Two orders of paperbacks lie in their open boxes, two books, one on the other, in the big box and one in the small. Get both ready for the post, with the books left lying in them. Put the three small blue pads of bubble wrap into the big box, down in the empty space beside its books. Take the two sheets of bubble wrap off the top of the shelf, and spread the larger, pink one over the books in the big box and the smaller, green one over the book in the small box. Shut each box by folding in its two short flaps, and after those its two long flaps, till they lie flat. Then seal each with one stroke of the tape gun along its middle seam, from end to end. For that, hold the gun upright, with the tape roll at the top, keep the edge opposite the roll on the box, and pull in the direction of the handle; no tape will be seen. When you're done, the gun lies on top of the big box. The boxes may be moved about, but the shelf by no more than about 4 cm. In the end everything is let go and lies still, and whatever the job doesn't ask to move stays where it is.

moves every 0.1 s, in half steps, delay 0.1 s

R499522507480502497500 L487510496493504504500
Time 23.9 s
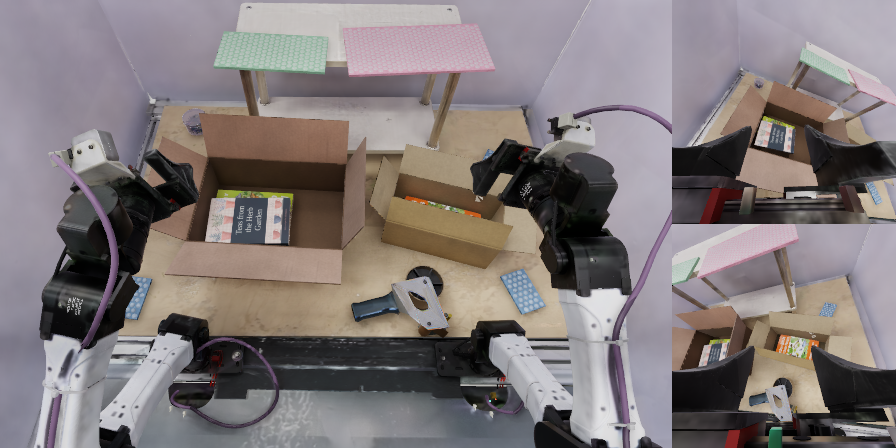C560 R575644362492530595597525501088 L431637352490516598592465515088

R496546516462506496500 L472520492486506509500
R495572526436510494500 L462530488479510513500
R492582528424512493500 L477532486476526513500
R496588524416516491484 L496534487471546513500
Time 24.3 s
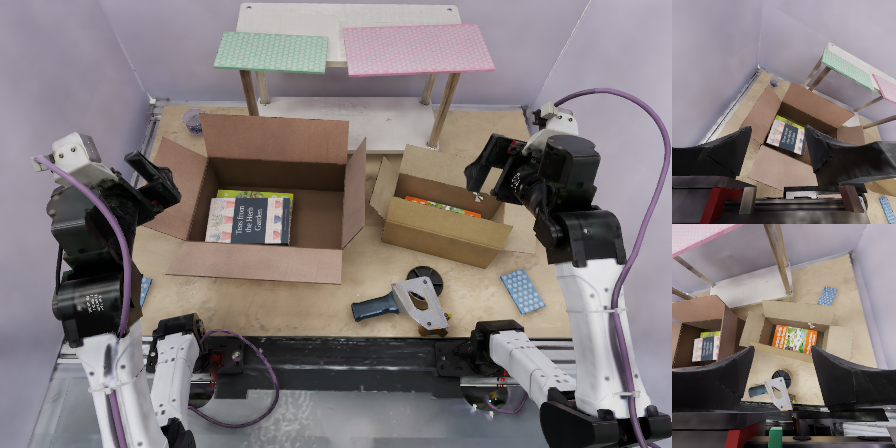C560 R573654368494554584597521493088 L419642350477525594591470530088

R500592514415518490484 L497534486469552515500
R500590506415518490467 L493534485468556516500
R499582499418518490478 L491538483466556518500
R497560494432514493460 L468562472455556523500
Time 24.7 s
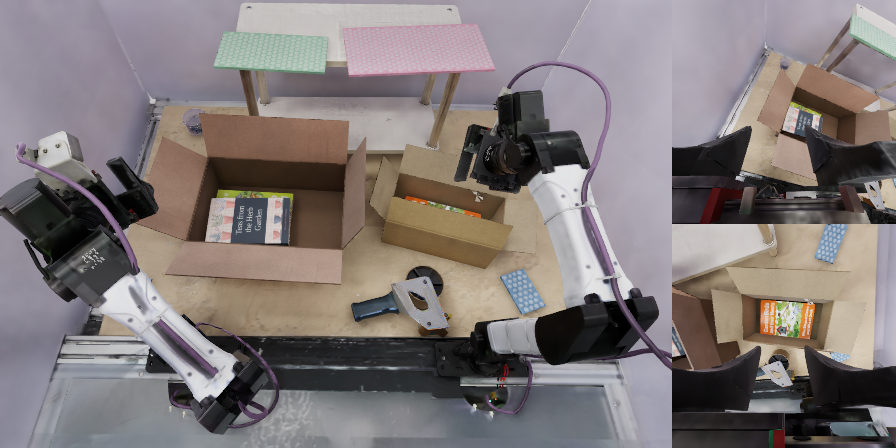C560 R573672375502586550597510479052 L411650348488543589595478523088

R498546490443512492460 L441584463444552529500
R500518480466508495460 L430614454433550529500
R500494477484506496476 L429632453425546528500
R501480479496504496491 L436646449421538527500
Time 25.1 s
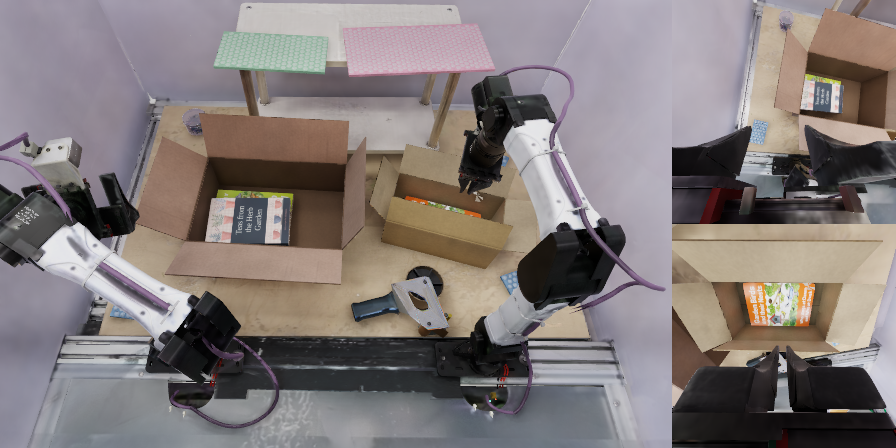C560 R572680375506596527596502474000 L399666344501568573599490508088

R501478484 L443656447418532524500
R500476489 L454668447417526520500
R500478492 L450670451418520518500
R498480493 L450666454421514518500
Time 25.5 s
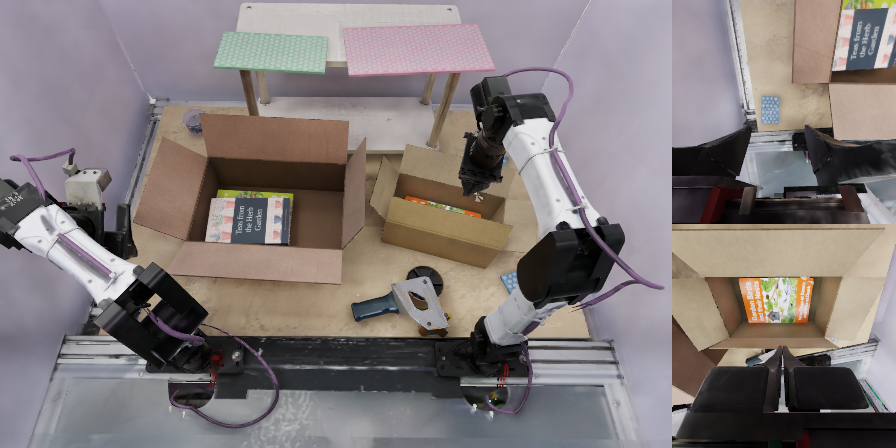C560 R572679374507596526596501473000 L393692337507592539600495495088

R500486494 L448656458427512518500
R500490494 L451620467441508518500
R501492496 L457590475455504518500
R500494500 L473546482472502515500
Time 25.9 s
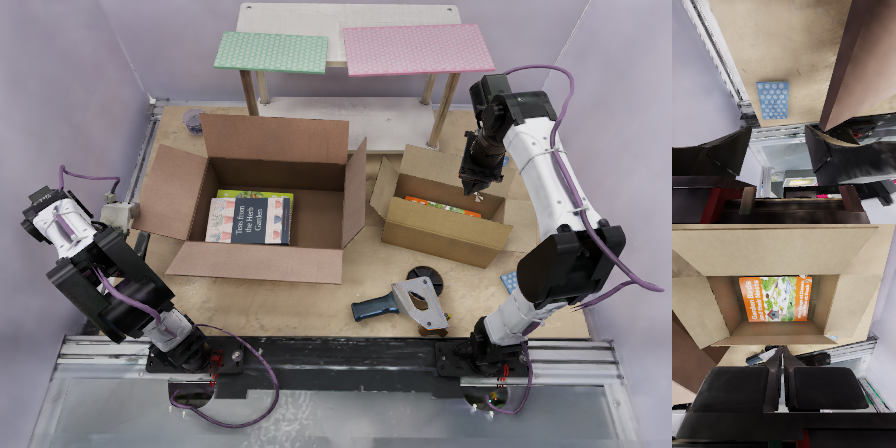C560 R572678373508596527596500472000 L388714333504600507599496489088

L484518488485500510500
L493502490493498507500
L498498490494498503500
L504498490
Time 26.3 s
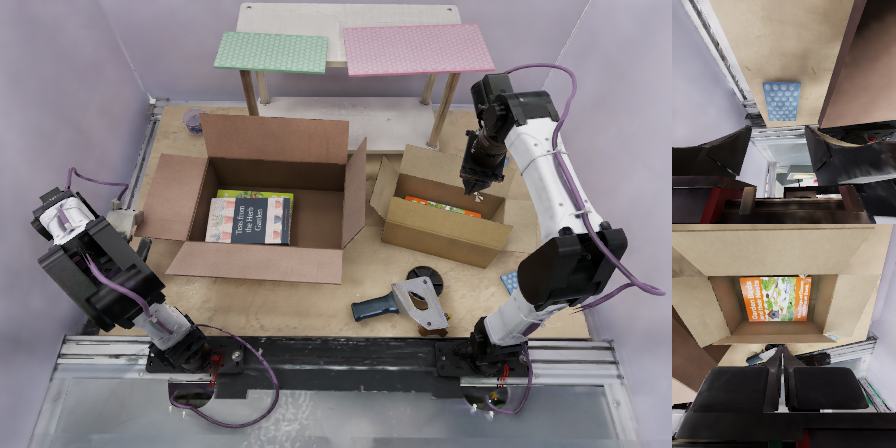C560 R572677373508596527596500472000 L385716332499600502599501489088

L508498489
L507498490
L507500493
L507500493
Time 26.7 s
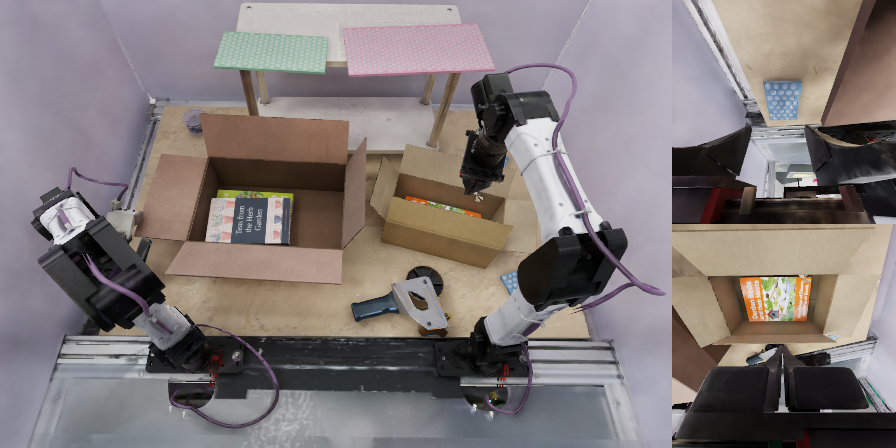C560 R572677373508596527596500472000 L385716332498600502599502489088

L507500493
L507500496
L506498497
hold
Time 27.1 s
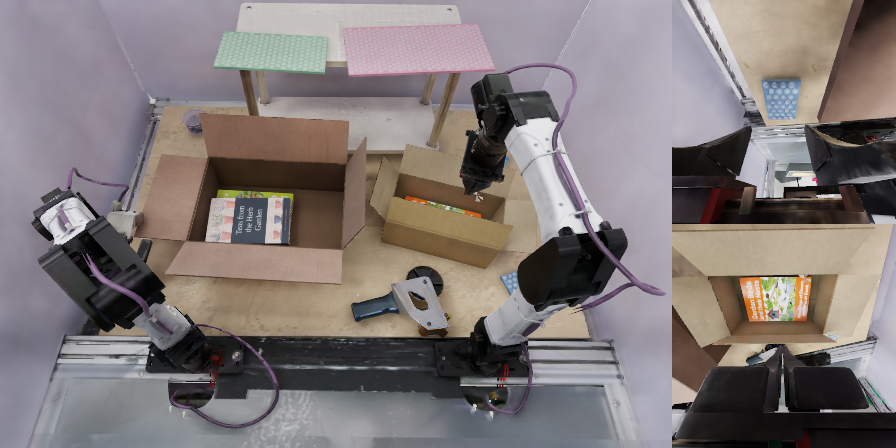C560 R572677373508596527596500472000 L386717332499600500599501489088

hold
hold
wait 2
R501534501490500504500 L499502501521500498500
R501564501479500507500 L499506501540500497500
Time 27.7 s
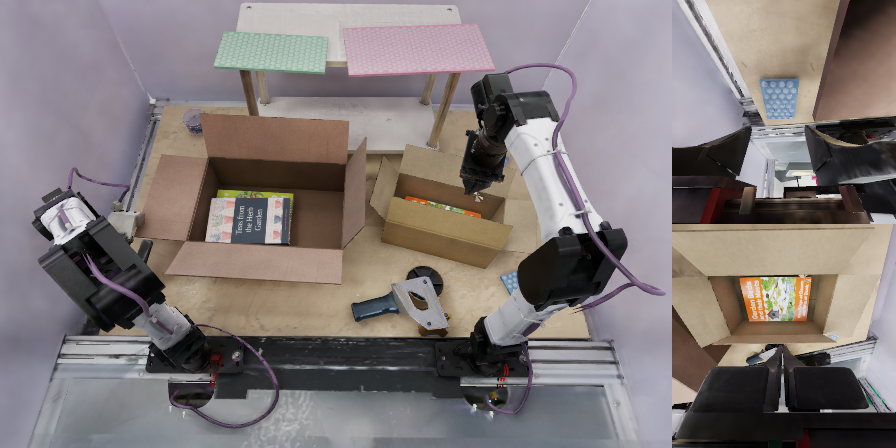C560 R572677373508596527596500472000 L386717331500600500599500489088

R501598496468498510500 L499510504565502493500
R501624484456498511500 L492510514582504493500
R495596456462498511500 L489528526589510494500
R485554435472498509500 L489542537588516496500
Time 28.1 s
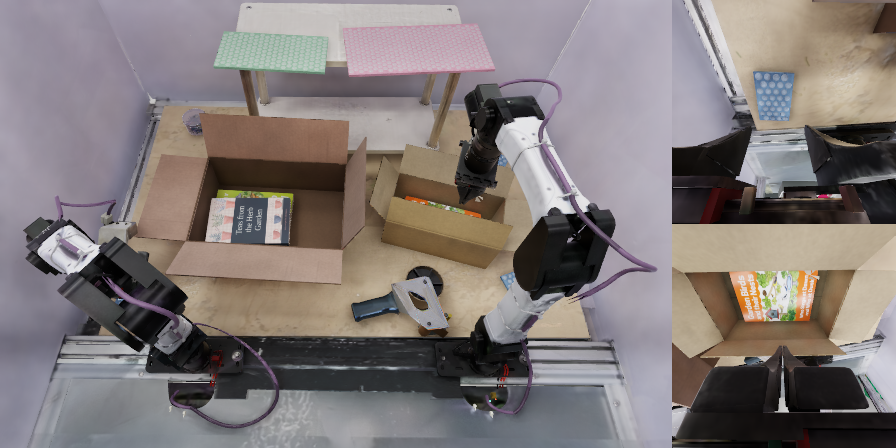C560 R572691373505599511596499472000 L388719326504596527600497496088

R480520420482498510500 L489558543568518499500
R479502413486500509500 L484560546548518505500
R476498413489500509500 L477552544533516509500
R476502416487500507500 L474542536523512511500
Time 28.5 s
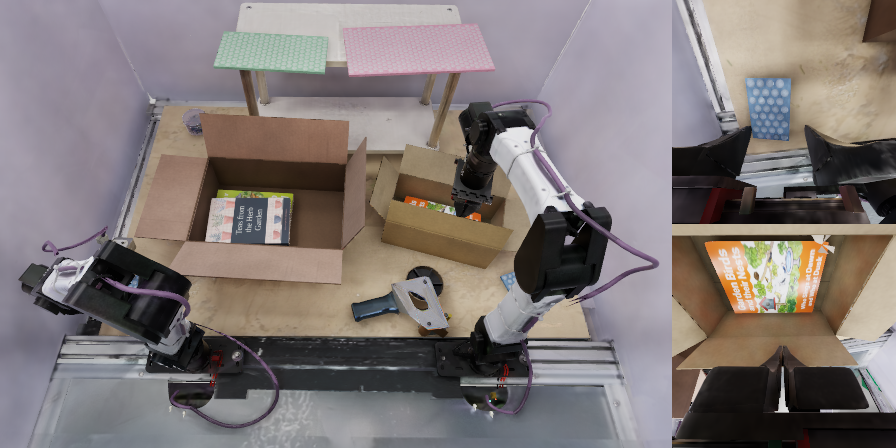C560 R570693364502600507596500474000 L390729327509588547600495492088

R483506434486502506500 L478528529519508510500
R500500500500500500500 L500500500500500500500
R500500500 L500500500
L508498494
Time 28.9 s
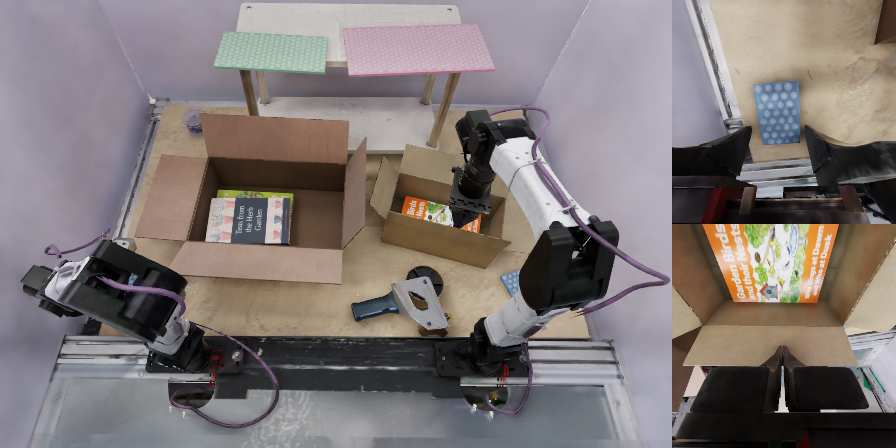C560 R568693361501600507597501474000 L388730328505587549600499491088

R500502492 L507498496
R501502490
R500502492
R501502490
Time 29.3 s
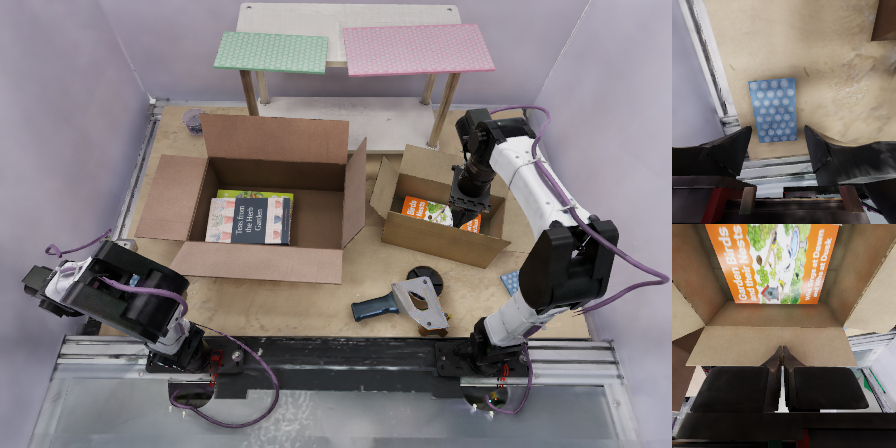C560 R568693361501600507597501474000 L389730327506588548600497491088

R501502490
R501502490 L497500503
R500502492 L499500504
R495502476 L497500511504492501500
R492502462 L496500518507486504500
R494502463 L496512516507486504500
R497498477 L497522511506490503500
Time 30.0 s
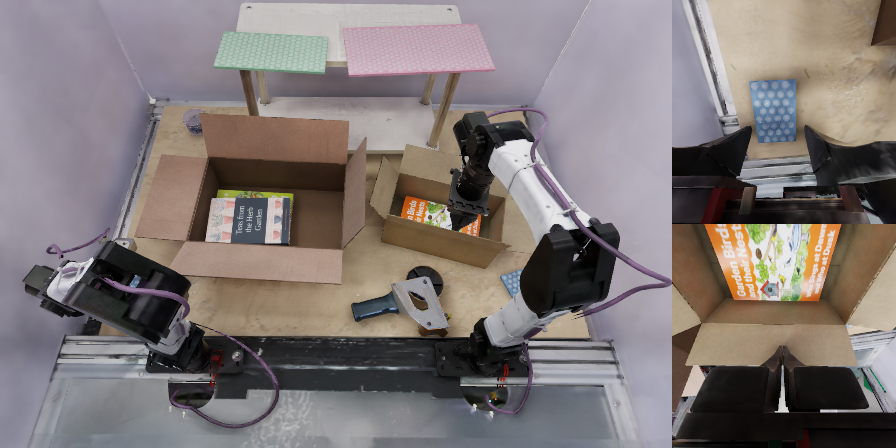C560 R567693358501600507597501475000 L389730328504587549600498496088

R503466491503504500500 L497520509504494501500
R504434496507504496500 L500520506
R500500500500500500500 L500500500500500500500
R500500500
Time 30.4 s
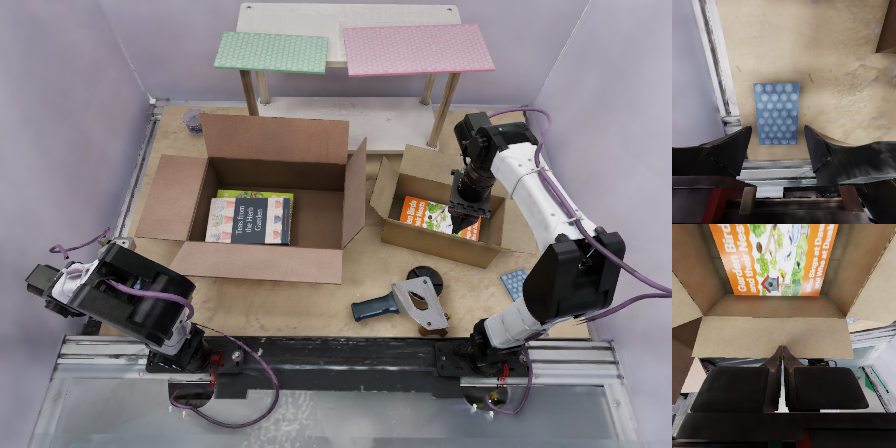C560 R567688359501599511597502475000 L388730329501587550600499498088

R503522491494500500500
R501510499
R501506501
R501506501
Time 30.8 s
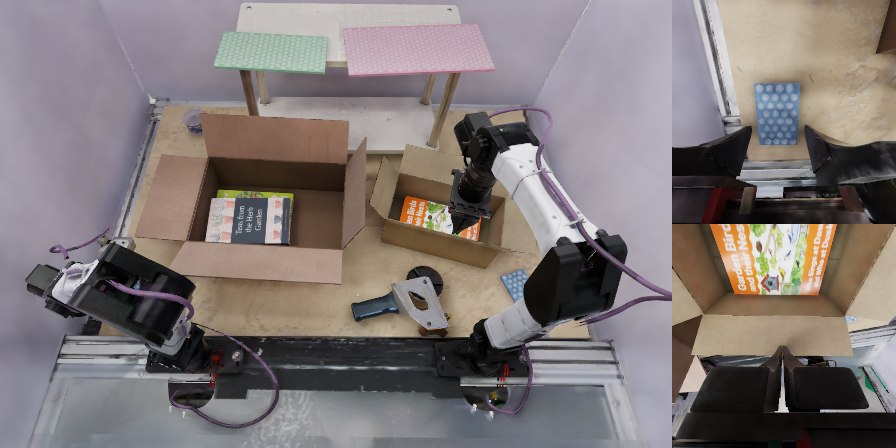C560 R567690357501600509597501475000 L388730329501587550600499498088

R501506501
R501506501
R500506500
R501470501503502500500 L499500499500500500460
R501434504508504497500 L500500500500500500460
R535412495524494495515 L500500500500500500469
R568402485537486494515 L499500501500500500485
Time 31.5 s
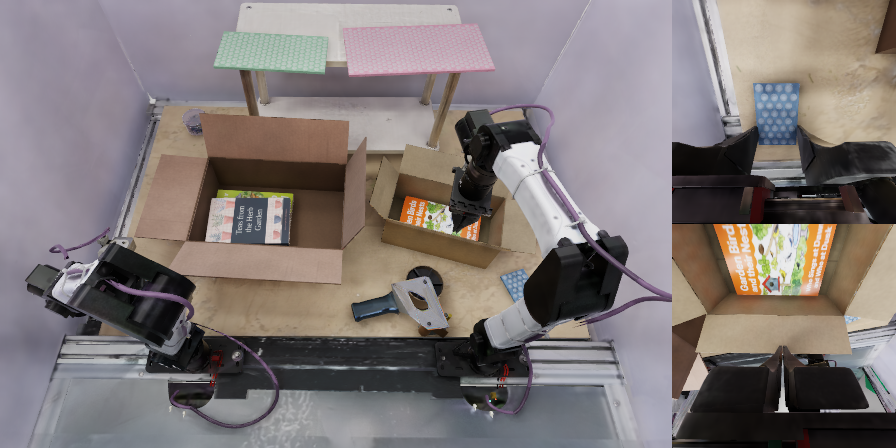C560 R567685359501599514597503475001 L388730329502587550600499498062

R607436459541474492532 L497500500500500500485
R629462444542466491520 L497500500500500500485
R632494438539454491532 L499464501
R622506454539444491519 L500428503501502501490
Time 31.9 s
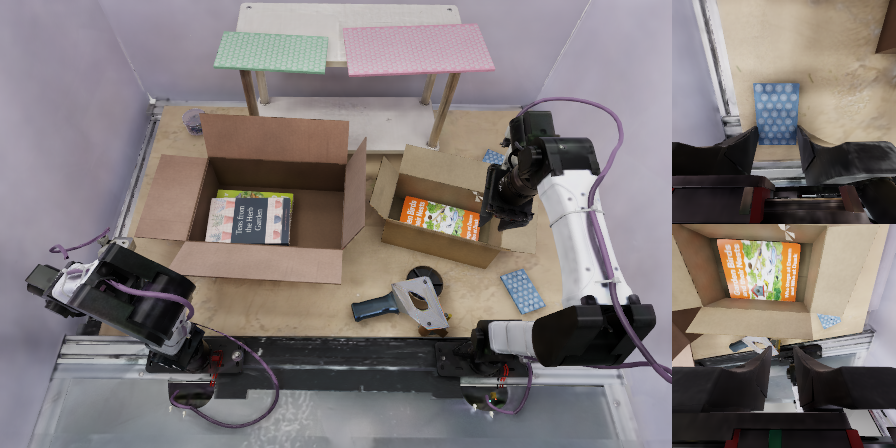C560 R586677349503594533598504480038 L389730329502587550600499498062

R615506470544436492531 L499374510503504503490
R611506477547430492519 L493334516506506506490
R599520481547428492527 L503318520506508503490
R586534486547424492515 L522322518506510494490
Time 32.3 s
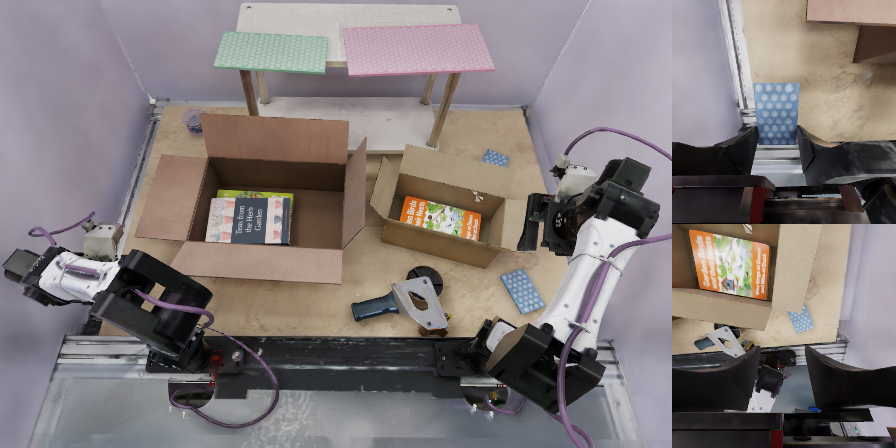C560 R607680339499588548600504493072 L385708331498586551600504497062

R556560493540430494515 L554338522503510489490
R537576499535436495506 L575348529503510486490
R516588504528450494500 L615382539500506486490
R510592507524460493500 L639410543498500487490
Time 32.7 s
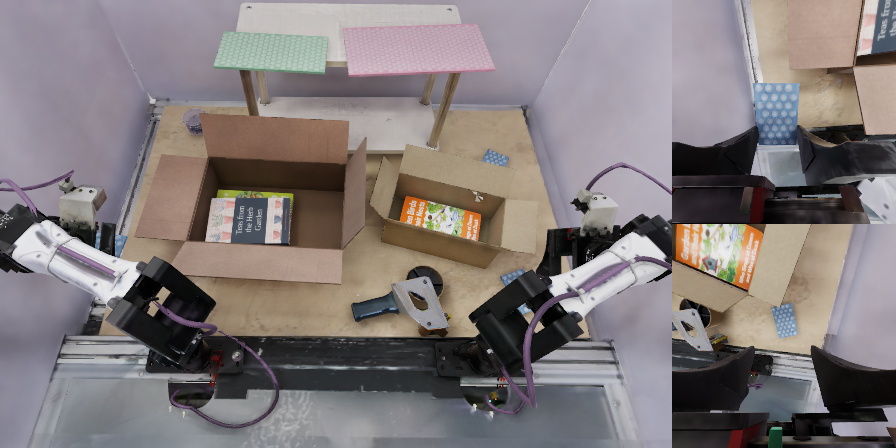C560 R615694334484582555598507518087 L391683336502585552599505489062

R511590508522472491500 L656450540494492489490
R514594508518478493500 L651470537490484493490
R516584507517484494500 L635484539489474495490
R516570510515486493500 L624492548489468497490
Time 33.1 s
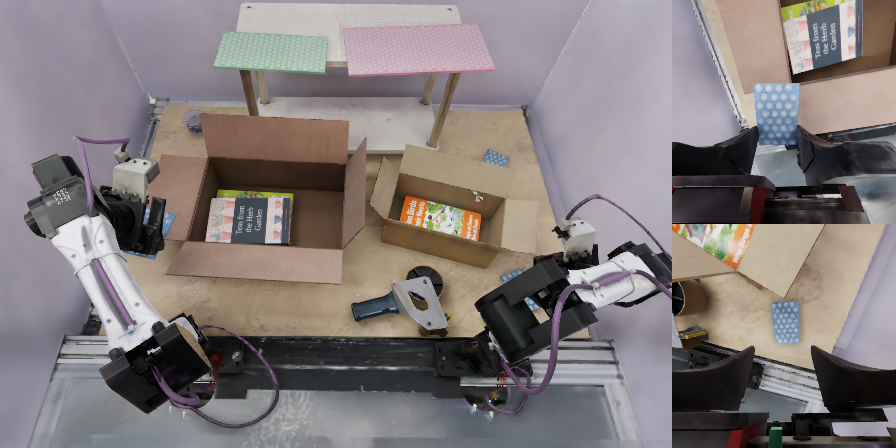C560 R615710332479580556596505528087 L420677342512587547597500476062

R517536514515490493500 L614492558493462502490
R513512518514492494500 L613488570497458503490
R507496518513496496500 L616482582503458503490
R502494516511498500500 L622476587509460503490
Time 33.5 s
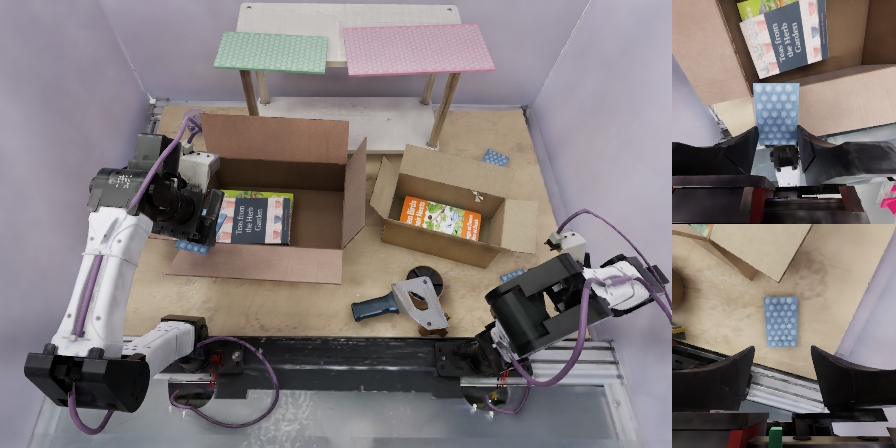C560 R618715332481580557595501531087 L442679346510593535598498478062

R496494513511498503500 L627476587510462501490
R493494513510498504500 L633474584511466500490
R492494511509498506500 L637480583511470497490
R493496507504500504500 L637488577507474496490
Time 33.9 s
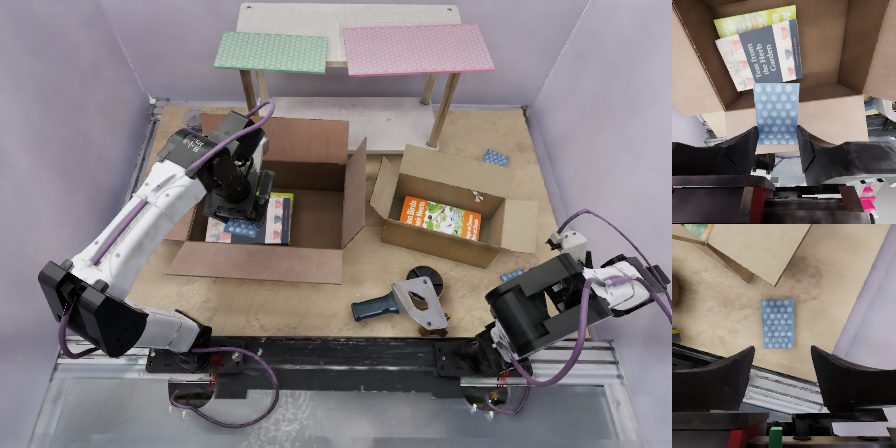C560 R618715333481578559595499532087 L464678356505594532599500485062

R494498503 L627516567501478493490
R496500501 L620536560497480492490
L590570545493484487490
R497502497 L576592540493488482490
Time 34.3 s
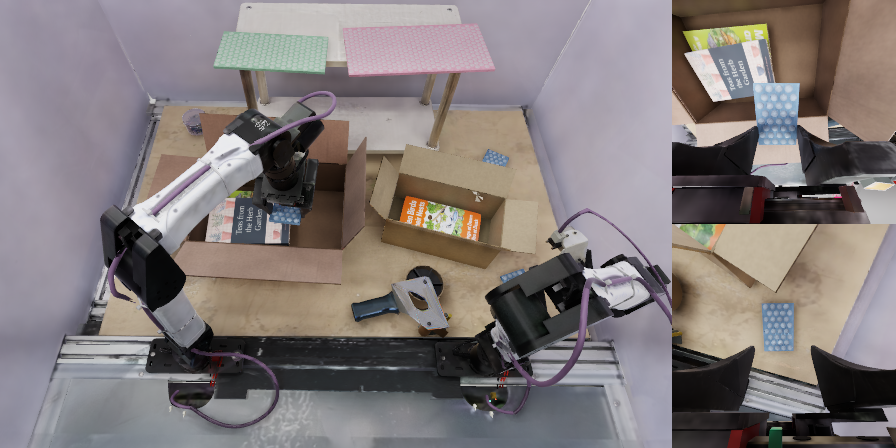C560 R618714334480577560595499532087 L482685362502597526600500491062

L560604530497490477490
L550618523497494477490
L546620525500494480490
L544616529504496482490
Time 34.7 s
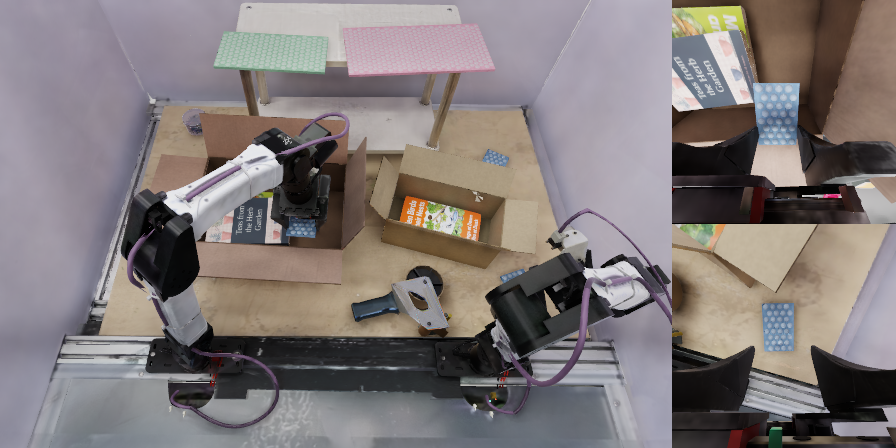C560 R617715334480577560595499532087 L486703361507598518600495493062

L540608530508494483490
L536602532511494486490
L532586531513496487490
L527570532513496487490
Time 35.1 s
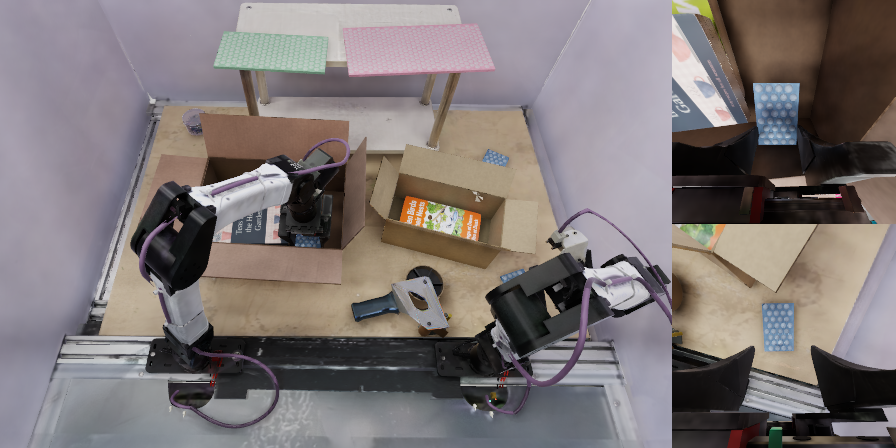C560 R617715334480577560595500532087 L488720361509598517600492494062

L525542529511496489490
L523518528513496490490
L519506527511496491490
L514506520508496494490
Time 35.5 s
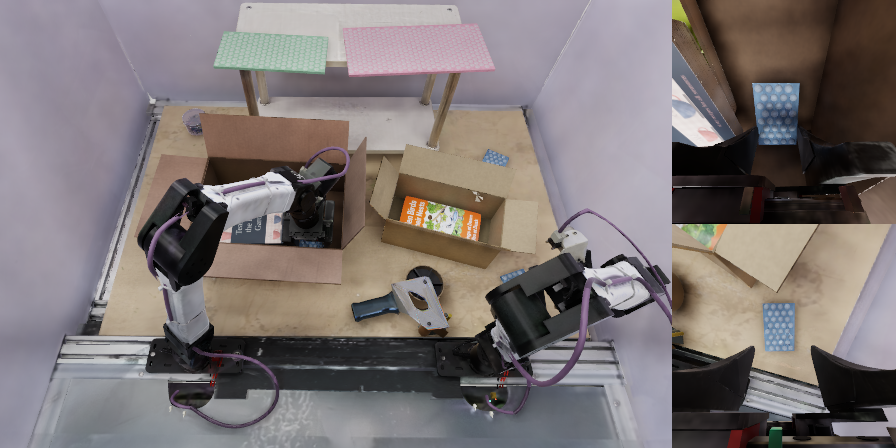C560 R617715333480577560595500532087 L490724363512597520599489494062

L509508514506496497490
L507508513
L504508510
L502506507
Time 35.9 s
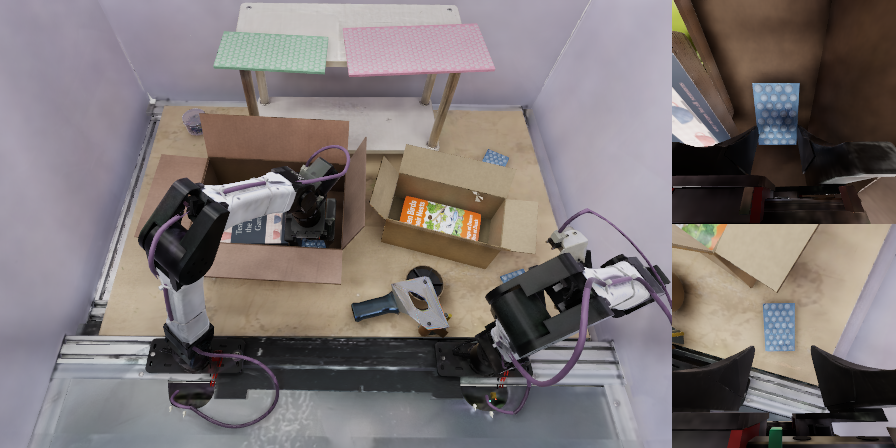C560 R617715333479577560595500532087 L491724364513597521599488495062

L501504504
L501502504
hold
hold
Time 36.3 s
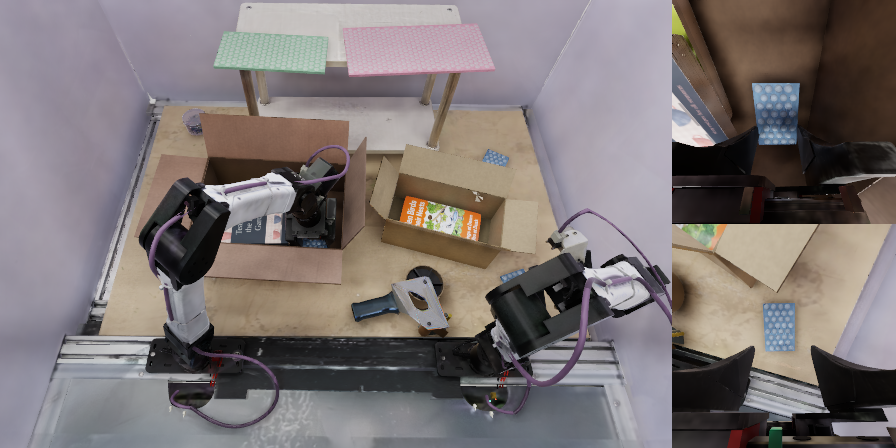C560 R617715333479577560595500532087 L492725365514597522599487495062

hold
R492526506 L499498501500500500514
R482554510500498500500 L497494500500500500514
R486572512 L496460501500500500513
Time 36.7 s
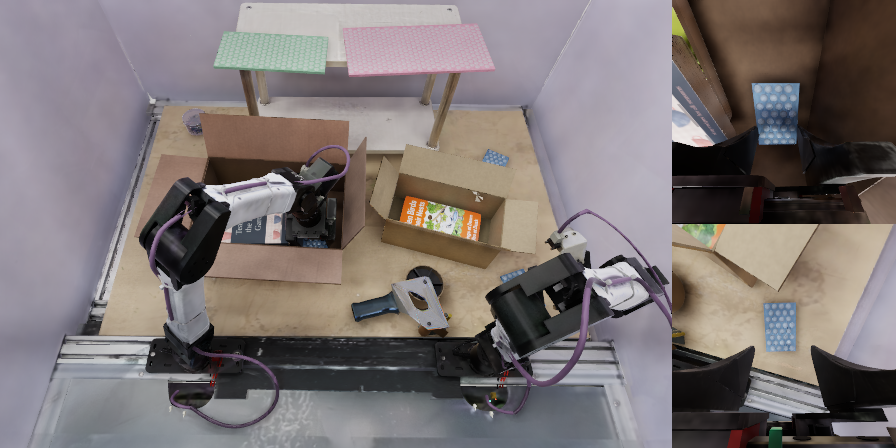C560 R614718333478577559595503531087 L492725365514597522599487495074

R502570516503498494500 L493424502
R523552517505500489500 L487374502501500501500
R530540518507500484500 L486328509507500501500
R521524512505498489500 L476304505513500504500
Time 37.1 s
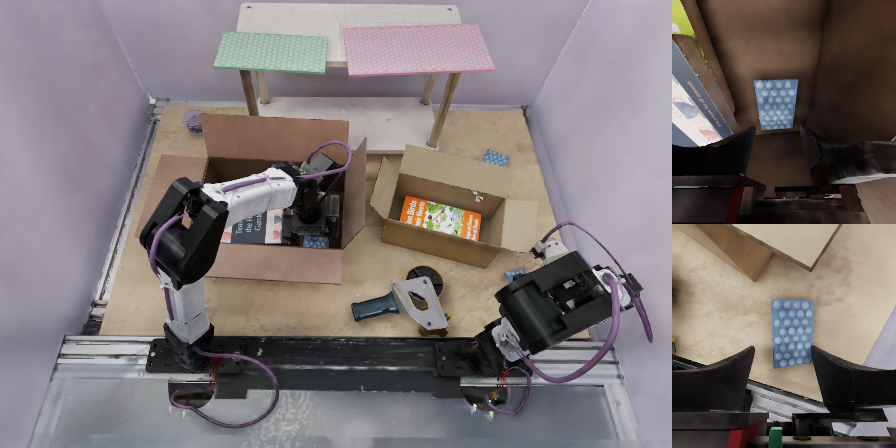C560 R613728334477577559595504532087 L492716366513597521599488495075

R511514508504498493500 L462300496514500511500
R510506507503498494500 L439318483517504522500
R507506504 L425332474520510534500
R504506504501498496460 L396354472530526546500
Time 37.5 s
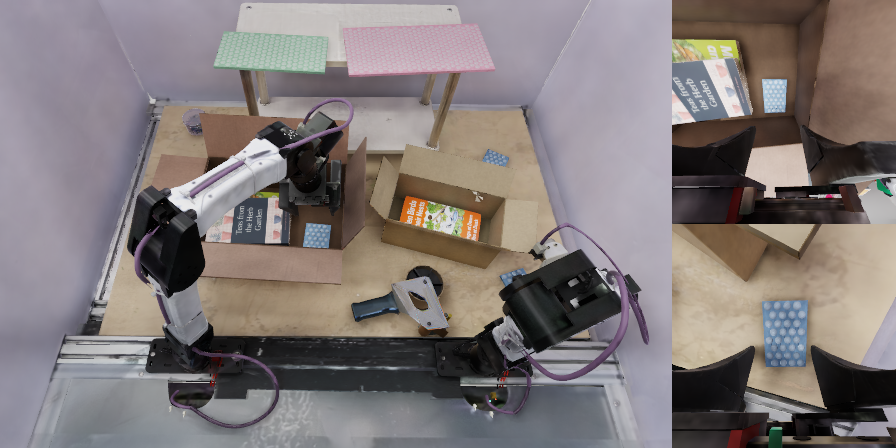C560 R614729334478577560595502532087 L490690370509594531600492495075

R504506504501498496460 L381362474540540556500
R503470497499498499470 L367382479548552563500
R500434489499498501485 L364392488551560566500
R501376487500498500485 L366410495553564568500
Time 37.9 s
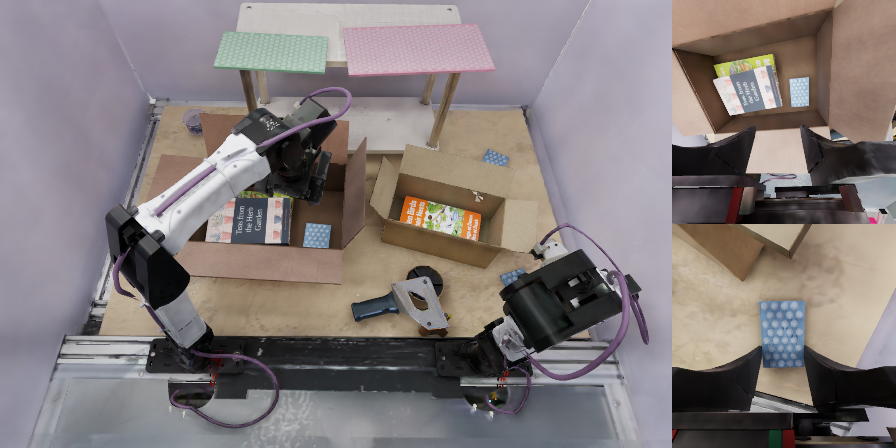C560 R613728334478577560595503532062 L476674367496587549596517476075

R508324491506496497485 L368424501552566570500
R503292497508494497490 L380426509555568570494
R479290499509492506490 L389418517558568567494
R434304511509484514490 L396414521559568566493
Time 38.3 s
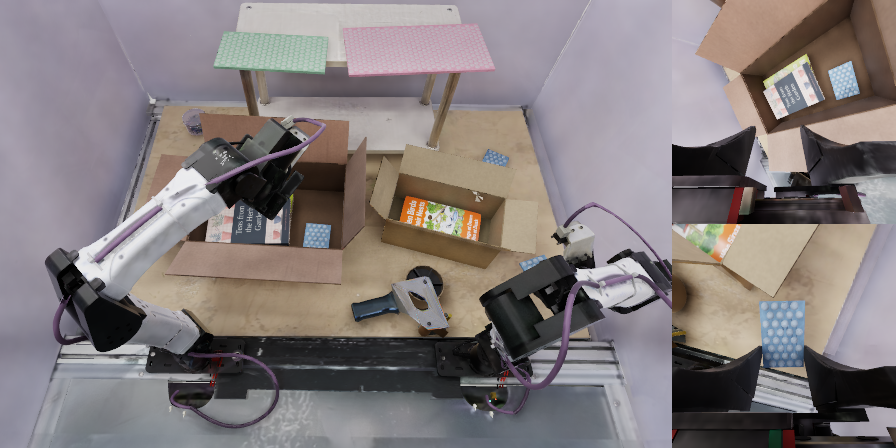C560 R619702334482577561594495533062 L458668365492572569573551455070

R403314523510480518490 L396410524560568564500
R359344542512472520490 L399410527559566566495
R327368555513466518490 L407412527558570567500
R304400561510466518490 L423412525556576566495
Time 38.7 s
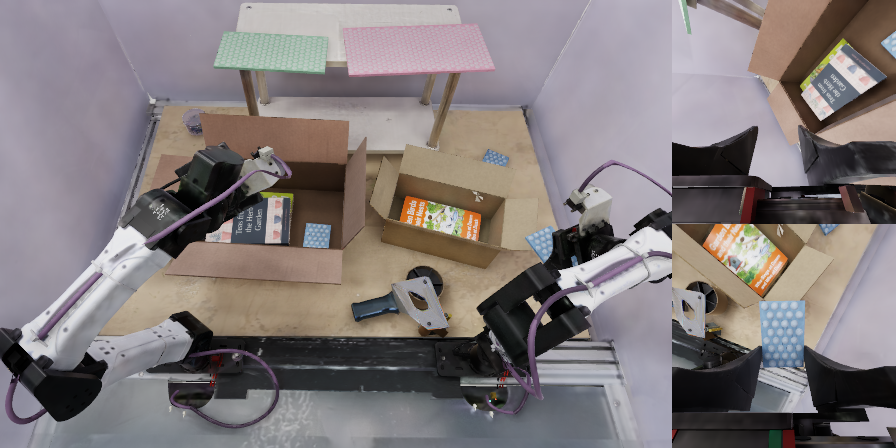C560 R606679340470575559588497548062 L438660366495551586542579455065

R306418563509470517490 L435414524555580567500
R319428569510476515490 L464418520549578559491
R339434580511482511490 L495424520543578553493
R350434591514488508490 L534442519530570538494
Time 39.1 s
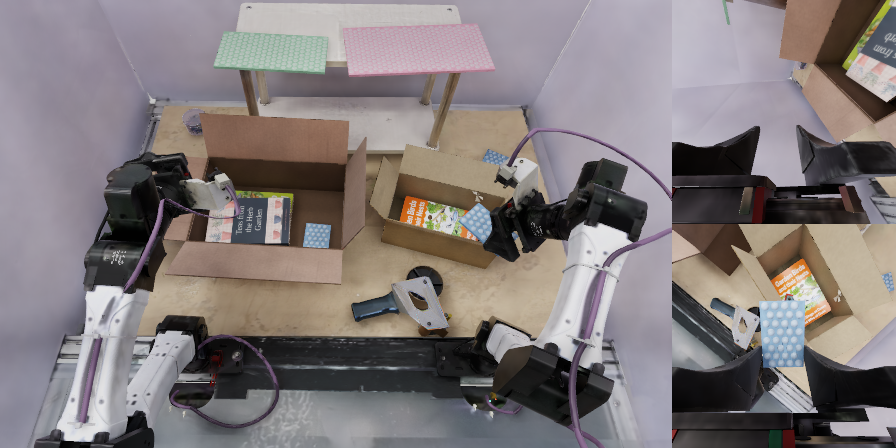C560 R572672346449573546569504572062 L419652367500535594511593466056

R352432604516490507490 L553454512524556524500
R348432611518490507490 L557462505517542514500
R342432614523488508490 L544470501514528508500
R336438609524484510490 L530476498511520505500
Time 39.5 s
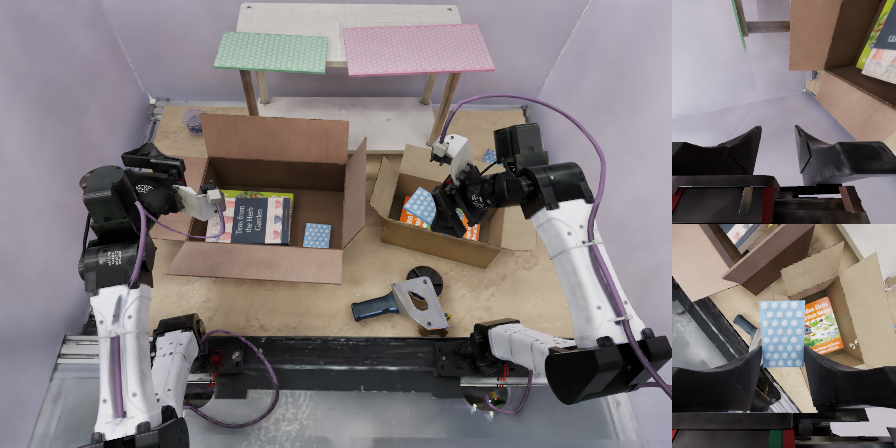C560 R546671357442575533556508582062 L423650369515530594497595470055

R331438603526480511490 L523476497510514504500
R323440599526474511490 L517480497509510503500
R319448595523470511490 L511486497506506500500
R323464591521468507490 L504492499
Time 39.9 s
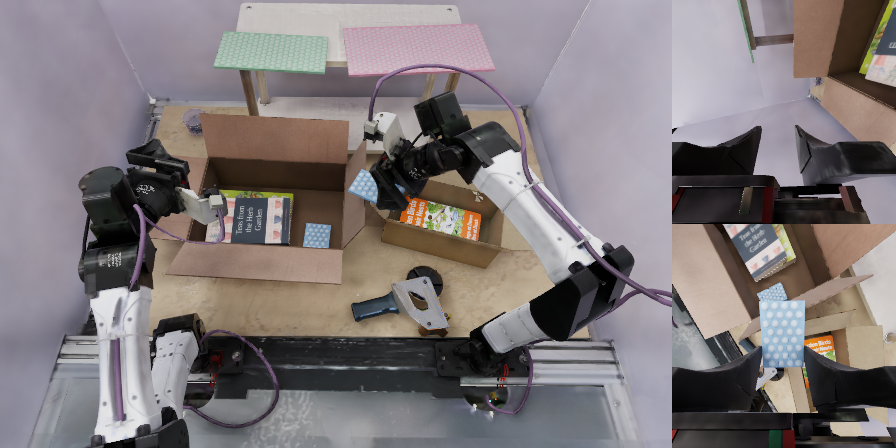C560 R519671369437574523542507591062 L426647369521527594494596474055

R330476583520466503490
R364510577522466485490
R398544568524466470490 L496500499
R454582553525470452490 L496500499
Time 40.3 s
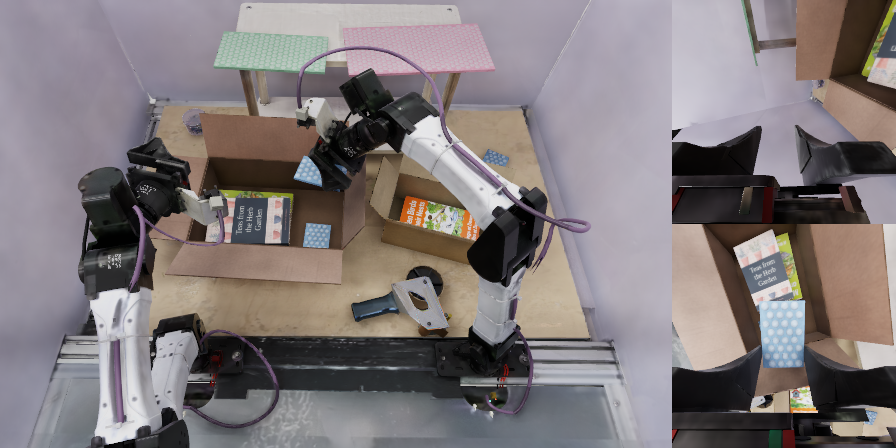C560 R494677381438577515526502597062 L427647369522526594494597475055

R492602545527474440490
R520606539529478442490
R526596545530482446490
R521588548529486461490
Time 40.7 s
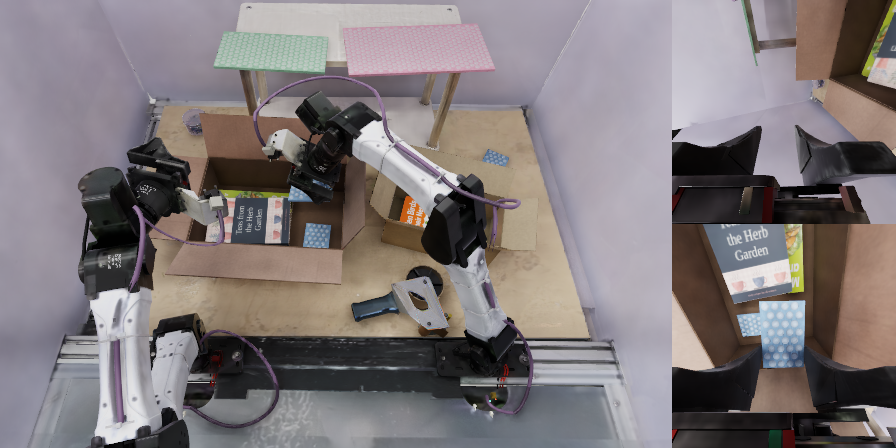C560 R493699385462592513513491599062 L427647369522526594494597475055

R518594548525488471490
R511600544520492483490
R498592548518494495490
R485568547520496505490
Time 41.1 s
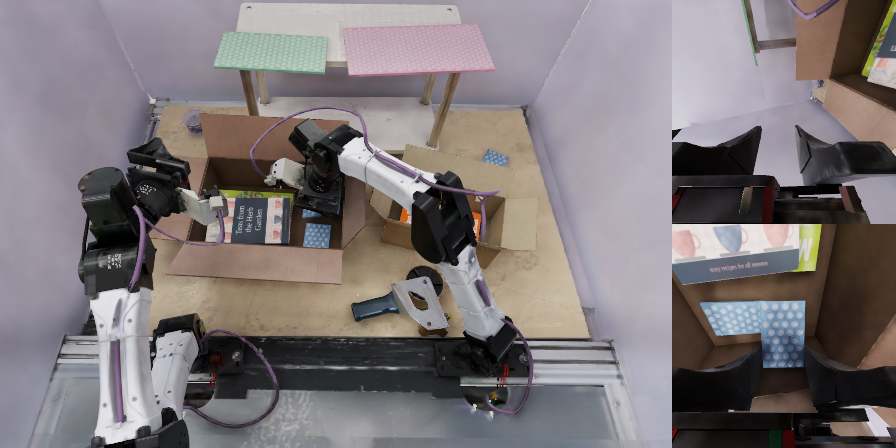C560 R498718386478597513506488599062 L427647369522526594494597475055

R481546546519496510490
R481516543519498510490
R478502540517498511490
R482496536514498508490
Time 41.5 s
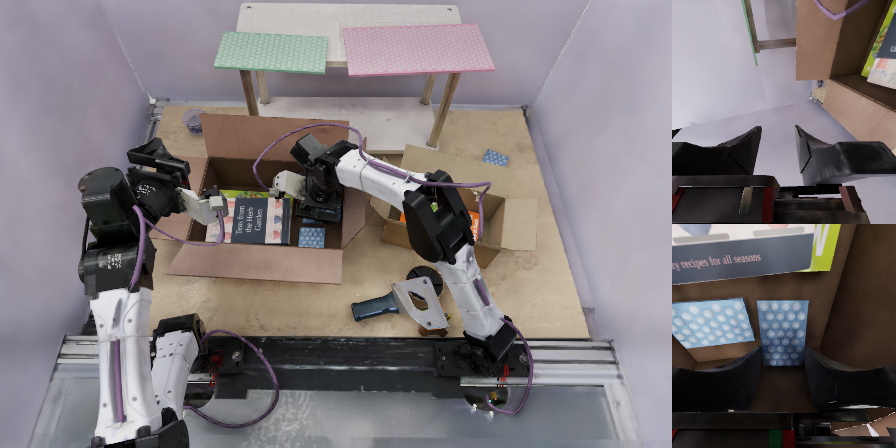C560 R497725388476596516505485599062 L427647369522526594494597475055

R488492530513498507490
R491490527511500505490
R492492526510500504490
R493490521507500504490
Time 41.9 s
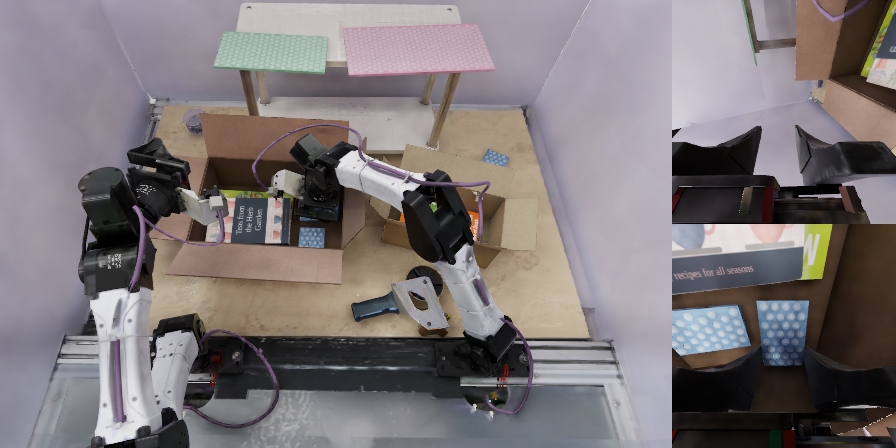C560 R496725390475595519505482598062 L427647369522526594494597474055

R496490516506500503490
R496492510
R497492509
R499492504
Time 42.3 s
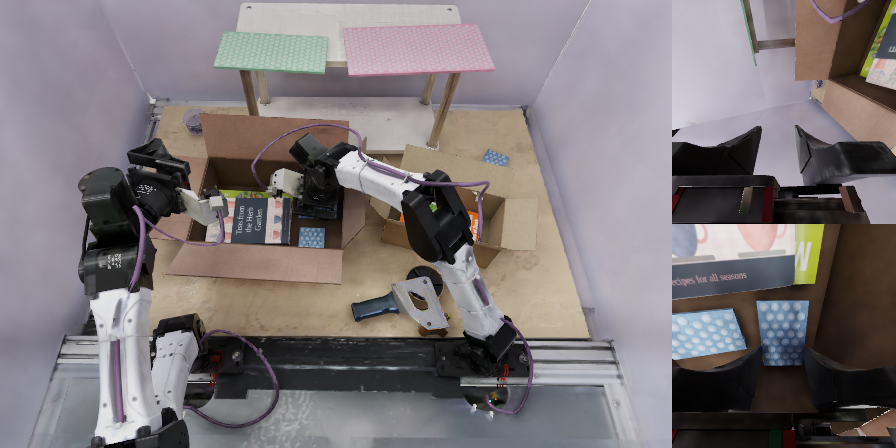C560 R495725391474594520505480598062 L427647368522526594494596474055

R499492501
R499492501
R499492501
R499492501
R499492501
R499494501
R500496500
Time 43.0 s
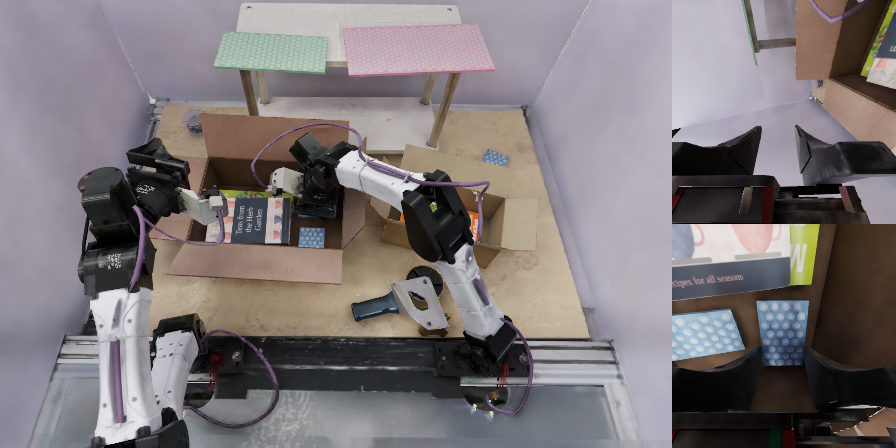C560 R495724392474594521505479598062 L426647368522526594494597474055

hold
hold
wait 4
R500494497500500500514
R500490497500500500514
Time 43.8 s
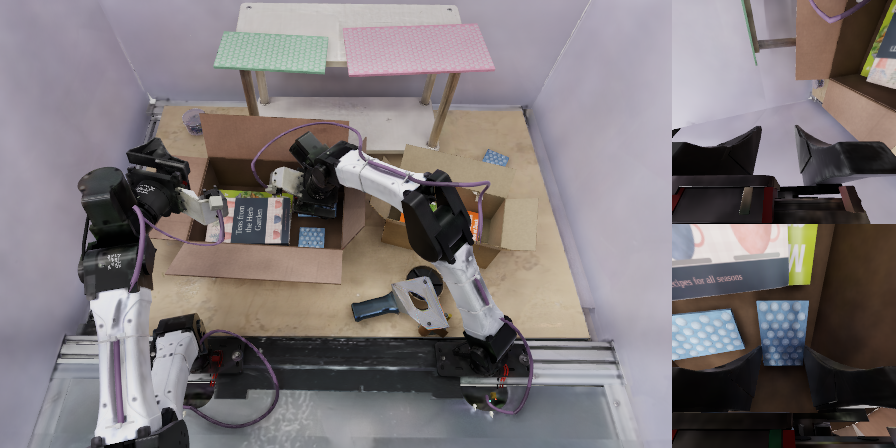C560 R495724391474594521505480598063 L426647368522526594494597474055

R498454493500498500512
R496420490
R493370482499500507500
R494338472497502514500
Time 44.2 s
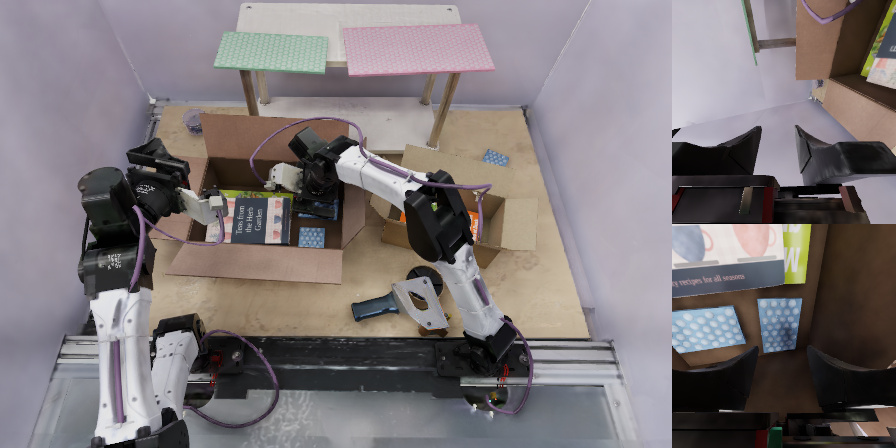C560 R494716392473594522505479598075 L426647368522526594494597474055

R496318455489506531500
R495304442484510548500
R502294435478516565500
R510290438477522578500
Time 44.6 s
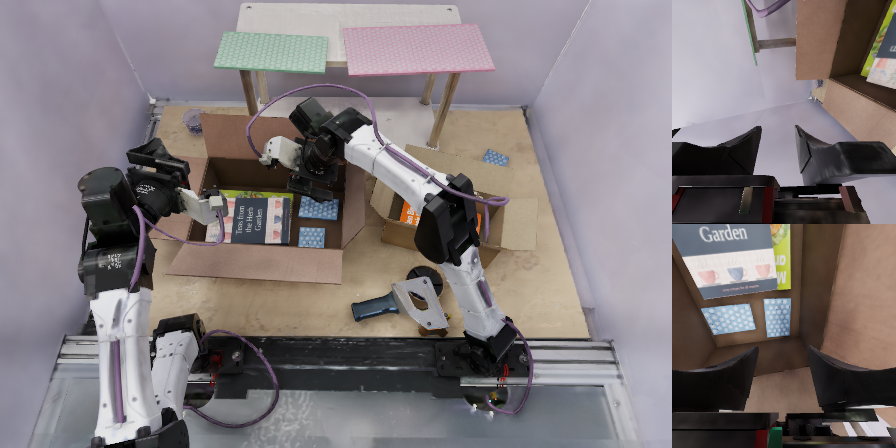C560 R492692388458589519511484598075 L426647368522526594494597474055

R556320451481534571500
R593358459483542561500
R626414477488548541500
R639450495495550528500
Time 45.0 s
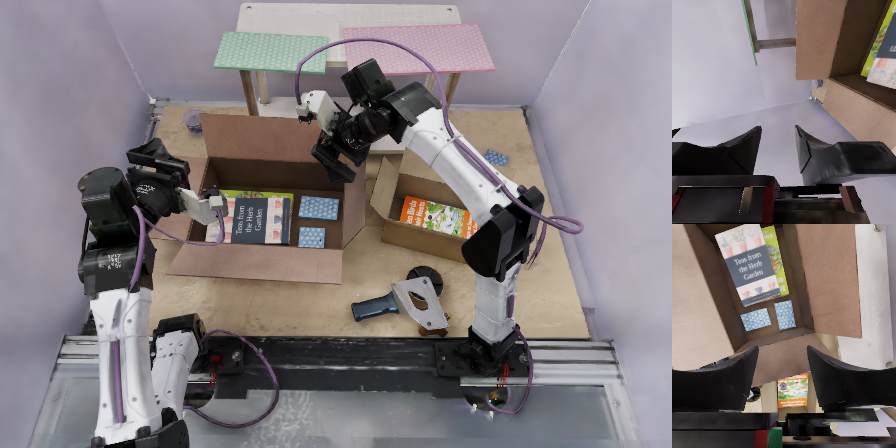C560 R508667383439575526535496594075 L426647368522526594494597474055

R644476509497550517500
R650488515499550513500
R652490524500554508500
R653494532502558507500
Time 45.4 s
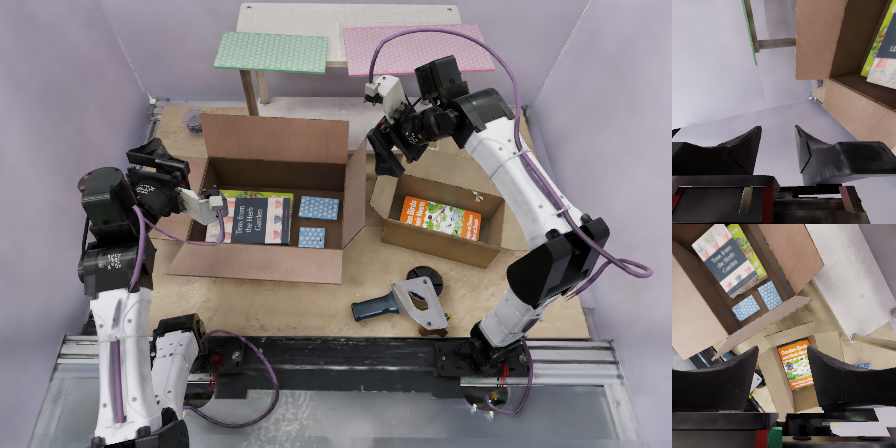C560 R535664385446573541561500579075 L426647368522526594494597474055

R652502544500562506500
R654514554497566503500
R654524571496572501505
R651532582496576499505
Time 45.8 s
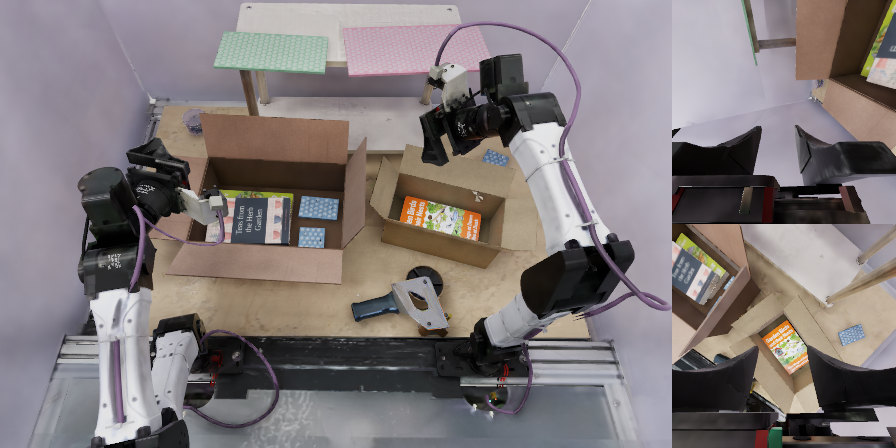C560 R561663392462573556584502554076 L426647368522526594494597474055

R647542595494580500507
R647544607494582500500
R649532611499584499505
R652522611501586496500
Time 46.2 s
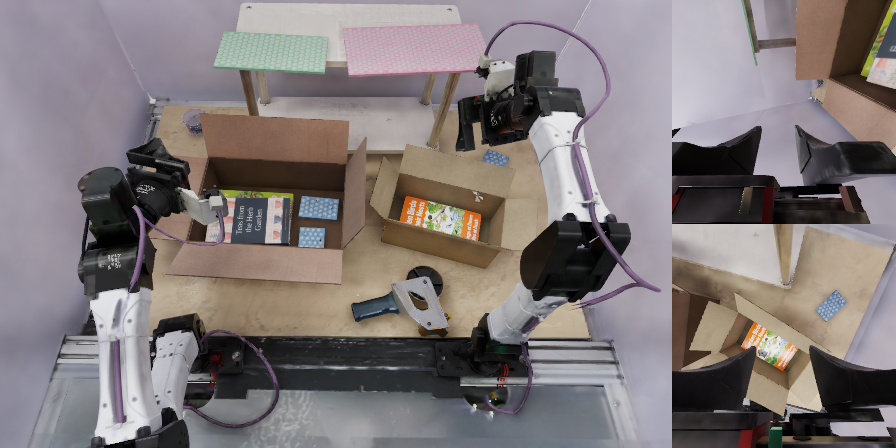C560 R584672404486579560598503518083 L426647368522526594494597474055

R643532605501584496500
R636548598499580496500
R612580583496572499500
R593600573493564499500
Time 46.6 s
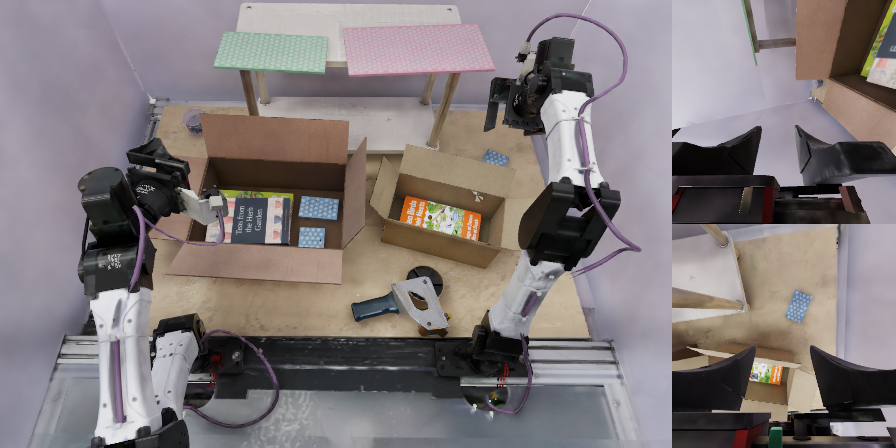C560 R604680419510581557598501481084 L426647368522526594494597474055

R565616557494552500500
R548618554497542500500
R532618550499534501500
R523628545497528500500
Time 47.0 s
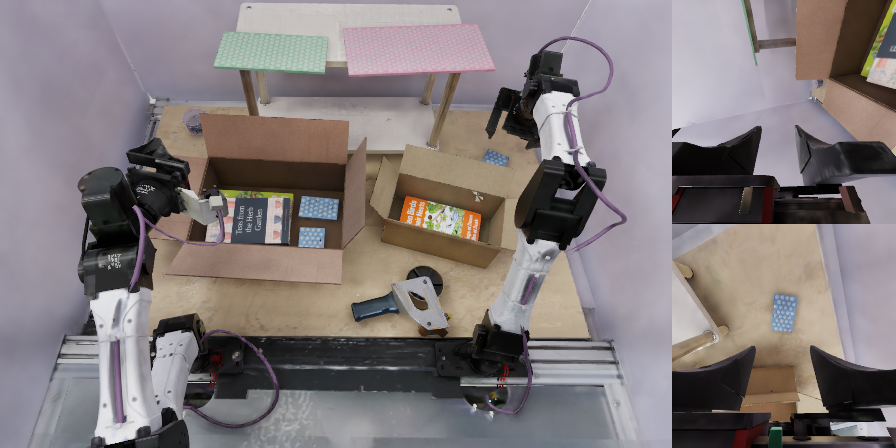C560 R612698425520585548592500461084 L426647368522526594494597474055

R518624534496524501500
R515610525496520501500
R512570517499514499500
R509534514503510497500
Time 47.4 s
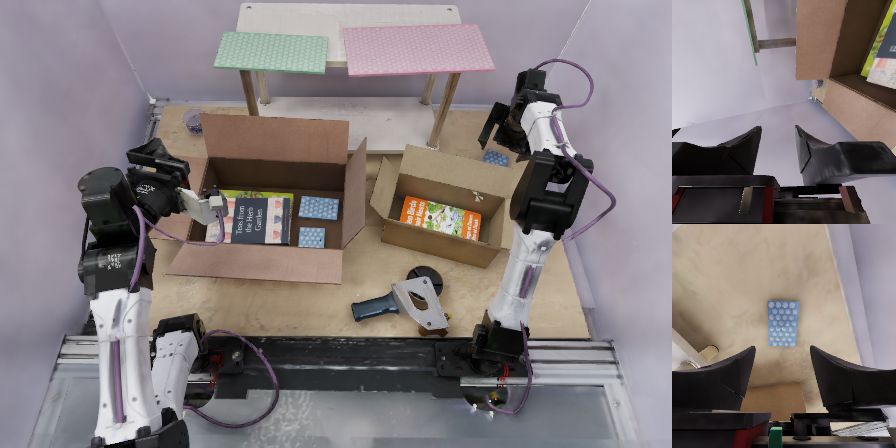C560 R613714428521588542589500454084 L426647368522526594494597474055

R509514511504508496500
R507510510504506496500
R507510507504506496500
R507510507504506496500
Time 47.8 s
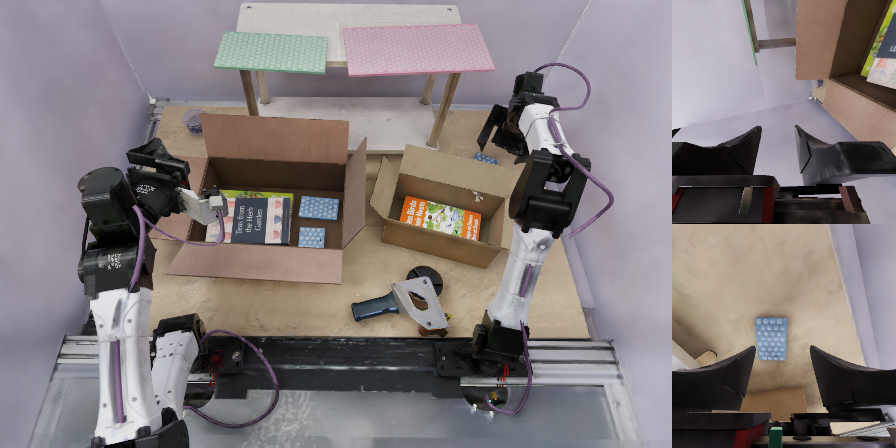C560 R613715429522588542588500453084 L426647368522526594494597474055

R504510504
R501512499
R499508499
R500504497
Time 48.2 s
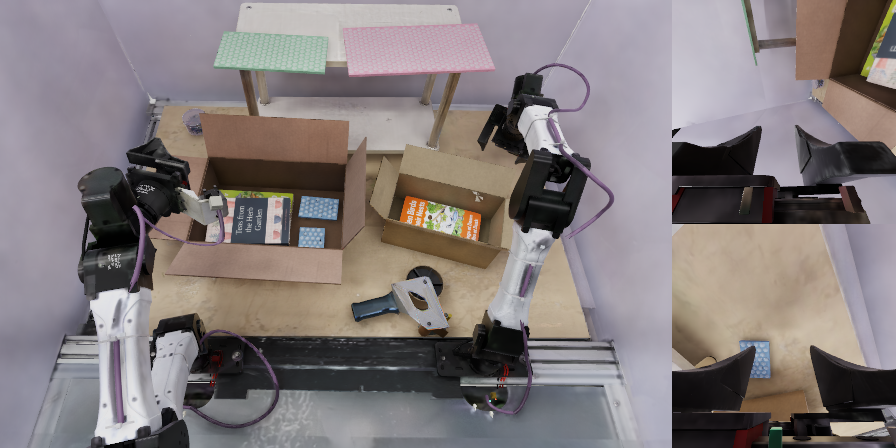C560 R614716430525587543587500451084 L426647368522526594494597474055

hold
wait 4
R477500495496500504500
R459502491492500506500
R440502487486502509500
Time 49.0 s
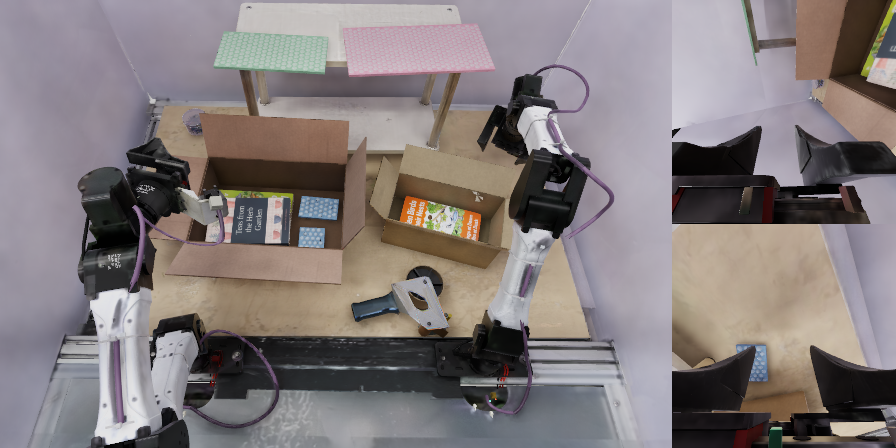C560 R614716429525587543586500450084 L426647368522526594494597474055

R425502483485502510500
R419500486483502512500
R422498483482504510500
R435498484483506509496
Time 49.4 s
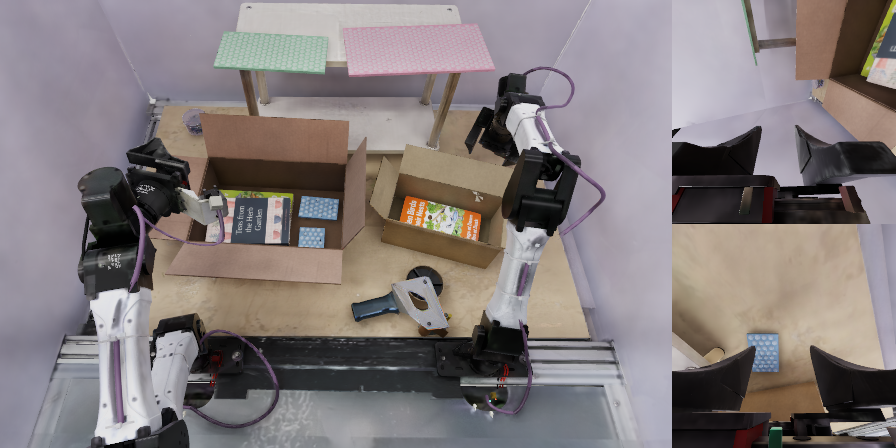C560 R603717428521591537586500450084 L426647368522526594494597475055

R443500481483506509500
R460500481486506506500
R479498485492504503500
R489494492494502503500
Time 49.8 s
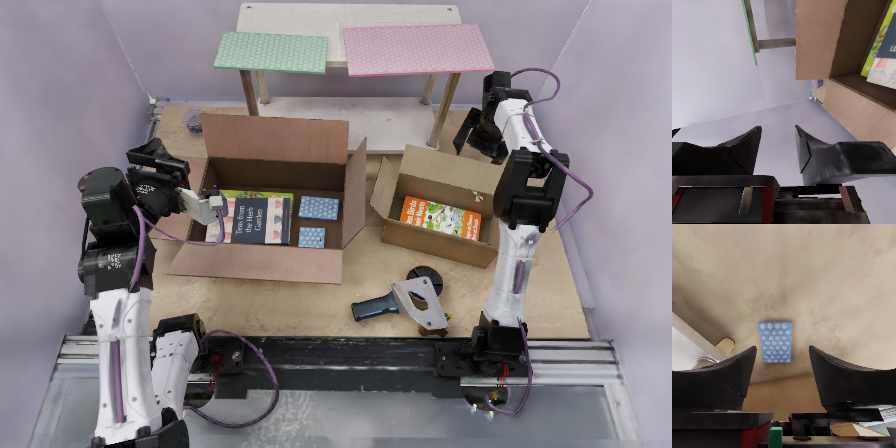C560 R597718426519593531585500448081 L426647368522526594494597475055

R494494494
R494494494
R494492497
R494494497
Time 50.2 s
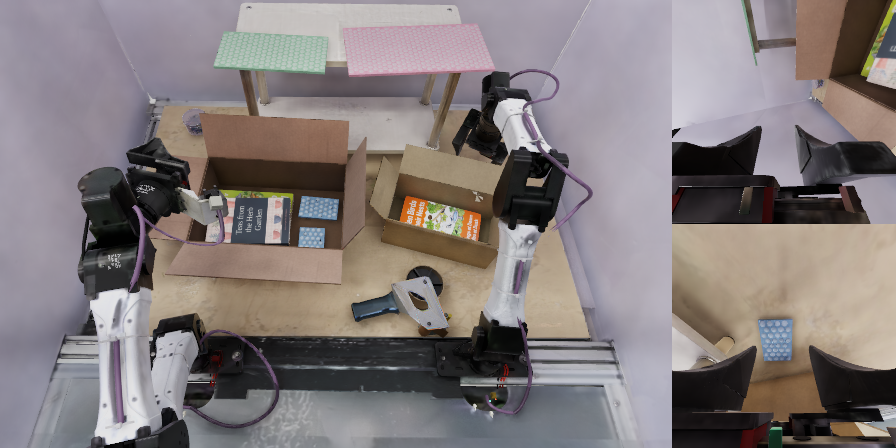C560 R597718425519594530585500447081 L426647368522526594494597475055

R494494500
R496500499
R496500499
R496500501
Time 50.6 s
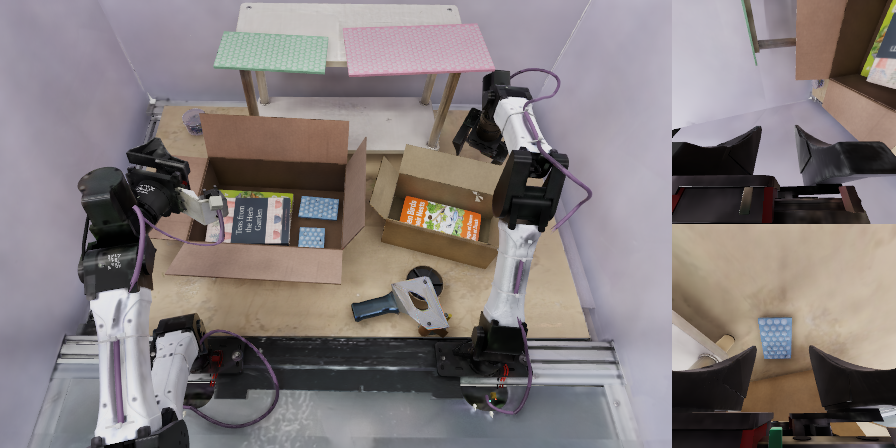C560 R596717425519594530585500447081 L426647368522526594494597475055

R496502501
R497502503
hold
hold
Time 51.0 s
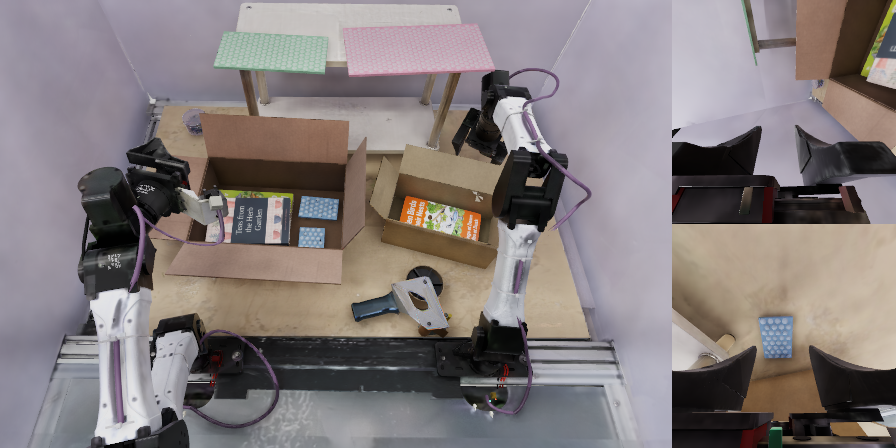C560 R596717425518594529585500447081 L426647368522526594494597475055

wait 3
R487514502499500501500
R475528500493498504500
R473546499493498504500
R475556498492498506500
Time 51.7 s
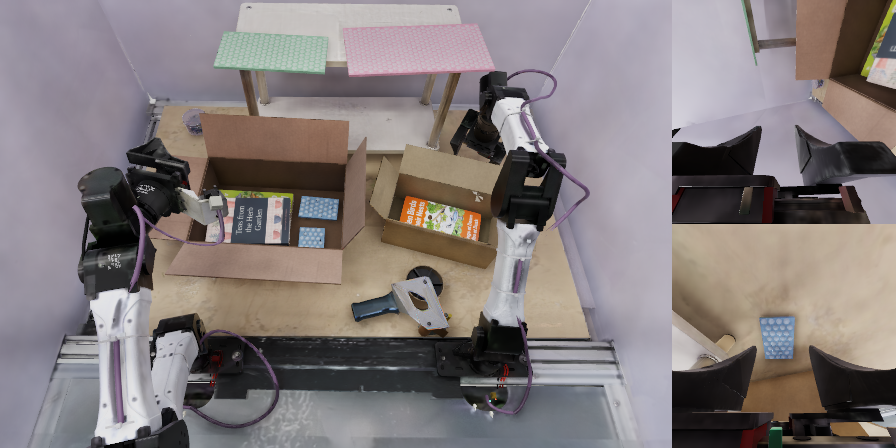C560 R594720426517594528585500448081 L426647368522526594494597475055

R484558493494500503500
R494560494
R500562494
R500558497
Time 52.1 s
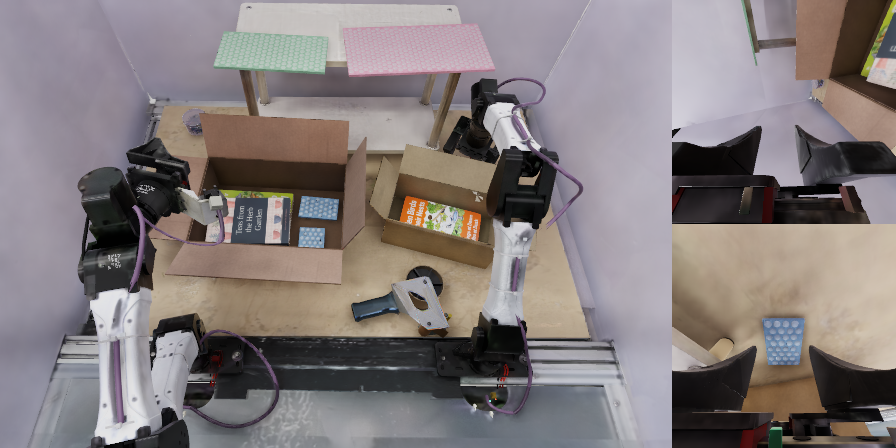C560 R592726425516595526586500448081 L426647368522526594494597475055

R500542500
R500530497
R499520496
R498518493
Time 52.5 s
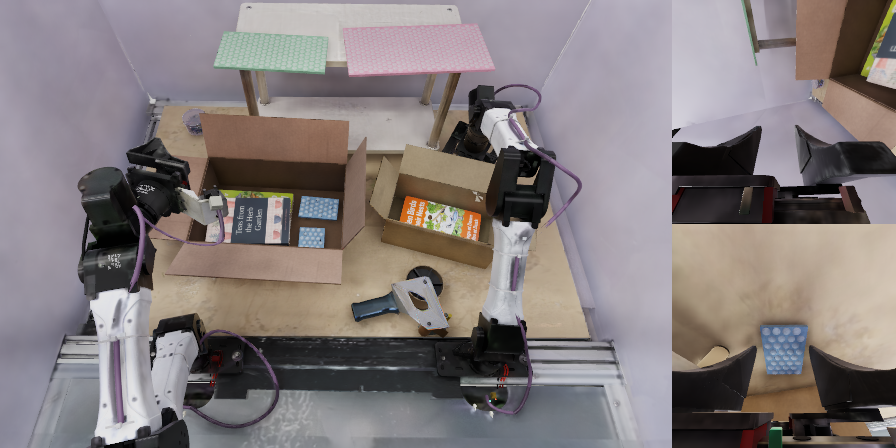C560 R592730426516595527586500448081 L426647368522526594494597475055

R500518492497500500465
R498518490496500501465
R498514490496500501475
R498514490496500501485
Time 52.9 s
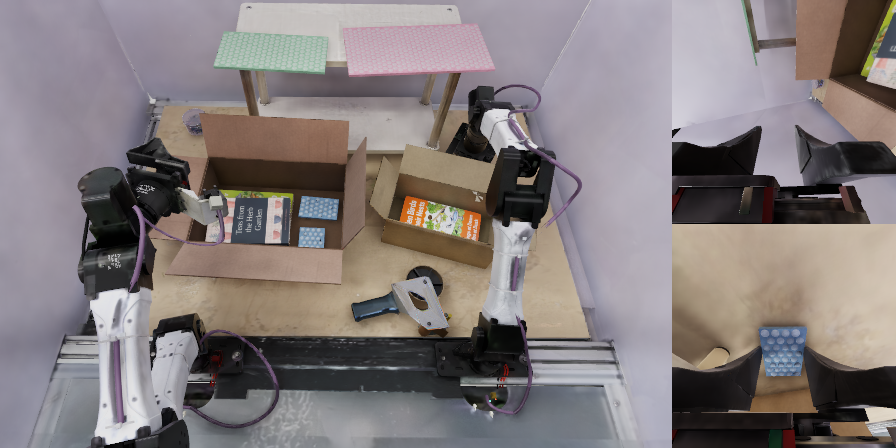C560 R592730426516595527585500448062 L426647368522526594494597475055

R498514490496500501485
R498514490496500501485
R510482490
R521450487
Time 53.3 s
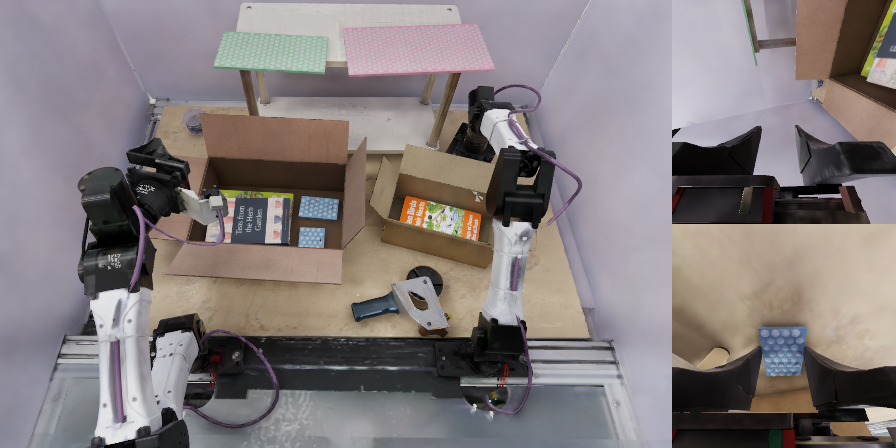C560 R592730426516595527585500448062 L426647368522526594494597475055

R539410488503498497490
R556370493510496493490
R576334502524494487490
R588300507534492482490
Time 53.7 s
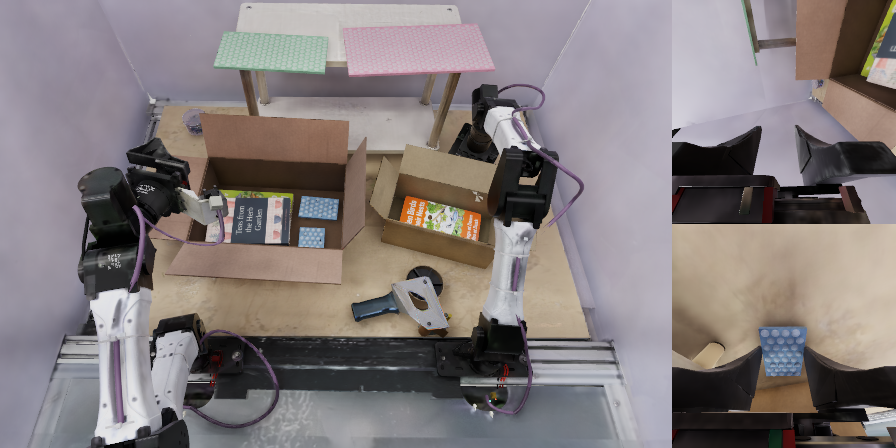C560 R596726424516596525586499449062 L426647368522526594494597475055

R581270503542488480490
R571260496545484477490
R546264478542474477490
R528272460539468477490
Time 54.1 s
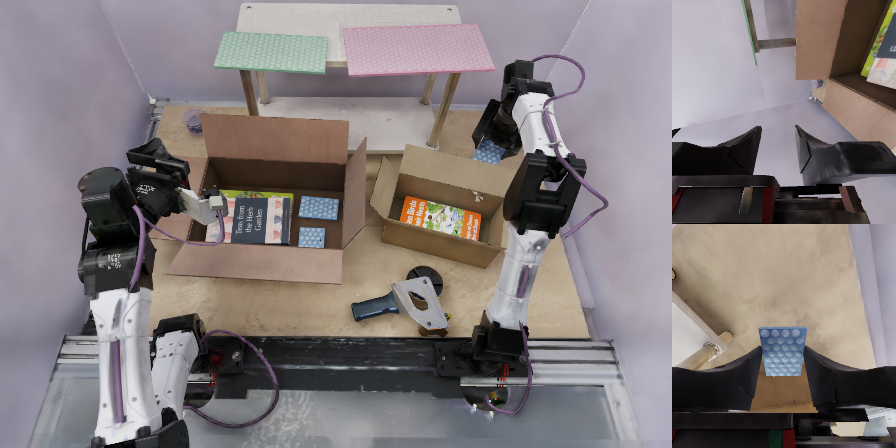C560 R605699424520588542588502453062 L426647368522526594494597475055

R480302428534448482490
R438334401528432488490
R396378377521414493490
R371398380521404495490
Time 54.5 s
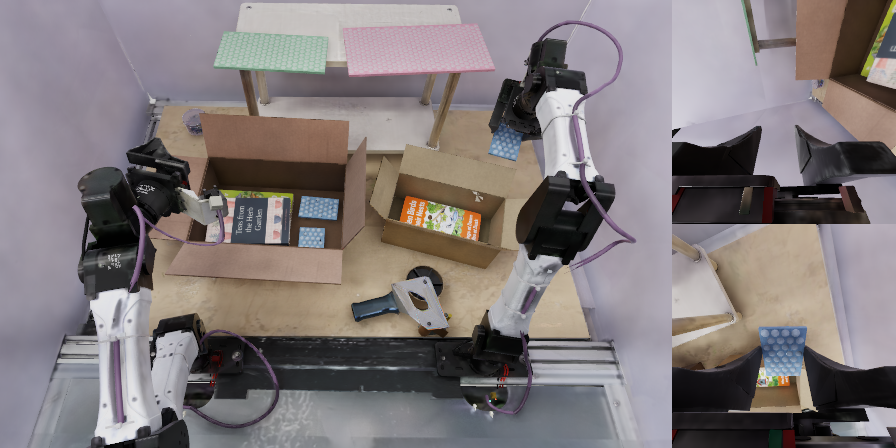C560 R600676410513582556597501476062 L426647368522526594494597475055

R350416388521396498490
R341424391523392500490
R336436397518396501490
R329444398514398500490
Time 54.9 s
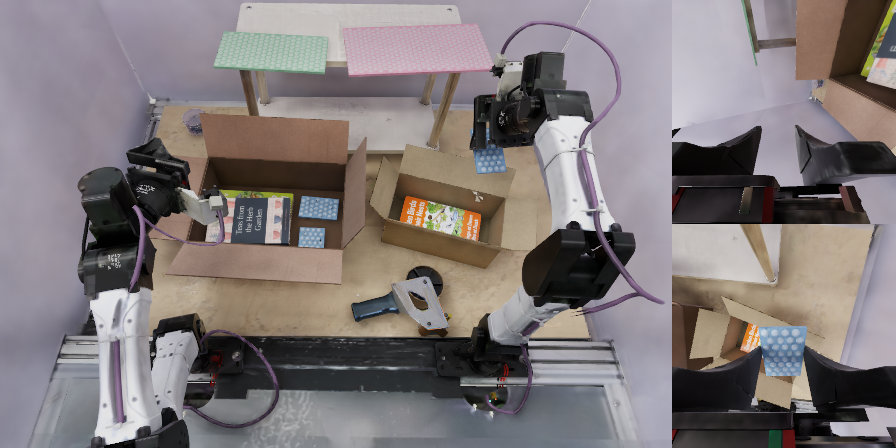C560 R577667394483577561597502524062 L426647368522526594494597475055

R316454414511404500490
R312468424507412501490
R314476445504422501490
R316476463504430501490
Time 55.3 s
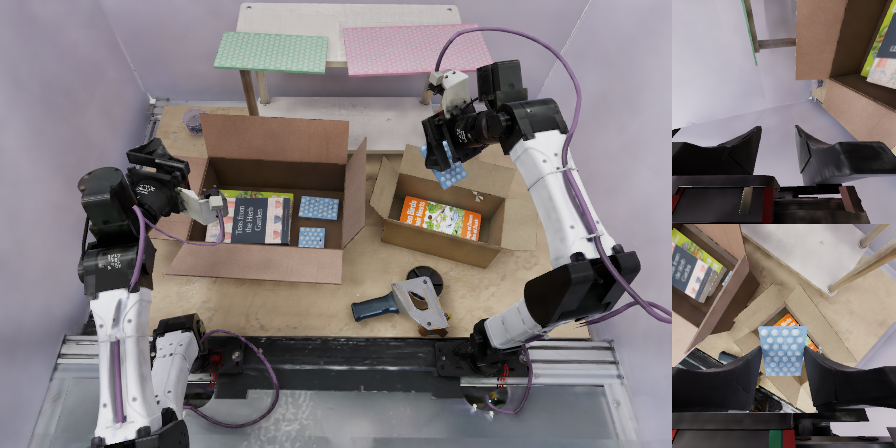C560 R547664382457576548576502565062 L426647368522526594494597475055

R314476485506438500490
R313478494506440500490
R315476493504442501490
R319474492504444501490
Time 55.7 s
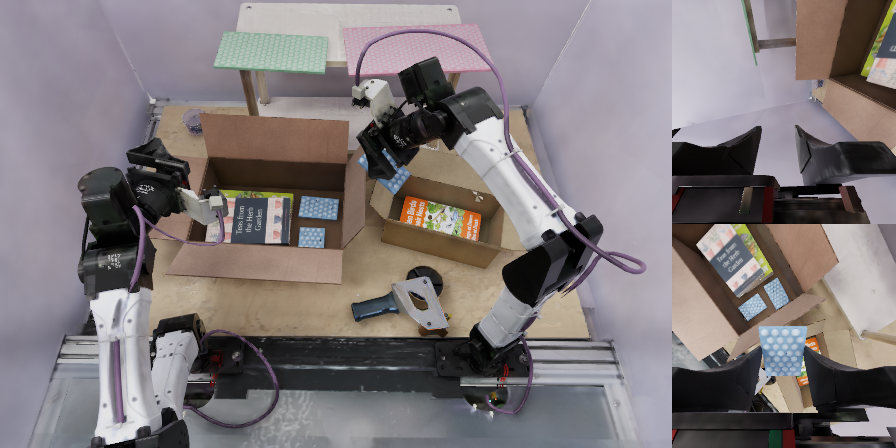C560 R515665380445577531551502586062 L426647368522526594494597475055

R333496489506444497490
R344522483507444490490
R399576478504450470490
R446614481505458455490
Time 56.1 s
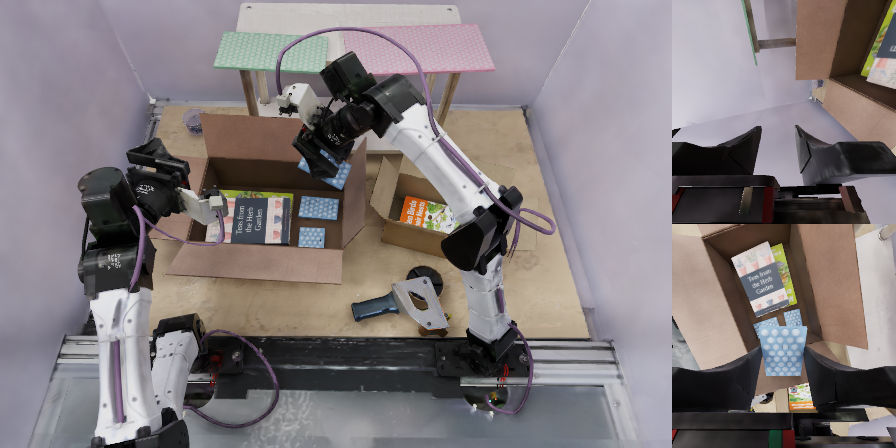C560 R486669380440578517526499597062 L426647368522526594494597475055

R503642486505468441490
R531638497507476438490
R537606505512482450490
R534584508511486460490
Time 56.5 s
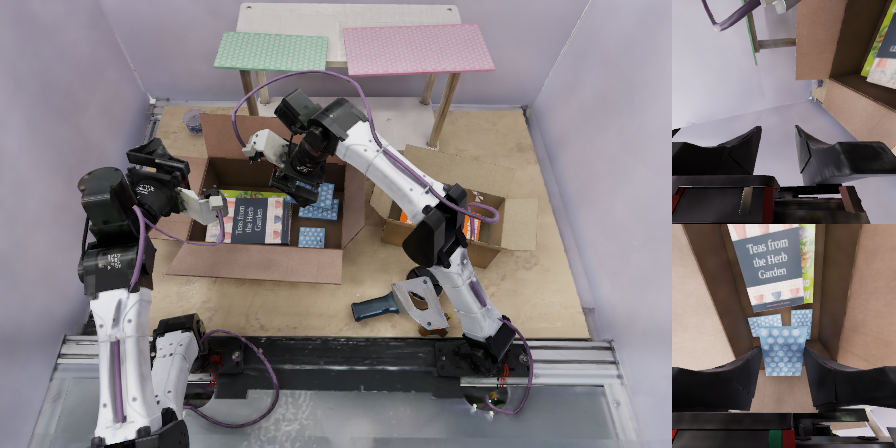C560 R486693377463593509511495599062 L426647368522526594494597475055

R523544508510490476490
R507506515511492491490
R500490514510494498490
R500486511508494500490
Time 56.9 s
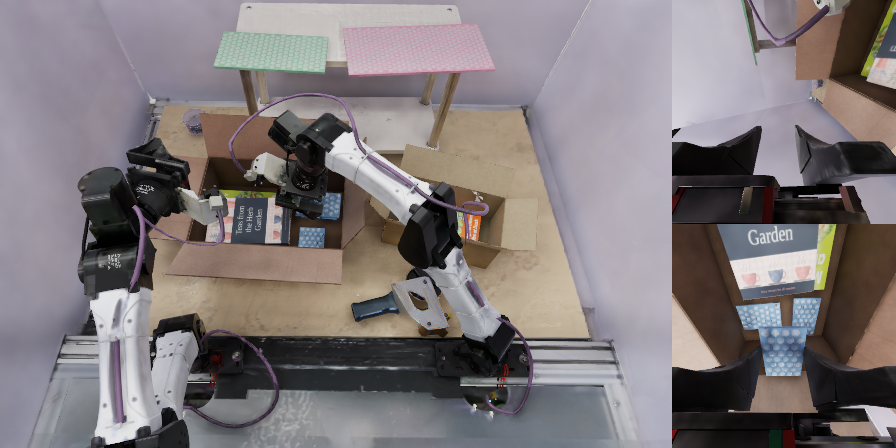C560 R489700377474596509508493599062 L426647368522526594494597475055

R499486510507496501490
R497486509507496501490
R497486506506496503490
R496486504
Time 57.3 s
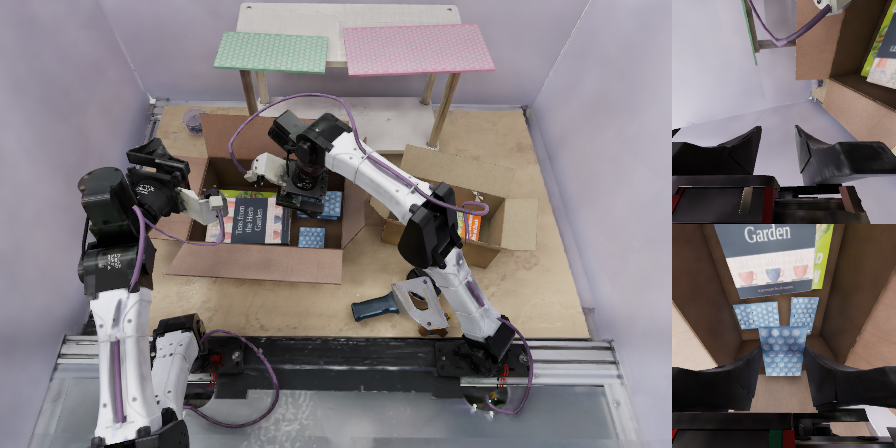C560 R489700378474596510506491599062 L426647368522526594494597475055

R494488503
R496488501
R497488500
R499488501
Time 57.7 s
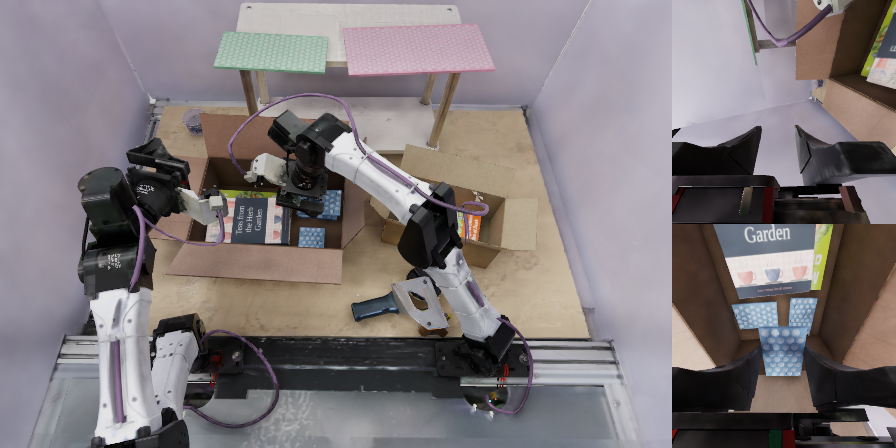C560 R489700378474596511505490599062 L426647368522526594494597475055

R499490501
R499490501
R500490500
R500490500
R501492499
R501494499
R501494499
R501494499
R501494499
R501494499
R501496499
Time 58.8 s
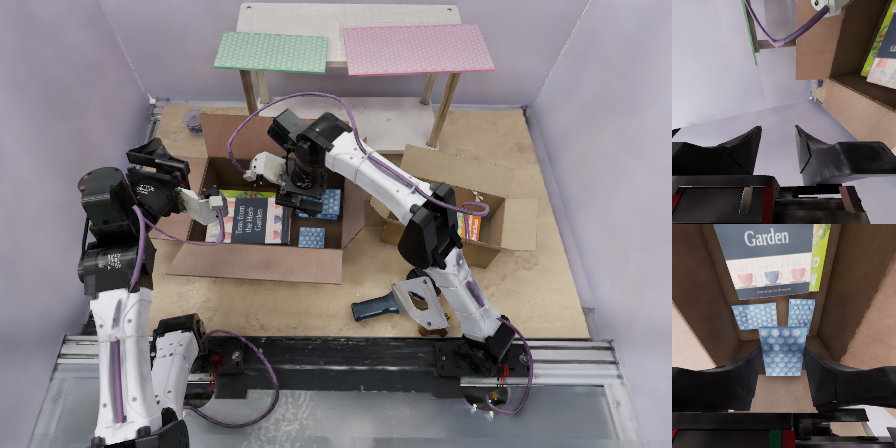C560 R488699378473596511505490599062 L426647368522526594494597475055

hold
hold
R501504499
R501504499
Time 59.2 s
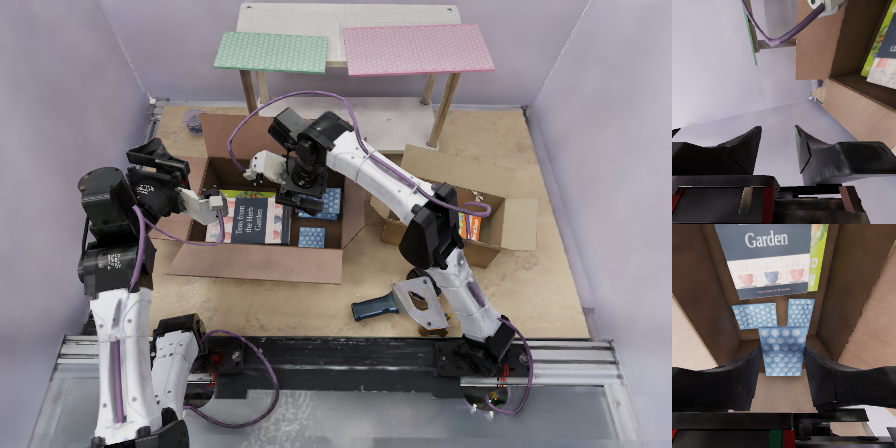C560 R488698378472595512505489599062 L426647368522526594494597475055

R500536500
R499566501
R497600503
R490612510
R482604516
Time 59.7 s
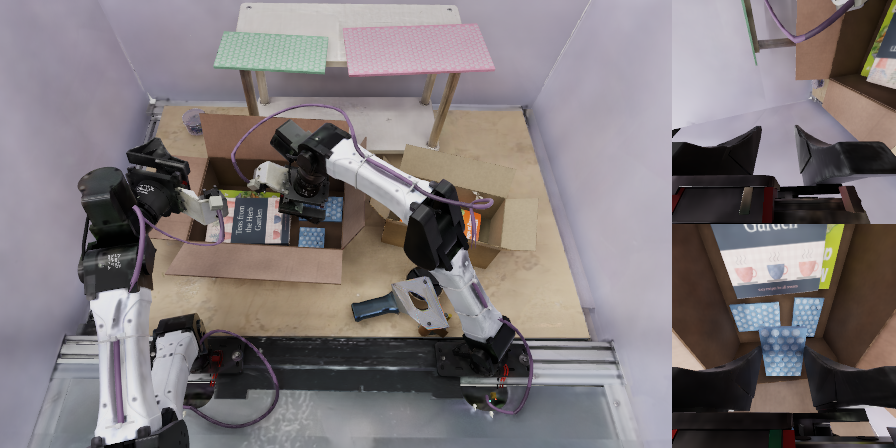C560 R490710377476597509505492600062 L426647368522526594494597475055

R480590517504500507490
R480568517504500507490
R485562513503500506490
R490548510
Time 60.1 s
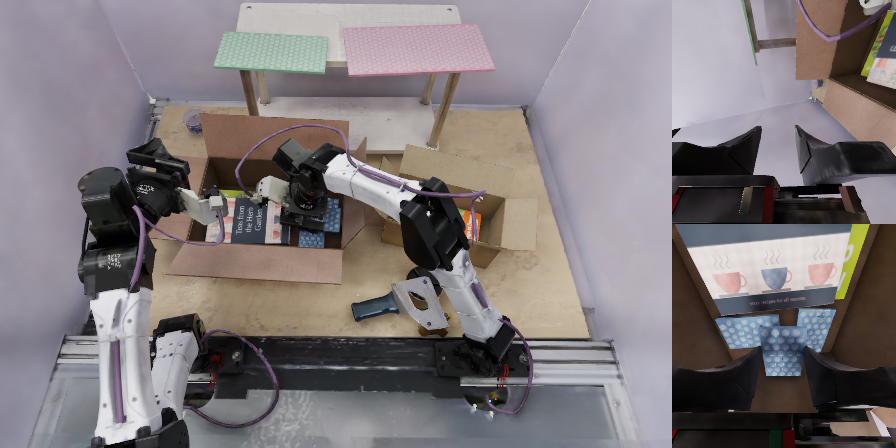C560 R488720378473596511505490599062 L426647368522526594494597475055

R496542504
R500532500496498499517
R504530499494498497517
R507528496494498494515
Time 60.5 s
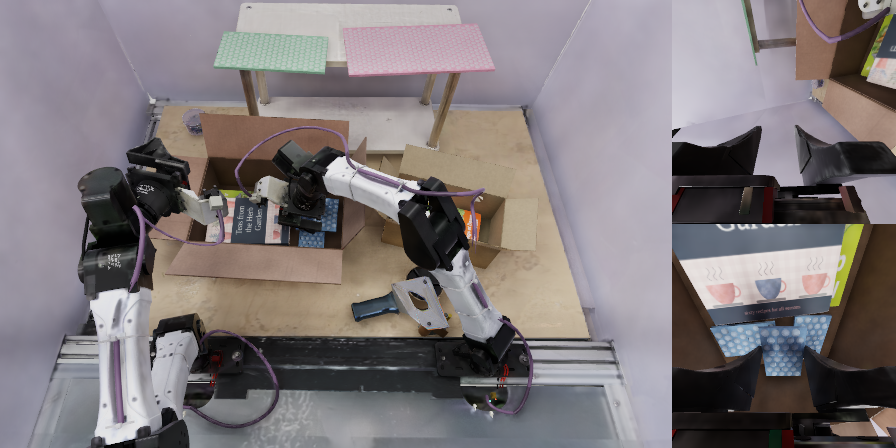C560 R487721379471595513506488599077 L426647368522526594494597475055

R507526496494498494500
R507492496494500494500
R507456496493500496500
R504402496493500499500
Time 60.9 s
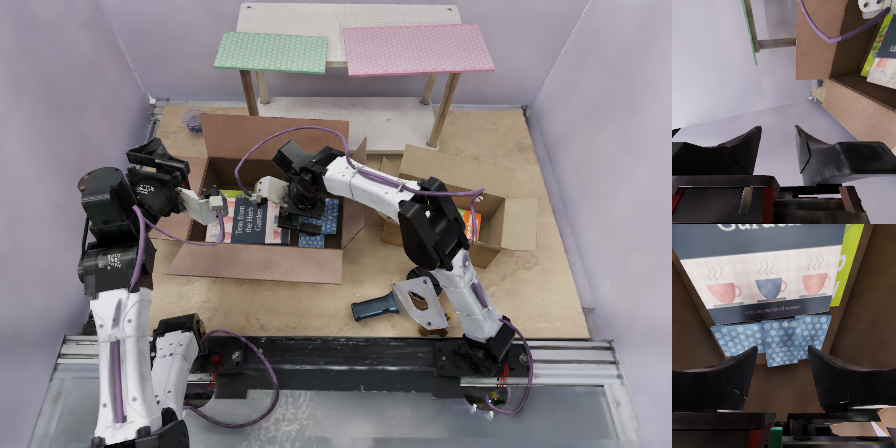C560 R487718379471595513505488599078 L426647368522526594494597475055

R503364494493500502500
R508352486489504511500
R515362476485506519500
R519386469478510529500
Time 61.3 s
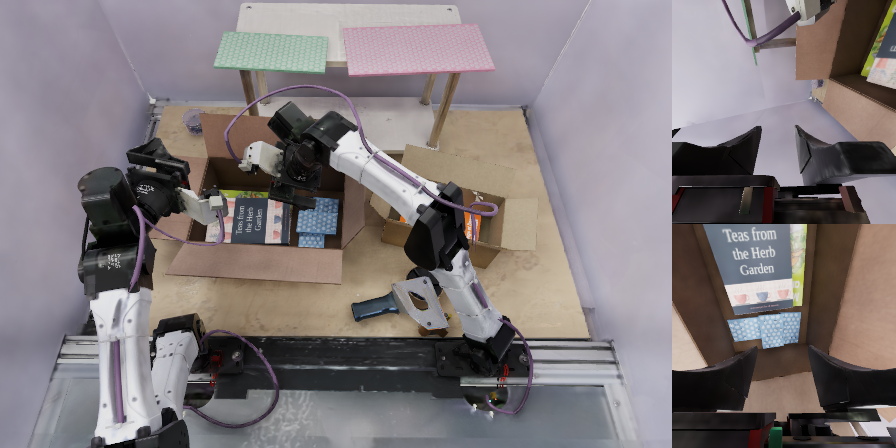C560 R482688381458589519507482598078 L426647368522526594494597475055

R515382470477512539500
R514366491499514541500
R509340506522512541500
R509362522553508529500
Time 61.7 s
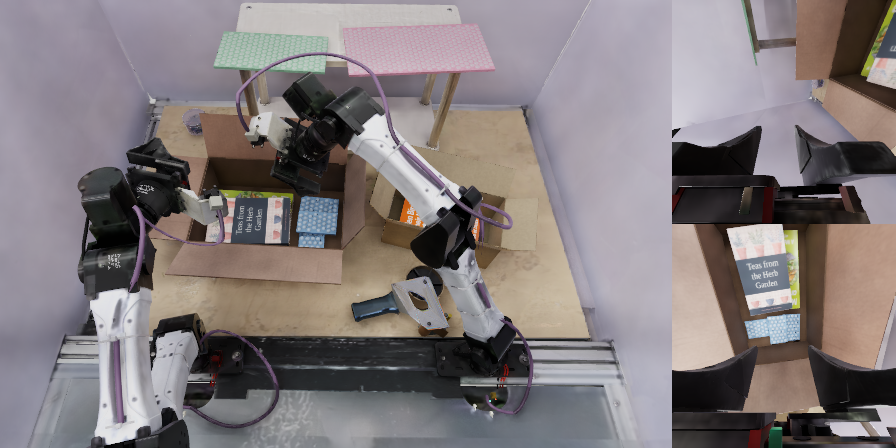C560 R485671380446582520515486598078 L426647368522526594494597475055

R505392541577506519500
R504434559592508506500
R496446576605506501500
R483446598612508500500
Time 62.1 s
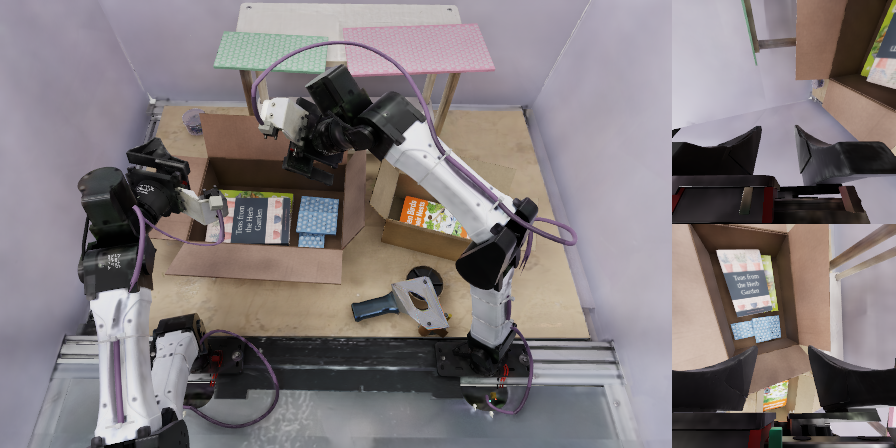C560 R490657380441567545516455588078 L426647368522526594494597475055

R486444606615512497500
R481434615616516490500
R478424618616520487500
R472416623611526480500
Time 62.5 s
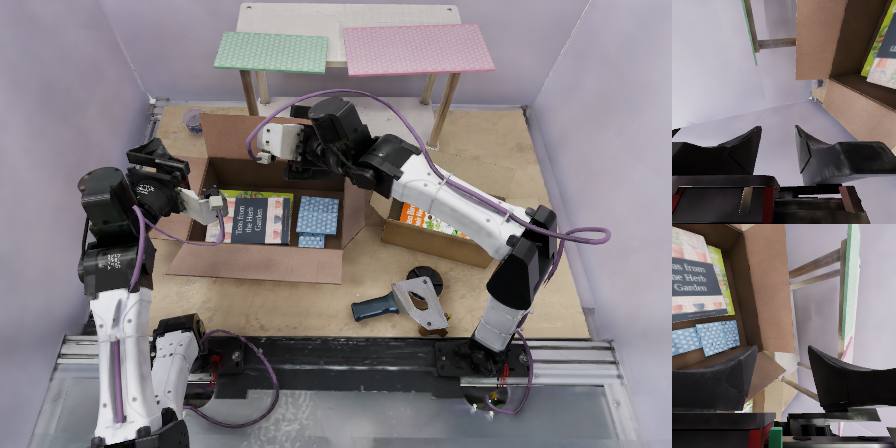C560 R488654392445542573511418555078 L426647368522526594494597475055

R468426628606534474500
R464458618587536470477
R465480602569536469477
R480474567546526481483
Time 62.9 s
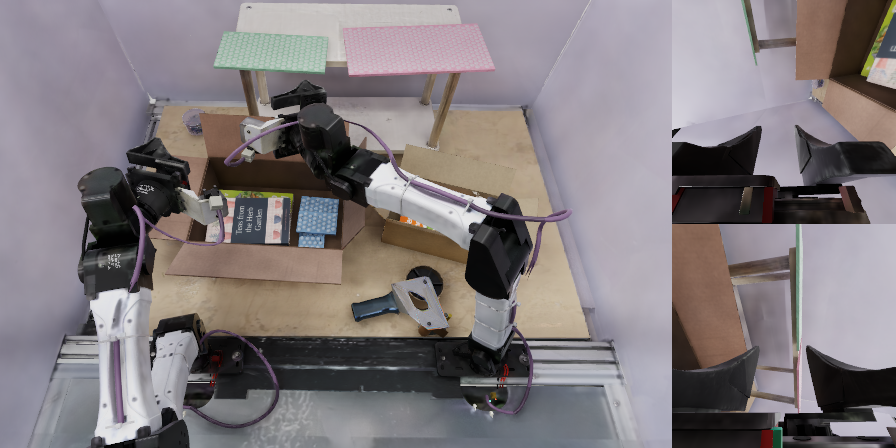C560 R483650408458514590500401516056 L426647368522526594494597475055

R495456537532518495500
R506456517521512504500
R504468513513508507500
R502484510509506506500
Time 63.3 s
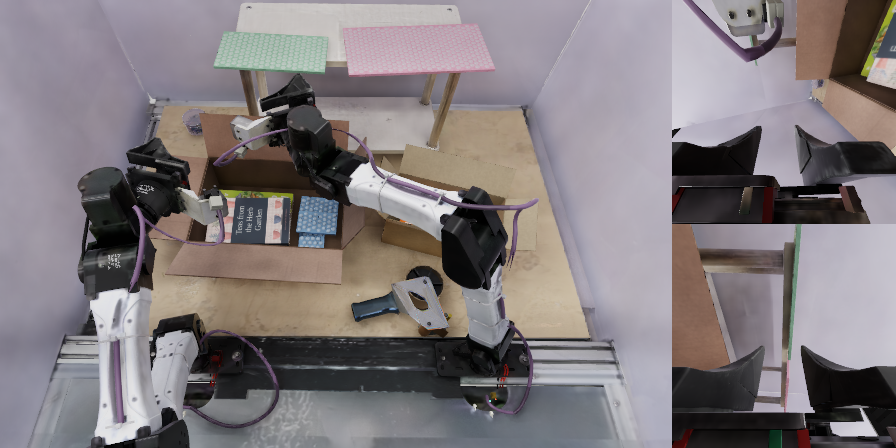C560 R482646411463505593497400504056 L426647368522526594494597475055

R500490511506504506500
R499494510506504506500
R496504510
R496516510
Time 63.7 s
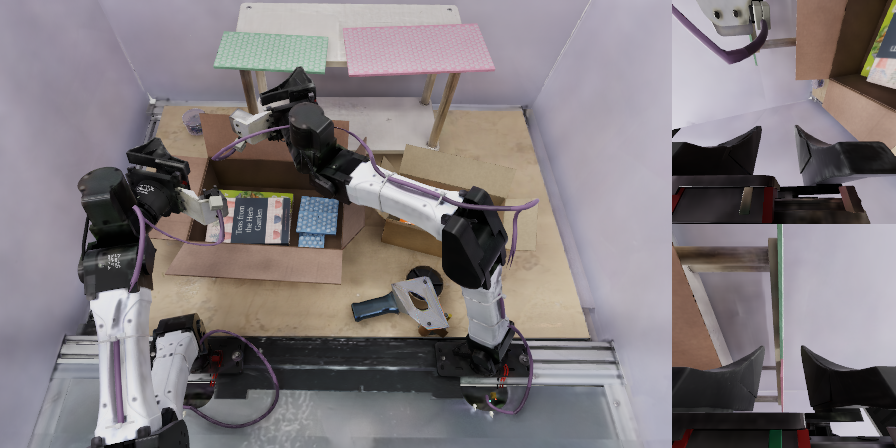C560 R483642412465500594501400500056 L426647368522526594494597475055

R496522507
R499518504
R501508501
hold
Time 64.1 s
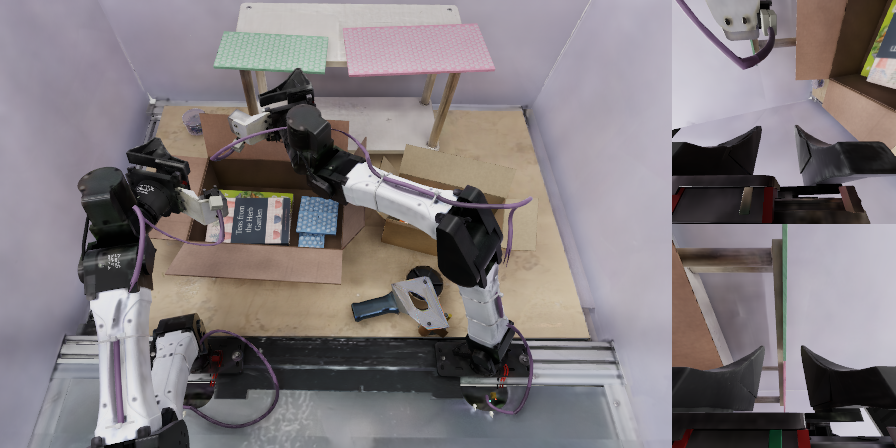C560 R482644413465501594500400500056 L426647368522526594494597475055

hold
R492502523
R484502546
R475502560
R477510567
R478516557496498493500
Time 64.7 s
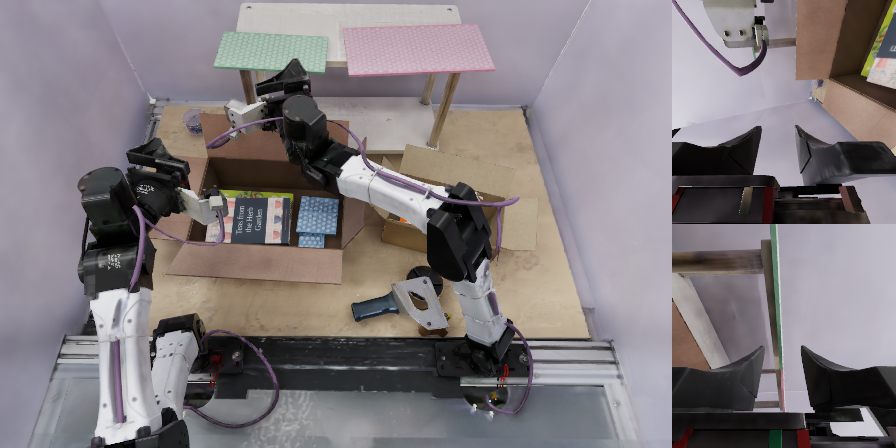C560 R480642420467498594502400498056 L426647368522526594494597475055

R475514548494496492500
R479512527496494493500
R485512513496494493500
R492514503496494493500
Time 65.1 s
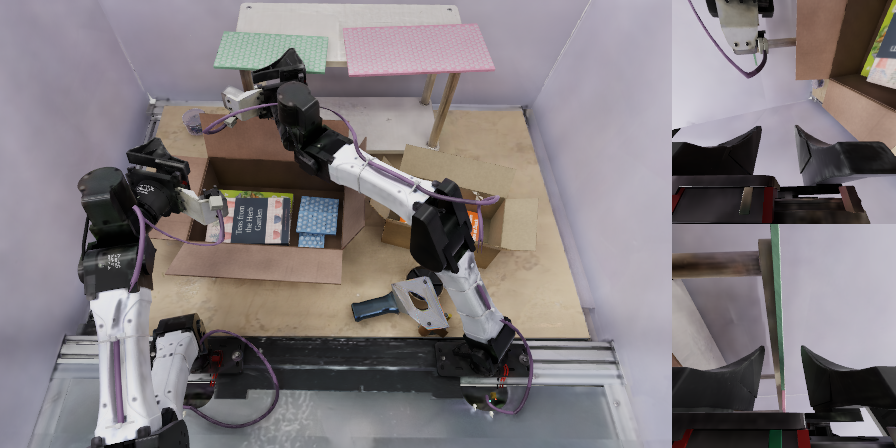C560 R478643426467499595502400499056 L426647368522526594494597475055

R493510502494494494500
R494510500496496496481
R494508500496496496481
R496504501497496497460
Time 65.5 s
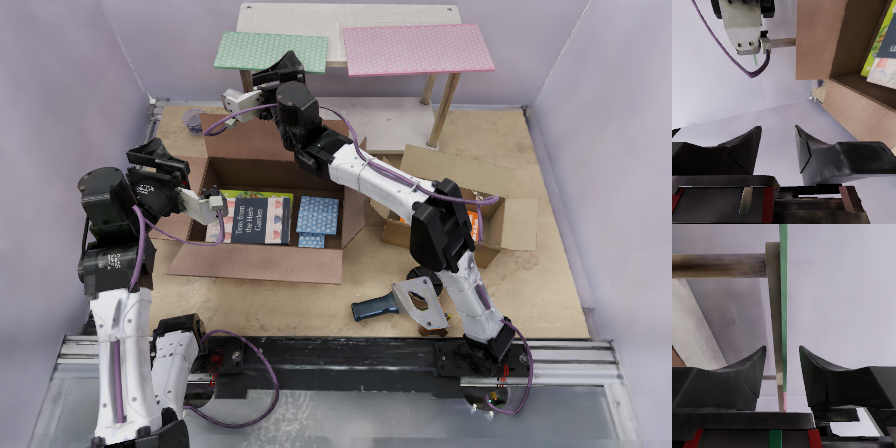C560 R477644426466500594500400500038 L426647368522526594494597475055

R497502503499498499462
R497498503500498500471
R500504503499500499494
R500514503497500497495
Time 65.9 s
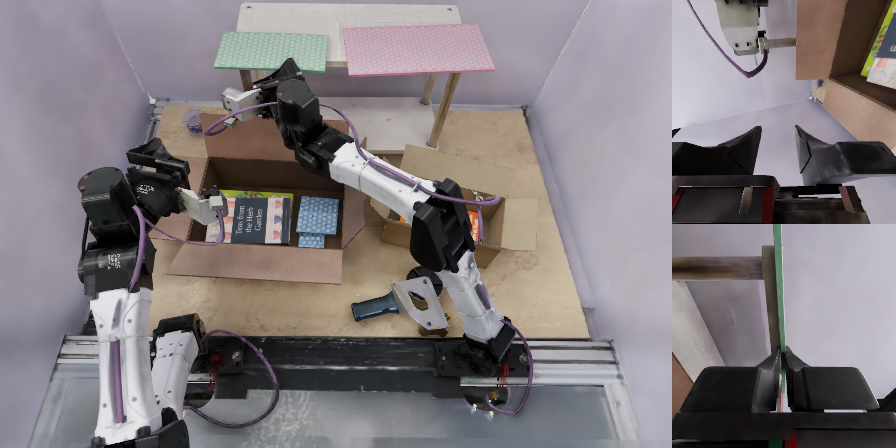C560 R477643426465501594499400500006 L426647368522526594494597475055

R499510501497500500495
R500480480499500501495
R502454460
R516442412
R533430368
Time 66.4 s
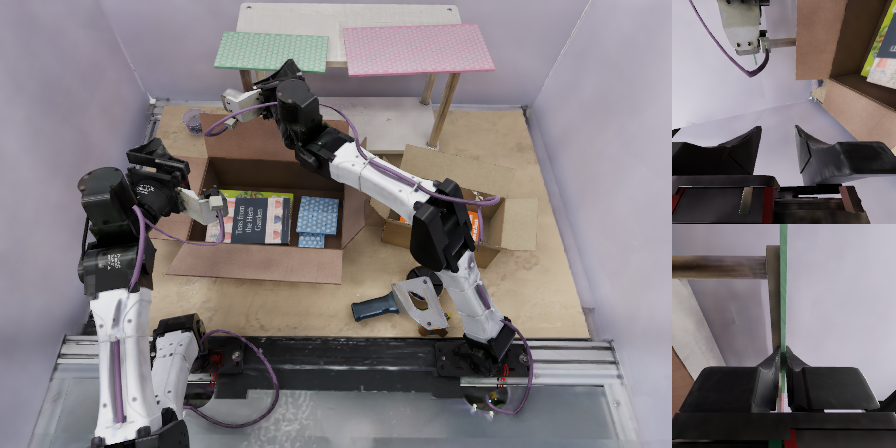C560 R477643426465502594498400501006 L426647368522526594494597475055

R562430332494502503495
R585426323492504509495
R624444358482510513495
R657468393472518515495
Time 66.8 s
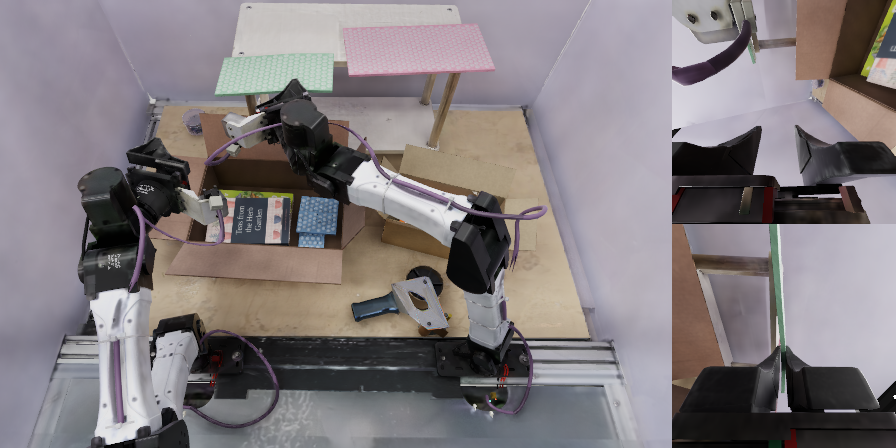C560 R484636400462508592496400507006 L426647368522526594494597475055

R676500422461520512495
R681526433452520509495
R684544442448520508495
R682556442445518505495
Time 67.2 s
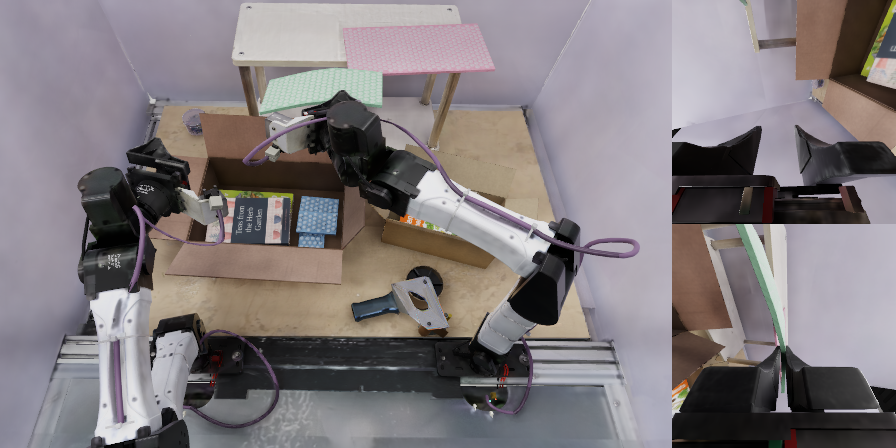C560 R510632390470522593505403524006 L426647368522526594494597475055

R673564436442514505495
R667566434441510504495
R664570431439508505495
R662568428439508505495
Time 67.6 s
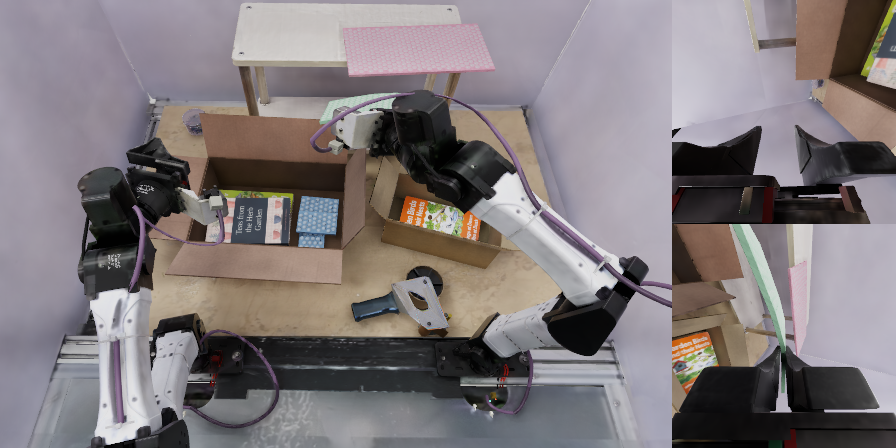C560 R538637384477543587512412547006 L426647368522526594494597475055

R650570428438506507495
R639568431439502508495
R614578446444498512495
R590590459446492512495
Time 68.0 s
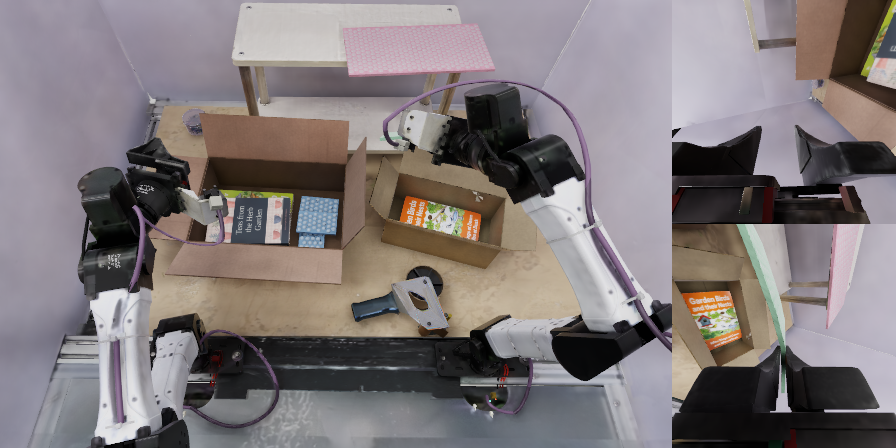C560 R566647378485566573523430568006 L426647368522526594494597475055

R553604479454486513495
R527618495456482513495
R509634511456482513495
R505636521459482513495
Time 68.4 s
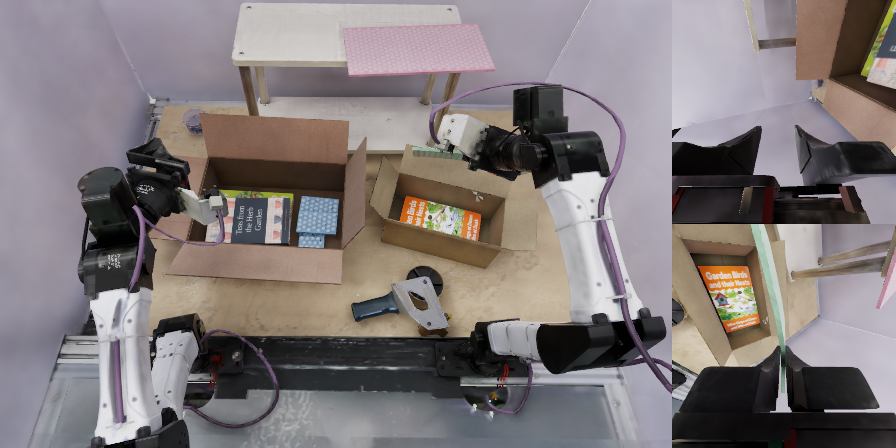C560 R576661377480580557528449581006 L426647368522526594494597475055

R502612521469484512495
R502588518479486510495
R495548514493488507495
R489522509500488506495
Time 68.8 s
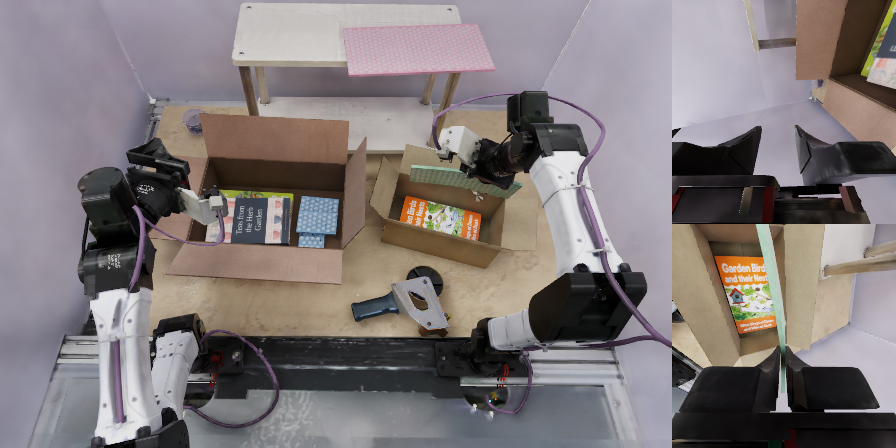C560 R579677379475587542528465589006 L426647368522526594494597475055

R489508503503490503495
R490506502503492503495
R492506500501492501495
R492508500501494501495
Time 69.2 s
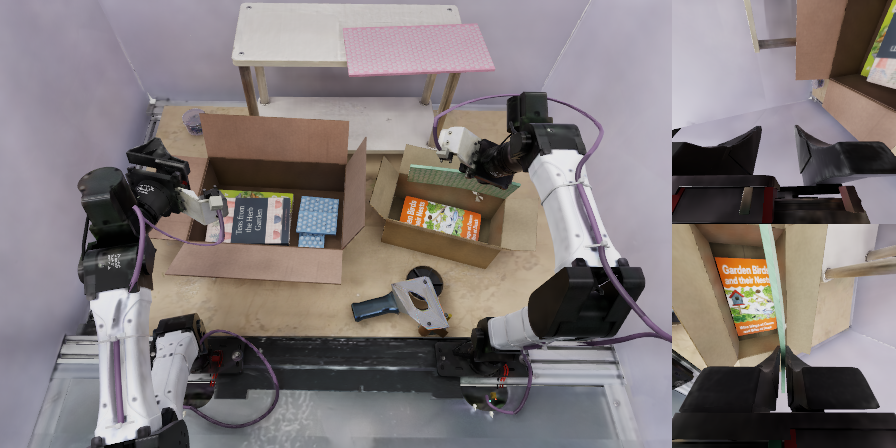C560 R578677380473586543527464589006 L426647368522526594494597475055

R493506499
R494506497
hold
hold
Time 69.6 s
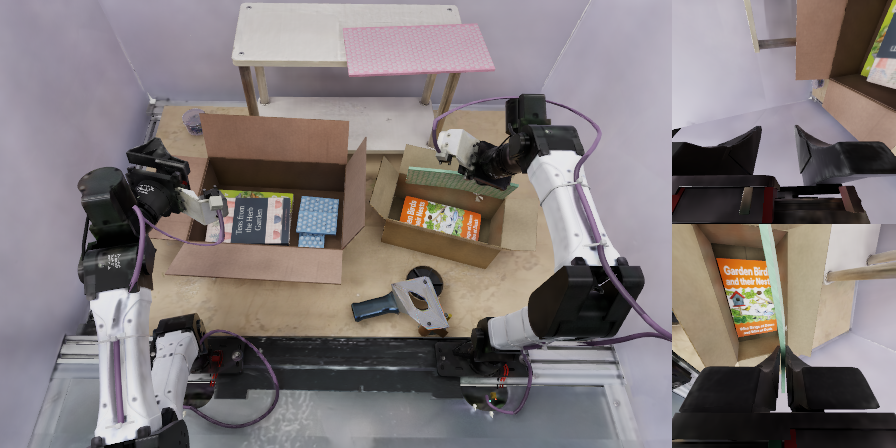C560 R578678380472586542526465590006 L426647368522526594494597475055

hold
R501496499
R501496499
R501496499
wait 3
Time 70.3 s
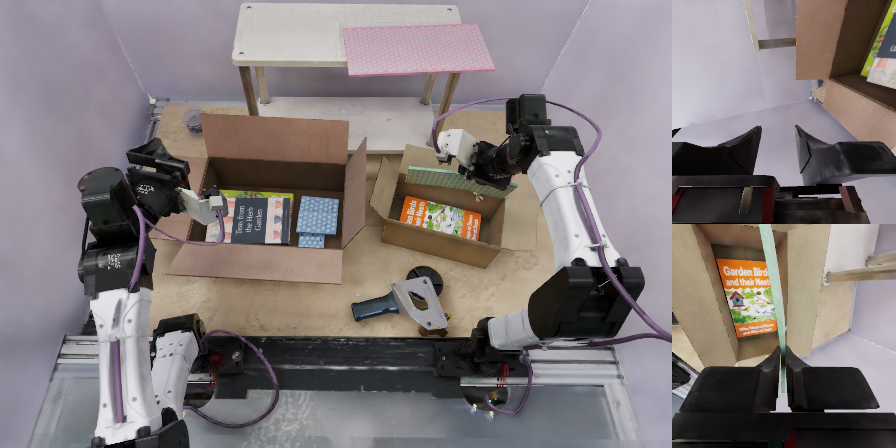C560 R578678380472586543526464590006 L426647368522526594494597475055

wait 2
R500526500499502501495
R500550500497506503495
R499578501496508504495
R499588507499508504495
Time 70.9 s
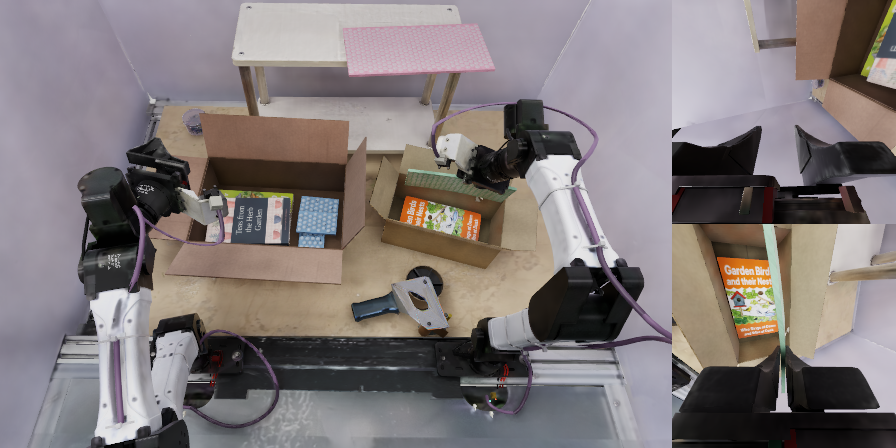C560 R578685378472587540526467591006 L426647368522526594494597475055

R500586514504508504495
R500582517507506504495
R500562520509506503495 L531500514503502500500
R499546524511504503495 L565498527504504499500
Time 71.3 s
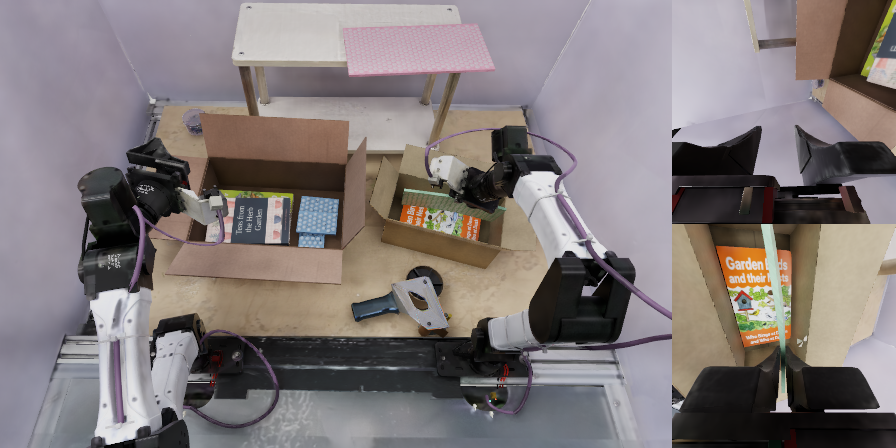C560 R578700377472588538528470591006 L427646368521526594494597475055

R498522523510504501495 L608496544508506497500
R499510518507504501495 L621498559510500493500
R503516506490504504540 L616502570510490493500
R503530494476504507540 L612498577511484491500
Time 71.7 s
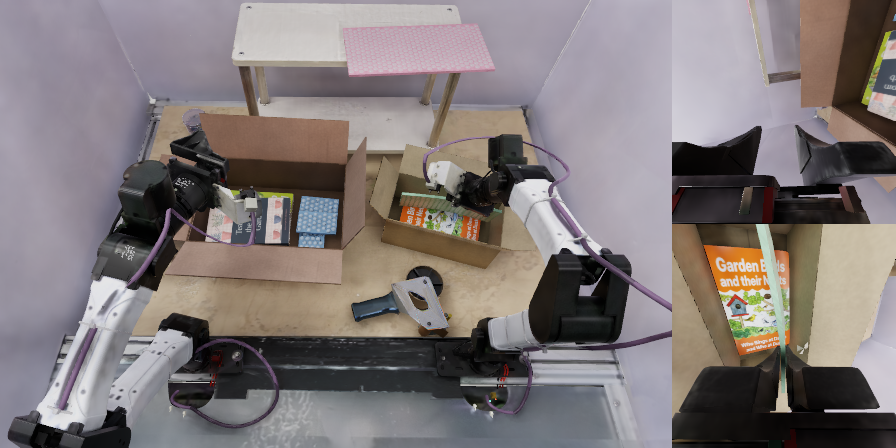C560 R577702379471586542528466590011 L452646374537524590490597478055

R501542484466504509540 L614488577515482490500
R498546476462504511527 L619474573520484486500
R495538473468502510524 L626456572525488483500
R492532470470502510514 L633436567528492480500
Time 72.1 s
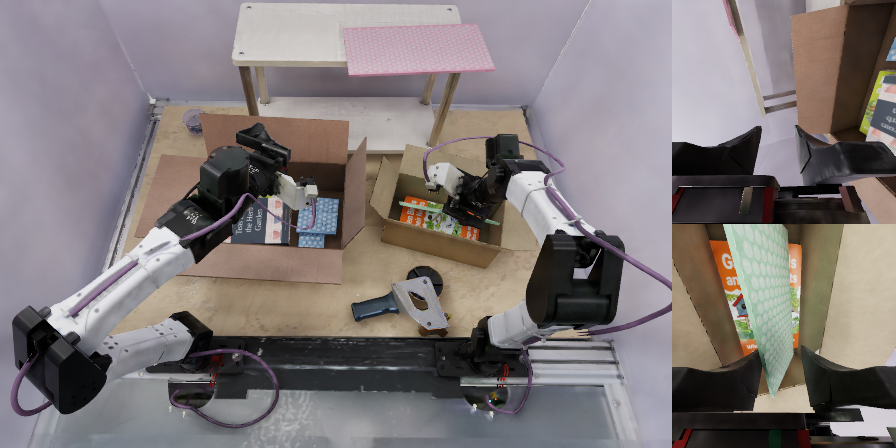C560 R577709377468590529530480593069 L474655386536527589486596476055

R494518480479502507500 L635422567529494475500
R496508487486502506500 L640426566528498477500
R497474492492502503500 L644436564525500477500
R497444492493504502500 L645444563522502480500
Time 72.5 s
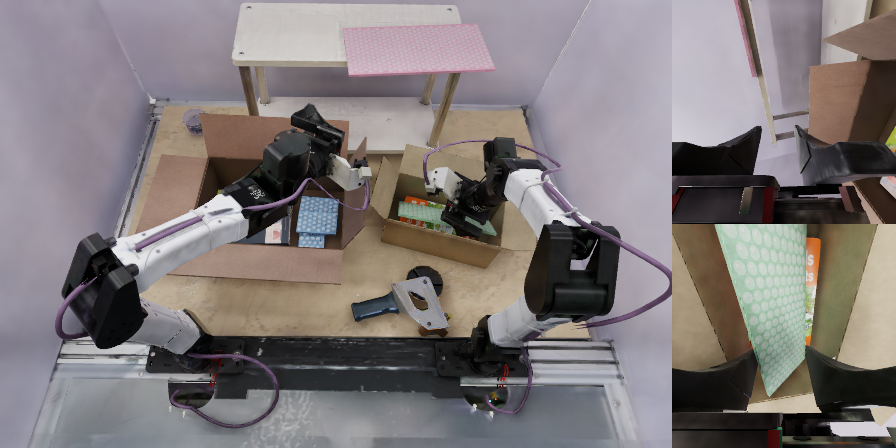C560 R577711374466591523530487594070 L498650398539517591491599485055

R508410489490514504500 L648448560522504483500
R518390481489526506500 L651448557521506484500
R543390470480552509500 L642452551520506486500
R562400457471572513500 L632456547518506487500
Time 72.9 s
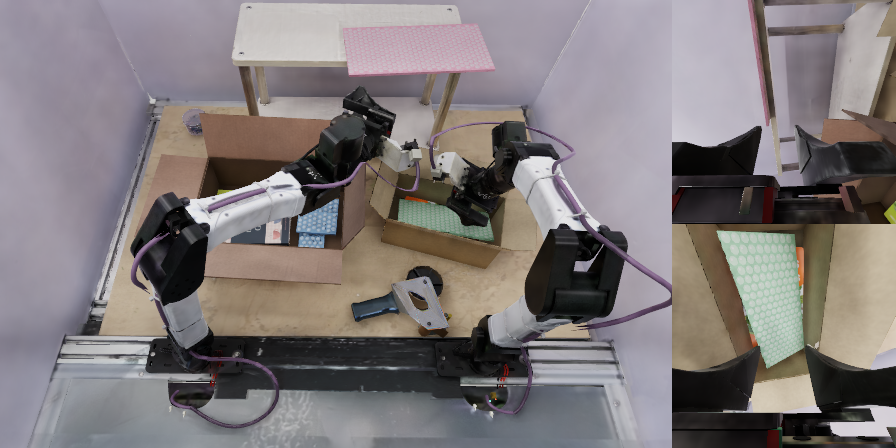C560 R579696376467590527538486591070 L523648408544509589496600492055

R574434449464586518500 L607460536515504490500
R578462448459592519500 L585464527513502493500
R577496446458594520500 L551470511510502496500
R576512454457596522500 L525476500506500497500
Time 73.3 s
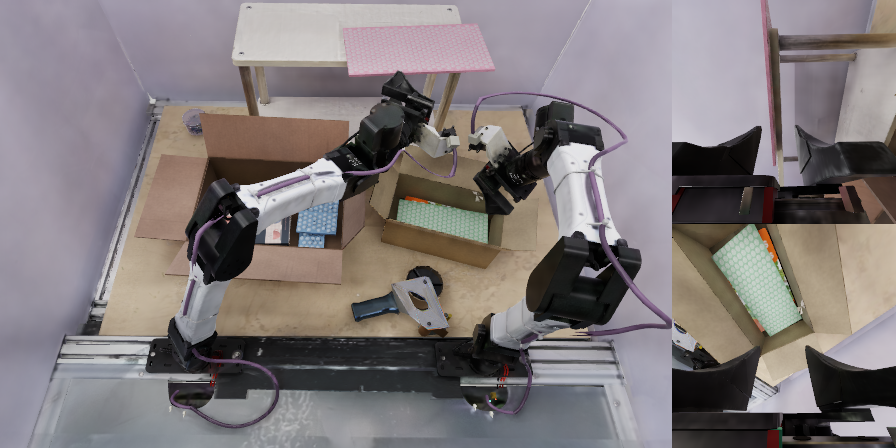C560 R593687372472591531573499568070 L538645415547502588500600498055

R577518461459596519500 L508484494
R579516465461596518500 L506484494
R582512468463596515500 L506484494
R582512468463596515500 L506486494
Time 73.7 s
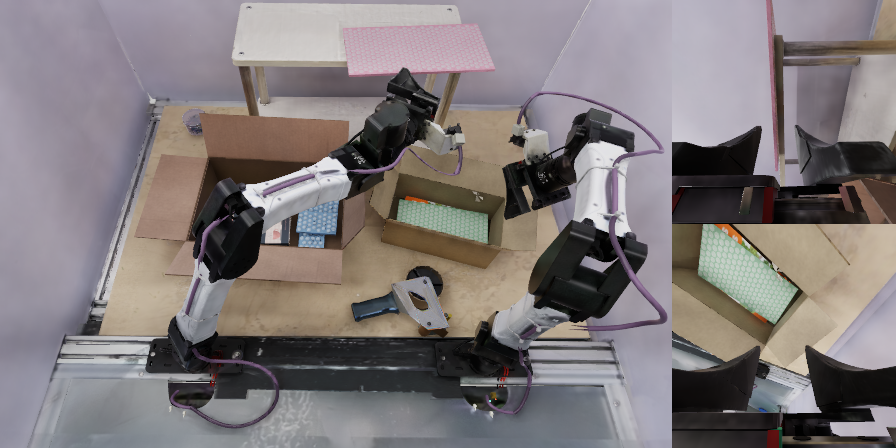C560 R605689368477593528595515528070 L538644415547501588500600499055

R569510472469582512490 L506490494
R553508477472568512490 L506498494
R528504483479544507493 L503504497
R514500486485526504500 L500506500
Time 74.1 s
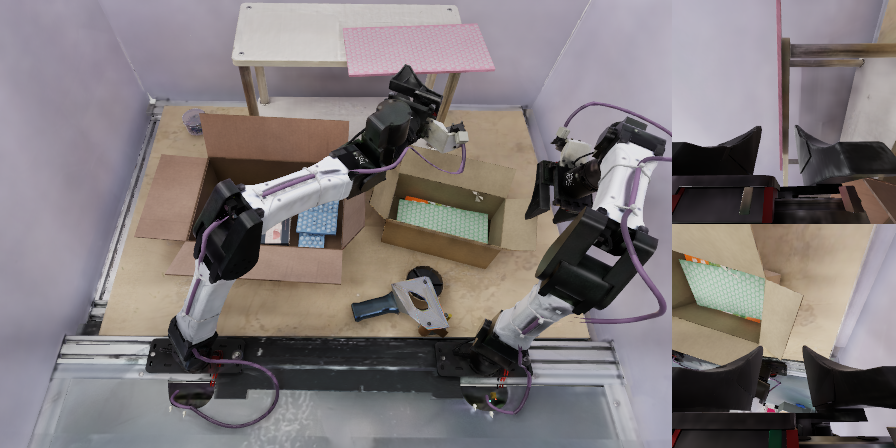C560 R615691365482595527597521491061 L539642414547500589501600500055

R504500490487514502500 L499506501
R504500490489508500500
R504500490489506500500
R504500490489506500500
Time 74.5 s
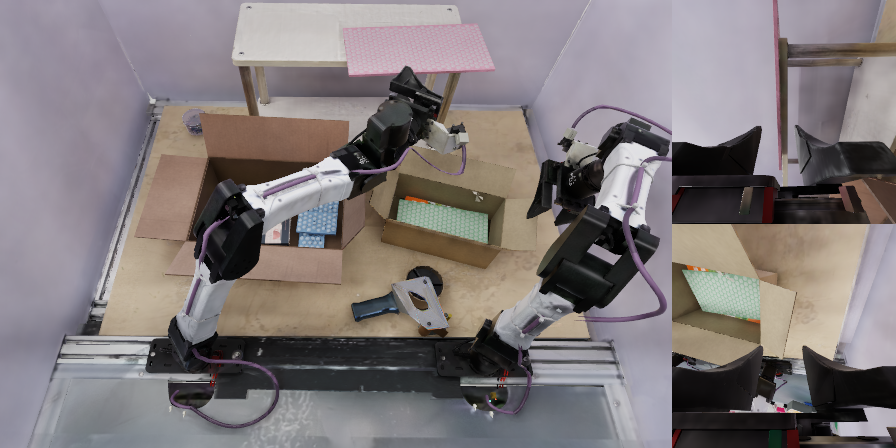C560 R615690365482595526597522487061 L539643414546500589500600500055

R504502493492504500500
R501504493493502502500
R500502494
hold
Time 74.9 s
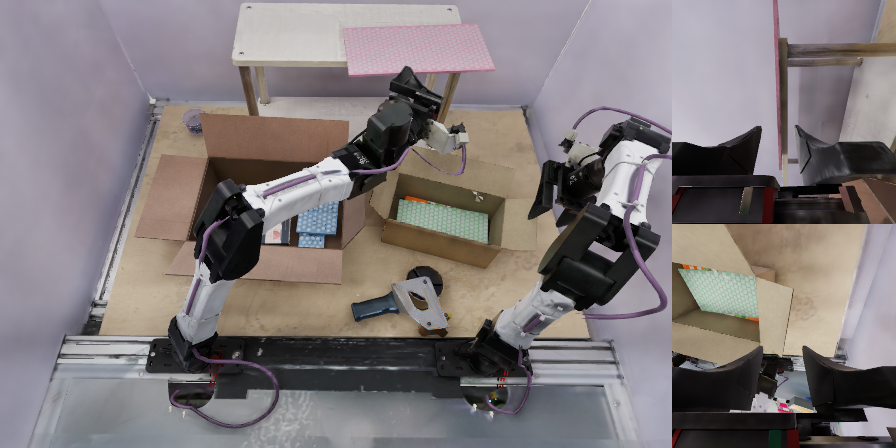C560 R615691364482596522596522485061 L539643414546500589500600500055

hold
hold
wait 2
R493530504 L512500522
R487562507 L523500542
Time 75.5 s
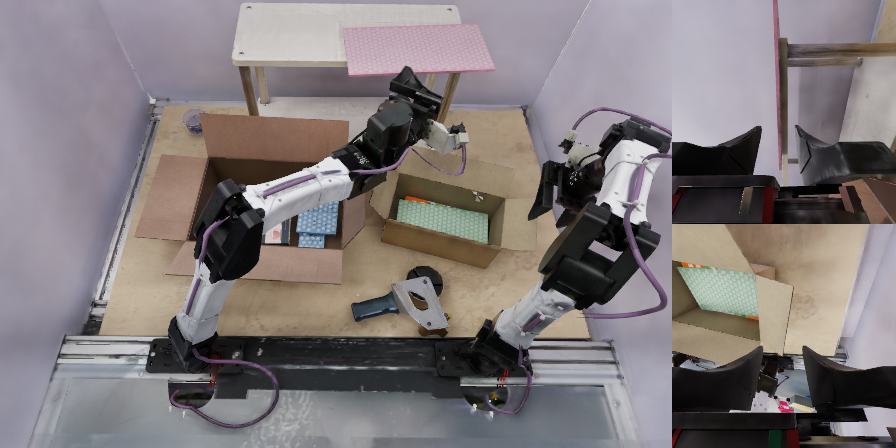C560 R615691364482596522596522484061 L539643414546500589500600500055

R469576509 L533498555
R458576515 L531500558
R448526528508500494500 L519500555
R443486533511500491500 L515496551
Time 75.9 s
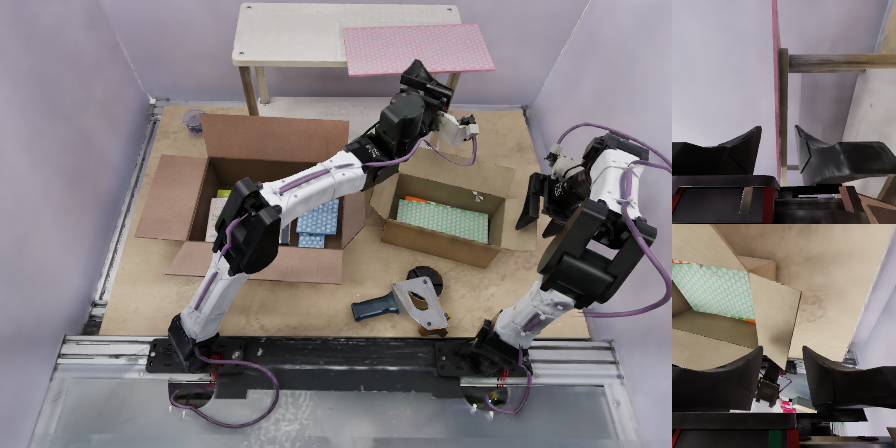C560 R610702364479596517596524484061 L545643422545499589501600501055

R434454534511502491500 L508496532
R426442531510502490500 L506498517
R407448535508504494500 L500502506
R393462536507504496500 L501496504
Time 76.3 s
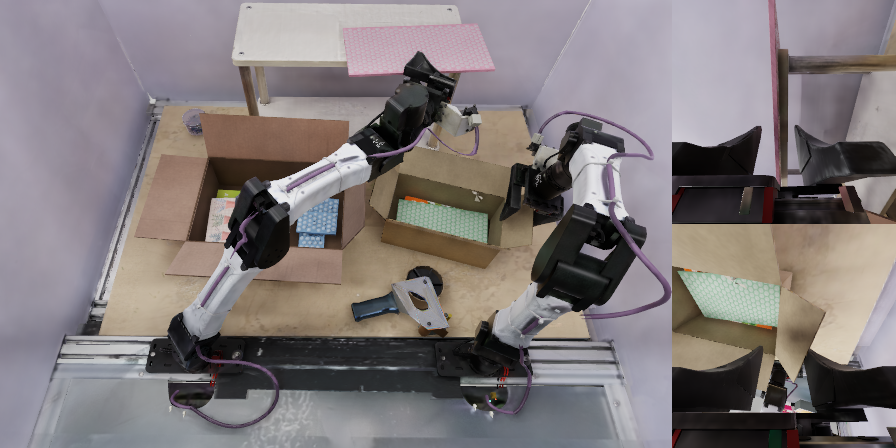C560 R600696370484596521597519486061 L546644425545500589500600500055

R396500530504506493500 L500492503501504499481
R404530530506508491500 L499492501501504499481
R431550525506510491500 L499492504501502499460
R455564521507510493500 L497492506501502499463
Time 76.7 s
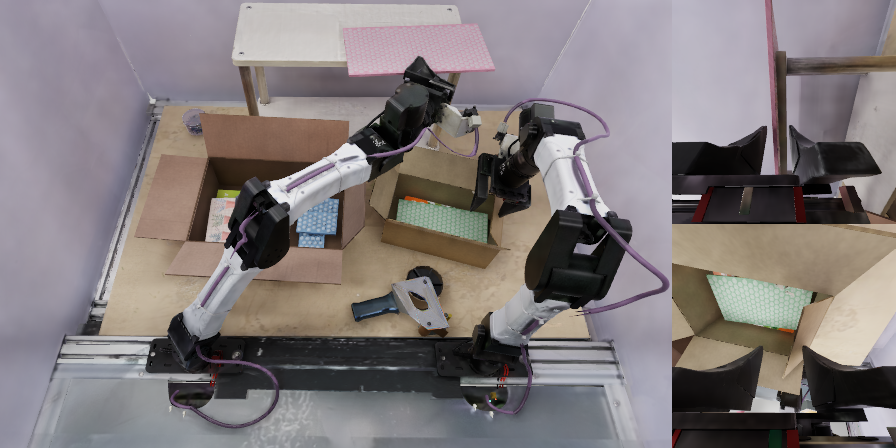C560 R584698373487597519598515488061 L547644425546501589500600500030

R480546517508510494500 L497492506501500499471
R495528517510506496500 L497494506501500499494
R497512514508504497500 L497498506500500500495
R499508510507502498500 L497496506501500499495
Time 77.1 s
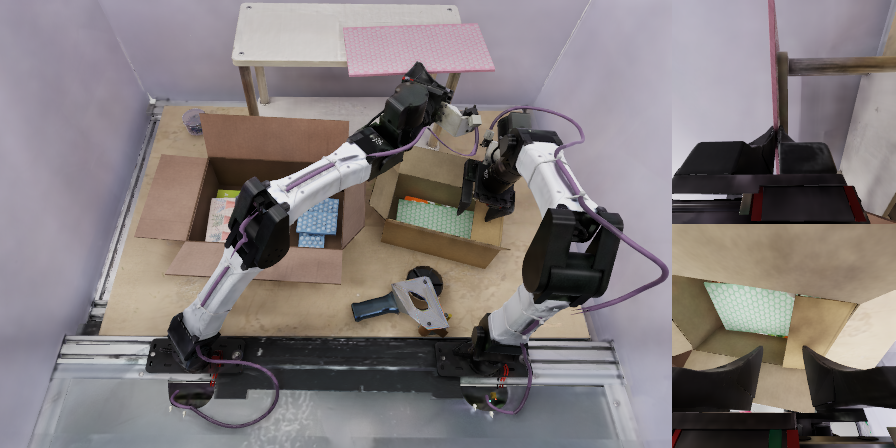C560 R582703375490597522598514484061 L547643425546500589500600500006

R497510503 L496470485501500499495
R496510501 L495446465
R497508500 L486436417
L474426372
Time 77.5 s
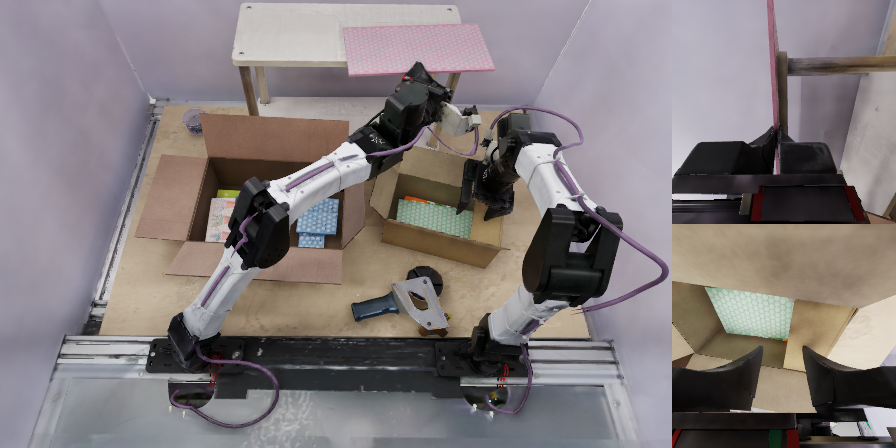C560 R582704375490597522598514483061 L547643425546501589499600499006

L456422332500500497495
R499494501 L449418314500500492495
R499494501 L421430332494498489495
R499496499 L392450356486494486495
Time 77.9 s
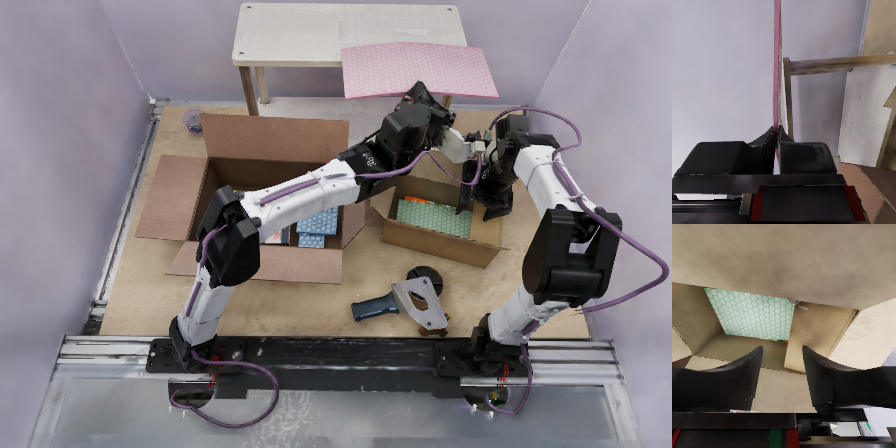C560 R582704375490597523598514484061 L543637399550506586495600496006

L358478391472494489495
L336498414460494492495
L328518428452498495495
L329538435446502498495
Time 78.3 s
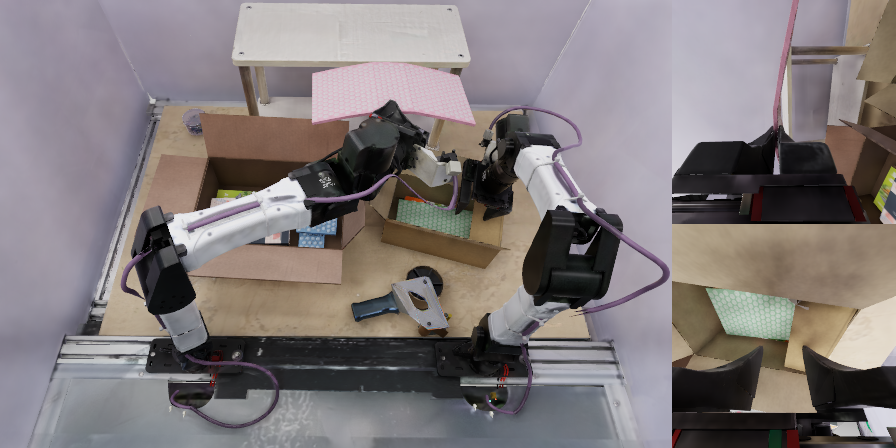C560 R582704375490597524598514484061 L522631384550515585499599483006

L333558436441504501495
L342574433438508504495
L349582426434512505495
L352584423434514505495
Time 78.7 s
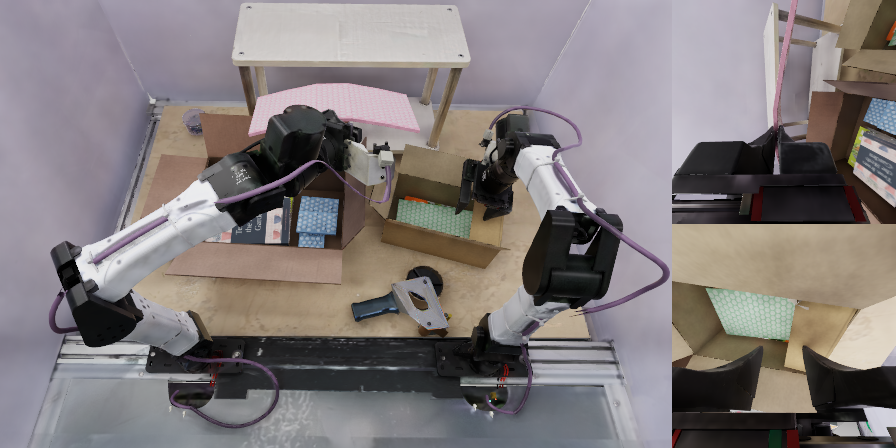C560 R582704375490597524598514484061 L496633377551533579502592460006

L360594429431516505495
L372602434431516505495
L402618455429518504495
L430626471431520503495
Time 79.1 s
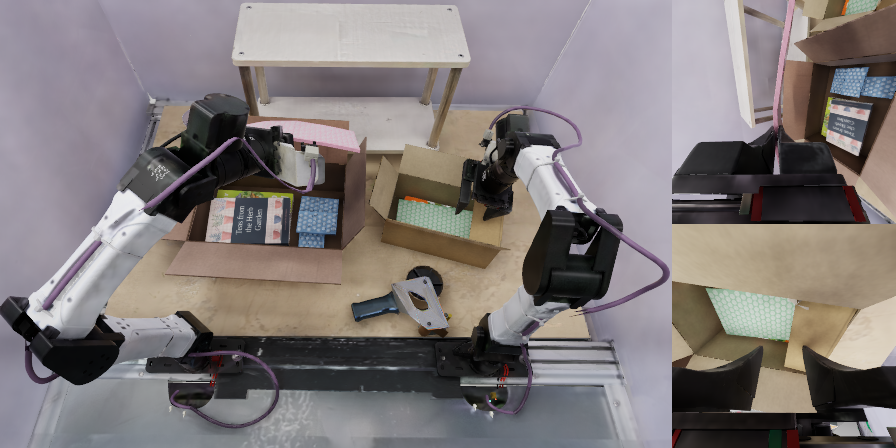C560 R582704375490597524598514484061 L471643372550555567503576435006

L466628492438522501495
L489628509443522498495
L506610511455522498495
L509594508465518496495
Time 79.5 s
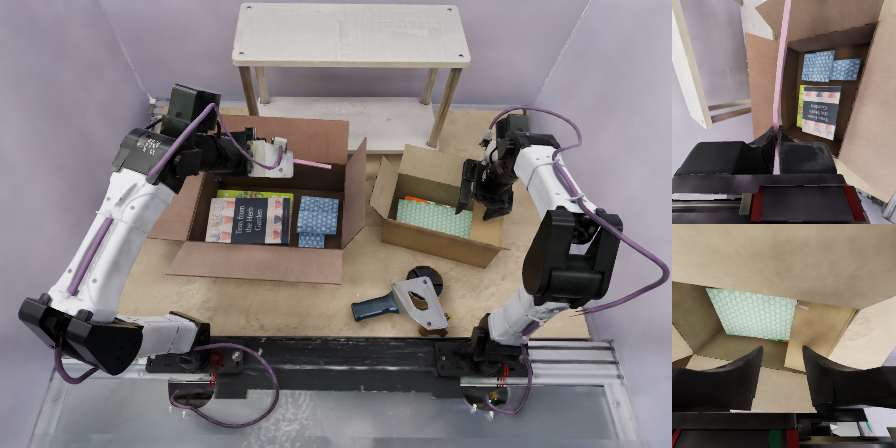C560 R582704375490597524598514484061 L464659376551572548500555417006

L511562494477514498495
L510538484486512497495
L510522481491510497495
L507520482491508497495
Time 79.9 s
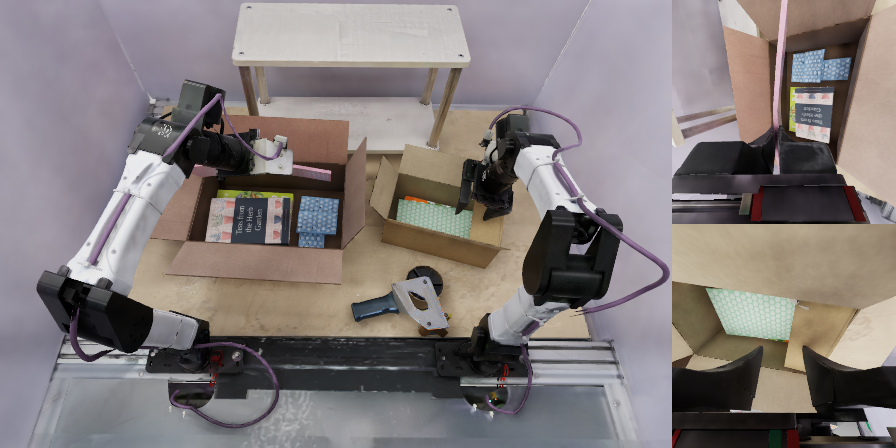C560 R582704375490597524598514484061 L464664377553574541497550413006

L507520482493506499495
L504520482492506500495
L503520483492504500495
L503512486494504500495
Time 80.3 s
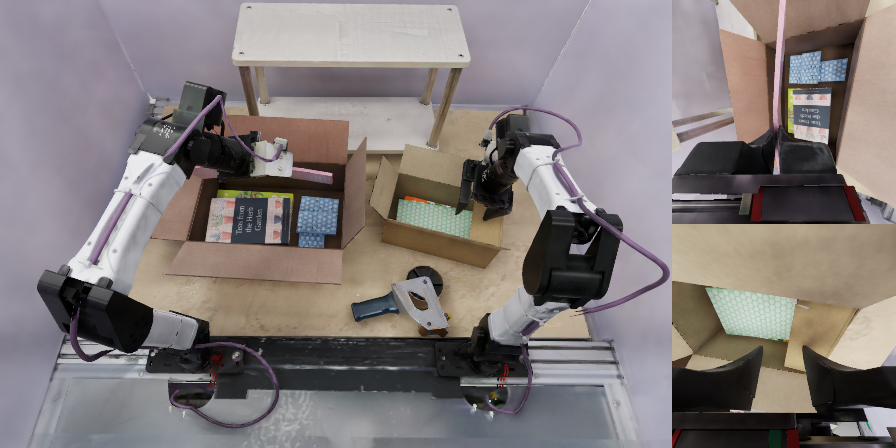C560 R582704375490597524598514484061 L465666376554575538496547412006

L503506491
L501500496
hold
L500496500
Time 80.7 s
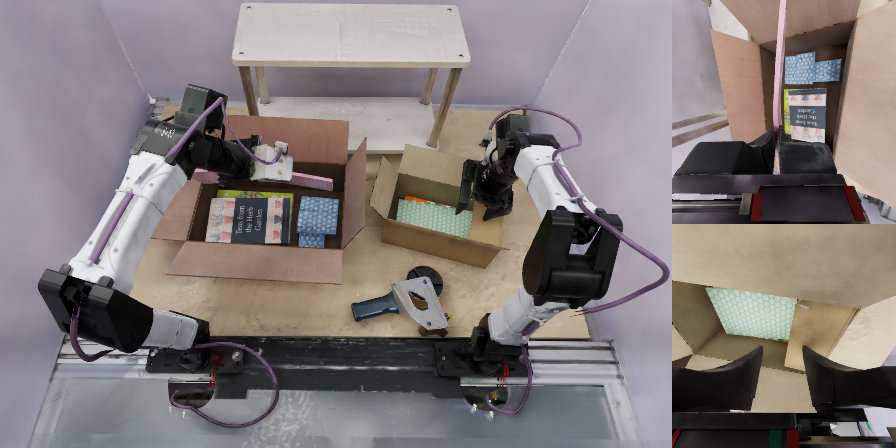C560 R582704375490597523598514484061 L465668375555576536495546411006

L500496500
L500496500
L500496500
L500496500
L500496500
L500496500
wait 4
L503522503
L506544503
L507570504
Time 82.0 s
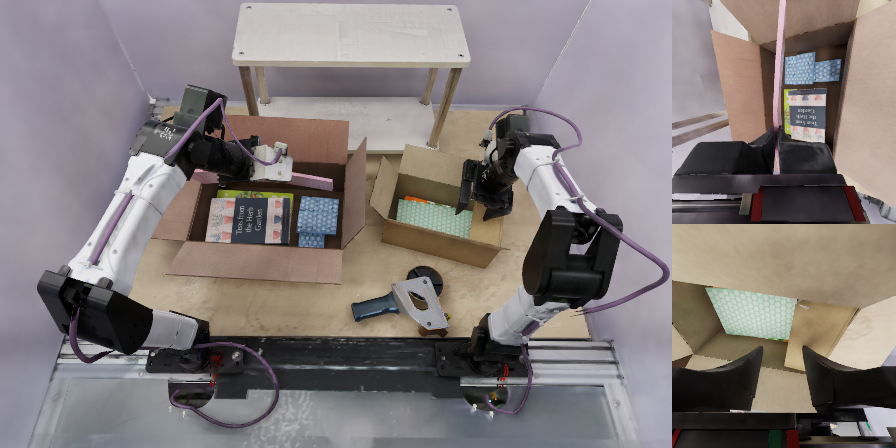C560 R582704375490597523598514484061 L465669374555576536495545411006

L507580510
L507576515507498498495
L509572520510498498495
L507554521511498497495
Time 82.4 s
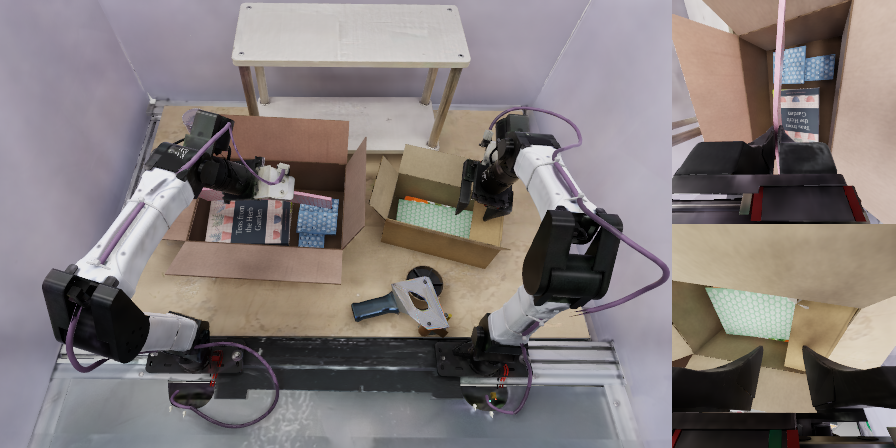C560 R582704375490597523598514484061 L464684372554578533494542410006

L507542524511498497495
L506518523511498497495
L506508520510498498495
L500522503492498500540
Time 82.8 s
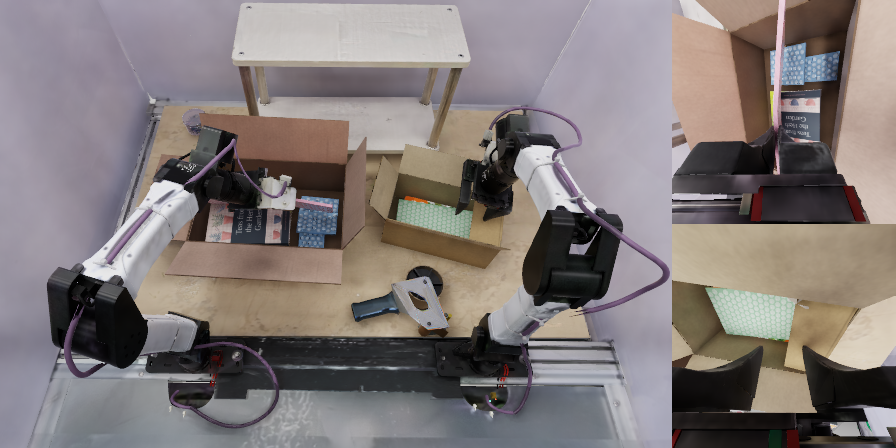C560 R582704375490597523598514484061 L465689374555576536495546411006

L497538489476498502540
L497556477467498502540
L498568467462498502527
L498568473466498501524
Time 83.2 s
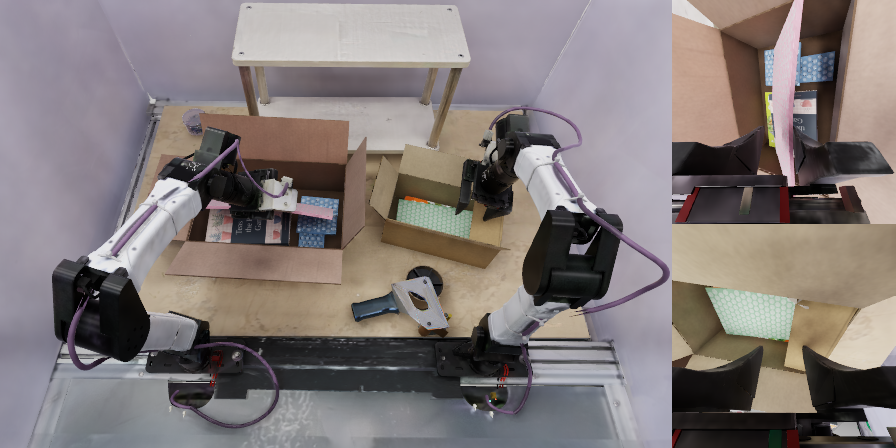C560 R582704375490597523598514484061 L465694372554579528493538408055

L497572475469496500515
R497466500 L497580483472496500500
R494434500 L494580492475496500500
R462396499504494501500 L496556501483496500500
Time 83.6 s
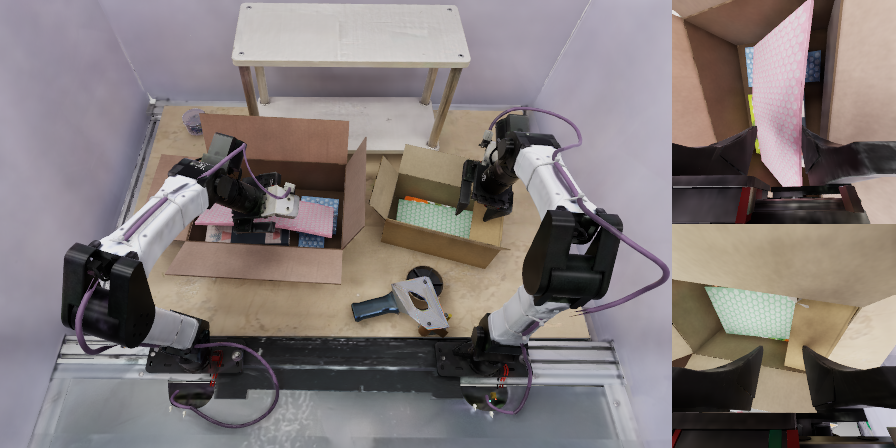C560 R581702375490597522598514484061 L465702369554582519493526404069

R429374498509490506500 L497534506490496499500
R392380485509486508500 L499492499494496497500
R372386474506486511500 L498460490494496497500
R364398471507488513500 L480426489490480490500
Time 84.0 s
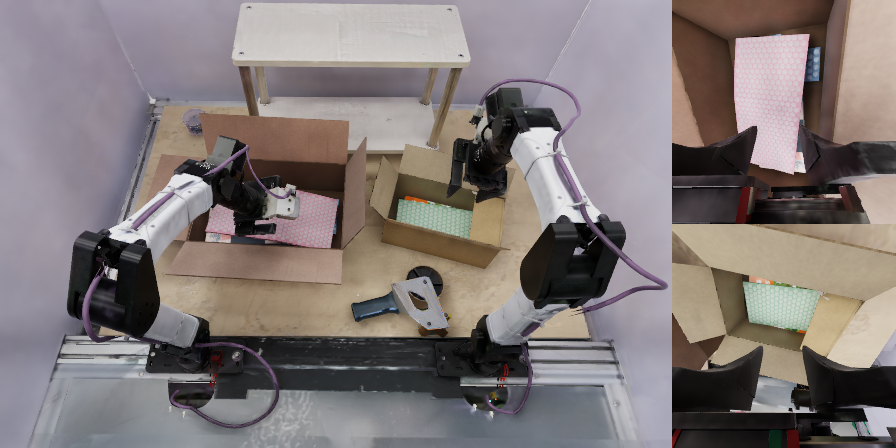C560 R567684376486595528598517494061 L465704369553583517493524403069

R361406474507490515500 L466392492490466482500
R358426477509492514500 L442392497487442468500
R354444481509492514500 L429410493480428458500
R353470488507492513500 L422434491472420451500
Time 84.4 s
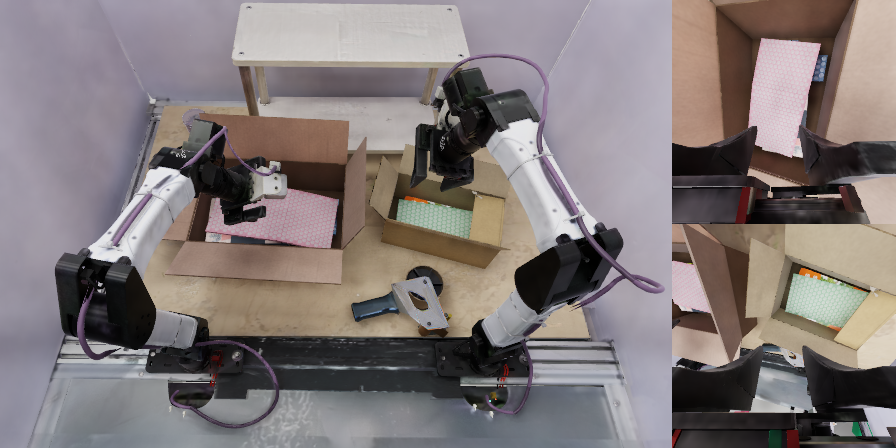C560 R543669371475591533597524507061 L457688371557576530517525405069

R353490497507492513500 L424442496471418447500
R383502509507496510500 L418454501472418445500
R406498520510500510500 L410462507475416442500
R444492529513504510500 L396482513478418442500
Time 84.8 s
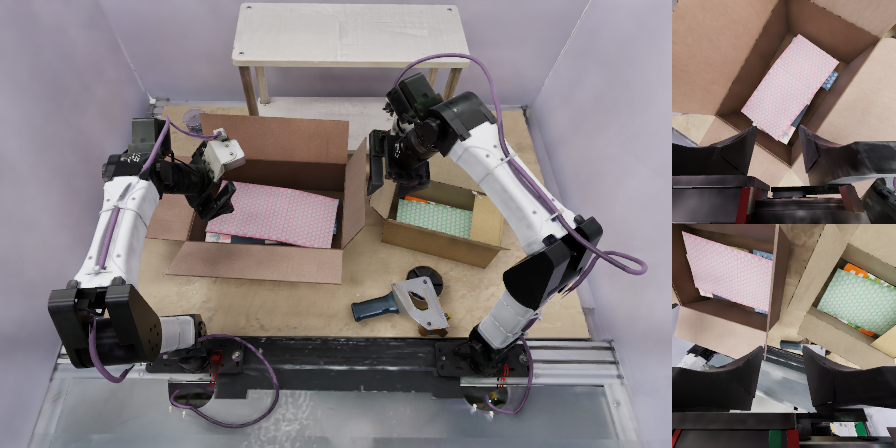C560 R524670366469590530595528514061 L442682372556567548560506421069

R468488533511506508500 L386500517481418442500
R484488531510506507500 L377518520482422444507
R488490527509504506500 L374534520482424444507
R489492526509504506500 L372538526485426444508
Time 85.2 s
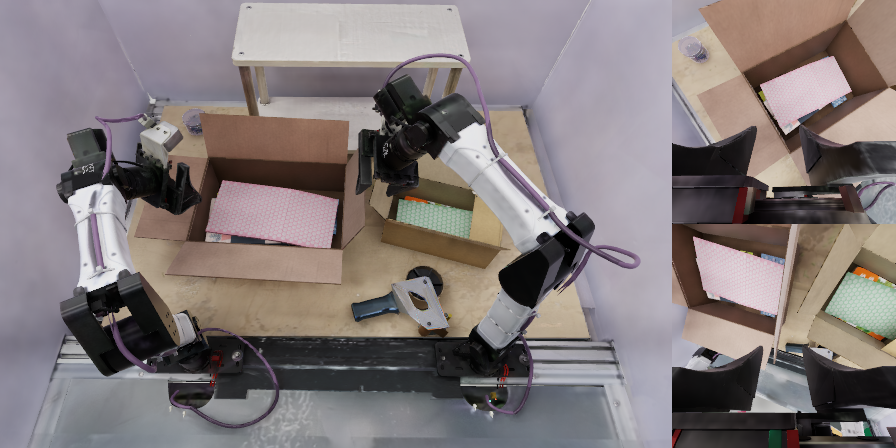C560 R521669367468589531595529514061 L421681374546559567588484455076

R489492526510504504500 L372538526486426445500
R490492524507502504500 L394530526489438453500
R493494518 L414522523492450462500
R496498510 L454514516495470473500
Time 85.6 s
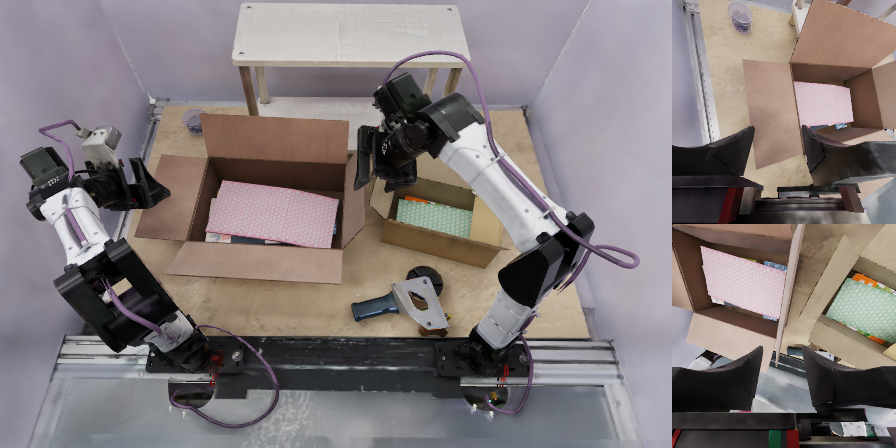C560 R520668370467588535594530514061 L402686376532555577592463488078

R500502503 L478510512498482482500
R504502499 L492506509500492489500
R503504497 L497508506500496492500
R503502497 L497510503498498493500
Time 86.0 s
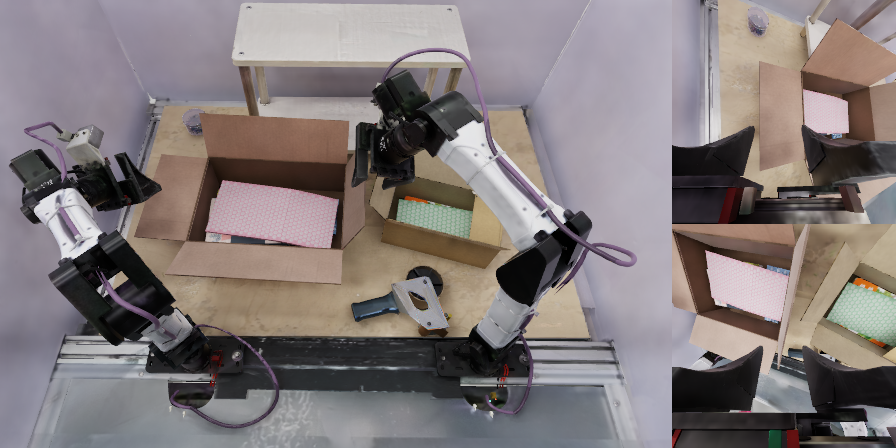C560 R519668371466587536594531514061 L400686378529554579591459494078

R503502497 L499512501498498493500
R503502497 L499512501498498493500
R503502497 L499512499
R503502497 L499506499
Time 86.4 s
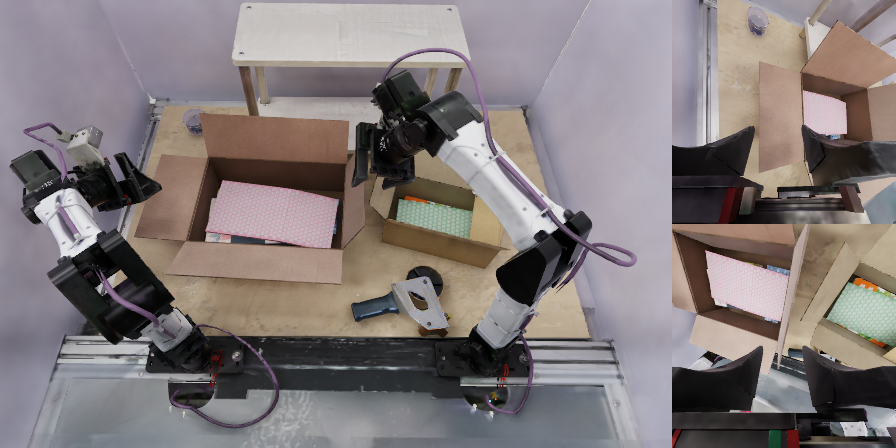C560 R519668371466587536594531514061 L400687378530553579590456495078

R503502497
R503502497
R503502497
R501502496
R489532497 L492528500
R476560499 L483558500
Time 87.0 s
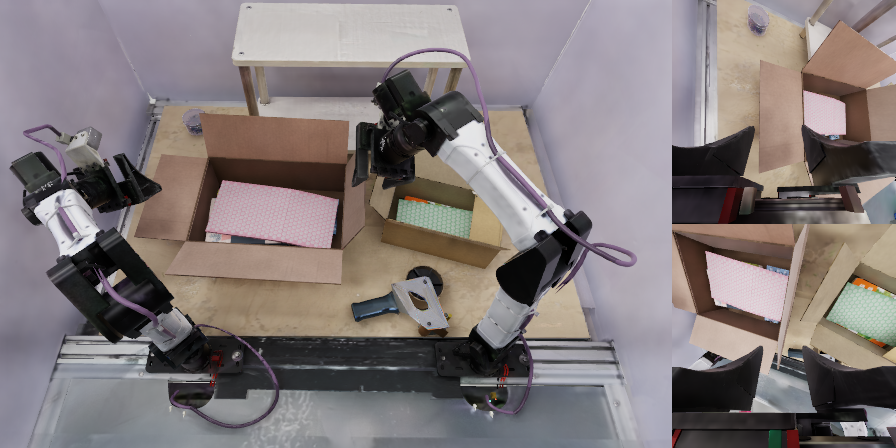C560 R519668371467587536594531514061 L400688378530553579589455495078

R458576501 L499586501
R441566504 L517600503
R418522510509502506500 L540560505504502507500
R407498513507504504500 L545520511507502510500
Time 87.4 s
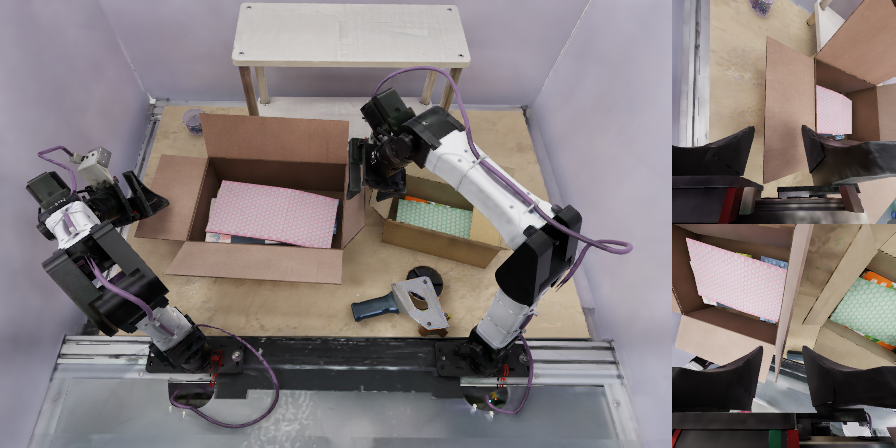C560 R514679370468589533595529515061 L402704375533554578587450498078

R396490513503506503500 L536466518507502515500
R384480513503508506500 L523432517505500518500
R384500505500510503500 L521418512500500517500
R384526496496512501500 L533410509495504511500
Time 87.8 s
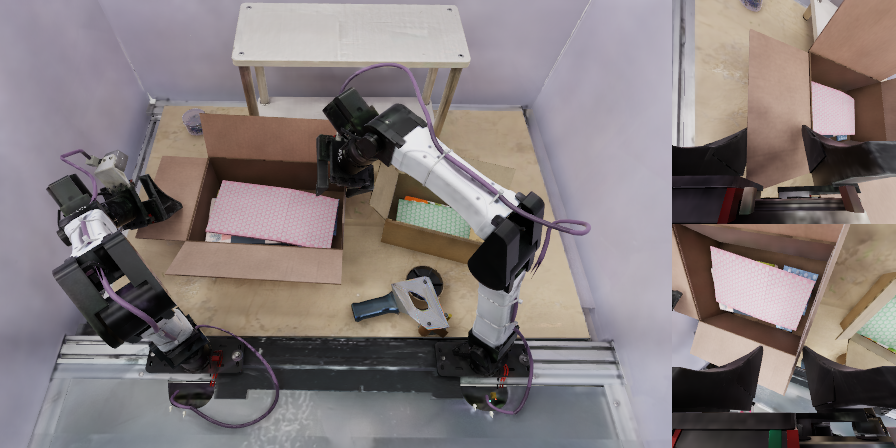C560 R496678372465587534594531515061 L407700377530554579590456496079

R398554493494514497500 L547410503492506509500
R412570493494514497500 L557414496487504507500
R439578494496512499500 L568422490485502507500
R453574502500512503500 L572426489483502509500
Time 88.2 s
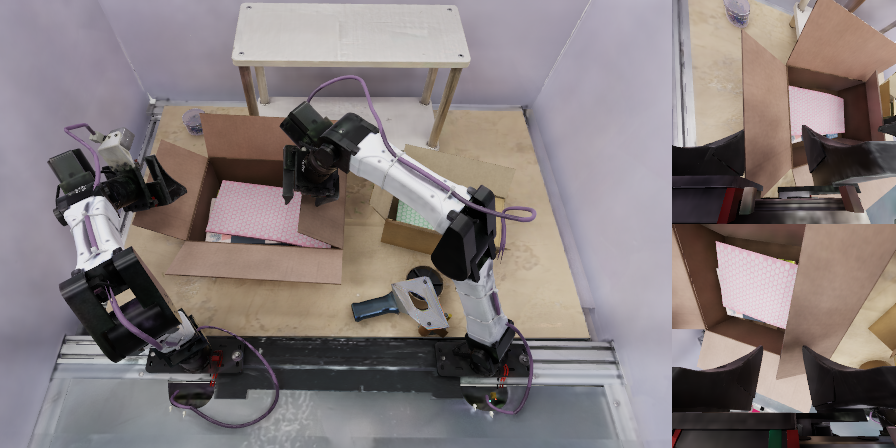C560 R483689371469590531595528511061 L415687379533556576590458491079

R463568506503510506500 L579434487483500512500
R469570506504508504500 L582440487482498513500
R472548503504506504500 L590456487480498514500
R476528502504504504500 L595468489479498516500
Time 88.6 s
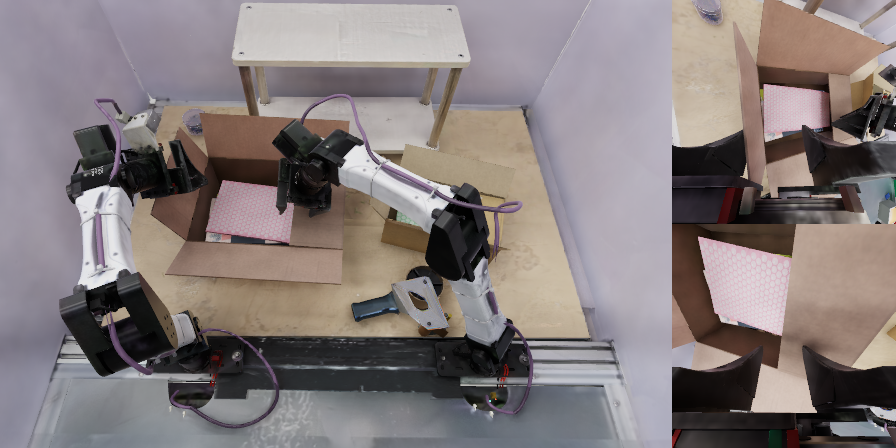C560 R481697371469590531595530508061 L430679378537562569591461487079

R486490503 L597498491475496517500
R496460501501504499500 L598522494475496520500
R543440513498510490500 L578548500475494520500
R588426527497516483500 L557566505473494522500
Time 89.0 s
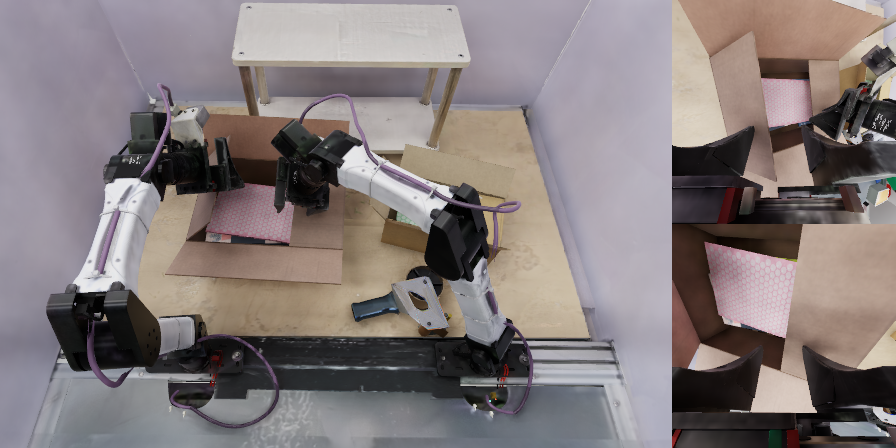C560 R479693373468589533595531508061 L450682376539572557592464484079

R642440535493522473500 L526576511475494520500
R676454542488526466500 L510584513478496520500
R687458539490526465500 L502580513482498519500
R683456532491522466500 L502574510486500517500
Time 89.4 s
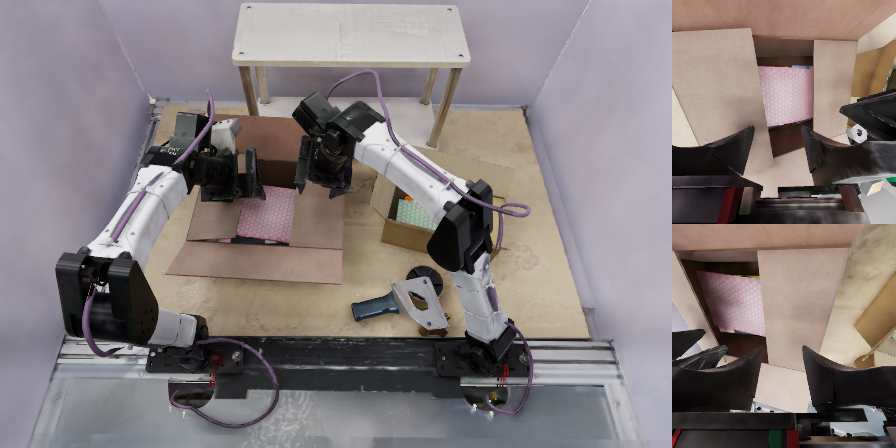C560 R499687382483594531598520493061 L455695376535582545594467488079

R673476526492518468500 L502544510495500514500
R664492523494516469500 L499530510499500513500
R618526511498510476500 L493492513497500511500
R575560497500504483500 L490456516500500511500
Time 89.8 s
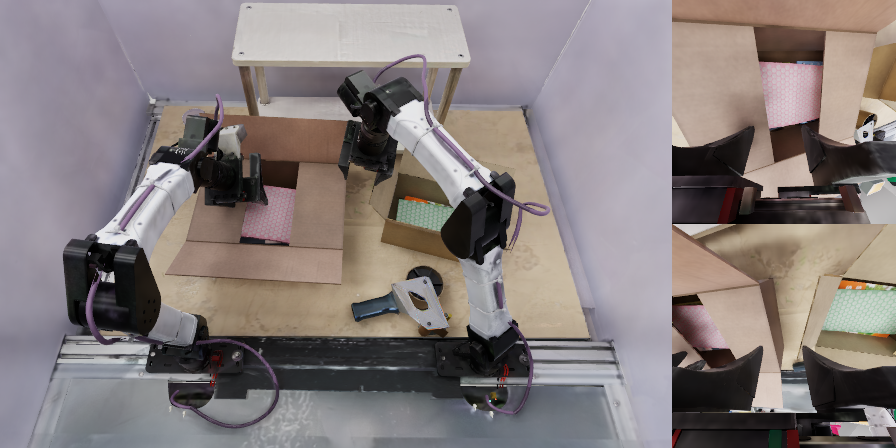C560 R524688388499596527598507481061 L455696377533584543594468489079

R548560488501500490500 L462414542503498514473
R532542492507496498500 L436376563512498517473
R551500499513498501500 L409358582519498518460
R571470496514498503500 L392368582514498520472
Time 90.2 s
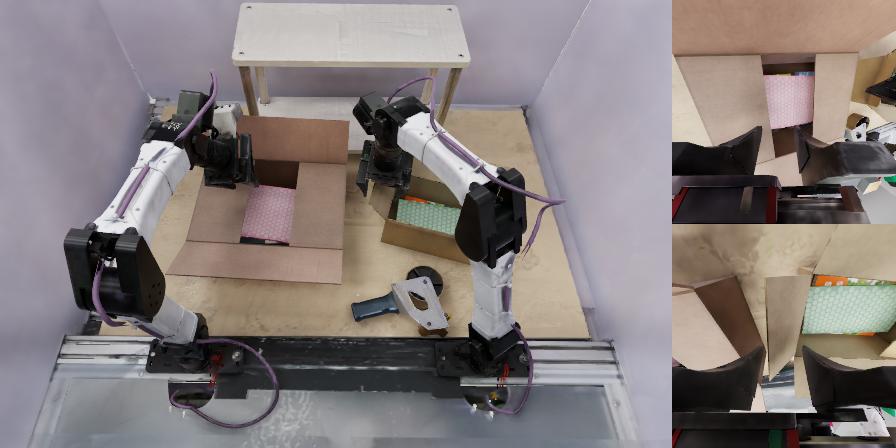C560 R531701384505598521598499481061 L450681388530582549595471489047

R592458494511498503500 L399392584510502521460
R603462486507498501500 L411406592510504521476
R602500481500496497500 L441440610515506522480
R594534480496494496500 L462466622519504524494
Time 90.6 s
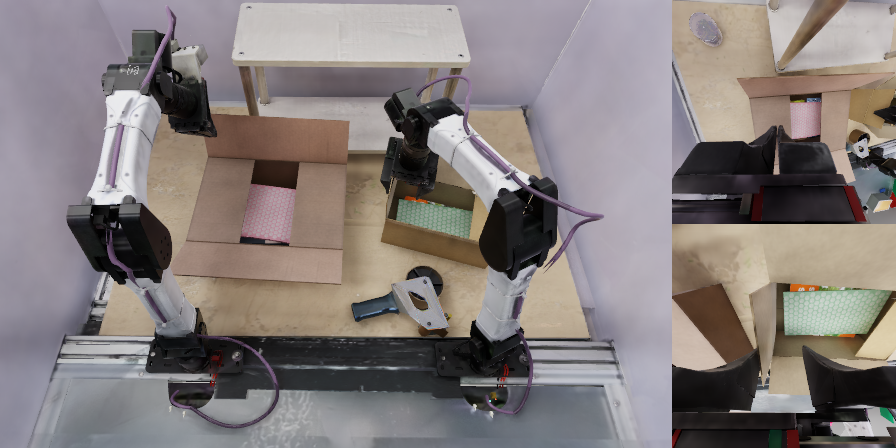C560 R546696384504597525598501478061 L435665407523578558597479489002

R568554485494492494500 L483488604516502521500
R545560491497492494500 L489494586513500521500
R520536497500492497500 L489488548510498518500
R506516500504494499500 L495478523510500515500
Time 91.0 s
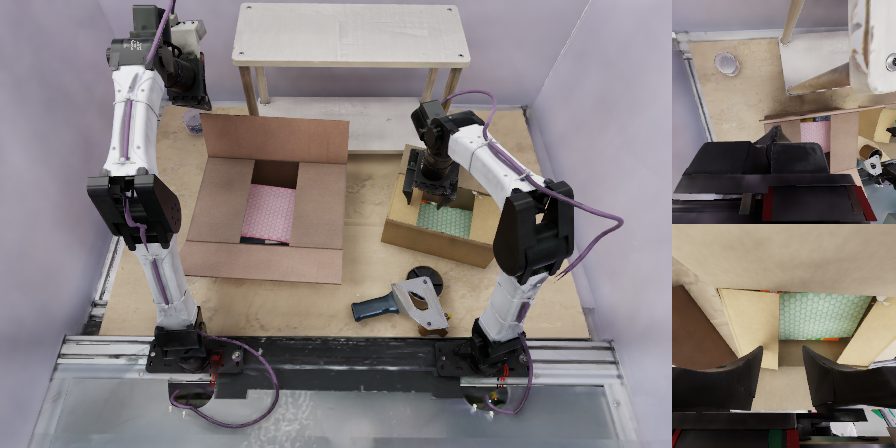C560 R556705381506598520598498480061 L433666422521576561598484487000

R500500503506496500500 L496476501509500514500
L496476499507500513500
R500498494 L496476499507498513500
R501498493 L496476499507498513500
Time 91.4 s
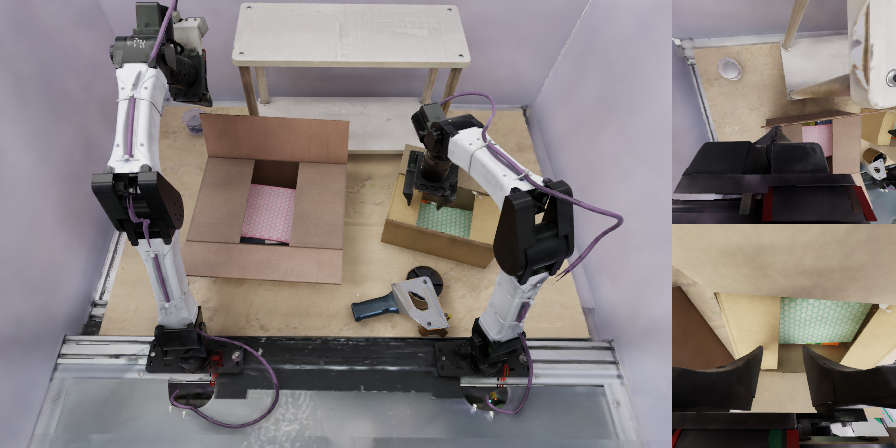C560 R555705382506597522598499481061 L433667423520577561598485487000

R501496493 L496476499507498510500
R503494494 L496474499507500507500
R501494499 L496476499507500504500
R501496499 L497480497
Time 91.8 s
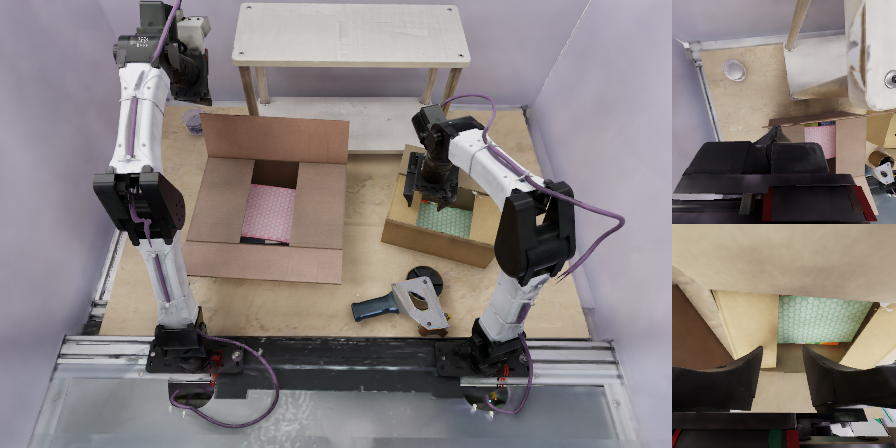C560 R556705381506597522598499481061 L433665423516576563599490487000

L500488494
L501494496
L501498496
hold
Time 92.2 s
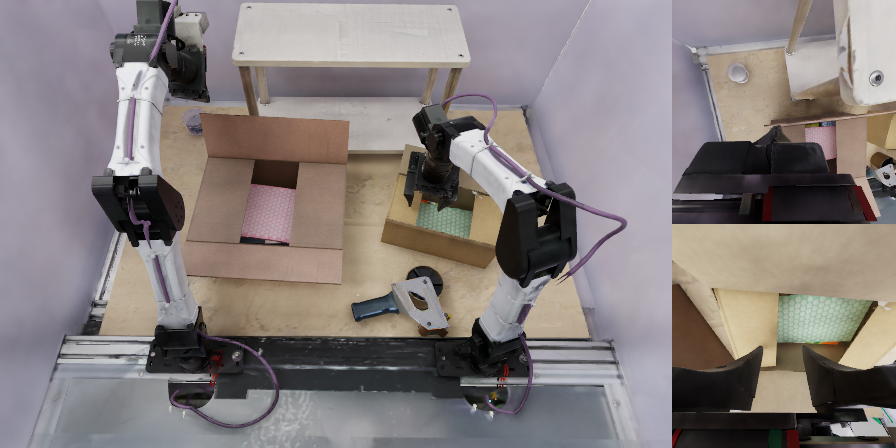C560 R556705381505597522598499481061 L432663423516575564599491487000

L501506499
L501508501
L501510501
L501510501
L501508501
L501510501
L501508501
R504468501500500500483 L503530520
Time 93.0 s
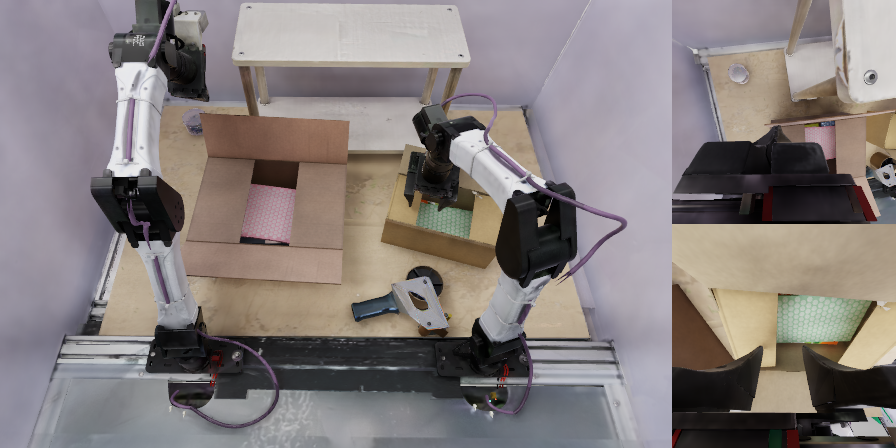C560 R556705381506597522598498481061 L433663423516575565599491487000

R509434503500500500483 L503550540
R551406516501502499472 L504572542
R590388531506506500483 L505584544
R632400536504508499476 L504574510497500500500
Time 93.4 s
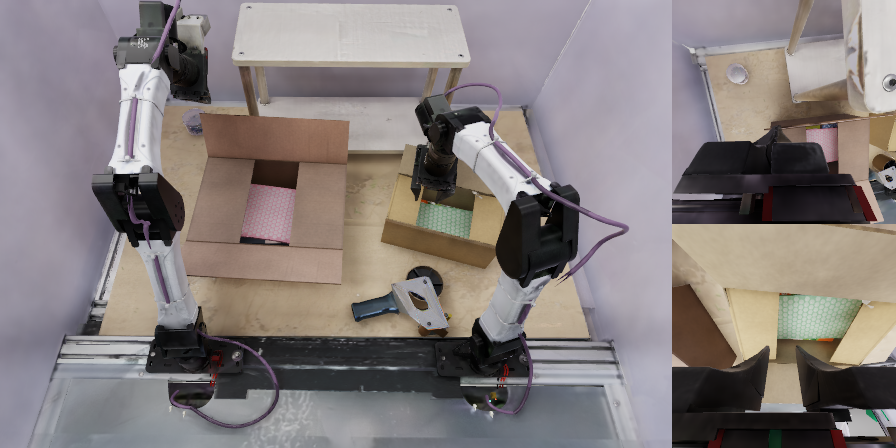C560 R560694385506596526598499481029 L432671425516577562599490487000

R649414533500508497486 L505540477501500501500
R627436559501504499483 L505504443501500504500
R600458589501500501491 L506474419503500506500
R565504611499498501487 L506474414500500508500
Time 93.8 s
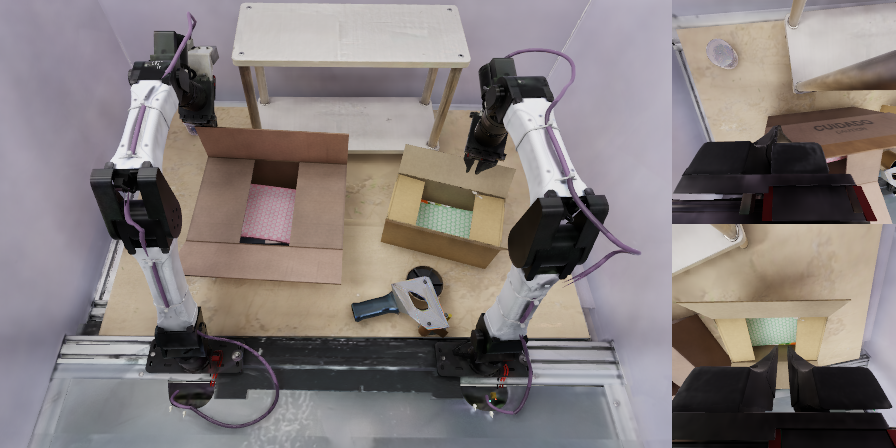C560 R584680396511594533596499471006 L433680417516581557599489487000

R541540615496498504494 L506500405490500510500
R518572576493498504500 L506538405478500515500
R508586547494498506500 L507566404468500516500
R493566496497498506500 L506584416468498516500
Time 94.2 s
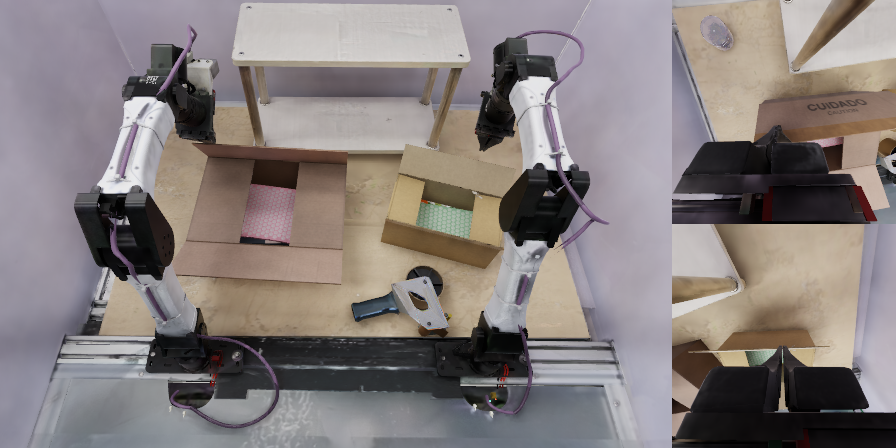C560 R589689409511595530596497472000 L436681403514584552599492487000

R487544473 L502590429469498515500
R475508448506500506500 L498588451476496513500
R465474430509500506500 L497582472482496513500
R451474422506498508500 L497572489489496511500
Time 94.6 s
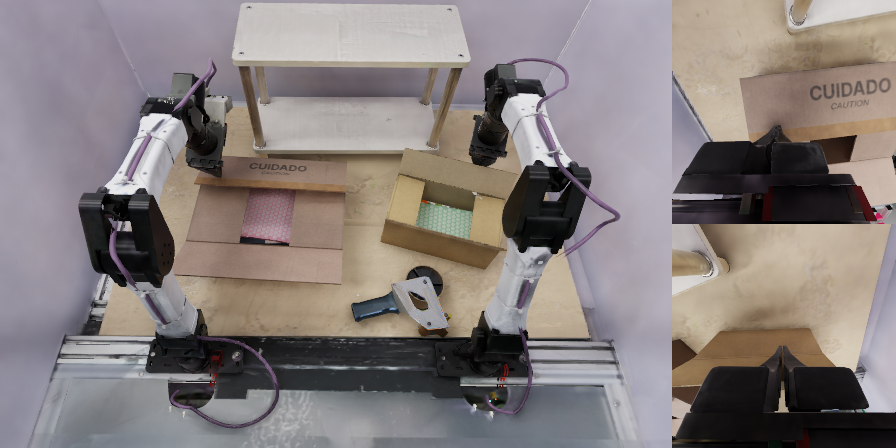C560 R588697401511596526596496472000 L437696392510592537599495487000

R439492416500498508500 L499564499492496509500
R438532429495500511500 L497546506496496507500
R441562443490502510500 L496534507496496504500
R453574468490504510500 L499502504496498504500
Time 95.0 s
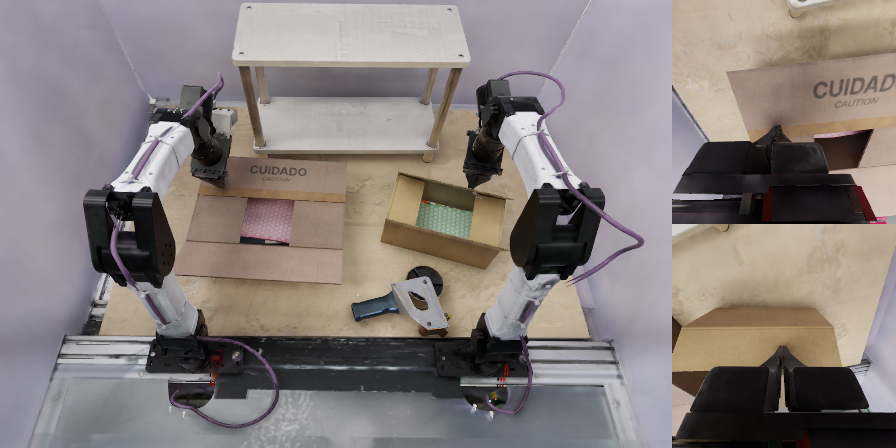C560 R580698387510597524597497475000 L437699390508593535599497486000

R463570486493504510500 L501472499497500506500
R475542503499504510500 L522452460502516510500
R482522510503504508500 L543432424506532514500
R480490506500504508500 L560430386512548520500
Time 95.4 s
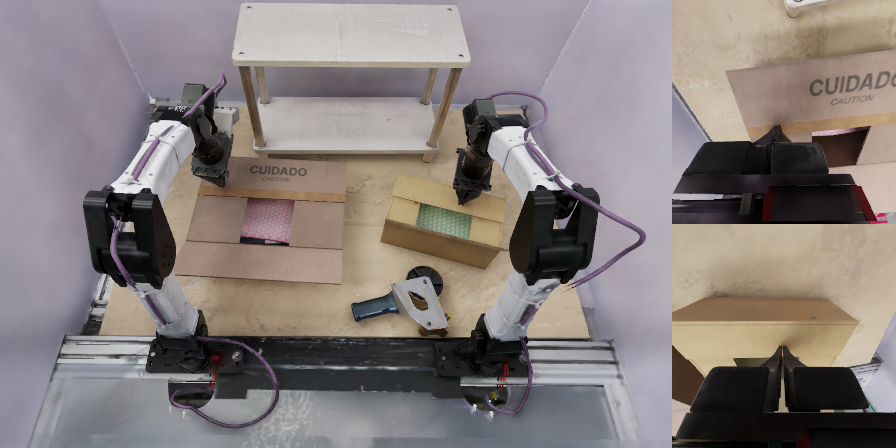C560 R578704384509597521597496475000 L440695388508593536598499481000

R479456502500504508500 L566436360515558522500
R460424470503502508500 L560454355513560524500
R444394437506498511500 L556468359510560527500
R428384399507496510500 L553474365509558528500
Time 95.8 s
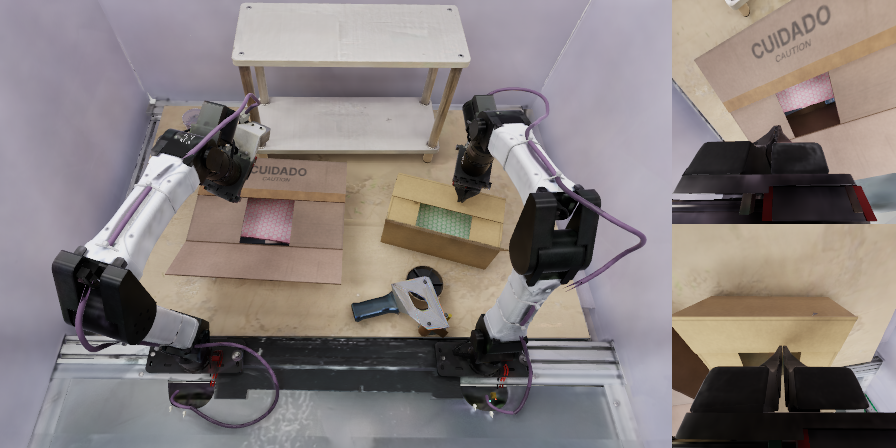C560 R574698383507597523597498476000 L454684366516588544586509451000

R423382375507498510500 L554476366510558530500
R420414358504498510500 L552476366512556531500
R421452349500500508500 L547480368513554532500
R430504348494502506500 L543496369515550534500
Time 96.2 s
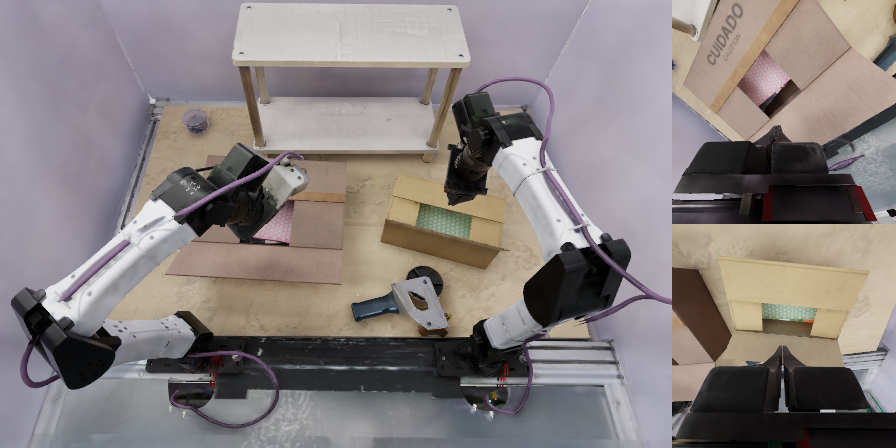C560 R561680364500594534598506484000 L468677344526586544559521423000

R434532358494506503500 L542508373517546531500
R452538392496510501500 L538526386519538529500
R463532423499512501500 L535538400522532527500
R482518464499516501500 L524540432520520522500
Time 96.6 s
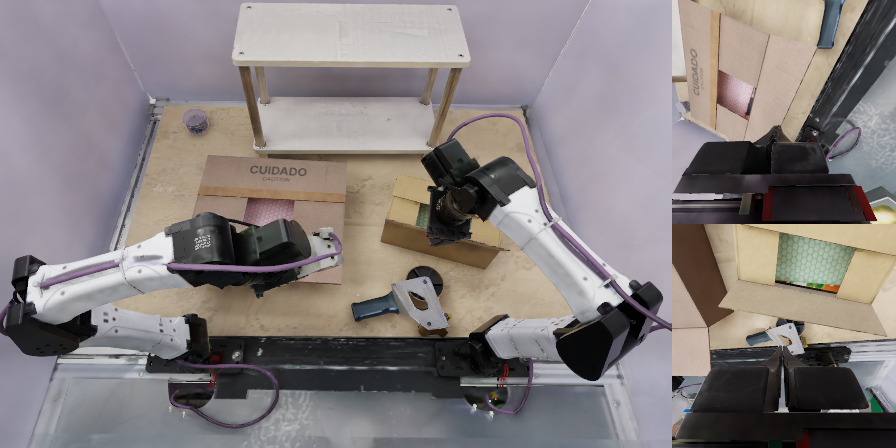C560 R551684344497594533599508489000 L478679320533586539526532409000

R493512487499514499500 L519534457520510517500
R499506501499512499500 L507520490517498511500
R500506503497510497500 L502508507514492505500
R499506501497506497500 L497504514511490505500
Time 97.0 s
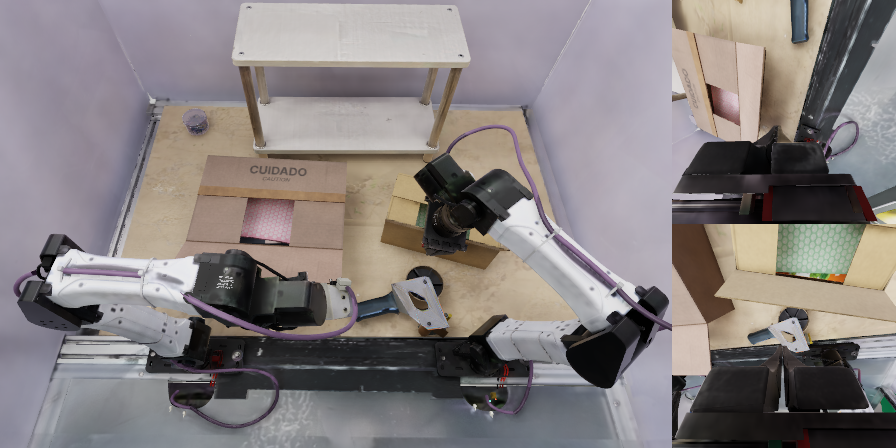C560 R550685342498594534598508484000 L481683313531586540516537408000

R499506501497506497500 L497504514510492504500
R500506500 L497504514509492506500
R500504500 L496504513509494506500
L497504511509494506500
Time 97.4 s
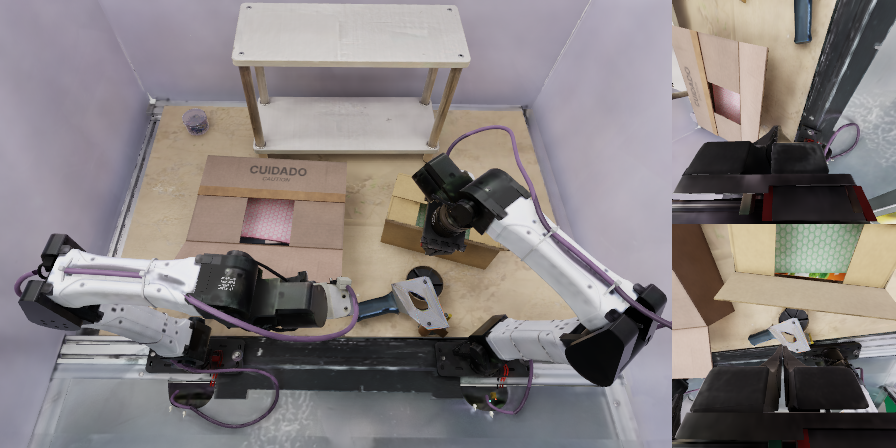C560 R550685342499594534598507482000 L481683314530585542518539410000

L496502507507496504500
L496500504
L496500501
L496500501
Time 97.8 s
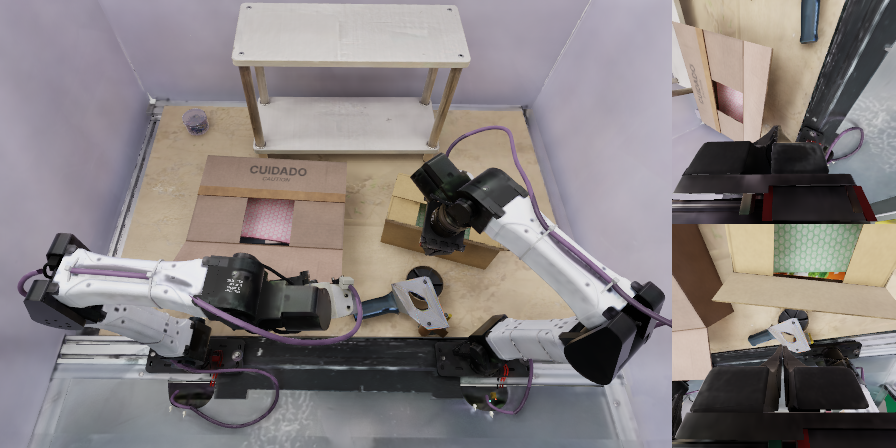C560 R550686342500594533598507481000 L481683315528584546520542411000

hold
hold
hold
hold
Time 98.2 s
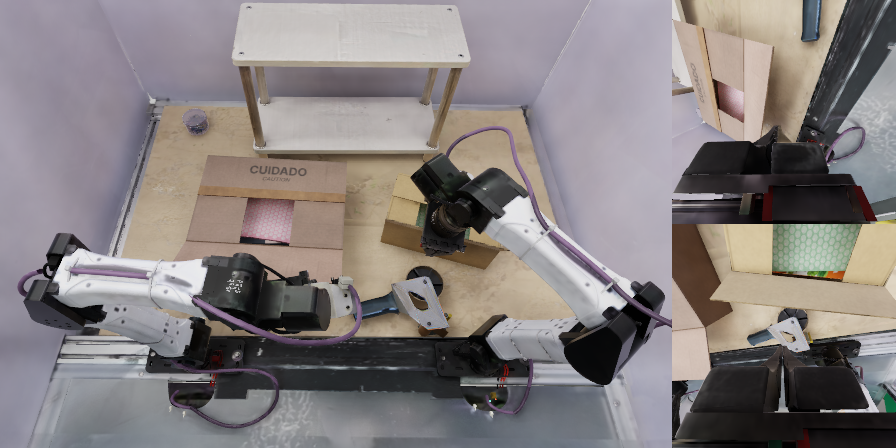C560 R550686342500595533598506481000 L481683315528584546519542411000

hold
R500524511 L502528510
R502552521 L503556523
R505570535 L506566540
R508576547 L516554549497502492500
R510542568 L529506553493502485500
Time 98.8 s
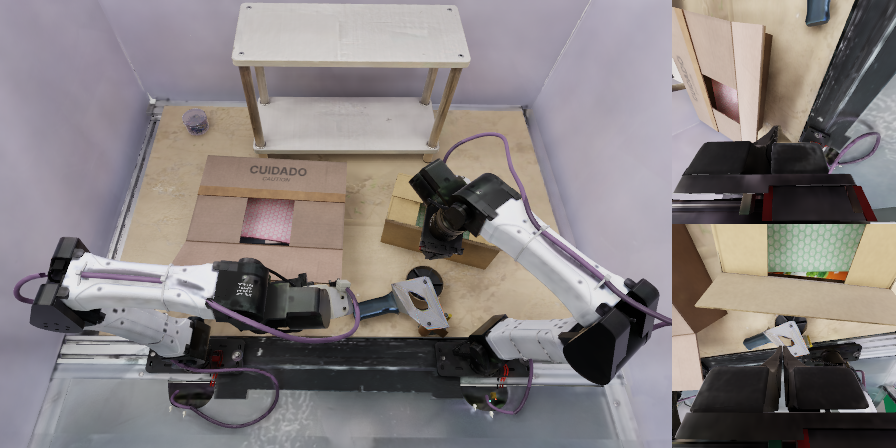C560 R552693344503595531598504480000 L477694321520586548519544412000

R510514579504498507500 L532470553491502483500
R516494590502496507500 L531440555488500483500
R517478600500496508500 L531420558487498482500
R523484609496496510500 L527422567486496483500
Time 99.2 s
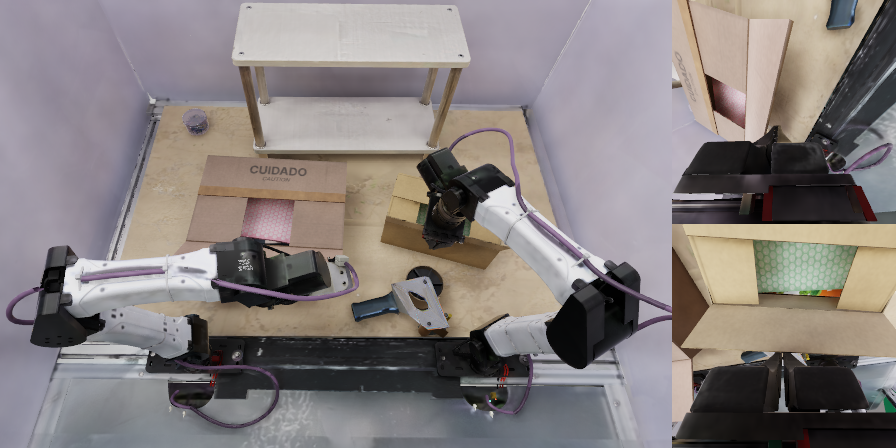C560 R556695355504596529597503477000 L479690330522586546526540412000

R533502607492496509500 L518436573483496486500
R532536584487496507500 L513454579481498490500
R529560565487494507500 L514462583481500490500
R516564541492494509500 L517474592480498489500
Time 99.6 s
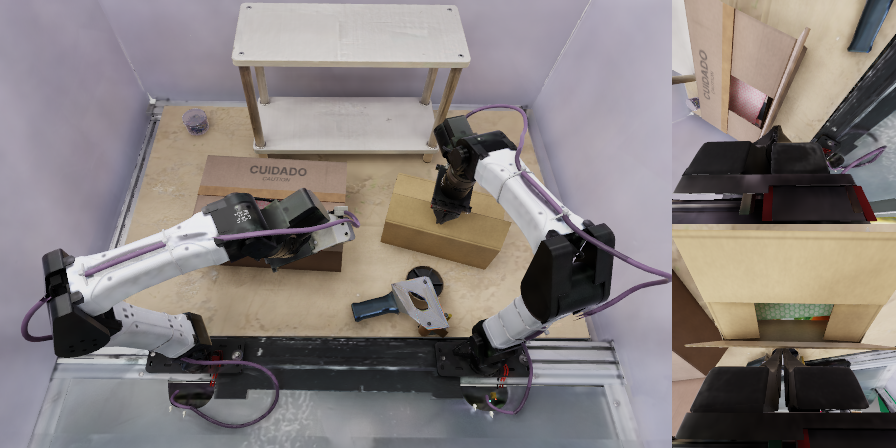C560 R563700369504598521597501474000 L478683344520589541536533413000

R509560531494494509500 L517484600477494486500
R503540520500496508500 L517506606474488483500
R500528511502496507500 L517522609473484482500
R502490507503498506500 L518540590476484482500
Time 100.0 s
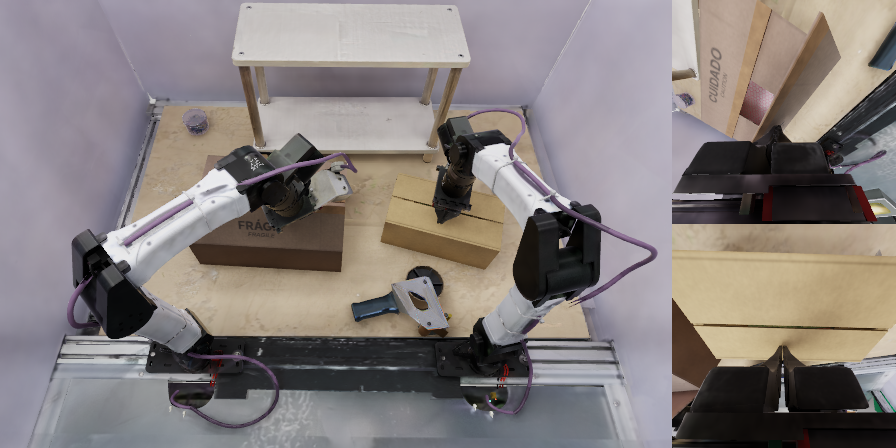C560 R564704371502598518597502476000 L477685360515594532547521414000

R504460507 L521550576477486481500
R523416497514504500500 L523556553483488480500
R542374485524508495500 L528558543487488479500
R565354465534512488500 L527552535491490480500
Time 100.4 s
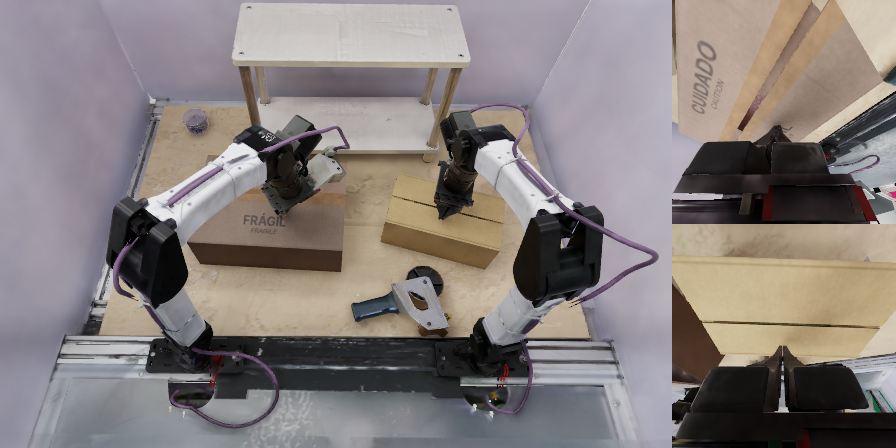C560 R565697373502597522597503475000 L476697369513597521555510417000

R583342449541516481500 L524556526493488482500
R591344443542518477500 L522538518494492483500
R594354443541518475500 L520530517496494485500
R594362446538518475500 L526494508497498486514
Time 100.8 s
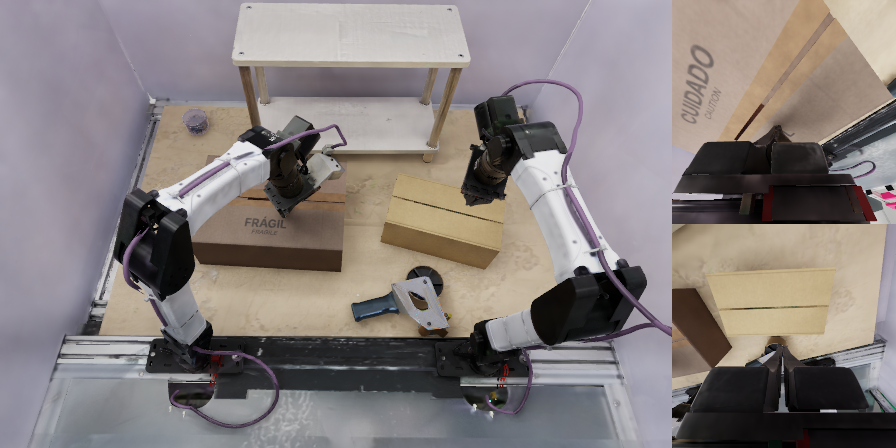C560 R576672366513589544595502467000 L476700370515597519559507420000

R594366449536518474500 L531460502497500486506
R593364448536518474500 L567442465497510483521
R591362449539518474500 L601426425497520480513
R590362448539518474500 L627426386500530477534
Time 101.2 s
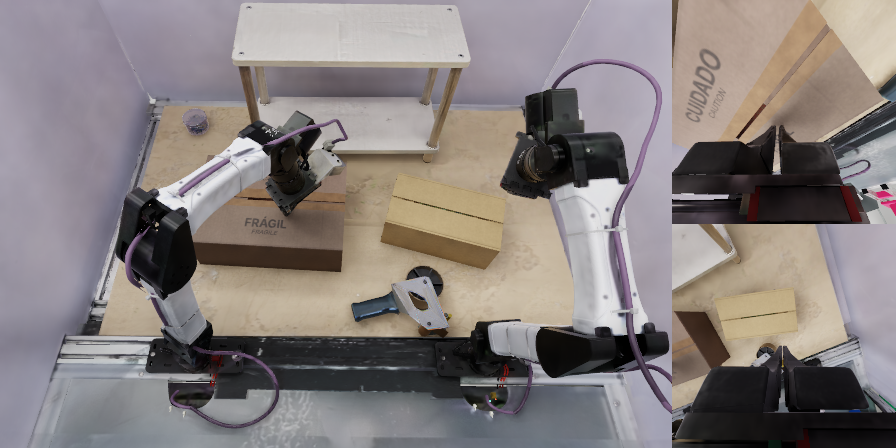C560 R589651359527576559591500458000 L481696368517597519558506419020

R588364446539518474500 L636426365500534475522
R583370452536516474500 L632440366502530472533
R579376459535512475500 L631456373502528469518
R559402471527506478500 L625504385501524470521
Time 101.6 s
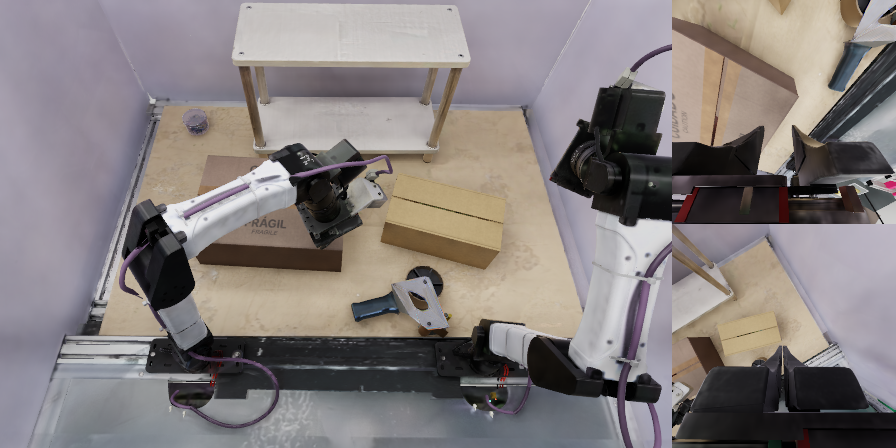C560 R602630351543559568585500447000 L500691347525596514539503408058

R541424484521500484500 L621546398502522472509
R514456500513492490500 L609582411501518473512
R500474508508490494500 L608592423501516473506
R496484510507490496500 L601574447504510473507
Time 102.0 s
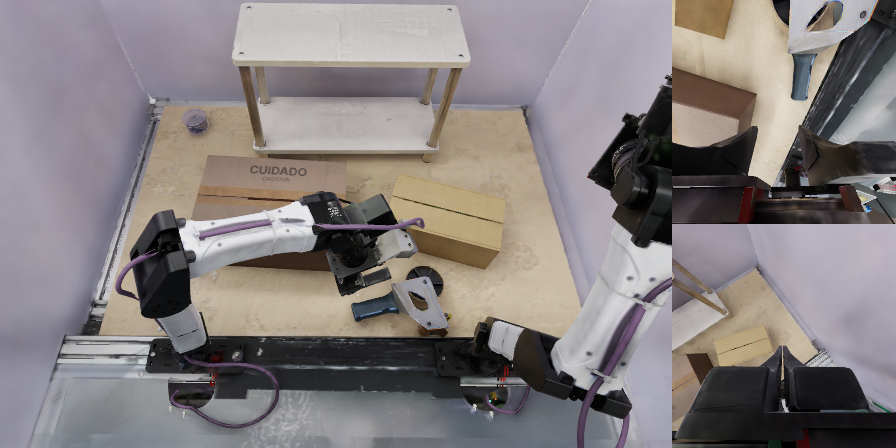C560 R608622346549551571582499443000 L513703329531595509526501404072

R496486510507492496500 L593556465502508475500
R496486510507494498500 L570524485502502477500
R497486511507494498500 L552500498501500479500
R497486511507496498500 L538490504501500482500
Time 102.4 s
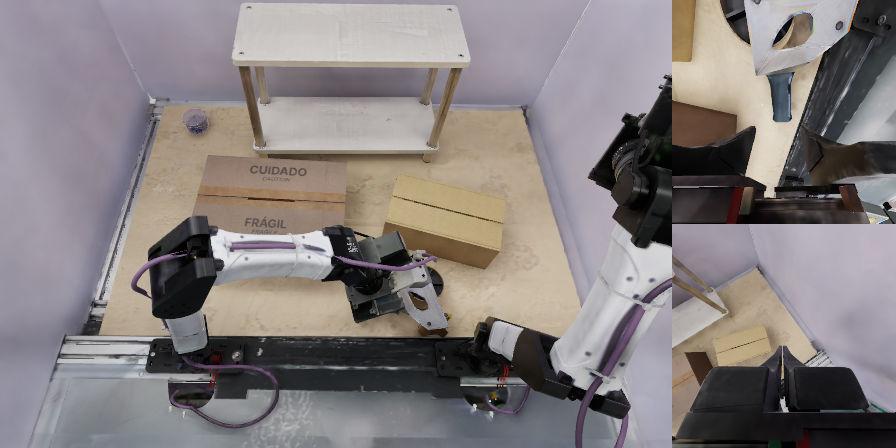C560 R608622346548551571583498445000 L521712325536593509523501403074

R500486508508496497500 L528490502500500486500
R502486507507498498500 L523492500500500489500
R503488506506500497500 L520492500498500490500
R503496506 L516494498498500493500
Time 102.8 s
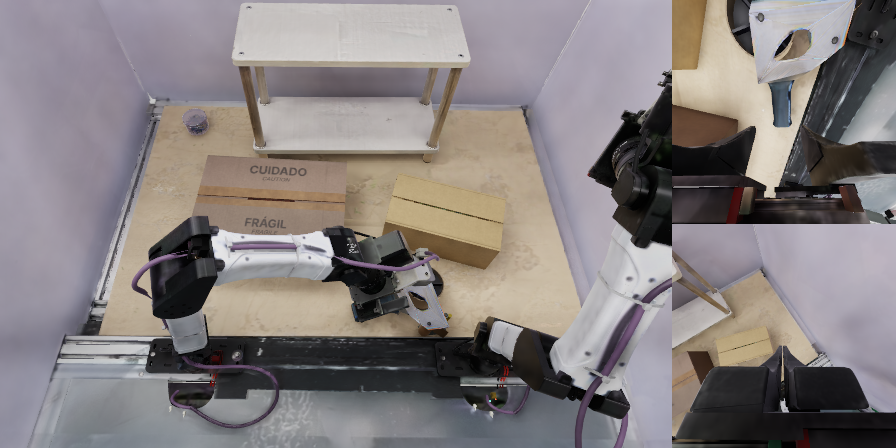C560 R607621348547549573585499447000 L523711325539592510524501403074

L511494497497502494500
L506496497
L504496496
L503498497
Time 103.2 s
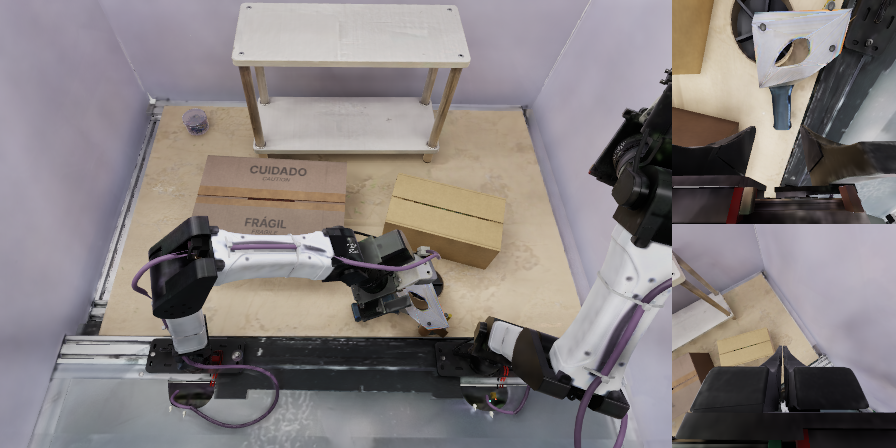C560 R607620348547548574585499447000 L524711325541591510524500403074

L501498496
hold
hold
hold
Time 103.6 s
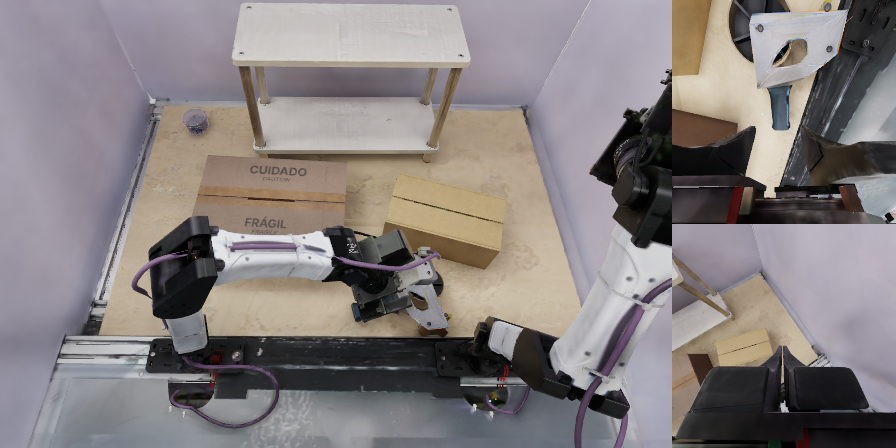C560 R608620348548548573584499446000 L524711325541591509523499403074

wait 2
L511526500
L521556501
L533584501
L534604499501502501500
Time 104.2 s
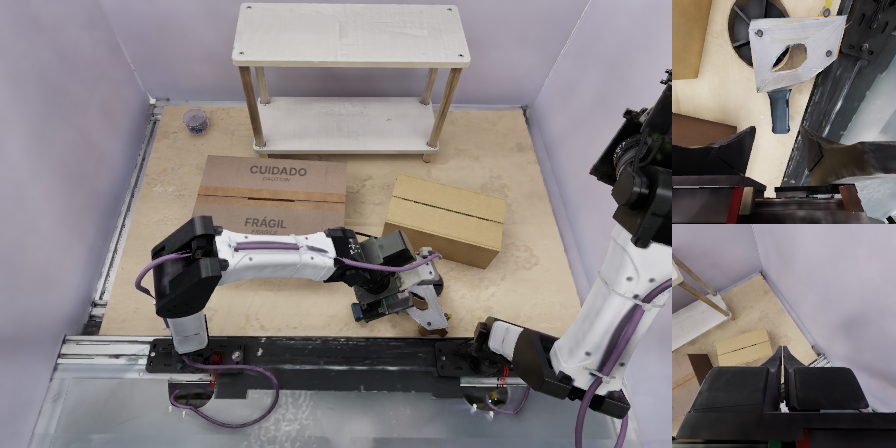C560 R608620348548548573584498446000 L526716325542591509523499403074

L531590500
L533566501
L525532502503500494500
L518514504504500496500
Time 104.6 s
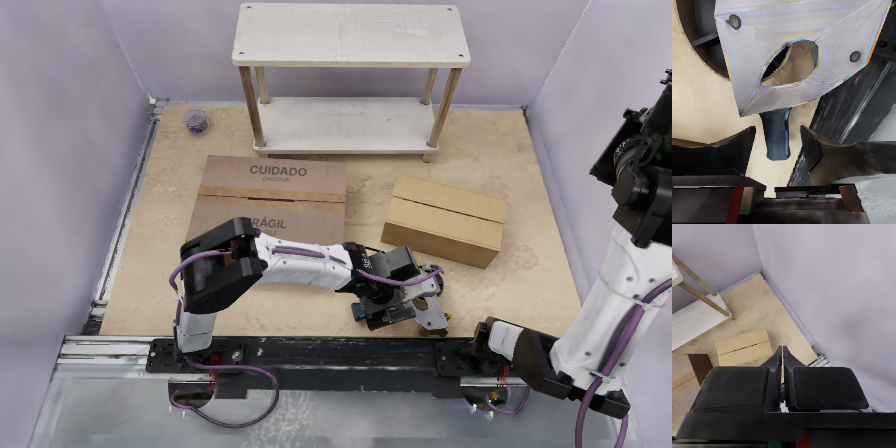C560 R608620348548548573584498446000 L530728325540591508522499403074

L508508500503500497460
L504508499503500500460
L501508499501500501463
L500508497501500501479
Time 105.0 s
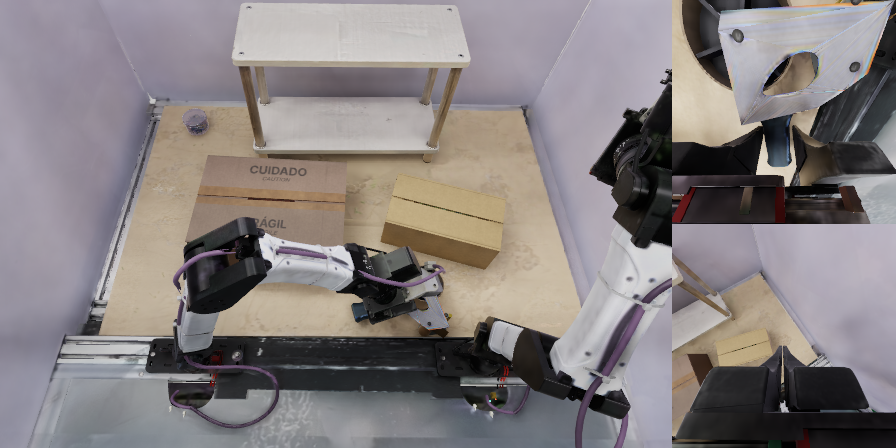C560 R608620348548548573584498446000 L531728325542590509522499403049

L500508497501500501479
L501508499501500501479
L493494513518500504490
L485480527535500507490
L479468539551500508490
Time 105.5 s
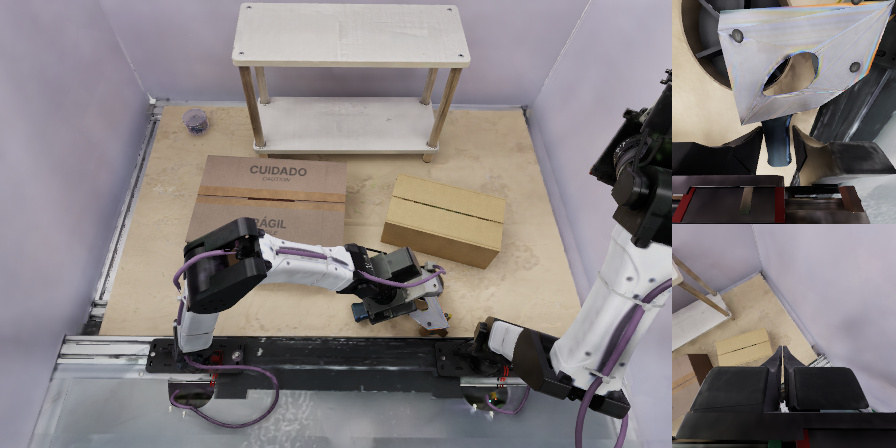C560 R608620348548548573584498446000 L531728325541591512522502403049

L475456548561500509490
L471440558574502510490
L466430567585502513490
L464422568594502513490
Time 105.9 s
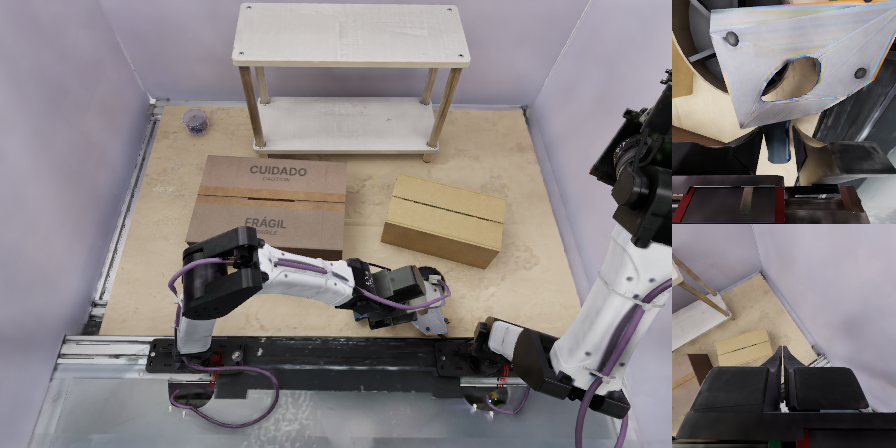C560 R608620348548548573584498446000 L531725326541586530517525405049

L463418570599502513490
L464410566608502512490
L467406560612504511490
L473380554615504508490
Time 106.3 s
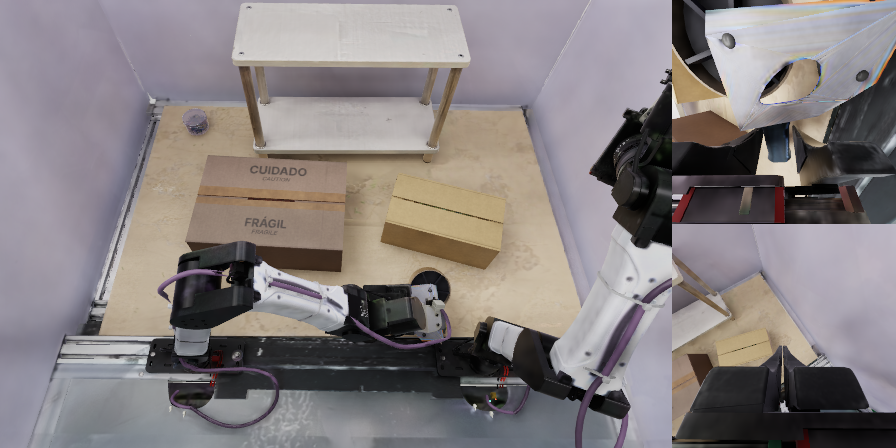C560 R608620348548548573584498446000 L530720328543569558510560421049

L477354547615506505490
L484324543609508503490
L491298544603506494490
L507276554587504484490
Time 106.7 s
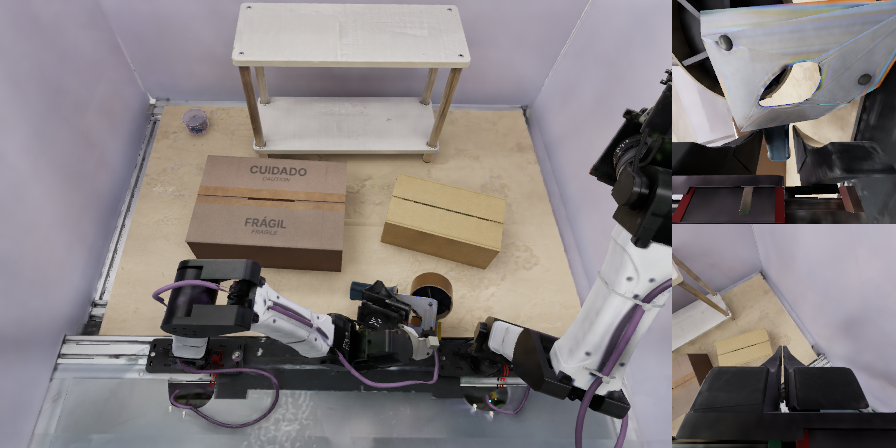C560 R608620348548548573584498446000 L529710330551541576493590457049

L522256558572502472490
L536240569554502458490
L539232580542502451490
L552248593532504453490
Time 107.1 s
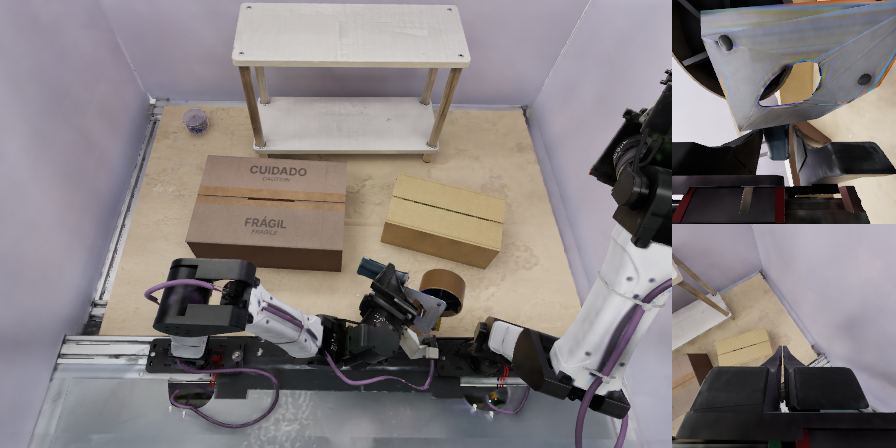C560 R608620348548548573584498446000 L533692336557520579485598486049

L571262594525508454490
L589294592519510457490
L596326590515512462490
L603370595512510470490
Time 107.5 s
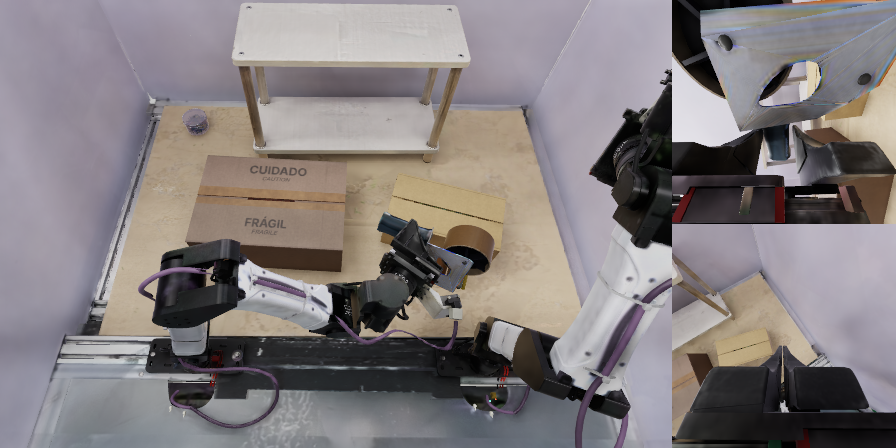C560 R608620348548548573584498446000 L545670350560507579494600496049

L606404594508510480490
L603412595508510483490
L601400595507508482490
L598382595508508474490
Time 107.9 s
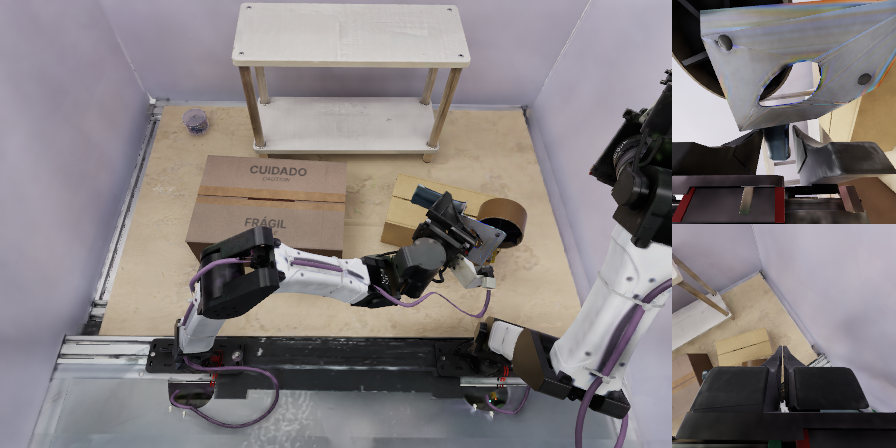C560 R608620348548548573584498446000 L562672363563511577487599496049

L593370596508508472490
L573368585508506469490
L553374571509504470490
L523380548508502472490
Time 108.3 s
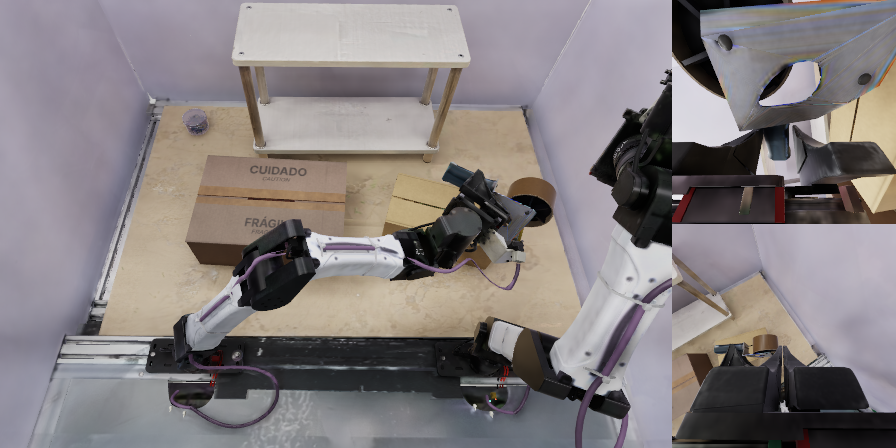C560 R608620348548548573584498446000 L578671375565512575486599496049

L505382527509502470490
L492378517508502469490
L488370516509500464490
L486364517511498460490
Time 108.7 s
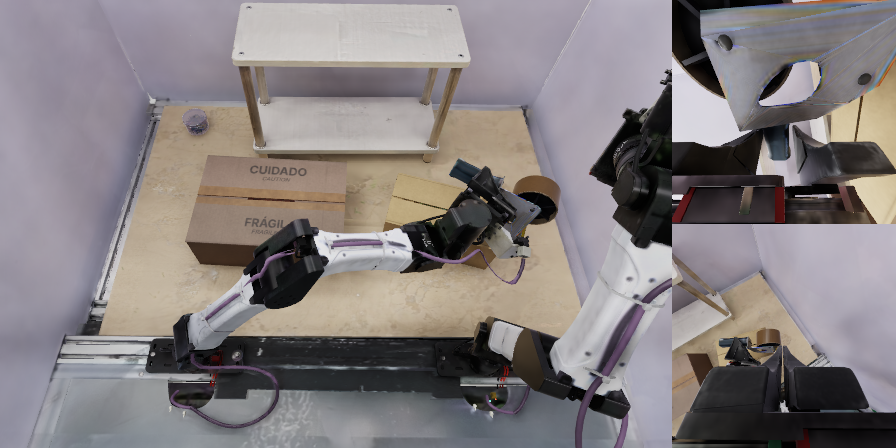C560 R608620348548548573584498446000 L580673376566516574481598495049

L485360519511498460490
L485364519511496460490
L485376516511496463490
L483398509508498469490
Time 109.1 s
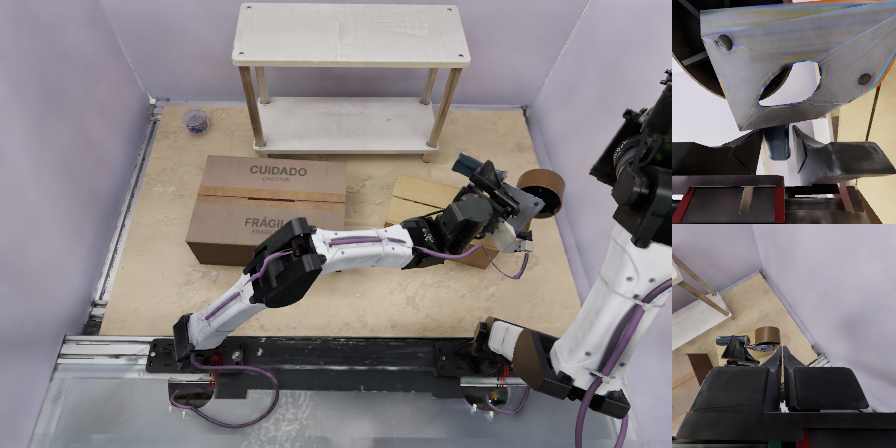C560 R608620348548548573584498446000 L580666379566510575488599497049

L486424500507500476490
L490446493504500484490
L494466492503500489490
L500492494
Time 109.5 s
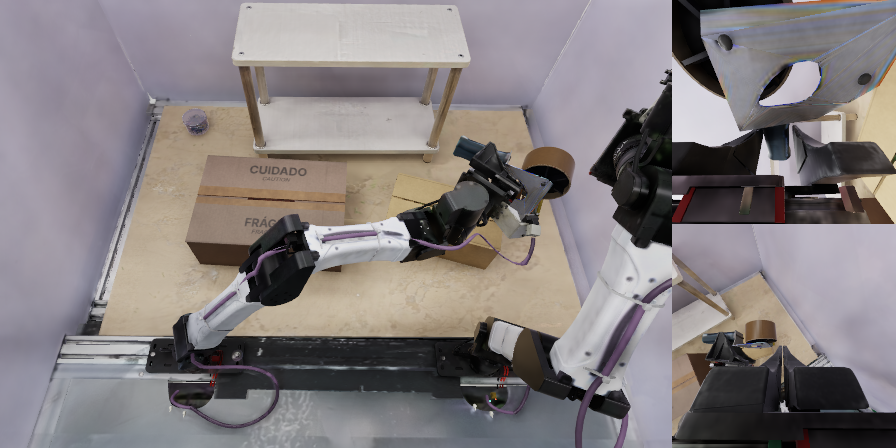C560 R608620348548548573584498446000 L578655380566500575499600501049

L504512496
L506526497497500506490
L506526497497500506490
L504526499497500506490
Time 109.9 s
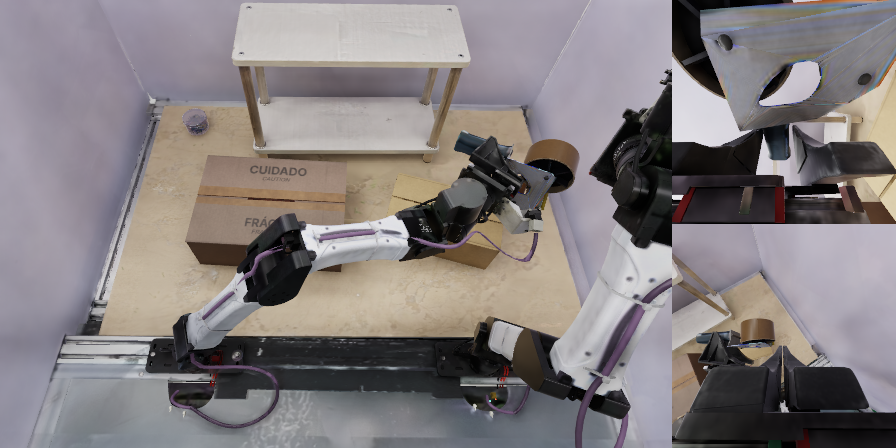C560 R608620348548548573584498446000 L578653380566498575502600501049

L504526501497500506490
L504526501497500506490
L504524501499500507490
L503524500499500507490
L503524500499500507490
L500550500500486506490
L497576500501474501490
L496604501503466500490
L499630499506464500490
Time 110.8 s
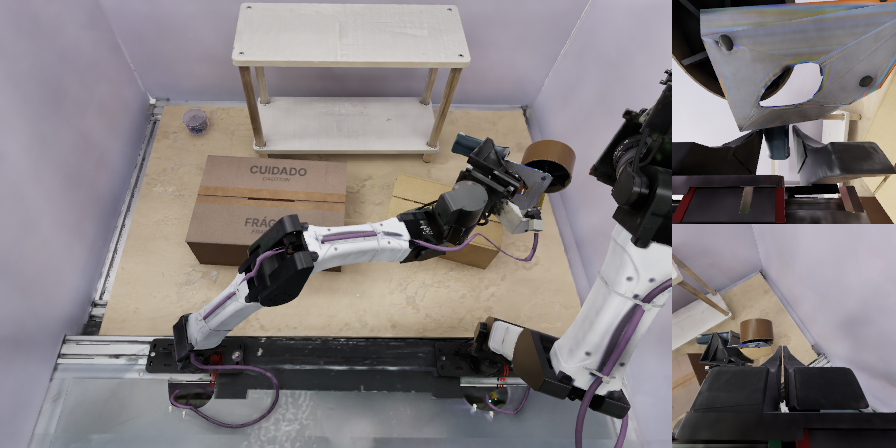C560 R608620348548548573584498446000 L577657380560497580503600501048

L497624497504474504490
L493602499504482501490
L492554500504490499490
L493510502506492491490
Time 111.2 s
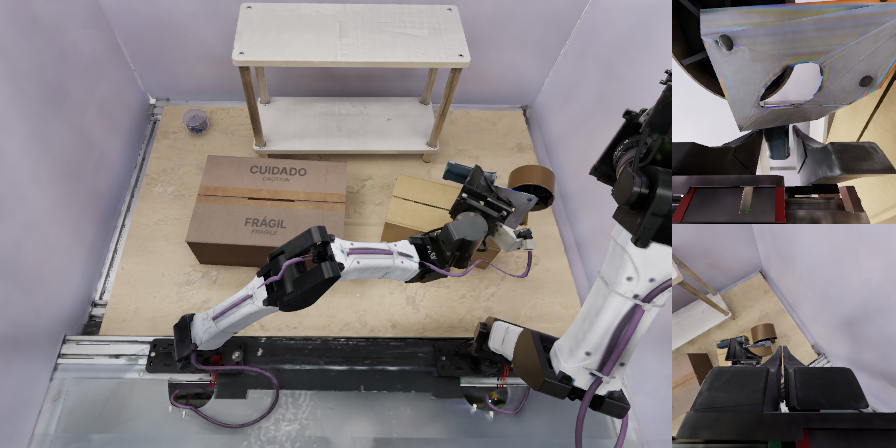C560 R608620348548548573584498446000 L577676380551500586498600501048

L496492499506496491490
L499494499506498494490
hold
L503504497
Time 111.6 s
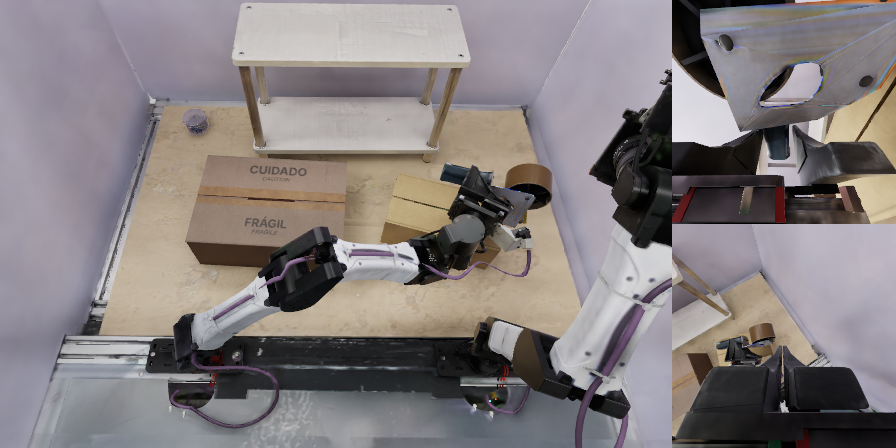C560 R608620348548548573584498446000 L576674380550497586502600503048

L501506499
L503510497
L504514499
L504516499
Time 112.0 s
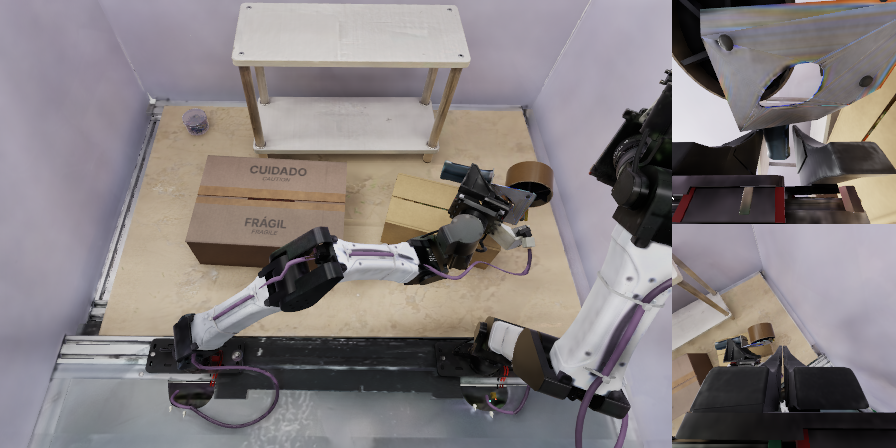C560 R608620348548548573584498446000 L576673380549495587503600504048

L504516499
L503510497
hold
hold
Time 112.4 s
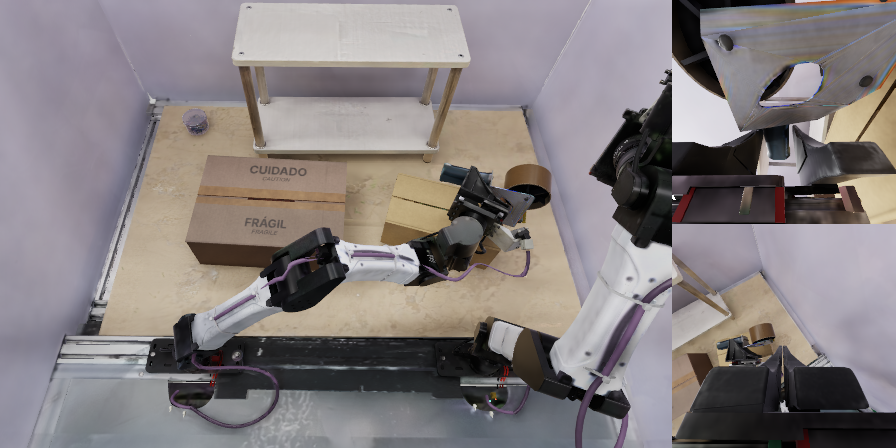C560 R608620348548548573584498446000 L576675380549496587502600504048

hold
hold
hold
hold
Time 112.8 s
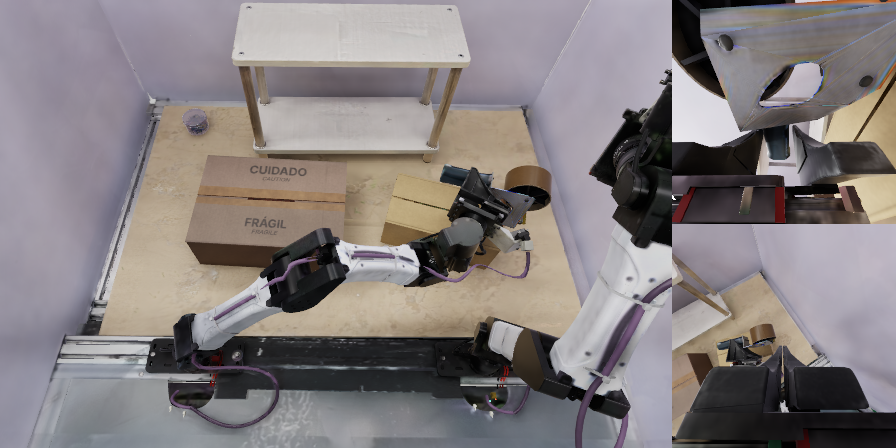C560 R608620348548548573584498446000 L576676380550496587501600504048

L500496500
L500496500
L489508500499498499490
L479522502
L472528503
L469518506500498494490
L473504510503496494490
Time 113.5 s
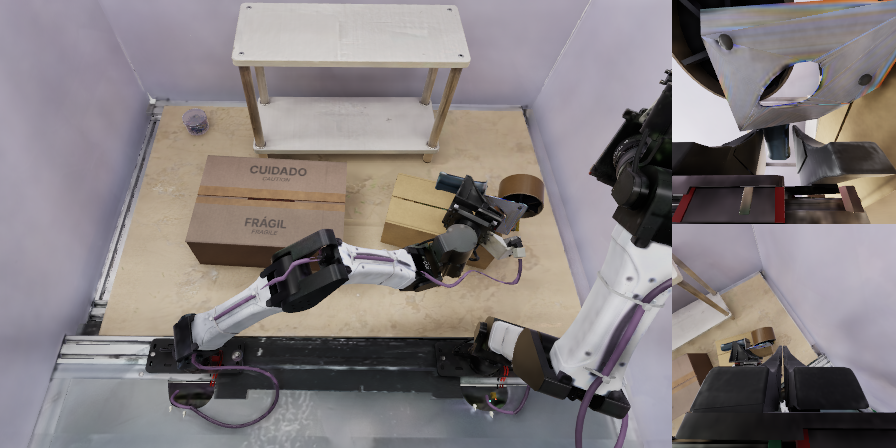C560 R608620348548548573584498446000 L574682379551496586502600503049

L479510510
L471510513501496504490
L458510518502496507490
L433510527502496510490
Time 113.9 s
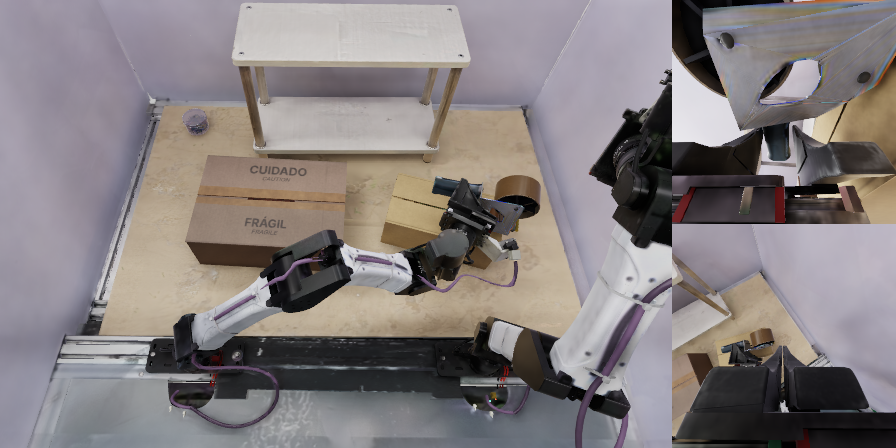C560 R608620348548548573584498446000 L573684378552493585508600504049

L410504538500492514490
L389502551500488517490
L377500564500484517490
L370502569502484518490
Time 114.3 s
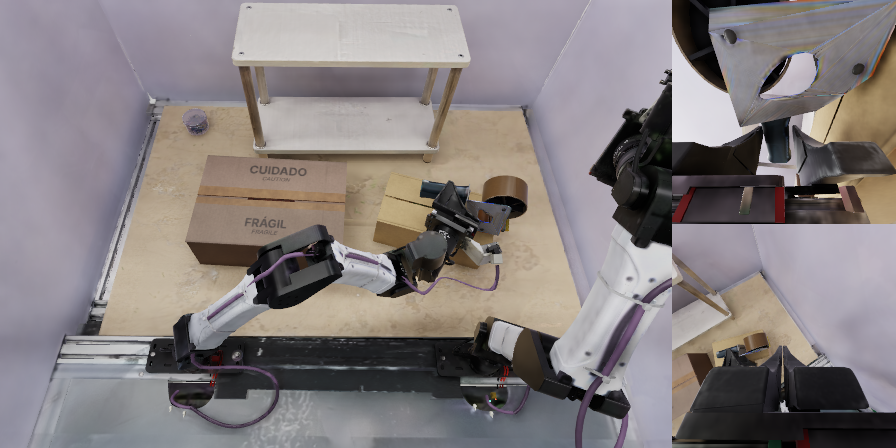C560 R608620348548548573584498446000 L563684378556493583509600503049

L368504570502482518490
L368506567502482521490
L378502560503486520490
L386500548505492524490
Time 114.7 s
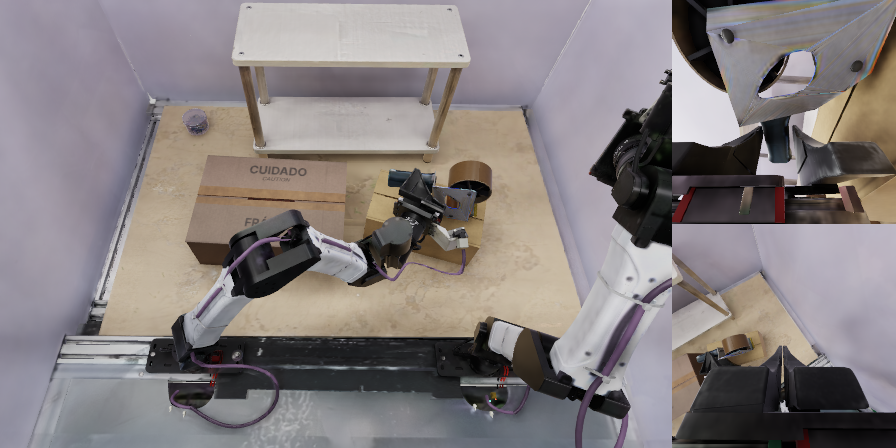C560 R608620348548548573584498446000 L545683386550494586507600503049

L392498543505494524490
L395498543506496525490
L396498541506496525490
L397498540506496525490
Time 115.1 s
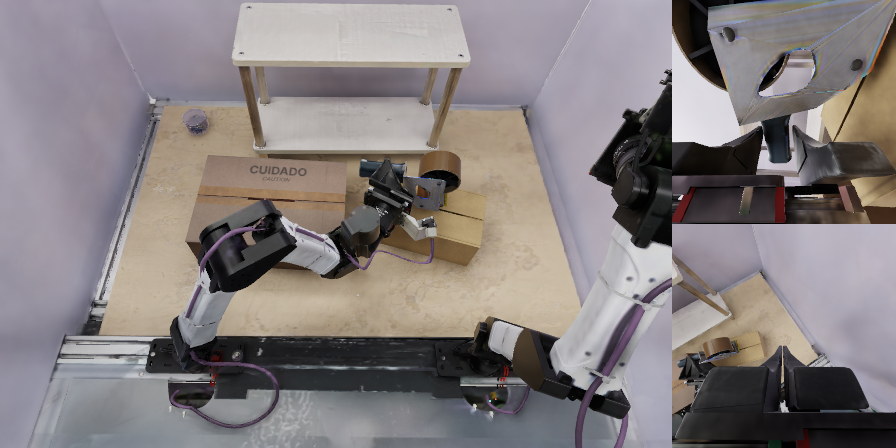C560 R608620348548548573584498446000 L530682391550495586502600505048

L399496538505496524490
L400494537503496523490
L402494536503498520490
L411494531502498518490
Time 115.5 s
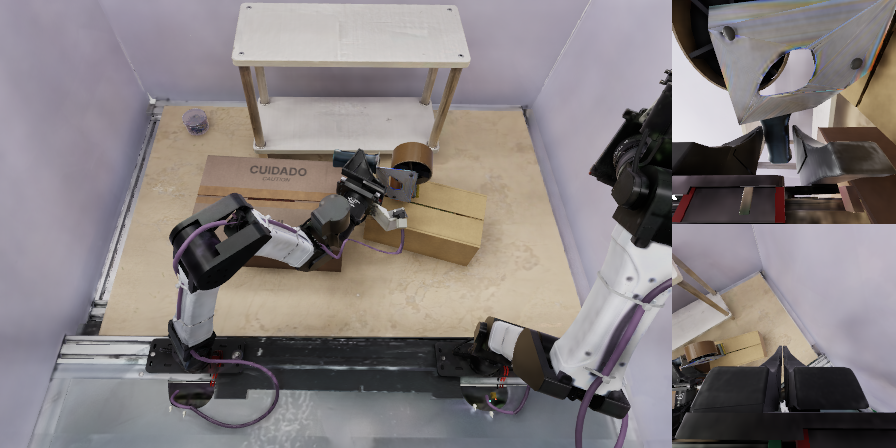C560 R608620348548548573584498446000 L514680396549496587496600507048

L423494528502500516490
L452466518500500511490
L475436512500502508490
L476416493500498503490
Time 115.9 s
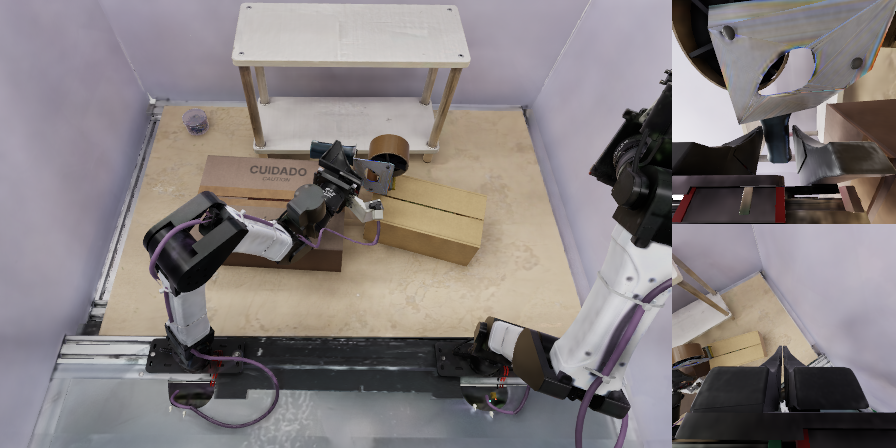C560 R608620348548548573584498446000 L505678399548500588490599506048

L469398481501494496490
L441414460504482487490
L420444442503472480490
L403484431498464479490
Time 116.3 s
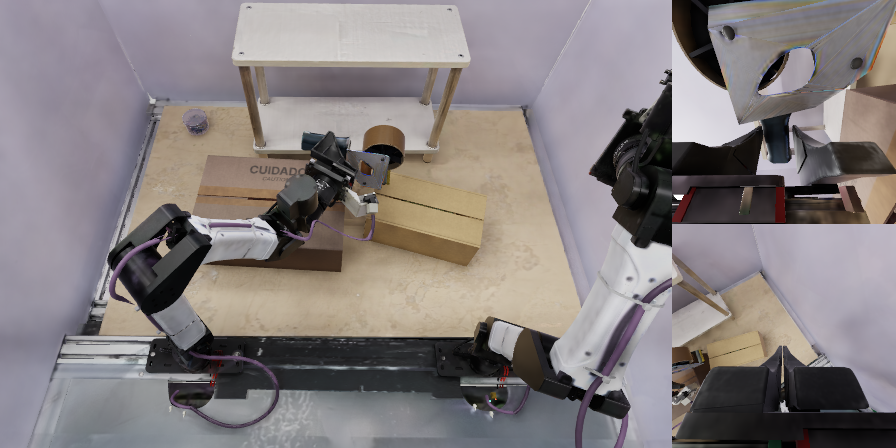C560 R608620348548548573584498446000 L499666394544498590492599507048

L397514428494462480490
L410524452497468483490
L422522474501474482490
L448504494504480482490
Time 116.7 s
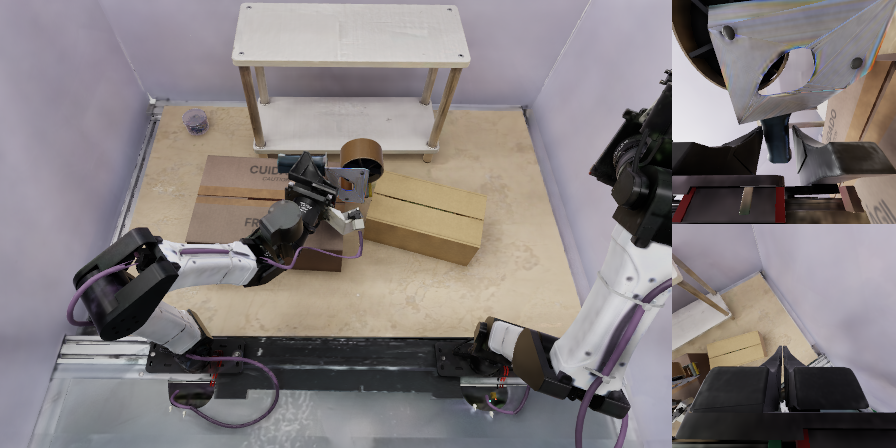C560 R608620348548548573584498446000 L487672384533501594493600501048

L470490502505488483490
L485478504508492483490
L487476504507494484490
L490480504507494487490
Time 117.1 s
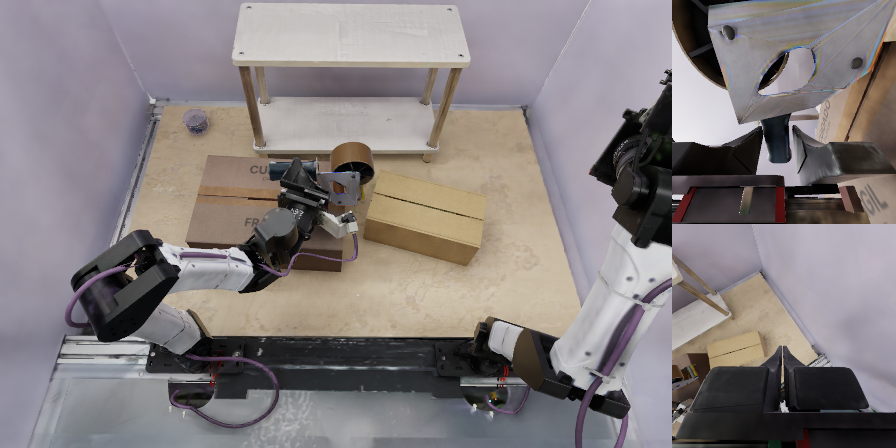C560 R608620348548548573584498446000 L485673383531500595495600502048

L490486504505494489490
L490486504504494490490
L493492504503496494490
L496498504
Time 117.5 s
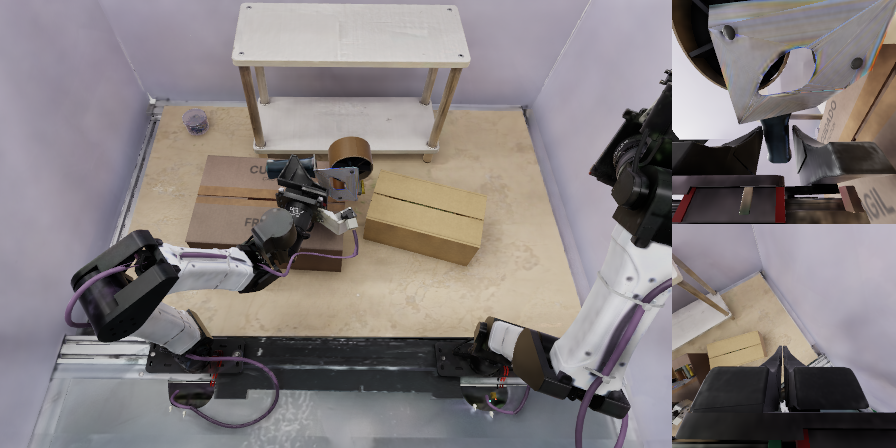C560 R608620348548548573584498446000 L484671383528496596500600504048

L499502504
L500504503
L503504503
L504504501
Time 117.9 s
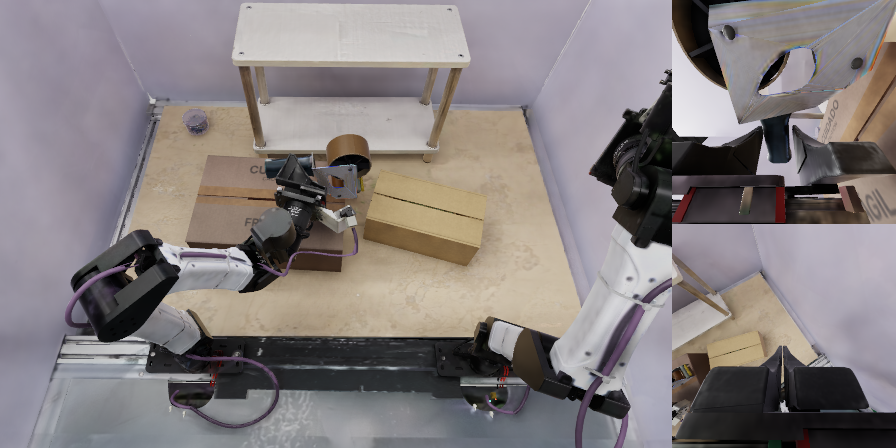C560 R608620348548548573584498446000 L483671383528496596500600504048

L504504501
hold
hold
hold
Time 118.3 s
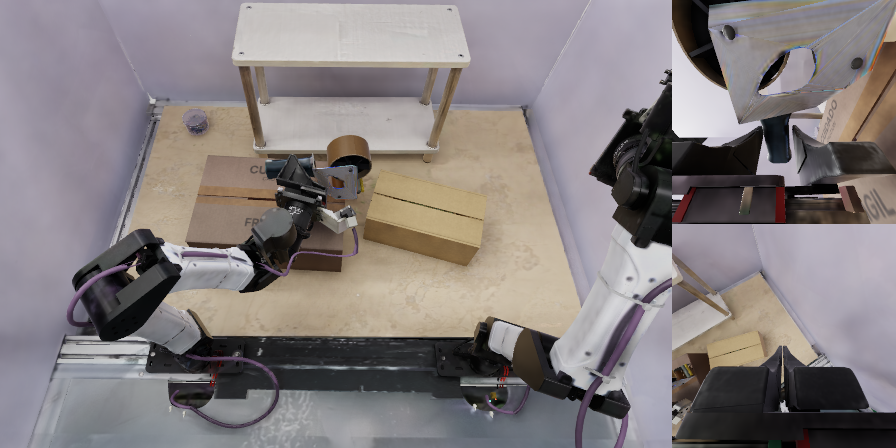C560 R608620348548548573584498446000 L483671383528496596500600504048

hold
R473518510494498503500 L486500500499508501490
R448536522490496507500 L472500500497514506490
R416564538482494510500 L460506498496520507490
R412582540473502510500 L459512491494524509490
R410596547468510510500 L479526488494524506490
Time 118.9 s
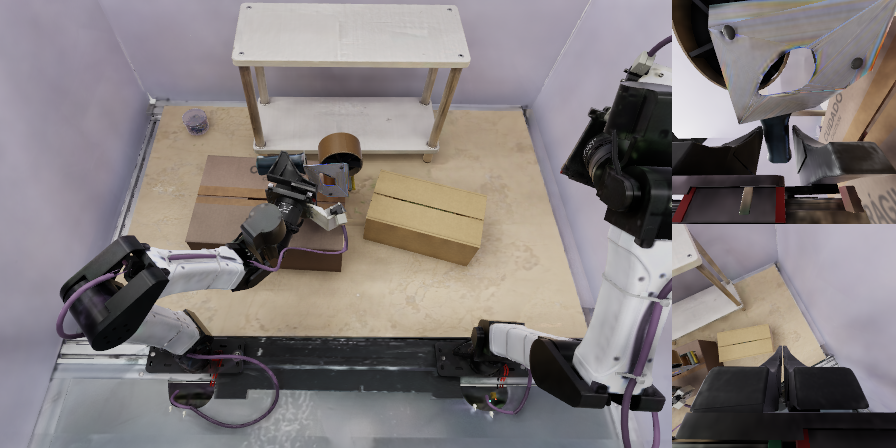C560 R593627354534555576591500459000 L476670385530496595499600504048

R410602555466512509500 L498542487493522507490
R408604555466512509500 L511556489493518507490
R403598554469510509500 L513556490496514504490
R399592550473506510500 L504548493499508501490
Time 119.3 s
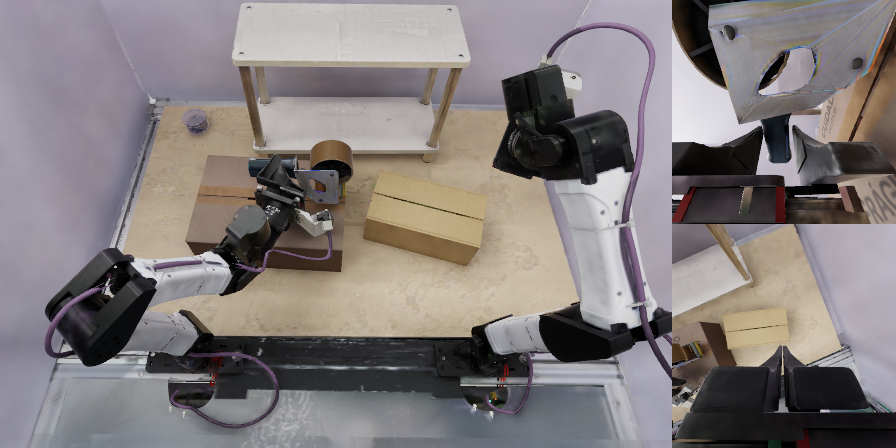C560 R574644365529572564592496462000 L475676384536501593496600501048

R398588551475504512500 L494536494501506499490
R393592553472502512500 L473534493
R385594558472498515500 L457532495496504504490
R375590563472496517500 L432530495496502507490
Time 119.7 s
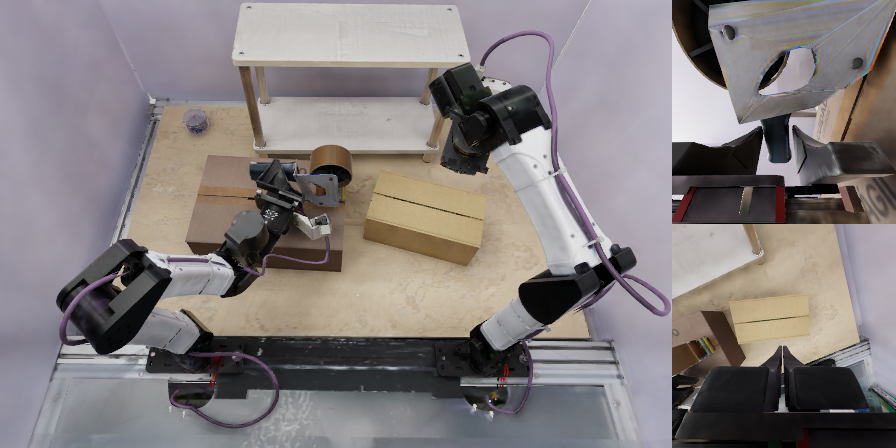C560 R558660373526582550593493464000 L473677385538496592500600504048

R370580566476494522500 L416528494493502510490
R370572566478492523500 L409526493495504511490
R369574563475492523500 L415526493492506511490
R381576554476492519500 L425528491493512510490
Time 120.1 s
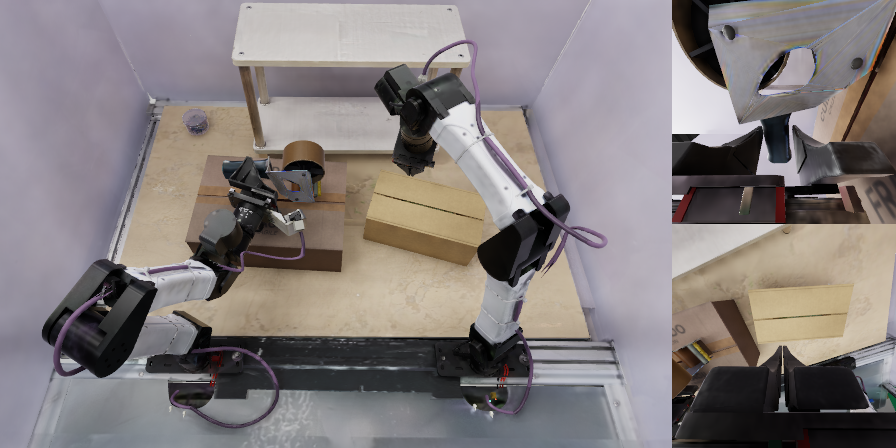C560 R538675385517591539595496469000 L455677386532496595500600505048

R390580544478492517500 L435528490492514509490
R420586520482494510500 L438528490492516509490
R439582511487496507500 L440530490490516507490
R460578506494500506500 L440530490490518507490
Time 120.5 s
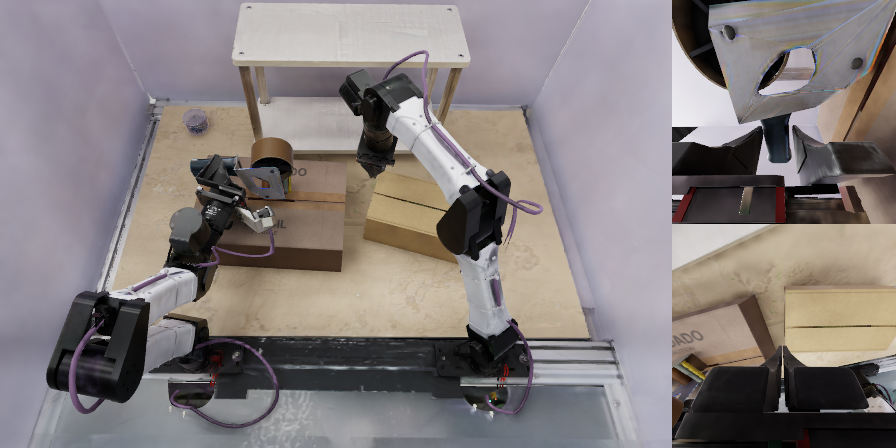C560 R523690391510595530596499473000 L440676387530496595498600505048

R473582505 L440532490490518504490
R485592504 L440532490490518504490
R487584507 L442534491490516504490
R500558508509500506500 L441534495489514503490
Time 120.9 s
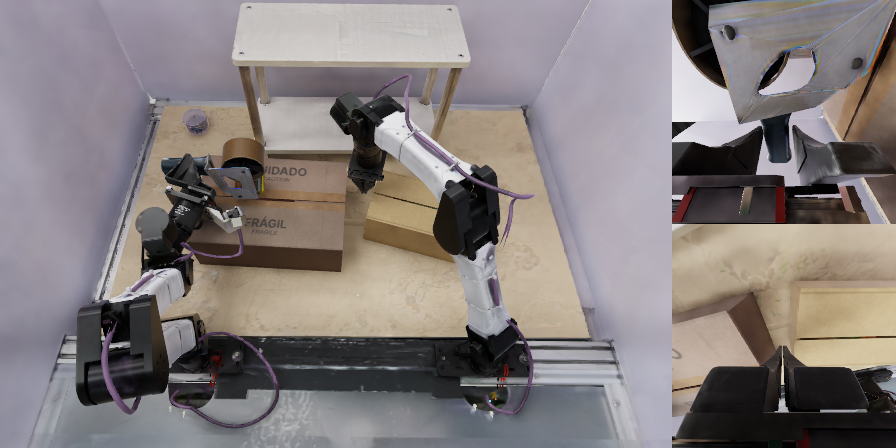C560 R521706390511596525596496473000 L425676386531495595497600506048

R510538507510500507500 L436534497489512503490
R530508501510500507500 L431532500487508502490
R545480502511500508500 L426534498487506502490
R562464499513500507500 L424534498487506502490
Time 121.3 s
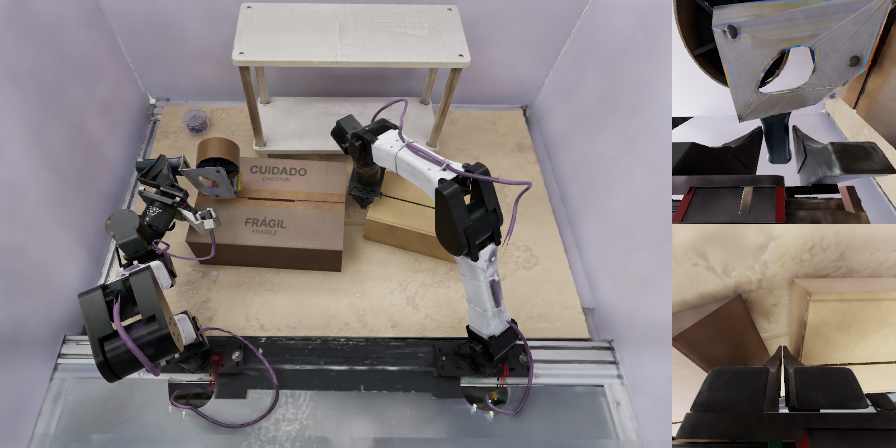C560 R522716388509596526596499473000 L412676386531495595496600506048

R582466493507500501500 L424534498487504502490
R590474490 L421534498487502499490
R590482487501498493500 L421534498487502499490
R571488488500496492500 L417532500487502496490
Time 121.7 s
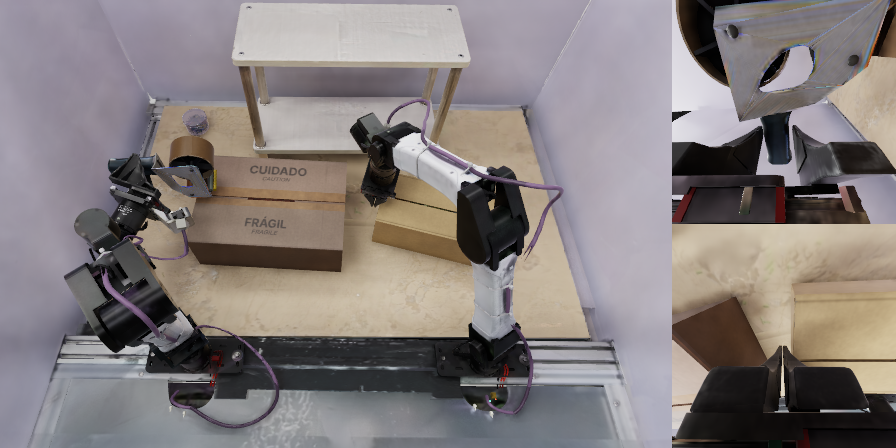C560 R530713388504595530596505471000 L399675386531496595494600506048

R552490489498496490500 L414528500487500496490
R523488497498496490500 L422526500489500495490
R500484500497498489500 L435520501490502493490
R496456501497498489500 L466492503489504492490
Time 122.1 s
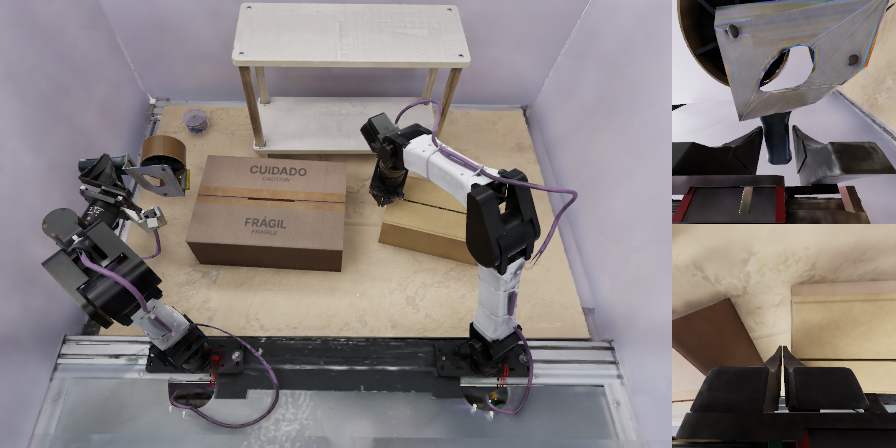C560 R532712387504595530596505472000 L384675386528497596492599506048

R494428506498500490500 L489466503490506490490
R500408500497500492500 L503438503489504489490
R513398490496502490500 L508420500487504487490
R521416484493502487500 L504434501486502483490
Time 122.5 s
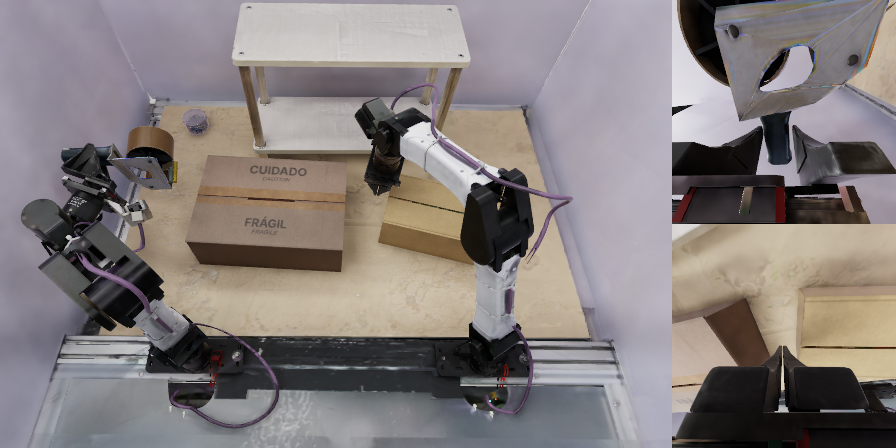C560 R528699391503594533596507473000 L383663386530496595487599509048

R527436478490502487500 L501462501483500480490
R526470476488502486500 L497510503480500475490
R525490477488502486500 L496538504478498473490
R521500481491502489500 L496542504481498476490
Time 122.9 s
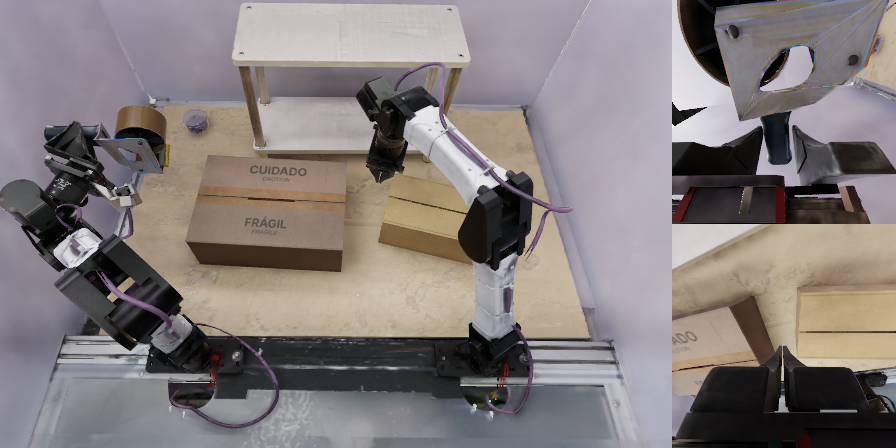C560 R529691390504595531596505473000 L383653386531496595487599509048

R517498488494502492500 L497536503484498479490
R514496494497502492500 L497530503486498483490
R513496496498502493500 L497530503486498483490
R511496497498502493500 L497528503487498485490
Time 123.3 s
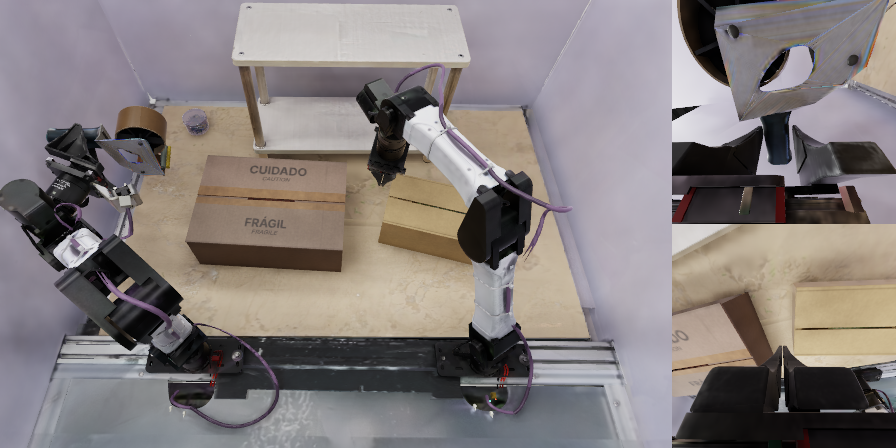C560 R530692388506595529596502473000 L383655386531497595490599506048

R507496498 L499520501490498487490
R503498500 L499514501493498490490
L499510501496498493490
R500500500 L499506501
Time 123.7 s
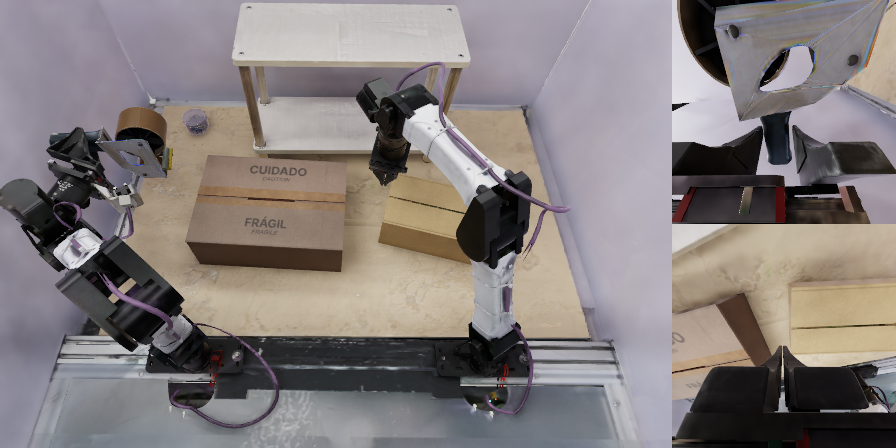C560 R531691388509595529596500472000 L383657386530499595495600502048

L499504501
hold
hold
hold
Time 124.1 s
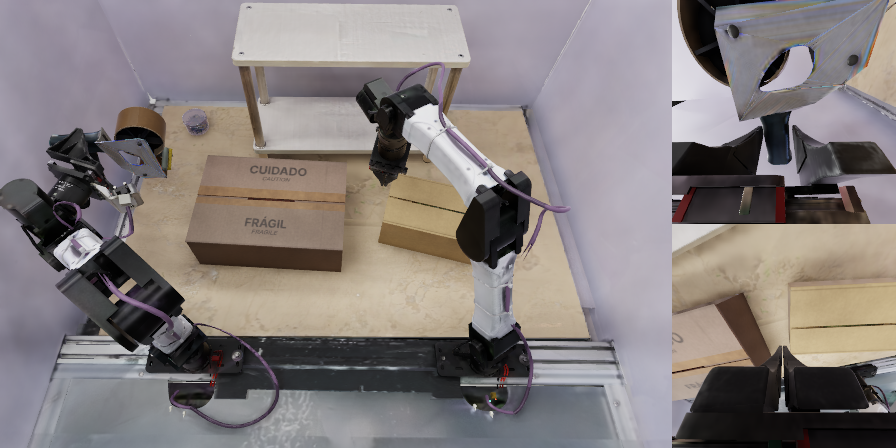C560 R531691388509595529596499472000 L382658386529500596496600501048

hold
R507470493 L535500501500506500490
R515440484 L569500500500508500490
R538404470504500499500 L620502499499512499490
R562386457507502496500 L656512498497516497490
R597386438514506488500 L667526497494516494490
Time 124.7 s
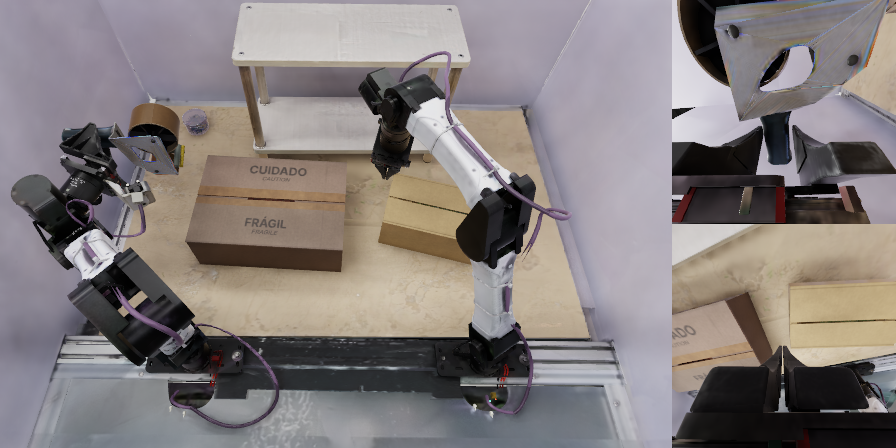C560 R532682387508595531596501472000 L398653386536498593493600505048

R625378429525510485500 L660534499491512494490
R646374424534514482500 L646542502490506493490
R654384424538516478500 L639544503487502493490
R650400431536516477500 L634544505489496495490
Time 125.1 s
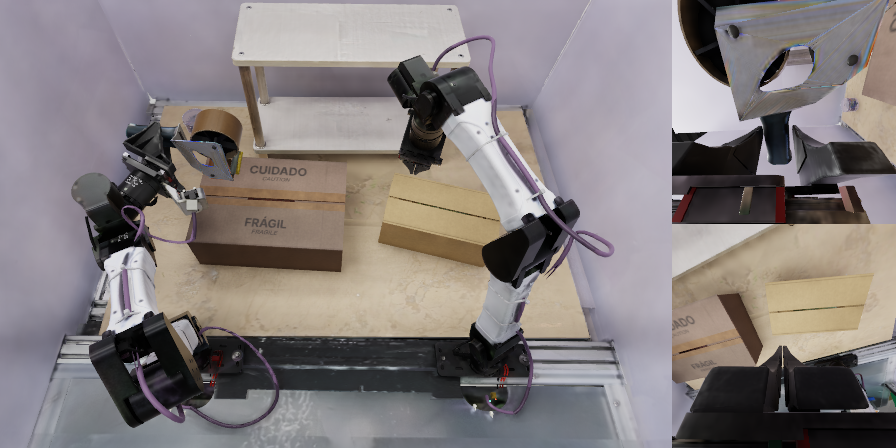C560 R549662377514588545594502466000 L428653385549497587495600506048

R645416437534516474500 L630542506490492496490
R643420441531514474500 L627540509493488499490
R642420440529514473500 L623534511496486499490
R642416437529514473500 L619524512500482500490
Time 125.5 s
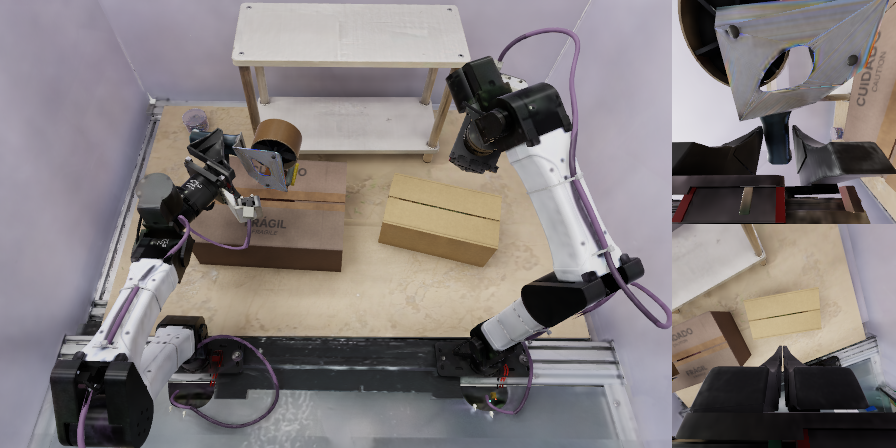C560 R569648368525577559591502458000 L456657384556502583498600500048

R640416433529514473500 L619514515503482500490
R636416431526512473500 L622494518510482498490
R632414433526510473500 L626462519520484494490
R621412442526508476500 L632428522528488485490
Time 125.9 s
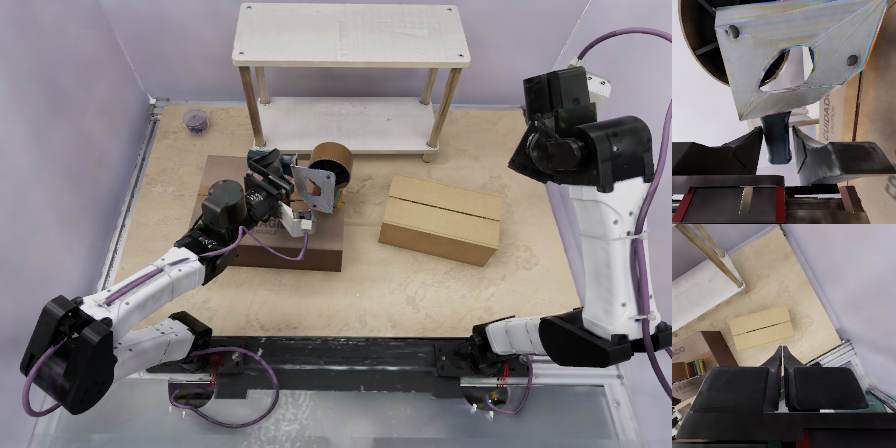C560 R590635356540564565586499449000 L481673383555519581487598486048

R607410453529502478500 L639406523535492478490
R576422473527494484500 L643400522535494473490
R551436491522488485500 L649408519532498470490
R516456512515480490500 L654418516528500471490
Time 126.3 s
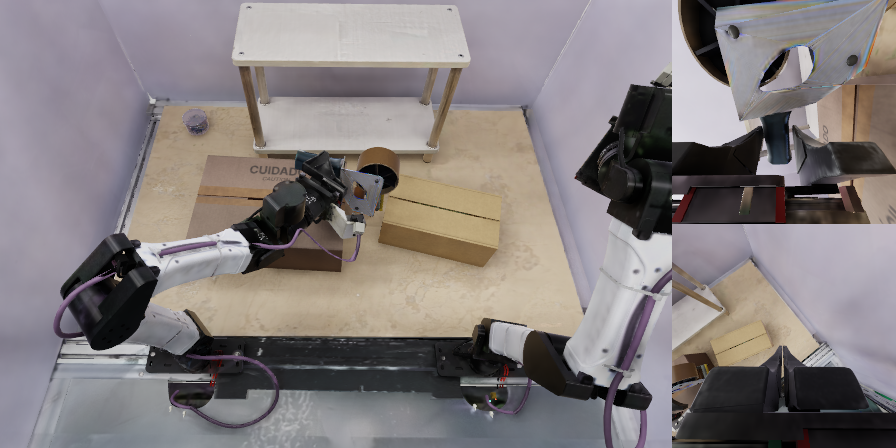C560 R608624345552554566579499438000 L505672385556517581485598490048

R498468523513478493500 L657424513525502471490
R491478527510480493500 L657428513522502471490
R496480524510486496500 L657430510522504471490
R499480521511490494500 L651436505521504473490
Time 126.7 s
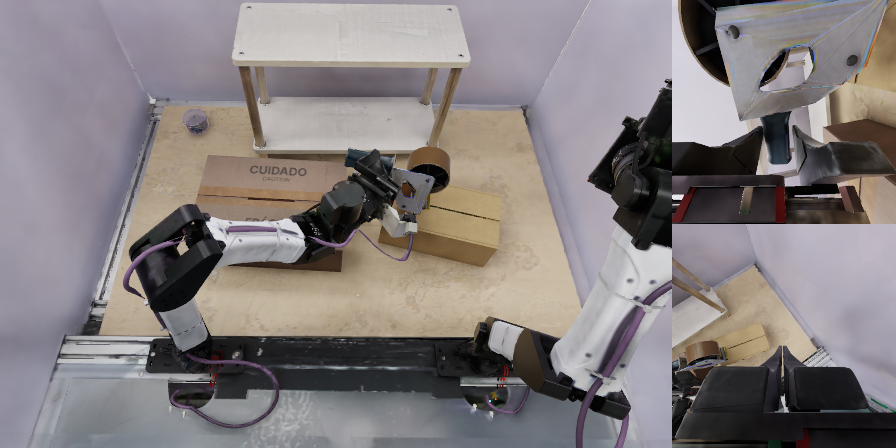C560 R608623345549553570582498443000 L531672387559514579486599493048

R500480520510492496500 L644442501518504473490
R500482517510494496500 L633450489517502474490
R500486511508496497500 L623458482514502477490
R502492507 L609472477511500480490
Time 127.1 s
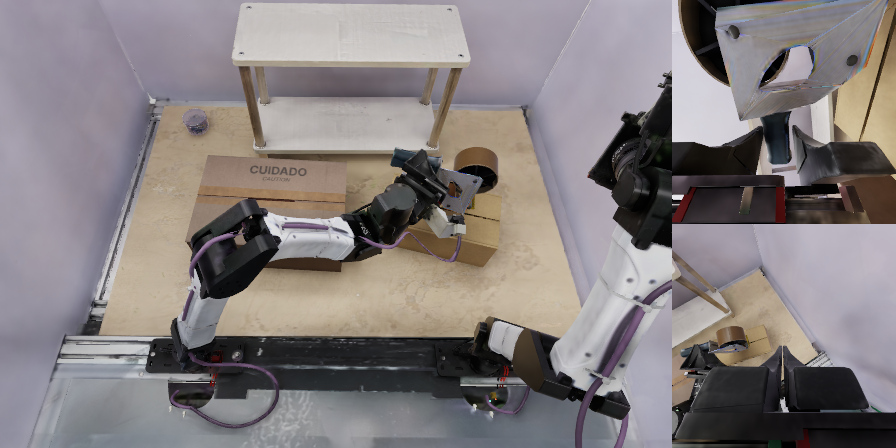C560 R607621347547549574585499447000 L554672386562509578490599497048

L601482476511500483490
R501504501 L573496482510498484490
R503510500 L551504488510498484490
R501510499 L523490494507498484490
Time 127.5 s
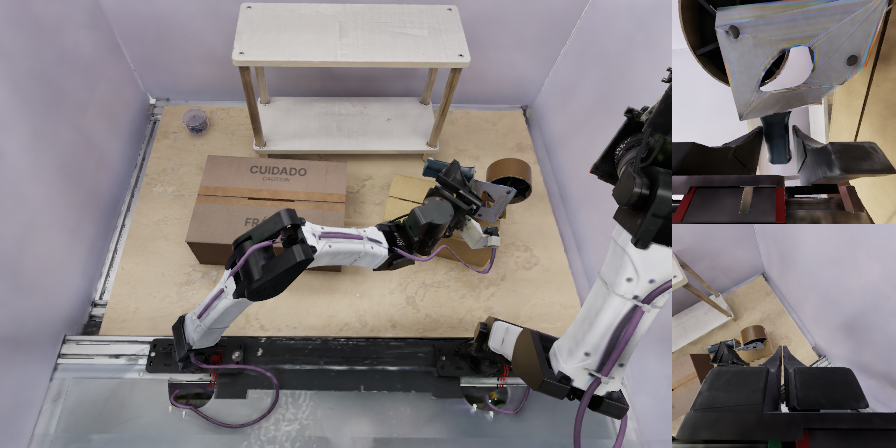C560 R608620348547547574585499447000 L568678382563509578489599497048

R500508497 L509468503510496481490
R499504499 L504462501508498483490
L504462501508500483490
L506462500508500483490
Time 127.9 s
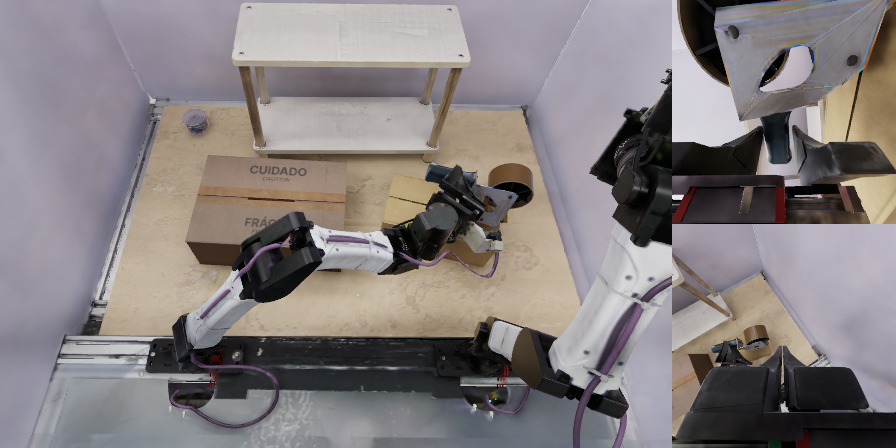C560 R608620348547548574584499446000 L568679382561508579490599498048

L506464500508500483490
L506464500508500483490
L504464499508500483490
L504464499507502484490
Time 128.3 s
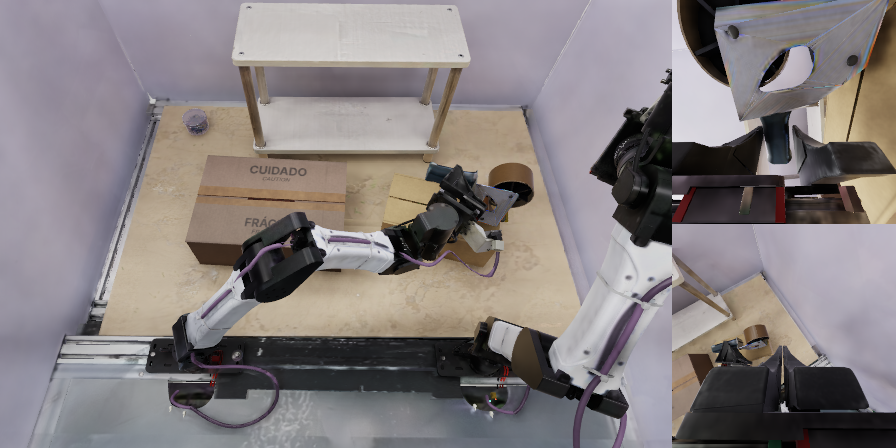C560 R608620348547548574584499446000 L569679382561507579491600499048

L501464499505502486490
L503470497504502487490
L501480499503502491490
L501488499
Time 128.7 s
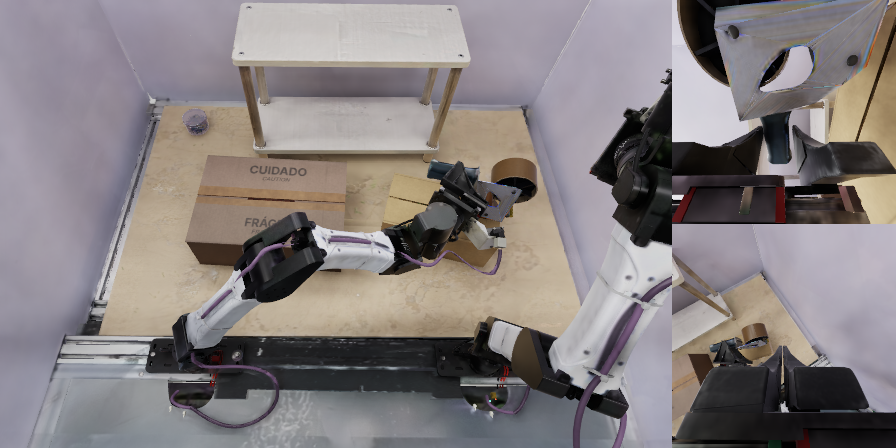C560 R608620348547548574584499446000 L569675383561501579497600501048

L501496499
hold
hold
hold
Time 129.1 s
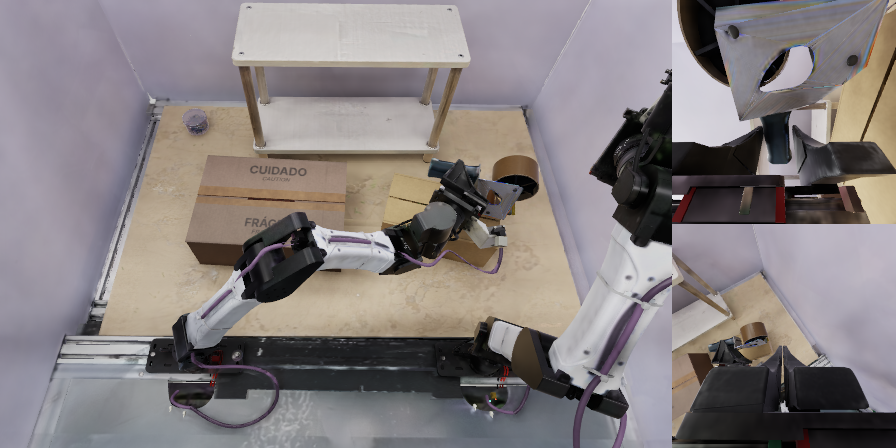C560 R608621348547549574584499446000 L569674383561500579498600502048

hold
L496512493
L493522487500498503490
L490534487
L487544490
L486558495
L484568502499498507490
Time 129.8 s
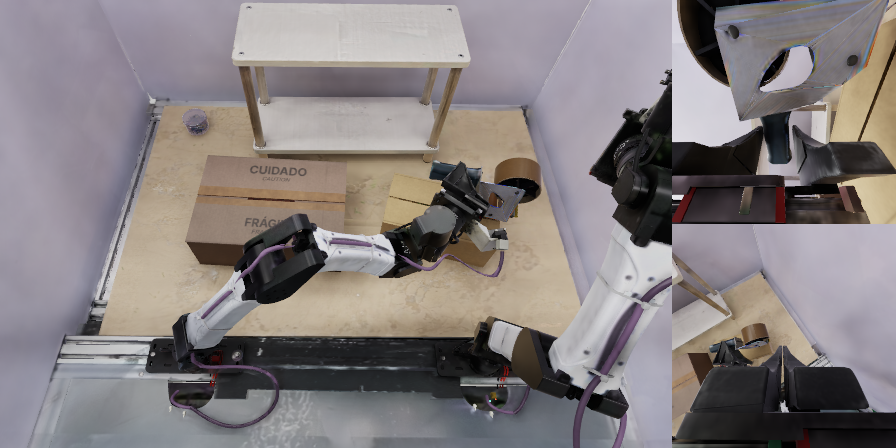C560 R608621348547549573584499446000 L569674381562498578500600502048

L477568506499496507490
L472570509497496509490
L454566516496496510490
L438558521497496511490
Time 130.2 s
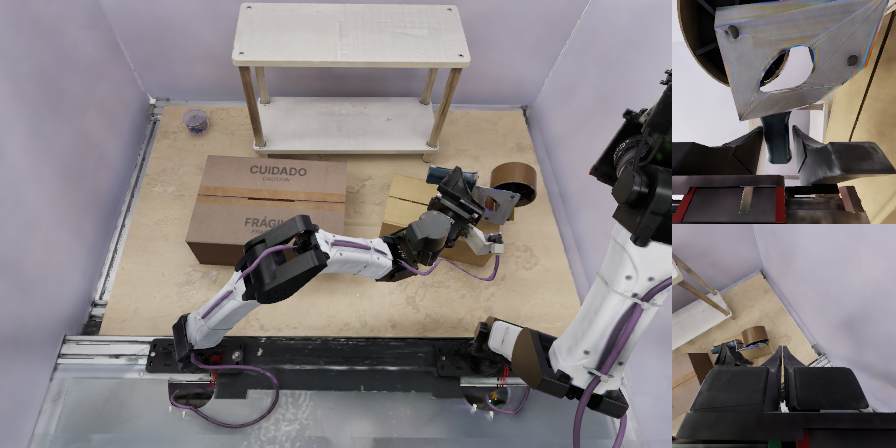C560 R608621348547549573584499446000 L568678380562498578500600503048

L417544525499498510490
L400520534500498508490
L387516539499496513490
L386516543499494513490
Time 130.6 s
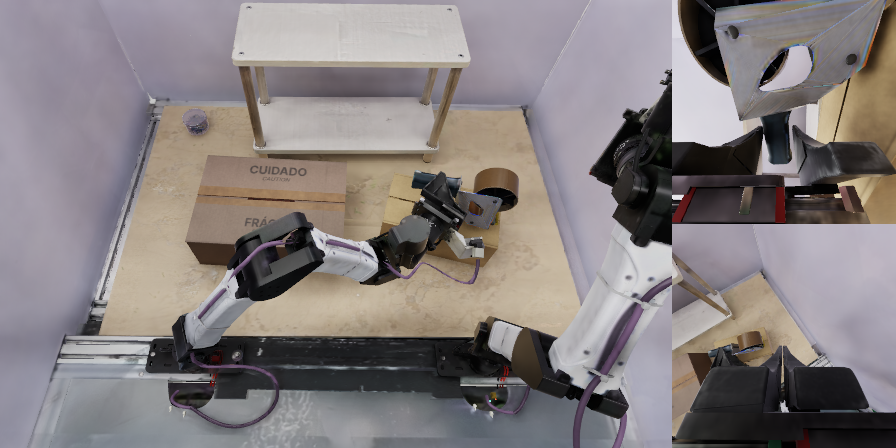C560 R608621348547549573584499446000 L557682382563498578500600502048

L389516540499496513490
L392516534499498513490
L393516530500498514490
L392514529499498516490
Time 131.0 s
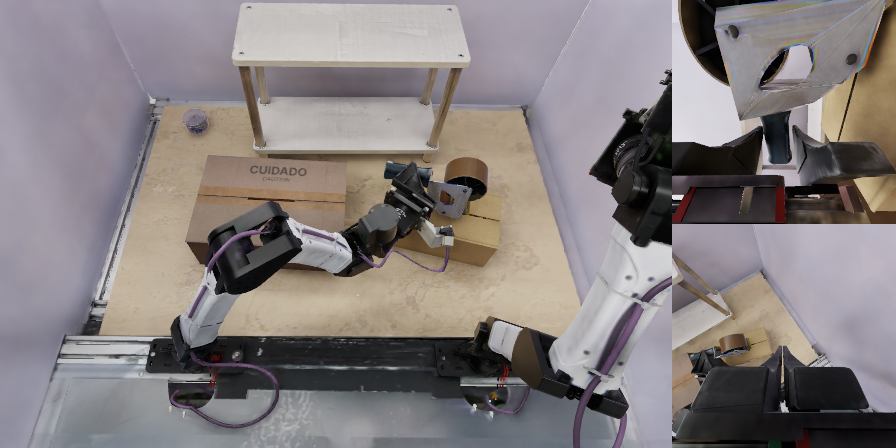C560 R608621348547549573584499447000 L543681387562499579499600503048

L393514527500498517490
L393514527500500517490
L394514526500500517490
L394514523500500517490
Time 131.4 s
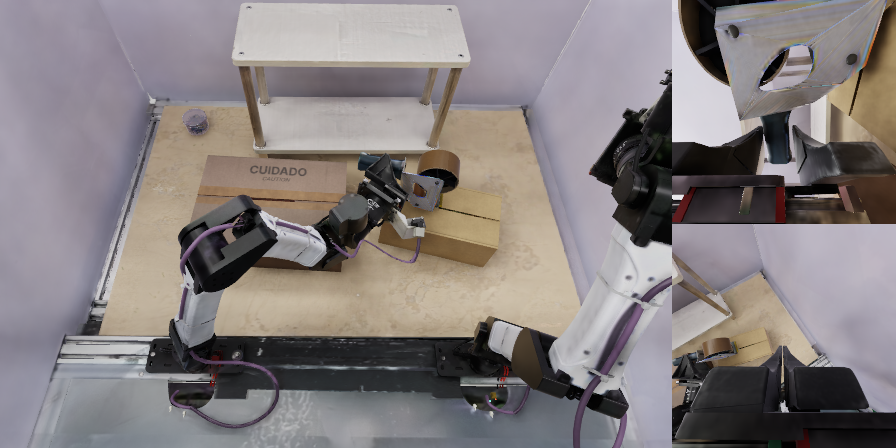C560 R608621348547549574584499446000 L528680392561500579495600504048

L396514521500500517490
L397514520500502517490
L401512519499502516490
L403510517499504516490
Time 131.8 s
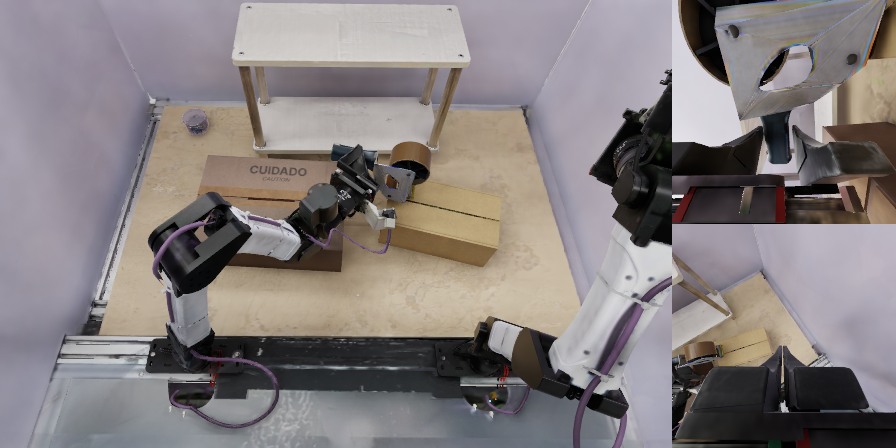C560 R608621348547549574584499446000 L514678397560501580491599506048

L414510511497504514490
L424512507496506513490
L449490498495506511490
L469468492493506510490
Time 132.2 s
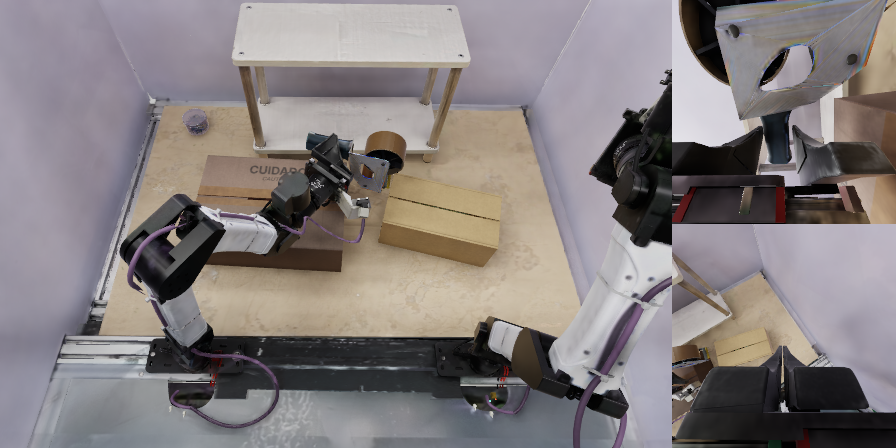C560 R608621348547549574584499446000 L502674401559501581488599507048

L476446485492504509490
L476426485494502506490
L447442477494494503490
L419468469494486500490
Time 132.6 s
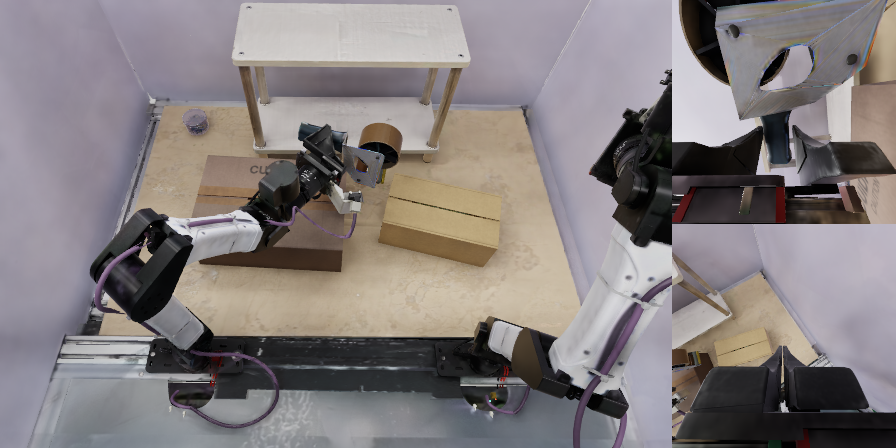C560 R608621348547549574584499446000 L499662397561501580488599508048

L393504458490478502490
L380542451484474502490
L378568451480472503490
L378574454479470502490
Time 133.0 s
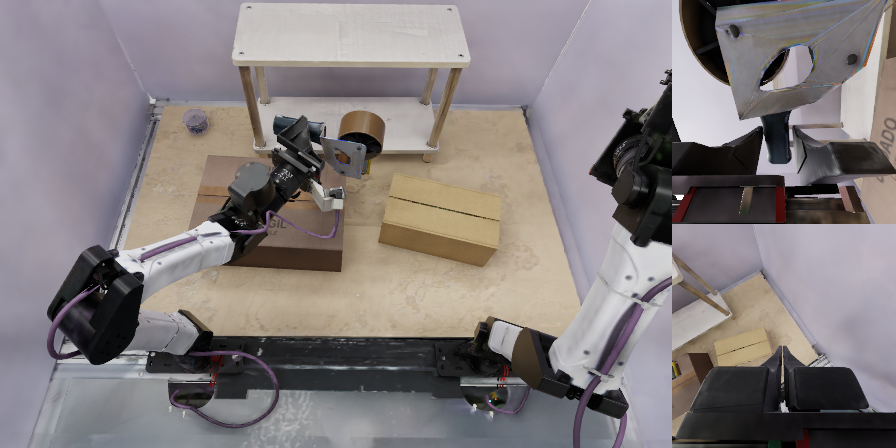C560 R608621348547549574584499446000 L485654389555495583492599511048

L376568455480468500490
L376560455482468499490
L392558462482472499490
L410562472480476500490
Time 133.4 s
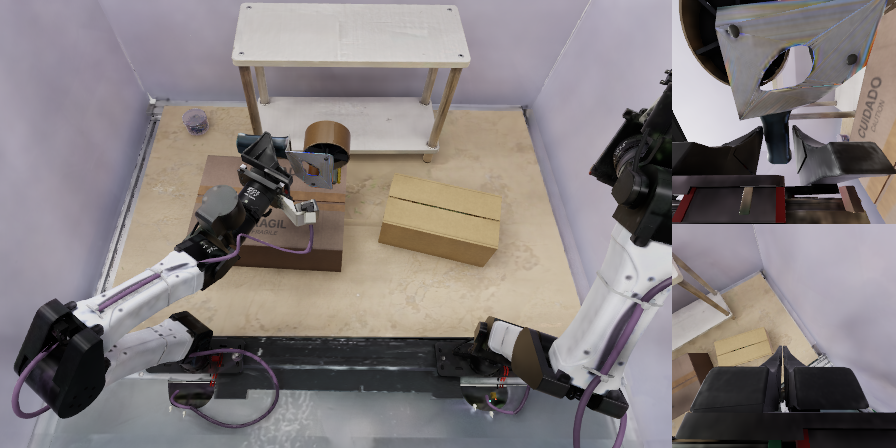C560 R608621348547549574584499446000 L468653380544493590494599510048

L445570488477482503490
L470580502477488506490
L485584510476492507490
L489582511478494509490
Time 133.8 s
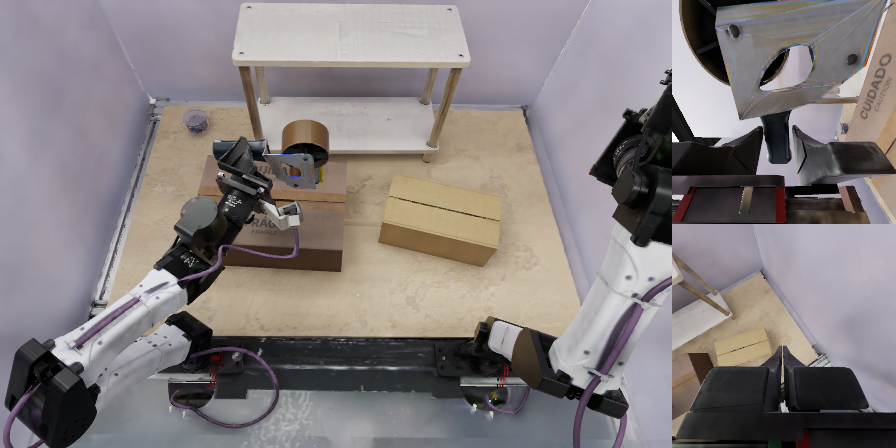C560 R608621348547549574584499446000 L462653377540493591496599510048

L489572511479494507490
L489566511483494506490
L490560510483494506490
L496544507487496504490
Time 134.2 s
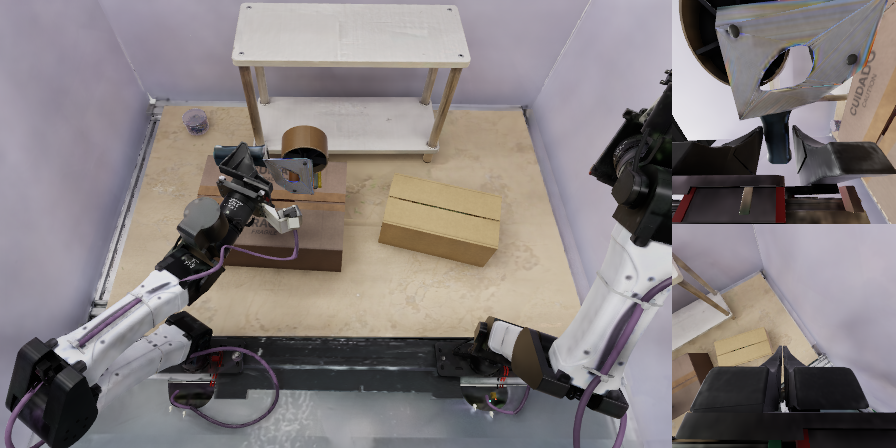C560 R608621348547549574584499446000 L461660378538500592493600503048

L497518503496498501490
L497494500
L499486499
L500484500
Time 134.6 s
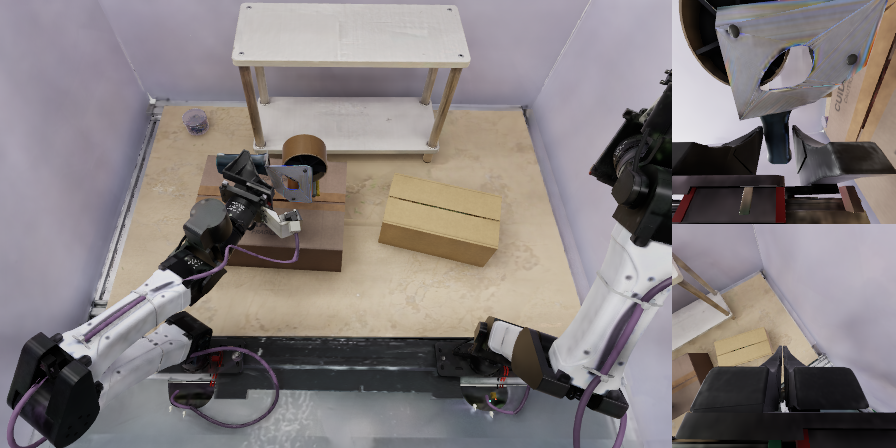C560 R608621348547549574584499446000 L461664379537505593491600498048

L501486499
L501486499
L501486499
L501492499
L501496499
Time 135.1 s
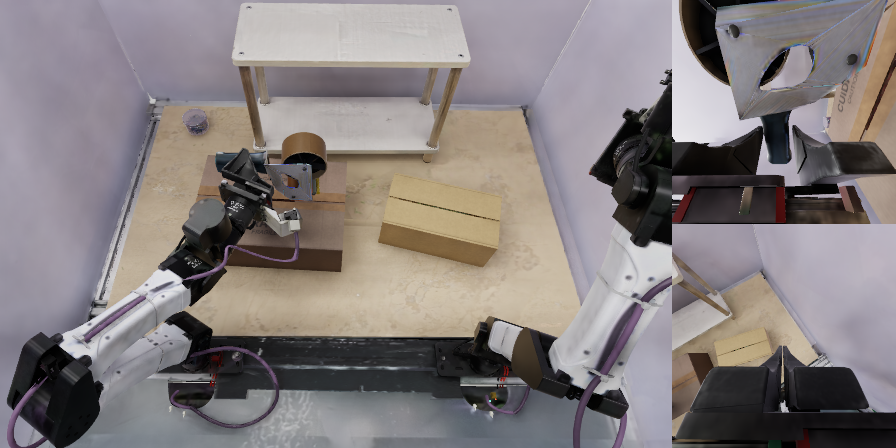C560 R608621348547549574584499446000 L461662379537502593493600501048

hold
hold
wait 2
L496514501476498499490
L490524504456496496490
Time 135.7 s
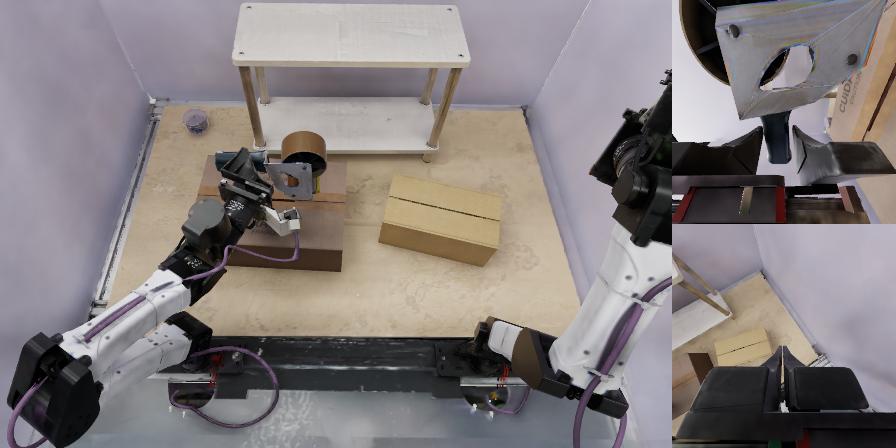C560 R608621348547549574584499446000 L461662379537502593493600501048

L487536507433494494490
L485536507422490491490
L487552502414490489490
L494580492405492489490
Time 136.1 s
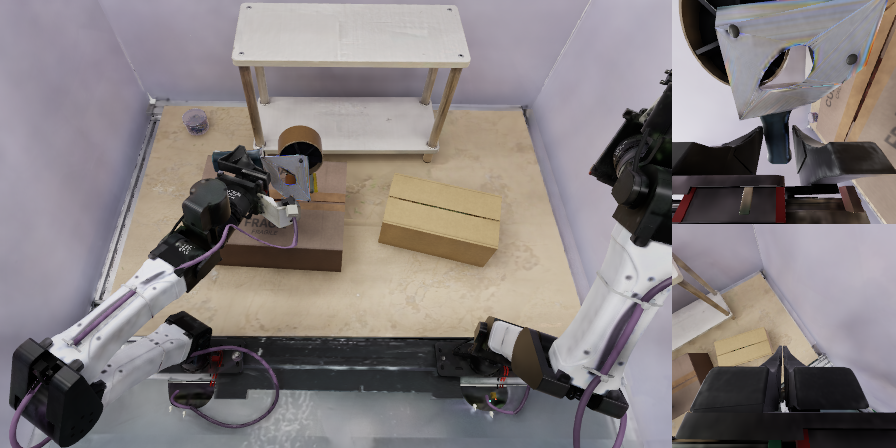C560 R608621348547549574584499446000 L458663381533525591499597474048

L498602482401494490490
L498606473401494490490
L497596472402492489490
L495584473405492486490
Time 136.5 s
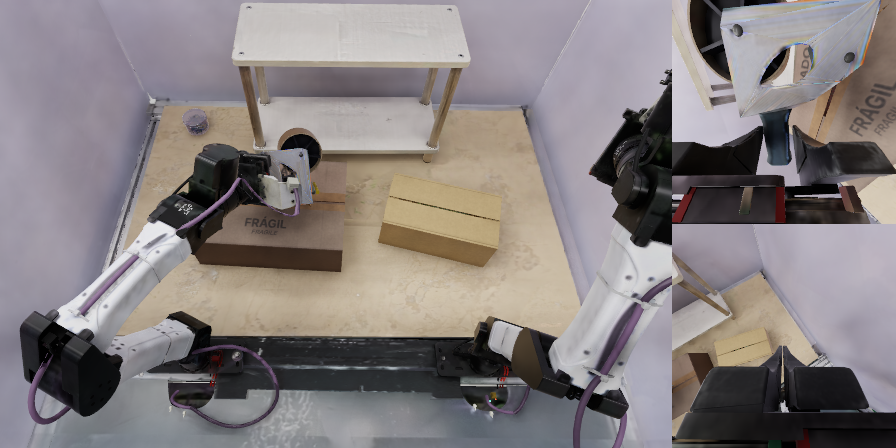C560 R608621348547549574584499446000 L458674382530558575505578438048

L493578473409492484490
L495586465408494486490
L496592455409496487490
L499598446406498487490
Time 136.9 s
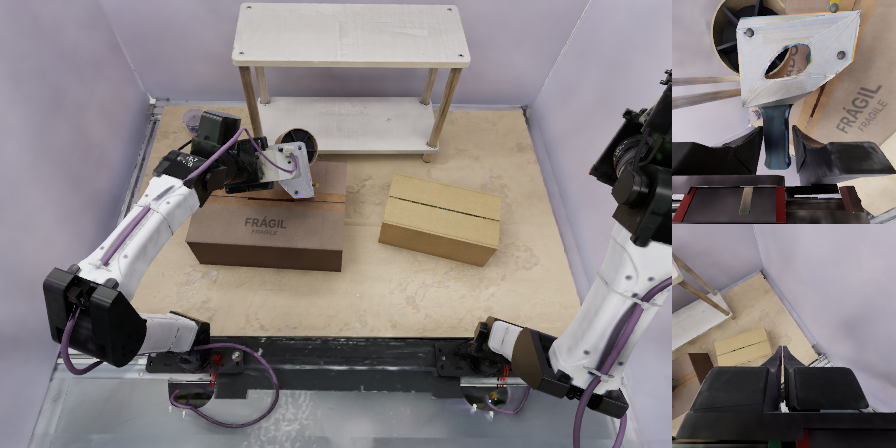C560 R608621348547549574584499446000 L456679387531575559518556419048

L500602436406502487490
L504602426406504487490
L509596416412506487490
L510588409416506489490
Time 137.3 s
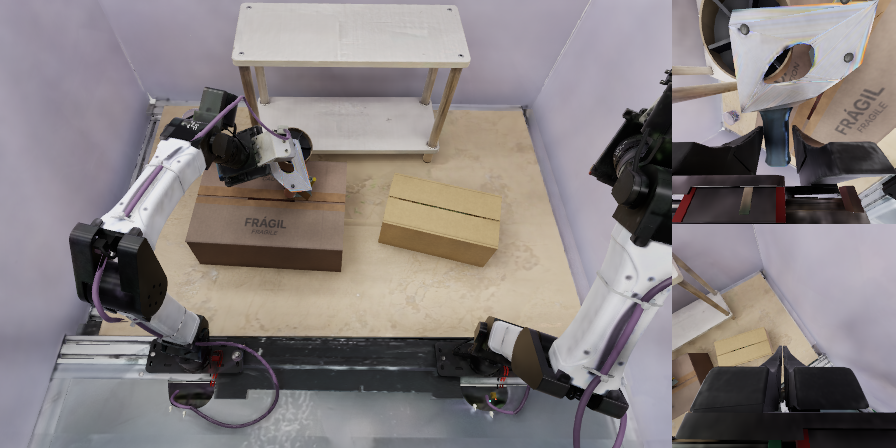C560 R608621348547549574584499446000 L453687391532585541526534410048

L514568405429510490490
L515552404439512491490
L514538402449514492490
L513532404453514494490
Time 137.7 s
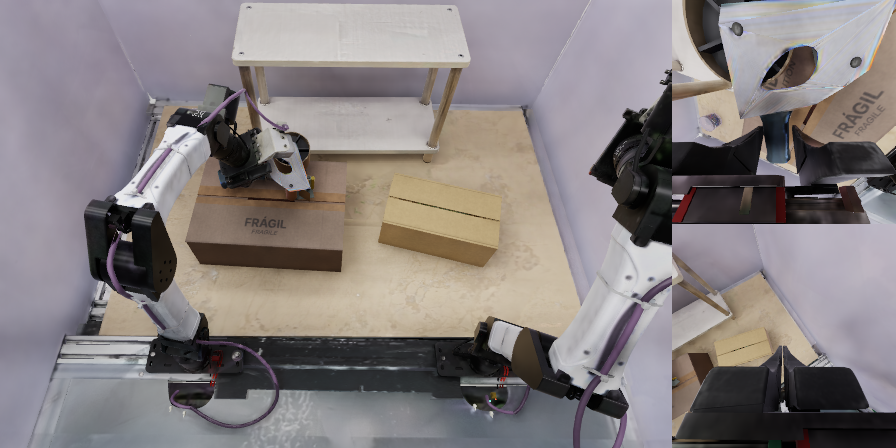C560 R608621348547549574584499446000 L454692391534588532529523407048

L510528409455514495528
L510524412456512496528
L507520418459512496525
L499520424462508502500
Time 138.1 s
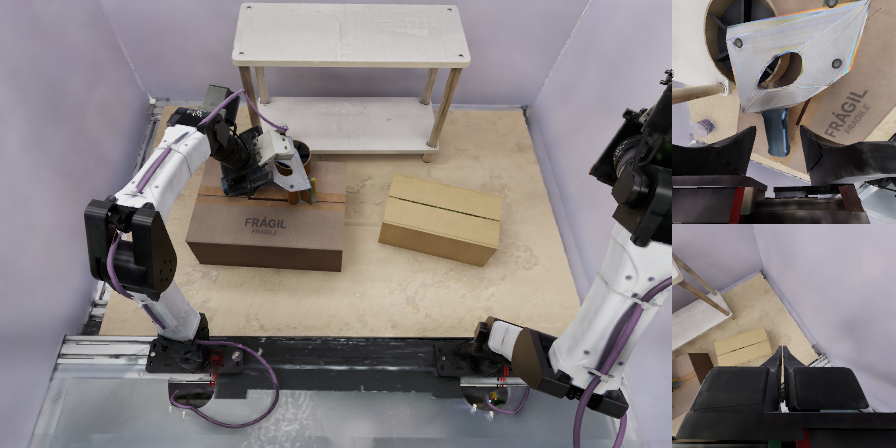C560 R608621348547549574584499446000 L456692388538588528526518405075

L482488424465506505500
L466456423465504508500
L451414422466504506500
L436394416463502506500
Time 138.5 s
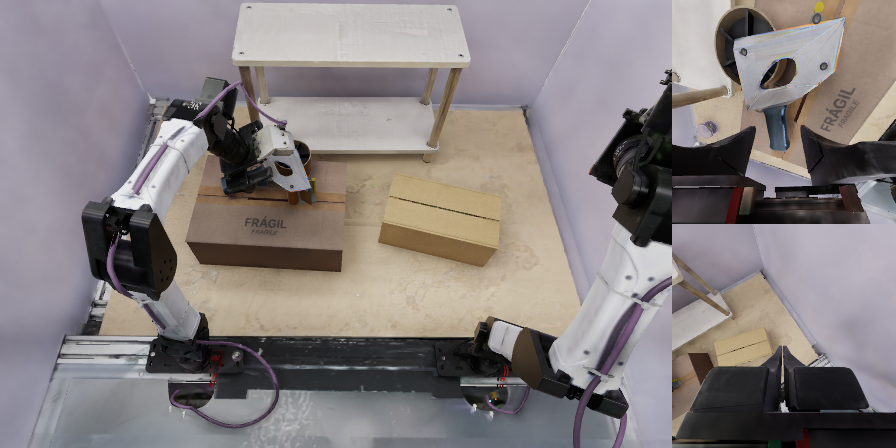C560 R608621348547549574584499446000 L456682389540587529524520405075

L433420408460500506500
L445452399456500508500
L466502394452502506500
L481526404452504506500
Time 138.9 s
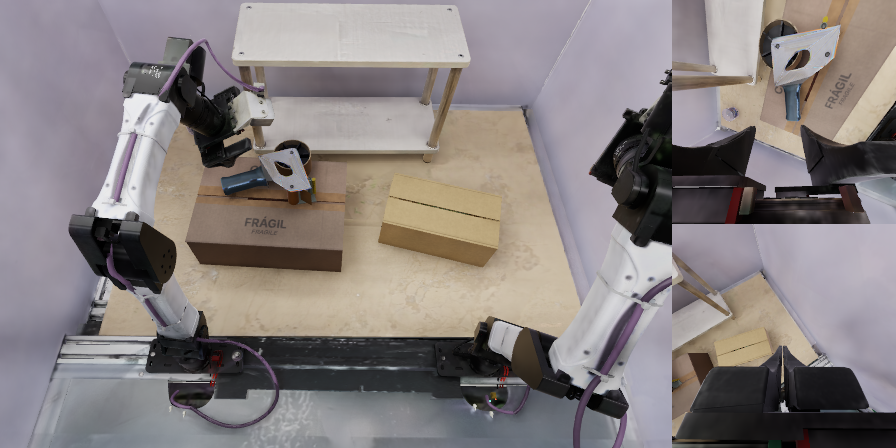C560 R608621348547549574584499446000 L448664388539586533525524406075

L486538417453502505500
L486536425458502504500
L486532431460500503500
L486528434463500503500
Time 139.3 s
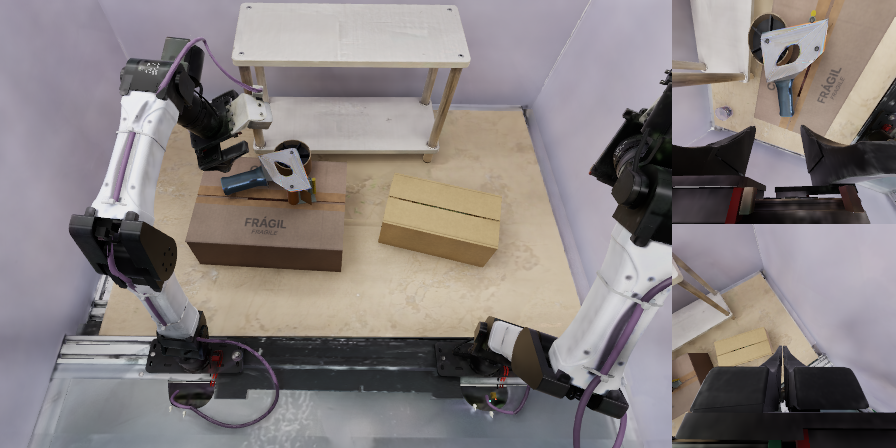C560 R608621348547549574584499446000 L448666385539588527524519405075

L489524437466500503500
L492520442472500503500
L495514448476500502500
L495510456480500500500
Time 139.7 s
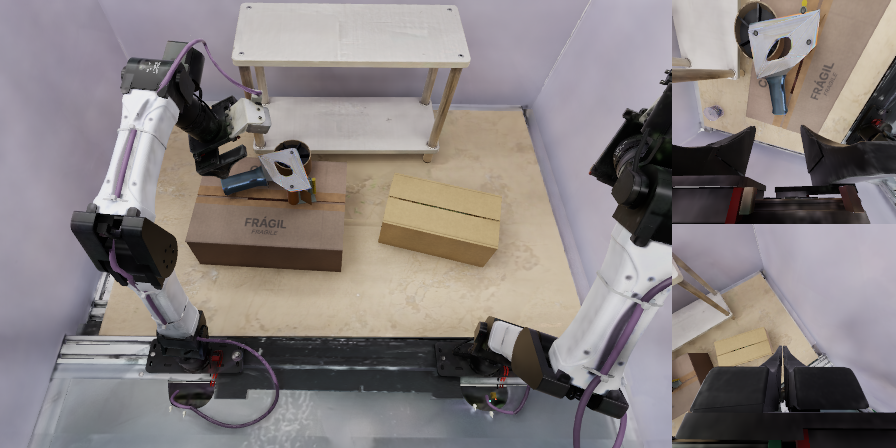C560 R608621348547549574584499446000 L447668382538590521524512404075

L497508463484500502500
L498506473487500502500
L498504482493500502500
L500502489
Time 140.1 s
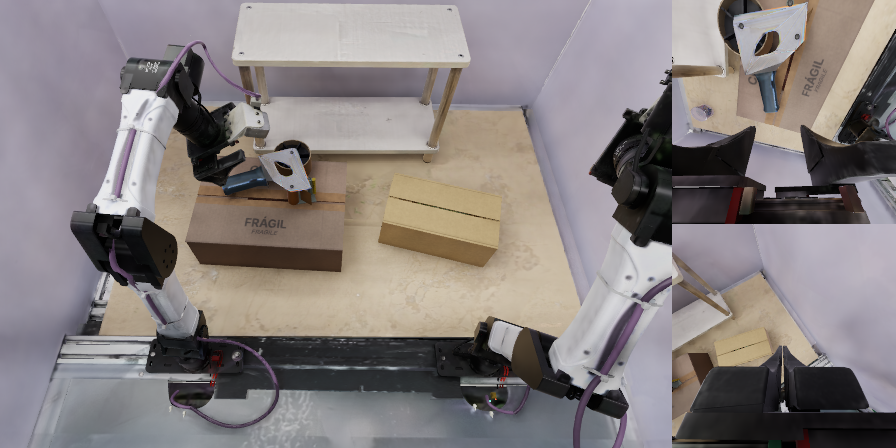C560 R608621348547549574584499446000 L446669377538592515524506403075

hold
hold
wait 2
R500500500500500500540
R500500500500500500540
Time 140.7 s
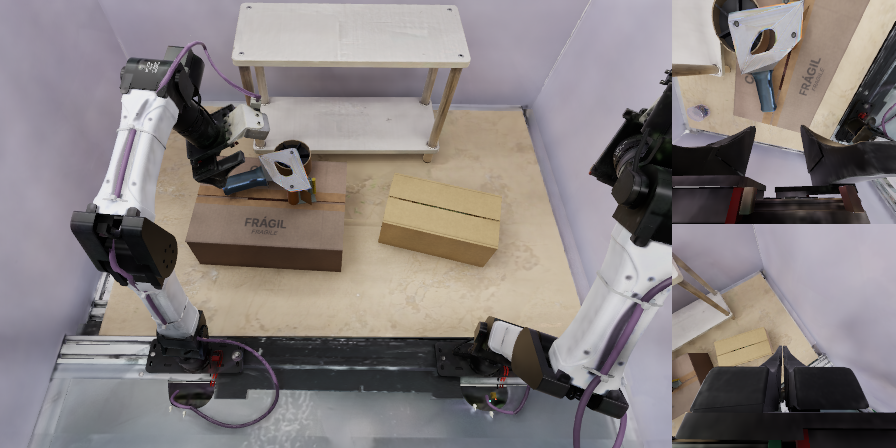C560 R608621348547549574584499446007 L446669377537592514524505403075

R500500500500500500540
R500500500500500500538
R500500500500500500534 L500496503
R500500500500500500521 L500496503
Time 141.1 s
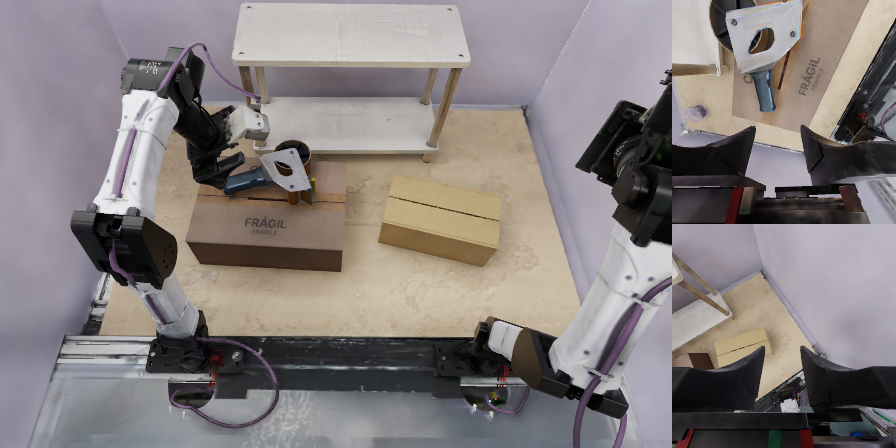C560 R608621348547549574584499446074 L446669377537592514524505403075

L499496504
L499498504
hold
hold
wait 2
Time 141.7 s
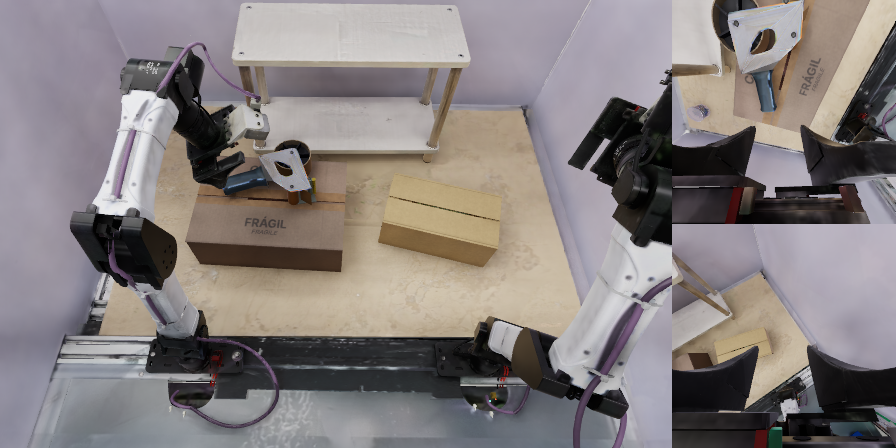C560 R608621348547549574584499446075 L446669377537592514524506403075

hold
hold
hold
hold
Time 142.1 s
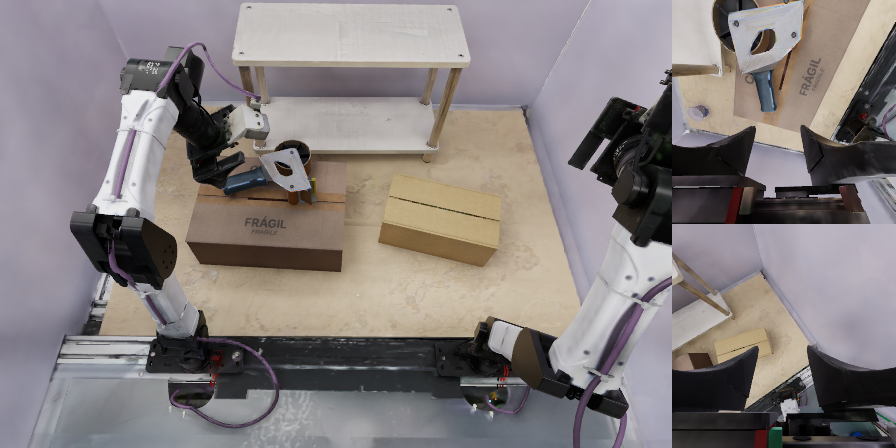C560 R608621348547549574584499446075 L446669377537592514524506403075

hold
hold
hold
hold
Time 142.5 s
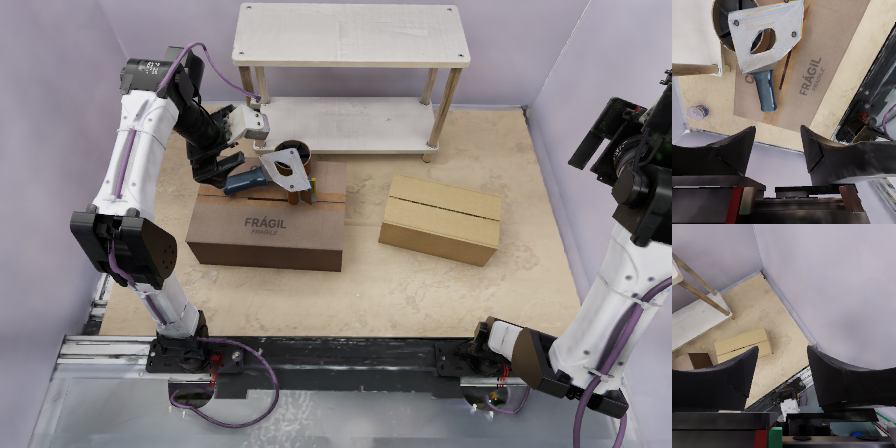C560 R608621348547549574584499446075 L446669377537592514524506403075

hold
hold
hold
hold
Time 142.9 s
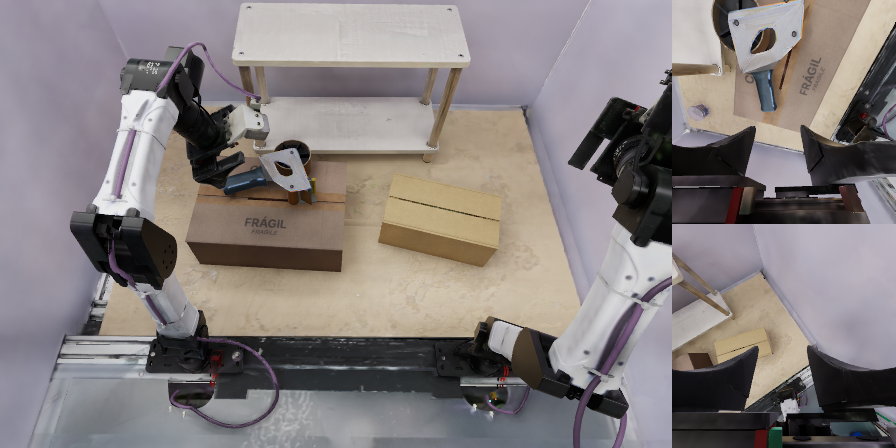C560 R608621348547549574584499446075 L446669377537592514524506403075

done
